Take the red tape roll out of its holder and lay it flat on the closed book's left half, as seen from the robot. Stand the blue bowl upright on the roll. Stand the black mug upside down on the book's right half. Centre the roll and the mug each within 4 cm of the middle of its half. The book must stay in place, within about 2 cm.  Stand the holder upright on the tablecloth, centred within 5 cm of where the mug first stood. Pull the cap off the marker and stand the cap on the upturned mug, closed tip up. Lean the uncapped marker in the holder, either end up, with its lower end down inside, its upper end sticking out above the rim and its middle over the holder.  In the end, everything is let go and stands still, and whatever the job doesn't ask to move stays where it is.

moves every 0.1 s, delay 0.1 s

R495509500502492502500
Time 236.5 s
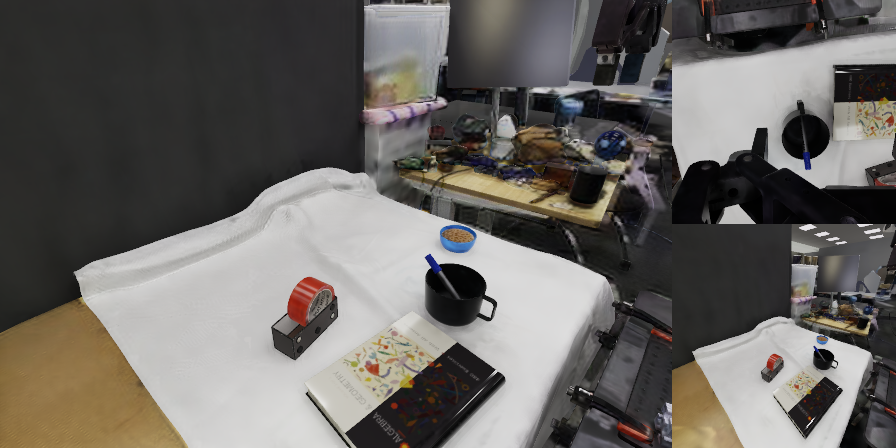C530 R594529384500599488420493440089e679471308

R490518501505484505500
R485526501507477506500
R483530500508474507500
R484530500509473507500
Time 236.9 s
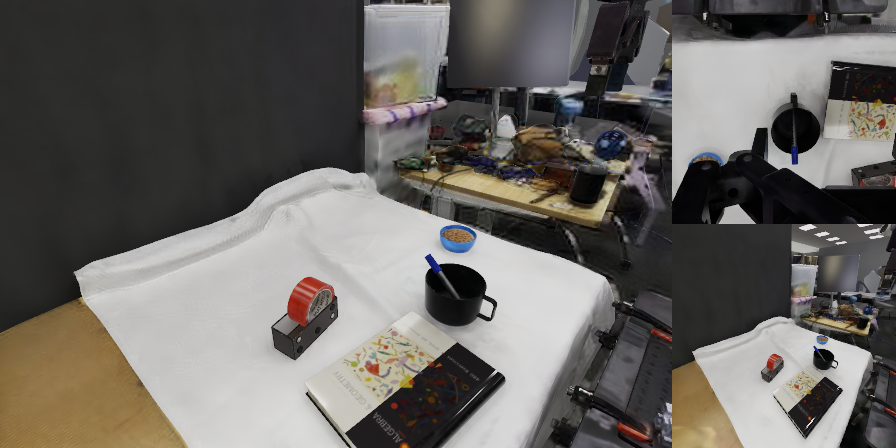C530 R589535384497600491432492427089e680472309

R484528501511472507500
R484527501511472507500
R484526501512472507500
R482525502511471506500
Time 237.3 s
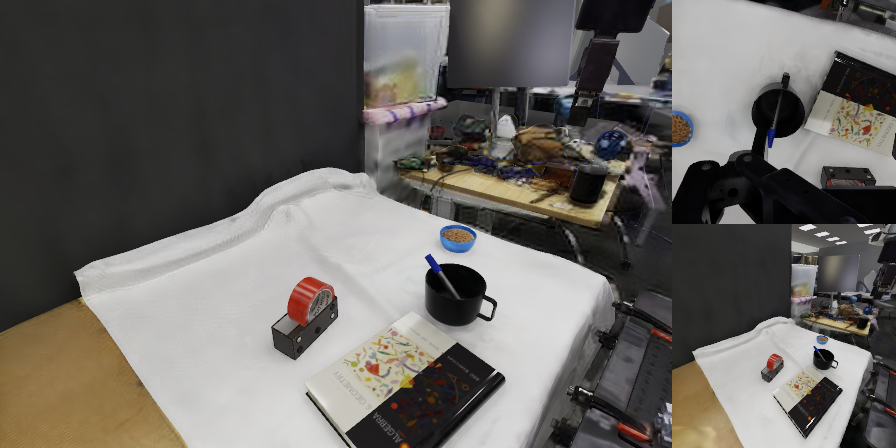C530 R583542384494600498451495413089e682472310

R481525503511471505500
R480524503511472504500
R479524503512472504500
R478523502512473503500
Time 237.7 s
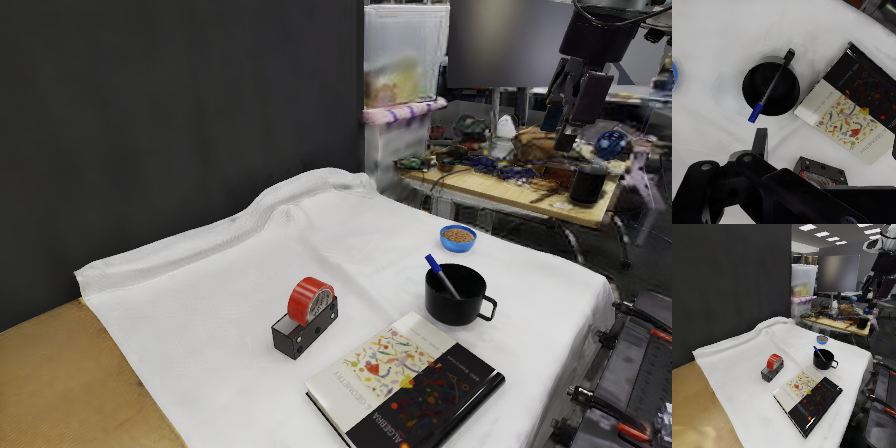C530 R577549385489599506477503403089e684472313

R478523501512473502500
R478522501512473502500
R476523502513473501500
R476523503513473501500
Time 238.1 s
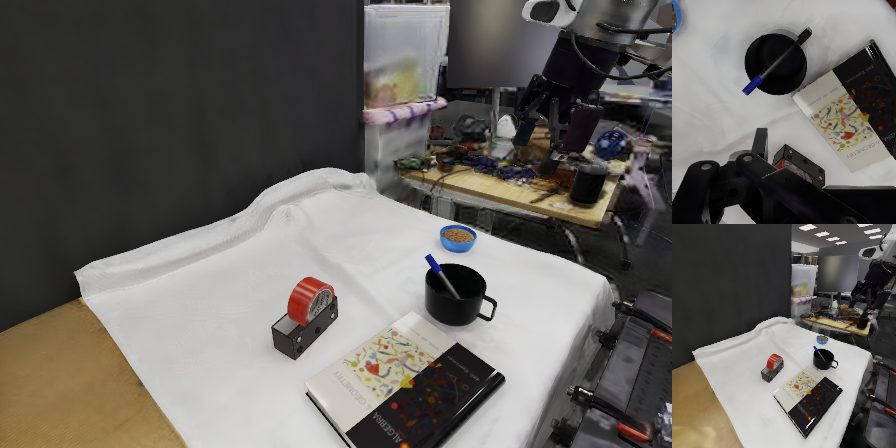C530 R570556385484598514502515401089e683471316

R475523503513473500500
R474523502513473499500
R474523502514473499500
R473523502514473498500
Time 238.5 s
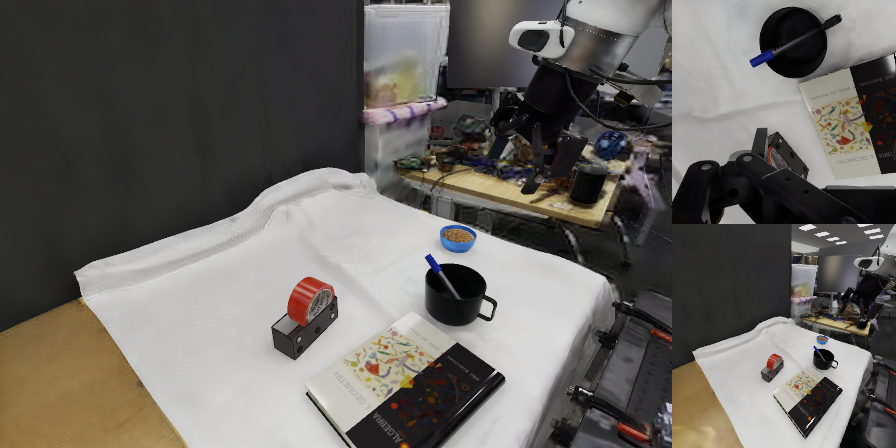C530 R563563386480596522527527408089e679468320

R473523502514473498500
R472523501515473497500
R472523501515473497500
R472523501515474497460
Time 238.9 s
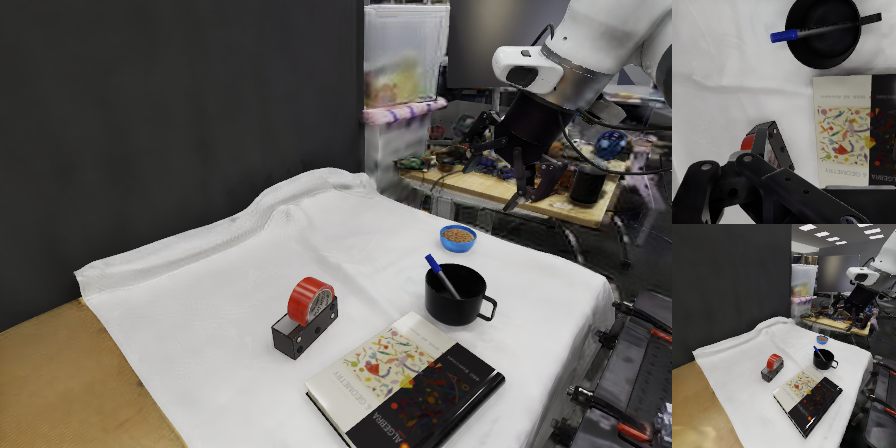C530 R555569386476593529551538422089e671466324

R473523502515474496460
R473523504516475495460
R473522505516475495462
R471521506516476495472
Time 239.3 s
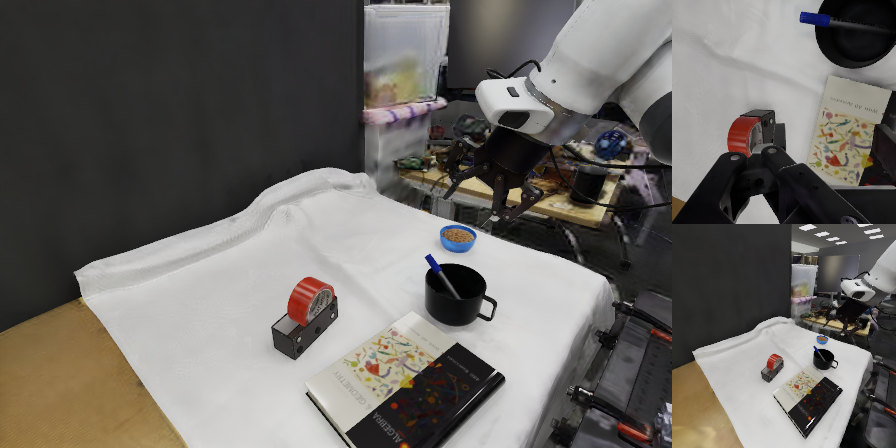C530 R548576385472589536570545444061e661464327

R469520506515477495481
R467521506515478495491
R466521505515478494500
R465521505515479494500
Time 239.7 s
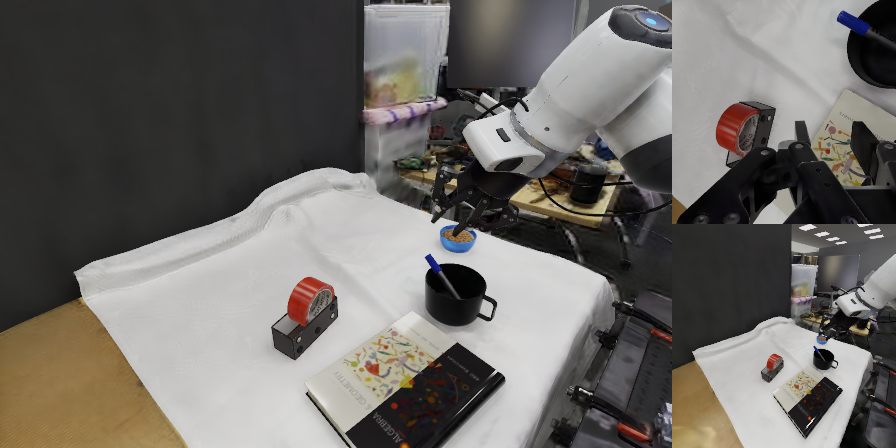C530 R542583386468584544584546472037e650463330

R464521504515479494500
R464521504515480494500
R465521506516481493500
R465521506516481493500
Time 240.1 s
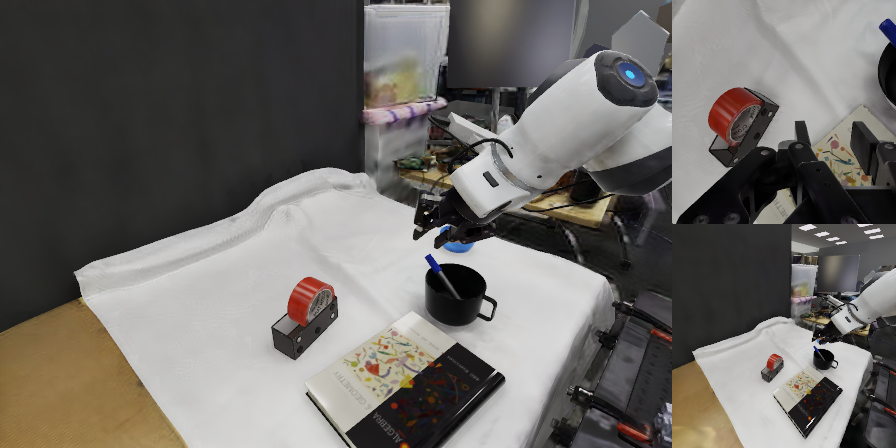C530 R534589387464579549591541500037e639464337

R464521505517481493500
R465522505517481493500
R465522503518482492500
R465523502518482492500
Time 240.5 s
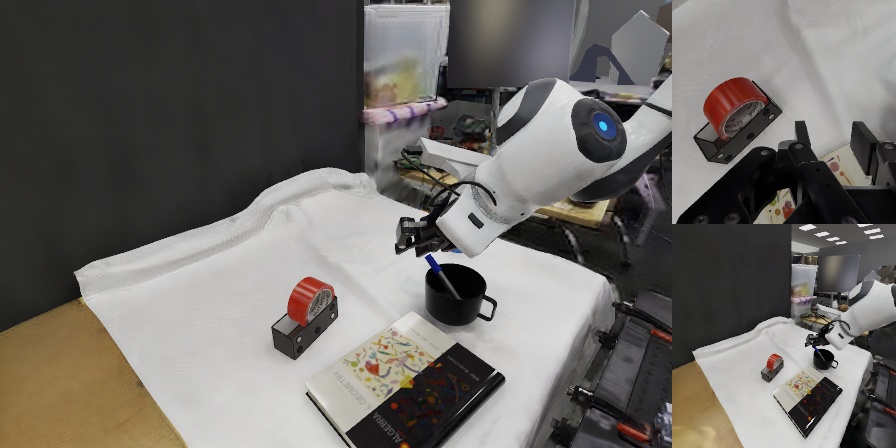C530 R526597388461573556592528527037e629468346

R464523500518482491500
R465523500519481490500
R466524501519481489500
R467524502520482489500
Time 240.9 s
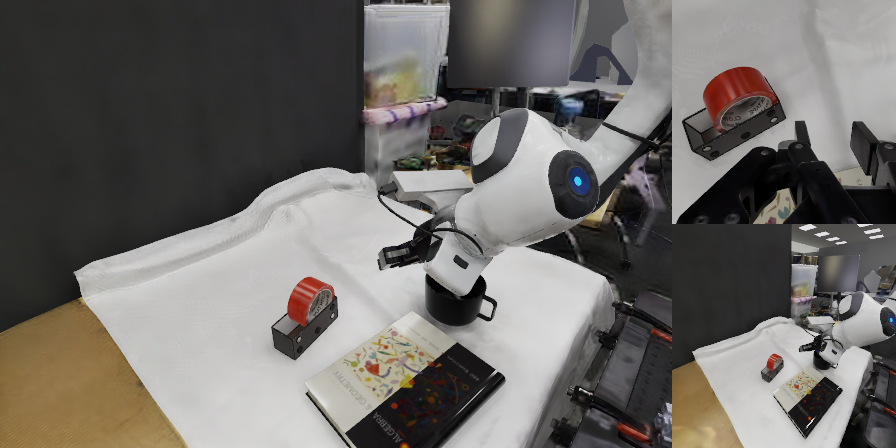C530 R519603388458568561588514545037e621472351

R467525502520482488500
R468525502520483488500
R469526502520483487500
R471525503520484488500
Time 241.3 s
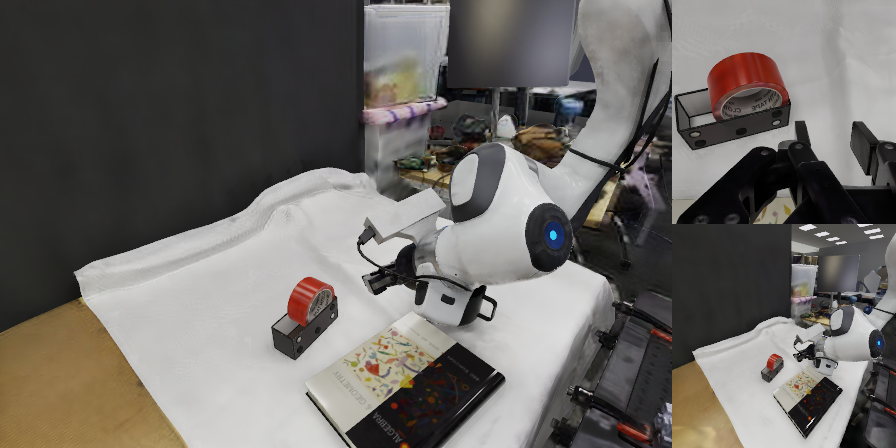C530 R512610389456561566580493560037e612478355

R474523503518486489500
R477520503515489491500
R483513503511492494500
R485509504509493495500
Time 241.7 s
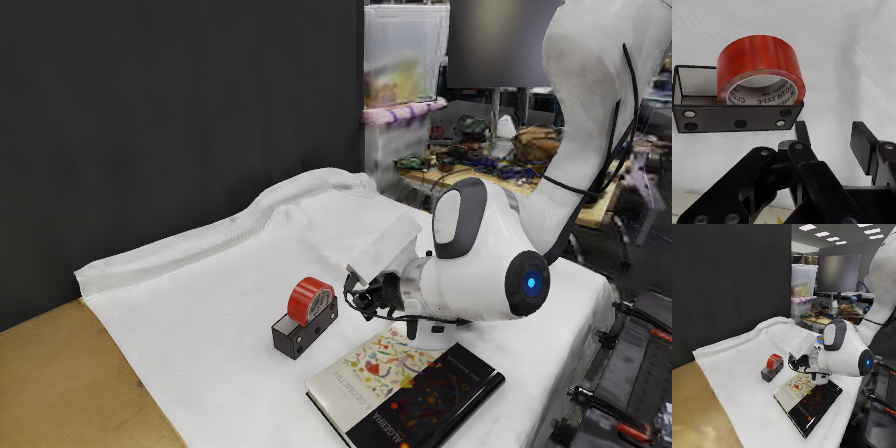C530 R507617389454556569570474567037e604484357

R487506504509494496500
R488505504509494496500
R488506503508495496500
R488506502508495496500
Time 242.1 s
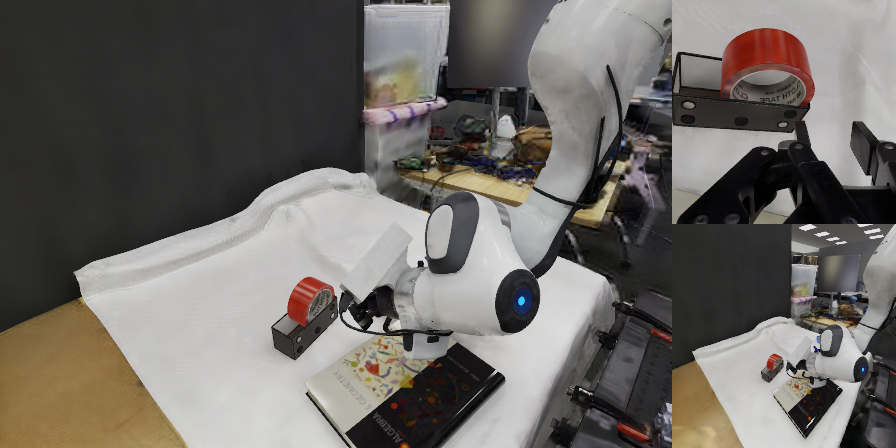C530 R505620389453553570565466568037e600488358

R488507502508495496500
R489505503507495497500
R491503503505496498500
R493500503504498499500
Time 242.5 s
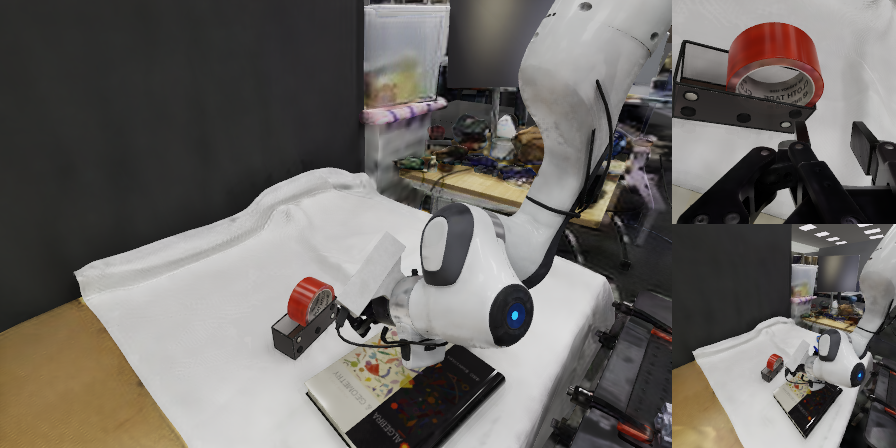C530 R503622389453552571561460569037e598490358

R494498503503498500500
R494497502503499500500
R494497502
R495498501
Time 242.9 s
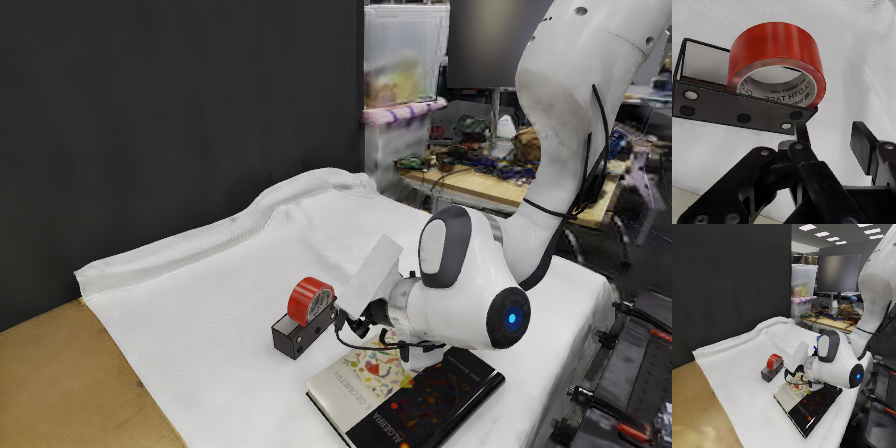C530 R503623389453551572560458569037e597491358

R497499501
hold
hold
hold
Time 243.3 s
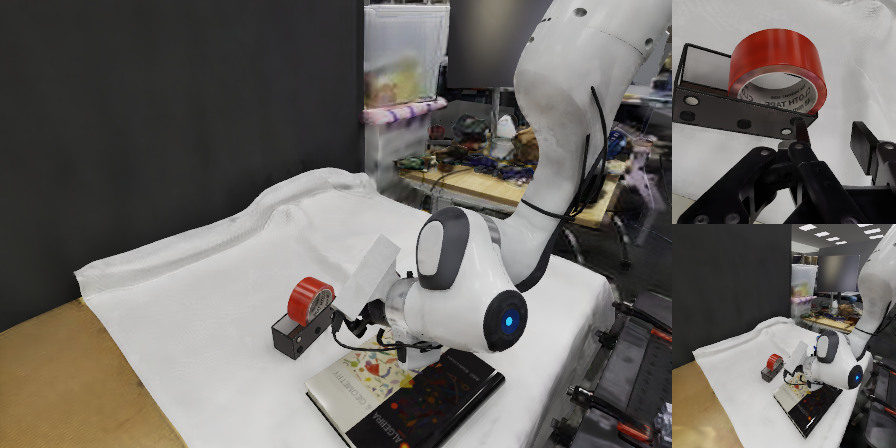C530 R501622390452550572559457568037e596491357

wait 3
R491506509499499500500
R481513519499498499500
R480514520
R478518522497498499500
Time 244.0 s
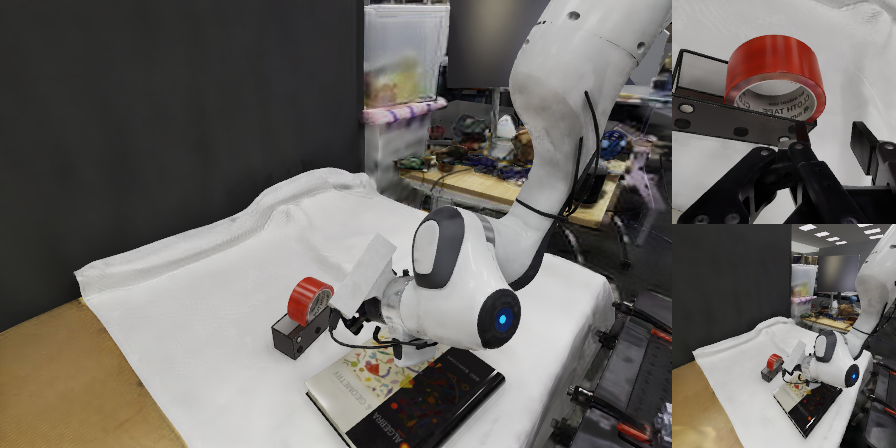C530 R499623393451548573559457568037e595492358

R477518521497498499500
R478517522497499500500
R479516524497499500500
R483515522497500500500
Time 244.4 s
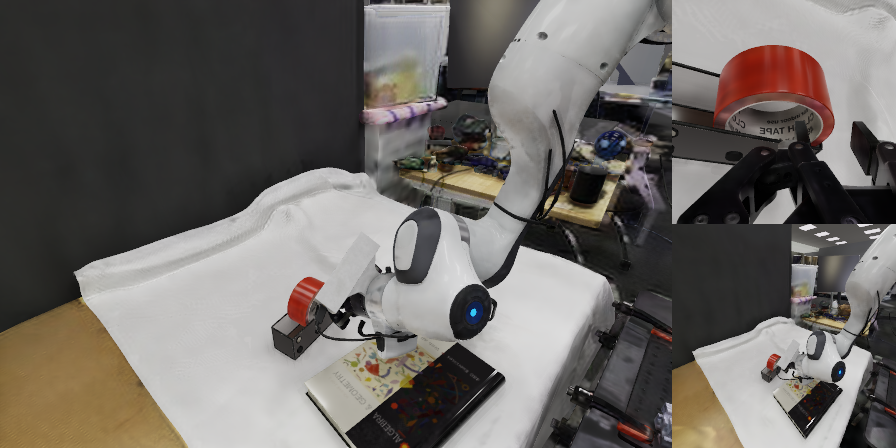C530 R493626400450548573558456569037e592498361

R487515520497500499500
R491513515497500499500
R493511510497500499500
R496508506497500500500
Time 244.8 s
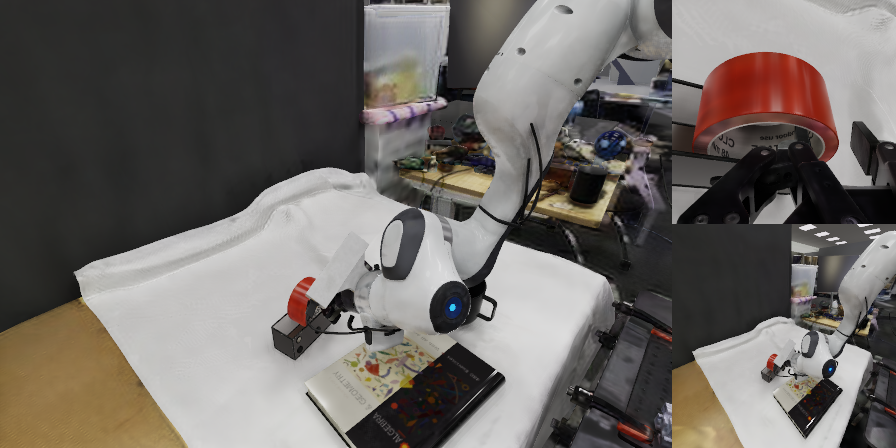C530 R490629406451547573559456568037e590502364

R497506504497500500500
R499505502496500500500
R500504501496500499500
R501503500496500499500
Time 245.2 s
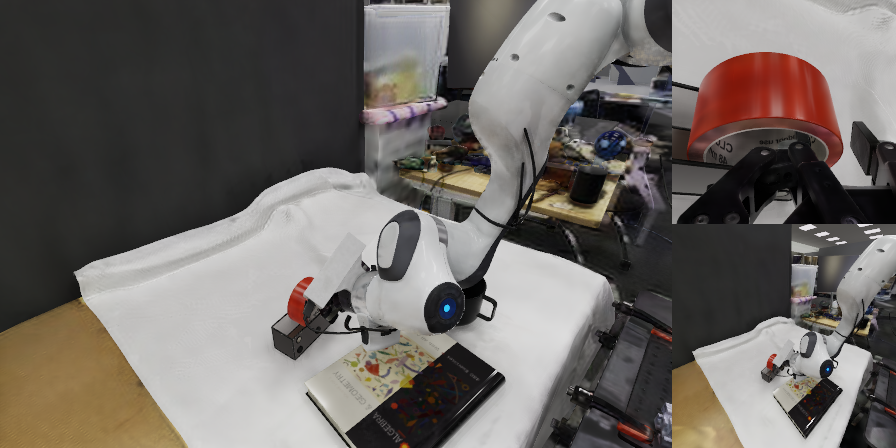C530 R489630407451547573559456568037e590504364

R501503500497500499500
R502503500497500499463
R502502501497500500463
R501501500498500500466
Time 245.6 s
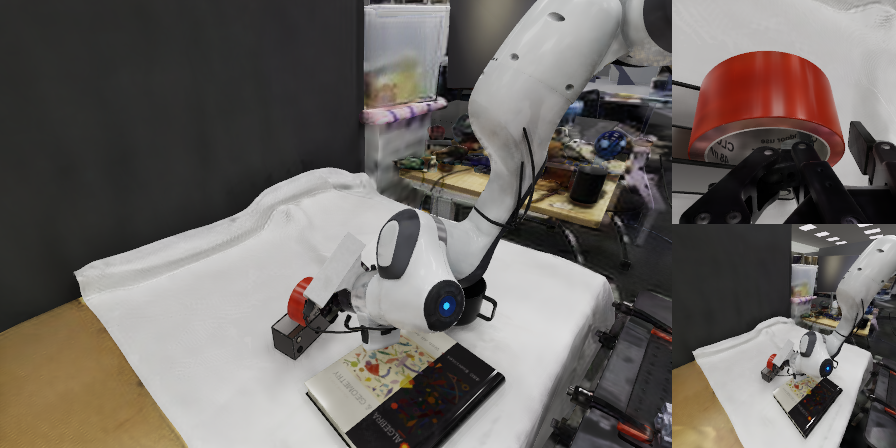C530 R489631407451549572559457569029e590504365

R500500500499500500476
R499499499500500500484
R499499498500500500484
R499499498500500500484
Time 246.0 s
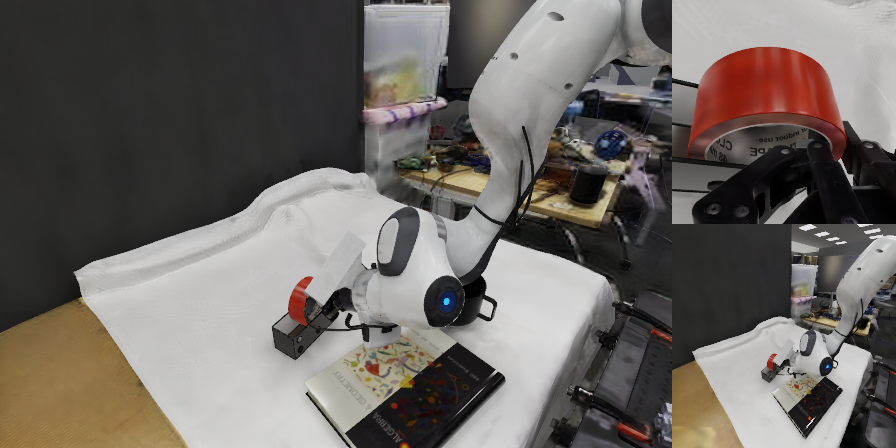C530 R490631407451550572558458569016e590504365

hold
hold
hold
hold
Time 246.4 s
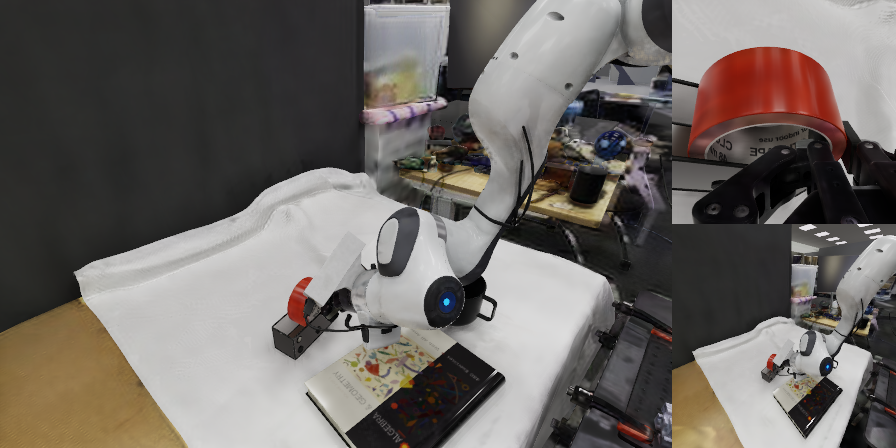C530 R489631407451550571558458569016e590503365

R506480500
R511461499500501499490
R513449498
R515442497500501498490
R519448490495501492490
R523458484491502487490
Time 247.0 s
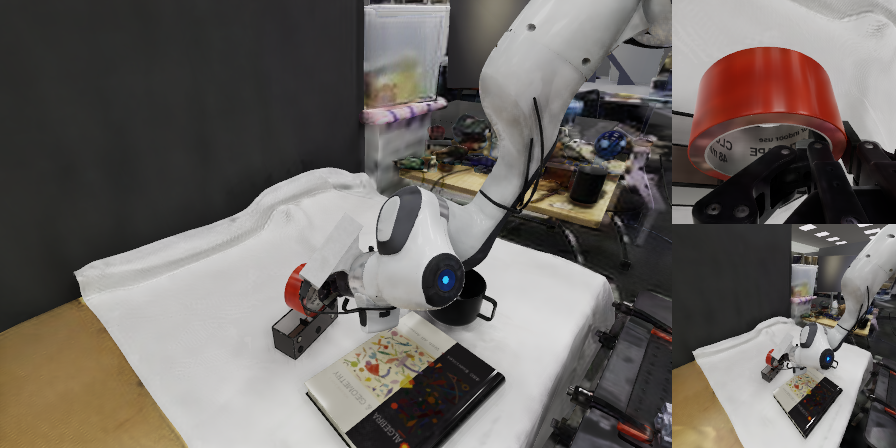C530 R489621407452551571558457569016e594497364

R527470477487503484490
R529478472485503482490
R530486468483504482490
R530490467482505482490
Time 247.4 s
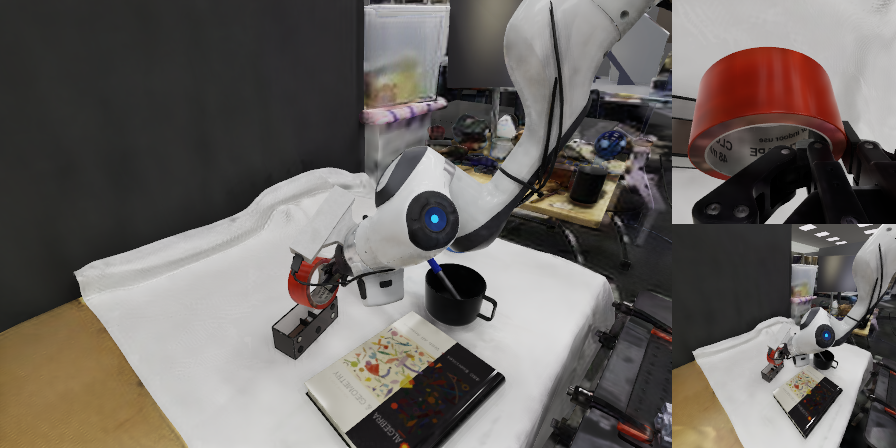C530 R493613400466570563554459574016e601489362

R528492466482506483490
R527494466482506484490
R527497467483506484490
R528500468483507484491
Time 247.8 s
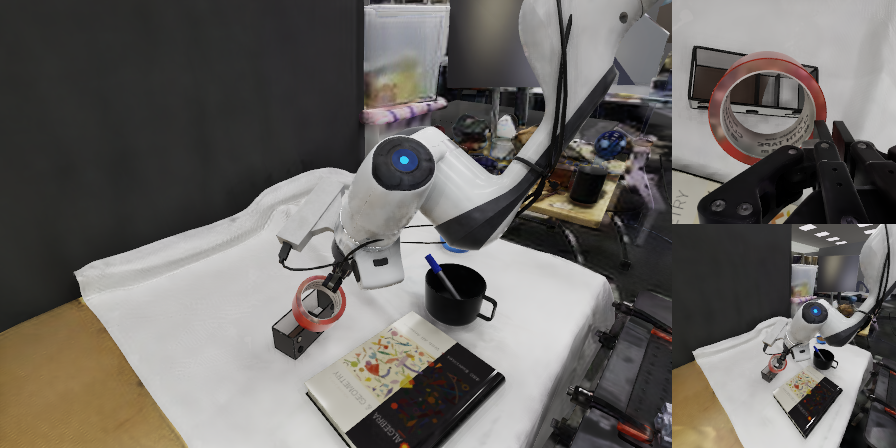C530 R497611389481585548552467579001e604486361

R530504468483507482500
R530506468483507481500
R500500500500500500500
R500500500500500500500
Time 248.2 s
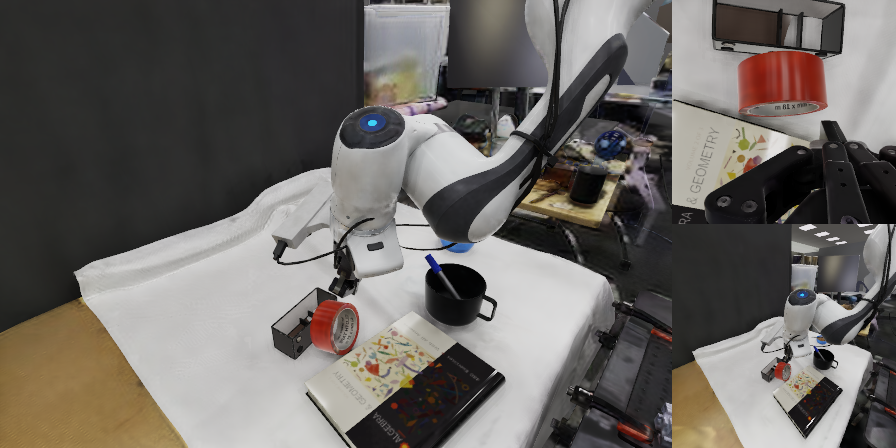C530 R502611381494593536553473580000e605485362

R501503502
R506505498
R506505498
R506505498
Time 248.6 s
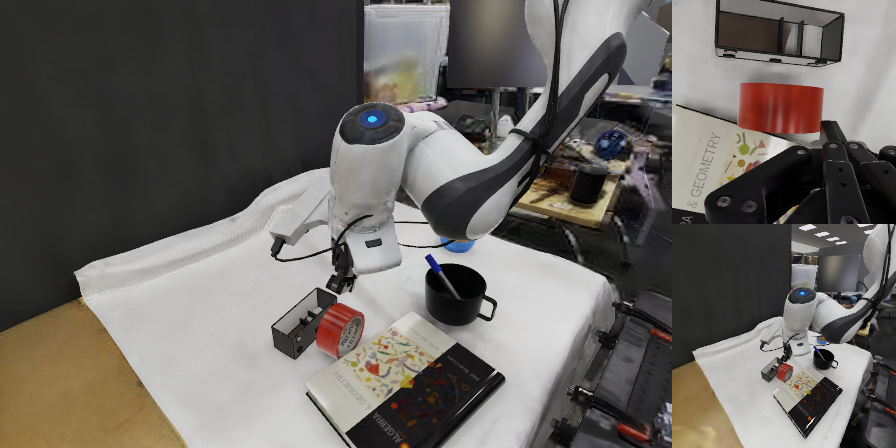C530 R501611382492593536552473581000e605485362

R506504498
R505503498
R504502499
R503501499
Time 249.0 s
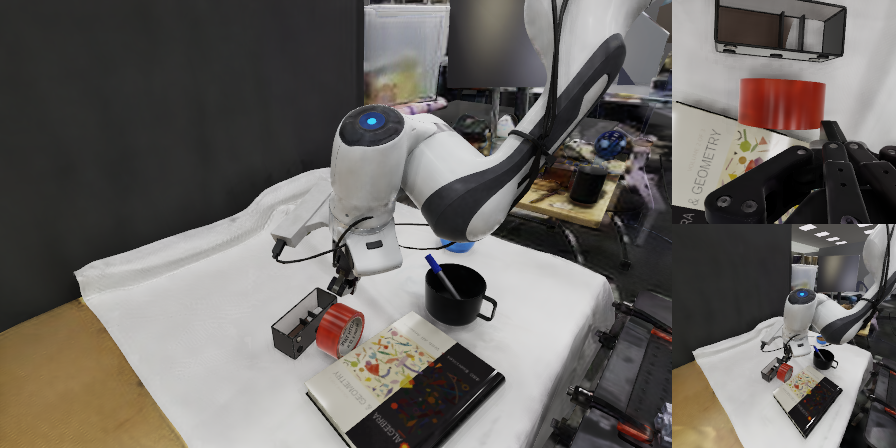C530 R502612381493593536553473581000e605485362

R502499500
hold
R501498501
R501498501
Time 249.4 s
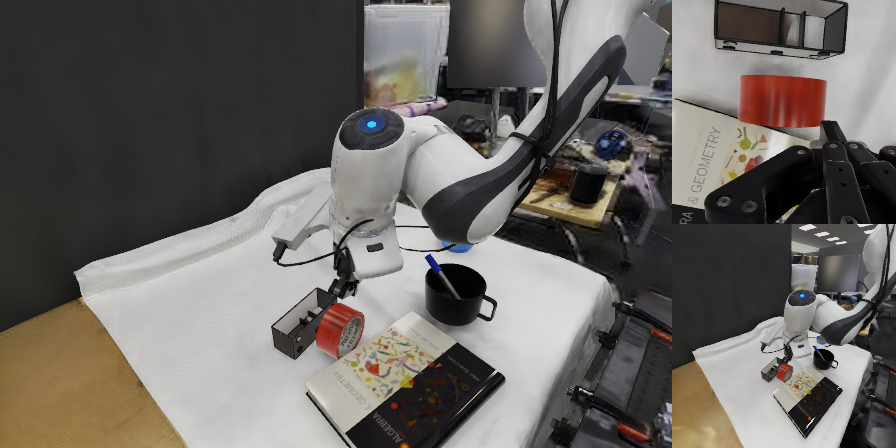C530 R502612381494593536553473581000e605485361

R507499498507499505537
R514500495514498510537
R517505491519496512534
R519508488520494513525
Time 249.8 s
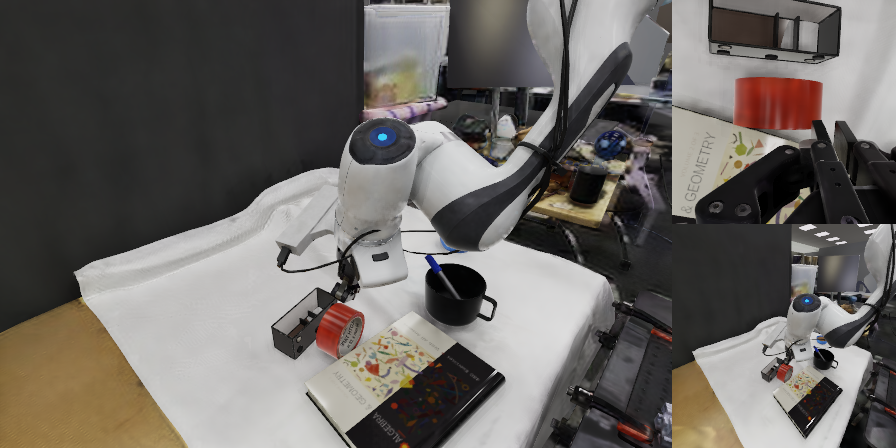C530 R504614381489589545554467578022e605484359

R518508488520493512515
R517508490520492512506
R515511491520492512500
R512513492519493511500
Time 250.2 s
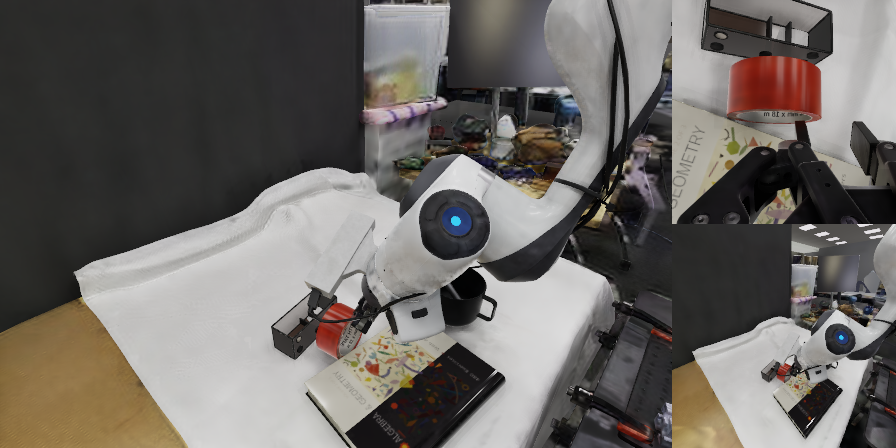C530 R509618378478577559553458574037e603483353

R507510493514495509500
R505510493513495509500
R503510495513495509500
R503511496513495508500
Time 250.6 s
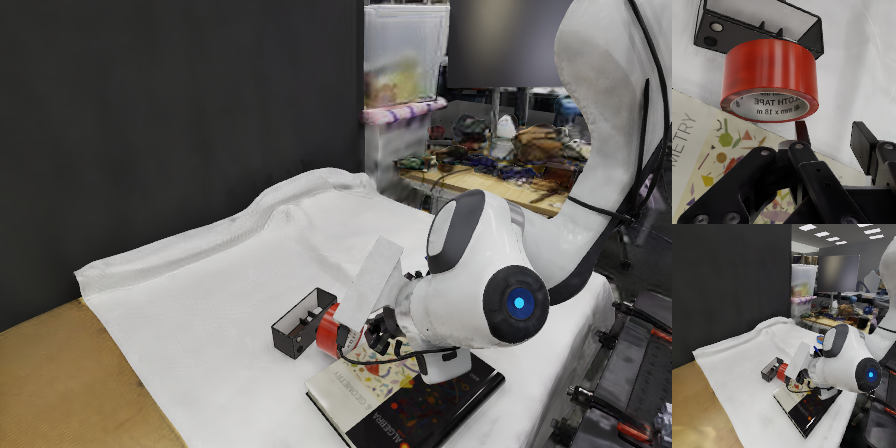C530 R513620376468563571553450568037e601484348

R501510495509496506500
R499510495508496506500
R498509496508496506500
R498510496509495506500
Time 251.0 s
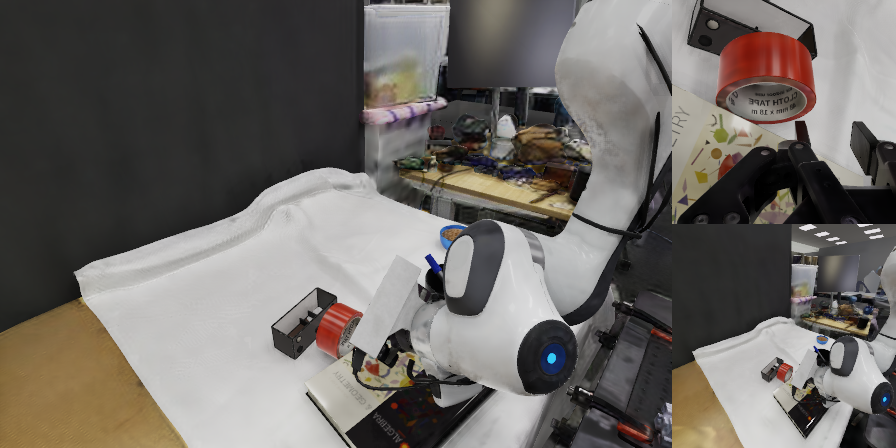C530 R515622375465555576554446565037e598486346

R499512494509495506500
R498511493508495506500
R497509494505496504500
R495507495502497503500
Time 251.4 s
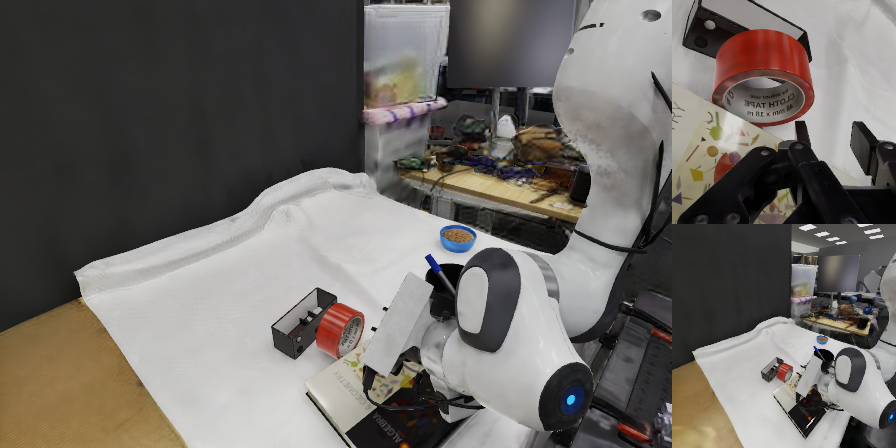C530 R516624374461546580555442561037e595488344

R494505497501497502500
R493503497500497502500
R493503497500497502500
R495504497
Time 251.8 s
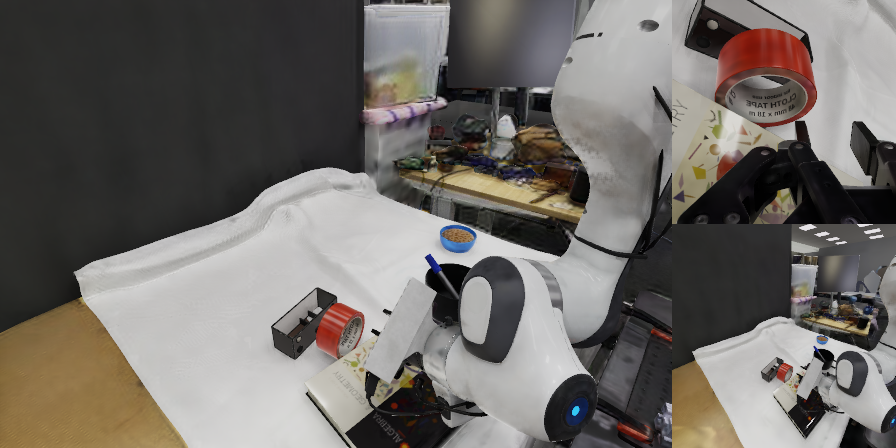C530 R516624374459545579555442561037e594489344

R497504498
R498503499
R498502499
R498501499
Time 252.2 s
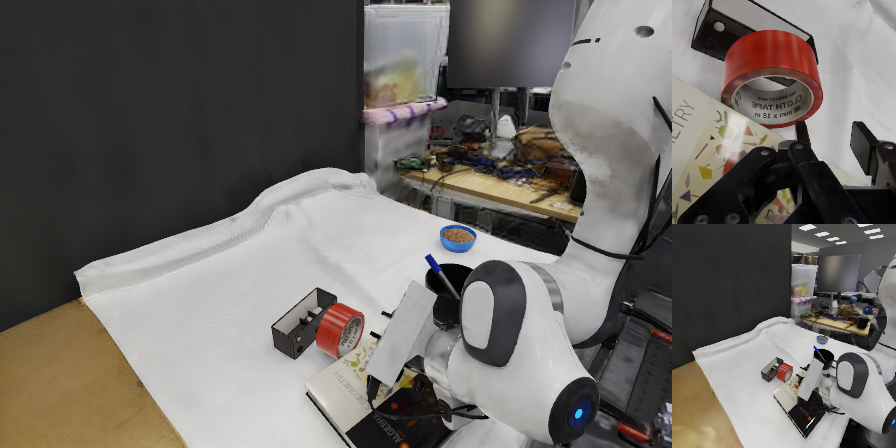C530 R515625374458545579554443562037e594490344

R498500499
hold
hold
hold
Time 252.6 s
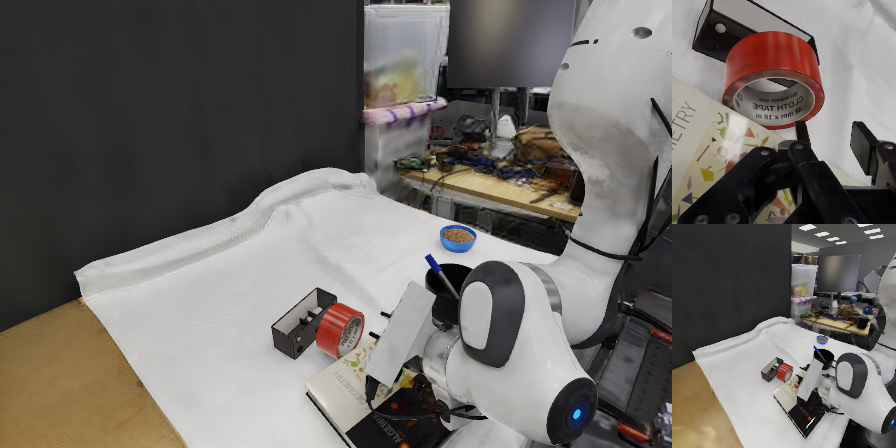C530 R515625374457545579555443562037e593490344

hold
hold
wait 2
R492507511
R483514521499499499500
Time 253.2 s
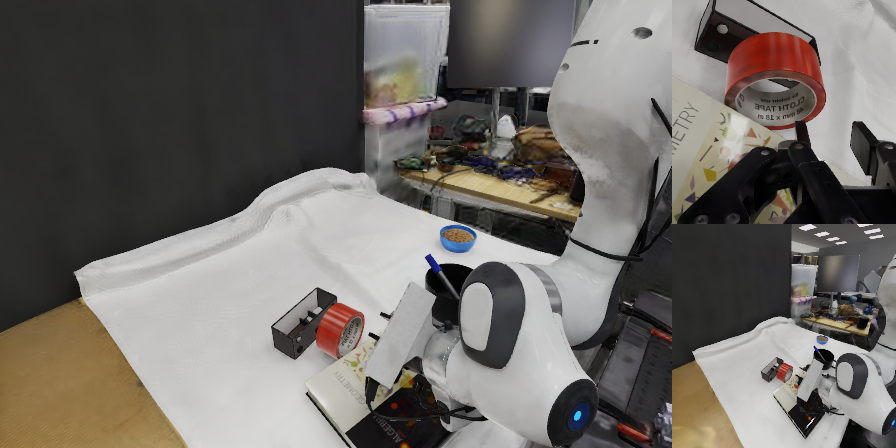C530 R514626373457545579555443562037e593491345

R483514520
R482516523500498498500
R482516522500497498500
R481515522500497498500
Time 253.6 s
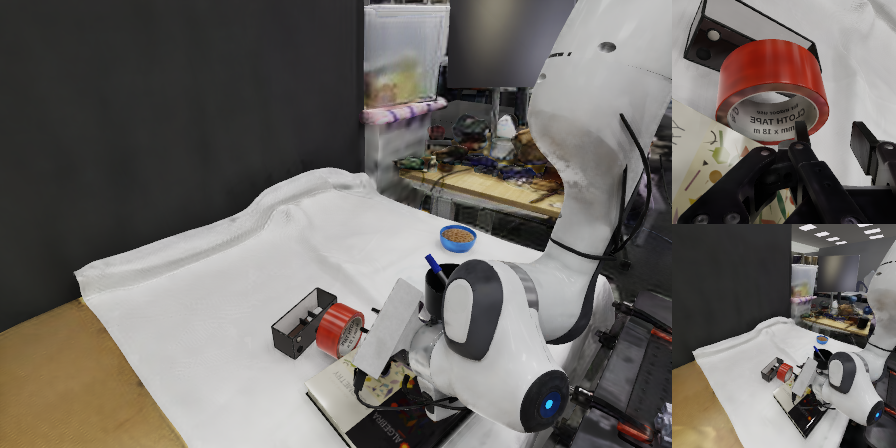C530 R510628379457543579555443561037e591493347

R482514523499497498500
R485513521499498498500
R487512520499498498500
R491510515499498498500
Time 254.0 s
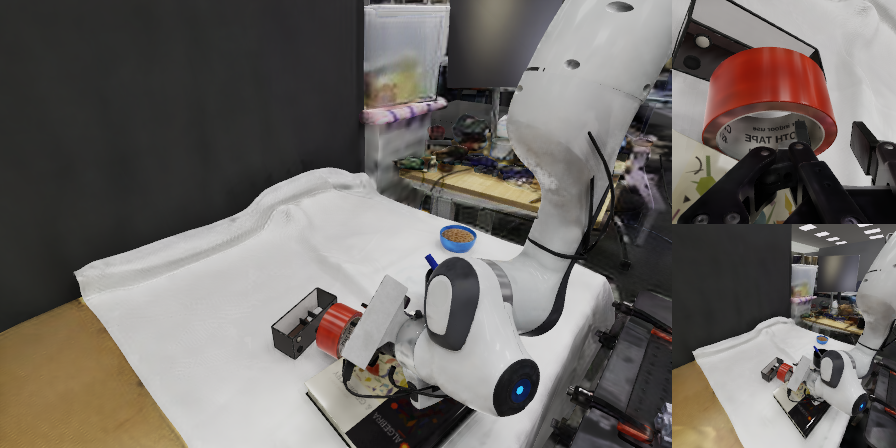C530 R506631386456543579555443561037e589497350

R493509511499498497500
R495507508499499497500
R496505505
R497503503
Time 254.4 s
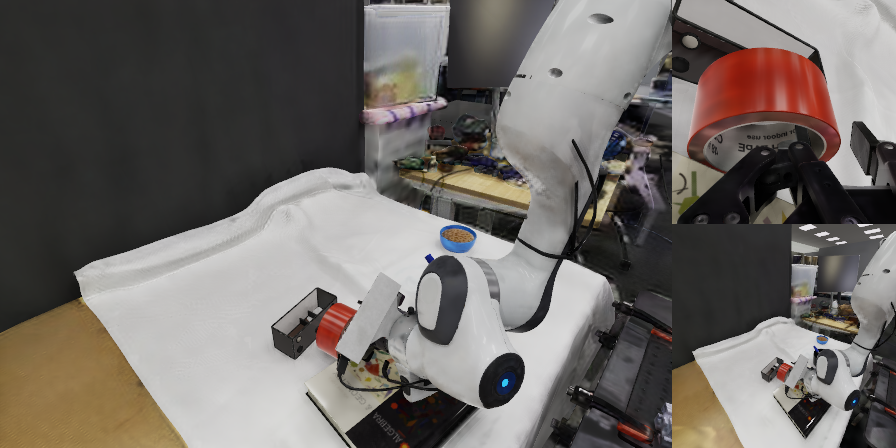C530 R505633390457542579555443561037e588499351

R499502501
R500502501
R500502501499498498500
R500502501499498498463
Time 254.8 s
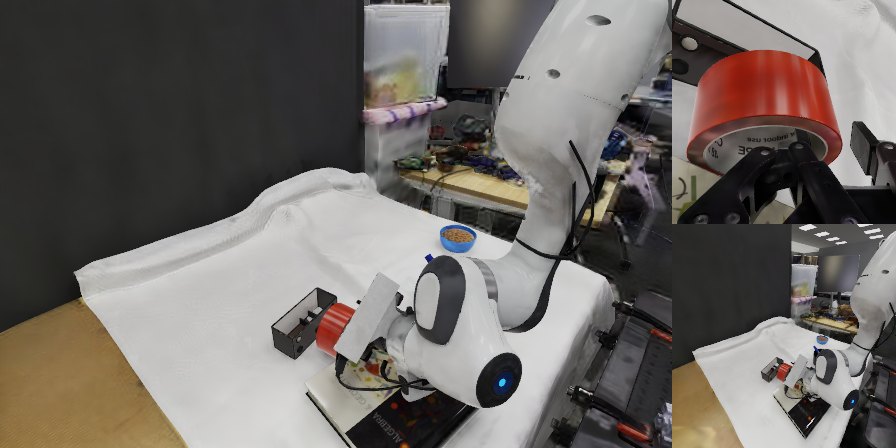C530 R505633390457542580556443561037e588499352

R500502501499498498463
R500501501499499498466
R499500500500499499476
R499498499500499499484
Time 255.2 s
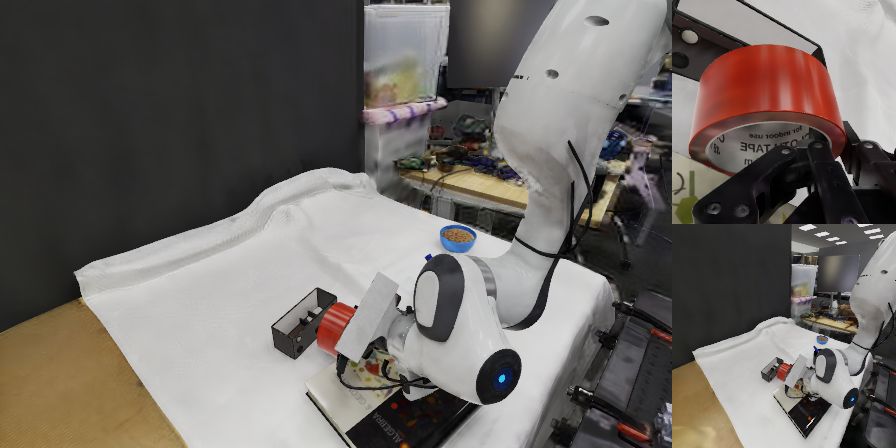C530 R505634390457544579554443562016e588499352

R499498499500499500484
R500499499500500500484
hold
hold
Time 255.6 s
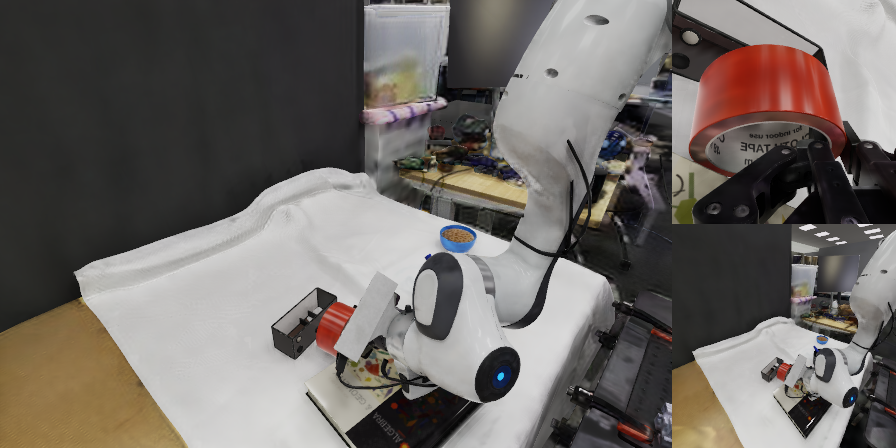C530 R504634390456544579554443562016e588499352

hold
hold
R505479498
R510459498499501499490
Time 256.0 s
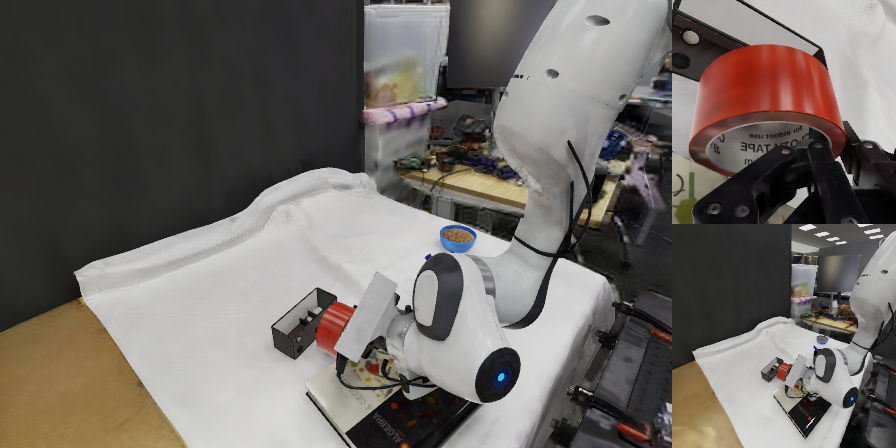C530 R504633390456544578553442562016e588499351

R512446498
R515438499500501498490
R515447497495503493490
R515459495490504488490
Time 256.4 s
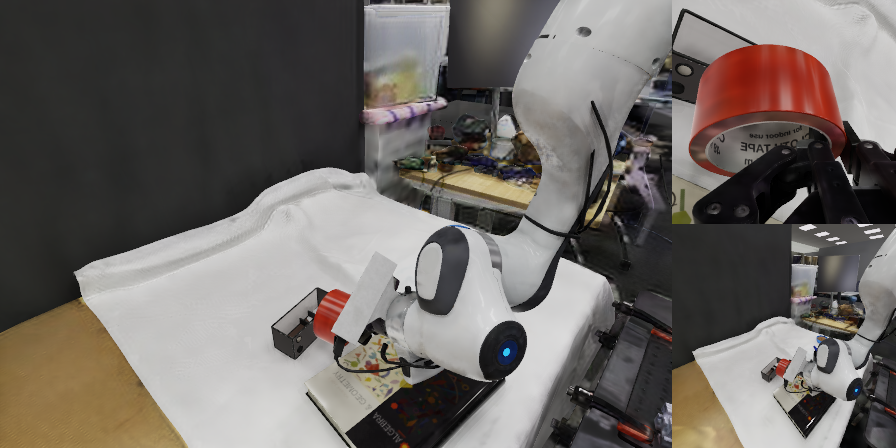C530 R504621389457547577552443564016e594490349

R514472491486506485490
R512480488483507483490
R512487484482507484490
R510491481481507484490
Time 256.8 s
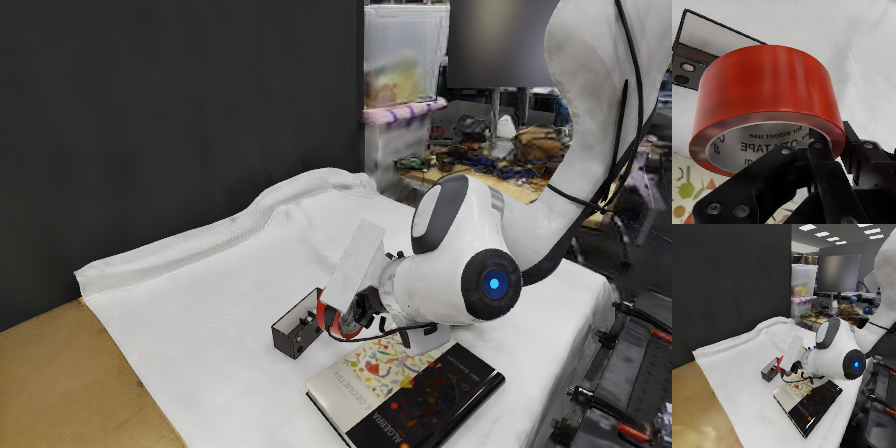C530 R506615385468563571548446569016e601483349

R510495480480508485490
R511497479480509484490
R512500479480509485490
R512501479480509485490
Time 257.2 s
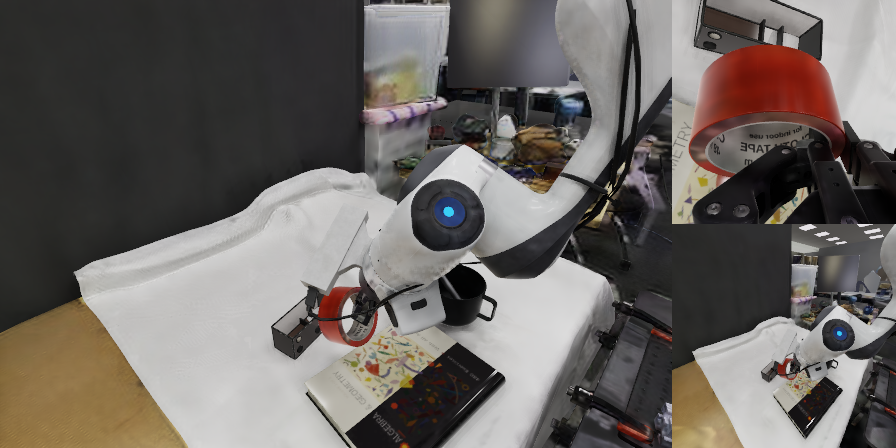C530 R508613378484580558547455576016e605481350

R514504479480509484490
R515506480481509482490
R515510479480509481490
R514514477479508480490
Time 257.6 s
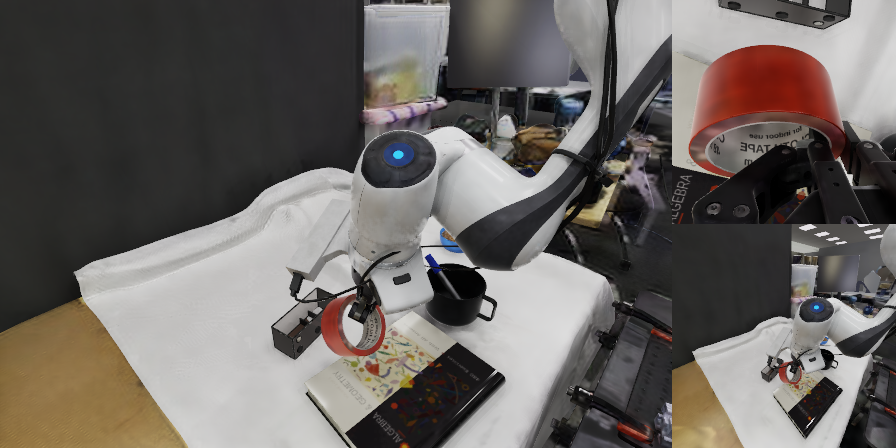C530 R510613371499591541549465580016e605481352

R513518476478508480490
R512520476477508479490
R512522476477508479490
R510522476476508479490
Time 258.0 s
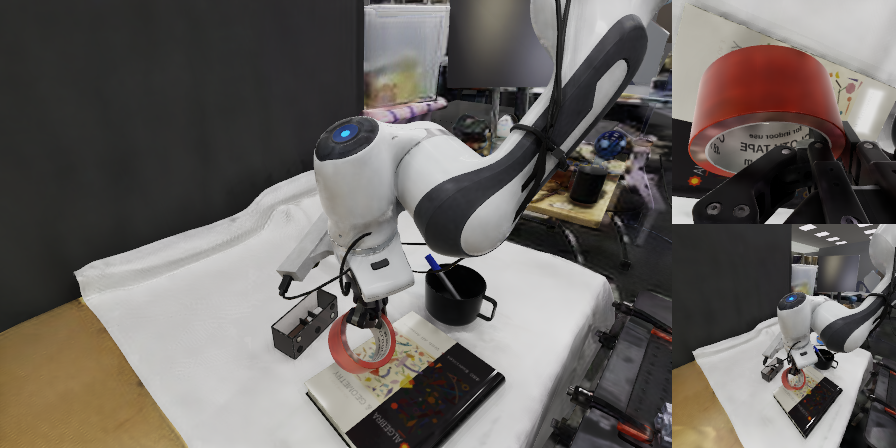C530 R514616365516596522550473582016e602485356

R510523476475508479490
R509523475474508479490
R508523477474508479490
R506524478474508479490
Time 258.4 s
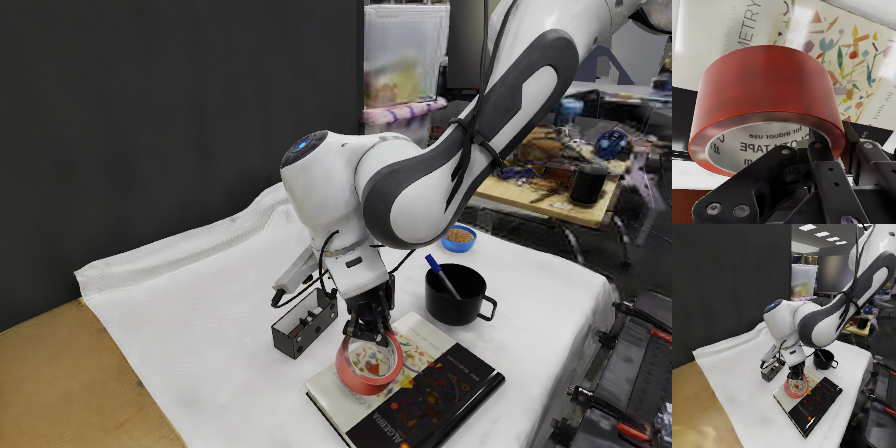C530 R516622360533594501553481583016e596495362

R504524481476507481490
R503522483478506484490
R502518486481505487490
R502513488485504491490
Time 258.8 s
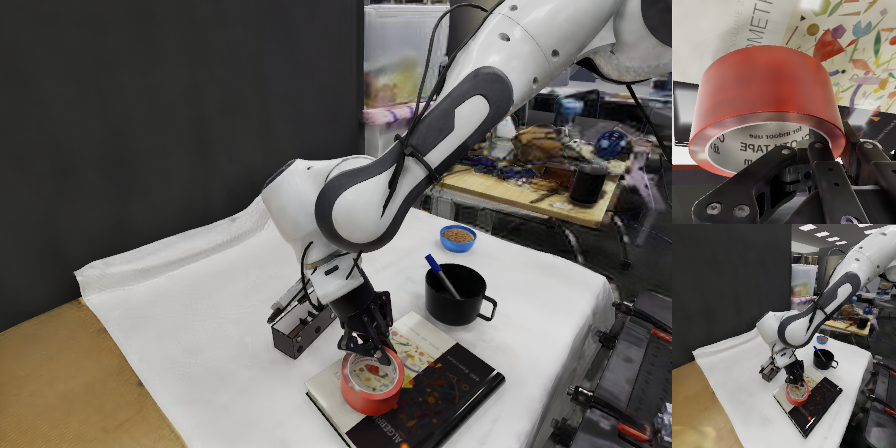C530 R517629357546587482556487582016e589507368

R503509490489502493490e494530517
R504505491491501495490e498523515
R505503492493500495490
R506504495495500496490
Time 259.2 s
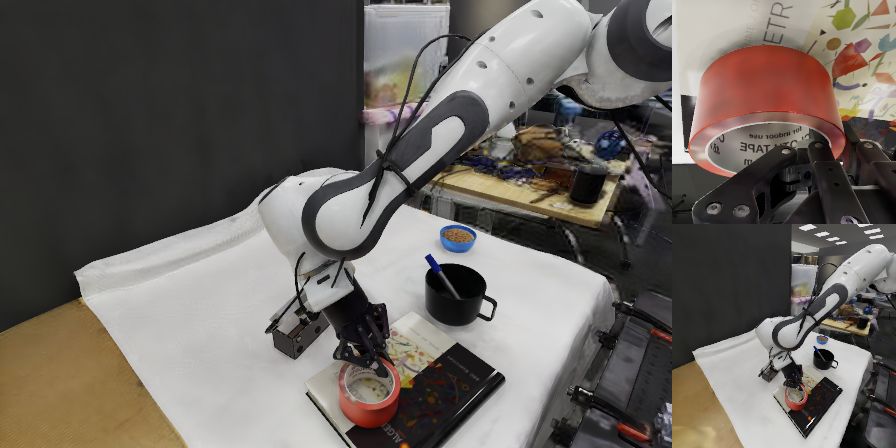C530 R516634355548584475558491581016e587515370

R507504496496500496490
R508503496496500496490
R508502496496500496490
R508502496496500496490
R508502496496500496490
R508502496496500496490
R508502496496500496490
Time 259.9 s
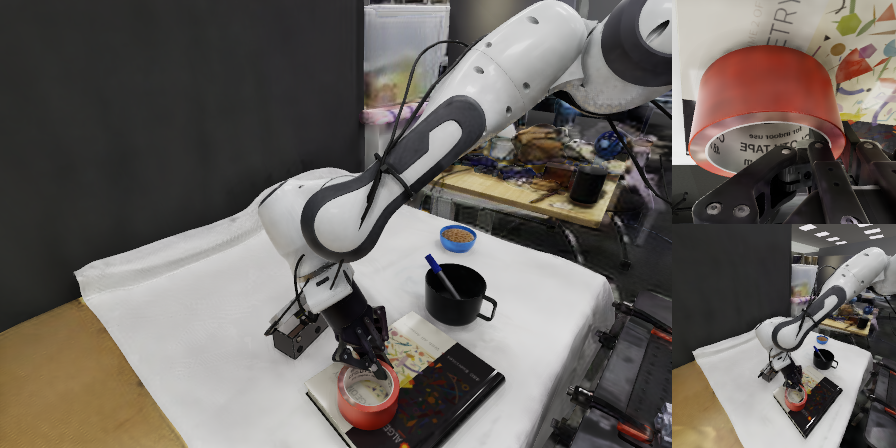C530 R516635355548584474558492581016e586517371

R507502497496500496490
R505501498498500497490
R503500499
R503500499
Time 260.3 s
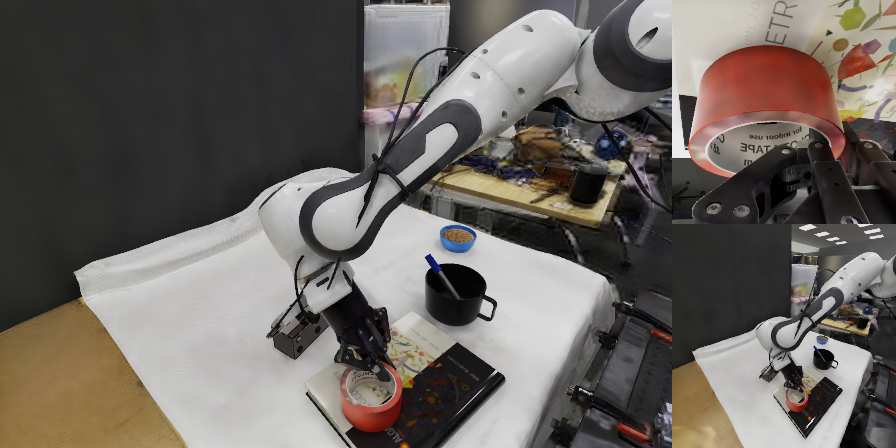C530 R517635354550582471558493581016e586519373

R503501499
R503501498
R502501499
R502501499e501501503
R502501499500500500520
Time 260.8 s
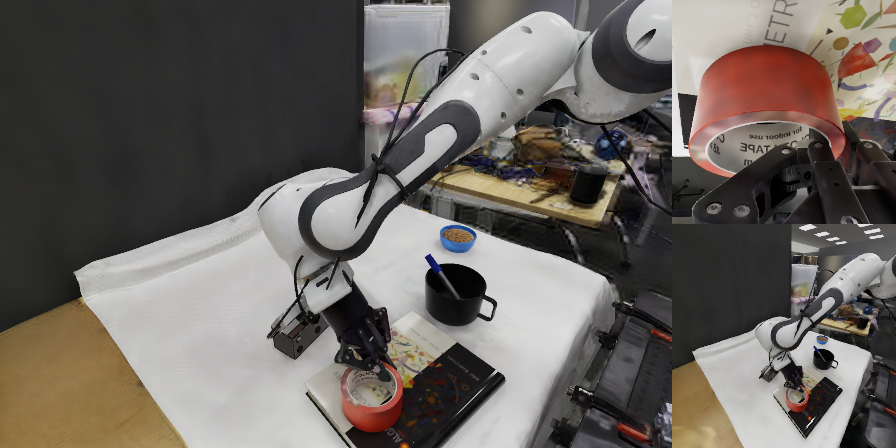C530 R517635354550581471558493581016e586519373

R502501499500500500520
R502501499499500500520e500498499
R500499500500501500510e500497498
R498496502
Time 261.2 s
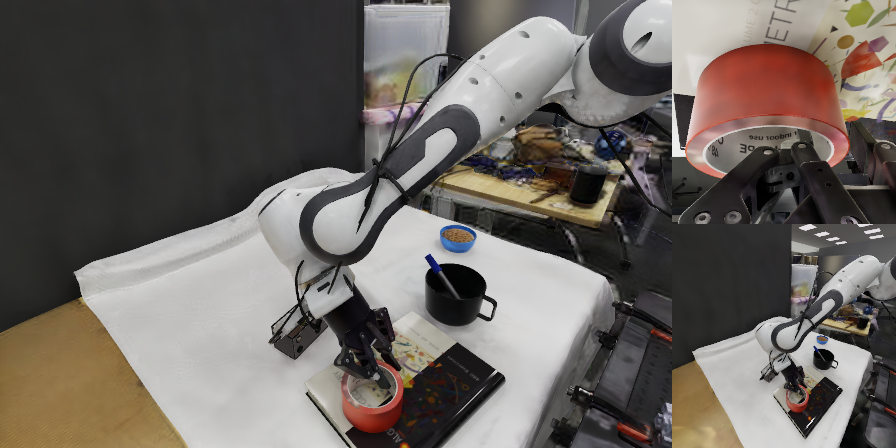C530 R518637353552581471557493582035e586520373

R497495502
R497495502
R497495502
R498495502
R499497501
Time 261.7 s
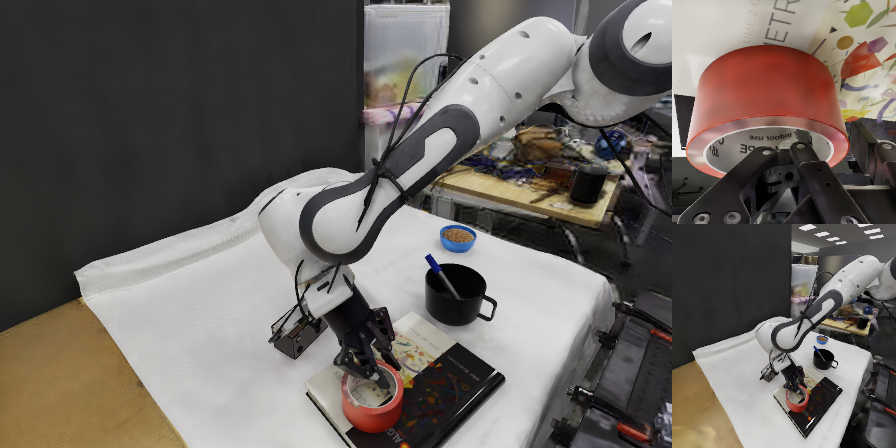C530 R518636354551581471558493581035e586520373

R499498500
hold
R498483499
R496465500499499500500
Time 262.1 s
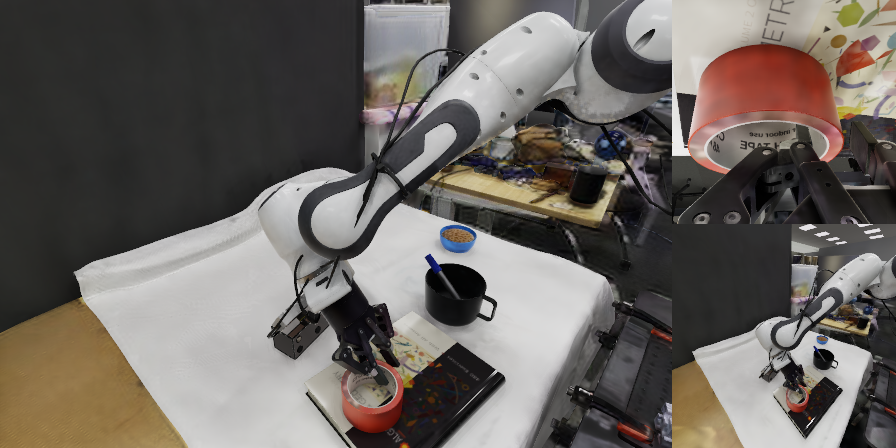C530 R518635354551581471558493581035e587519373

R500455506500501499500
R505450512502502499500
R511457523505504499500
R518466532507507500500
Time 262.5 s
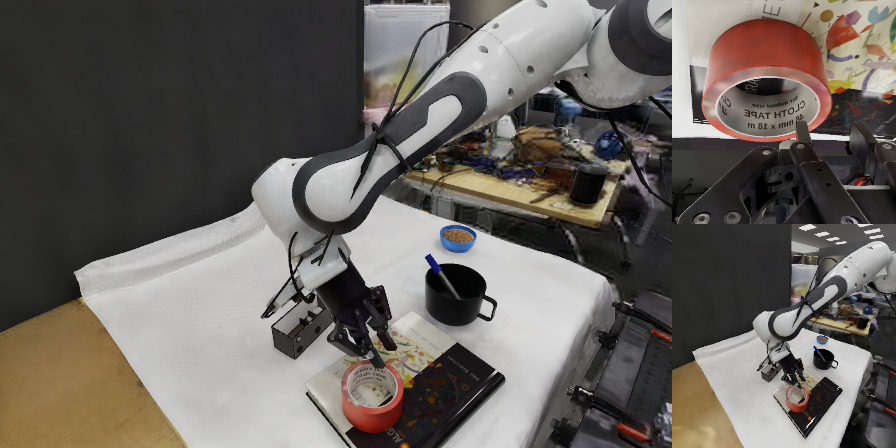C530 R516624356550582472559492580035e588513372

R524473537509508500500
R527479542509509500500
R526484544510509501500
R523488544511509502500
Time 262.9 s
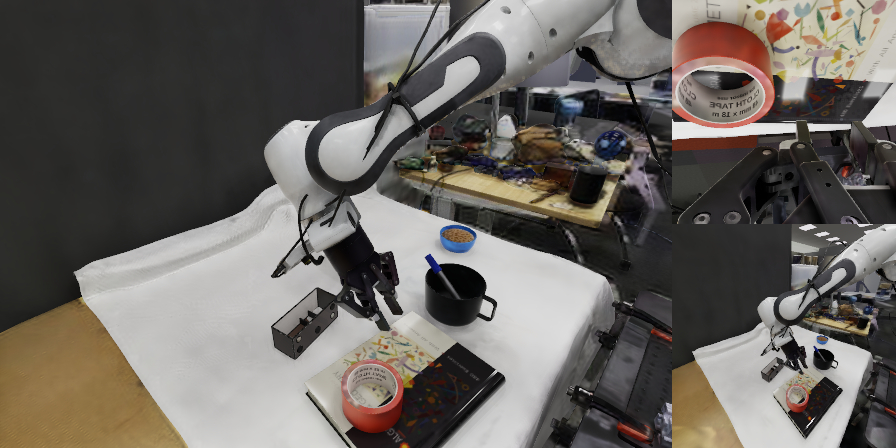C530 R520615367548584475565485574035e594505373

R522491544510509502500
R522493544510509501500
R522494545509509501500
R517497532507506501500
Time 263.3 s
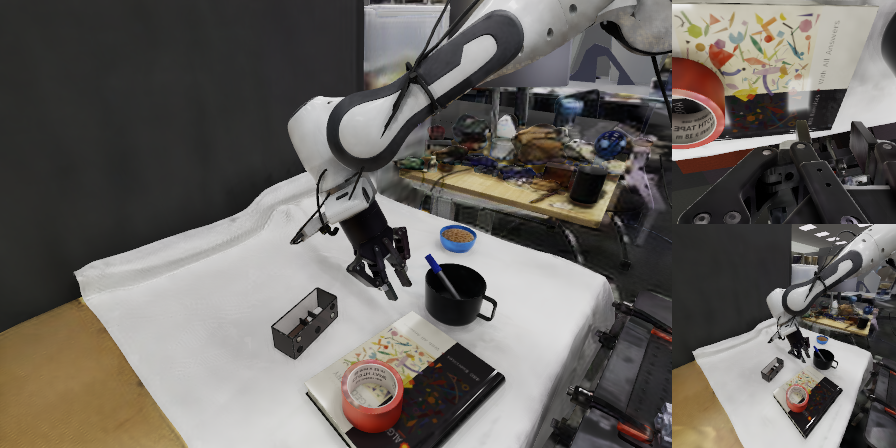C530 R525611381544587477573480566035e600498375

R517499532507506501500
R518500534507506501500
R519500541508507502500
R517500534507506501500
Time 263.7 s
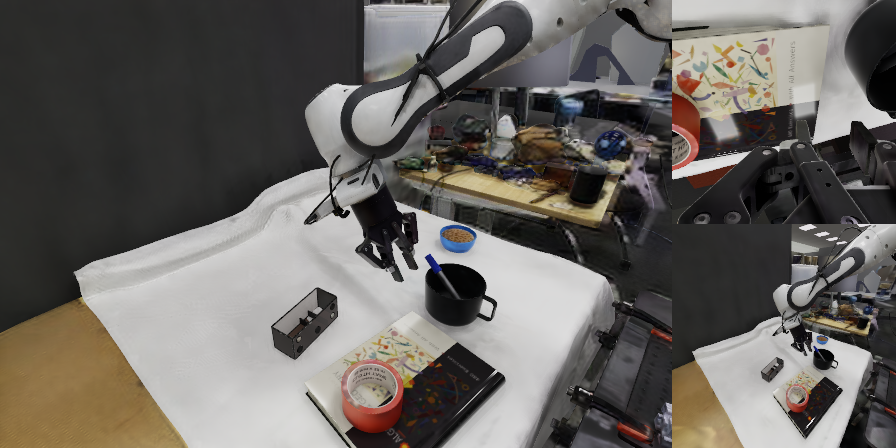C530 R530610391542588479578477559035e604495376

R517500536507506501500
R518501537507507501500
R519502542508507502500
R516503535507506501500
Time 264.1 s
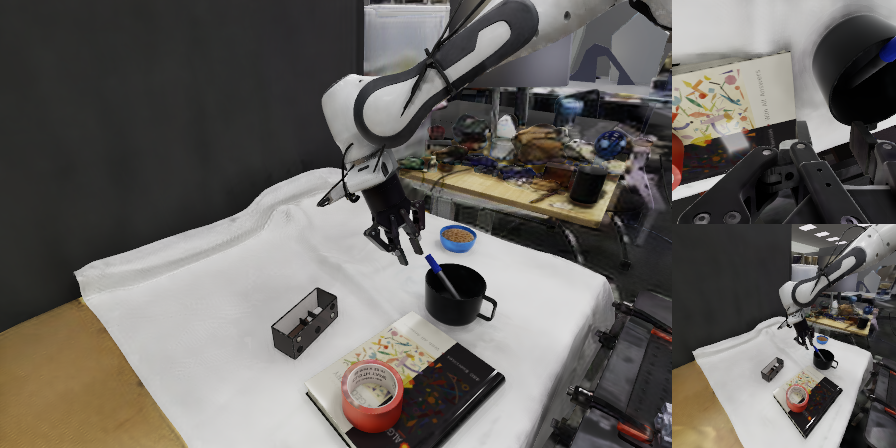C530 R535609404539590480583475550035e608493378

R518504536507506501490
R518505537508507501490
R520506541509508502493
R517506532507506501500
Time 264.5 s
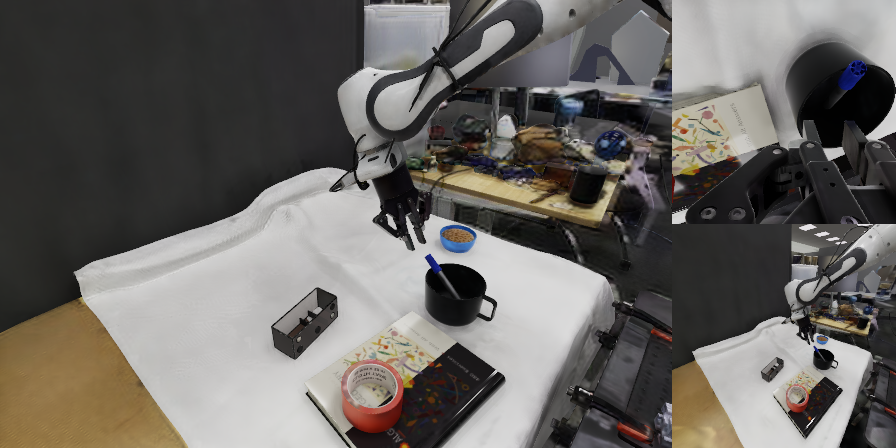C530 R539609414536591482587474542025e611492379

R518506533507506501500
R518507534507506501500
R519508539508507501500
R516508531507506501500
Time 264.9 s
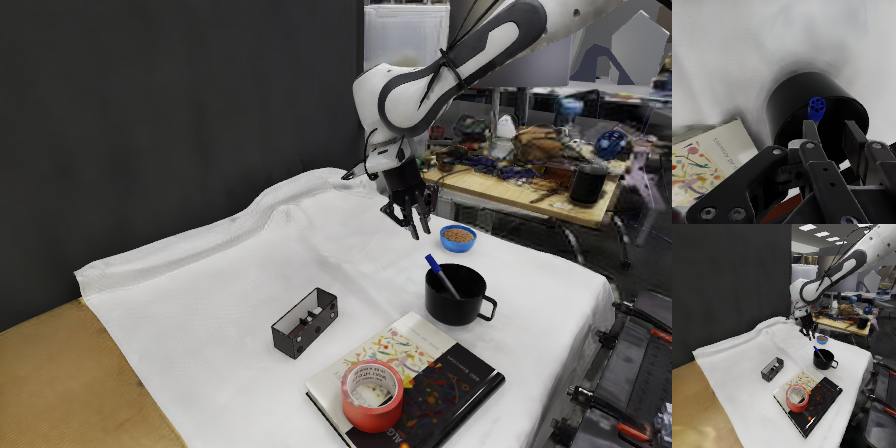C530 R544610426533593485591473532025e614491381

R517509532507506501500
R517510534507507501500
R519511538507508501500
R516510530506506501500
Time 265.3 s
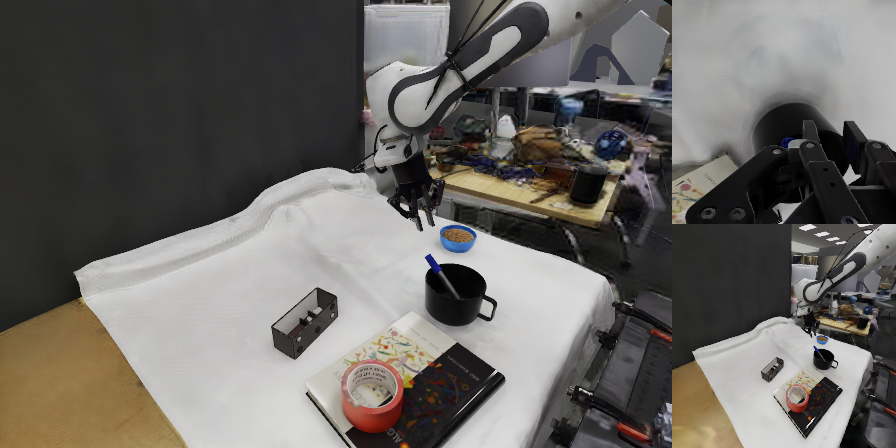C530 R549611435531594487593473524025e616492383

R516512532506506501500
R515514534506507502500
R516517539507508502500
R513516530505506501500
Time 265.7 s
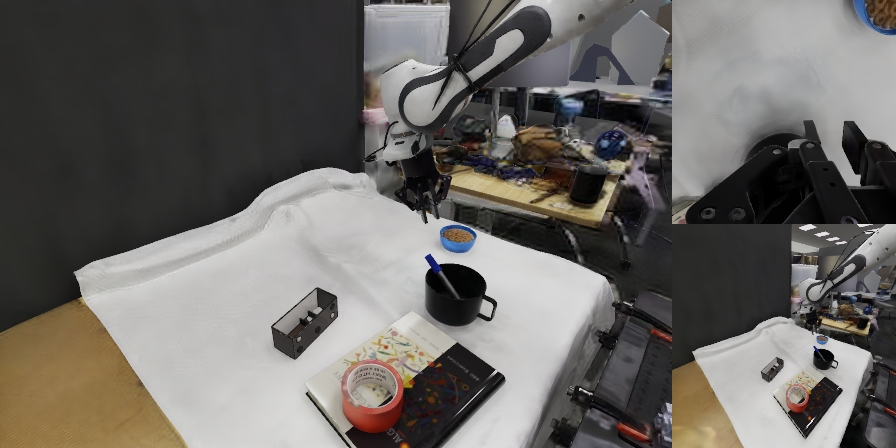C530 R554612446528596490595474515025e618492385

R513520531505507501500
R512523534505507501500
R511525538506508502500
R508524533504507501500
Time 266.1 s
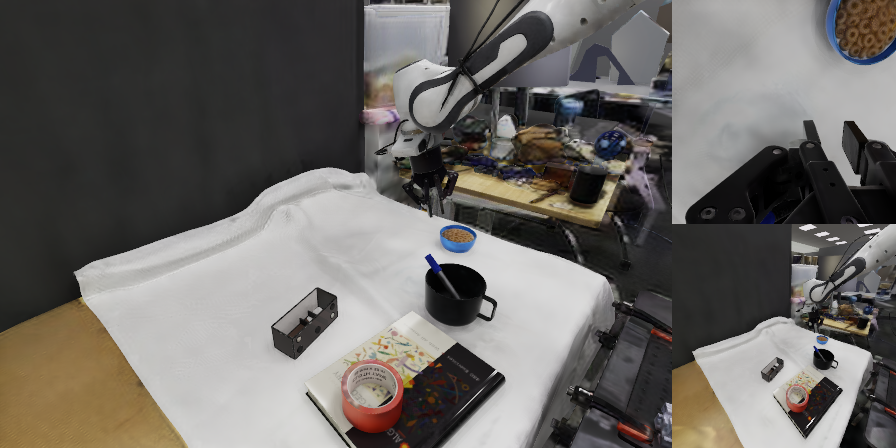C530 R560613455525597493597475506025e620492387

R506524530504506501500
R503523526503505501500
R502523524503504501500
R501522521503504501500
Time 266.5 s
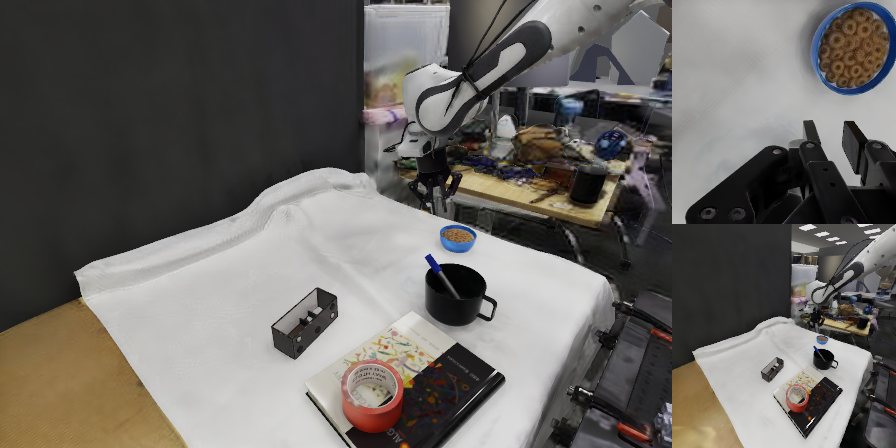C530 R564617463523597495597477498025e621495389

R500521519502503501500
R500520516502503500500
R499519514
R498518513502502500500
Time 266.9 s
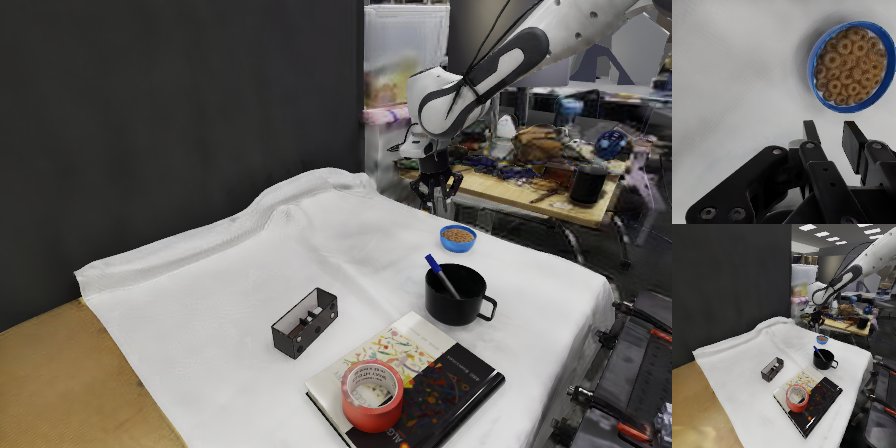C530 R566619468522598496597478493025e621497391

R498518513
R499518513501502500500
R499517510
R498517508
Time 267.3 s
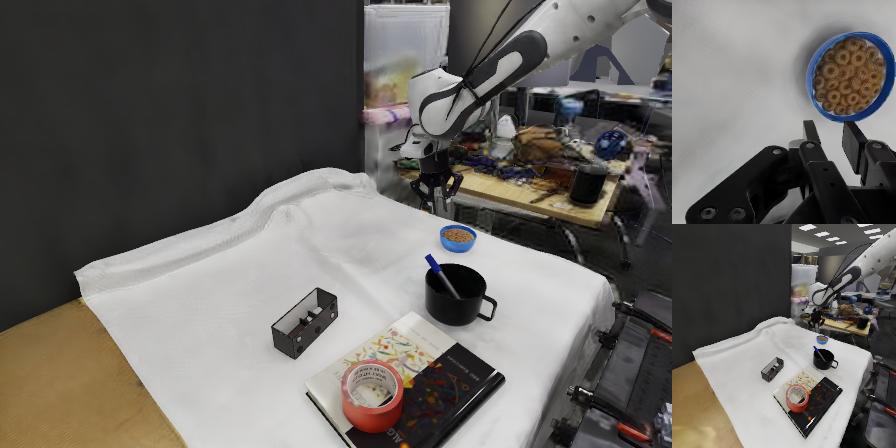C530 R566620470521598497597479491025e621498392

R497516505
R496515504
R496515504
R496514504
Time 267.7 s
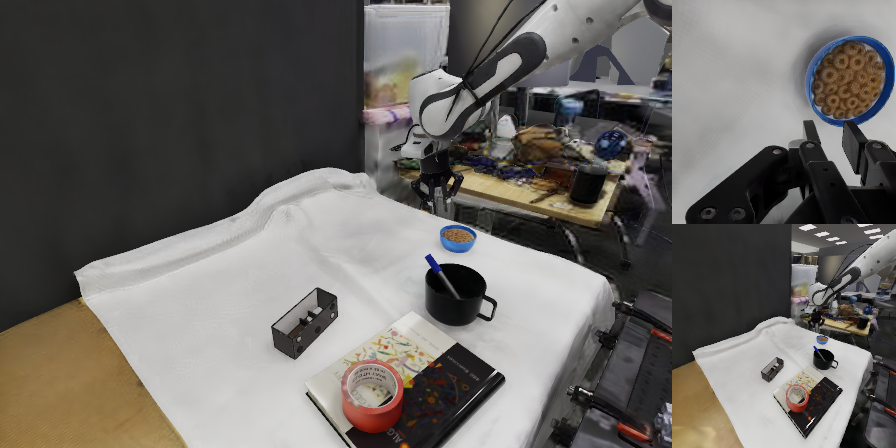C530 R567620471521598497597479491025e621499393

R496513503
R496510501
R497505501
hold
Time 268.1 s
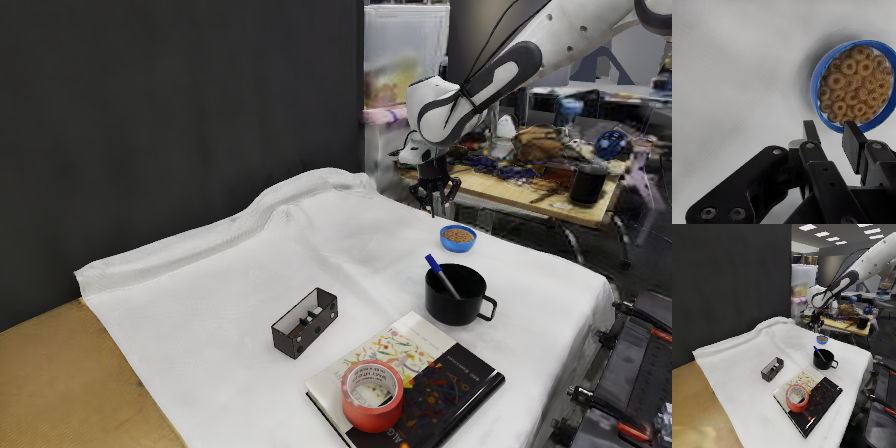C530 R566624472522598497597478491025e621501394

R499497500
R500497499
R501497498
R502498497
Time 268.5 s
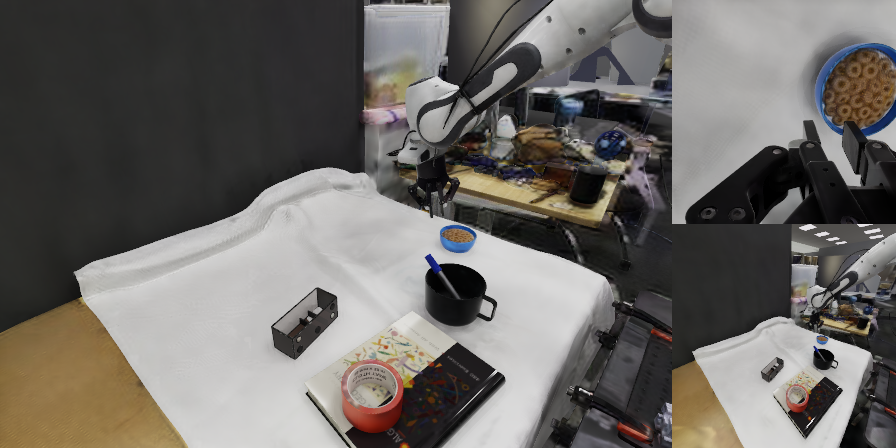C530 R565624473521598497597479491025e621502395

R502498498
R502498498
R502498498
R502498498
R502498498
R502498498
R502498498
R502498498
R502498498
R502499498
R502499498
R501500498
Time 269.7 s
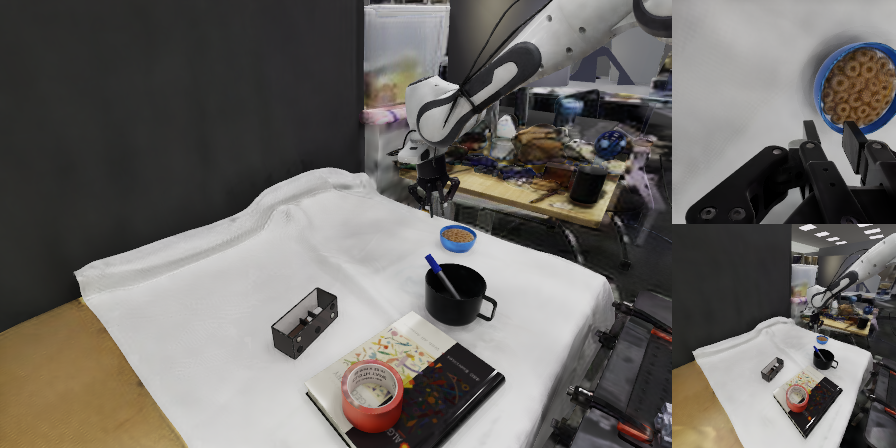C530 R565624472521598497597479491025e621502395

R501500498
hold
hold
hold
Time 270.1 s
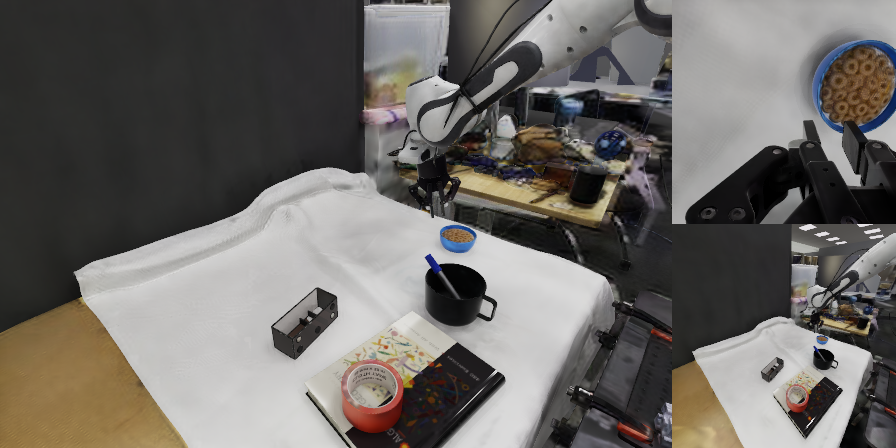C530 R566624472521598497597478491025e621501395

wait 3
R501510508501499501500
R503519514
R504525516
R503529515
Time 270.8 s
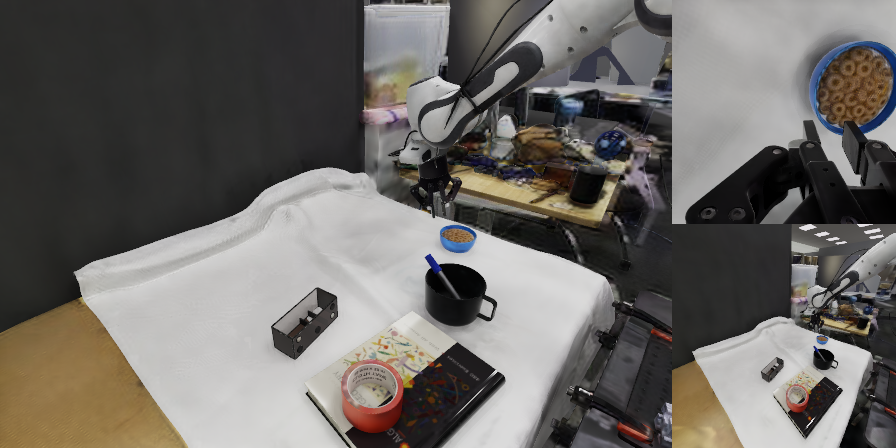C530 R567624472522598497597478490025e621502395

R502531512
R500531511
R500529509
R500527509
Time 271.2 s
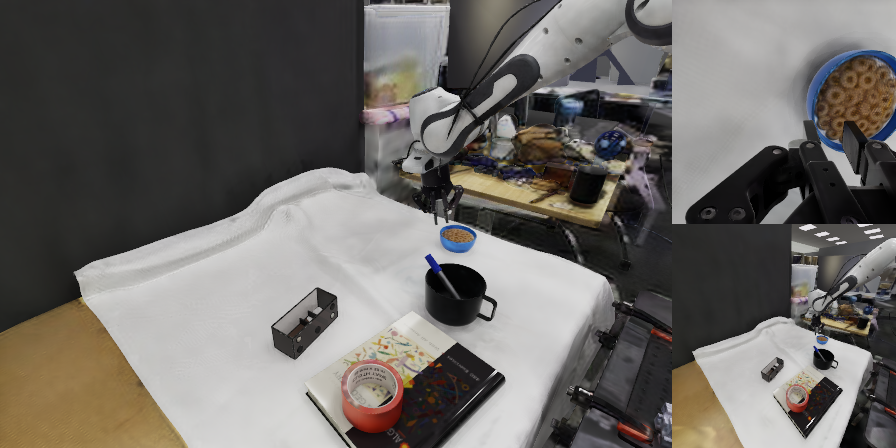C530 R569631473522597497597477490025e621504397

R500524507
R499522506
R499520505
R499518505
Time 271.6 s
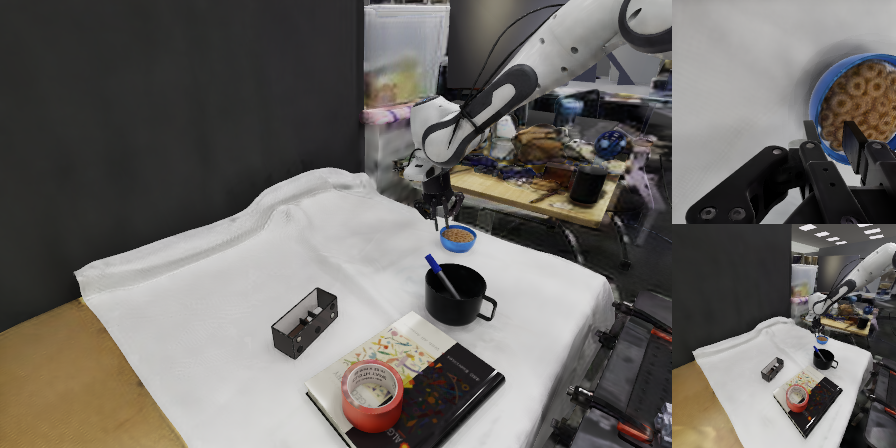C530 R570636473522597497597478490025e621506398

R498516504
R498514504
R498513505
R498512505
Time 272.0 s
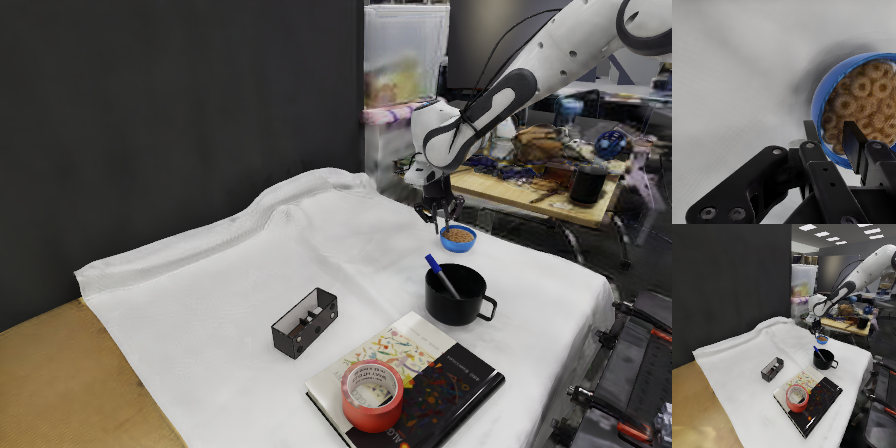C530 R571638473522597497597478491025e621507398

R497511506
R497510506
R497510506
R497510506
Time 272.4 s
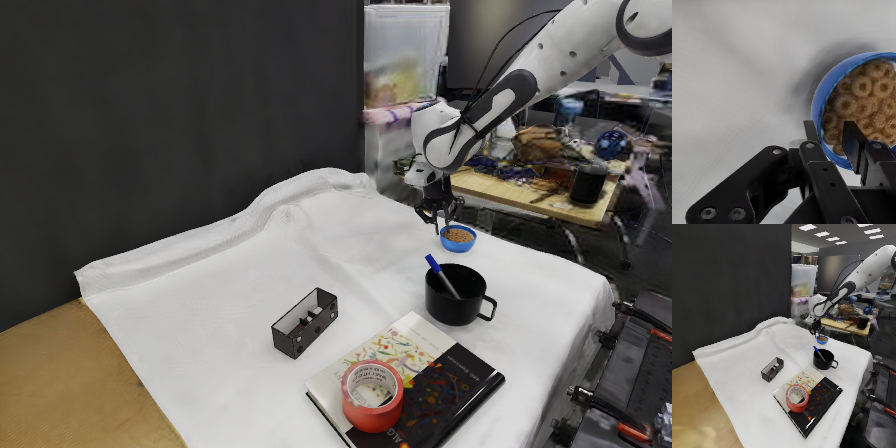C530 R571638473522598497597478491025e621507398

R498509505500500501475
R498507505500500501475
R498503505500500500479
R498500505500500500488
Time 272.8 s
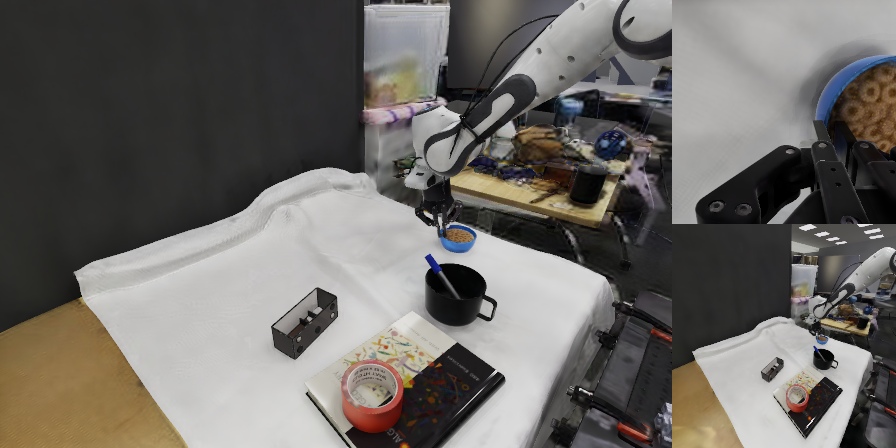C530 R571641473521598498597479491008e620509399

R498499503
R498498501
hold
R500499498
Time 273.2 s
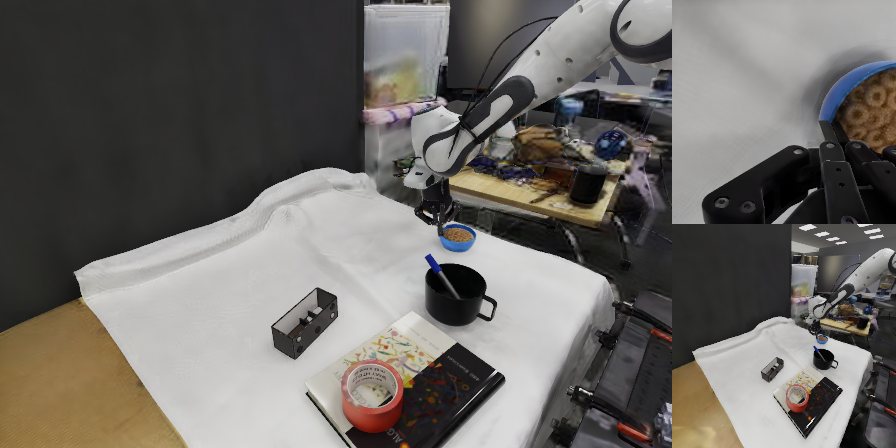C530 R570641475521598498597479491003e620510399

R501499497
R501499497
R500499497
R500478490499504500497
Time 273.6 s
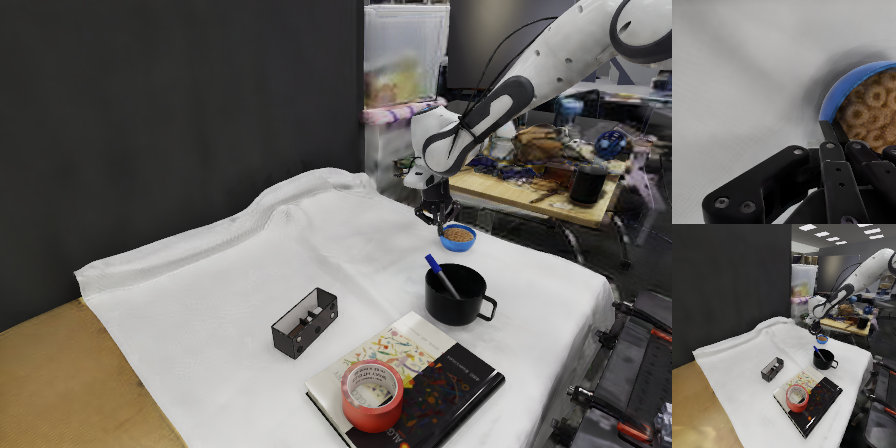C530 R570641475521598498597479491003e620509399

R500457482498508500497
R497440472500516501497
R494430463501522502497
R492430451502526502497
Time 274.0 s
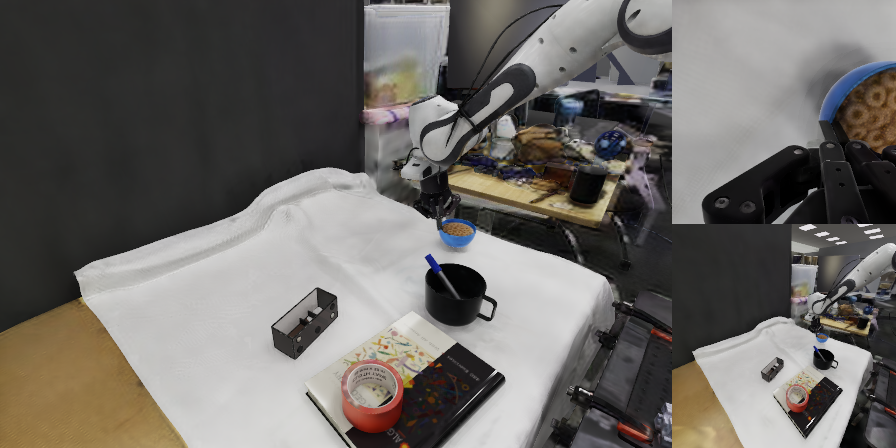C530 R568632472521598496596479485003e621505397

R492434442503528502497
R491441435503528502497
R489447432502529502497
R490456435501526501497
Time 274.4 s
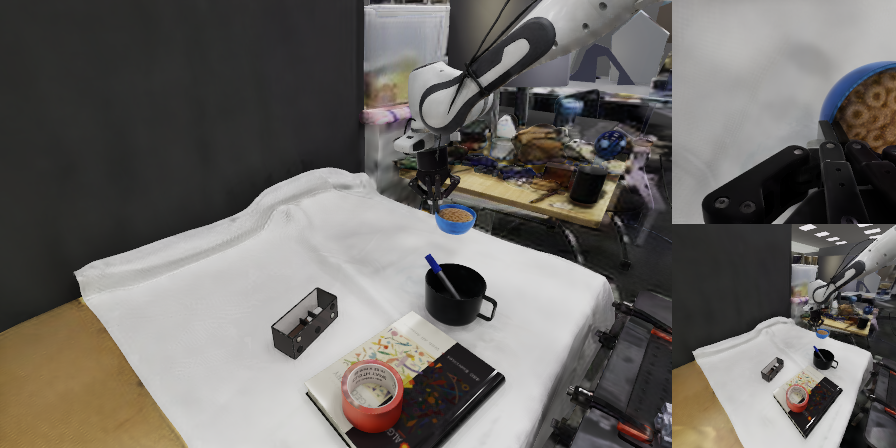C530 R561614460517598493590482461003e623492388

R491464441501524501497
R492470447501522501497
R492475450501521501497
R491477451501520501497
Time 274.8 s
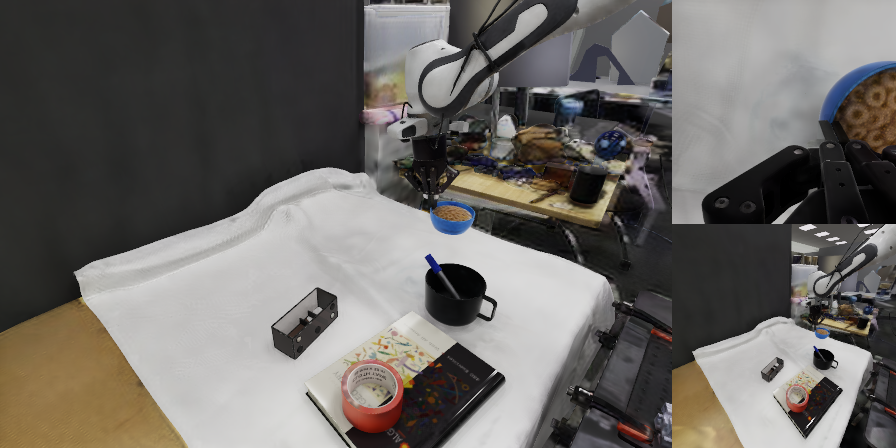C530 R554604446514599491581484443003e623484379

R489478451501520501497
R488479450501520502497
R487480450501519502497
R487481450501519502497
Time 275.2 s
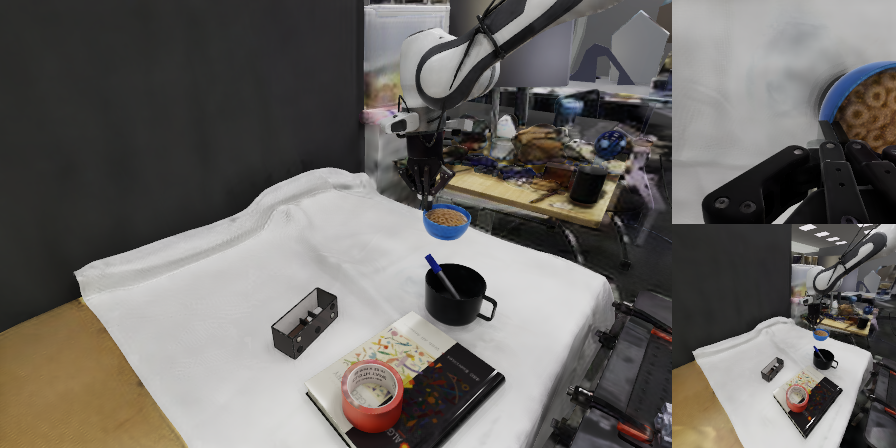C530 R547599433511599489570484431003e623480373

R493486464502515502497
R494488464502515501497
R493490462501517502497
R489490456501519502497
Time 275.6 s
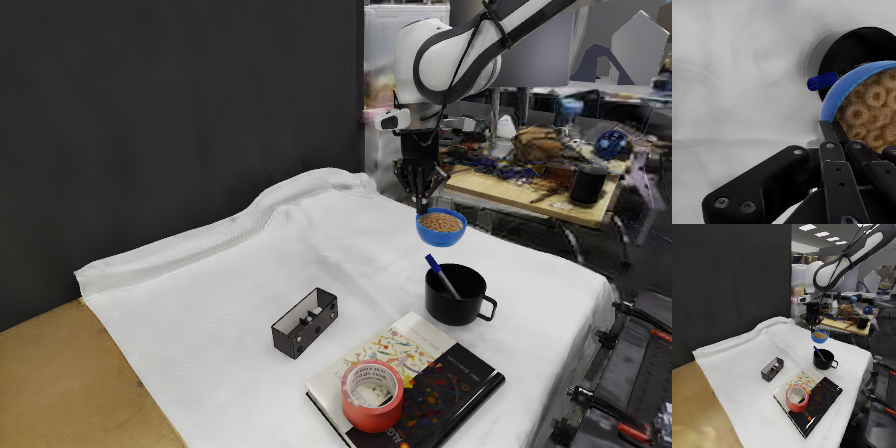C530 R542595422510599488561484423003e623477367

R492491464501516502497
R491492463502516502497
R490493461502518503497
R488494457501520503497
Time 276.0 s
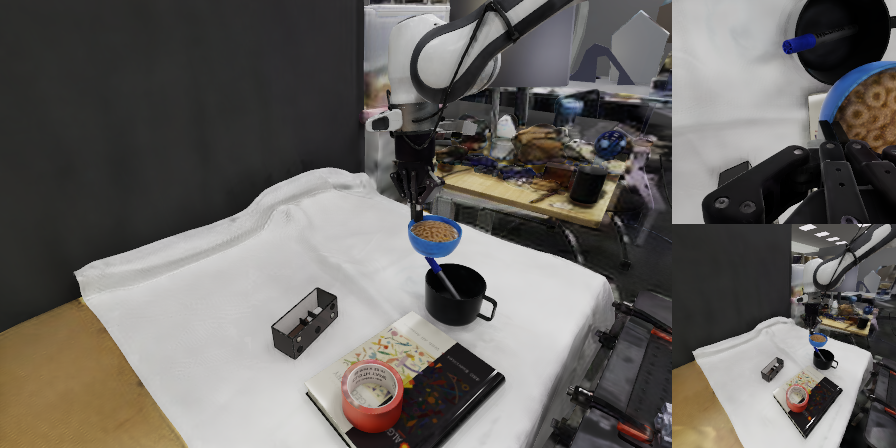C530 R537593412509599486551483415003e623475364

R492495465501516502497
R492496465501516502497
R491498463501518502497
R488499458501520502497
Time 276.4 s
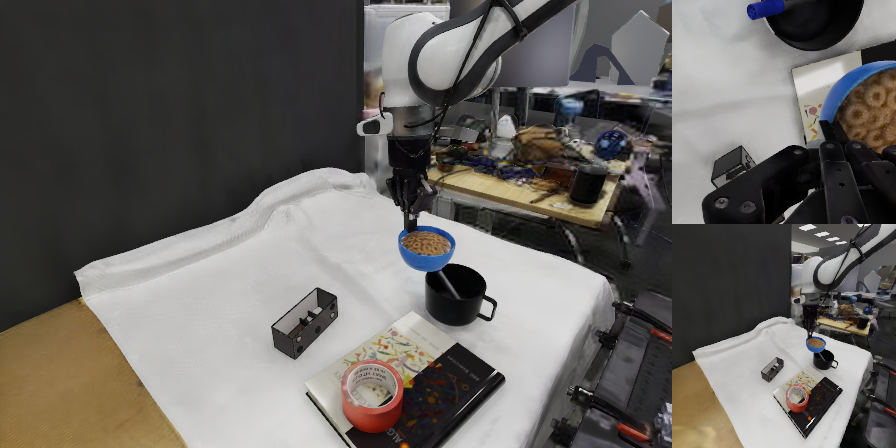C530 R531593400506598484538483409003e622474360

R492499466502516502497
R491500465501516502497
R491502464501518502497
R488504460501520502497
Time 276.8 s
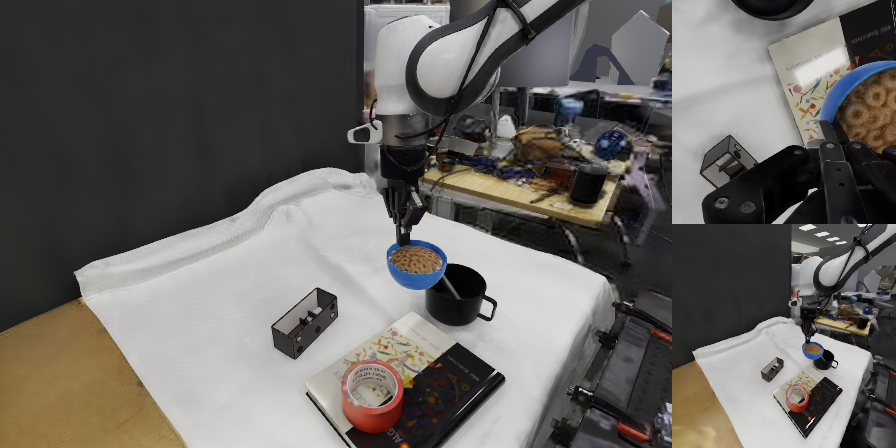C530 R526594389505598483525482405003e621474357

R492503468501517502497
R492506467500517502497
R490509466500518502497
R488513463500520502497
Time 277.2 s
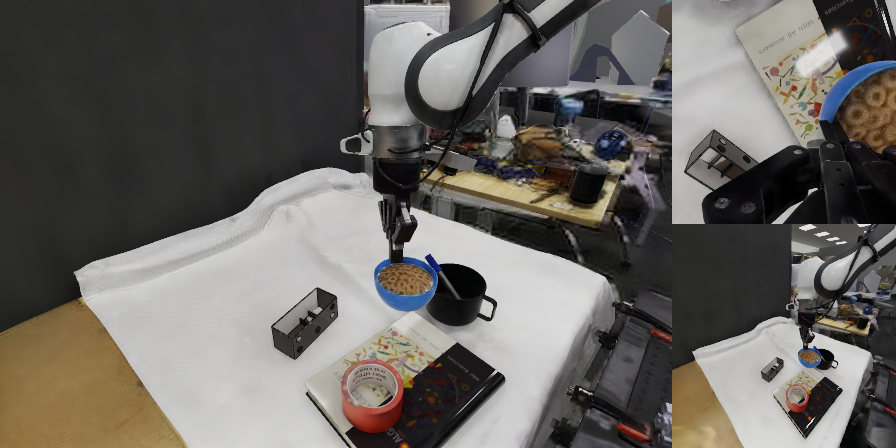C530 R522595380503598482514482403003e620474356

R491512470500516502497
R490518470499516502497
R489524471499518501497
R487530469498520501497
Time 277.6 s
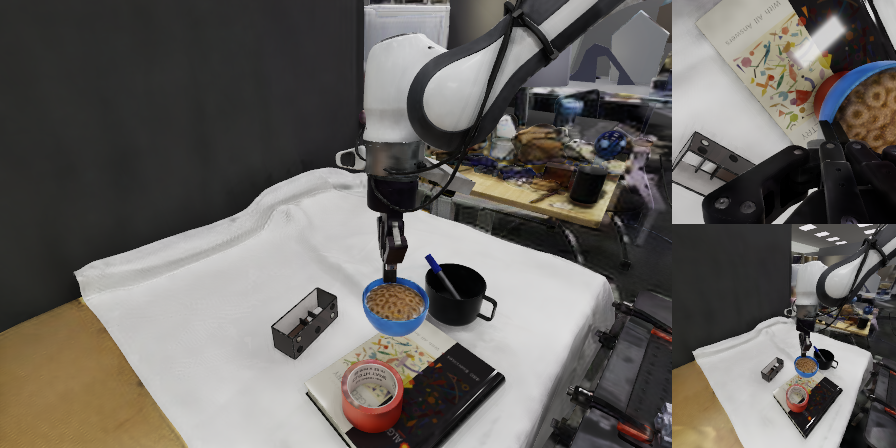C530 R518599370500598482502482402003e618474354

R490525476499516501497
R492528481499516501497
R494528487499515501497
R496528491499515501497
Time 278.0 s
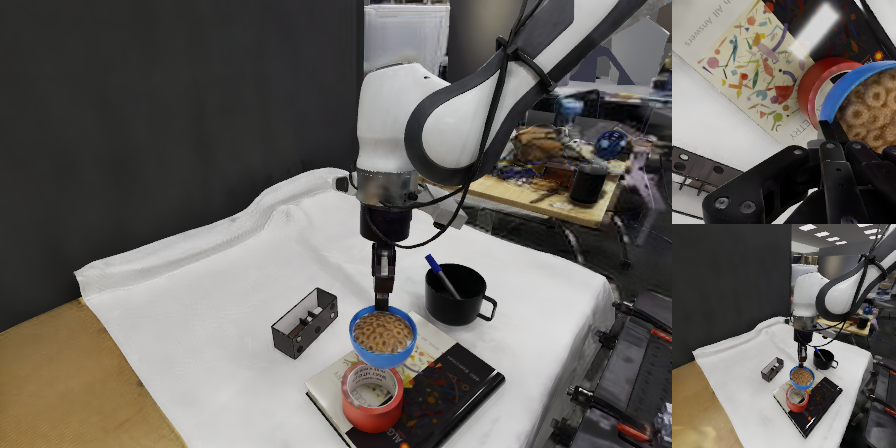C530 R514607361498598480488480403003e613477355

R498527493499514501497
R498524495500513501497
R499518497500511501497
R500515499501509501497
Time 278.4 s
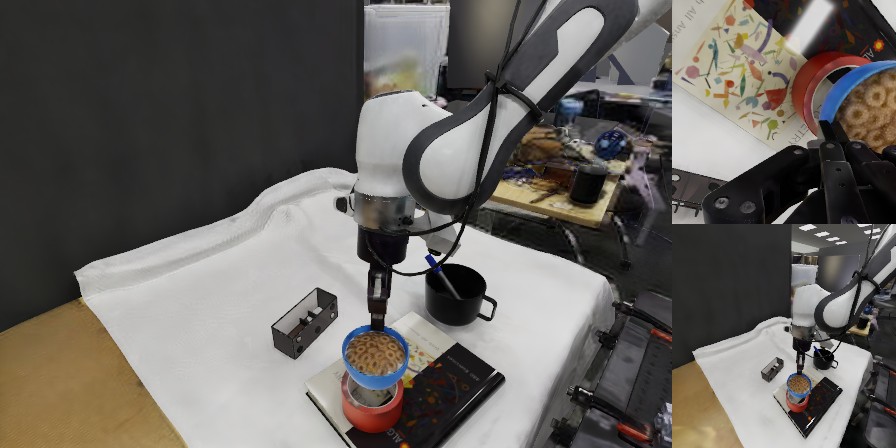C530 R512614359497598479480478404003e609480357

R501512501501507501497
R502511502501506501497
R502511503501505501497
R502512504501505501497
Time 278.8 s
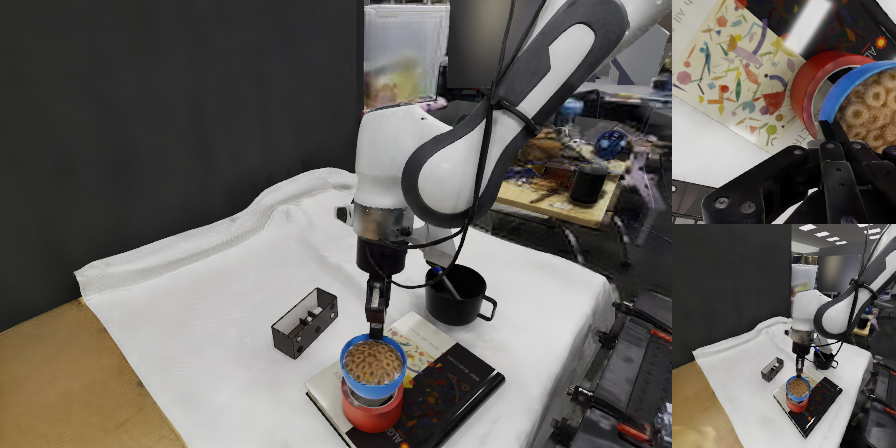C530 R512617358496598478478478405003e607482357

R502511504501505501497
R502508504502505501497
R501505503502504502497
R501503503502504502497
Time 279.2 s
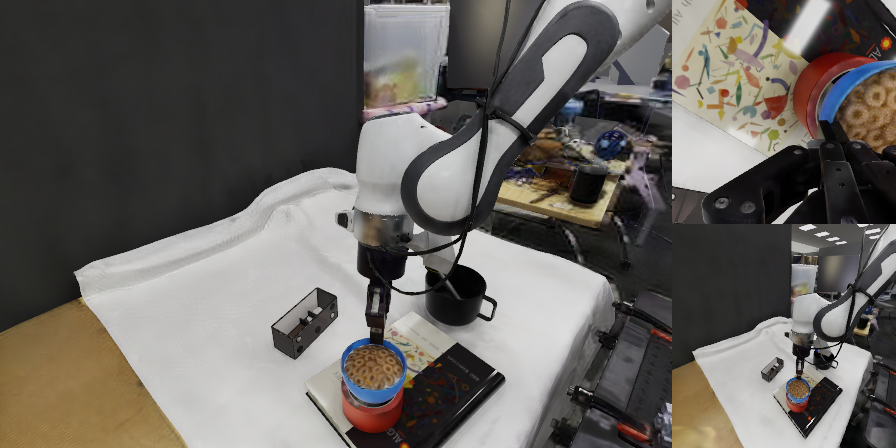C530 R512620358496597478477478405003e606482358

R502501503502504501497
R503501504502504501497
R503501503501504501497
R503500502
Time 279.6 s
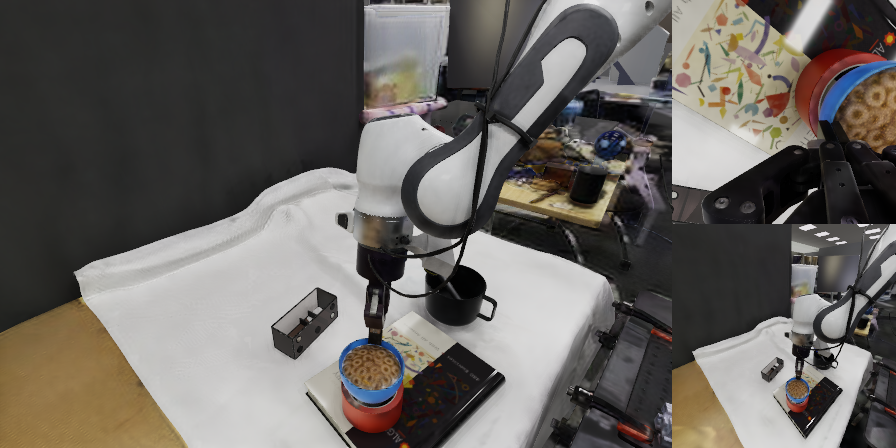C530 R512620359495598479476479405003e606483358

R503499500
R503497500
R502496500
R502496500
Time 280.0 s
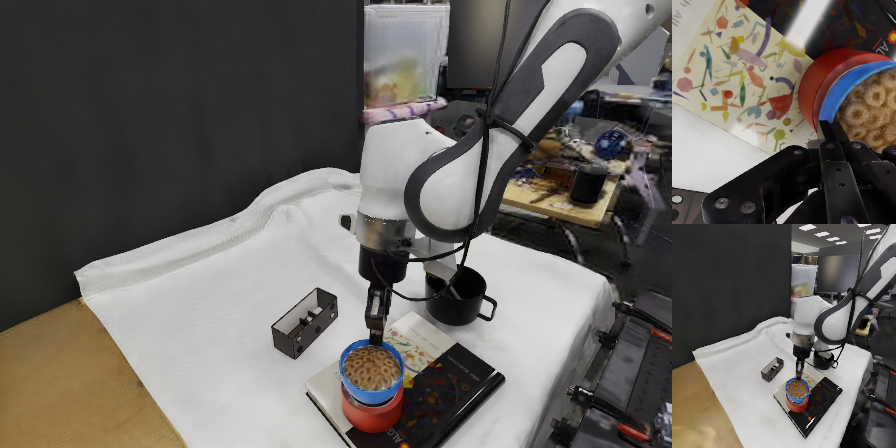C530 R512621359494598479474478406003e606482357

R501496500
R501498500
hold
hold
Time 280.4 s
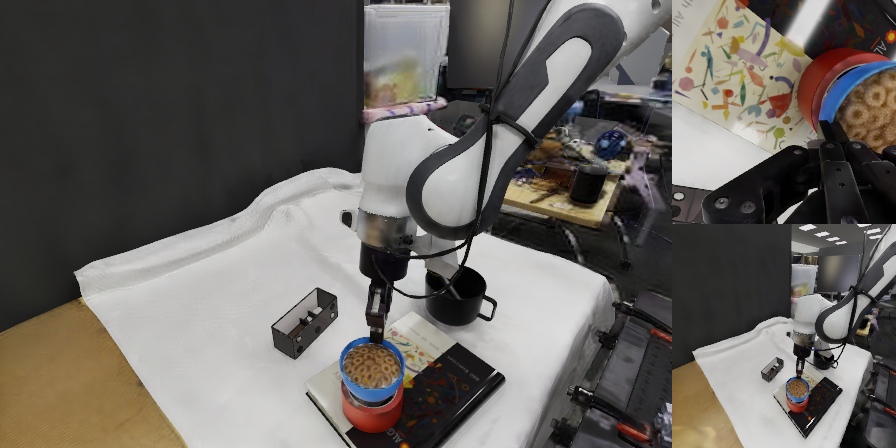C530 R512620359494598480474479406003e607482357

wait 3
R501506496
R501512493501500500497
R501509494
R499505497500500500497
R497503500
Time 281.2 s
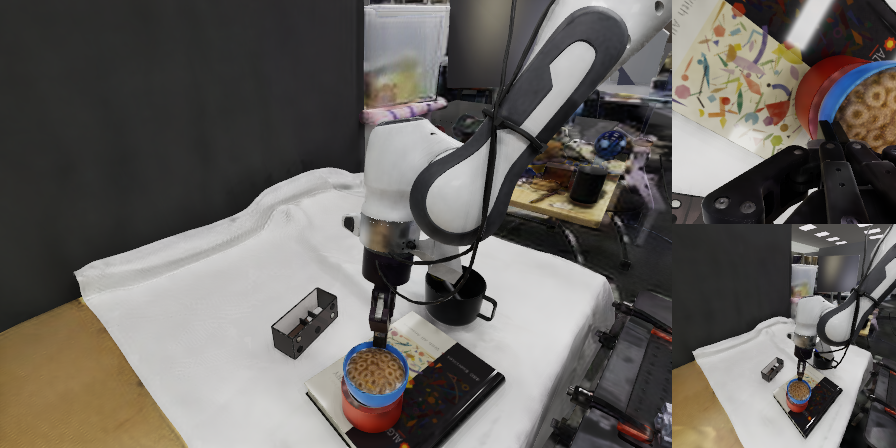C530 R514621357495598480474479406003e606482356

R496502503
R496502502500500500522
R496502502500500501522
R496502501500500501519
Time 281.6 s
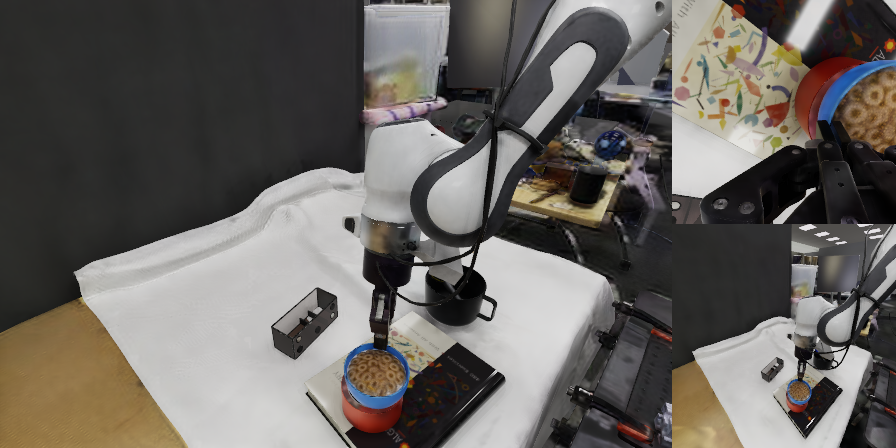C530 R514621357495598480474479406010e606482356

R496502501500500501510
R496502501
R497502501
R497502501
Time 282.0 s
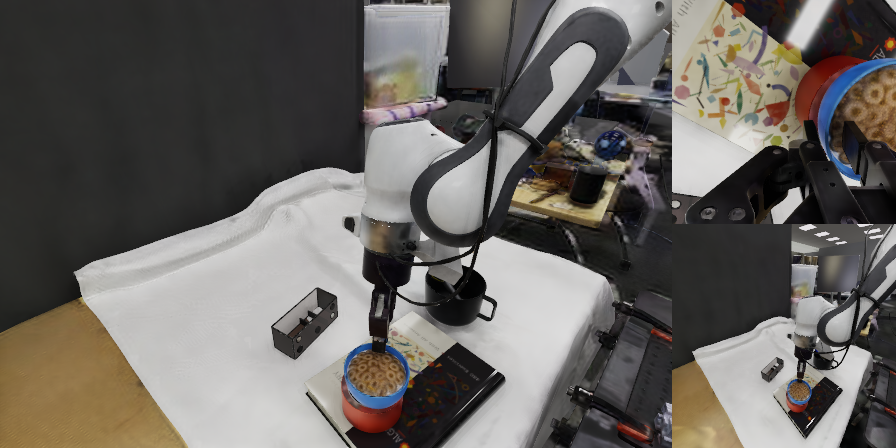C530 R514621358494598480474479406025e606482356

R498502501
R498503500
R498503500
R499502500
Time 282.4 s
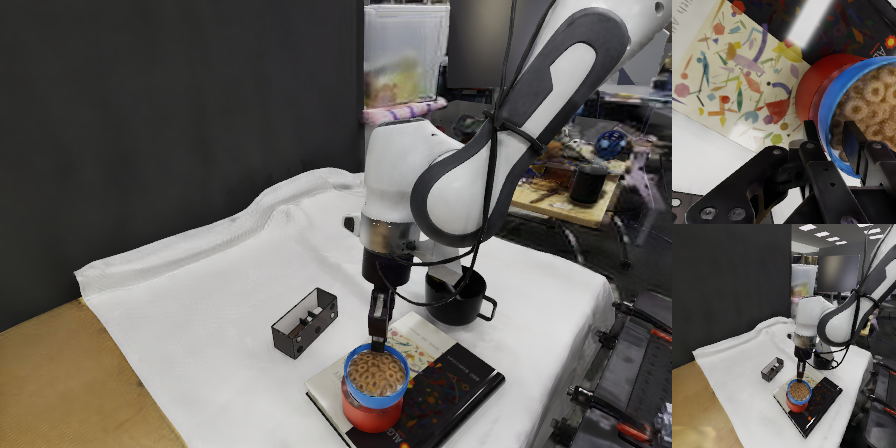C530 R513621358494598480474479406025e606482356

R504482503499500499500
R510463506
R520454517501504498500
R531450525504508497500
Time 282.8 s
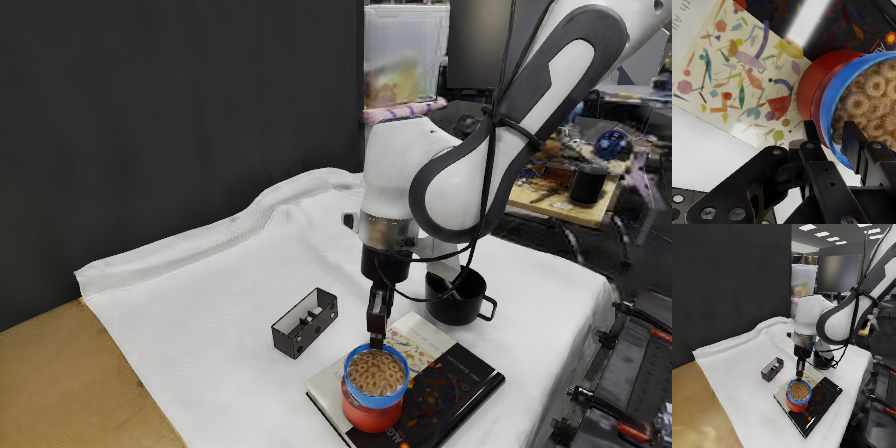C530 R513618360493598480473479406025e609480356

R539460531506511497500
R545472534507514497500
R547483534508514498500
R548490535508514498500
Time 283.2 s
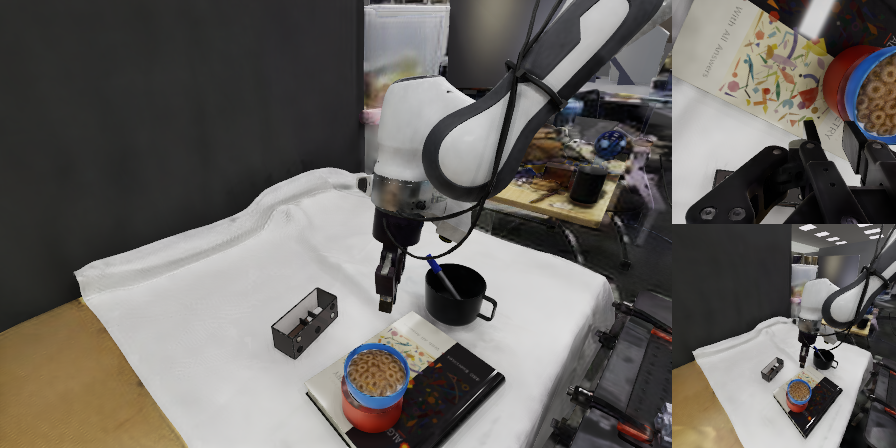C530 R519609369492599485463483409025e615475353

R546493536508514499500
R545494537508514500500
R535494526506511500500
R535496525506510500507
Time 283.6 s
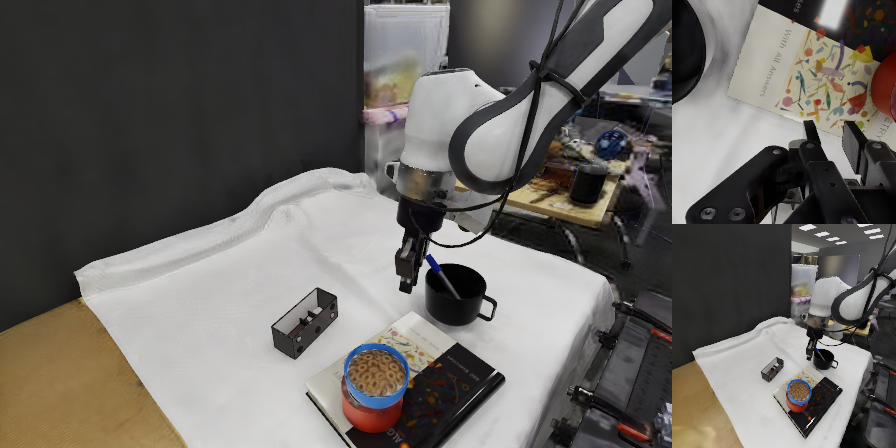C530 R529609380492599492451489414025e621472352

R536497526506511500507
R539499531506512500505
R533498524505510500500
R535499525505510500500
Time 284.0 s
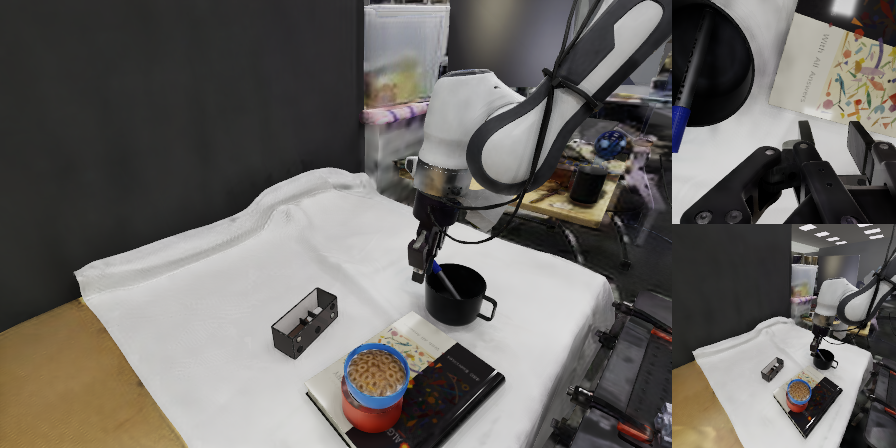C530 R537610389491600497442493419032e624471352

R536500526506511501500
R538501529506511501500
R535500524505510501500
R533500521505509500500
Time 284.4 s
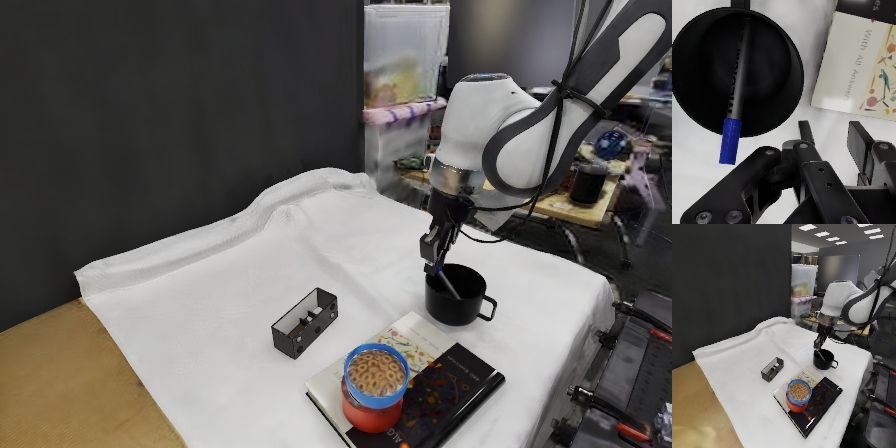C530 R546613399491600503433496426032e626470353

R529500517504508500500
R526499514504507501500
R523499512503506501500
R520498509503505501500
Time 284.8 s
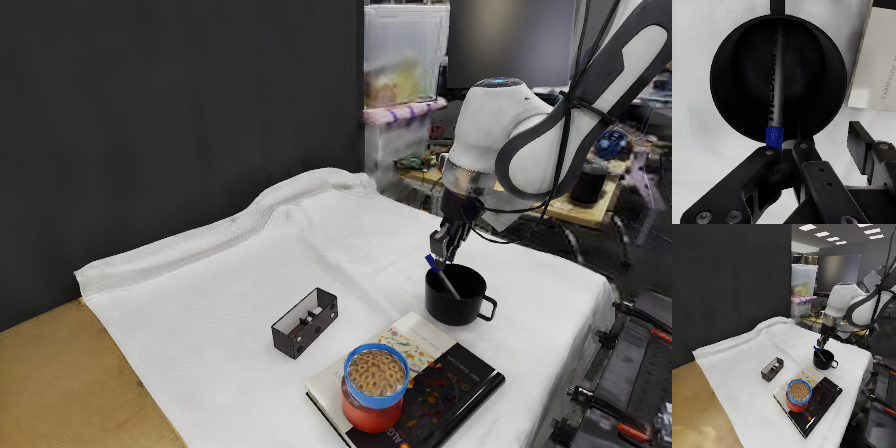C530 R551615404491599506428498430032e627470354

R518497507502504500500
R516497505502504500500
R515497505502504500500
R515497505502503500500
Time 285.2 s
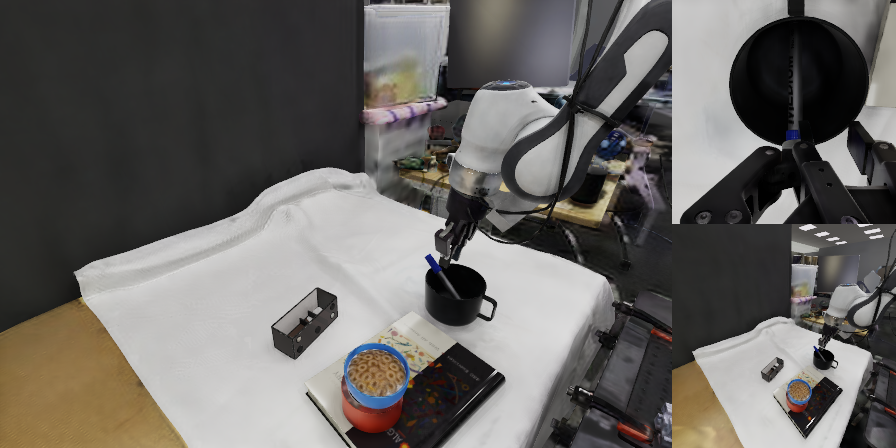C530 R554616406491599508425499433032e627470355

R515498505502503501500
R513497504502503501500
R511497502
R509496500
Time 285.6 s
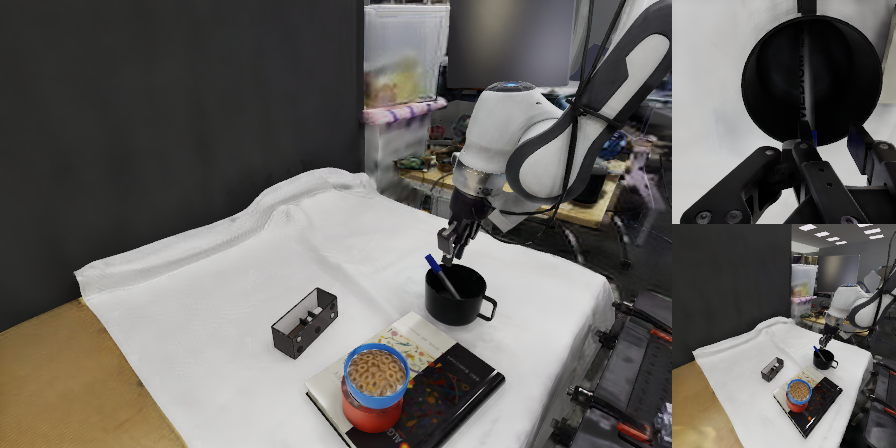C530 R556616408491599510424499435032e627470355

R508496498
R508496498
R508496498
R507495498
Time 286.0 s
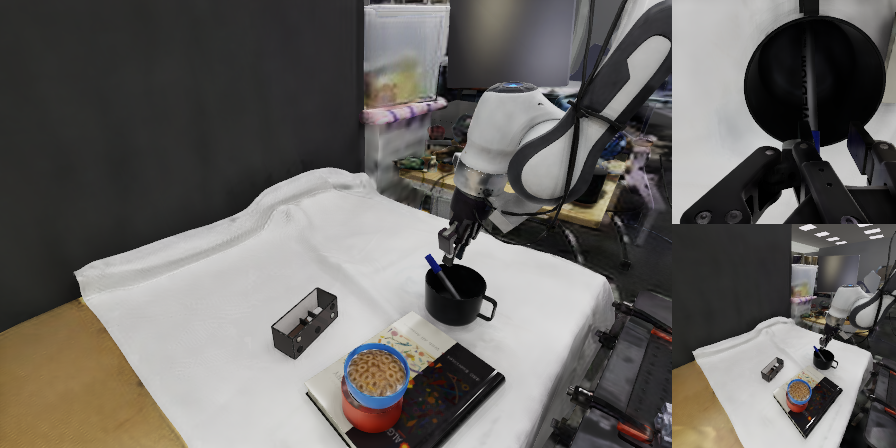C530 R557616408491599510423499436032e628470355

R505495498
R503495499
R502497499
hold
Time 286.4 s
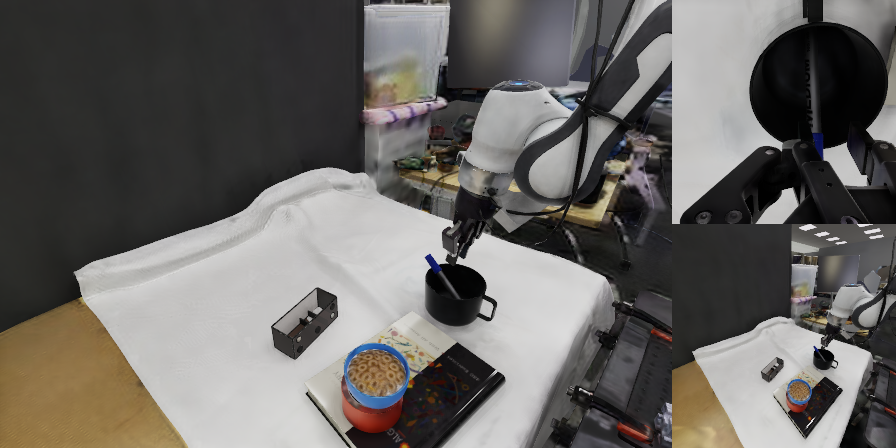C530 R558615408490599511423499436032e629469354

hold
hold
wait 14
R498500501
R498499501
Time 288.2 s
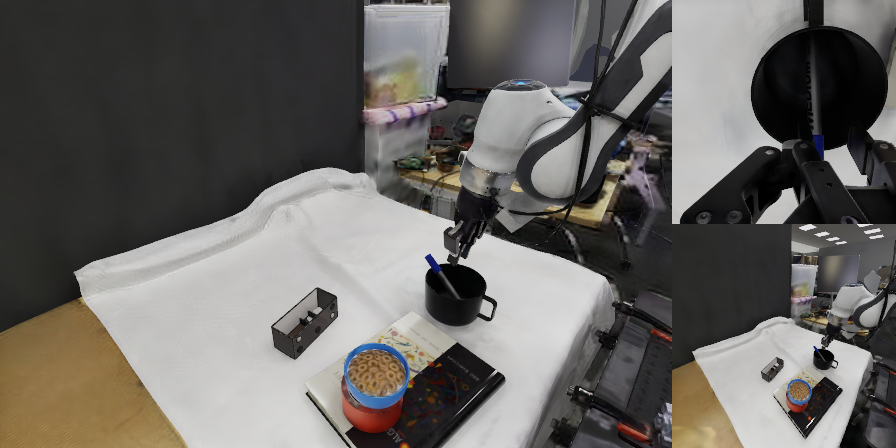C530 R559615408490599511423500436032e629469354

R498499501
hold
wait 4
R498512502
R494524505
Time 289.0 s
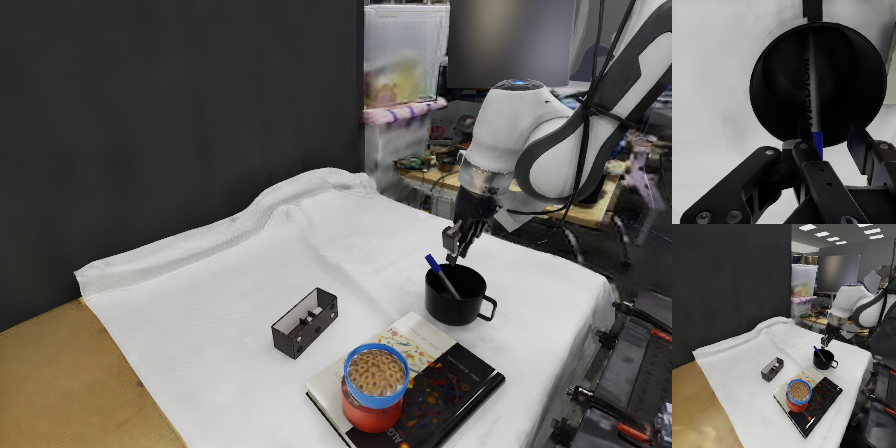C530 R558615408490599511423499436032e628470354

R494534506
R493538506
R494536504
R495531504
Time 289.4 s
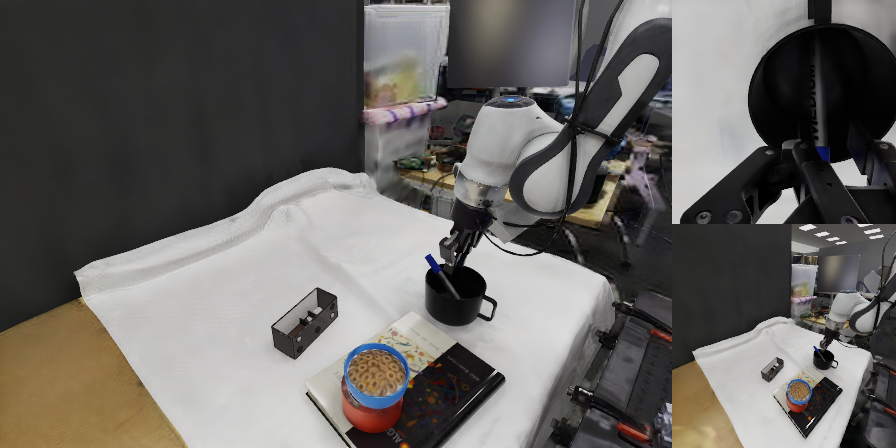C530 R558623409492599510423500436032e623473358

R494524503
R494518503
R495514503
R495511502
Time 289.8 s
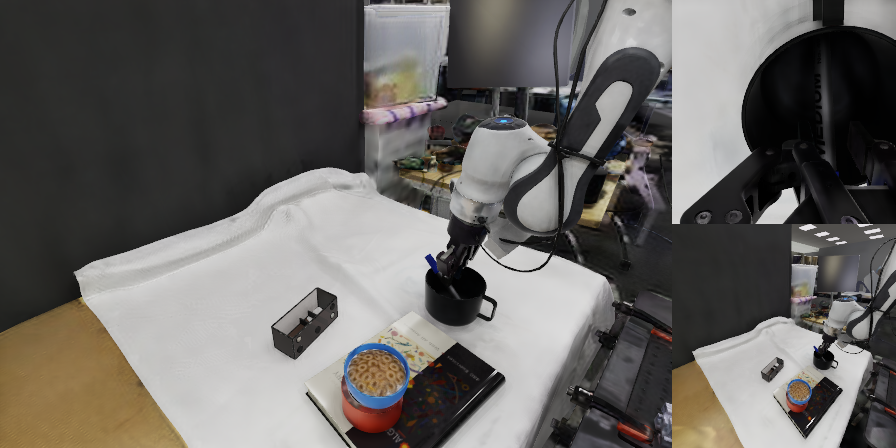C530 R558631410492599510423500436032e618477362

R496508502
R496508501
R497508500
R498508500
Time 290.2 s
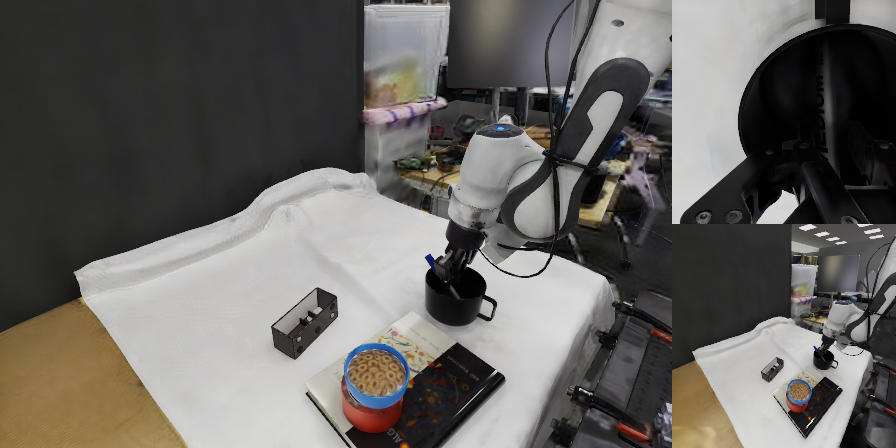C530 R558633410492599510423500436032e616479364

R498506500
R497504500
R497502501
R497500501
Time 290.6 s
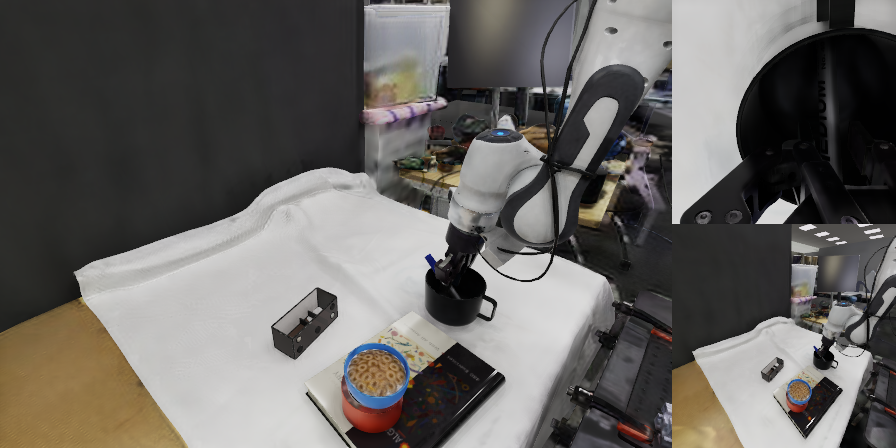C530 R558635410492599510423500436032e614480364

R497500500
R497499500
hold
hold
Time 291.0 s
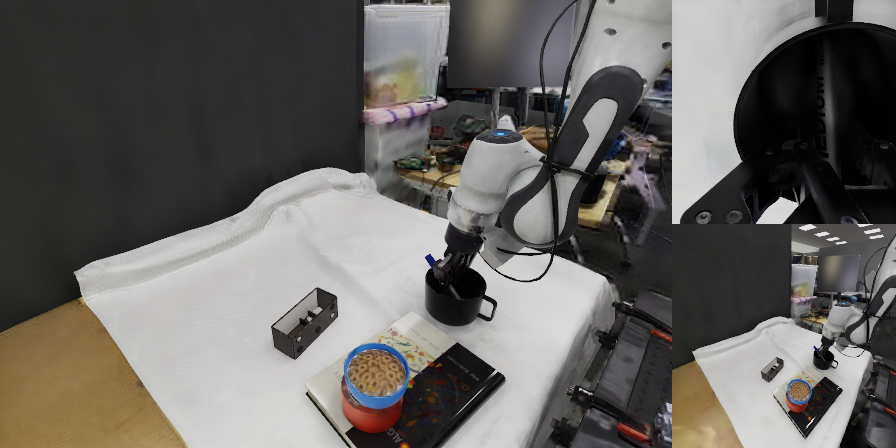C530 R557635410491599511423500436032e614480365

hold
hold
R502500499
R502500499
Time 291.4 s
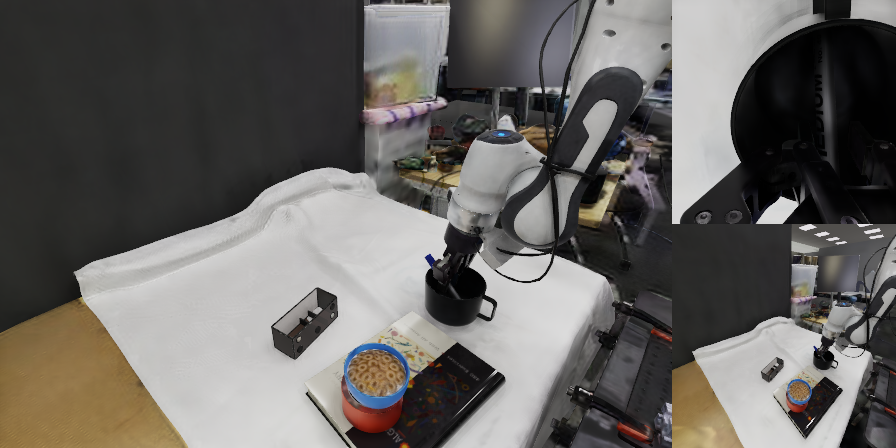C530 R557635410490599511423500436032e614480365

R502500499
R502500499
hold
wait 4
R500499500500499500468
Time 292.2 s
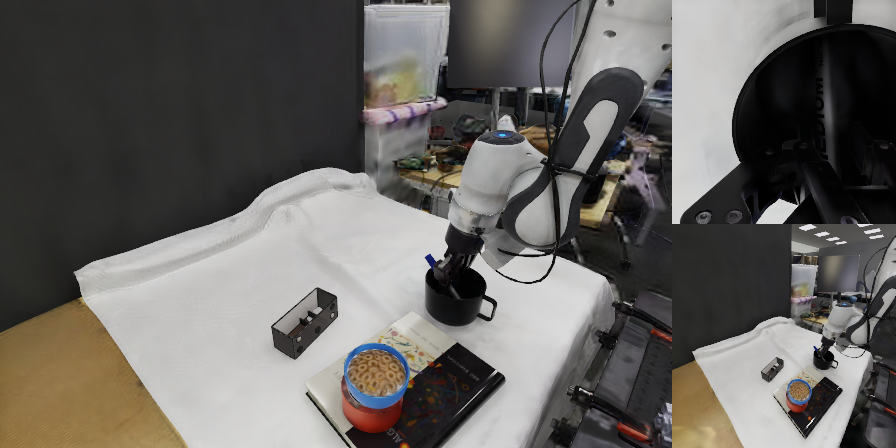C530 R557635410491599511423500436032e614480365

R500499500500499500468
R500499500500499500471
R500499500500499500481
R500499500500499500486
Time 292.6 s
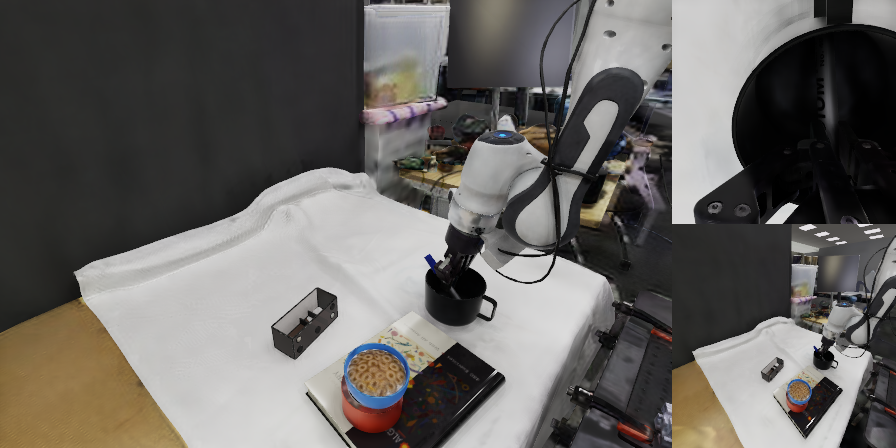C530 R557635410491599511423500436014e614480365

R500499500500500500486
R500499500500500500486
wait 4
R500480502499499499490
R499461503
R498451505
R497446506
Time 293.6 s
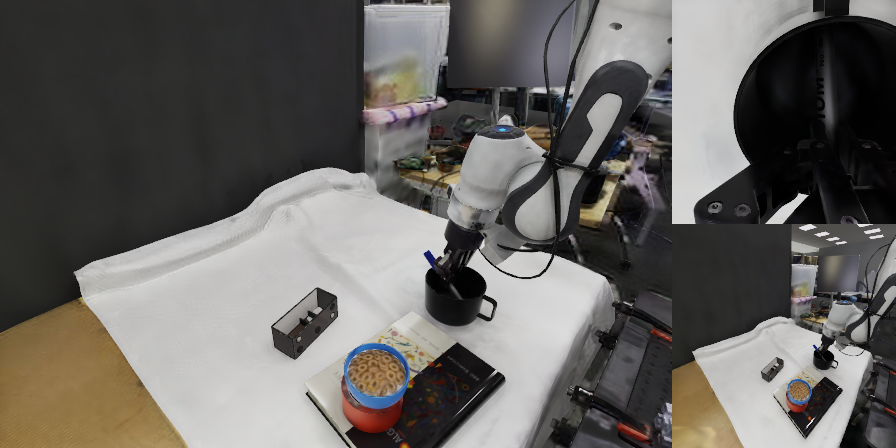C530 R556631411490599511424500435014e617478363

R491450501495501497490
R486456496491502495490
R475471486485505493490
R465483479481507491490
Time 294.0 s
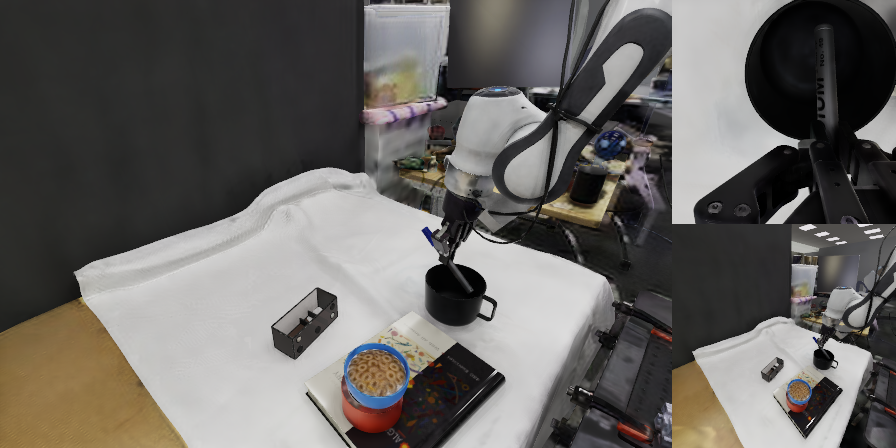C530 R554617412493599507423499436014e624473358

R467494481483506493490
R463503478482506492490
R460511476481508491490
R464514479483507492490
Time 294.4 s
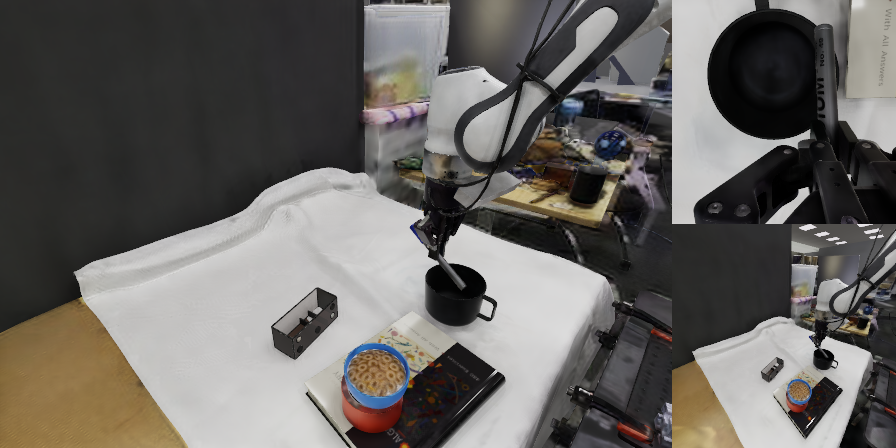C530 R547612406500600493419496441014e622473358

R460517476483508491490
R458518472482508490490
R463516475484507492490
R462519471482507491490
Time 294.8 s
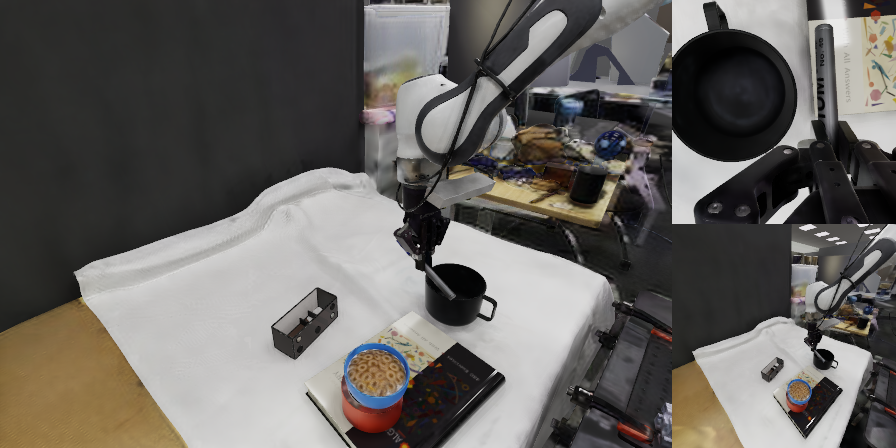C530 R539615399508597478416494446014e615479364

R463522468480508489490
R470519474484507491490
R466525476484507490490
R465529475482508488490
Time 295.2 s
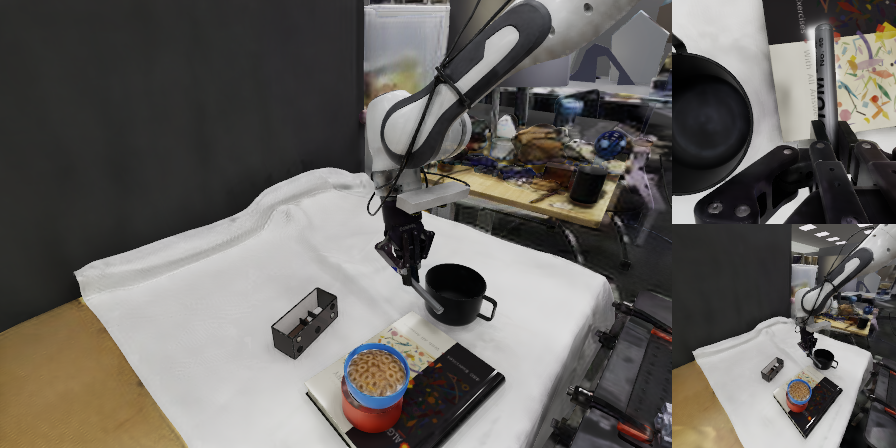C530 R532619393514592464413494451014e608487369

R467525477484507489490
R466532479483507489490
R469535480483507488490
R471533481484507489490
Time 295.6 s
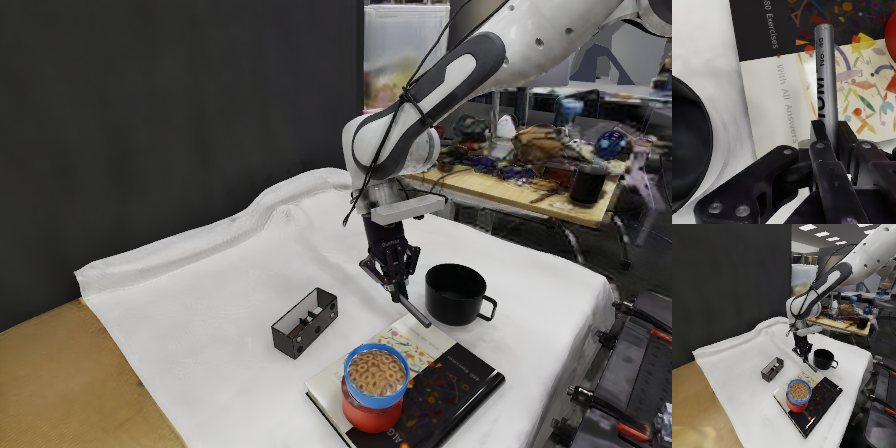C530 R526625387521585451410496456014e600499374

R475533484486506490490
R479530487488505492490
R483525488490505494490
R485521489492504495490
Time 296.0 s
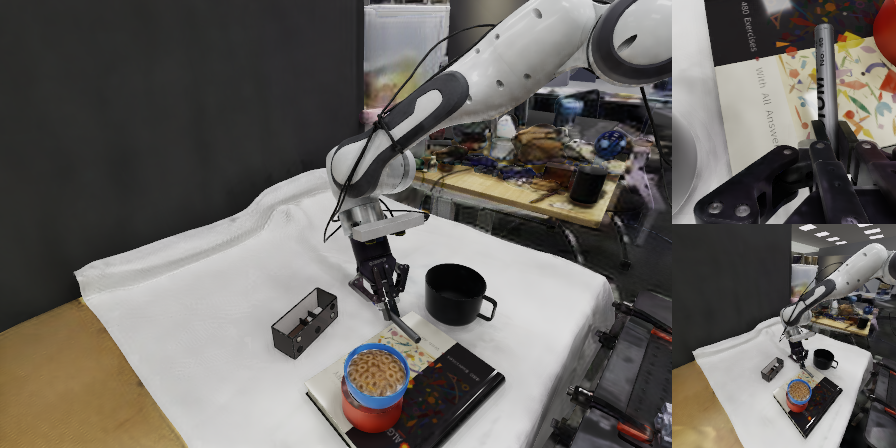C530 R522635384526576440409499459014e593514379

R487514490494504496490
R489510490495503497490
R491509489496503498490
R493509489496503498490
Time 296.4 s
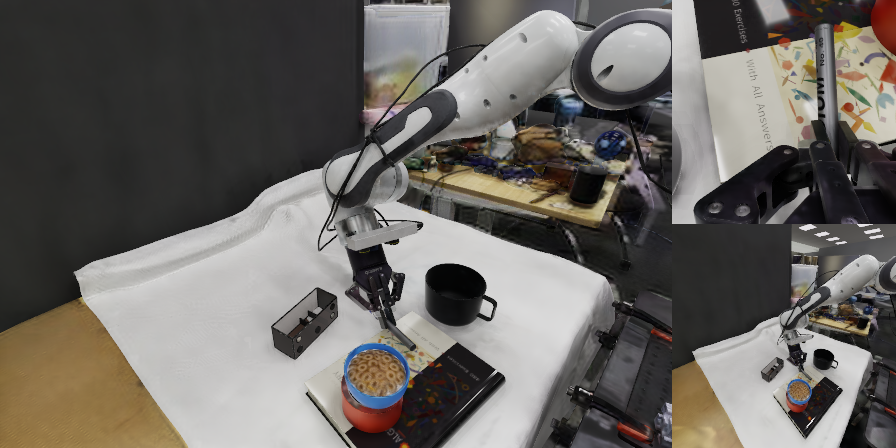C530 R521638384527574438408500460014e591519380

R494510488496503498490
R494512488497503498490
R493510489497503498490
R492508490497503498490
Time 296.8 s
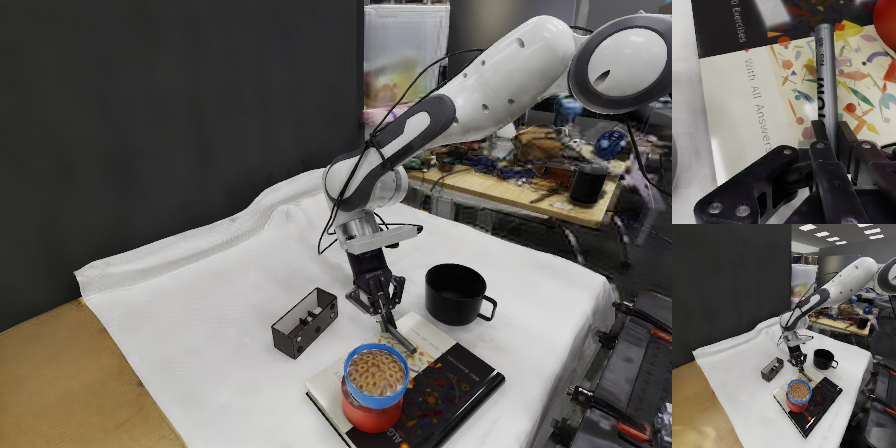C530 R522640383527573438408500460014e591521380

R492506491498503499490
R492505491498503499490
R492505491498503499490
R492505492498503499490
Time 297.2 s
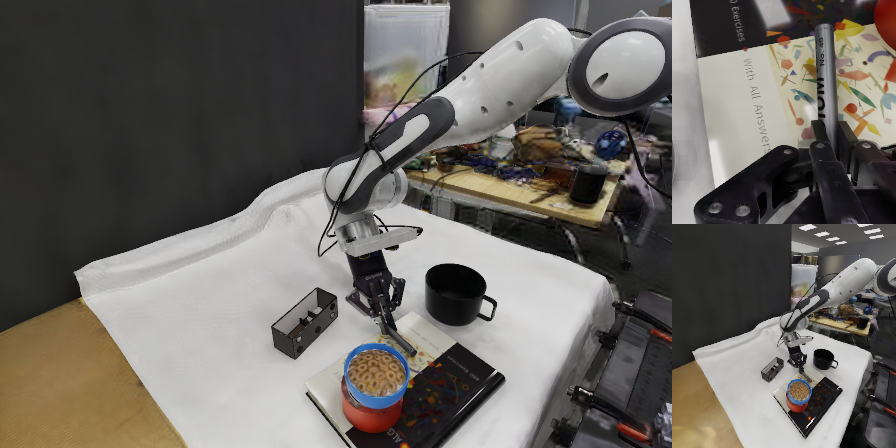C530 R522641383527573438408500460014e591521380

R493505493498502499490
R495504495
R498504496
R499503497
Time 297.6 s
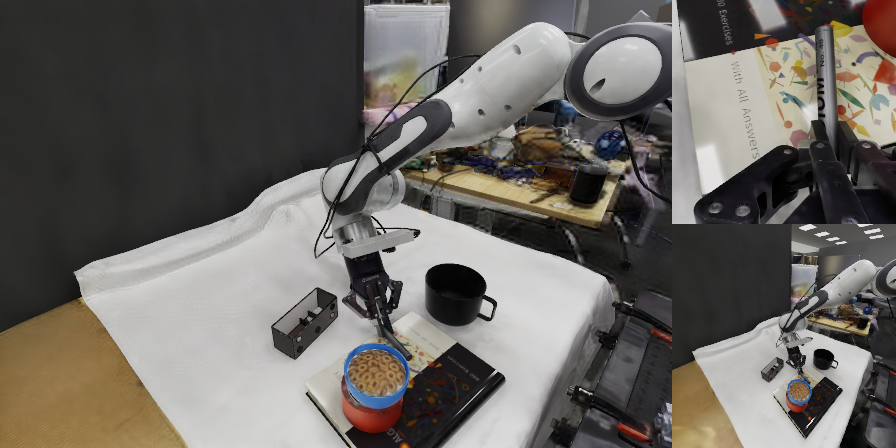C530 R520641382526572436407500462014e590523380

R500503498
R500503498
R500503498
R500503498
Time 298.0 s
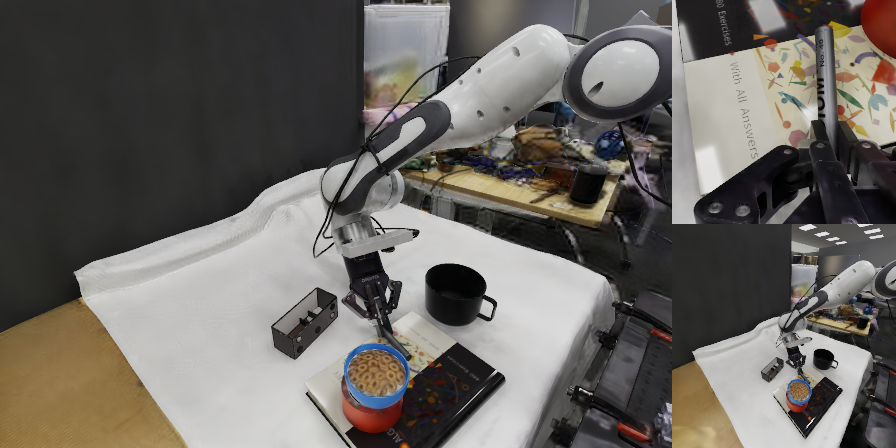C530 R520641382526572436407500462014e590523380

R500503498
R507499485
R513495472
R519491461
R527490454
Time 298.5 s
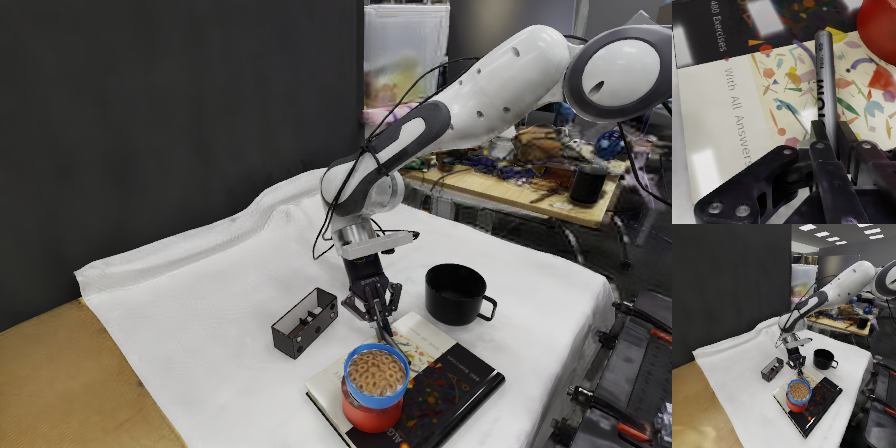C530 R519641378526571434407499463014e590523380

R534489453
R536488458
R528491472
R520493487
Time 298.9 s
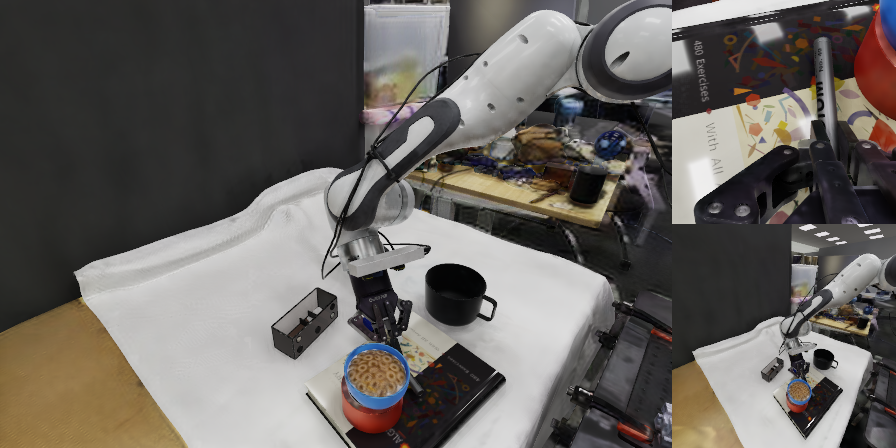C530 R523641366527570434407499462014e590516377

R513475496
R510458501502499502490
R506452503502494509490
R504450503501489515490
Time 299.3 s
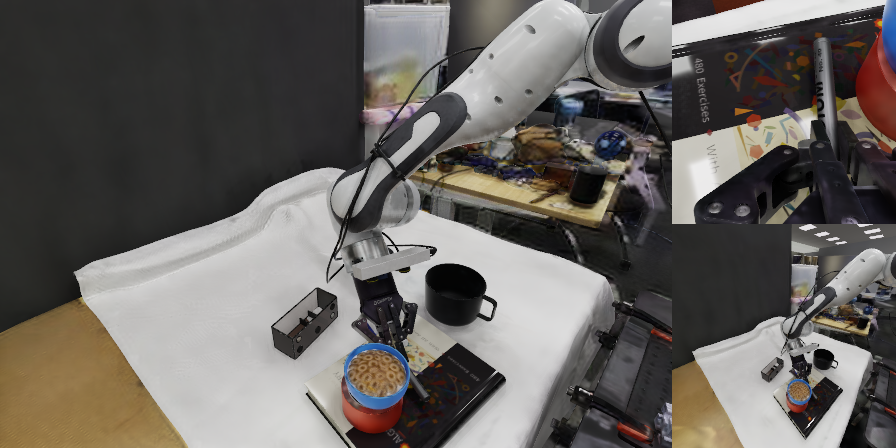C530 R524638363526571435408499462014e591512375

R503454504500484519490
R502461505500482521490
R500468508501481522490
R499473509502480522490
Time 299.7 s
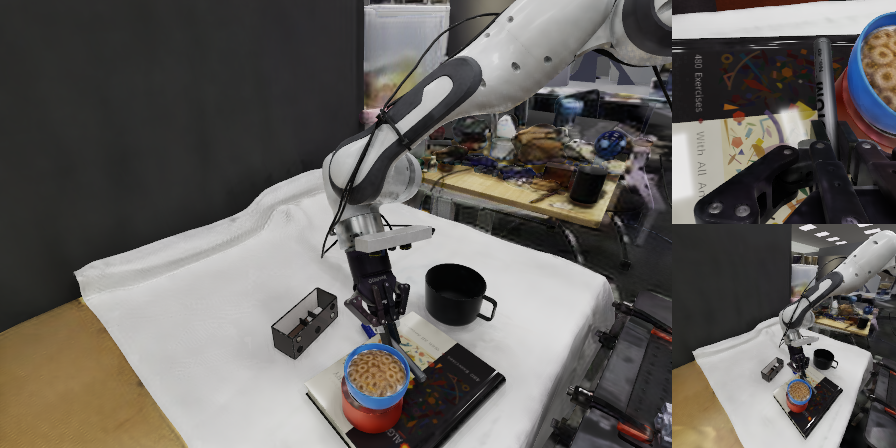C530 R519627364522575437415484451014e595504373

R497476510503479522490
R496477511504478522490
R494478512504478522490
R493479513505477521490
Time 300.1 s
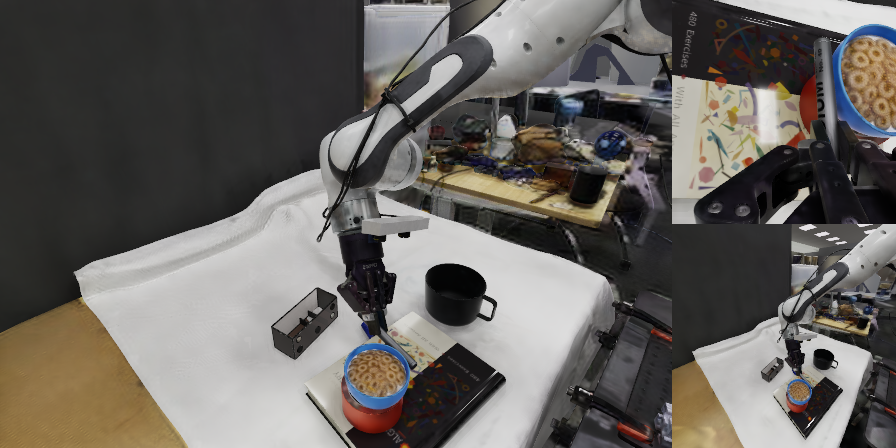C530 R513621365517579441430467437014e597501373

R492480514505477521490
R490481514506477521490
R488482515506476520490
R486482516506476520490
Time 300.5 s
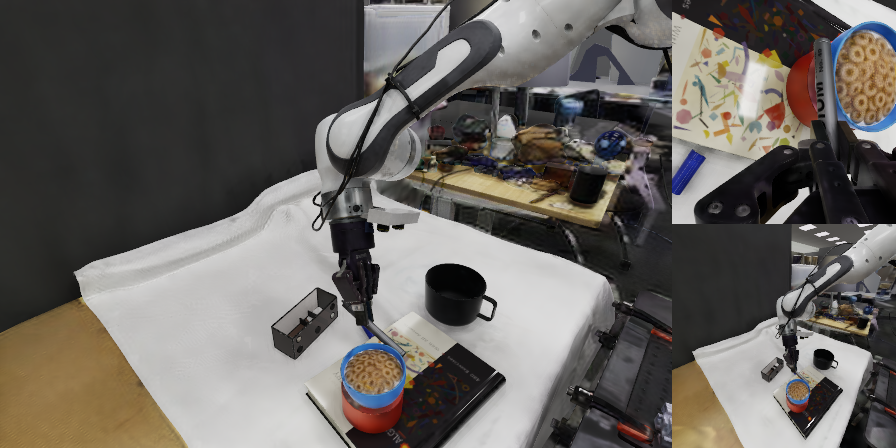C530 R507617367512583446451457424014e598499372

R484483516506476520490
R483484517507476520490
R482485517507475519490
R481487517508475519490
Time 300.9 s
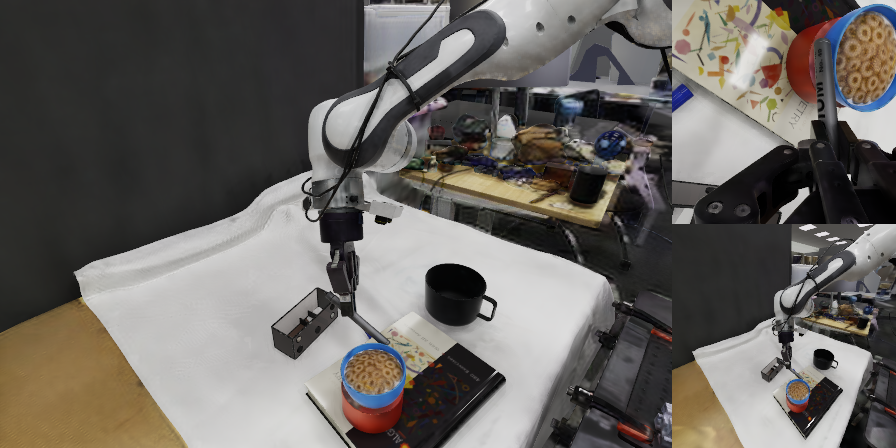C530 R501614369507587451477454415014e598498372

R479488517508474518490
R478490517508474518490
R476493516508474518490
R475495516508474518490
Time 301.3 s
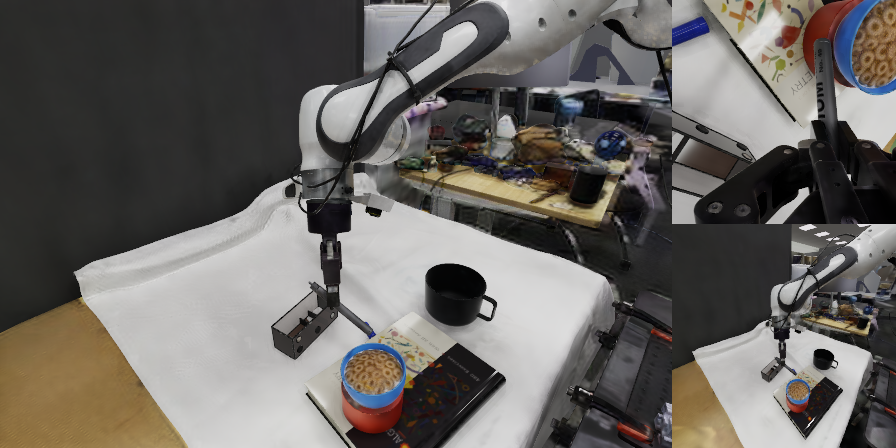C530 R494610372503590457504457410014e598499372

R474496516508474517490
R474497517508474517490
R472497517509474516490
R472498517509474516490
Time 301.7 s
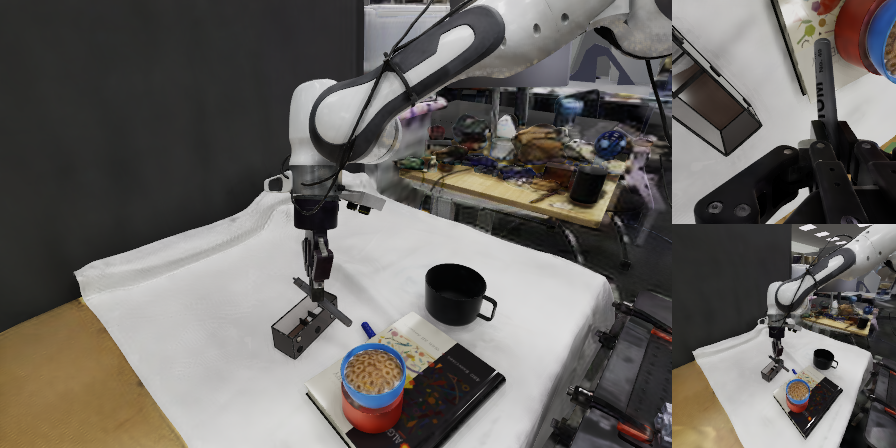C530 R487610374498593463531465411014e596501372

R471500516510473516490
R470501515510473516490
R478500512509480512490
R479502511509481511490
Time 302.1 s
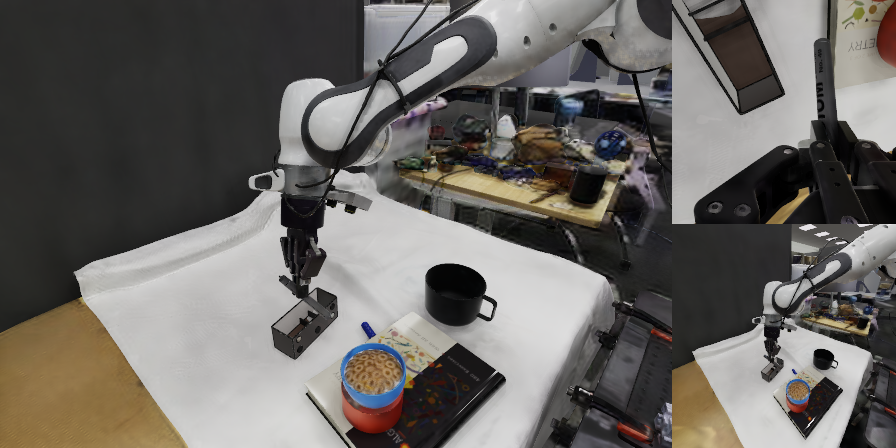C530 R479610377493595468554477419014e594505373

R481502511509482510490
R481502511509482510490
R485500510507486508490
R488501510506487507490
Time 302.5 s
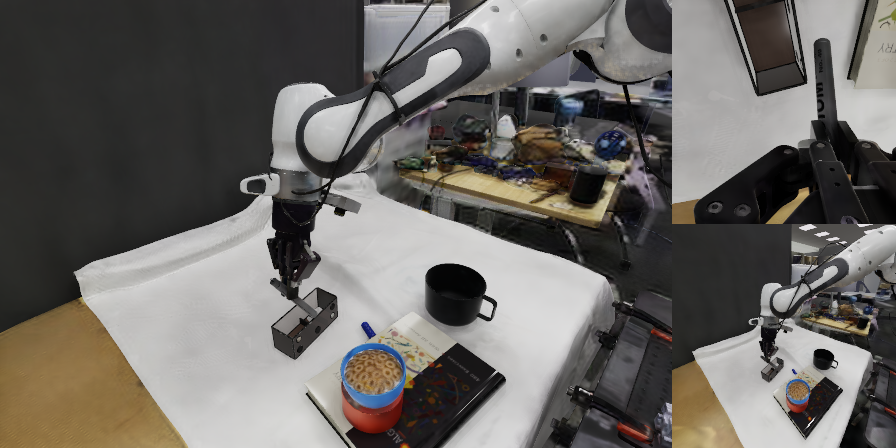C530 R475612379490596472566486427014e592508373

R490501509506488506490
R490502509507487507490
R490503508507487507490
R490503508507487507490
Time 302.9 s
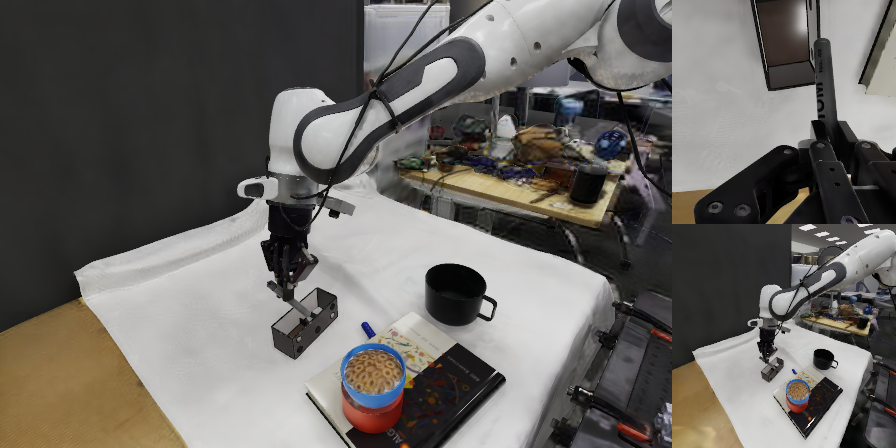C530 R472614380488596474574491433014e591510374

R491502507507489506490
R493499507506491505490
R495497507505493504490
R496495507504495504490
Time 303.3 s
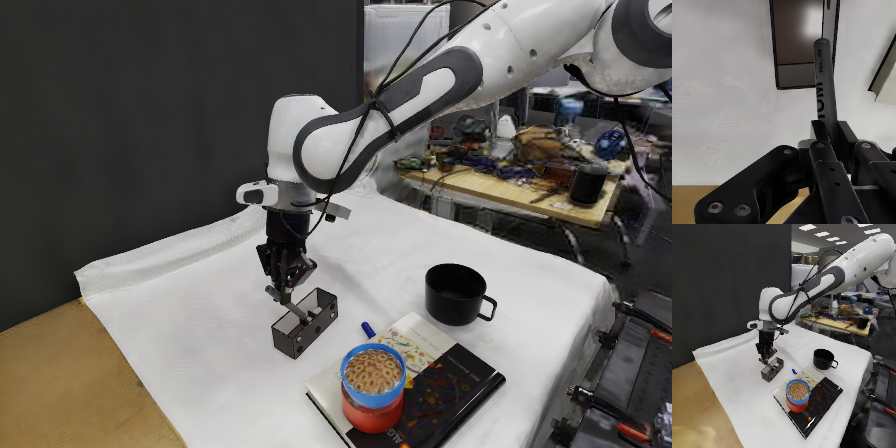C530 R471616380487596476577494437014e590511374

R496494507504495503490
R497494507504495503490
R498495505503496502490
R499496503502498502490
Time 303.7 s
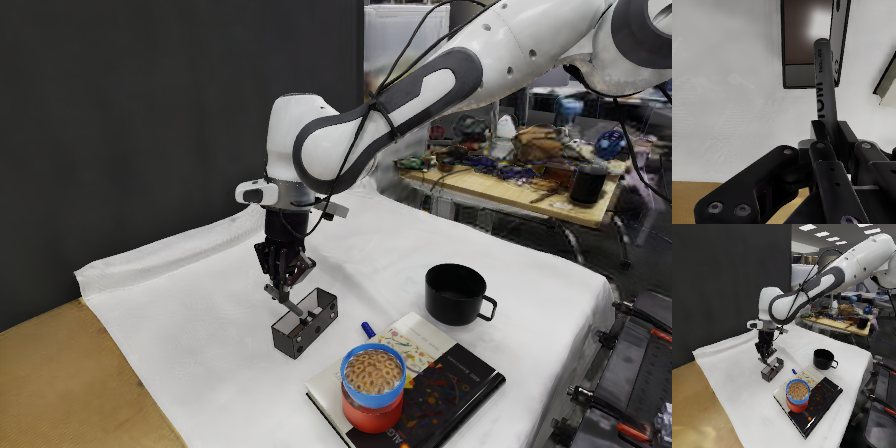C530 R470615381486596478579497439014e590511374

R501497502
R502498501
R504499500
R504499500
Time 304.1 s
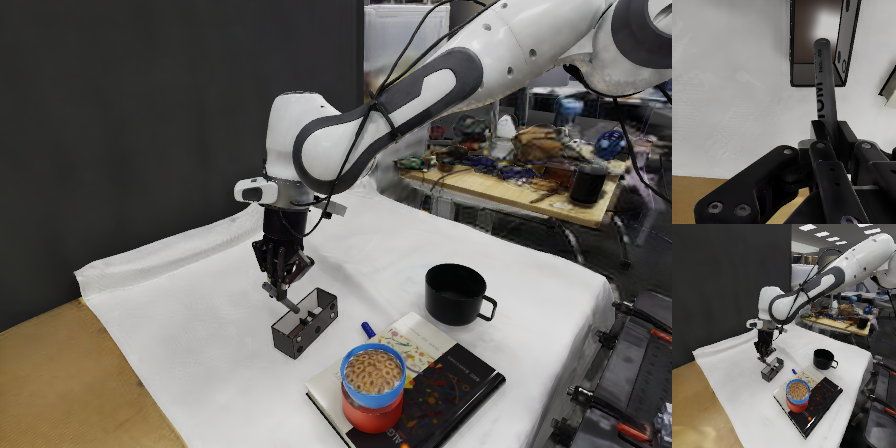C530 R469615382485597479580499440014e590511374

R504499500
R504499500
R504499499
R504499499
R503499499
R502499499
hold
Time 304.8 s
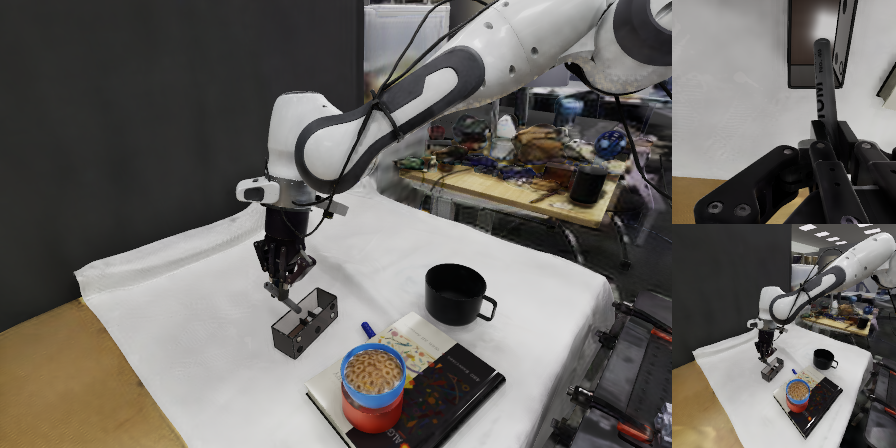C530 R470615382485597479580499440014e591511374

hold
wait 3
R502511506500499500490
R504523511500498501490
R503531512
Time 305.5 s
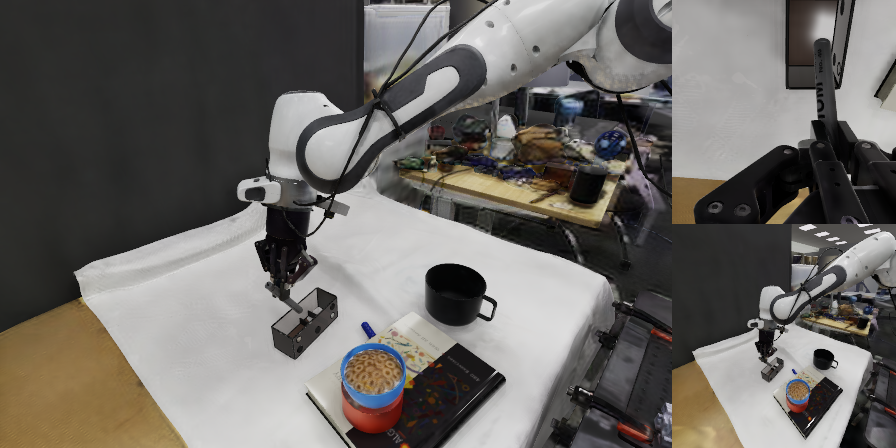C530 R471615382485597479580499441014e591511374

R501537511501497501490
R496538507
R493536504
R491530503
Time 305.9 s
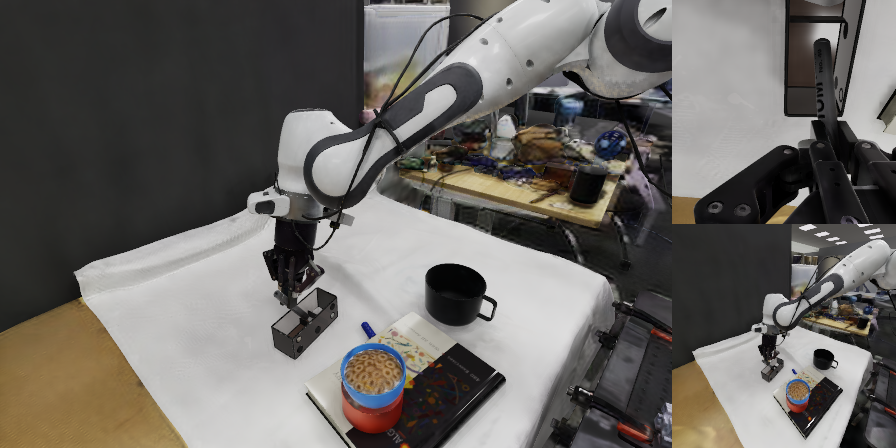C530 R473623384485597479581499442014e591513376

R490525504501500501490
R492518503501500500490
R494512501500500500490
R494509501
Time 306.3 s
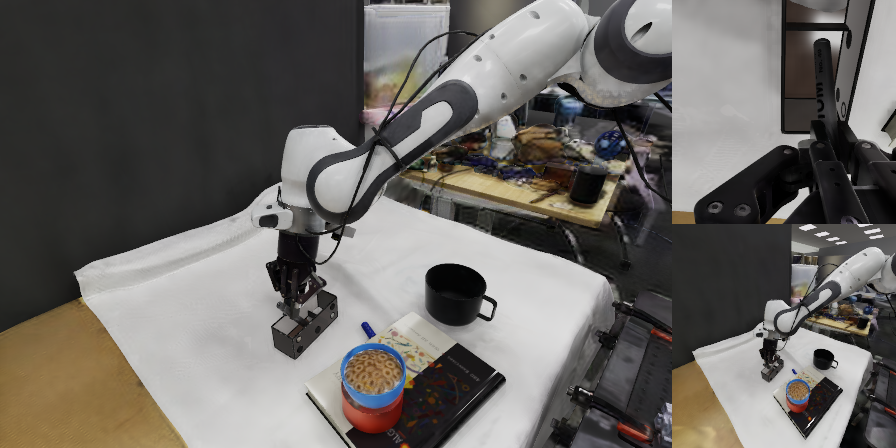C530 R474629384485596478581499441014e590516377

R493507501
R493507501
R493507501
R493507501500499500518
R493506501500499500518
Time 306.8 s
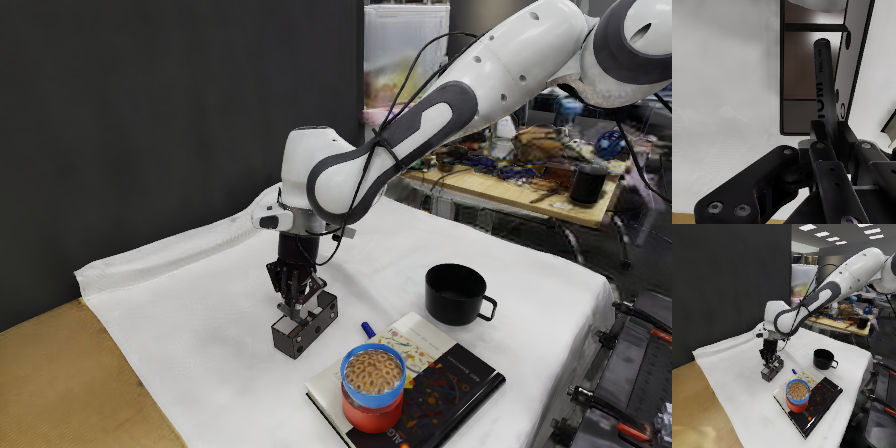C530 R474629384486596478581499441014e590516377

R493505502501499500518
R495504501500500500509
R498502501
hold
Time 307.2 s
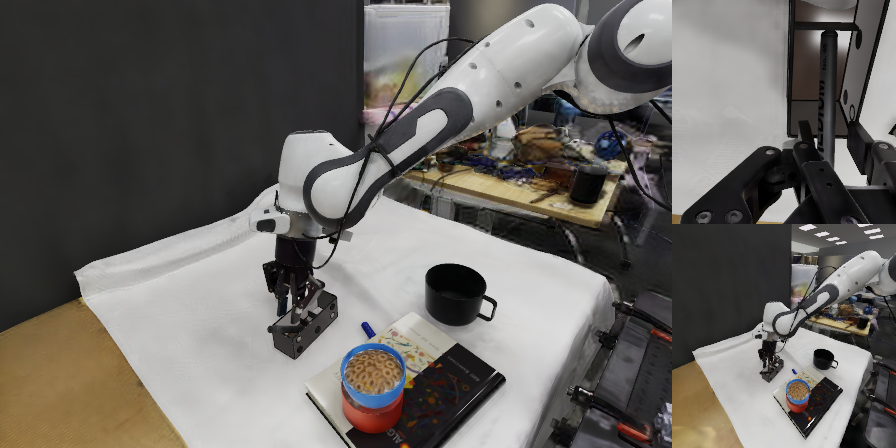C530 R472631384485596478581499442032e589518376

R501499501
R502498500
R503498499
R503499499
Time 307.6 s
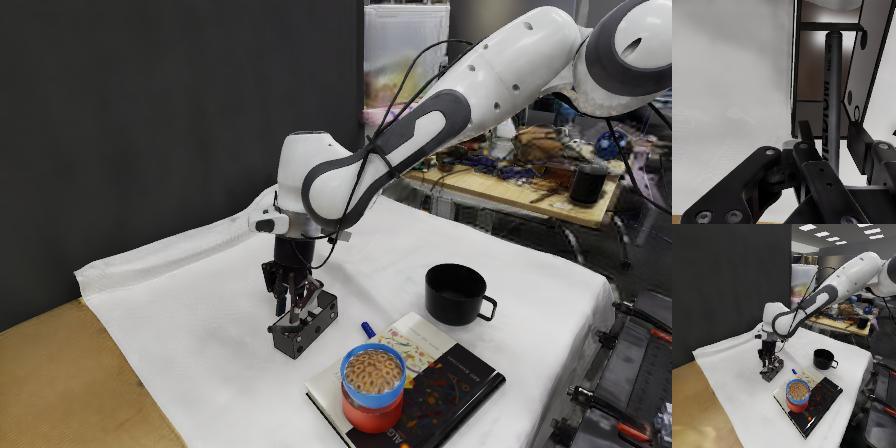C530 R471631385485596478581500442032e589519376

R502499498
R509482500499500498500
R516465501498501497500
R528459503499507497500
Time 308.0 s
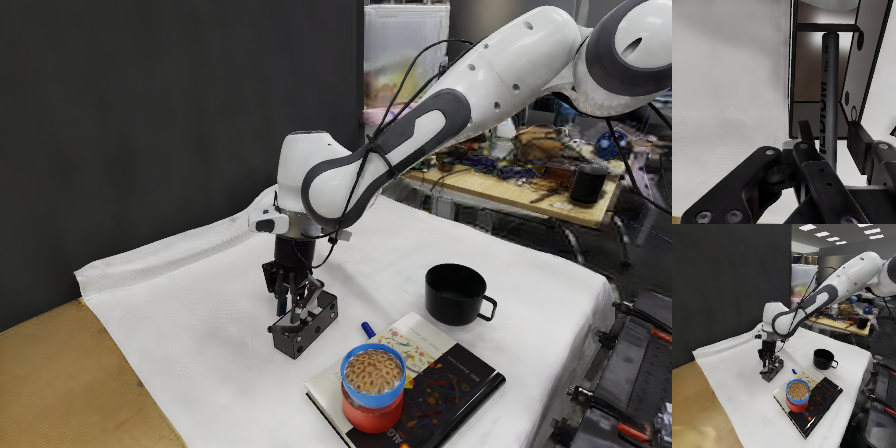C530 R472630385486597478581498442032e589518376

R538459504501514497500
R552468503502520495500
R561477502503524494500
R553486500503519496500
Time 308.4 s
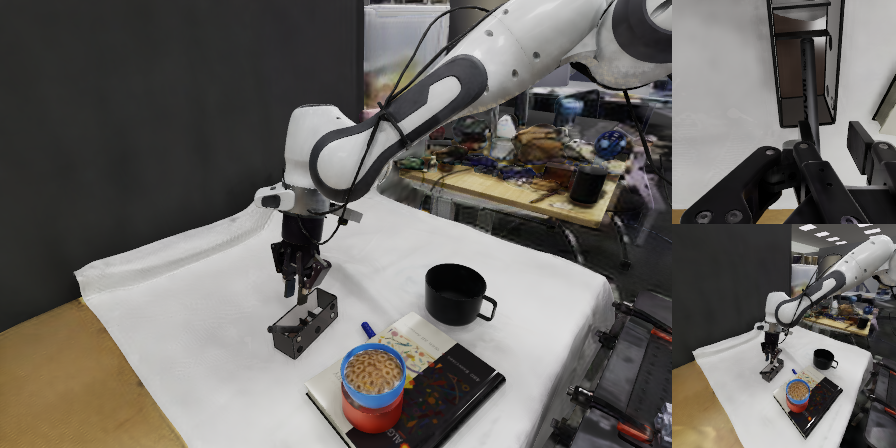C530 R478620386486597479574496433032e594509376

R556490500503521496500
R558491500502523496500
R548493500502519497500
R551493501502520497500
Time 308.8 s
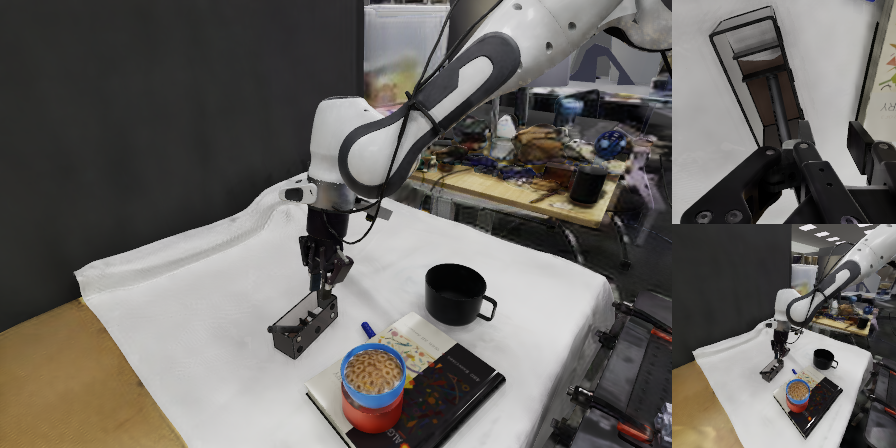C530 R490618387488598482560493420032e600498373

R554493502502522497500
R544494500502517498500
R548495501503519497500
R551496501503521497500
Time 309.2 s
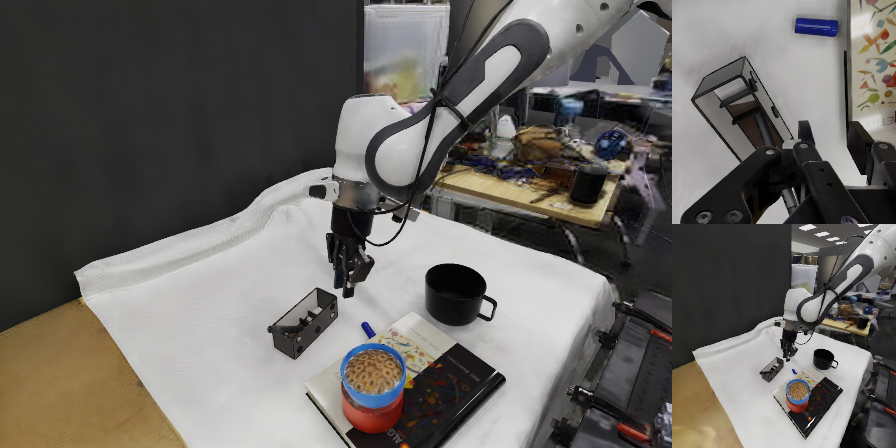C530 R502618388489598485543491410032e605490370

R542496500503517498500
R546497501503519498500
R549497502503521498500
R555498502503524498508
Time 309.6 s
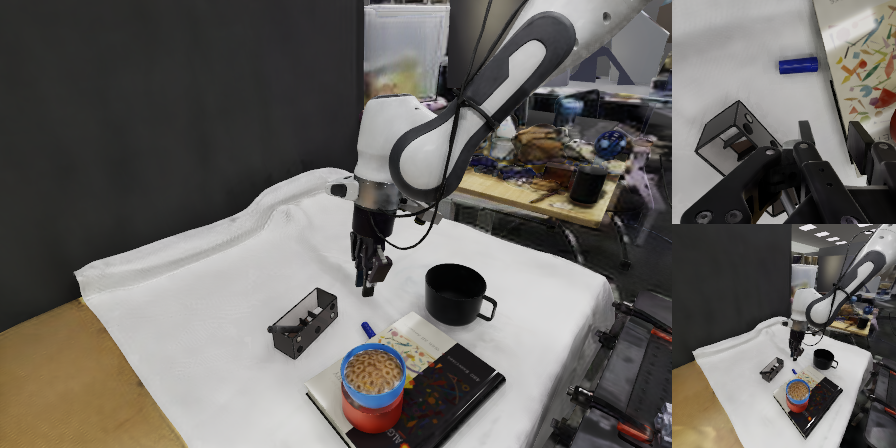C530 R511618389490599487529491405032e609485368

R560498500503525498508
R549496498503520499505
R550495497503521499500
R551496496504522499500
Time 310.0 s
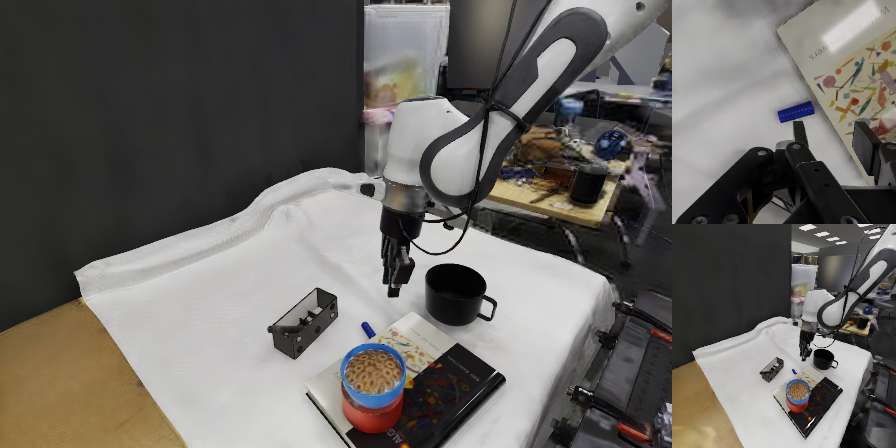C530 R525620390490599490506491401040e614480364

R544496496504518499500
R547497495504519499500
R550498495504522499500
R542497495503518500500
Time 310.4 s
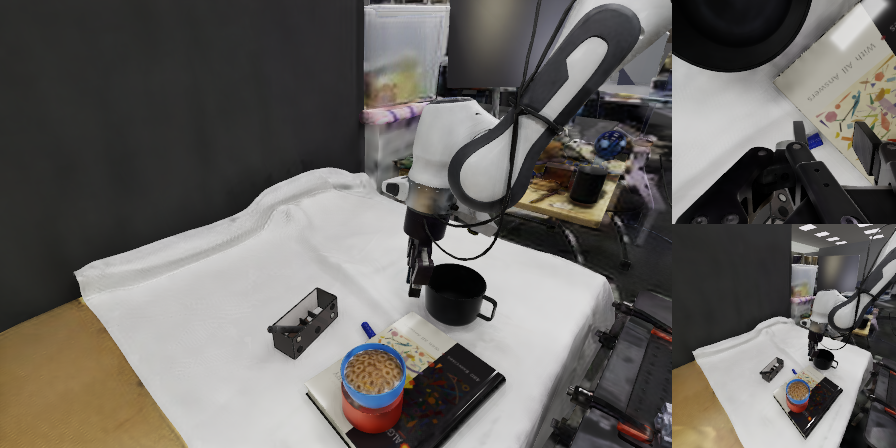C530 R534620391491599494490493401040e618476360

R546498495503520500500
R549498496503521500500
R542498495503518500500
R545499495504519500500
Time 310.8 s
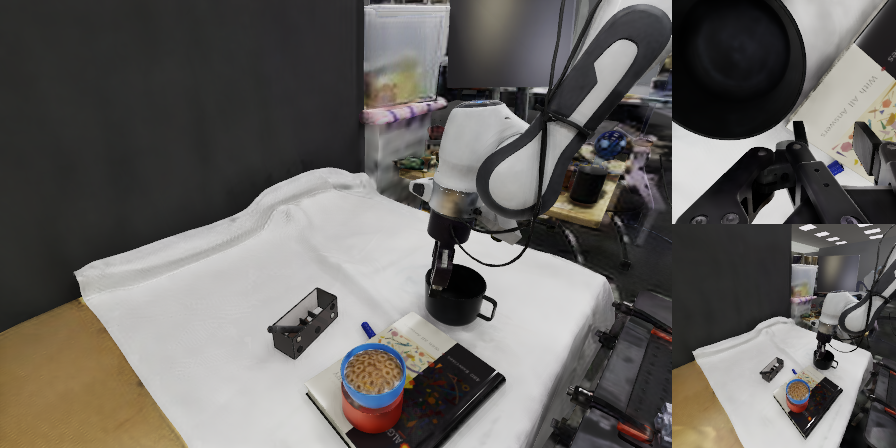C530 R546622391492600496471494404040e621473357

R547499495504521501500
R541498494504518501500
R543499494504518501500
R541498494504517501500
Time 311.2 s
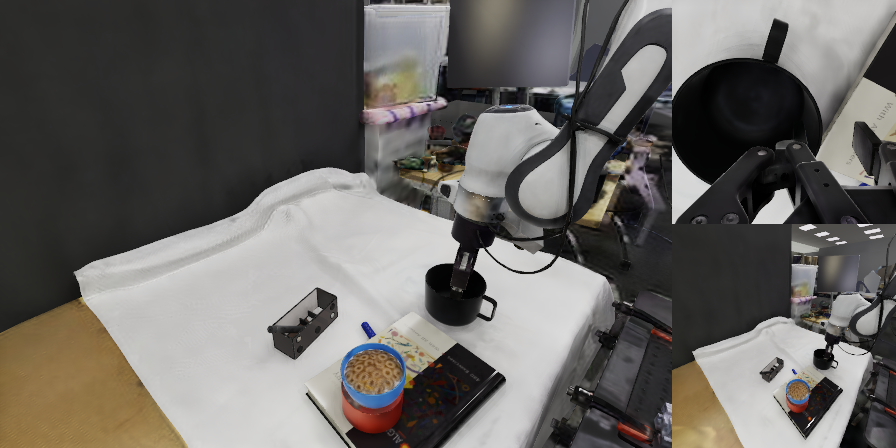C530 R557623392493600499454496412040e624471355

R540499495504516501500
R531497494503512501500
R527497493503510501500
R523497493503509501500
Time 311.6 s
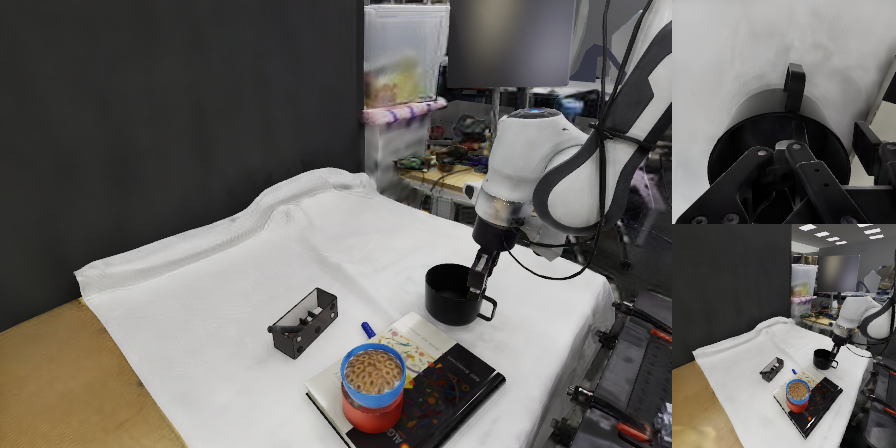C530 R566625392494600502441498419040e627470353

R521497493503508501500
R520497493502507501500
R518497493502507502500
R516497493502506502500
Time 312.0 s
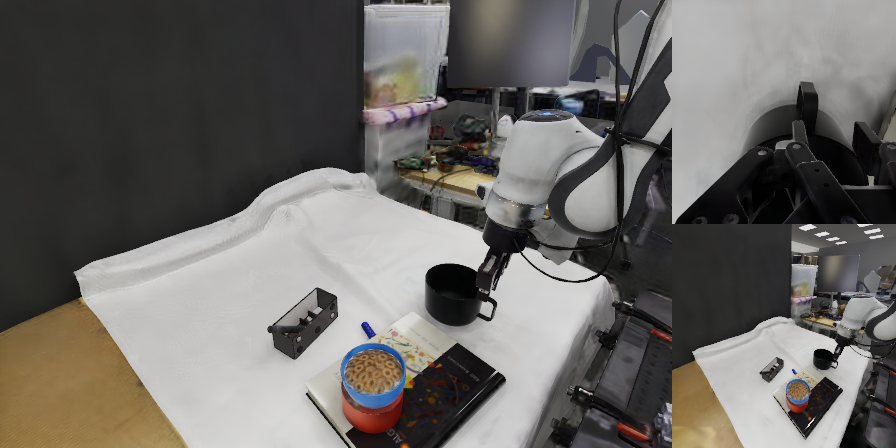C530 R571625392495600503435499424040e628469352

R516497493502506502500
R515497493502505502500
R513496492502504502500
R510496492502503502500
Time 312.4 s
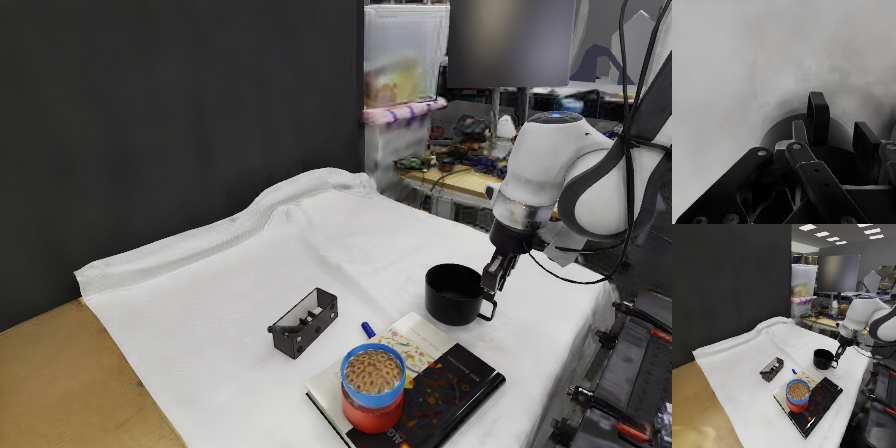C530 R574626393495600504431500428040e629469352

R508495491
R506495491
R505495492
R505495492
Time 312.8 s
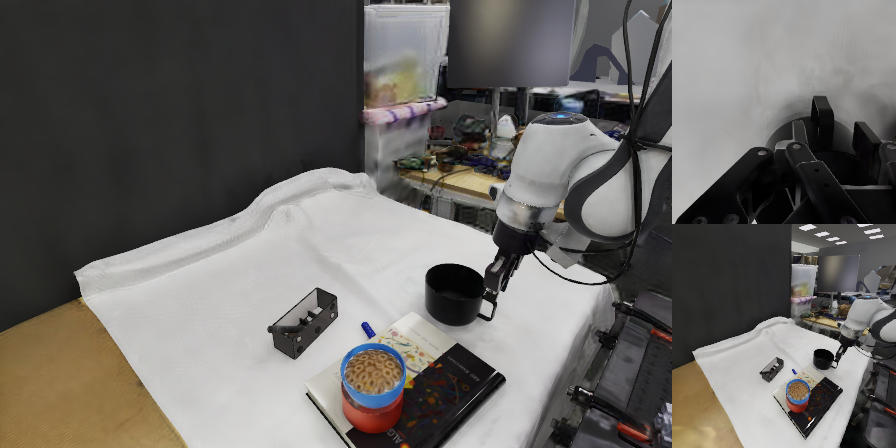C530 R575626392495600505429500429040e630469352

R505495492
R505495493
R503496495
R502497497
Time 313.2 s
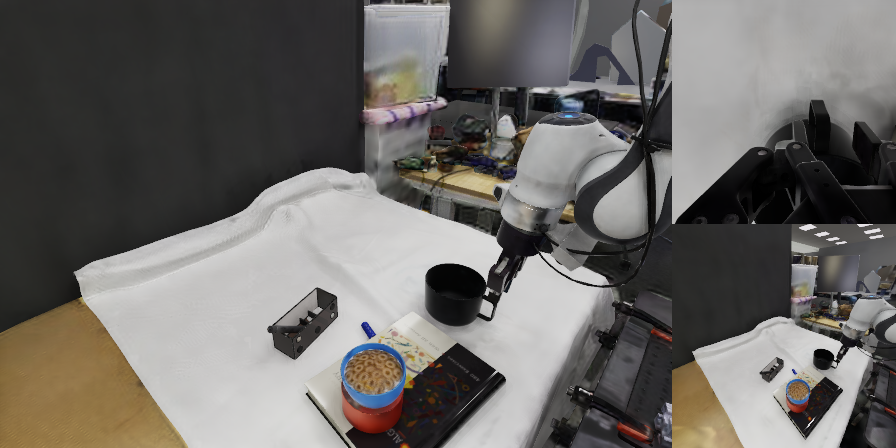C530 R576625391494600506429500429040e631468351

hold
hold
R499501501
R499502502
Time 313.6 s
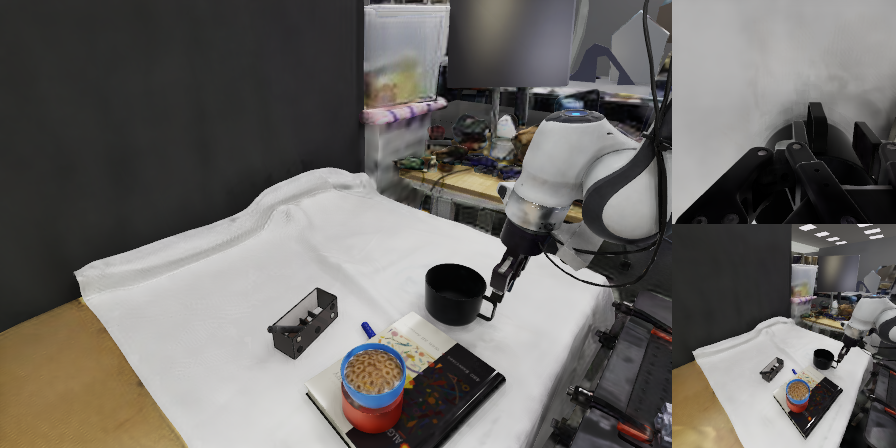C530 R576624390493600506429500429040e632467350

R499502501
R499502501
R498502501
R498502501
R498502501
R498502501
R498502501
R498502501
R499502501
R499502501
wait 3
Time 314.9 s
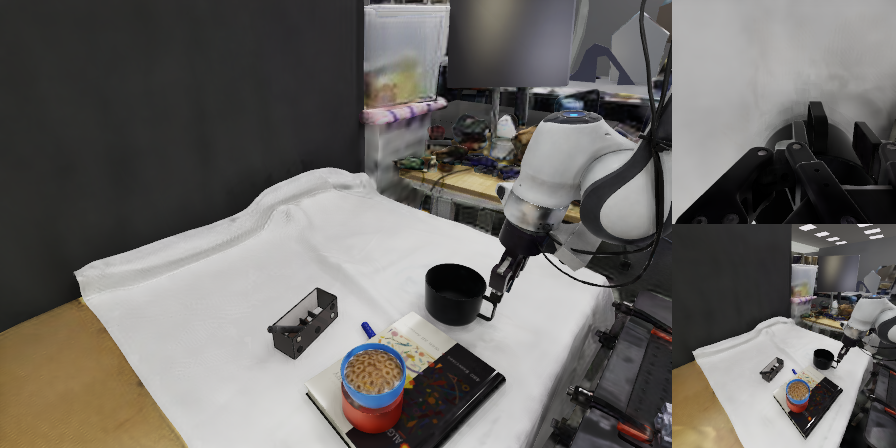C530 R576625390493600506429500429040e632468350

hold
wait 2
R497512502
R494524503
R493532504
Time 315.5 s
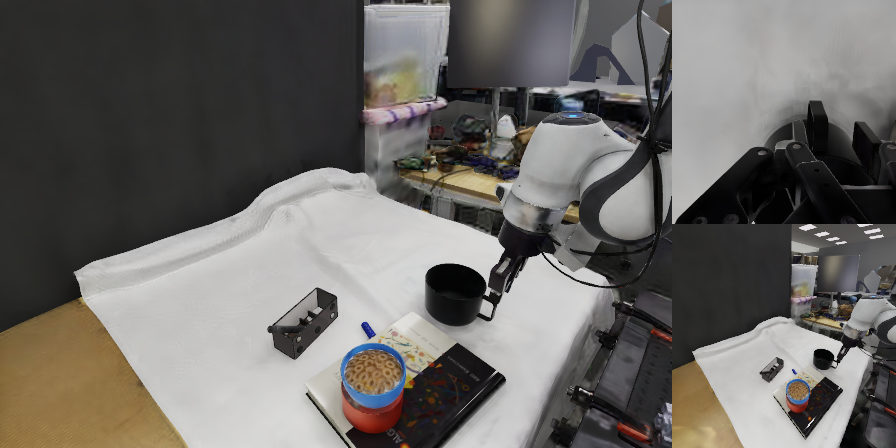C530 R576626391493600507429500429040e630468351

R494536504
R496534503
R498531502
R499525501
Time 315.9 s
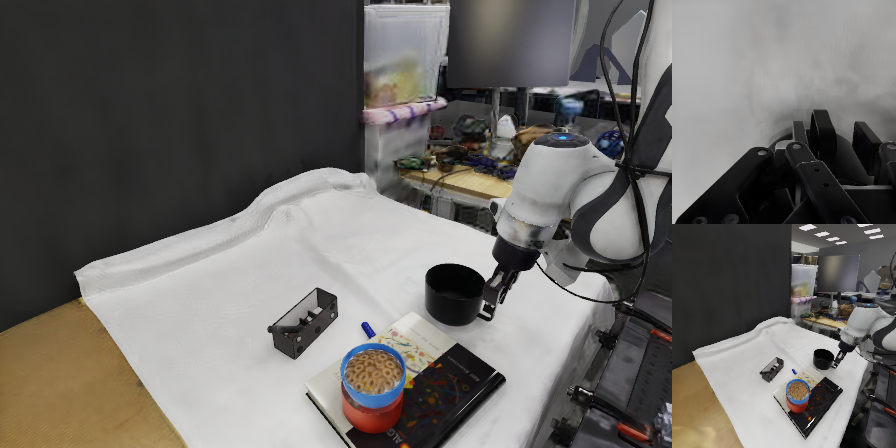C530 R575635391493600506430499429040e621474357

R500520501
R500515500
R500511500
R500507500
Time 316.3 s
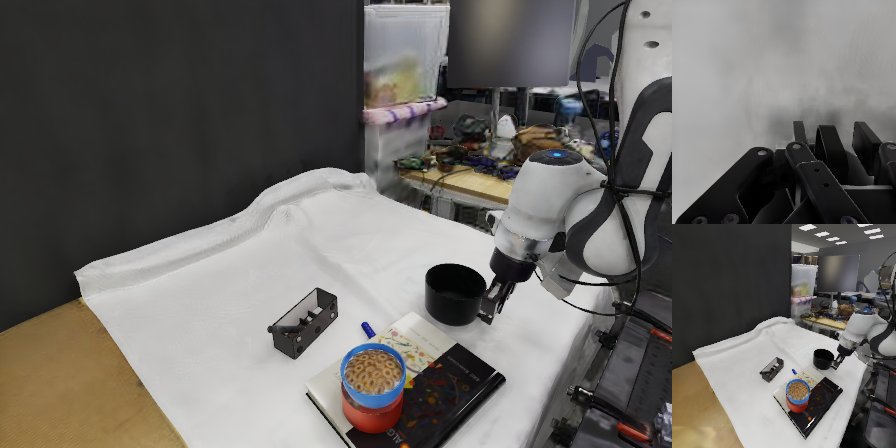C530 R575640391493600506430500429040e616477360

R500505500
R500502500
hold
hold
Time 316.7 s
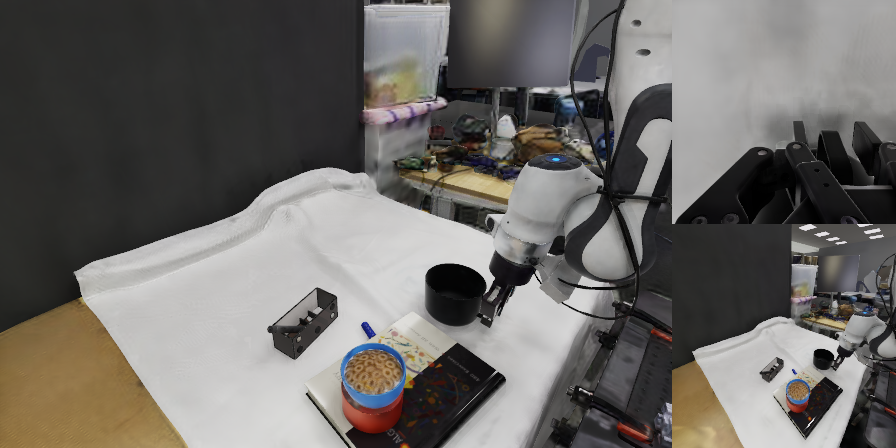C530 R575642392493600506430500429040e614478361

hold
R500500499500501500460
R500500499500501500460
R500500499500500500464
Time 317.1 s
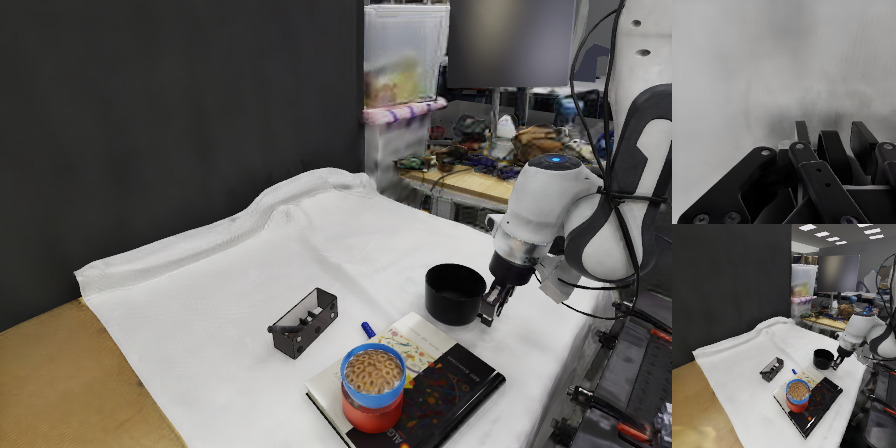C530 R575642391493600506429500429031e614478361

R500500499500500500473
R500500500500500500484
R500500500500500500487
R500500500500500500487
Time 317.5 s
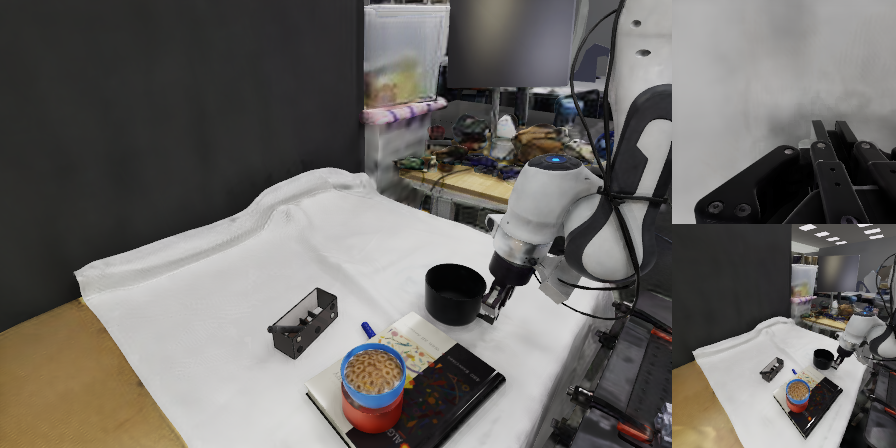C530 R575642391493600506429500429013e616477360

R500500500500500500487
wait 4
R504476499500499499490
R508451497
R507441497494498496490
R505436495489498493490
R502441493483499491490
R498449494479500489490
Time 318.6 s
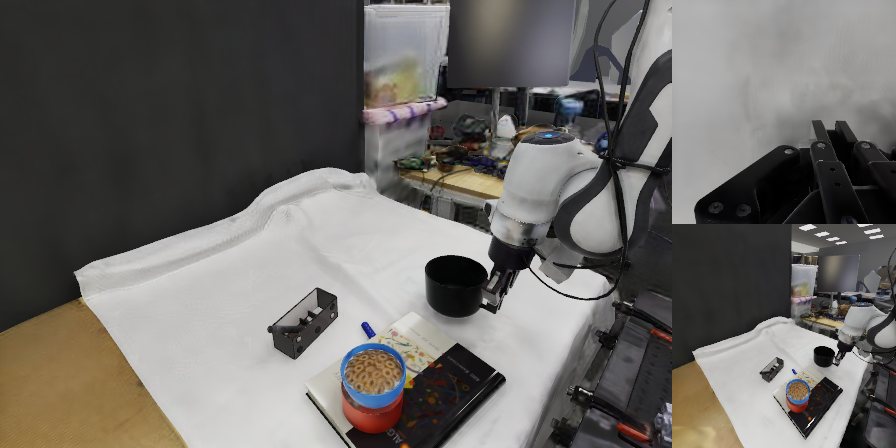C530 R575632390498600500429498430013e624472356

R492458491477502488490
R489464487476503488490
R487467485476503487490
R486468484476503486490
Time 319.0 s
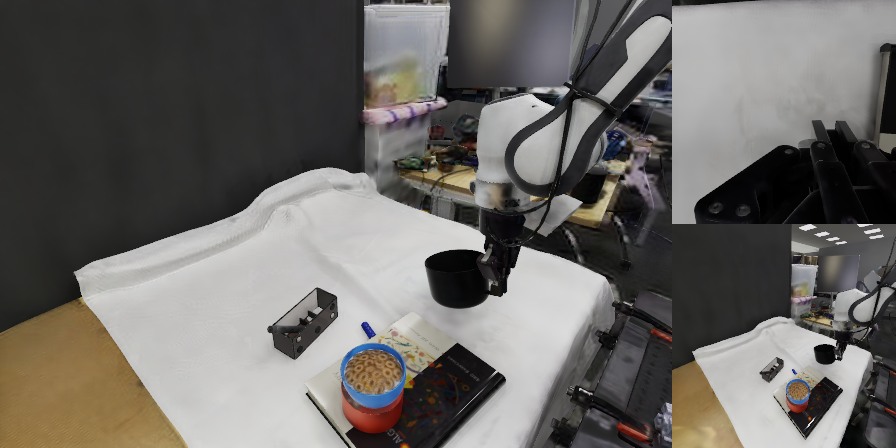C530 R574620387510597478425493434013e630469353

R485469484477503486490
R484470484477504486490
R484471483478504485490
R485472482478503485490
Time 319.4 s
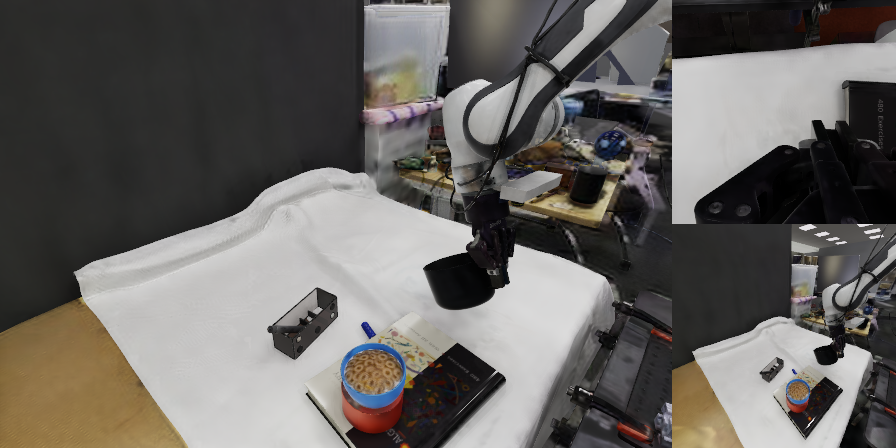C530 R571611382522588458422490438013e627471357

R483473481477503484490
R481474479477503484490
R479475478476504484490e473532540
R478476478476504483490e473536540
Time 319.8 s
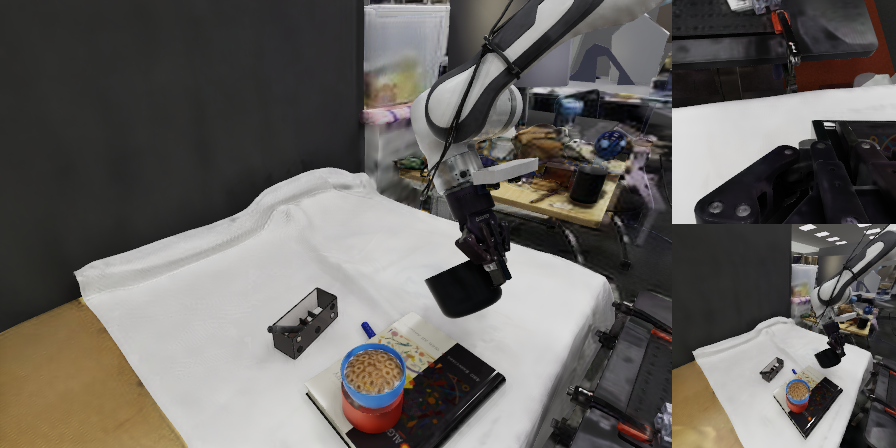C530 R568604376534573441419490442013e620477364

R477477477475504483490
R476477478475503483490
R475478477475503483490
R475479477475503483490
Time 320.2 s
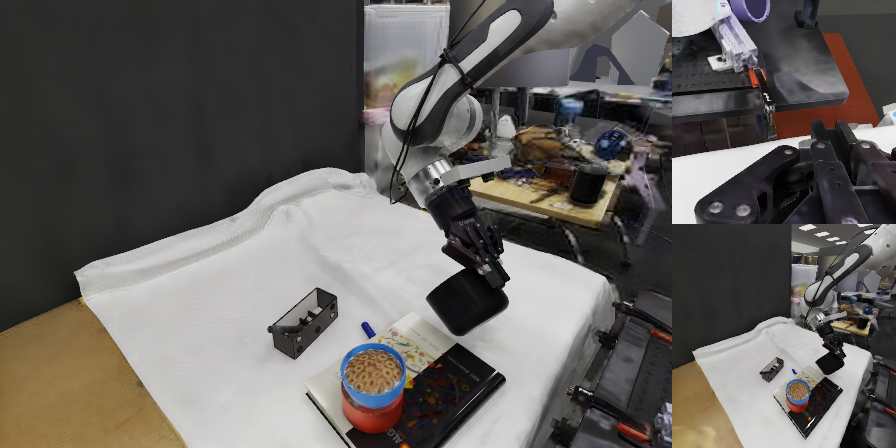C530 R563599368542552426416492446013e612486373

R474481476476502483490
R474482476476502482490
R474485476476501482490
R473488476476500482490
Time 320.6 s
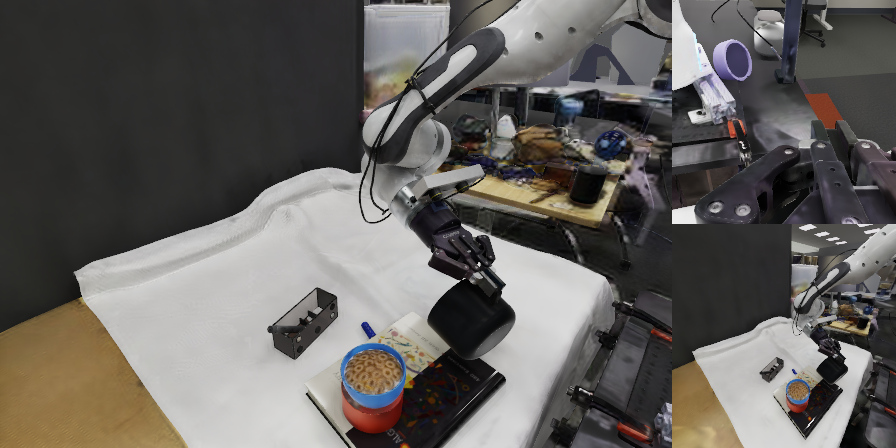C530 R558596360547527416414495450013e604500380

R474494478476500482490
R475499481476500482490
R481499489481500488490
R485503496484500491490
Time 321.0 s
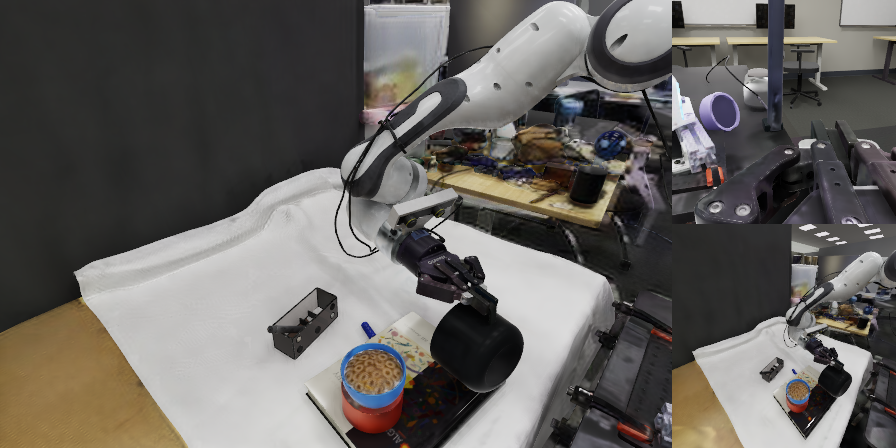C530 R552599351549498413413500451013e596518385

R488502502487500493490
R488500504489500494490
R489495505491500496490
R491495505493500498490
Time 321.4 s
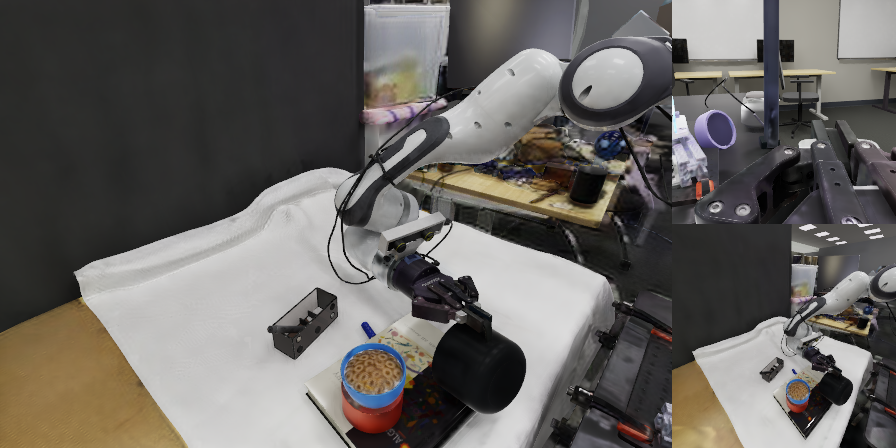C530 R551603350549486414413502450013e593529387

R492497505495501499490
R493500504497501500490
R493503503
R494506502
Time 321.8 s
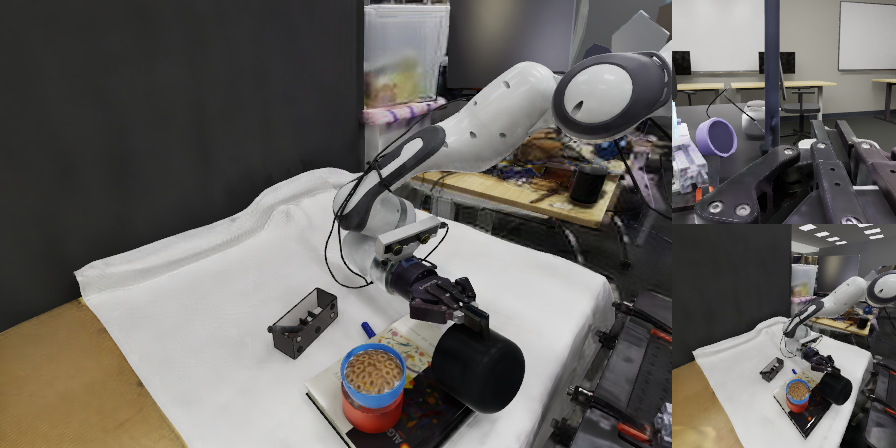C530 R550603351549484415414502450013e593533387

R494509502
R494509502
R494509501
R494509501
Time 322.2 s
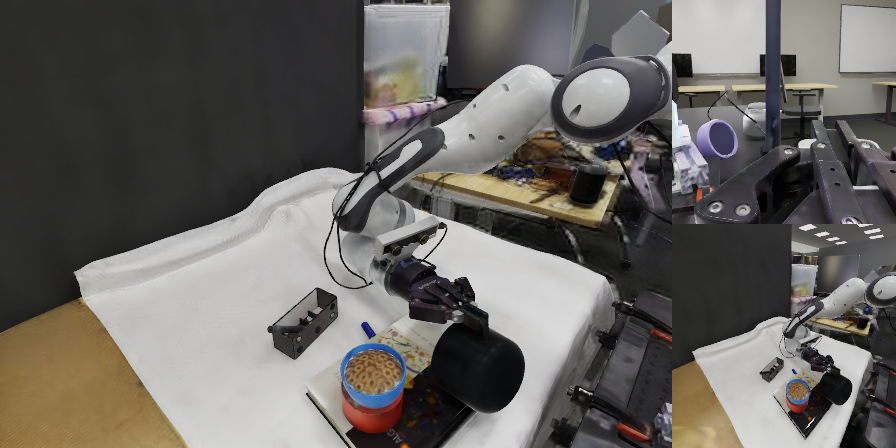C530 R550603351550483415414502449013e592534387

R494509501
R494509500
R494509500
R494509500
R495509500
R495509500
R498512501
R502514503501502503490
R494517514506501506490
R485520525511501510490
R479527533516500512490
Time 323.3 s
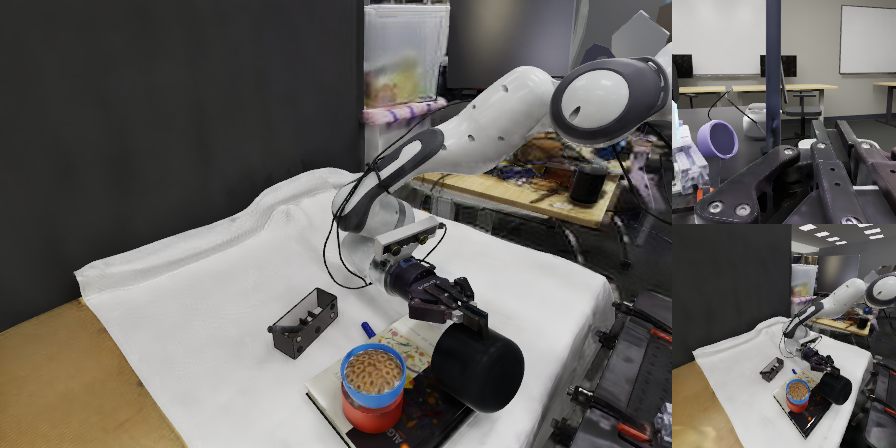C530 R550603352550483415414502449013e592535387

R475533537519500514490
R474538539520500514490
R474542538520500514490
R476543538519500514490
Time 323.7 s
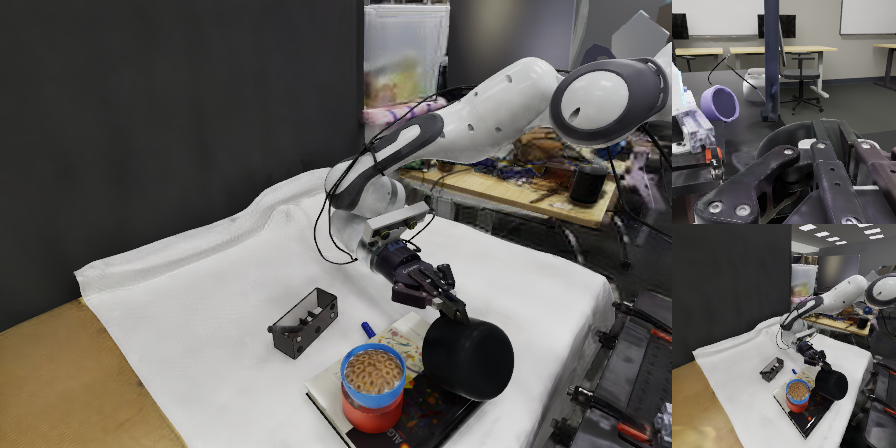C530 R544606361550501413413502450013e592535387

R478544538518499514490
R480544535517499513490
R482543533517499513490
R484543529516499512490
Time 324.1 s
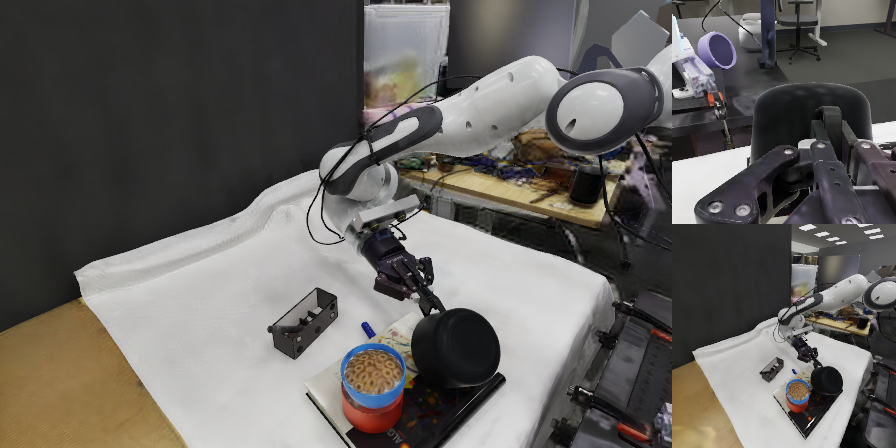C530 R537614372548523415413502452013e591537386

R486541526515498512490
R489537523514498511490
R491533520512498510490
R494527517510498508490
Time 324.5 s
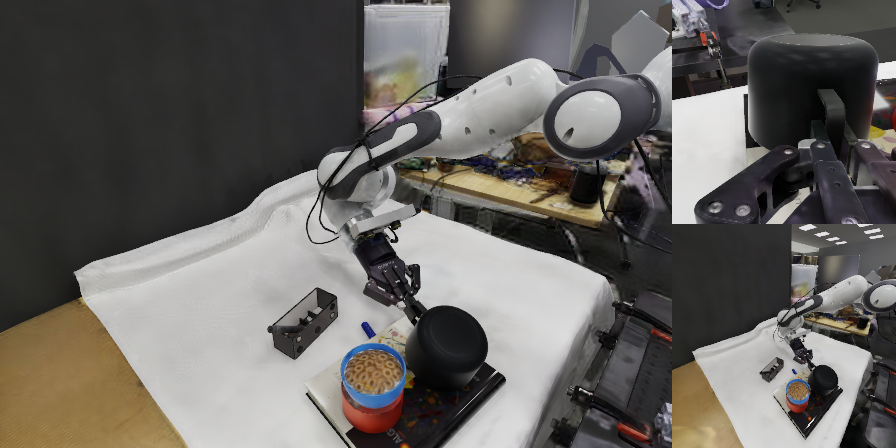C530 R533627378544541420412502452013e590538385

R497517512507498506490
R499513510506498505490
R501510509505498505490
R501509508505498505490
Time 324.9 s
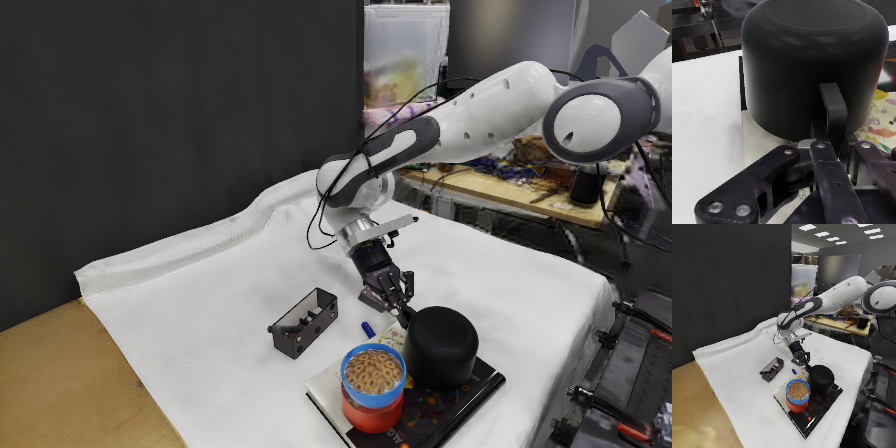C530 R530634381542549424412502452013e589539384

R503507508504498505490
R503504507504498504490
R504502507504498504490
R504503508504498504490
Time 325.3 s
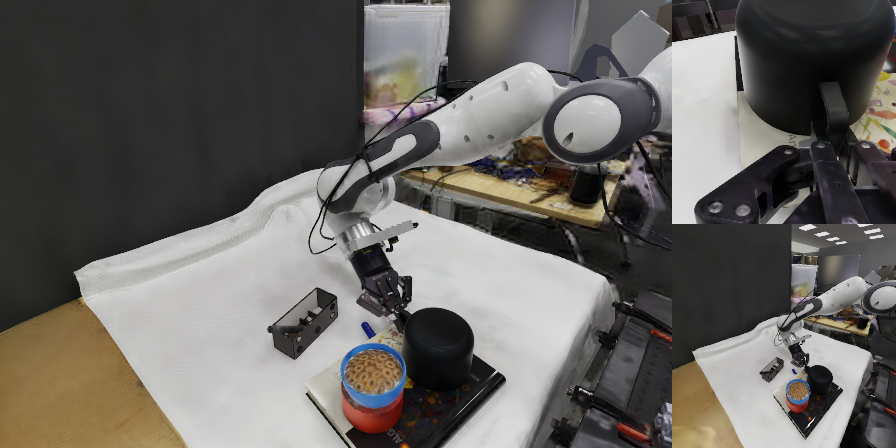C530 R530637382541553426412501452013e589538383

R503505508504498504490
R503504508504498504490
R504504508503498504490
R504503507503498503490
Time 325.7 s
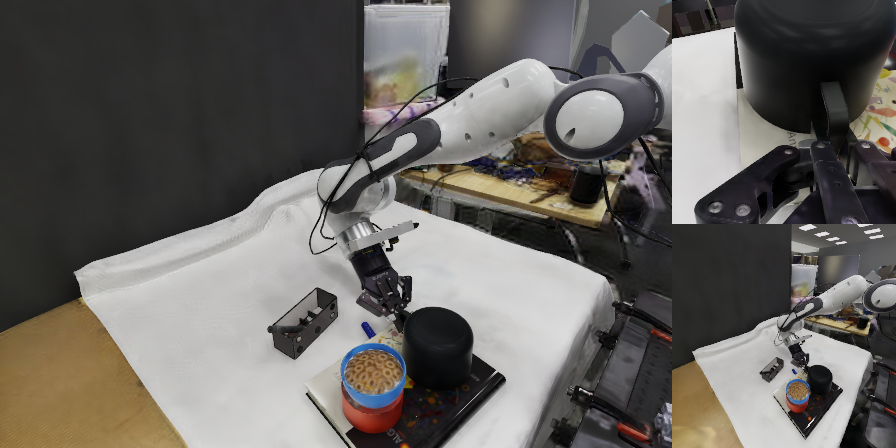C530 R529638382541554427412501452013e589537383

R504503507503498503490
R504503507503498503490
R504503507503498503490
R504503507502498503490
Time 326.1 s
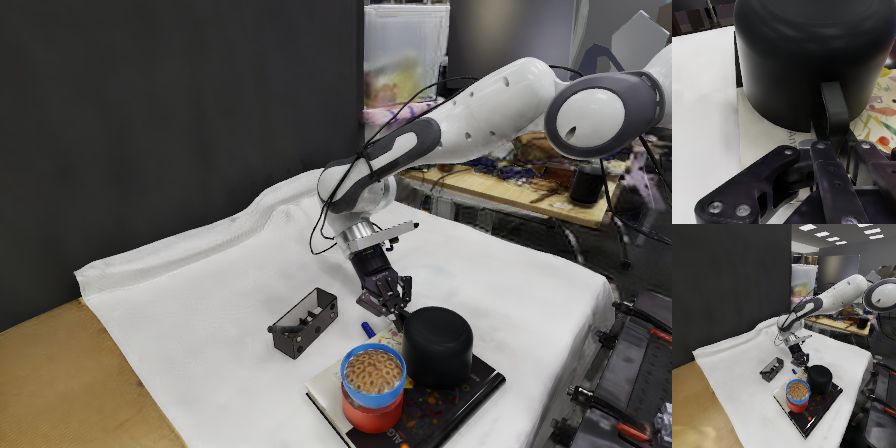C530 R529638382541555427412501452013e589537383

R504503507502498503490
R504503507502498503490
R504503507502498503523
R504503507502498503523
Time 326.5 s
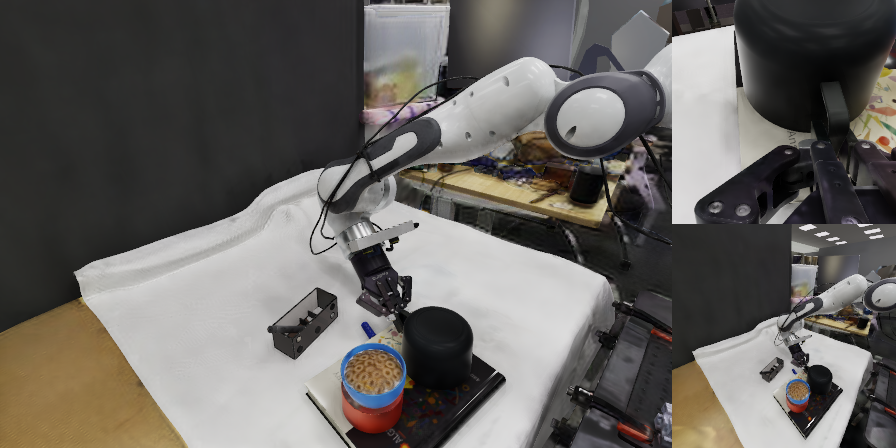C530 R529638382541555427412501452013e589536383

R504503507502498503522
R506497503500498501513
R505493501
R503491500
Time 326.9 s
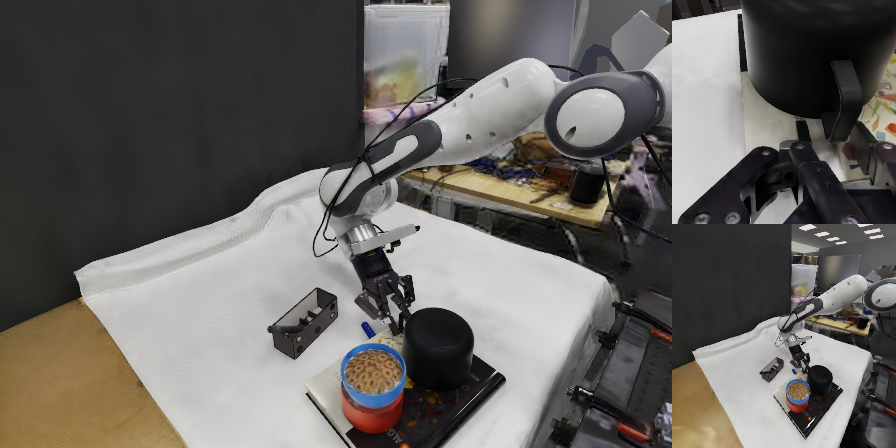C530 R530641384540558429413500451036e589536383

R502492499
R502495499
R502497499
hold
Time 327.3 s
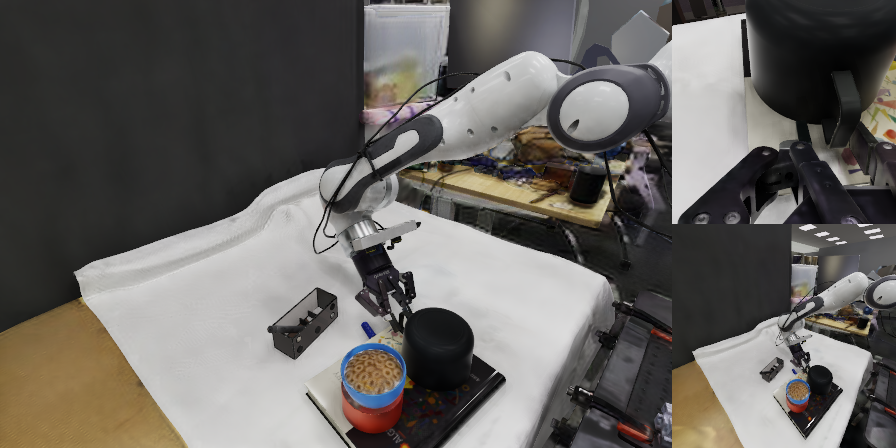C530 R530638384540558429413500450036e589534383

hold
hold
R493495511
R486489523500500499500
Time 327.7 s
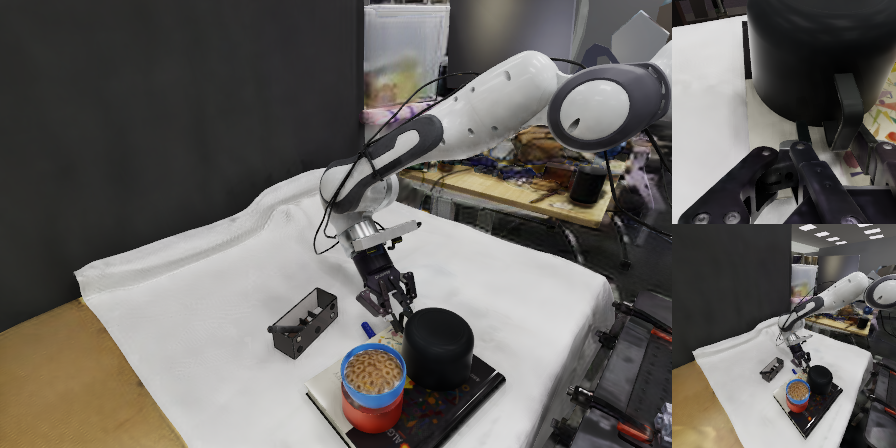C530 R531638384541557429413500450036e589534383

R480480529504500501500
R475477531508501504500
R472483524513502507500
R472486517517503508500
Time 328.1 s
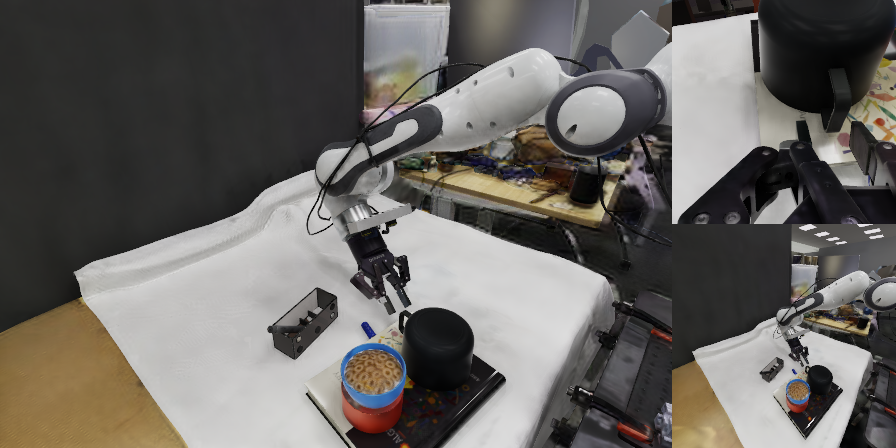C530 R527632391540561432414500450036e589535383

R469496511519504509513
R471503504519504508513
R476507500516503506510
R481511499513503504500
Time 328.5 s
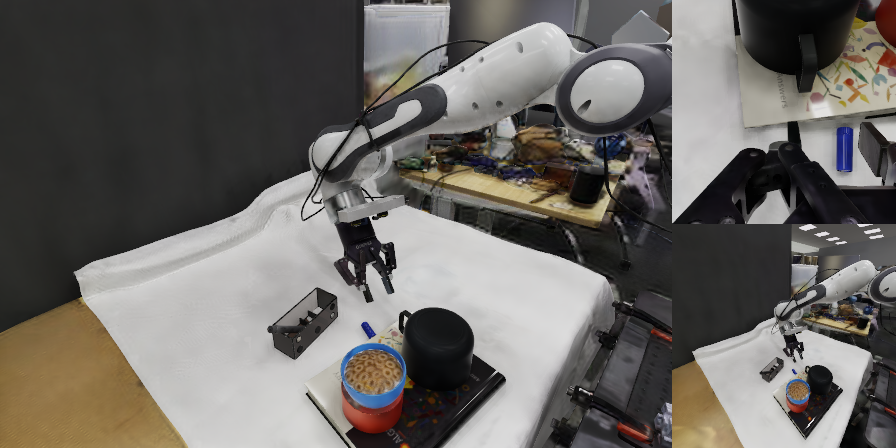C530 R518630396531575442412499452048e589527381

R485512500511503504500
R488512501509503503500
R490510502508503503500
R490508501507503503500
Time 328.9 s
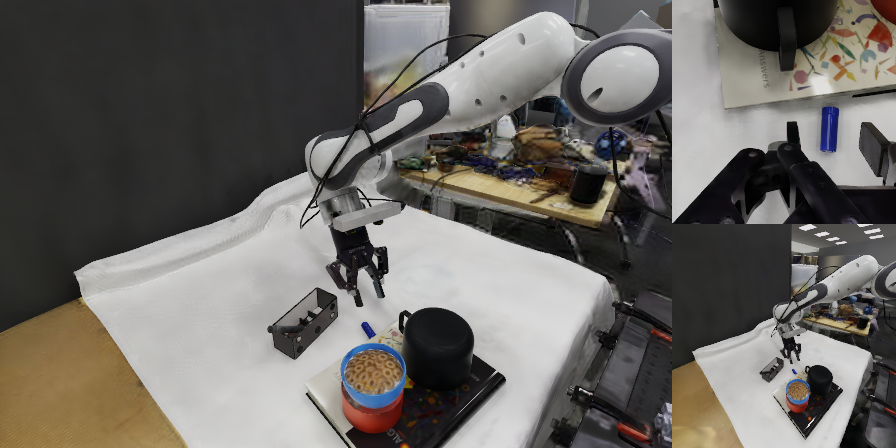C530 R513633396527581449412499452049e589523379

R489506501507503503500
R489506500507503502500
R490505500507503502500
R492504499506502501500
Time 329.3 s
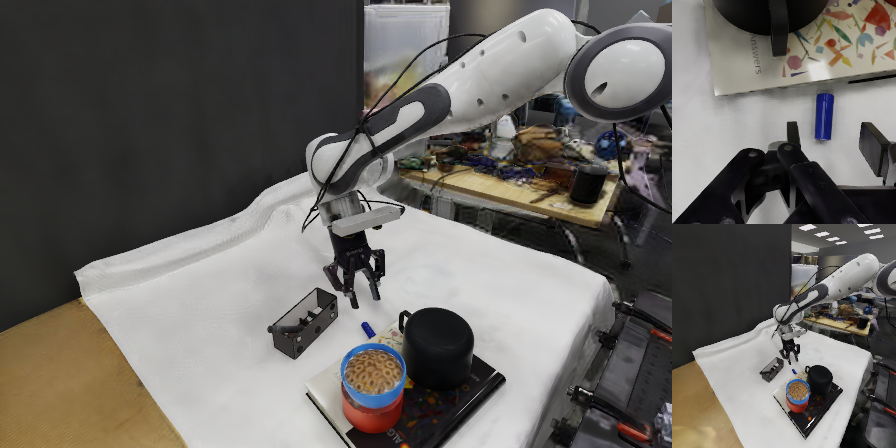C530 R511635397524585452412498453049e589522378

R494502499504502500500
R496501499503502500500
R496501499503502500500
R496501499503503500500
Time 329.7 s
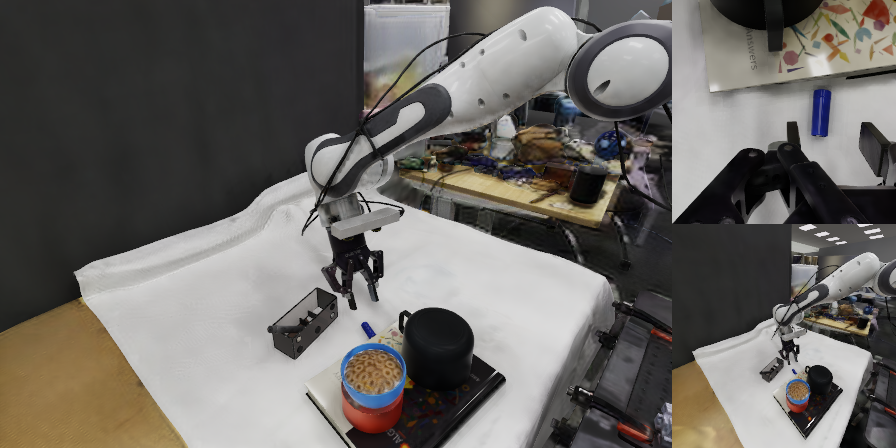C530 R510635397523586454412499453049e588521377

R496501499503502500500
R497501499
R498500499
hold
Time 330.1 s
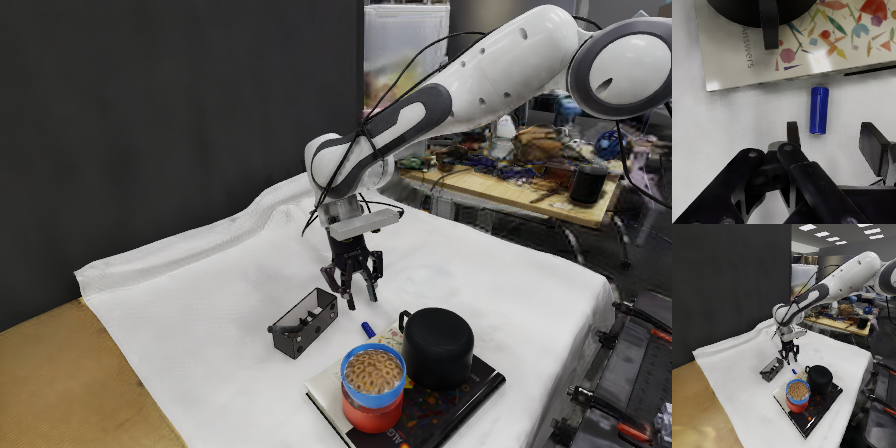C530 R510636397522587456411500454049e588520377

hold
hold
hold
hold
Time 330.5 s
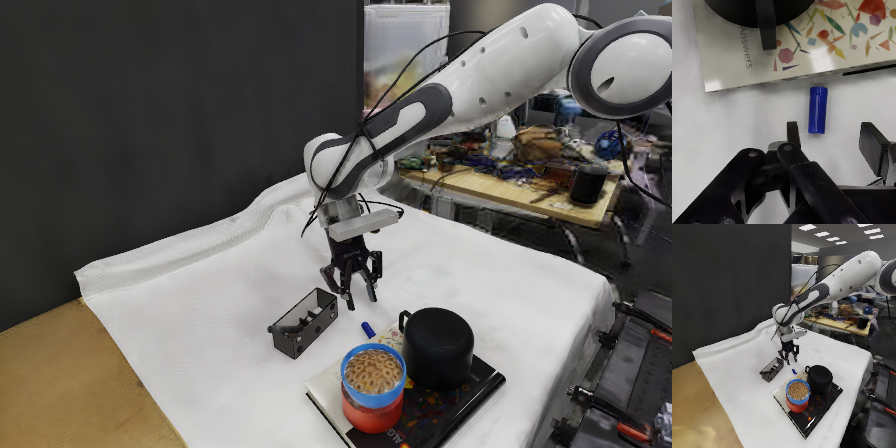C530 R510636397523587456411500455049e588520376

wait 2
R501508497499504500500
R503515495499508500500
R503518493499508500500
R503518491498508501500
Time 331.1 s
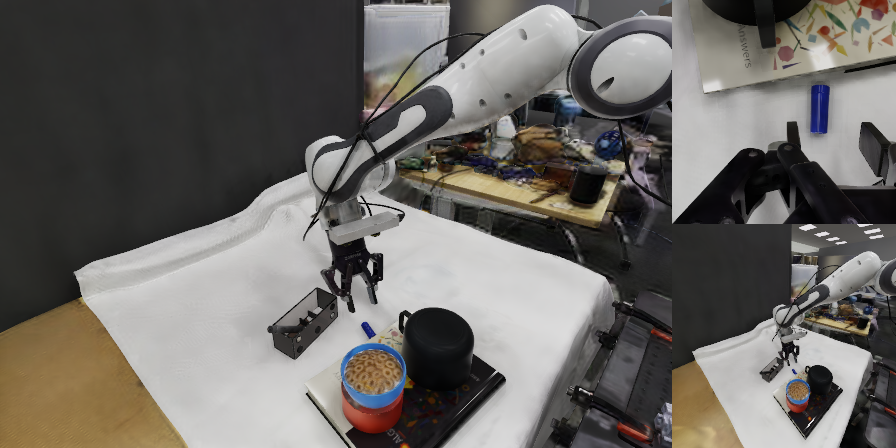C530 R510638396522587457410501457049e588520376

R501516490497506501500
R500516489497505501500
R499514488497503501500
R498515488497503502500
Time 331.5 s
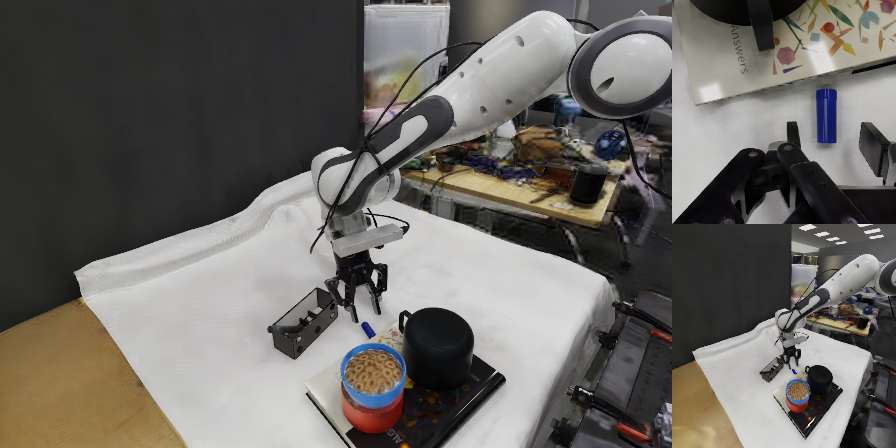C530 R512643394521587456408502461049e588520376

R497513489497502502500
R497512489497502501500
R496510490497501501500
R495509492497501501500
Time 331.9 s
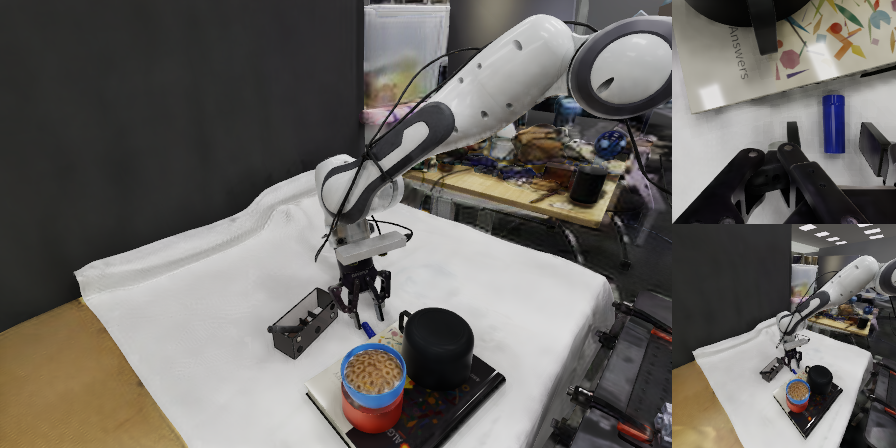C530 R513646393520587456408502461049e588520376

R495508493497501502500
R495508494498501502500
R494508494497501502500
R494507494497501501500
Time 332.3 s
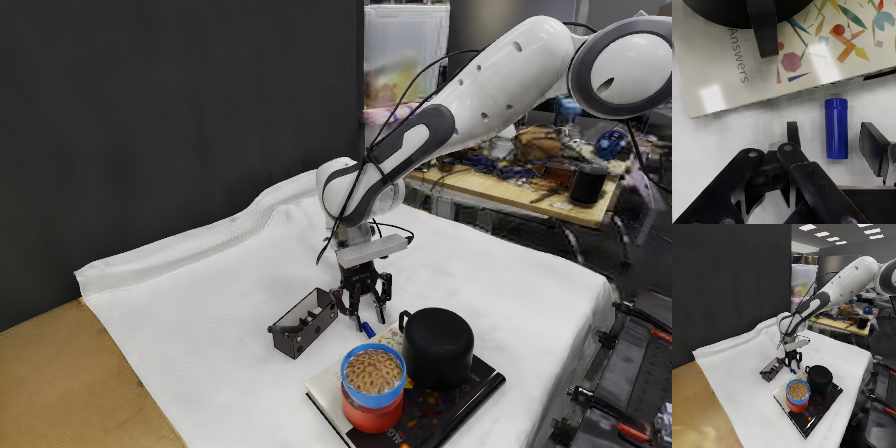C530 R514647392521587456408502461049e588520376

R494505495497501501500
R493505495497501501500
R493505495497501501500
R493505495497501501500
R493505495497501502460
R493504497498501502460
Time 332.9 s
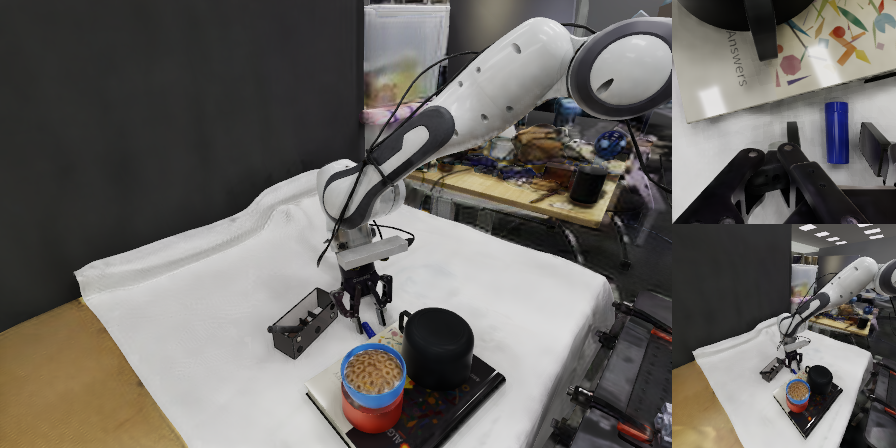C530 R514648391520587455408502462045e588521376

R494502499499500502460
R495501501499500501465
R497500502500500501475
R499499501500500501483
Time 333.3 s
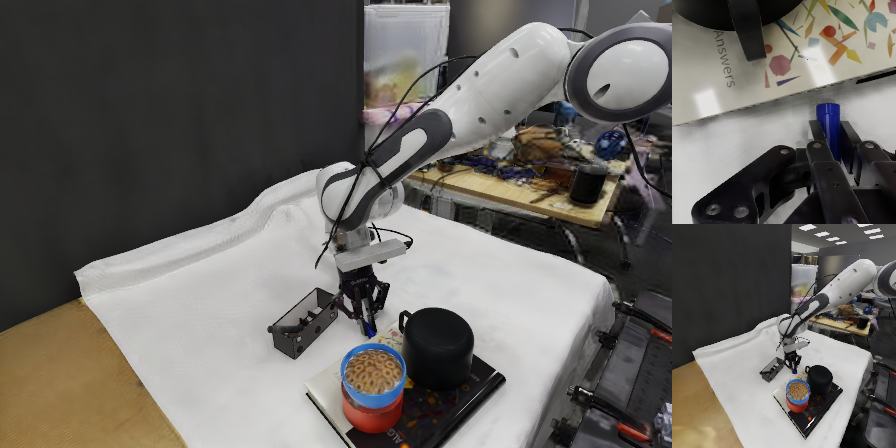C530 R512649391519587454407500463017e588522376

R501499501500499500483
R501499500500499500483
hold
hold
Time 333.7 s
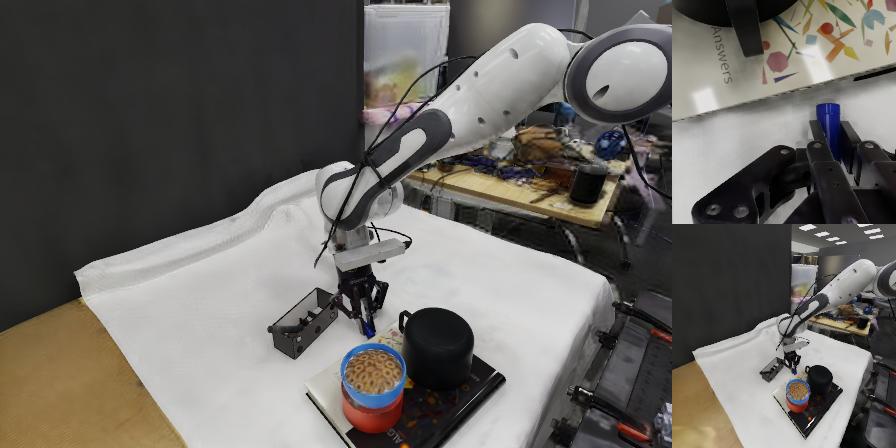C530 R512649391519587454407500462017e588522376

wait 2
R503483503502500498490
R505465507504500496490
R508459505512502494490
R511456502519505492490
R516459499525507491490
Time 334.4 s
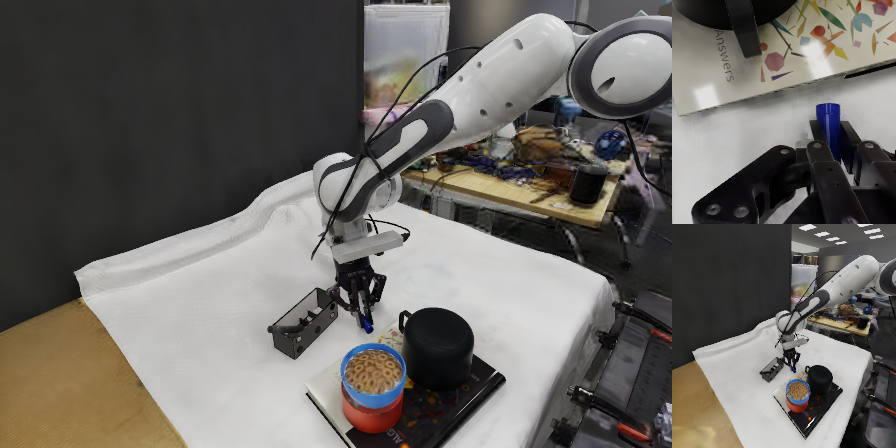C530 R510643393519588457407502463017e588519375

R520462496529508491490
R524464495530509493490
R527464494530509494490
R528464494529509496490
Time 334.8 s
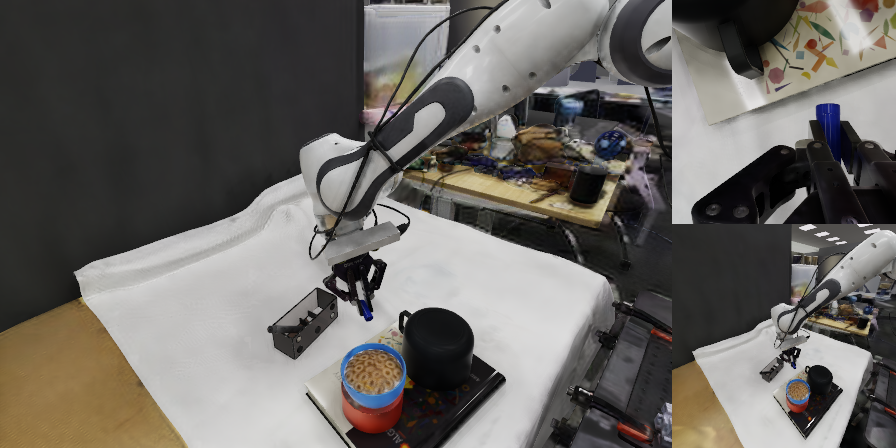C530 R511634391524595478406517472017e588507365

R528464493529509497490
R528464492528508498490
R528464490528508499490
R528466488527507500490
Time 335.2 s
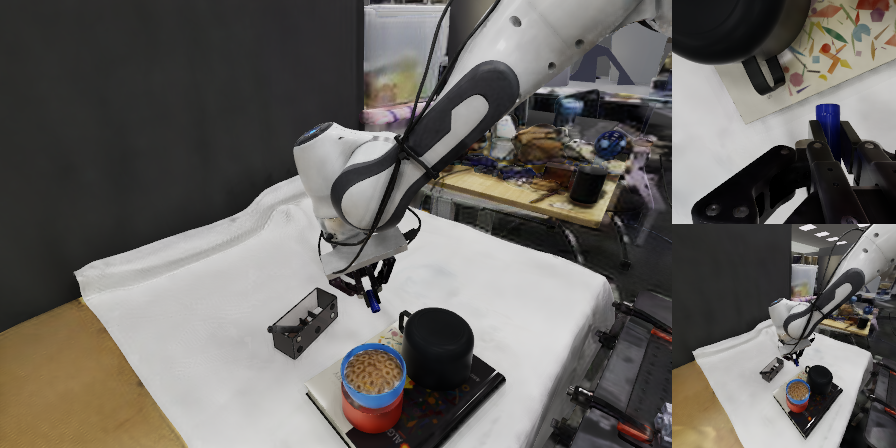C530 R514625389528596502405528485017e590496353

R528467487527506502490
R529469486527506503490
R531470486527507504490
R532472485527507505490
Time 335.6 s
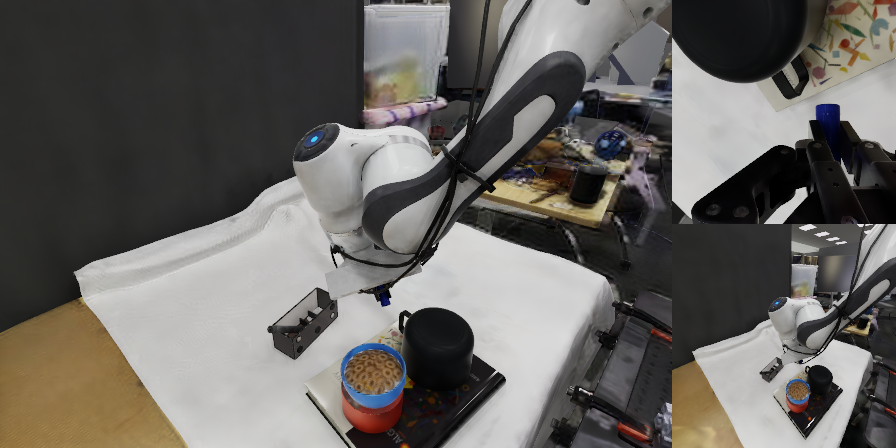C530 R519618384530592526405531498017e594489342

R533473485527506505490
R535474485527506506490
R536474485527506506490
R537476484527506507490
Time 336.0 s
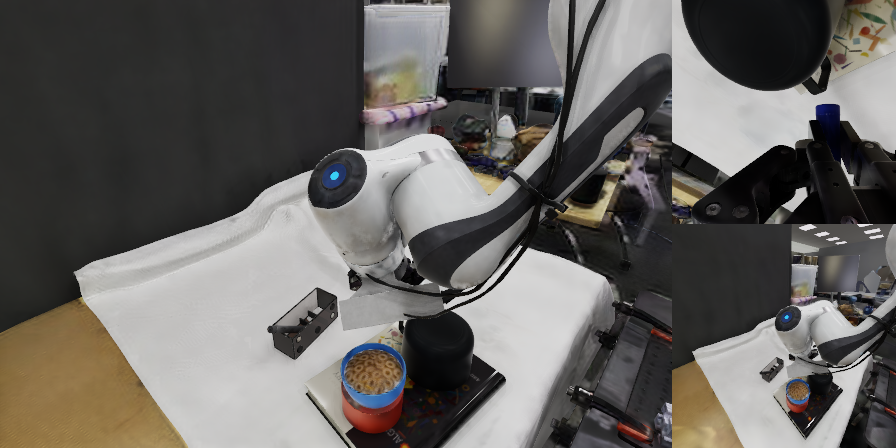C530 R525612378528581551404526513017e599484332

R536477484527505508490
R536481483527504509490
R535485484526504509490
R533494486526503510490
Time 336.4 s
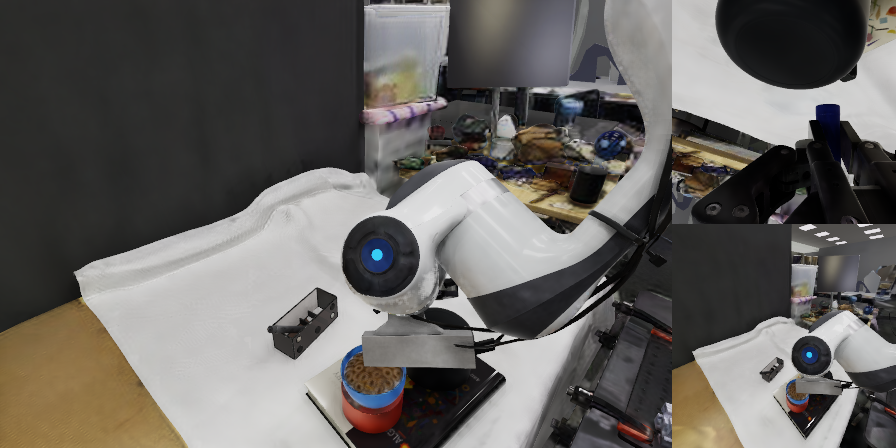C530 R532609373527569567404517522017e602482325

R529500489525502510490
R520502495520501508490
R512507500514500506490
R506509505509500504490
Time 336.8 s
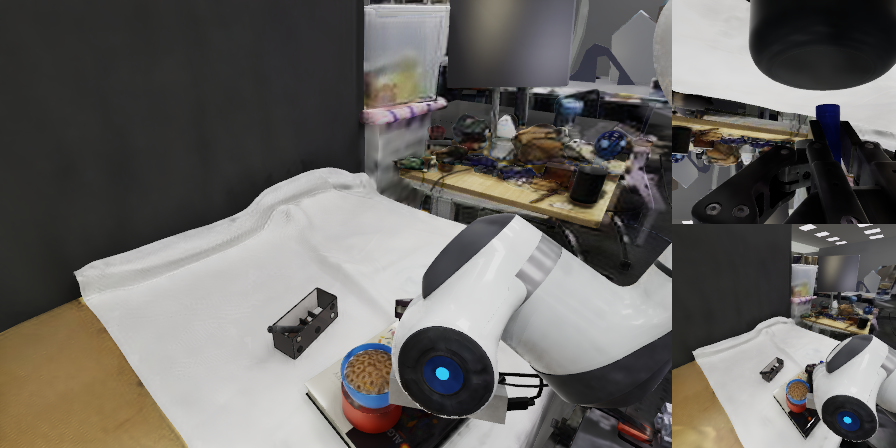C530 R539609367524555580404505526017e602483318

R503509507506500503490
R502505507505500502490
R499504505504499502490
R498504504503499502490
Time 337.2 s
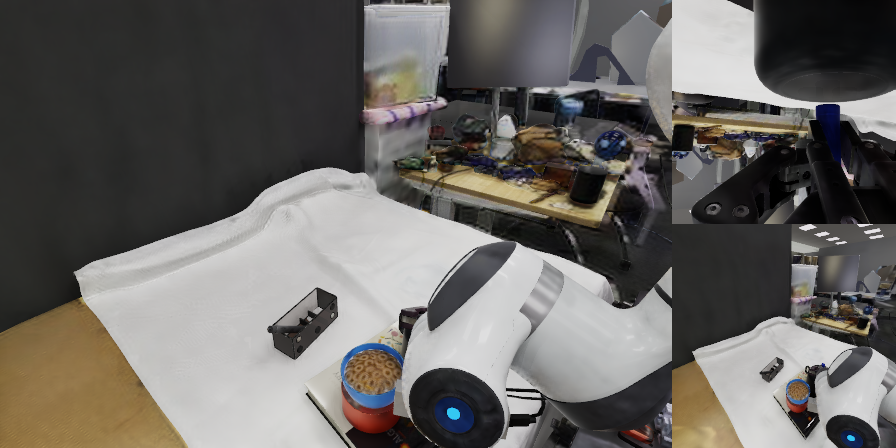C530 R541613368524551582404502527017e599486316

R496505503502499502490e498506489
R496507503e497507488
R496508502
R497507500
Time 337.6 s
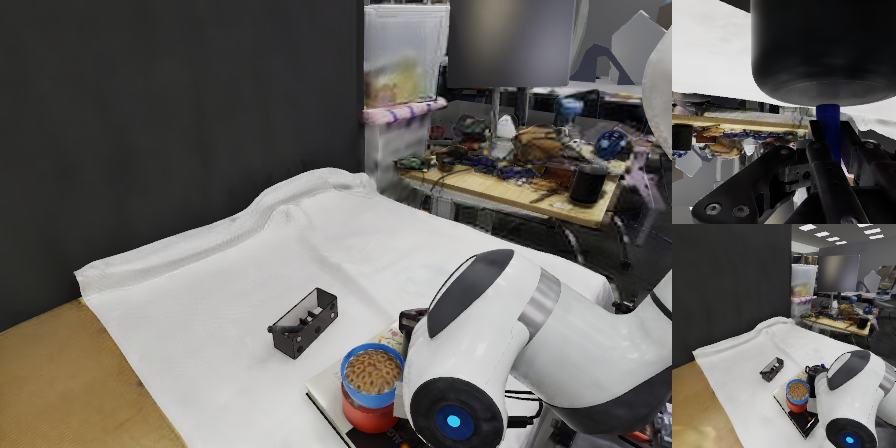C530 R541615369524550583404501527017e598487315

R498505500
R498503500
R498501500
hold
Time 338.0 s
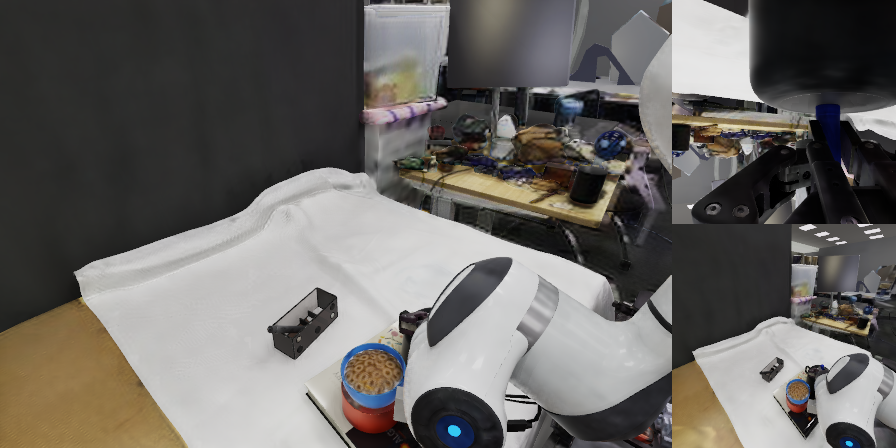C530 R541616369523549584403502526017e598488314

hold
hold
hold
hold
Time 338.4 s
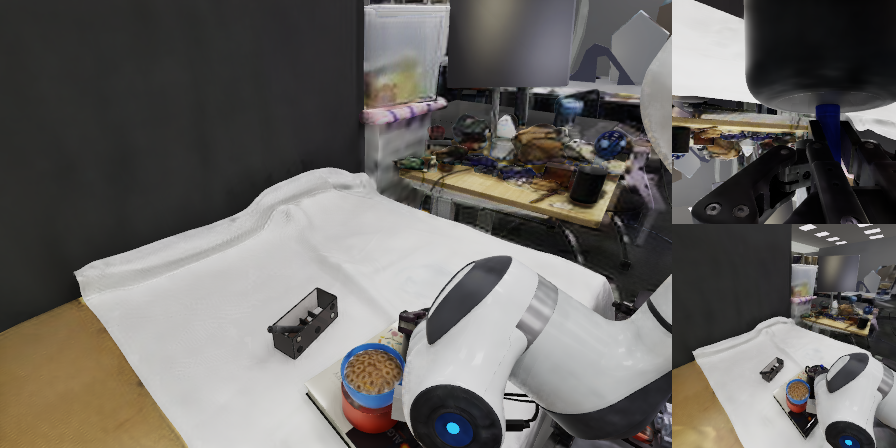C530 R540616369523550584404500526017e598488313

hold
hold
hold
R501500500500500500517
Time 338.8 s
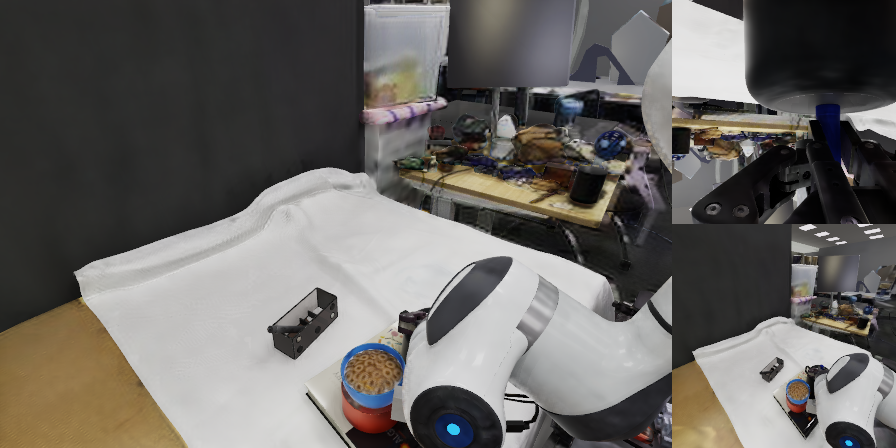C530 R540616369523550584404500526017e598488313

R501500500500500500517
R501500500500500500517
R501500500500500500509
hold
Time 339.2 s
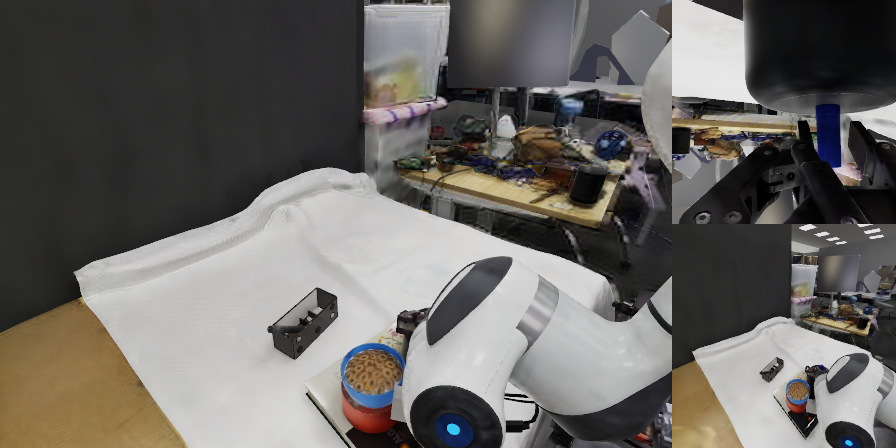C530 R540616369523550584404500526034e598488313

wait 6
R499486487500500499500
R497472475499500498500
R484468479494501501500
R472467488489502503500
R462477502484503505500
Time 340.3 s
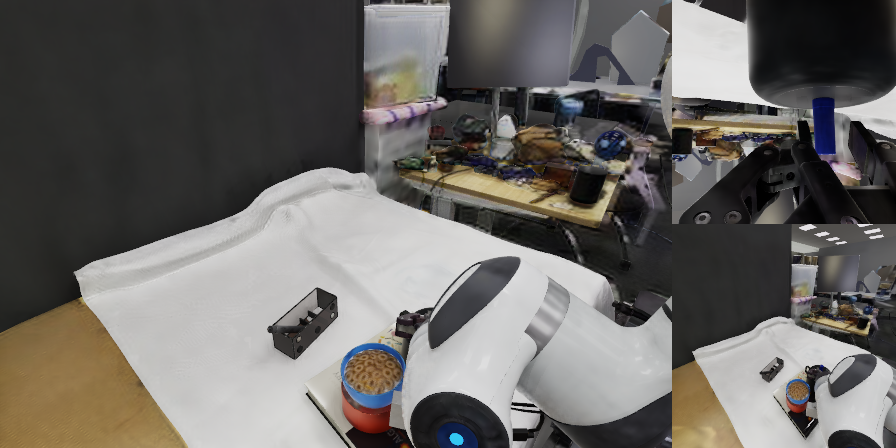C530 R538613364522552583404499527034e599487313

R457487513482503507500
R458496517482503507500
R457503517482503506500
R456508514482503506500
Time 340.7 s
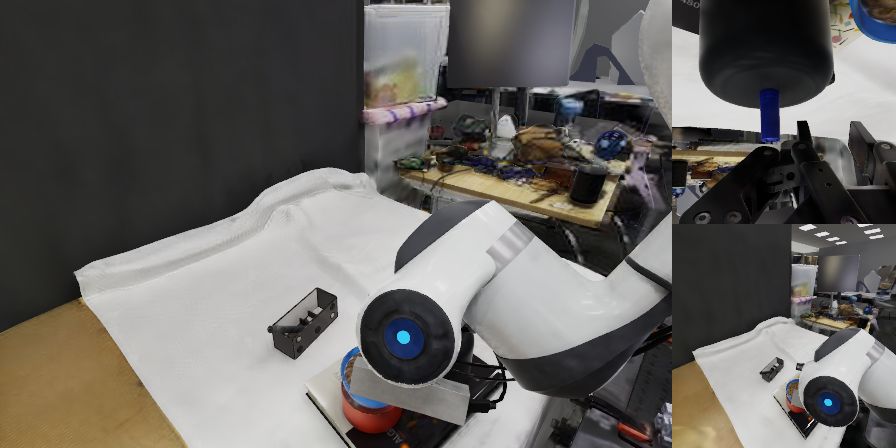C530 R527610366520566573405495531034e600484318

R457509511484502506500
R456511515484503506500
R455513518483503506500
R459512518484503506500
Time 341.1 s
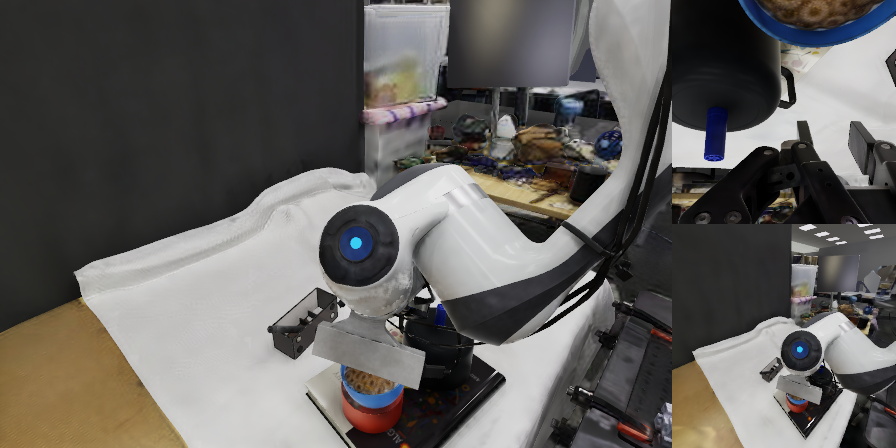C530 R516612371516579560407492536034e598485324

R457513521483504506540
R456513522482504506540
R460513520484504506540
R459515523483504506540
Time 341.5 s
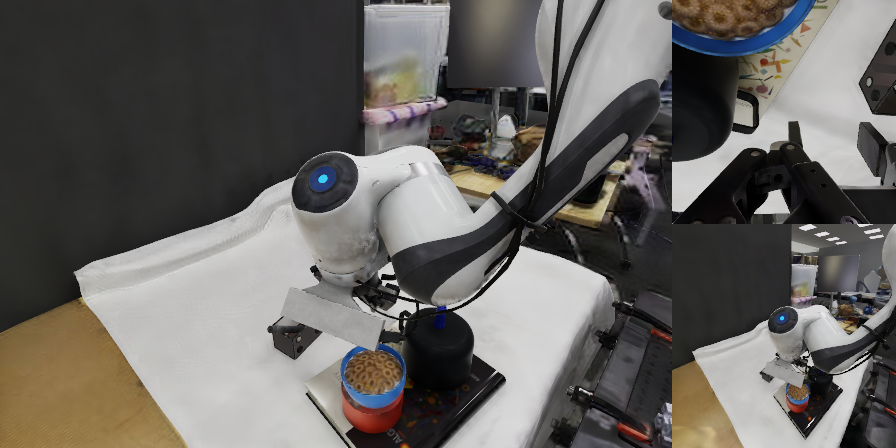C530 R506615377512588545410491543051e594489331

R459517524482505506533
R464515520484504505524
R461518520483504505514
R460519518483504505506
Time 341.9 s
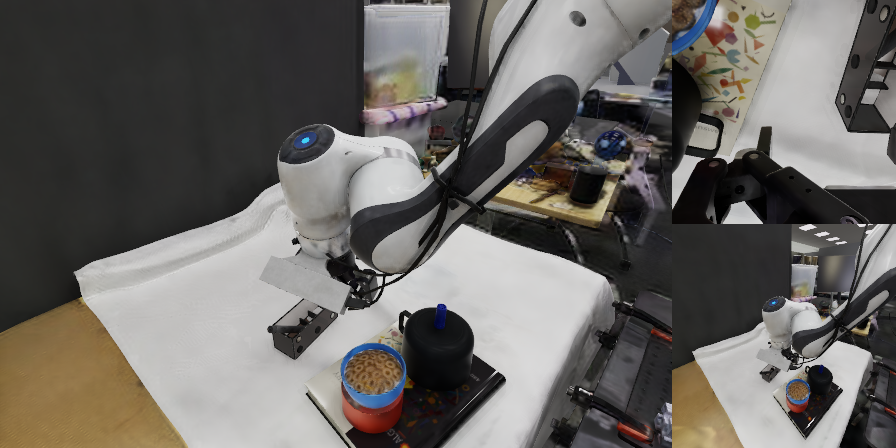C530 R497618384508595530414492550086e590494339

R460520516483504505500
R469516512488502503500
R473515510489501502500
R476513506490501501500
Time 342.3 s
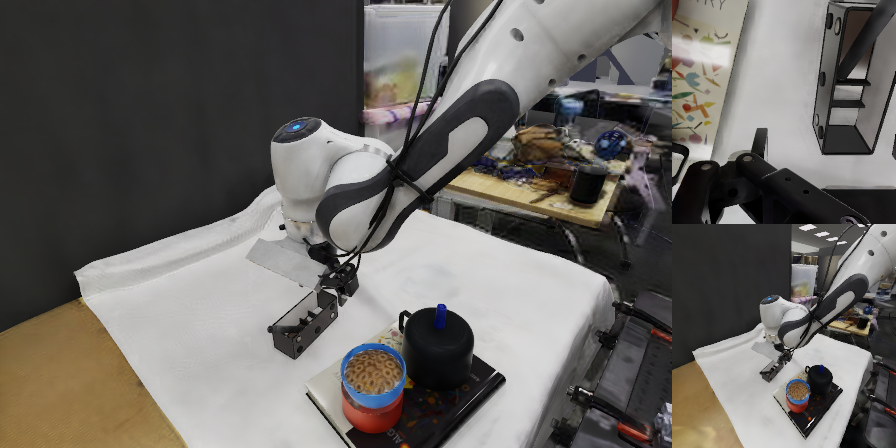C530 R489623390504599517417494556089e586501347

R478511504490501501500
R481509505491501500500
R485508505492500500500
R487507505492500500500
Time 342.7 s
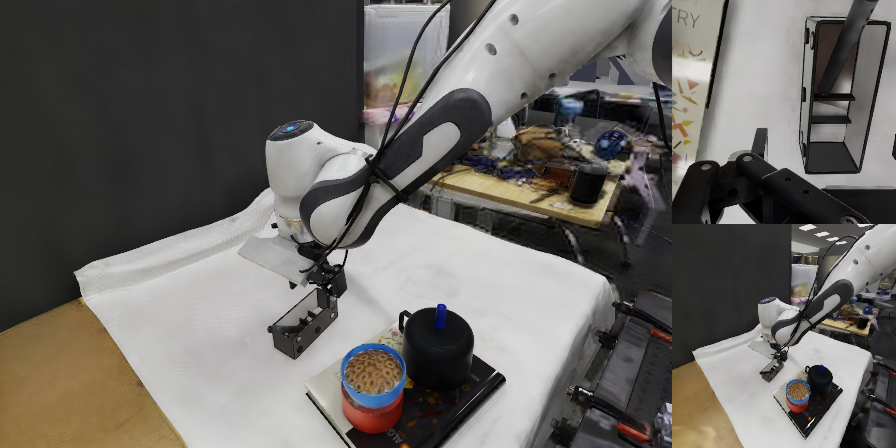C530 R483626392501600510419495558089e583506351

R488506504492500500500
R489505504492500500500
R489505504493500499500
R492504502494500499500
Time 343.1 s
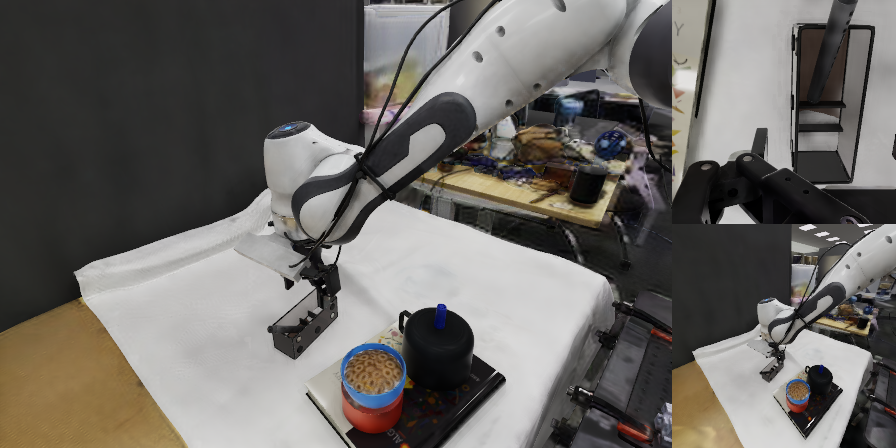C530 R481628393500600505420497560089e582510354

R494503501495499499500
R496502499496499499500
R498500499496498499500
R499500499496498499500
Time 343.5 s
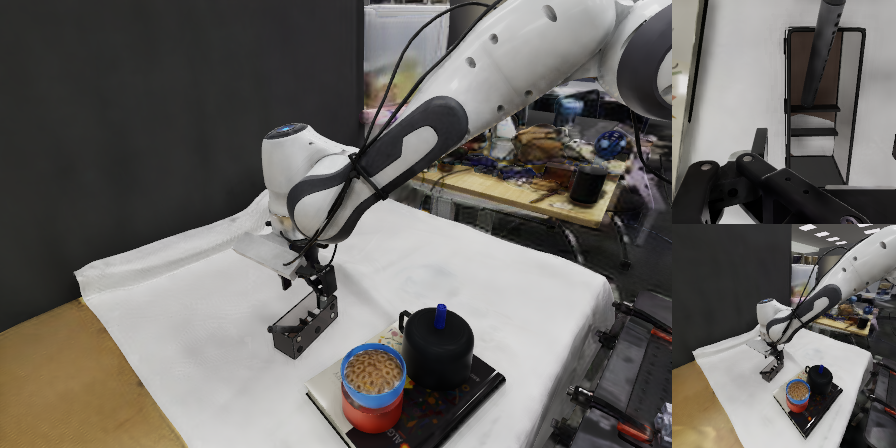C530 R479629394499600504420497560089e581513355

R499499499496499499500
R499499501497499499500
hold
hold
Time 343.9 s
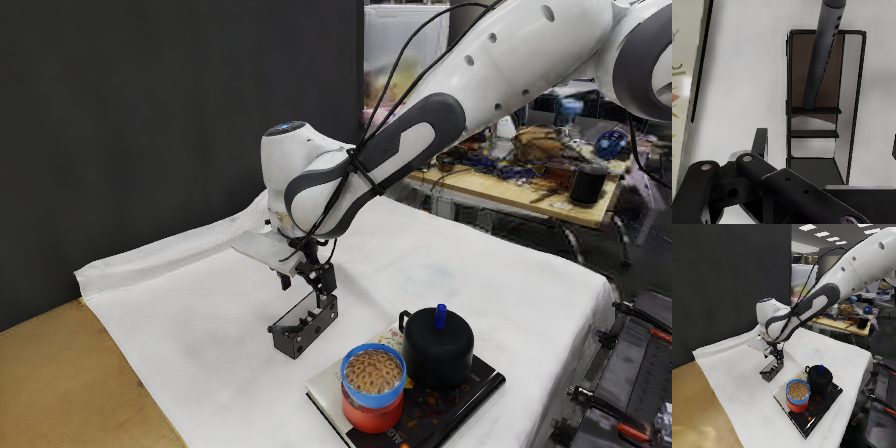C530 R479628394500600501420499559089e581513357

hold
R500501498
hold
hold
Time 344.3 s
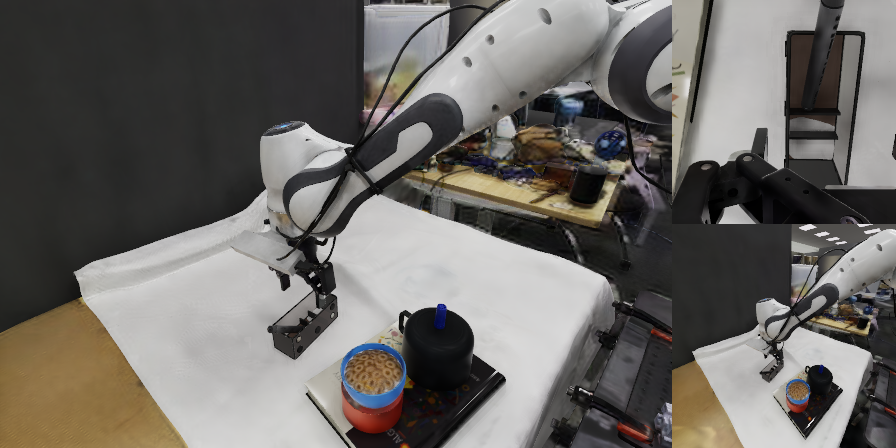C530 R479629394500600500419500559089e581514357

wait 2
R498508500
R495517500501501501500
R494523500
R492526500
R492525500
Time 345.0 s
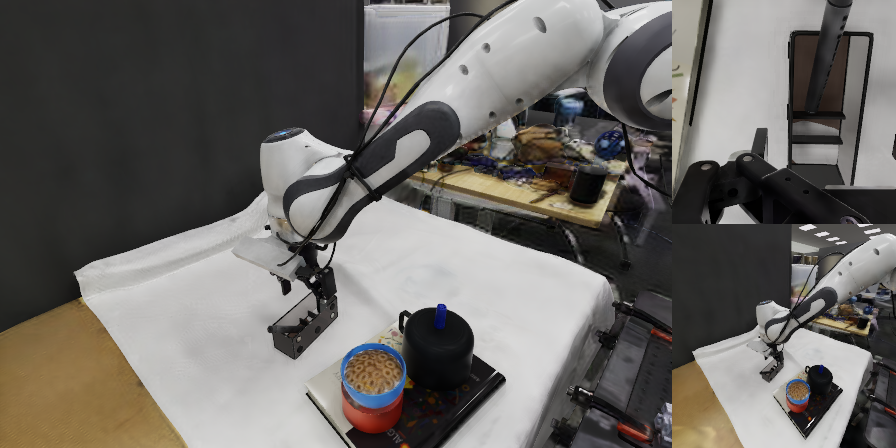C530 R479632393501600500419501559089e580516357

R492523500
R494520500
R495517501
R496513501
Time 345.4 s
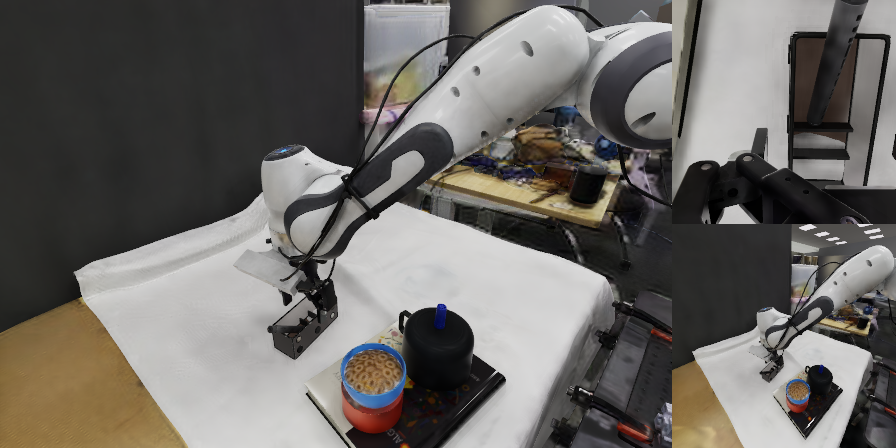C530 R479639393501600499419501559089e579520358

R496510501
R497507500
R497505500501501501500
R498504500
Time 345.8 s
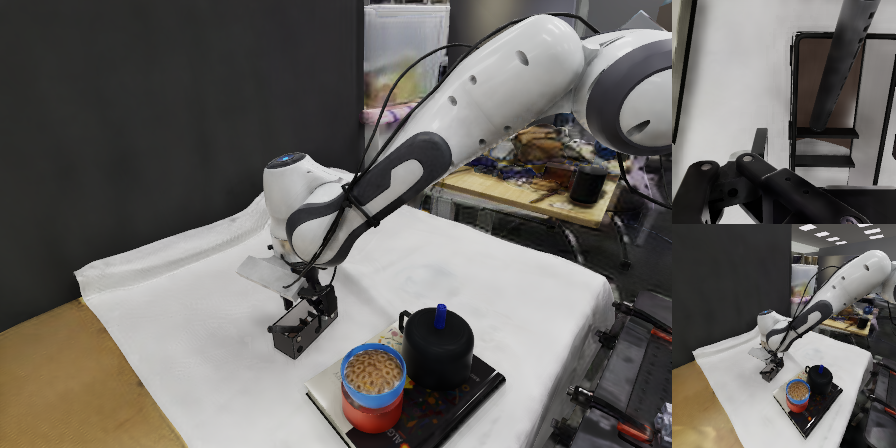C530 R479642393501600500419501559089e579522358

R498502500
R498502500
R497501500
R497501500501501501460
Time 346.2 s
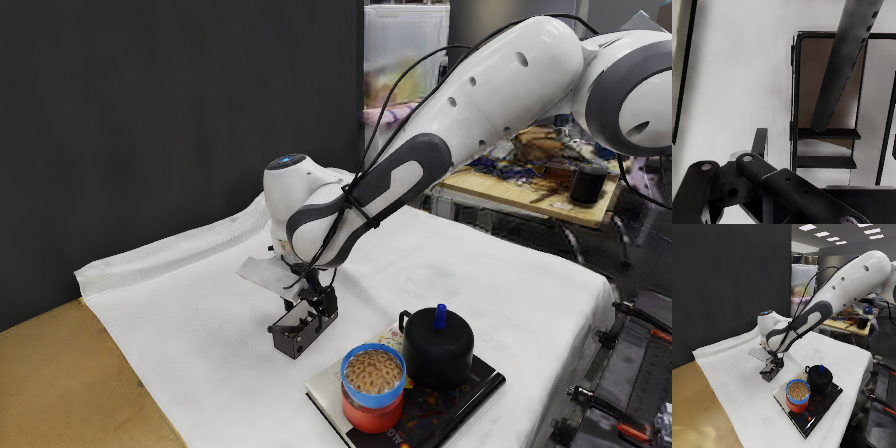C530 R479642393501600499419501559089e579522358

R497501500501501501460
R497501500501501501460
R498502500501501501460
R498502500501501501460
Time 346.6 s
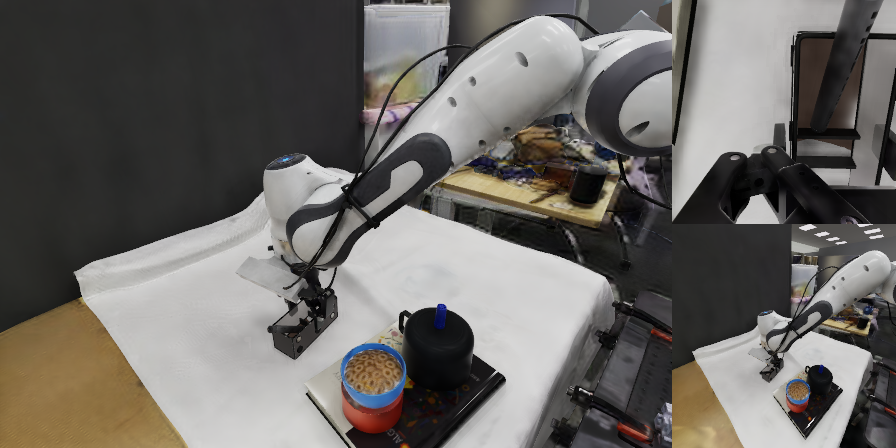C530 R479642393501600500419501559063e579522358

R498502500501501501460
R498502500501500501460
R499502500501500501460
R500502501
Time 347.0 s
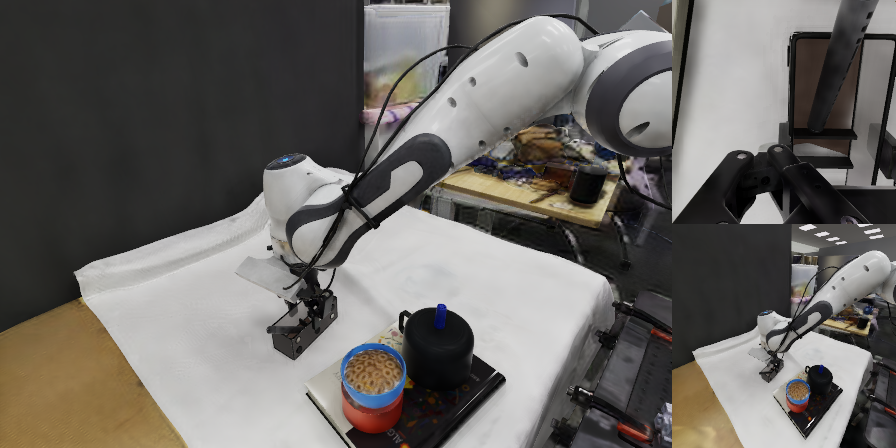C530 R479642393500600500419500559059e579522358

R501502501
R502502501
R502502501
R513481501500503498490
R523461501499507497490
R543448503499513498490
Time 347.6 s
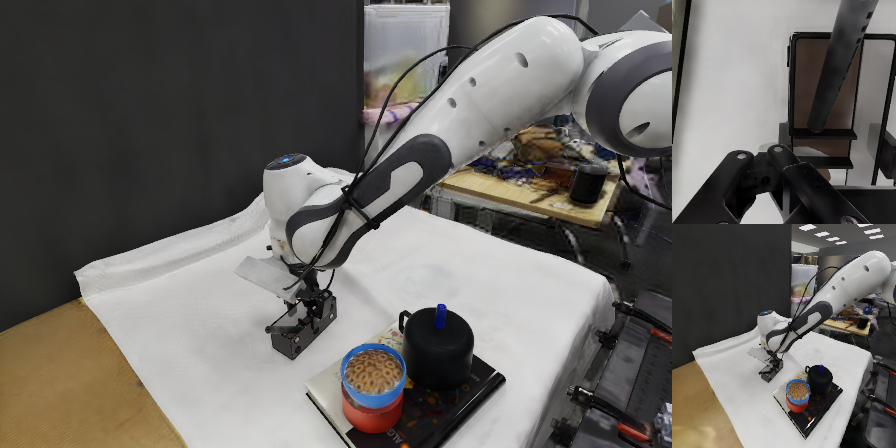C530 R478642393500600500420500561059e579521358

R560437505499518499490
R555447502499514499490
R560455500499513499490
R560465498498513500490
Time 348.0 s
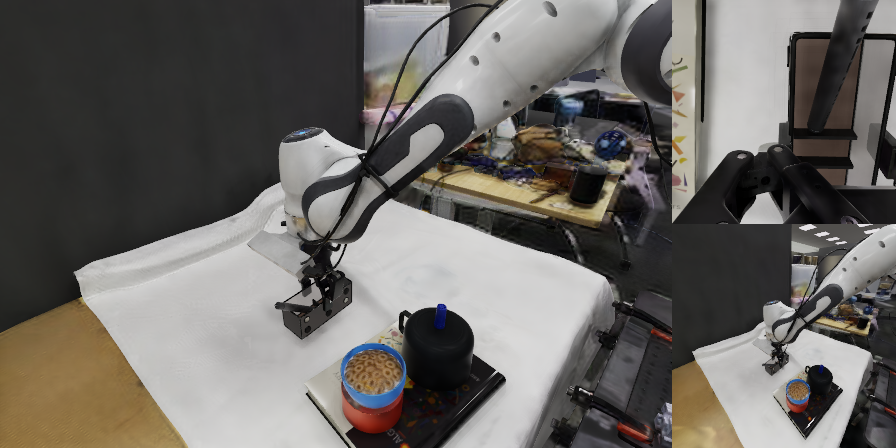C530 R487631396500600501430499571059e584508357

R562471499498514500490
R552475498498511500490
R553475499498511500490
R554475500498511500490
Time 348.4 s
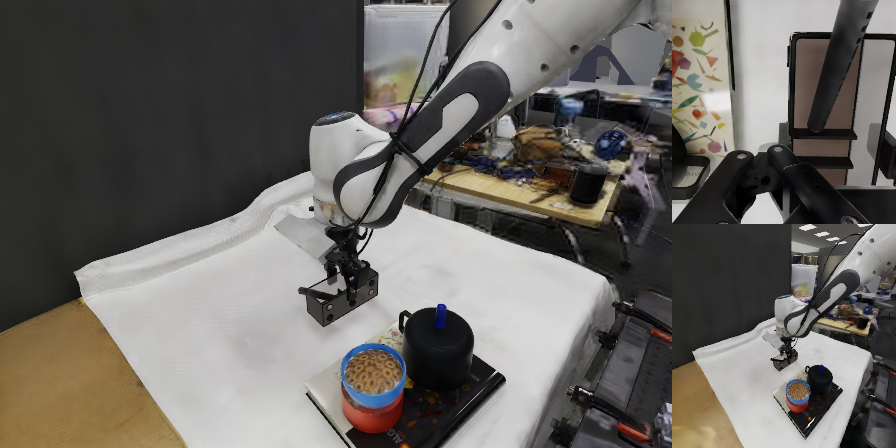C530 R500626398500600501439499579059e591497355

R558476501499513500490
R549477500499510501490
R550479501498511501490
R551482502498512501490
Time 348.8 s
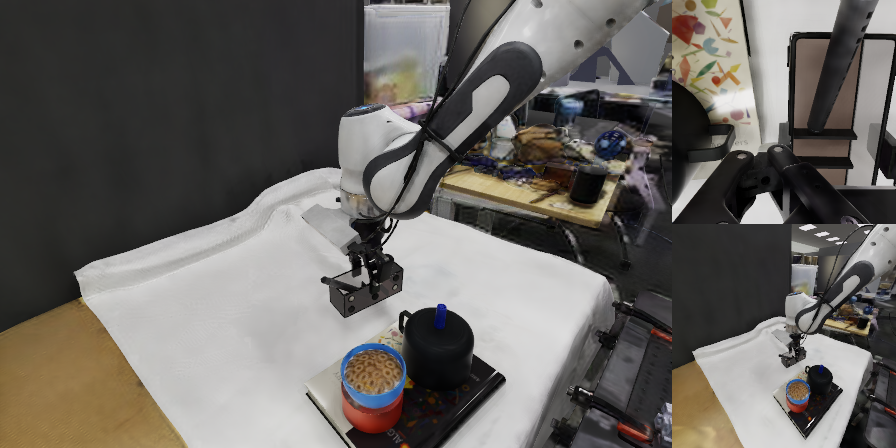C530 R513623400500600502450498587059e597489354

R556484504498514500490
R544485502498510500490
R545486502498510501490
R546488502498511501490
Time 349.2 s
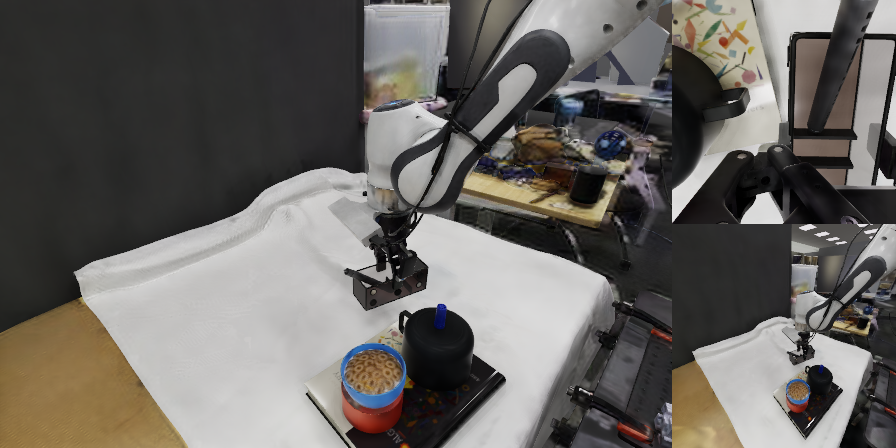C530 R524623402501600502460499591059e602484354

R551490504498513501490
R542489502498510501490
R543491503498510501490
R544494503498511501490
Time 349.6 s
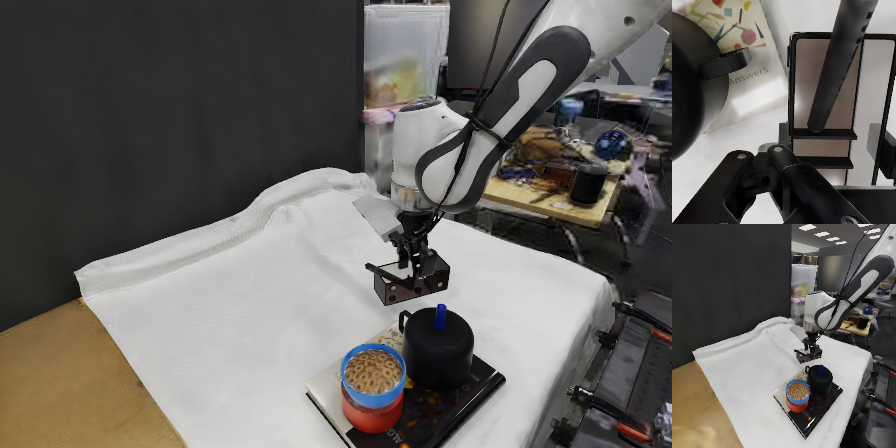C530 R535624405502600502470499595059e606481354

R548497505499513501490
R539496503499510501490
R538500502498511502490
R538505500498511502490
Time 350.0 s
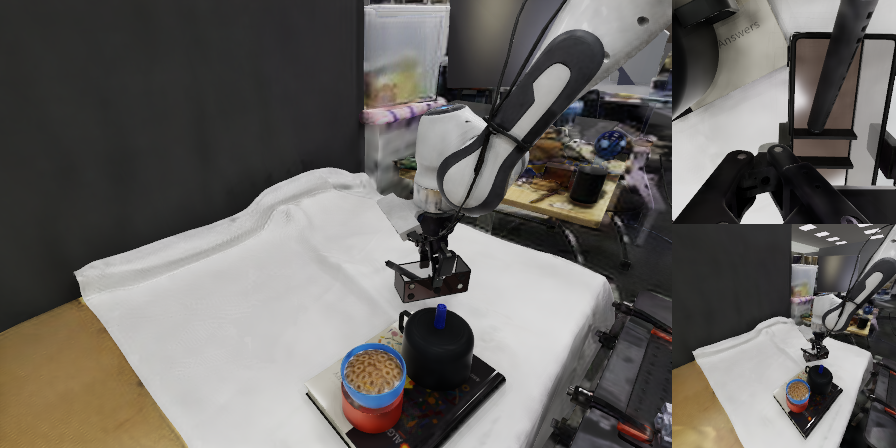C530 R547627408502600502481499598059e609479355

R541510501498513502490
R535507500499510501490
R526511499499509501490
R516514498499507501490
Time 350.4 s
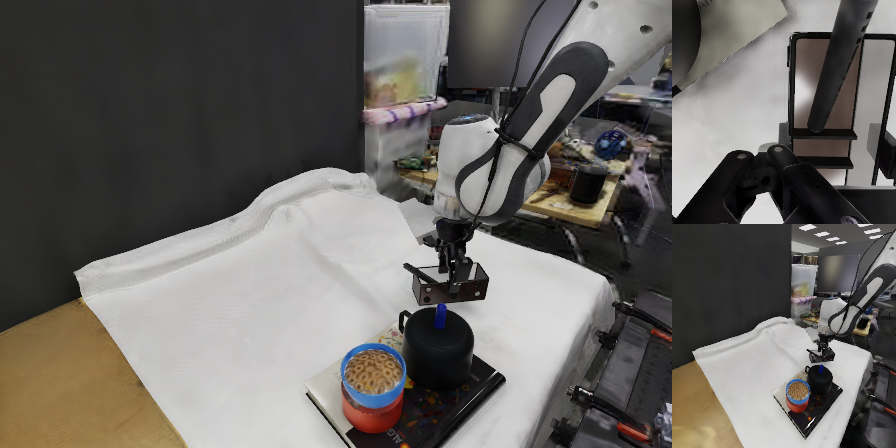C530 R557632409502600501493499600059e610479356

R510516498499506502490
R508517498498505501490
R505513498498503501490
R502510498
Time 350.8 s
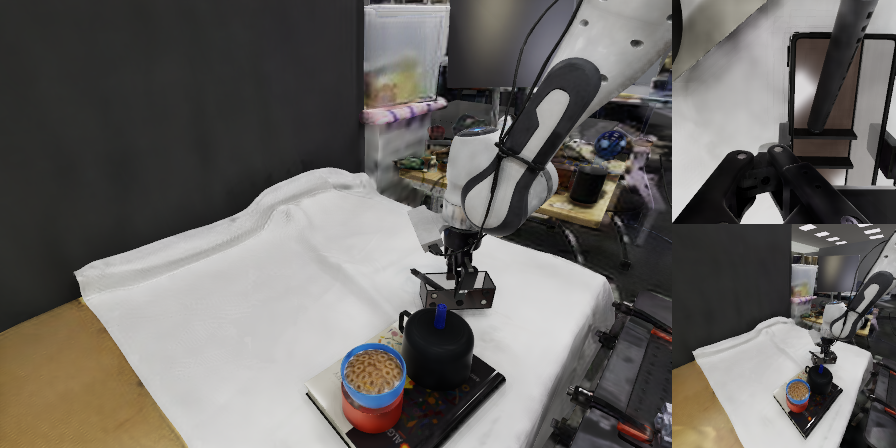C530 R561637409502600502499498600059e608481358

R499507498
R498506498
R497506498
R496506498
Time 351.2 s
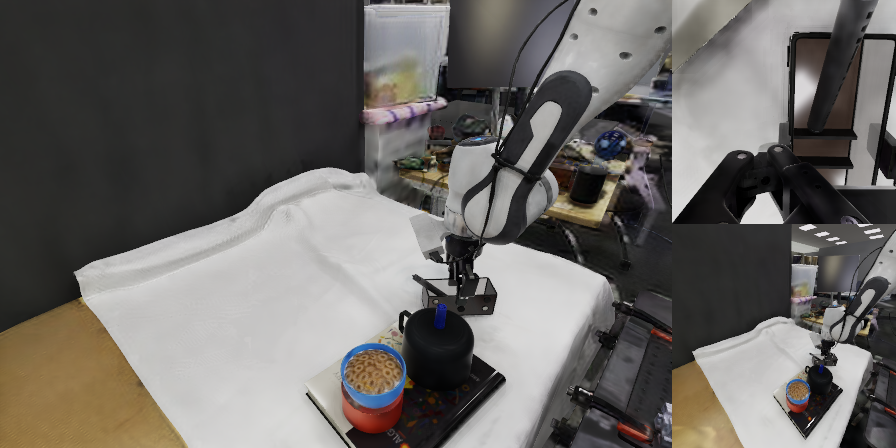C530 R562641409502600502501498600059e606483359

R496506499
R496505499
R496505499
R496505499
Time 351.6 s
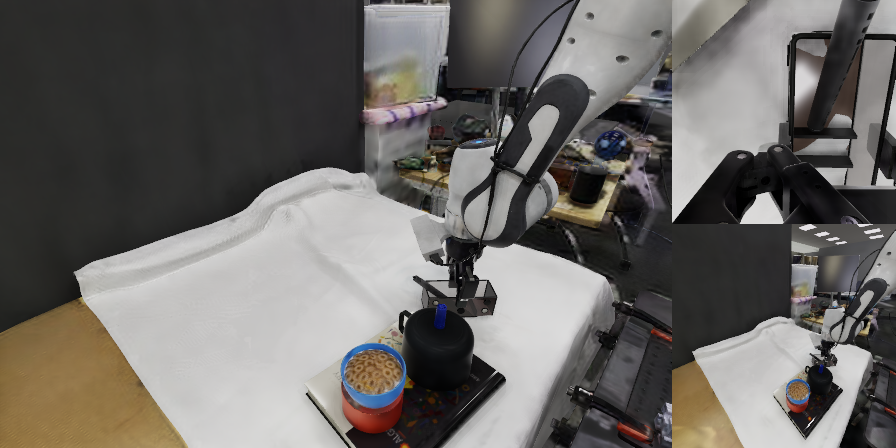C530 R562642409502600501501498600059e606484360

R496505499
R496505499
R496505499
R496505499
R496505499
R496505499
R496505499499499501528
R496505499499499501528
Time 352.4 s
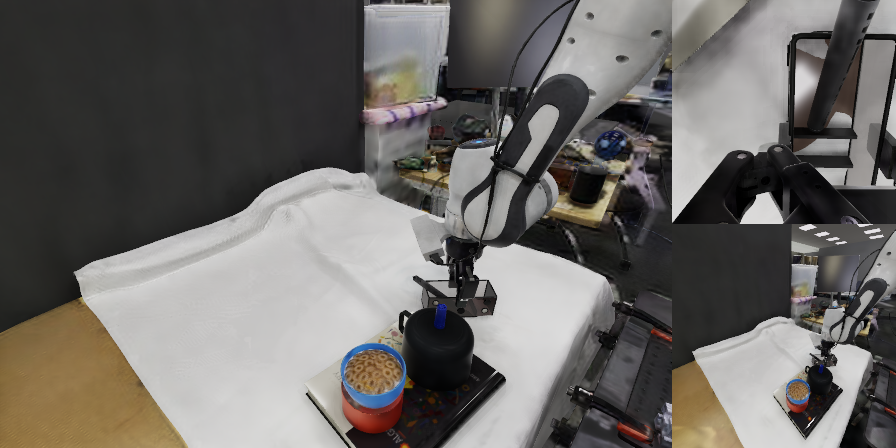C530 R562642409501600501501499600059e606484360

R496505499499499501528
R496504498498499501520
R496500499498499501511
R497497501
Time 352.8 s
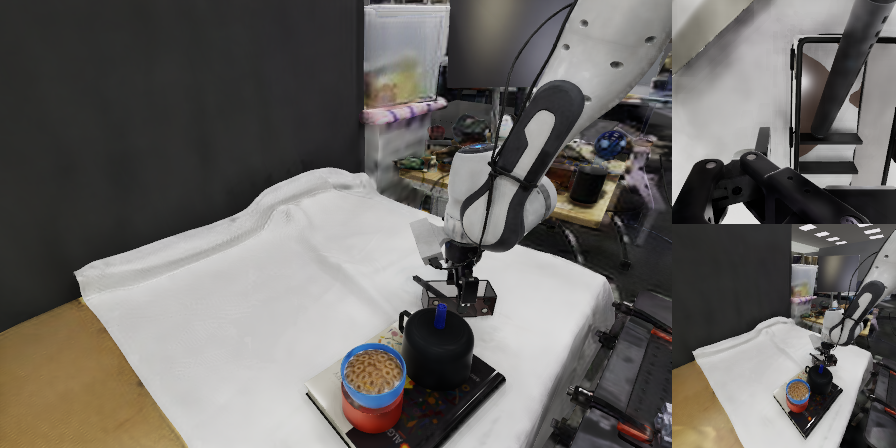C530 R561644408501600501502499600087e605485361

R499496501
R501497500
R501497498
R502497497
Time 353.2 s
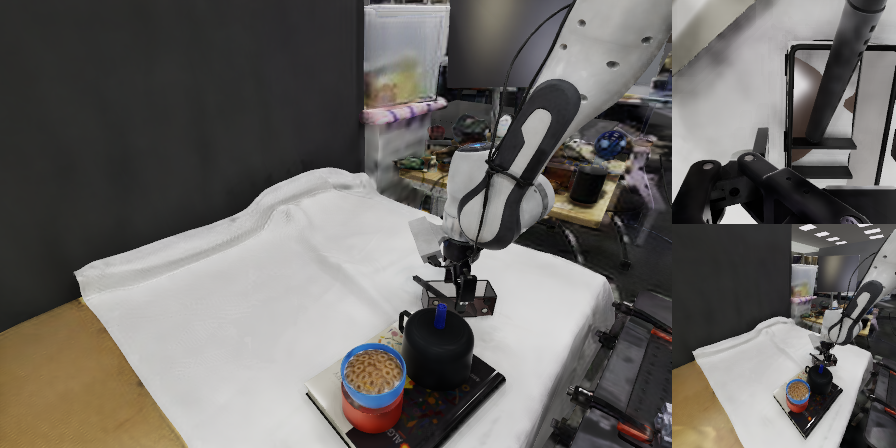C530 R561644409500600501501499600087e605485362

R501497497
R502497497
R501497498
R504477495
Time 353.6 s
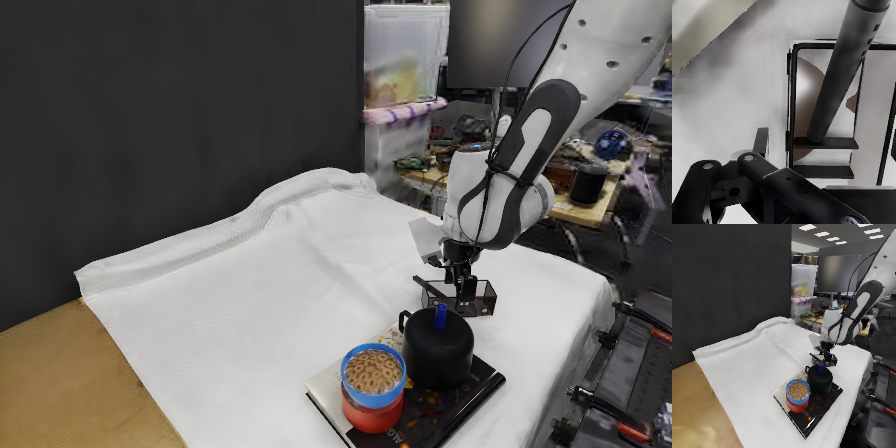C530 R561644409500600500501500600087e605485361

R506457493
R508440492500501499500
R511430492
R507425495
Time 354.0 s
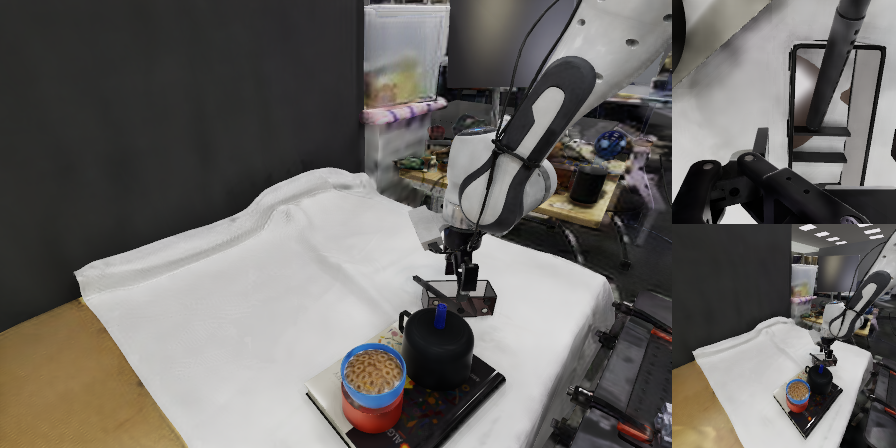C530 R560634409500600499500501600087e611480358

R503425499502500500500
R503447500
R504470499
R506490498
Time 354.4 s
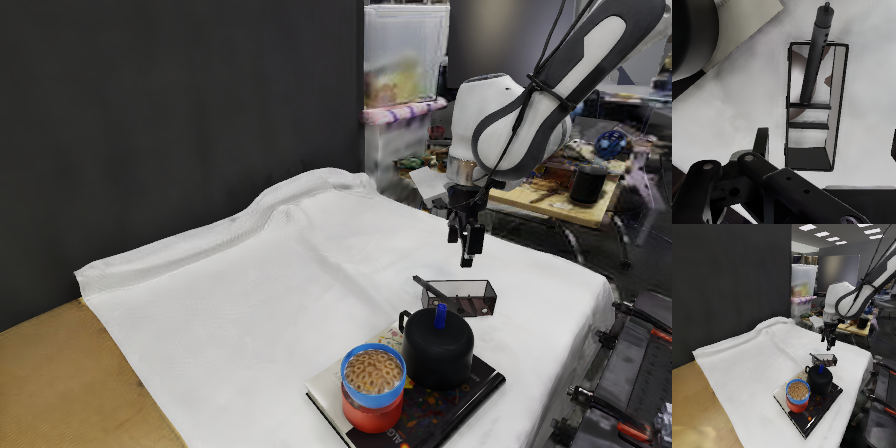C530 R559614409499600498499502600087e623471352

R507502498502502498500
R506505499502502498500
R505504500502502498500
R503503501
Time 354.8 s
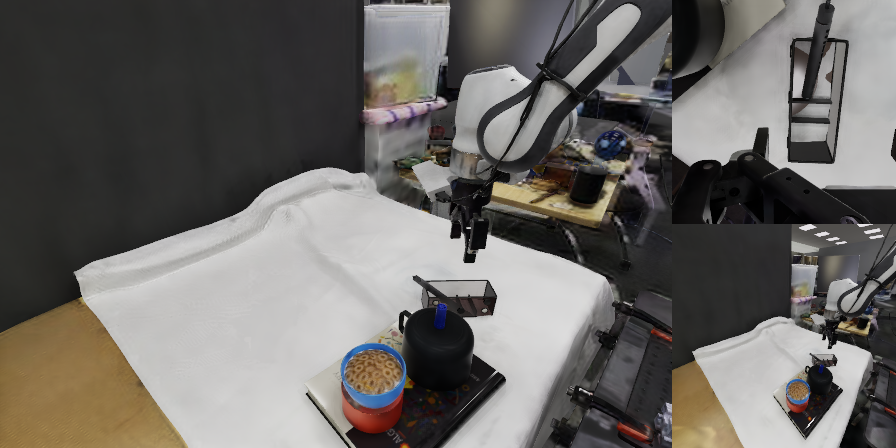C530 R561612408500600498500502600087e626470351

R501502501
R500501502
R499501502
R499501502
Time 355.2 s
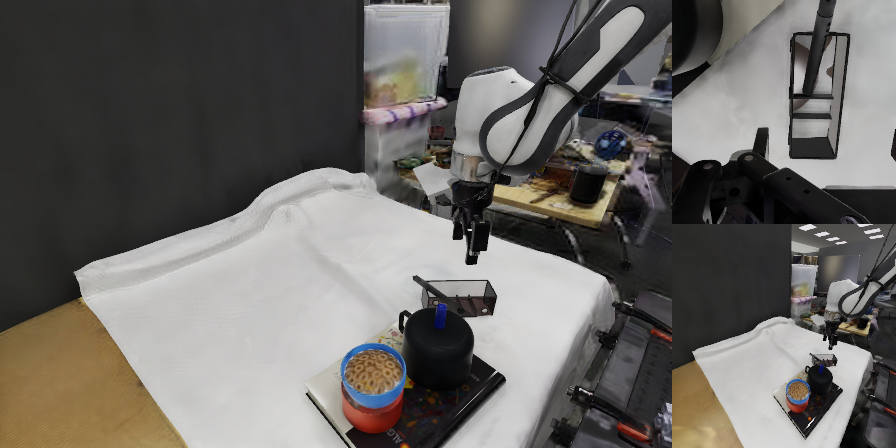C530 R561613408501600499501501600087e626470350

R499501502
hold
hold
hold
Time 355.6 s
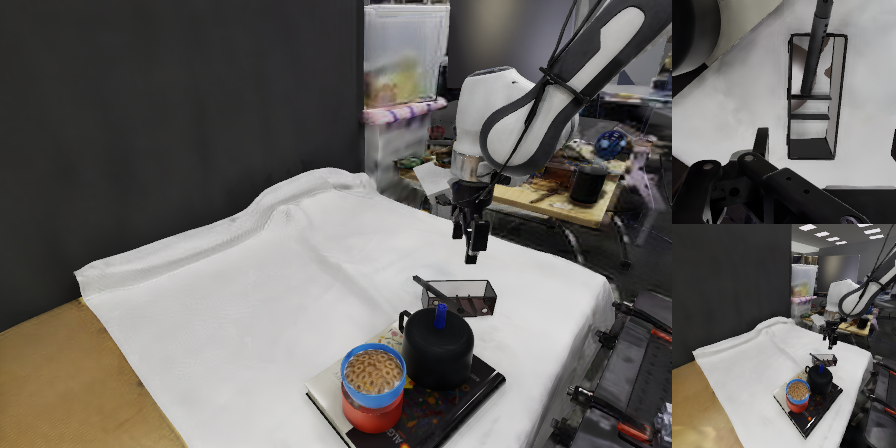C530 R561613408501600500501500600087e626470350

hold
hold
hold
hold
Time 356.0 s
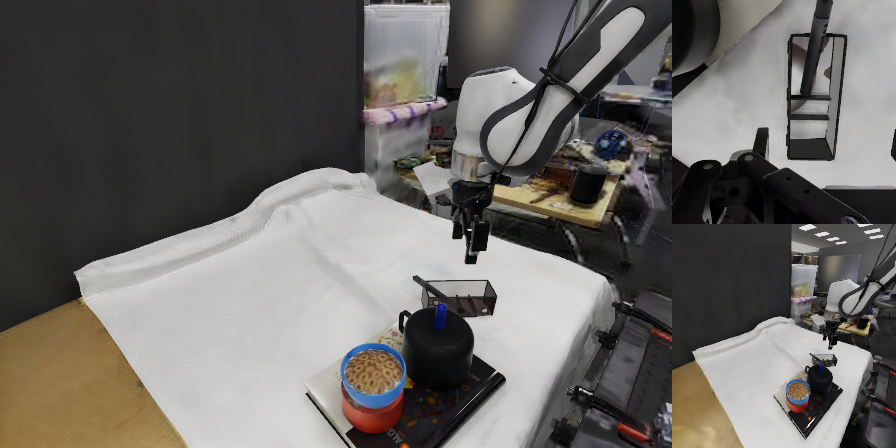C530 R561613408500600500501500600087e626470350

hold
hold
hold
hold
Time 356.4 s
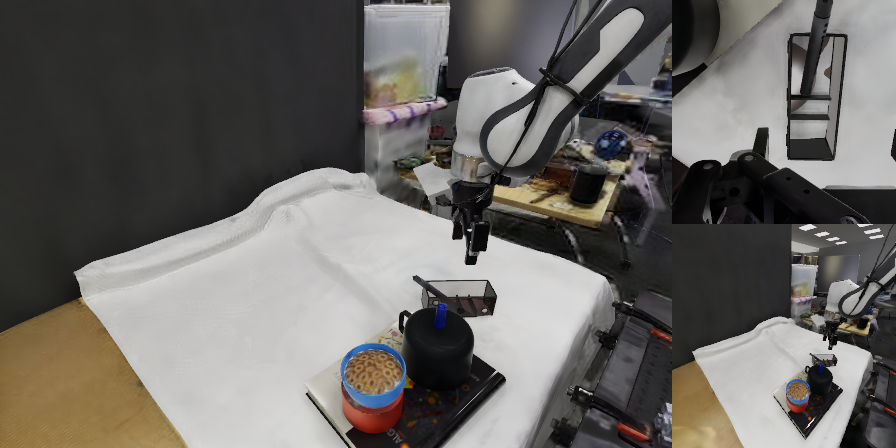C530 R561613408501600500501500600087e626470350

hold
hold
hold
hold
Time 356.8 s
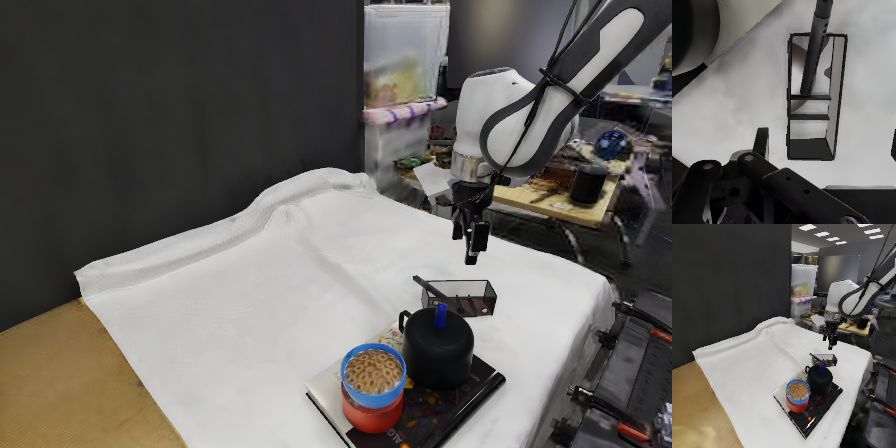C530 R561613408501600500501500600087e626470350

done
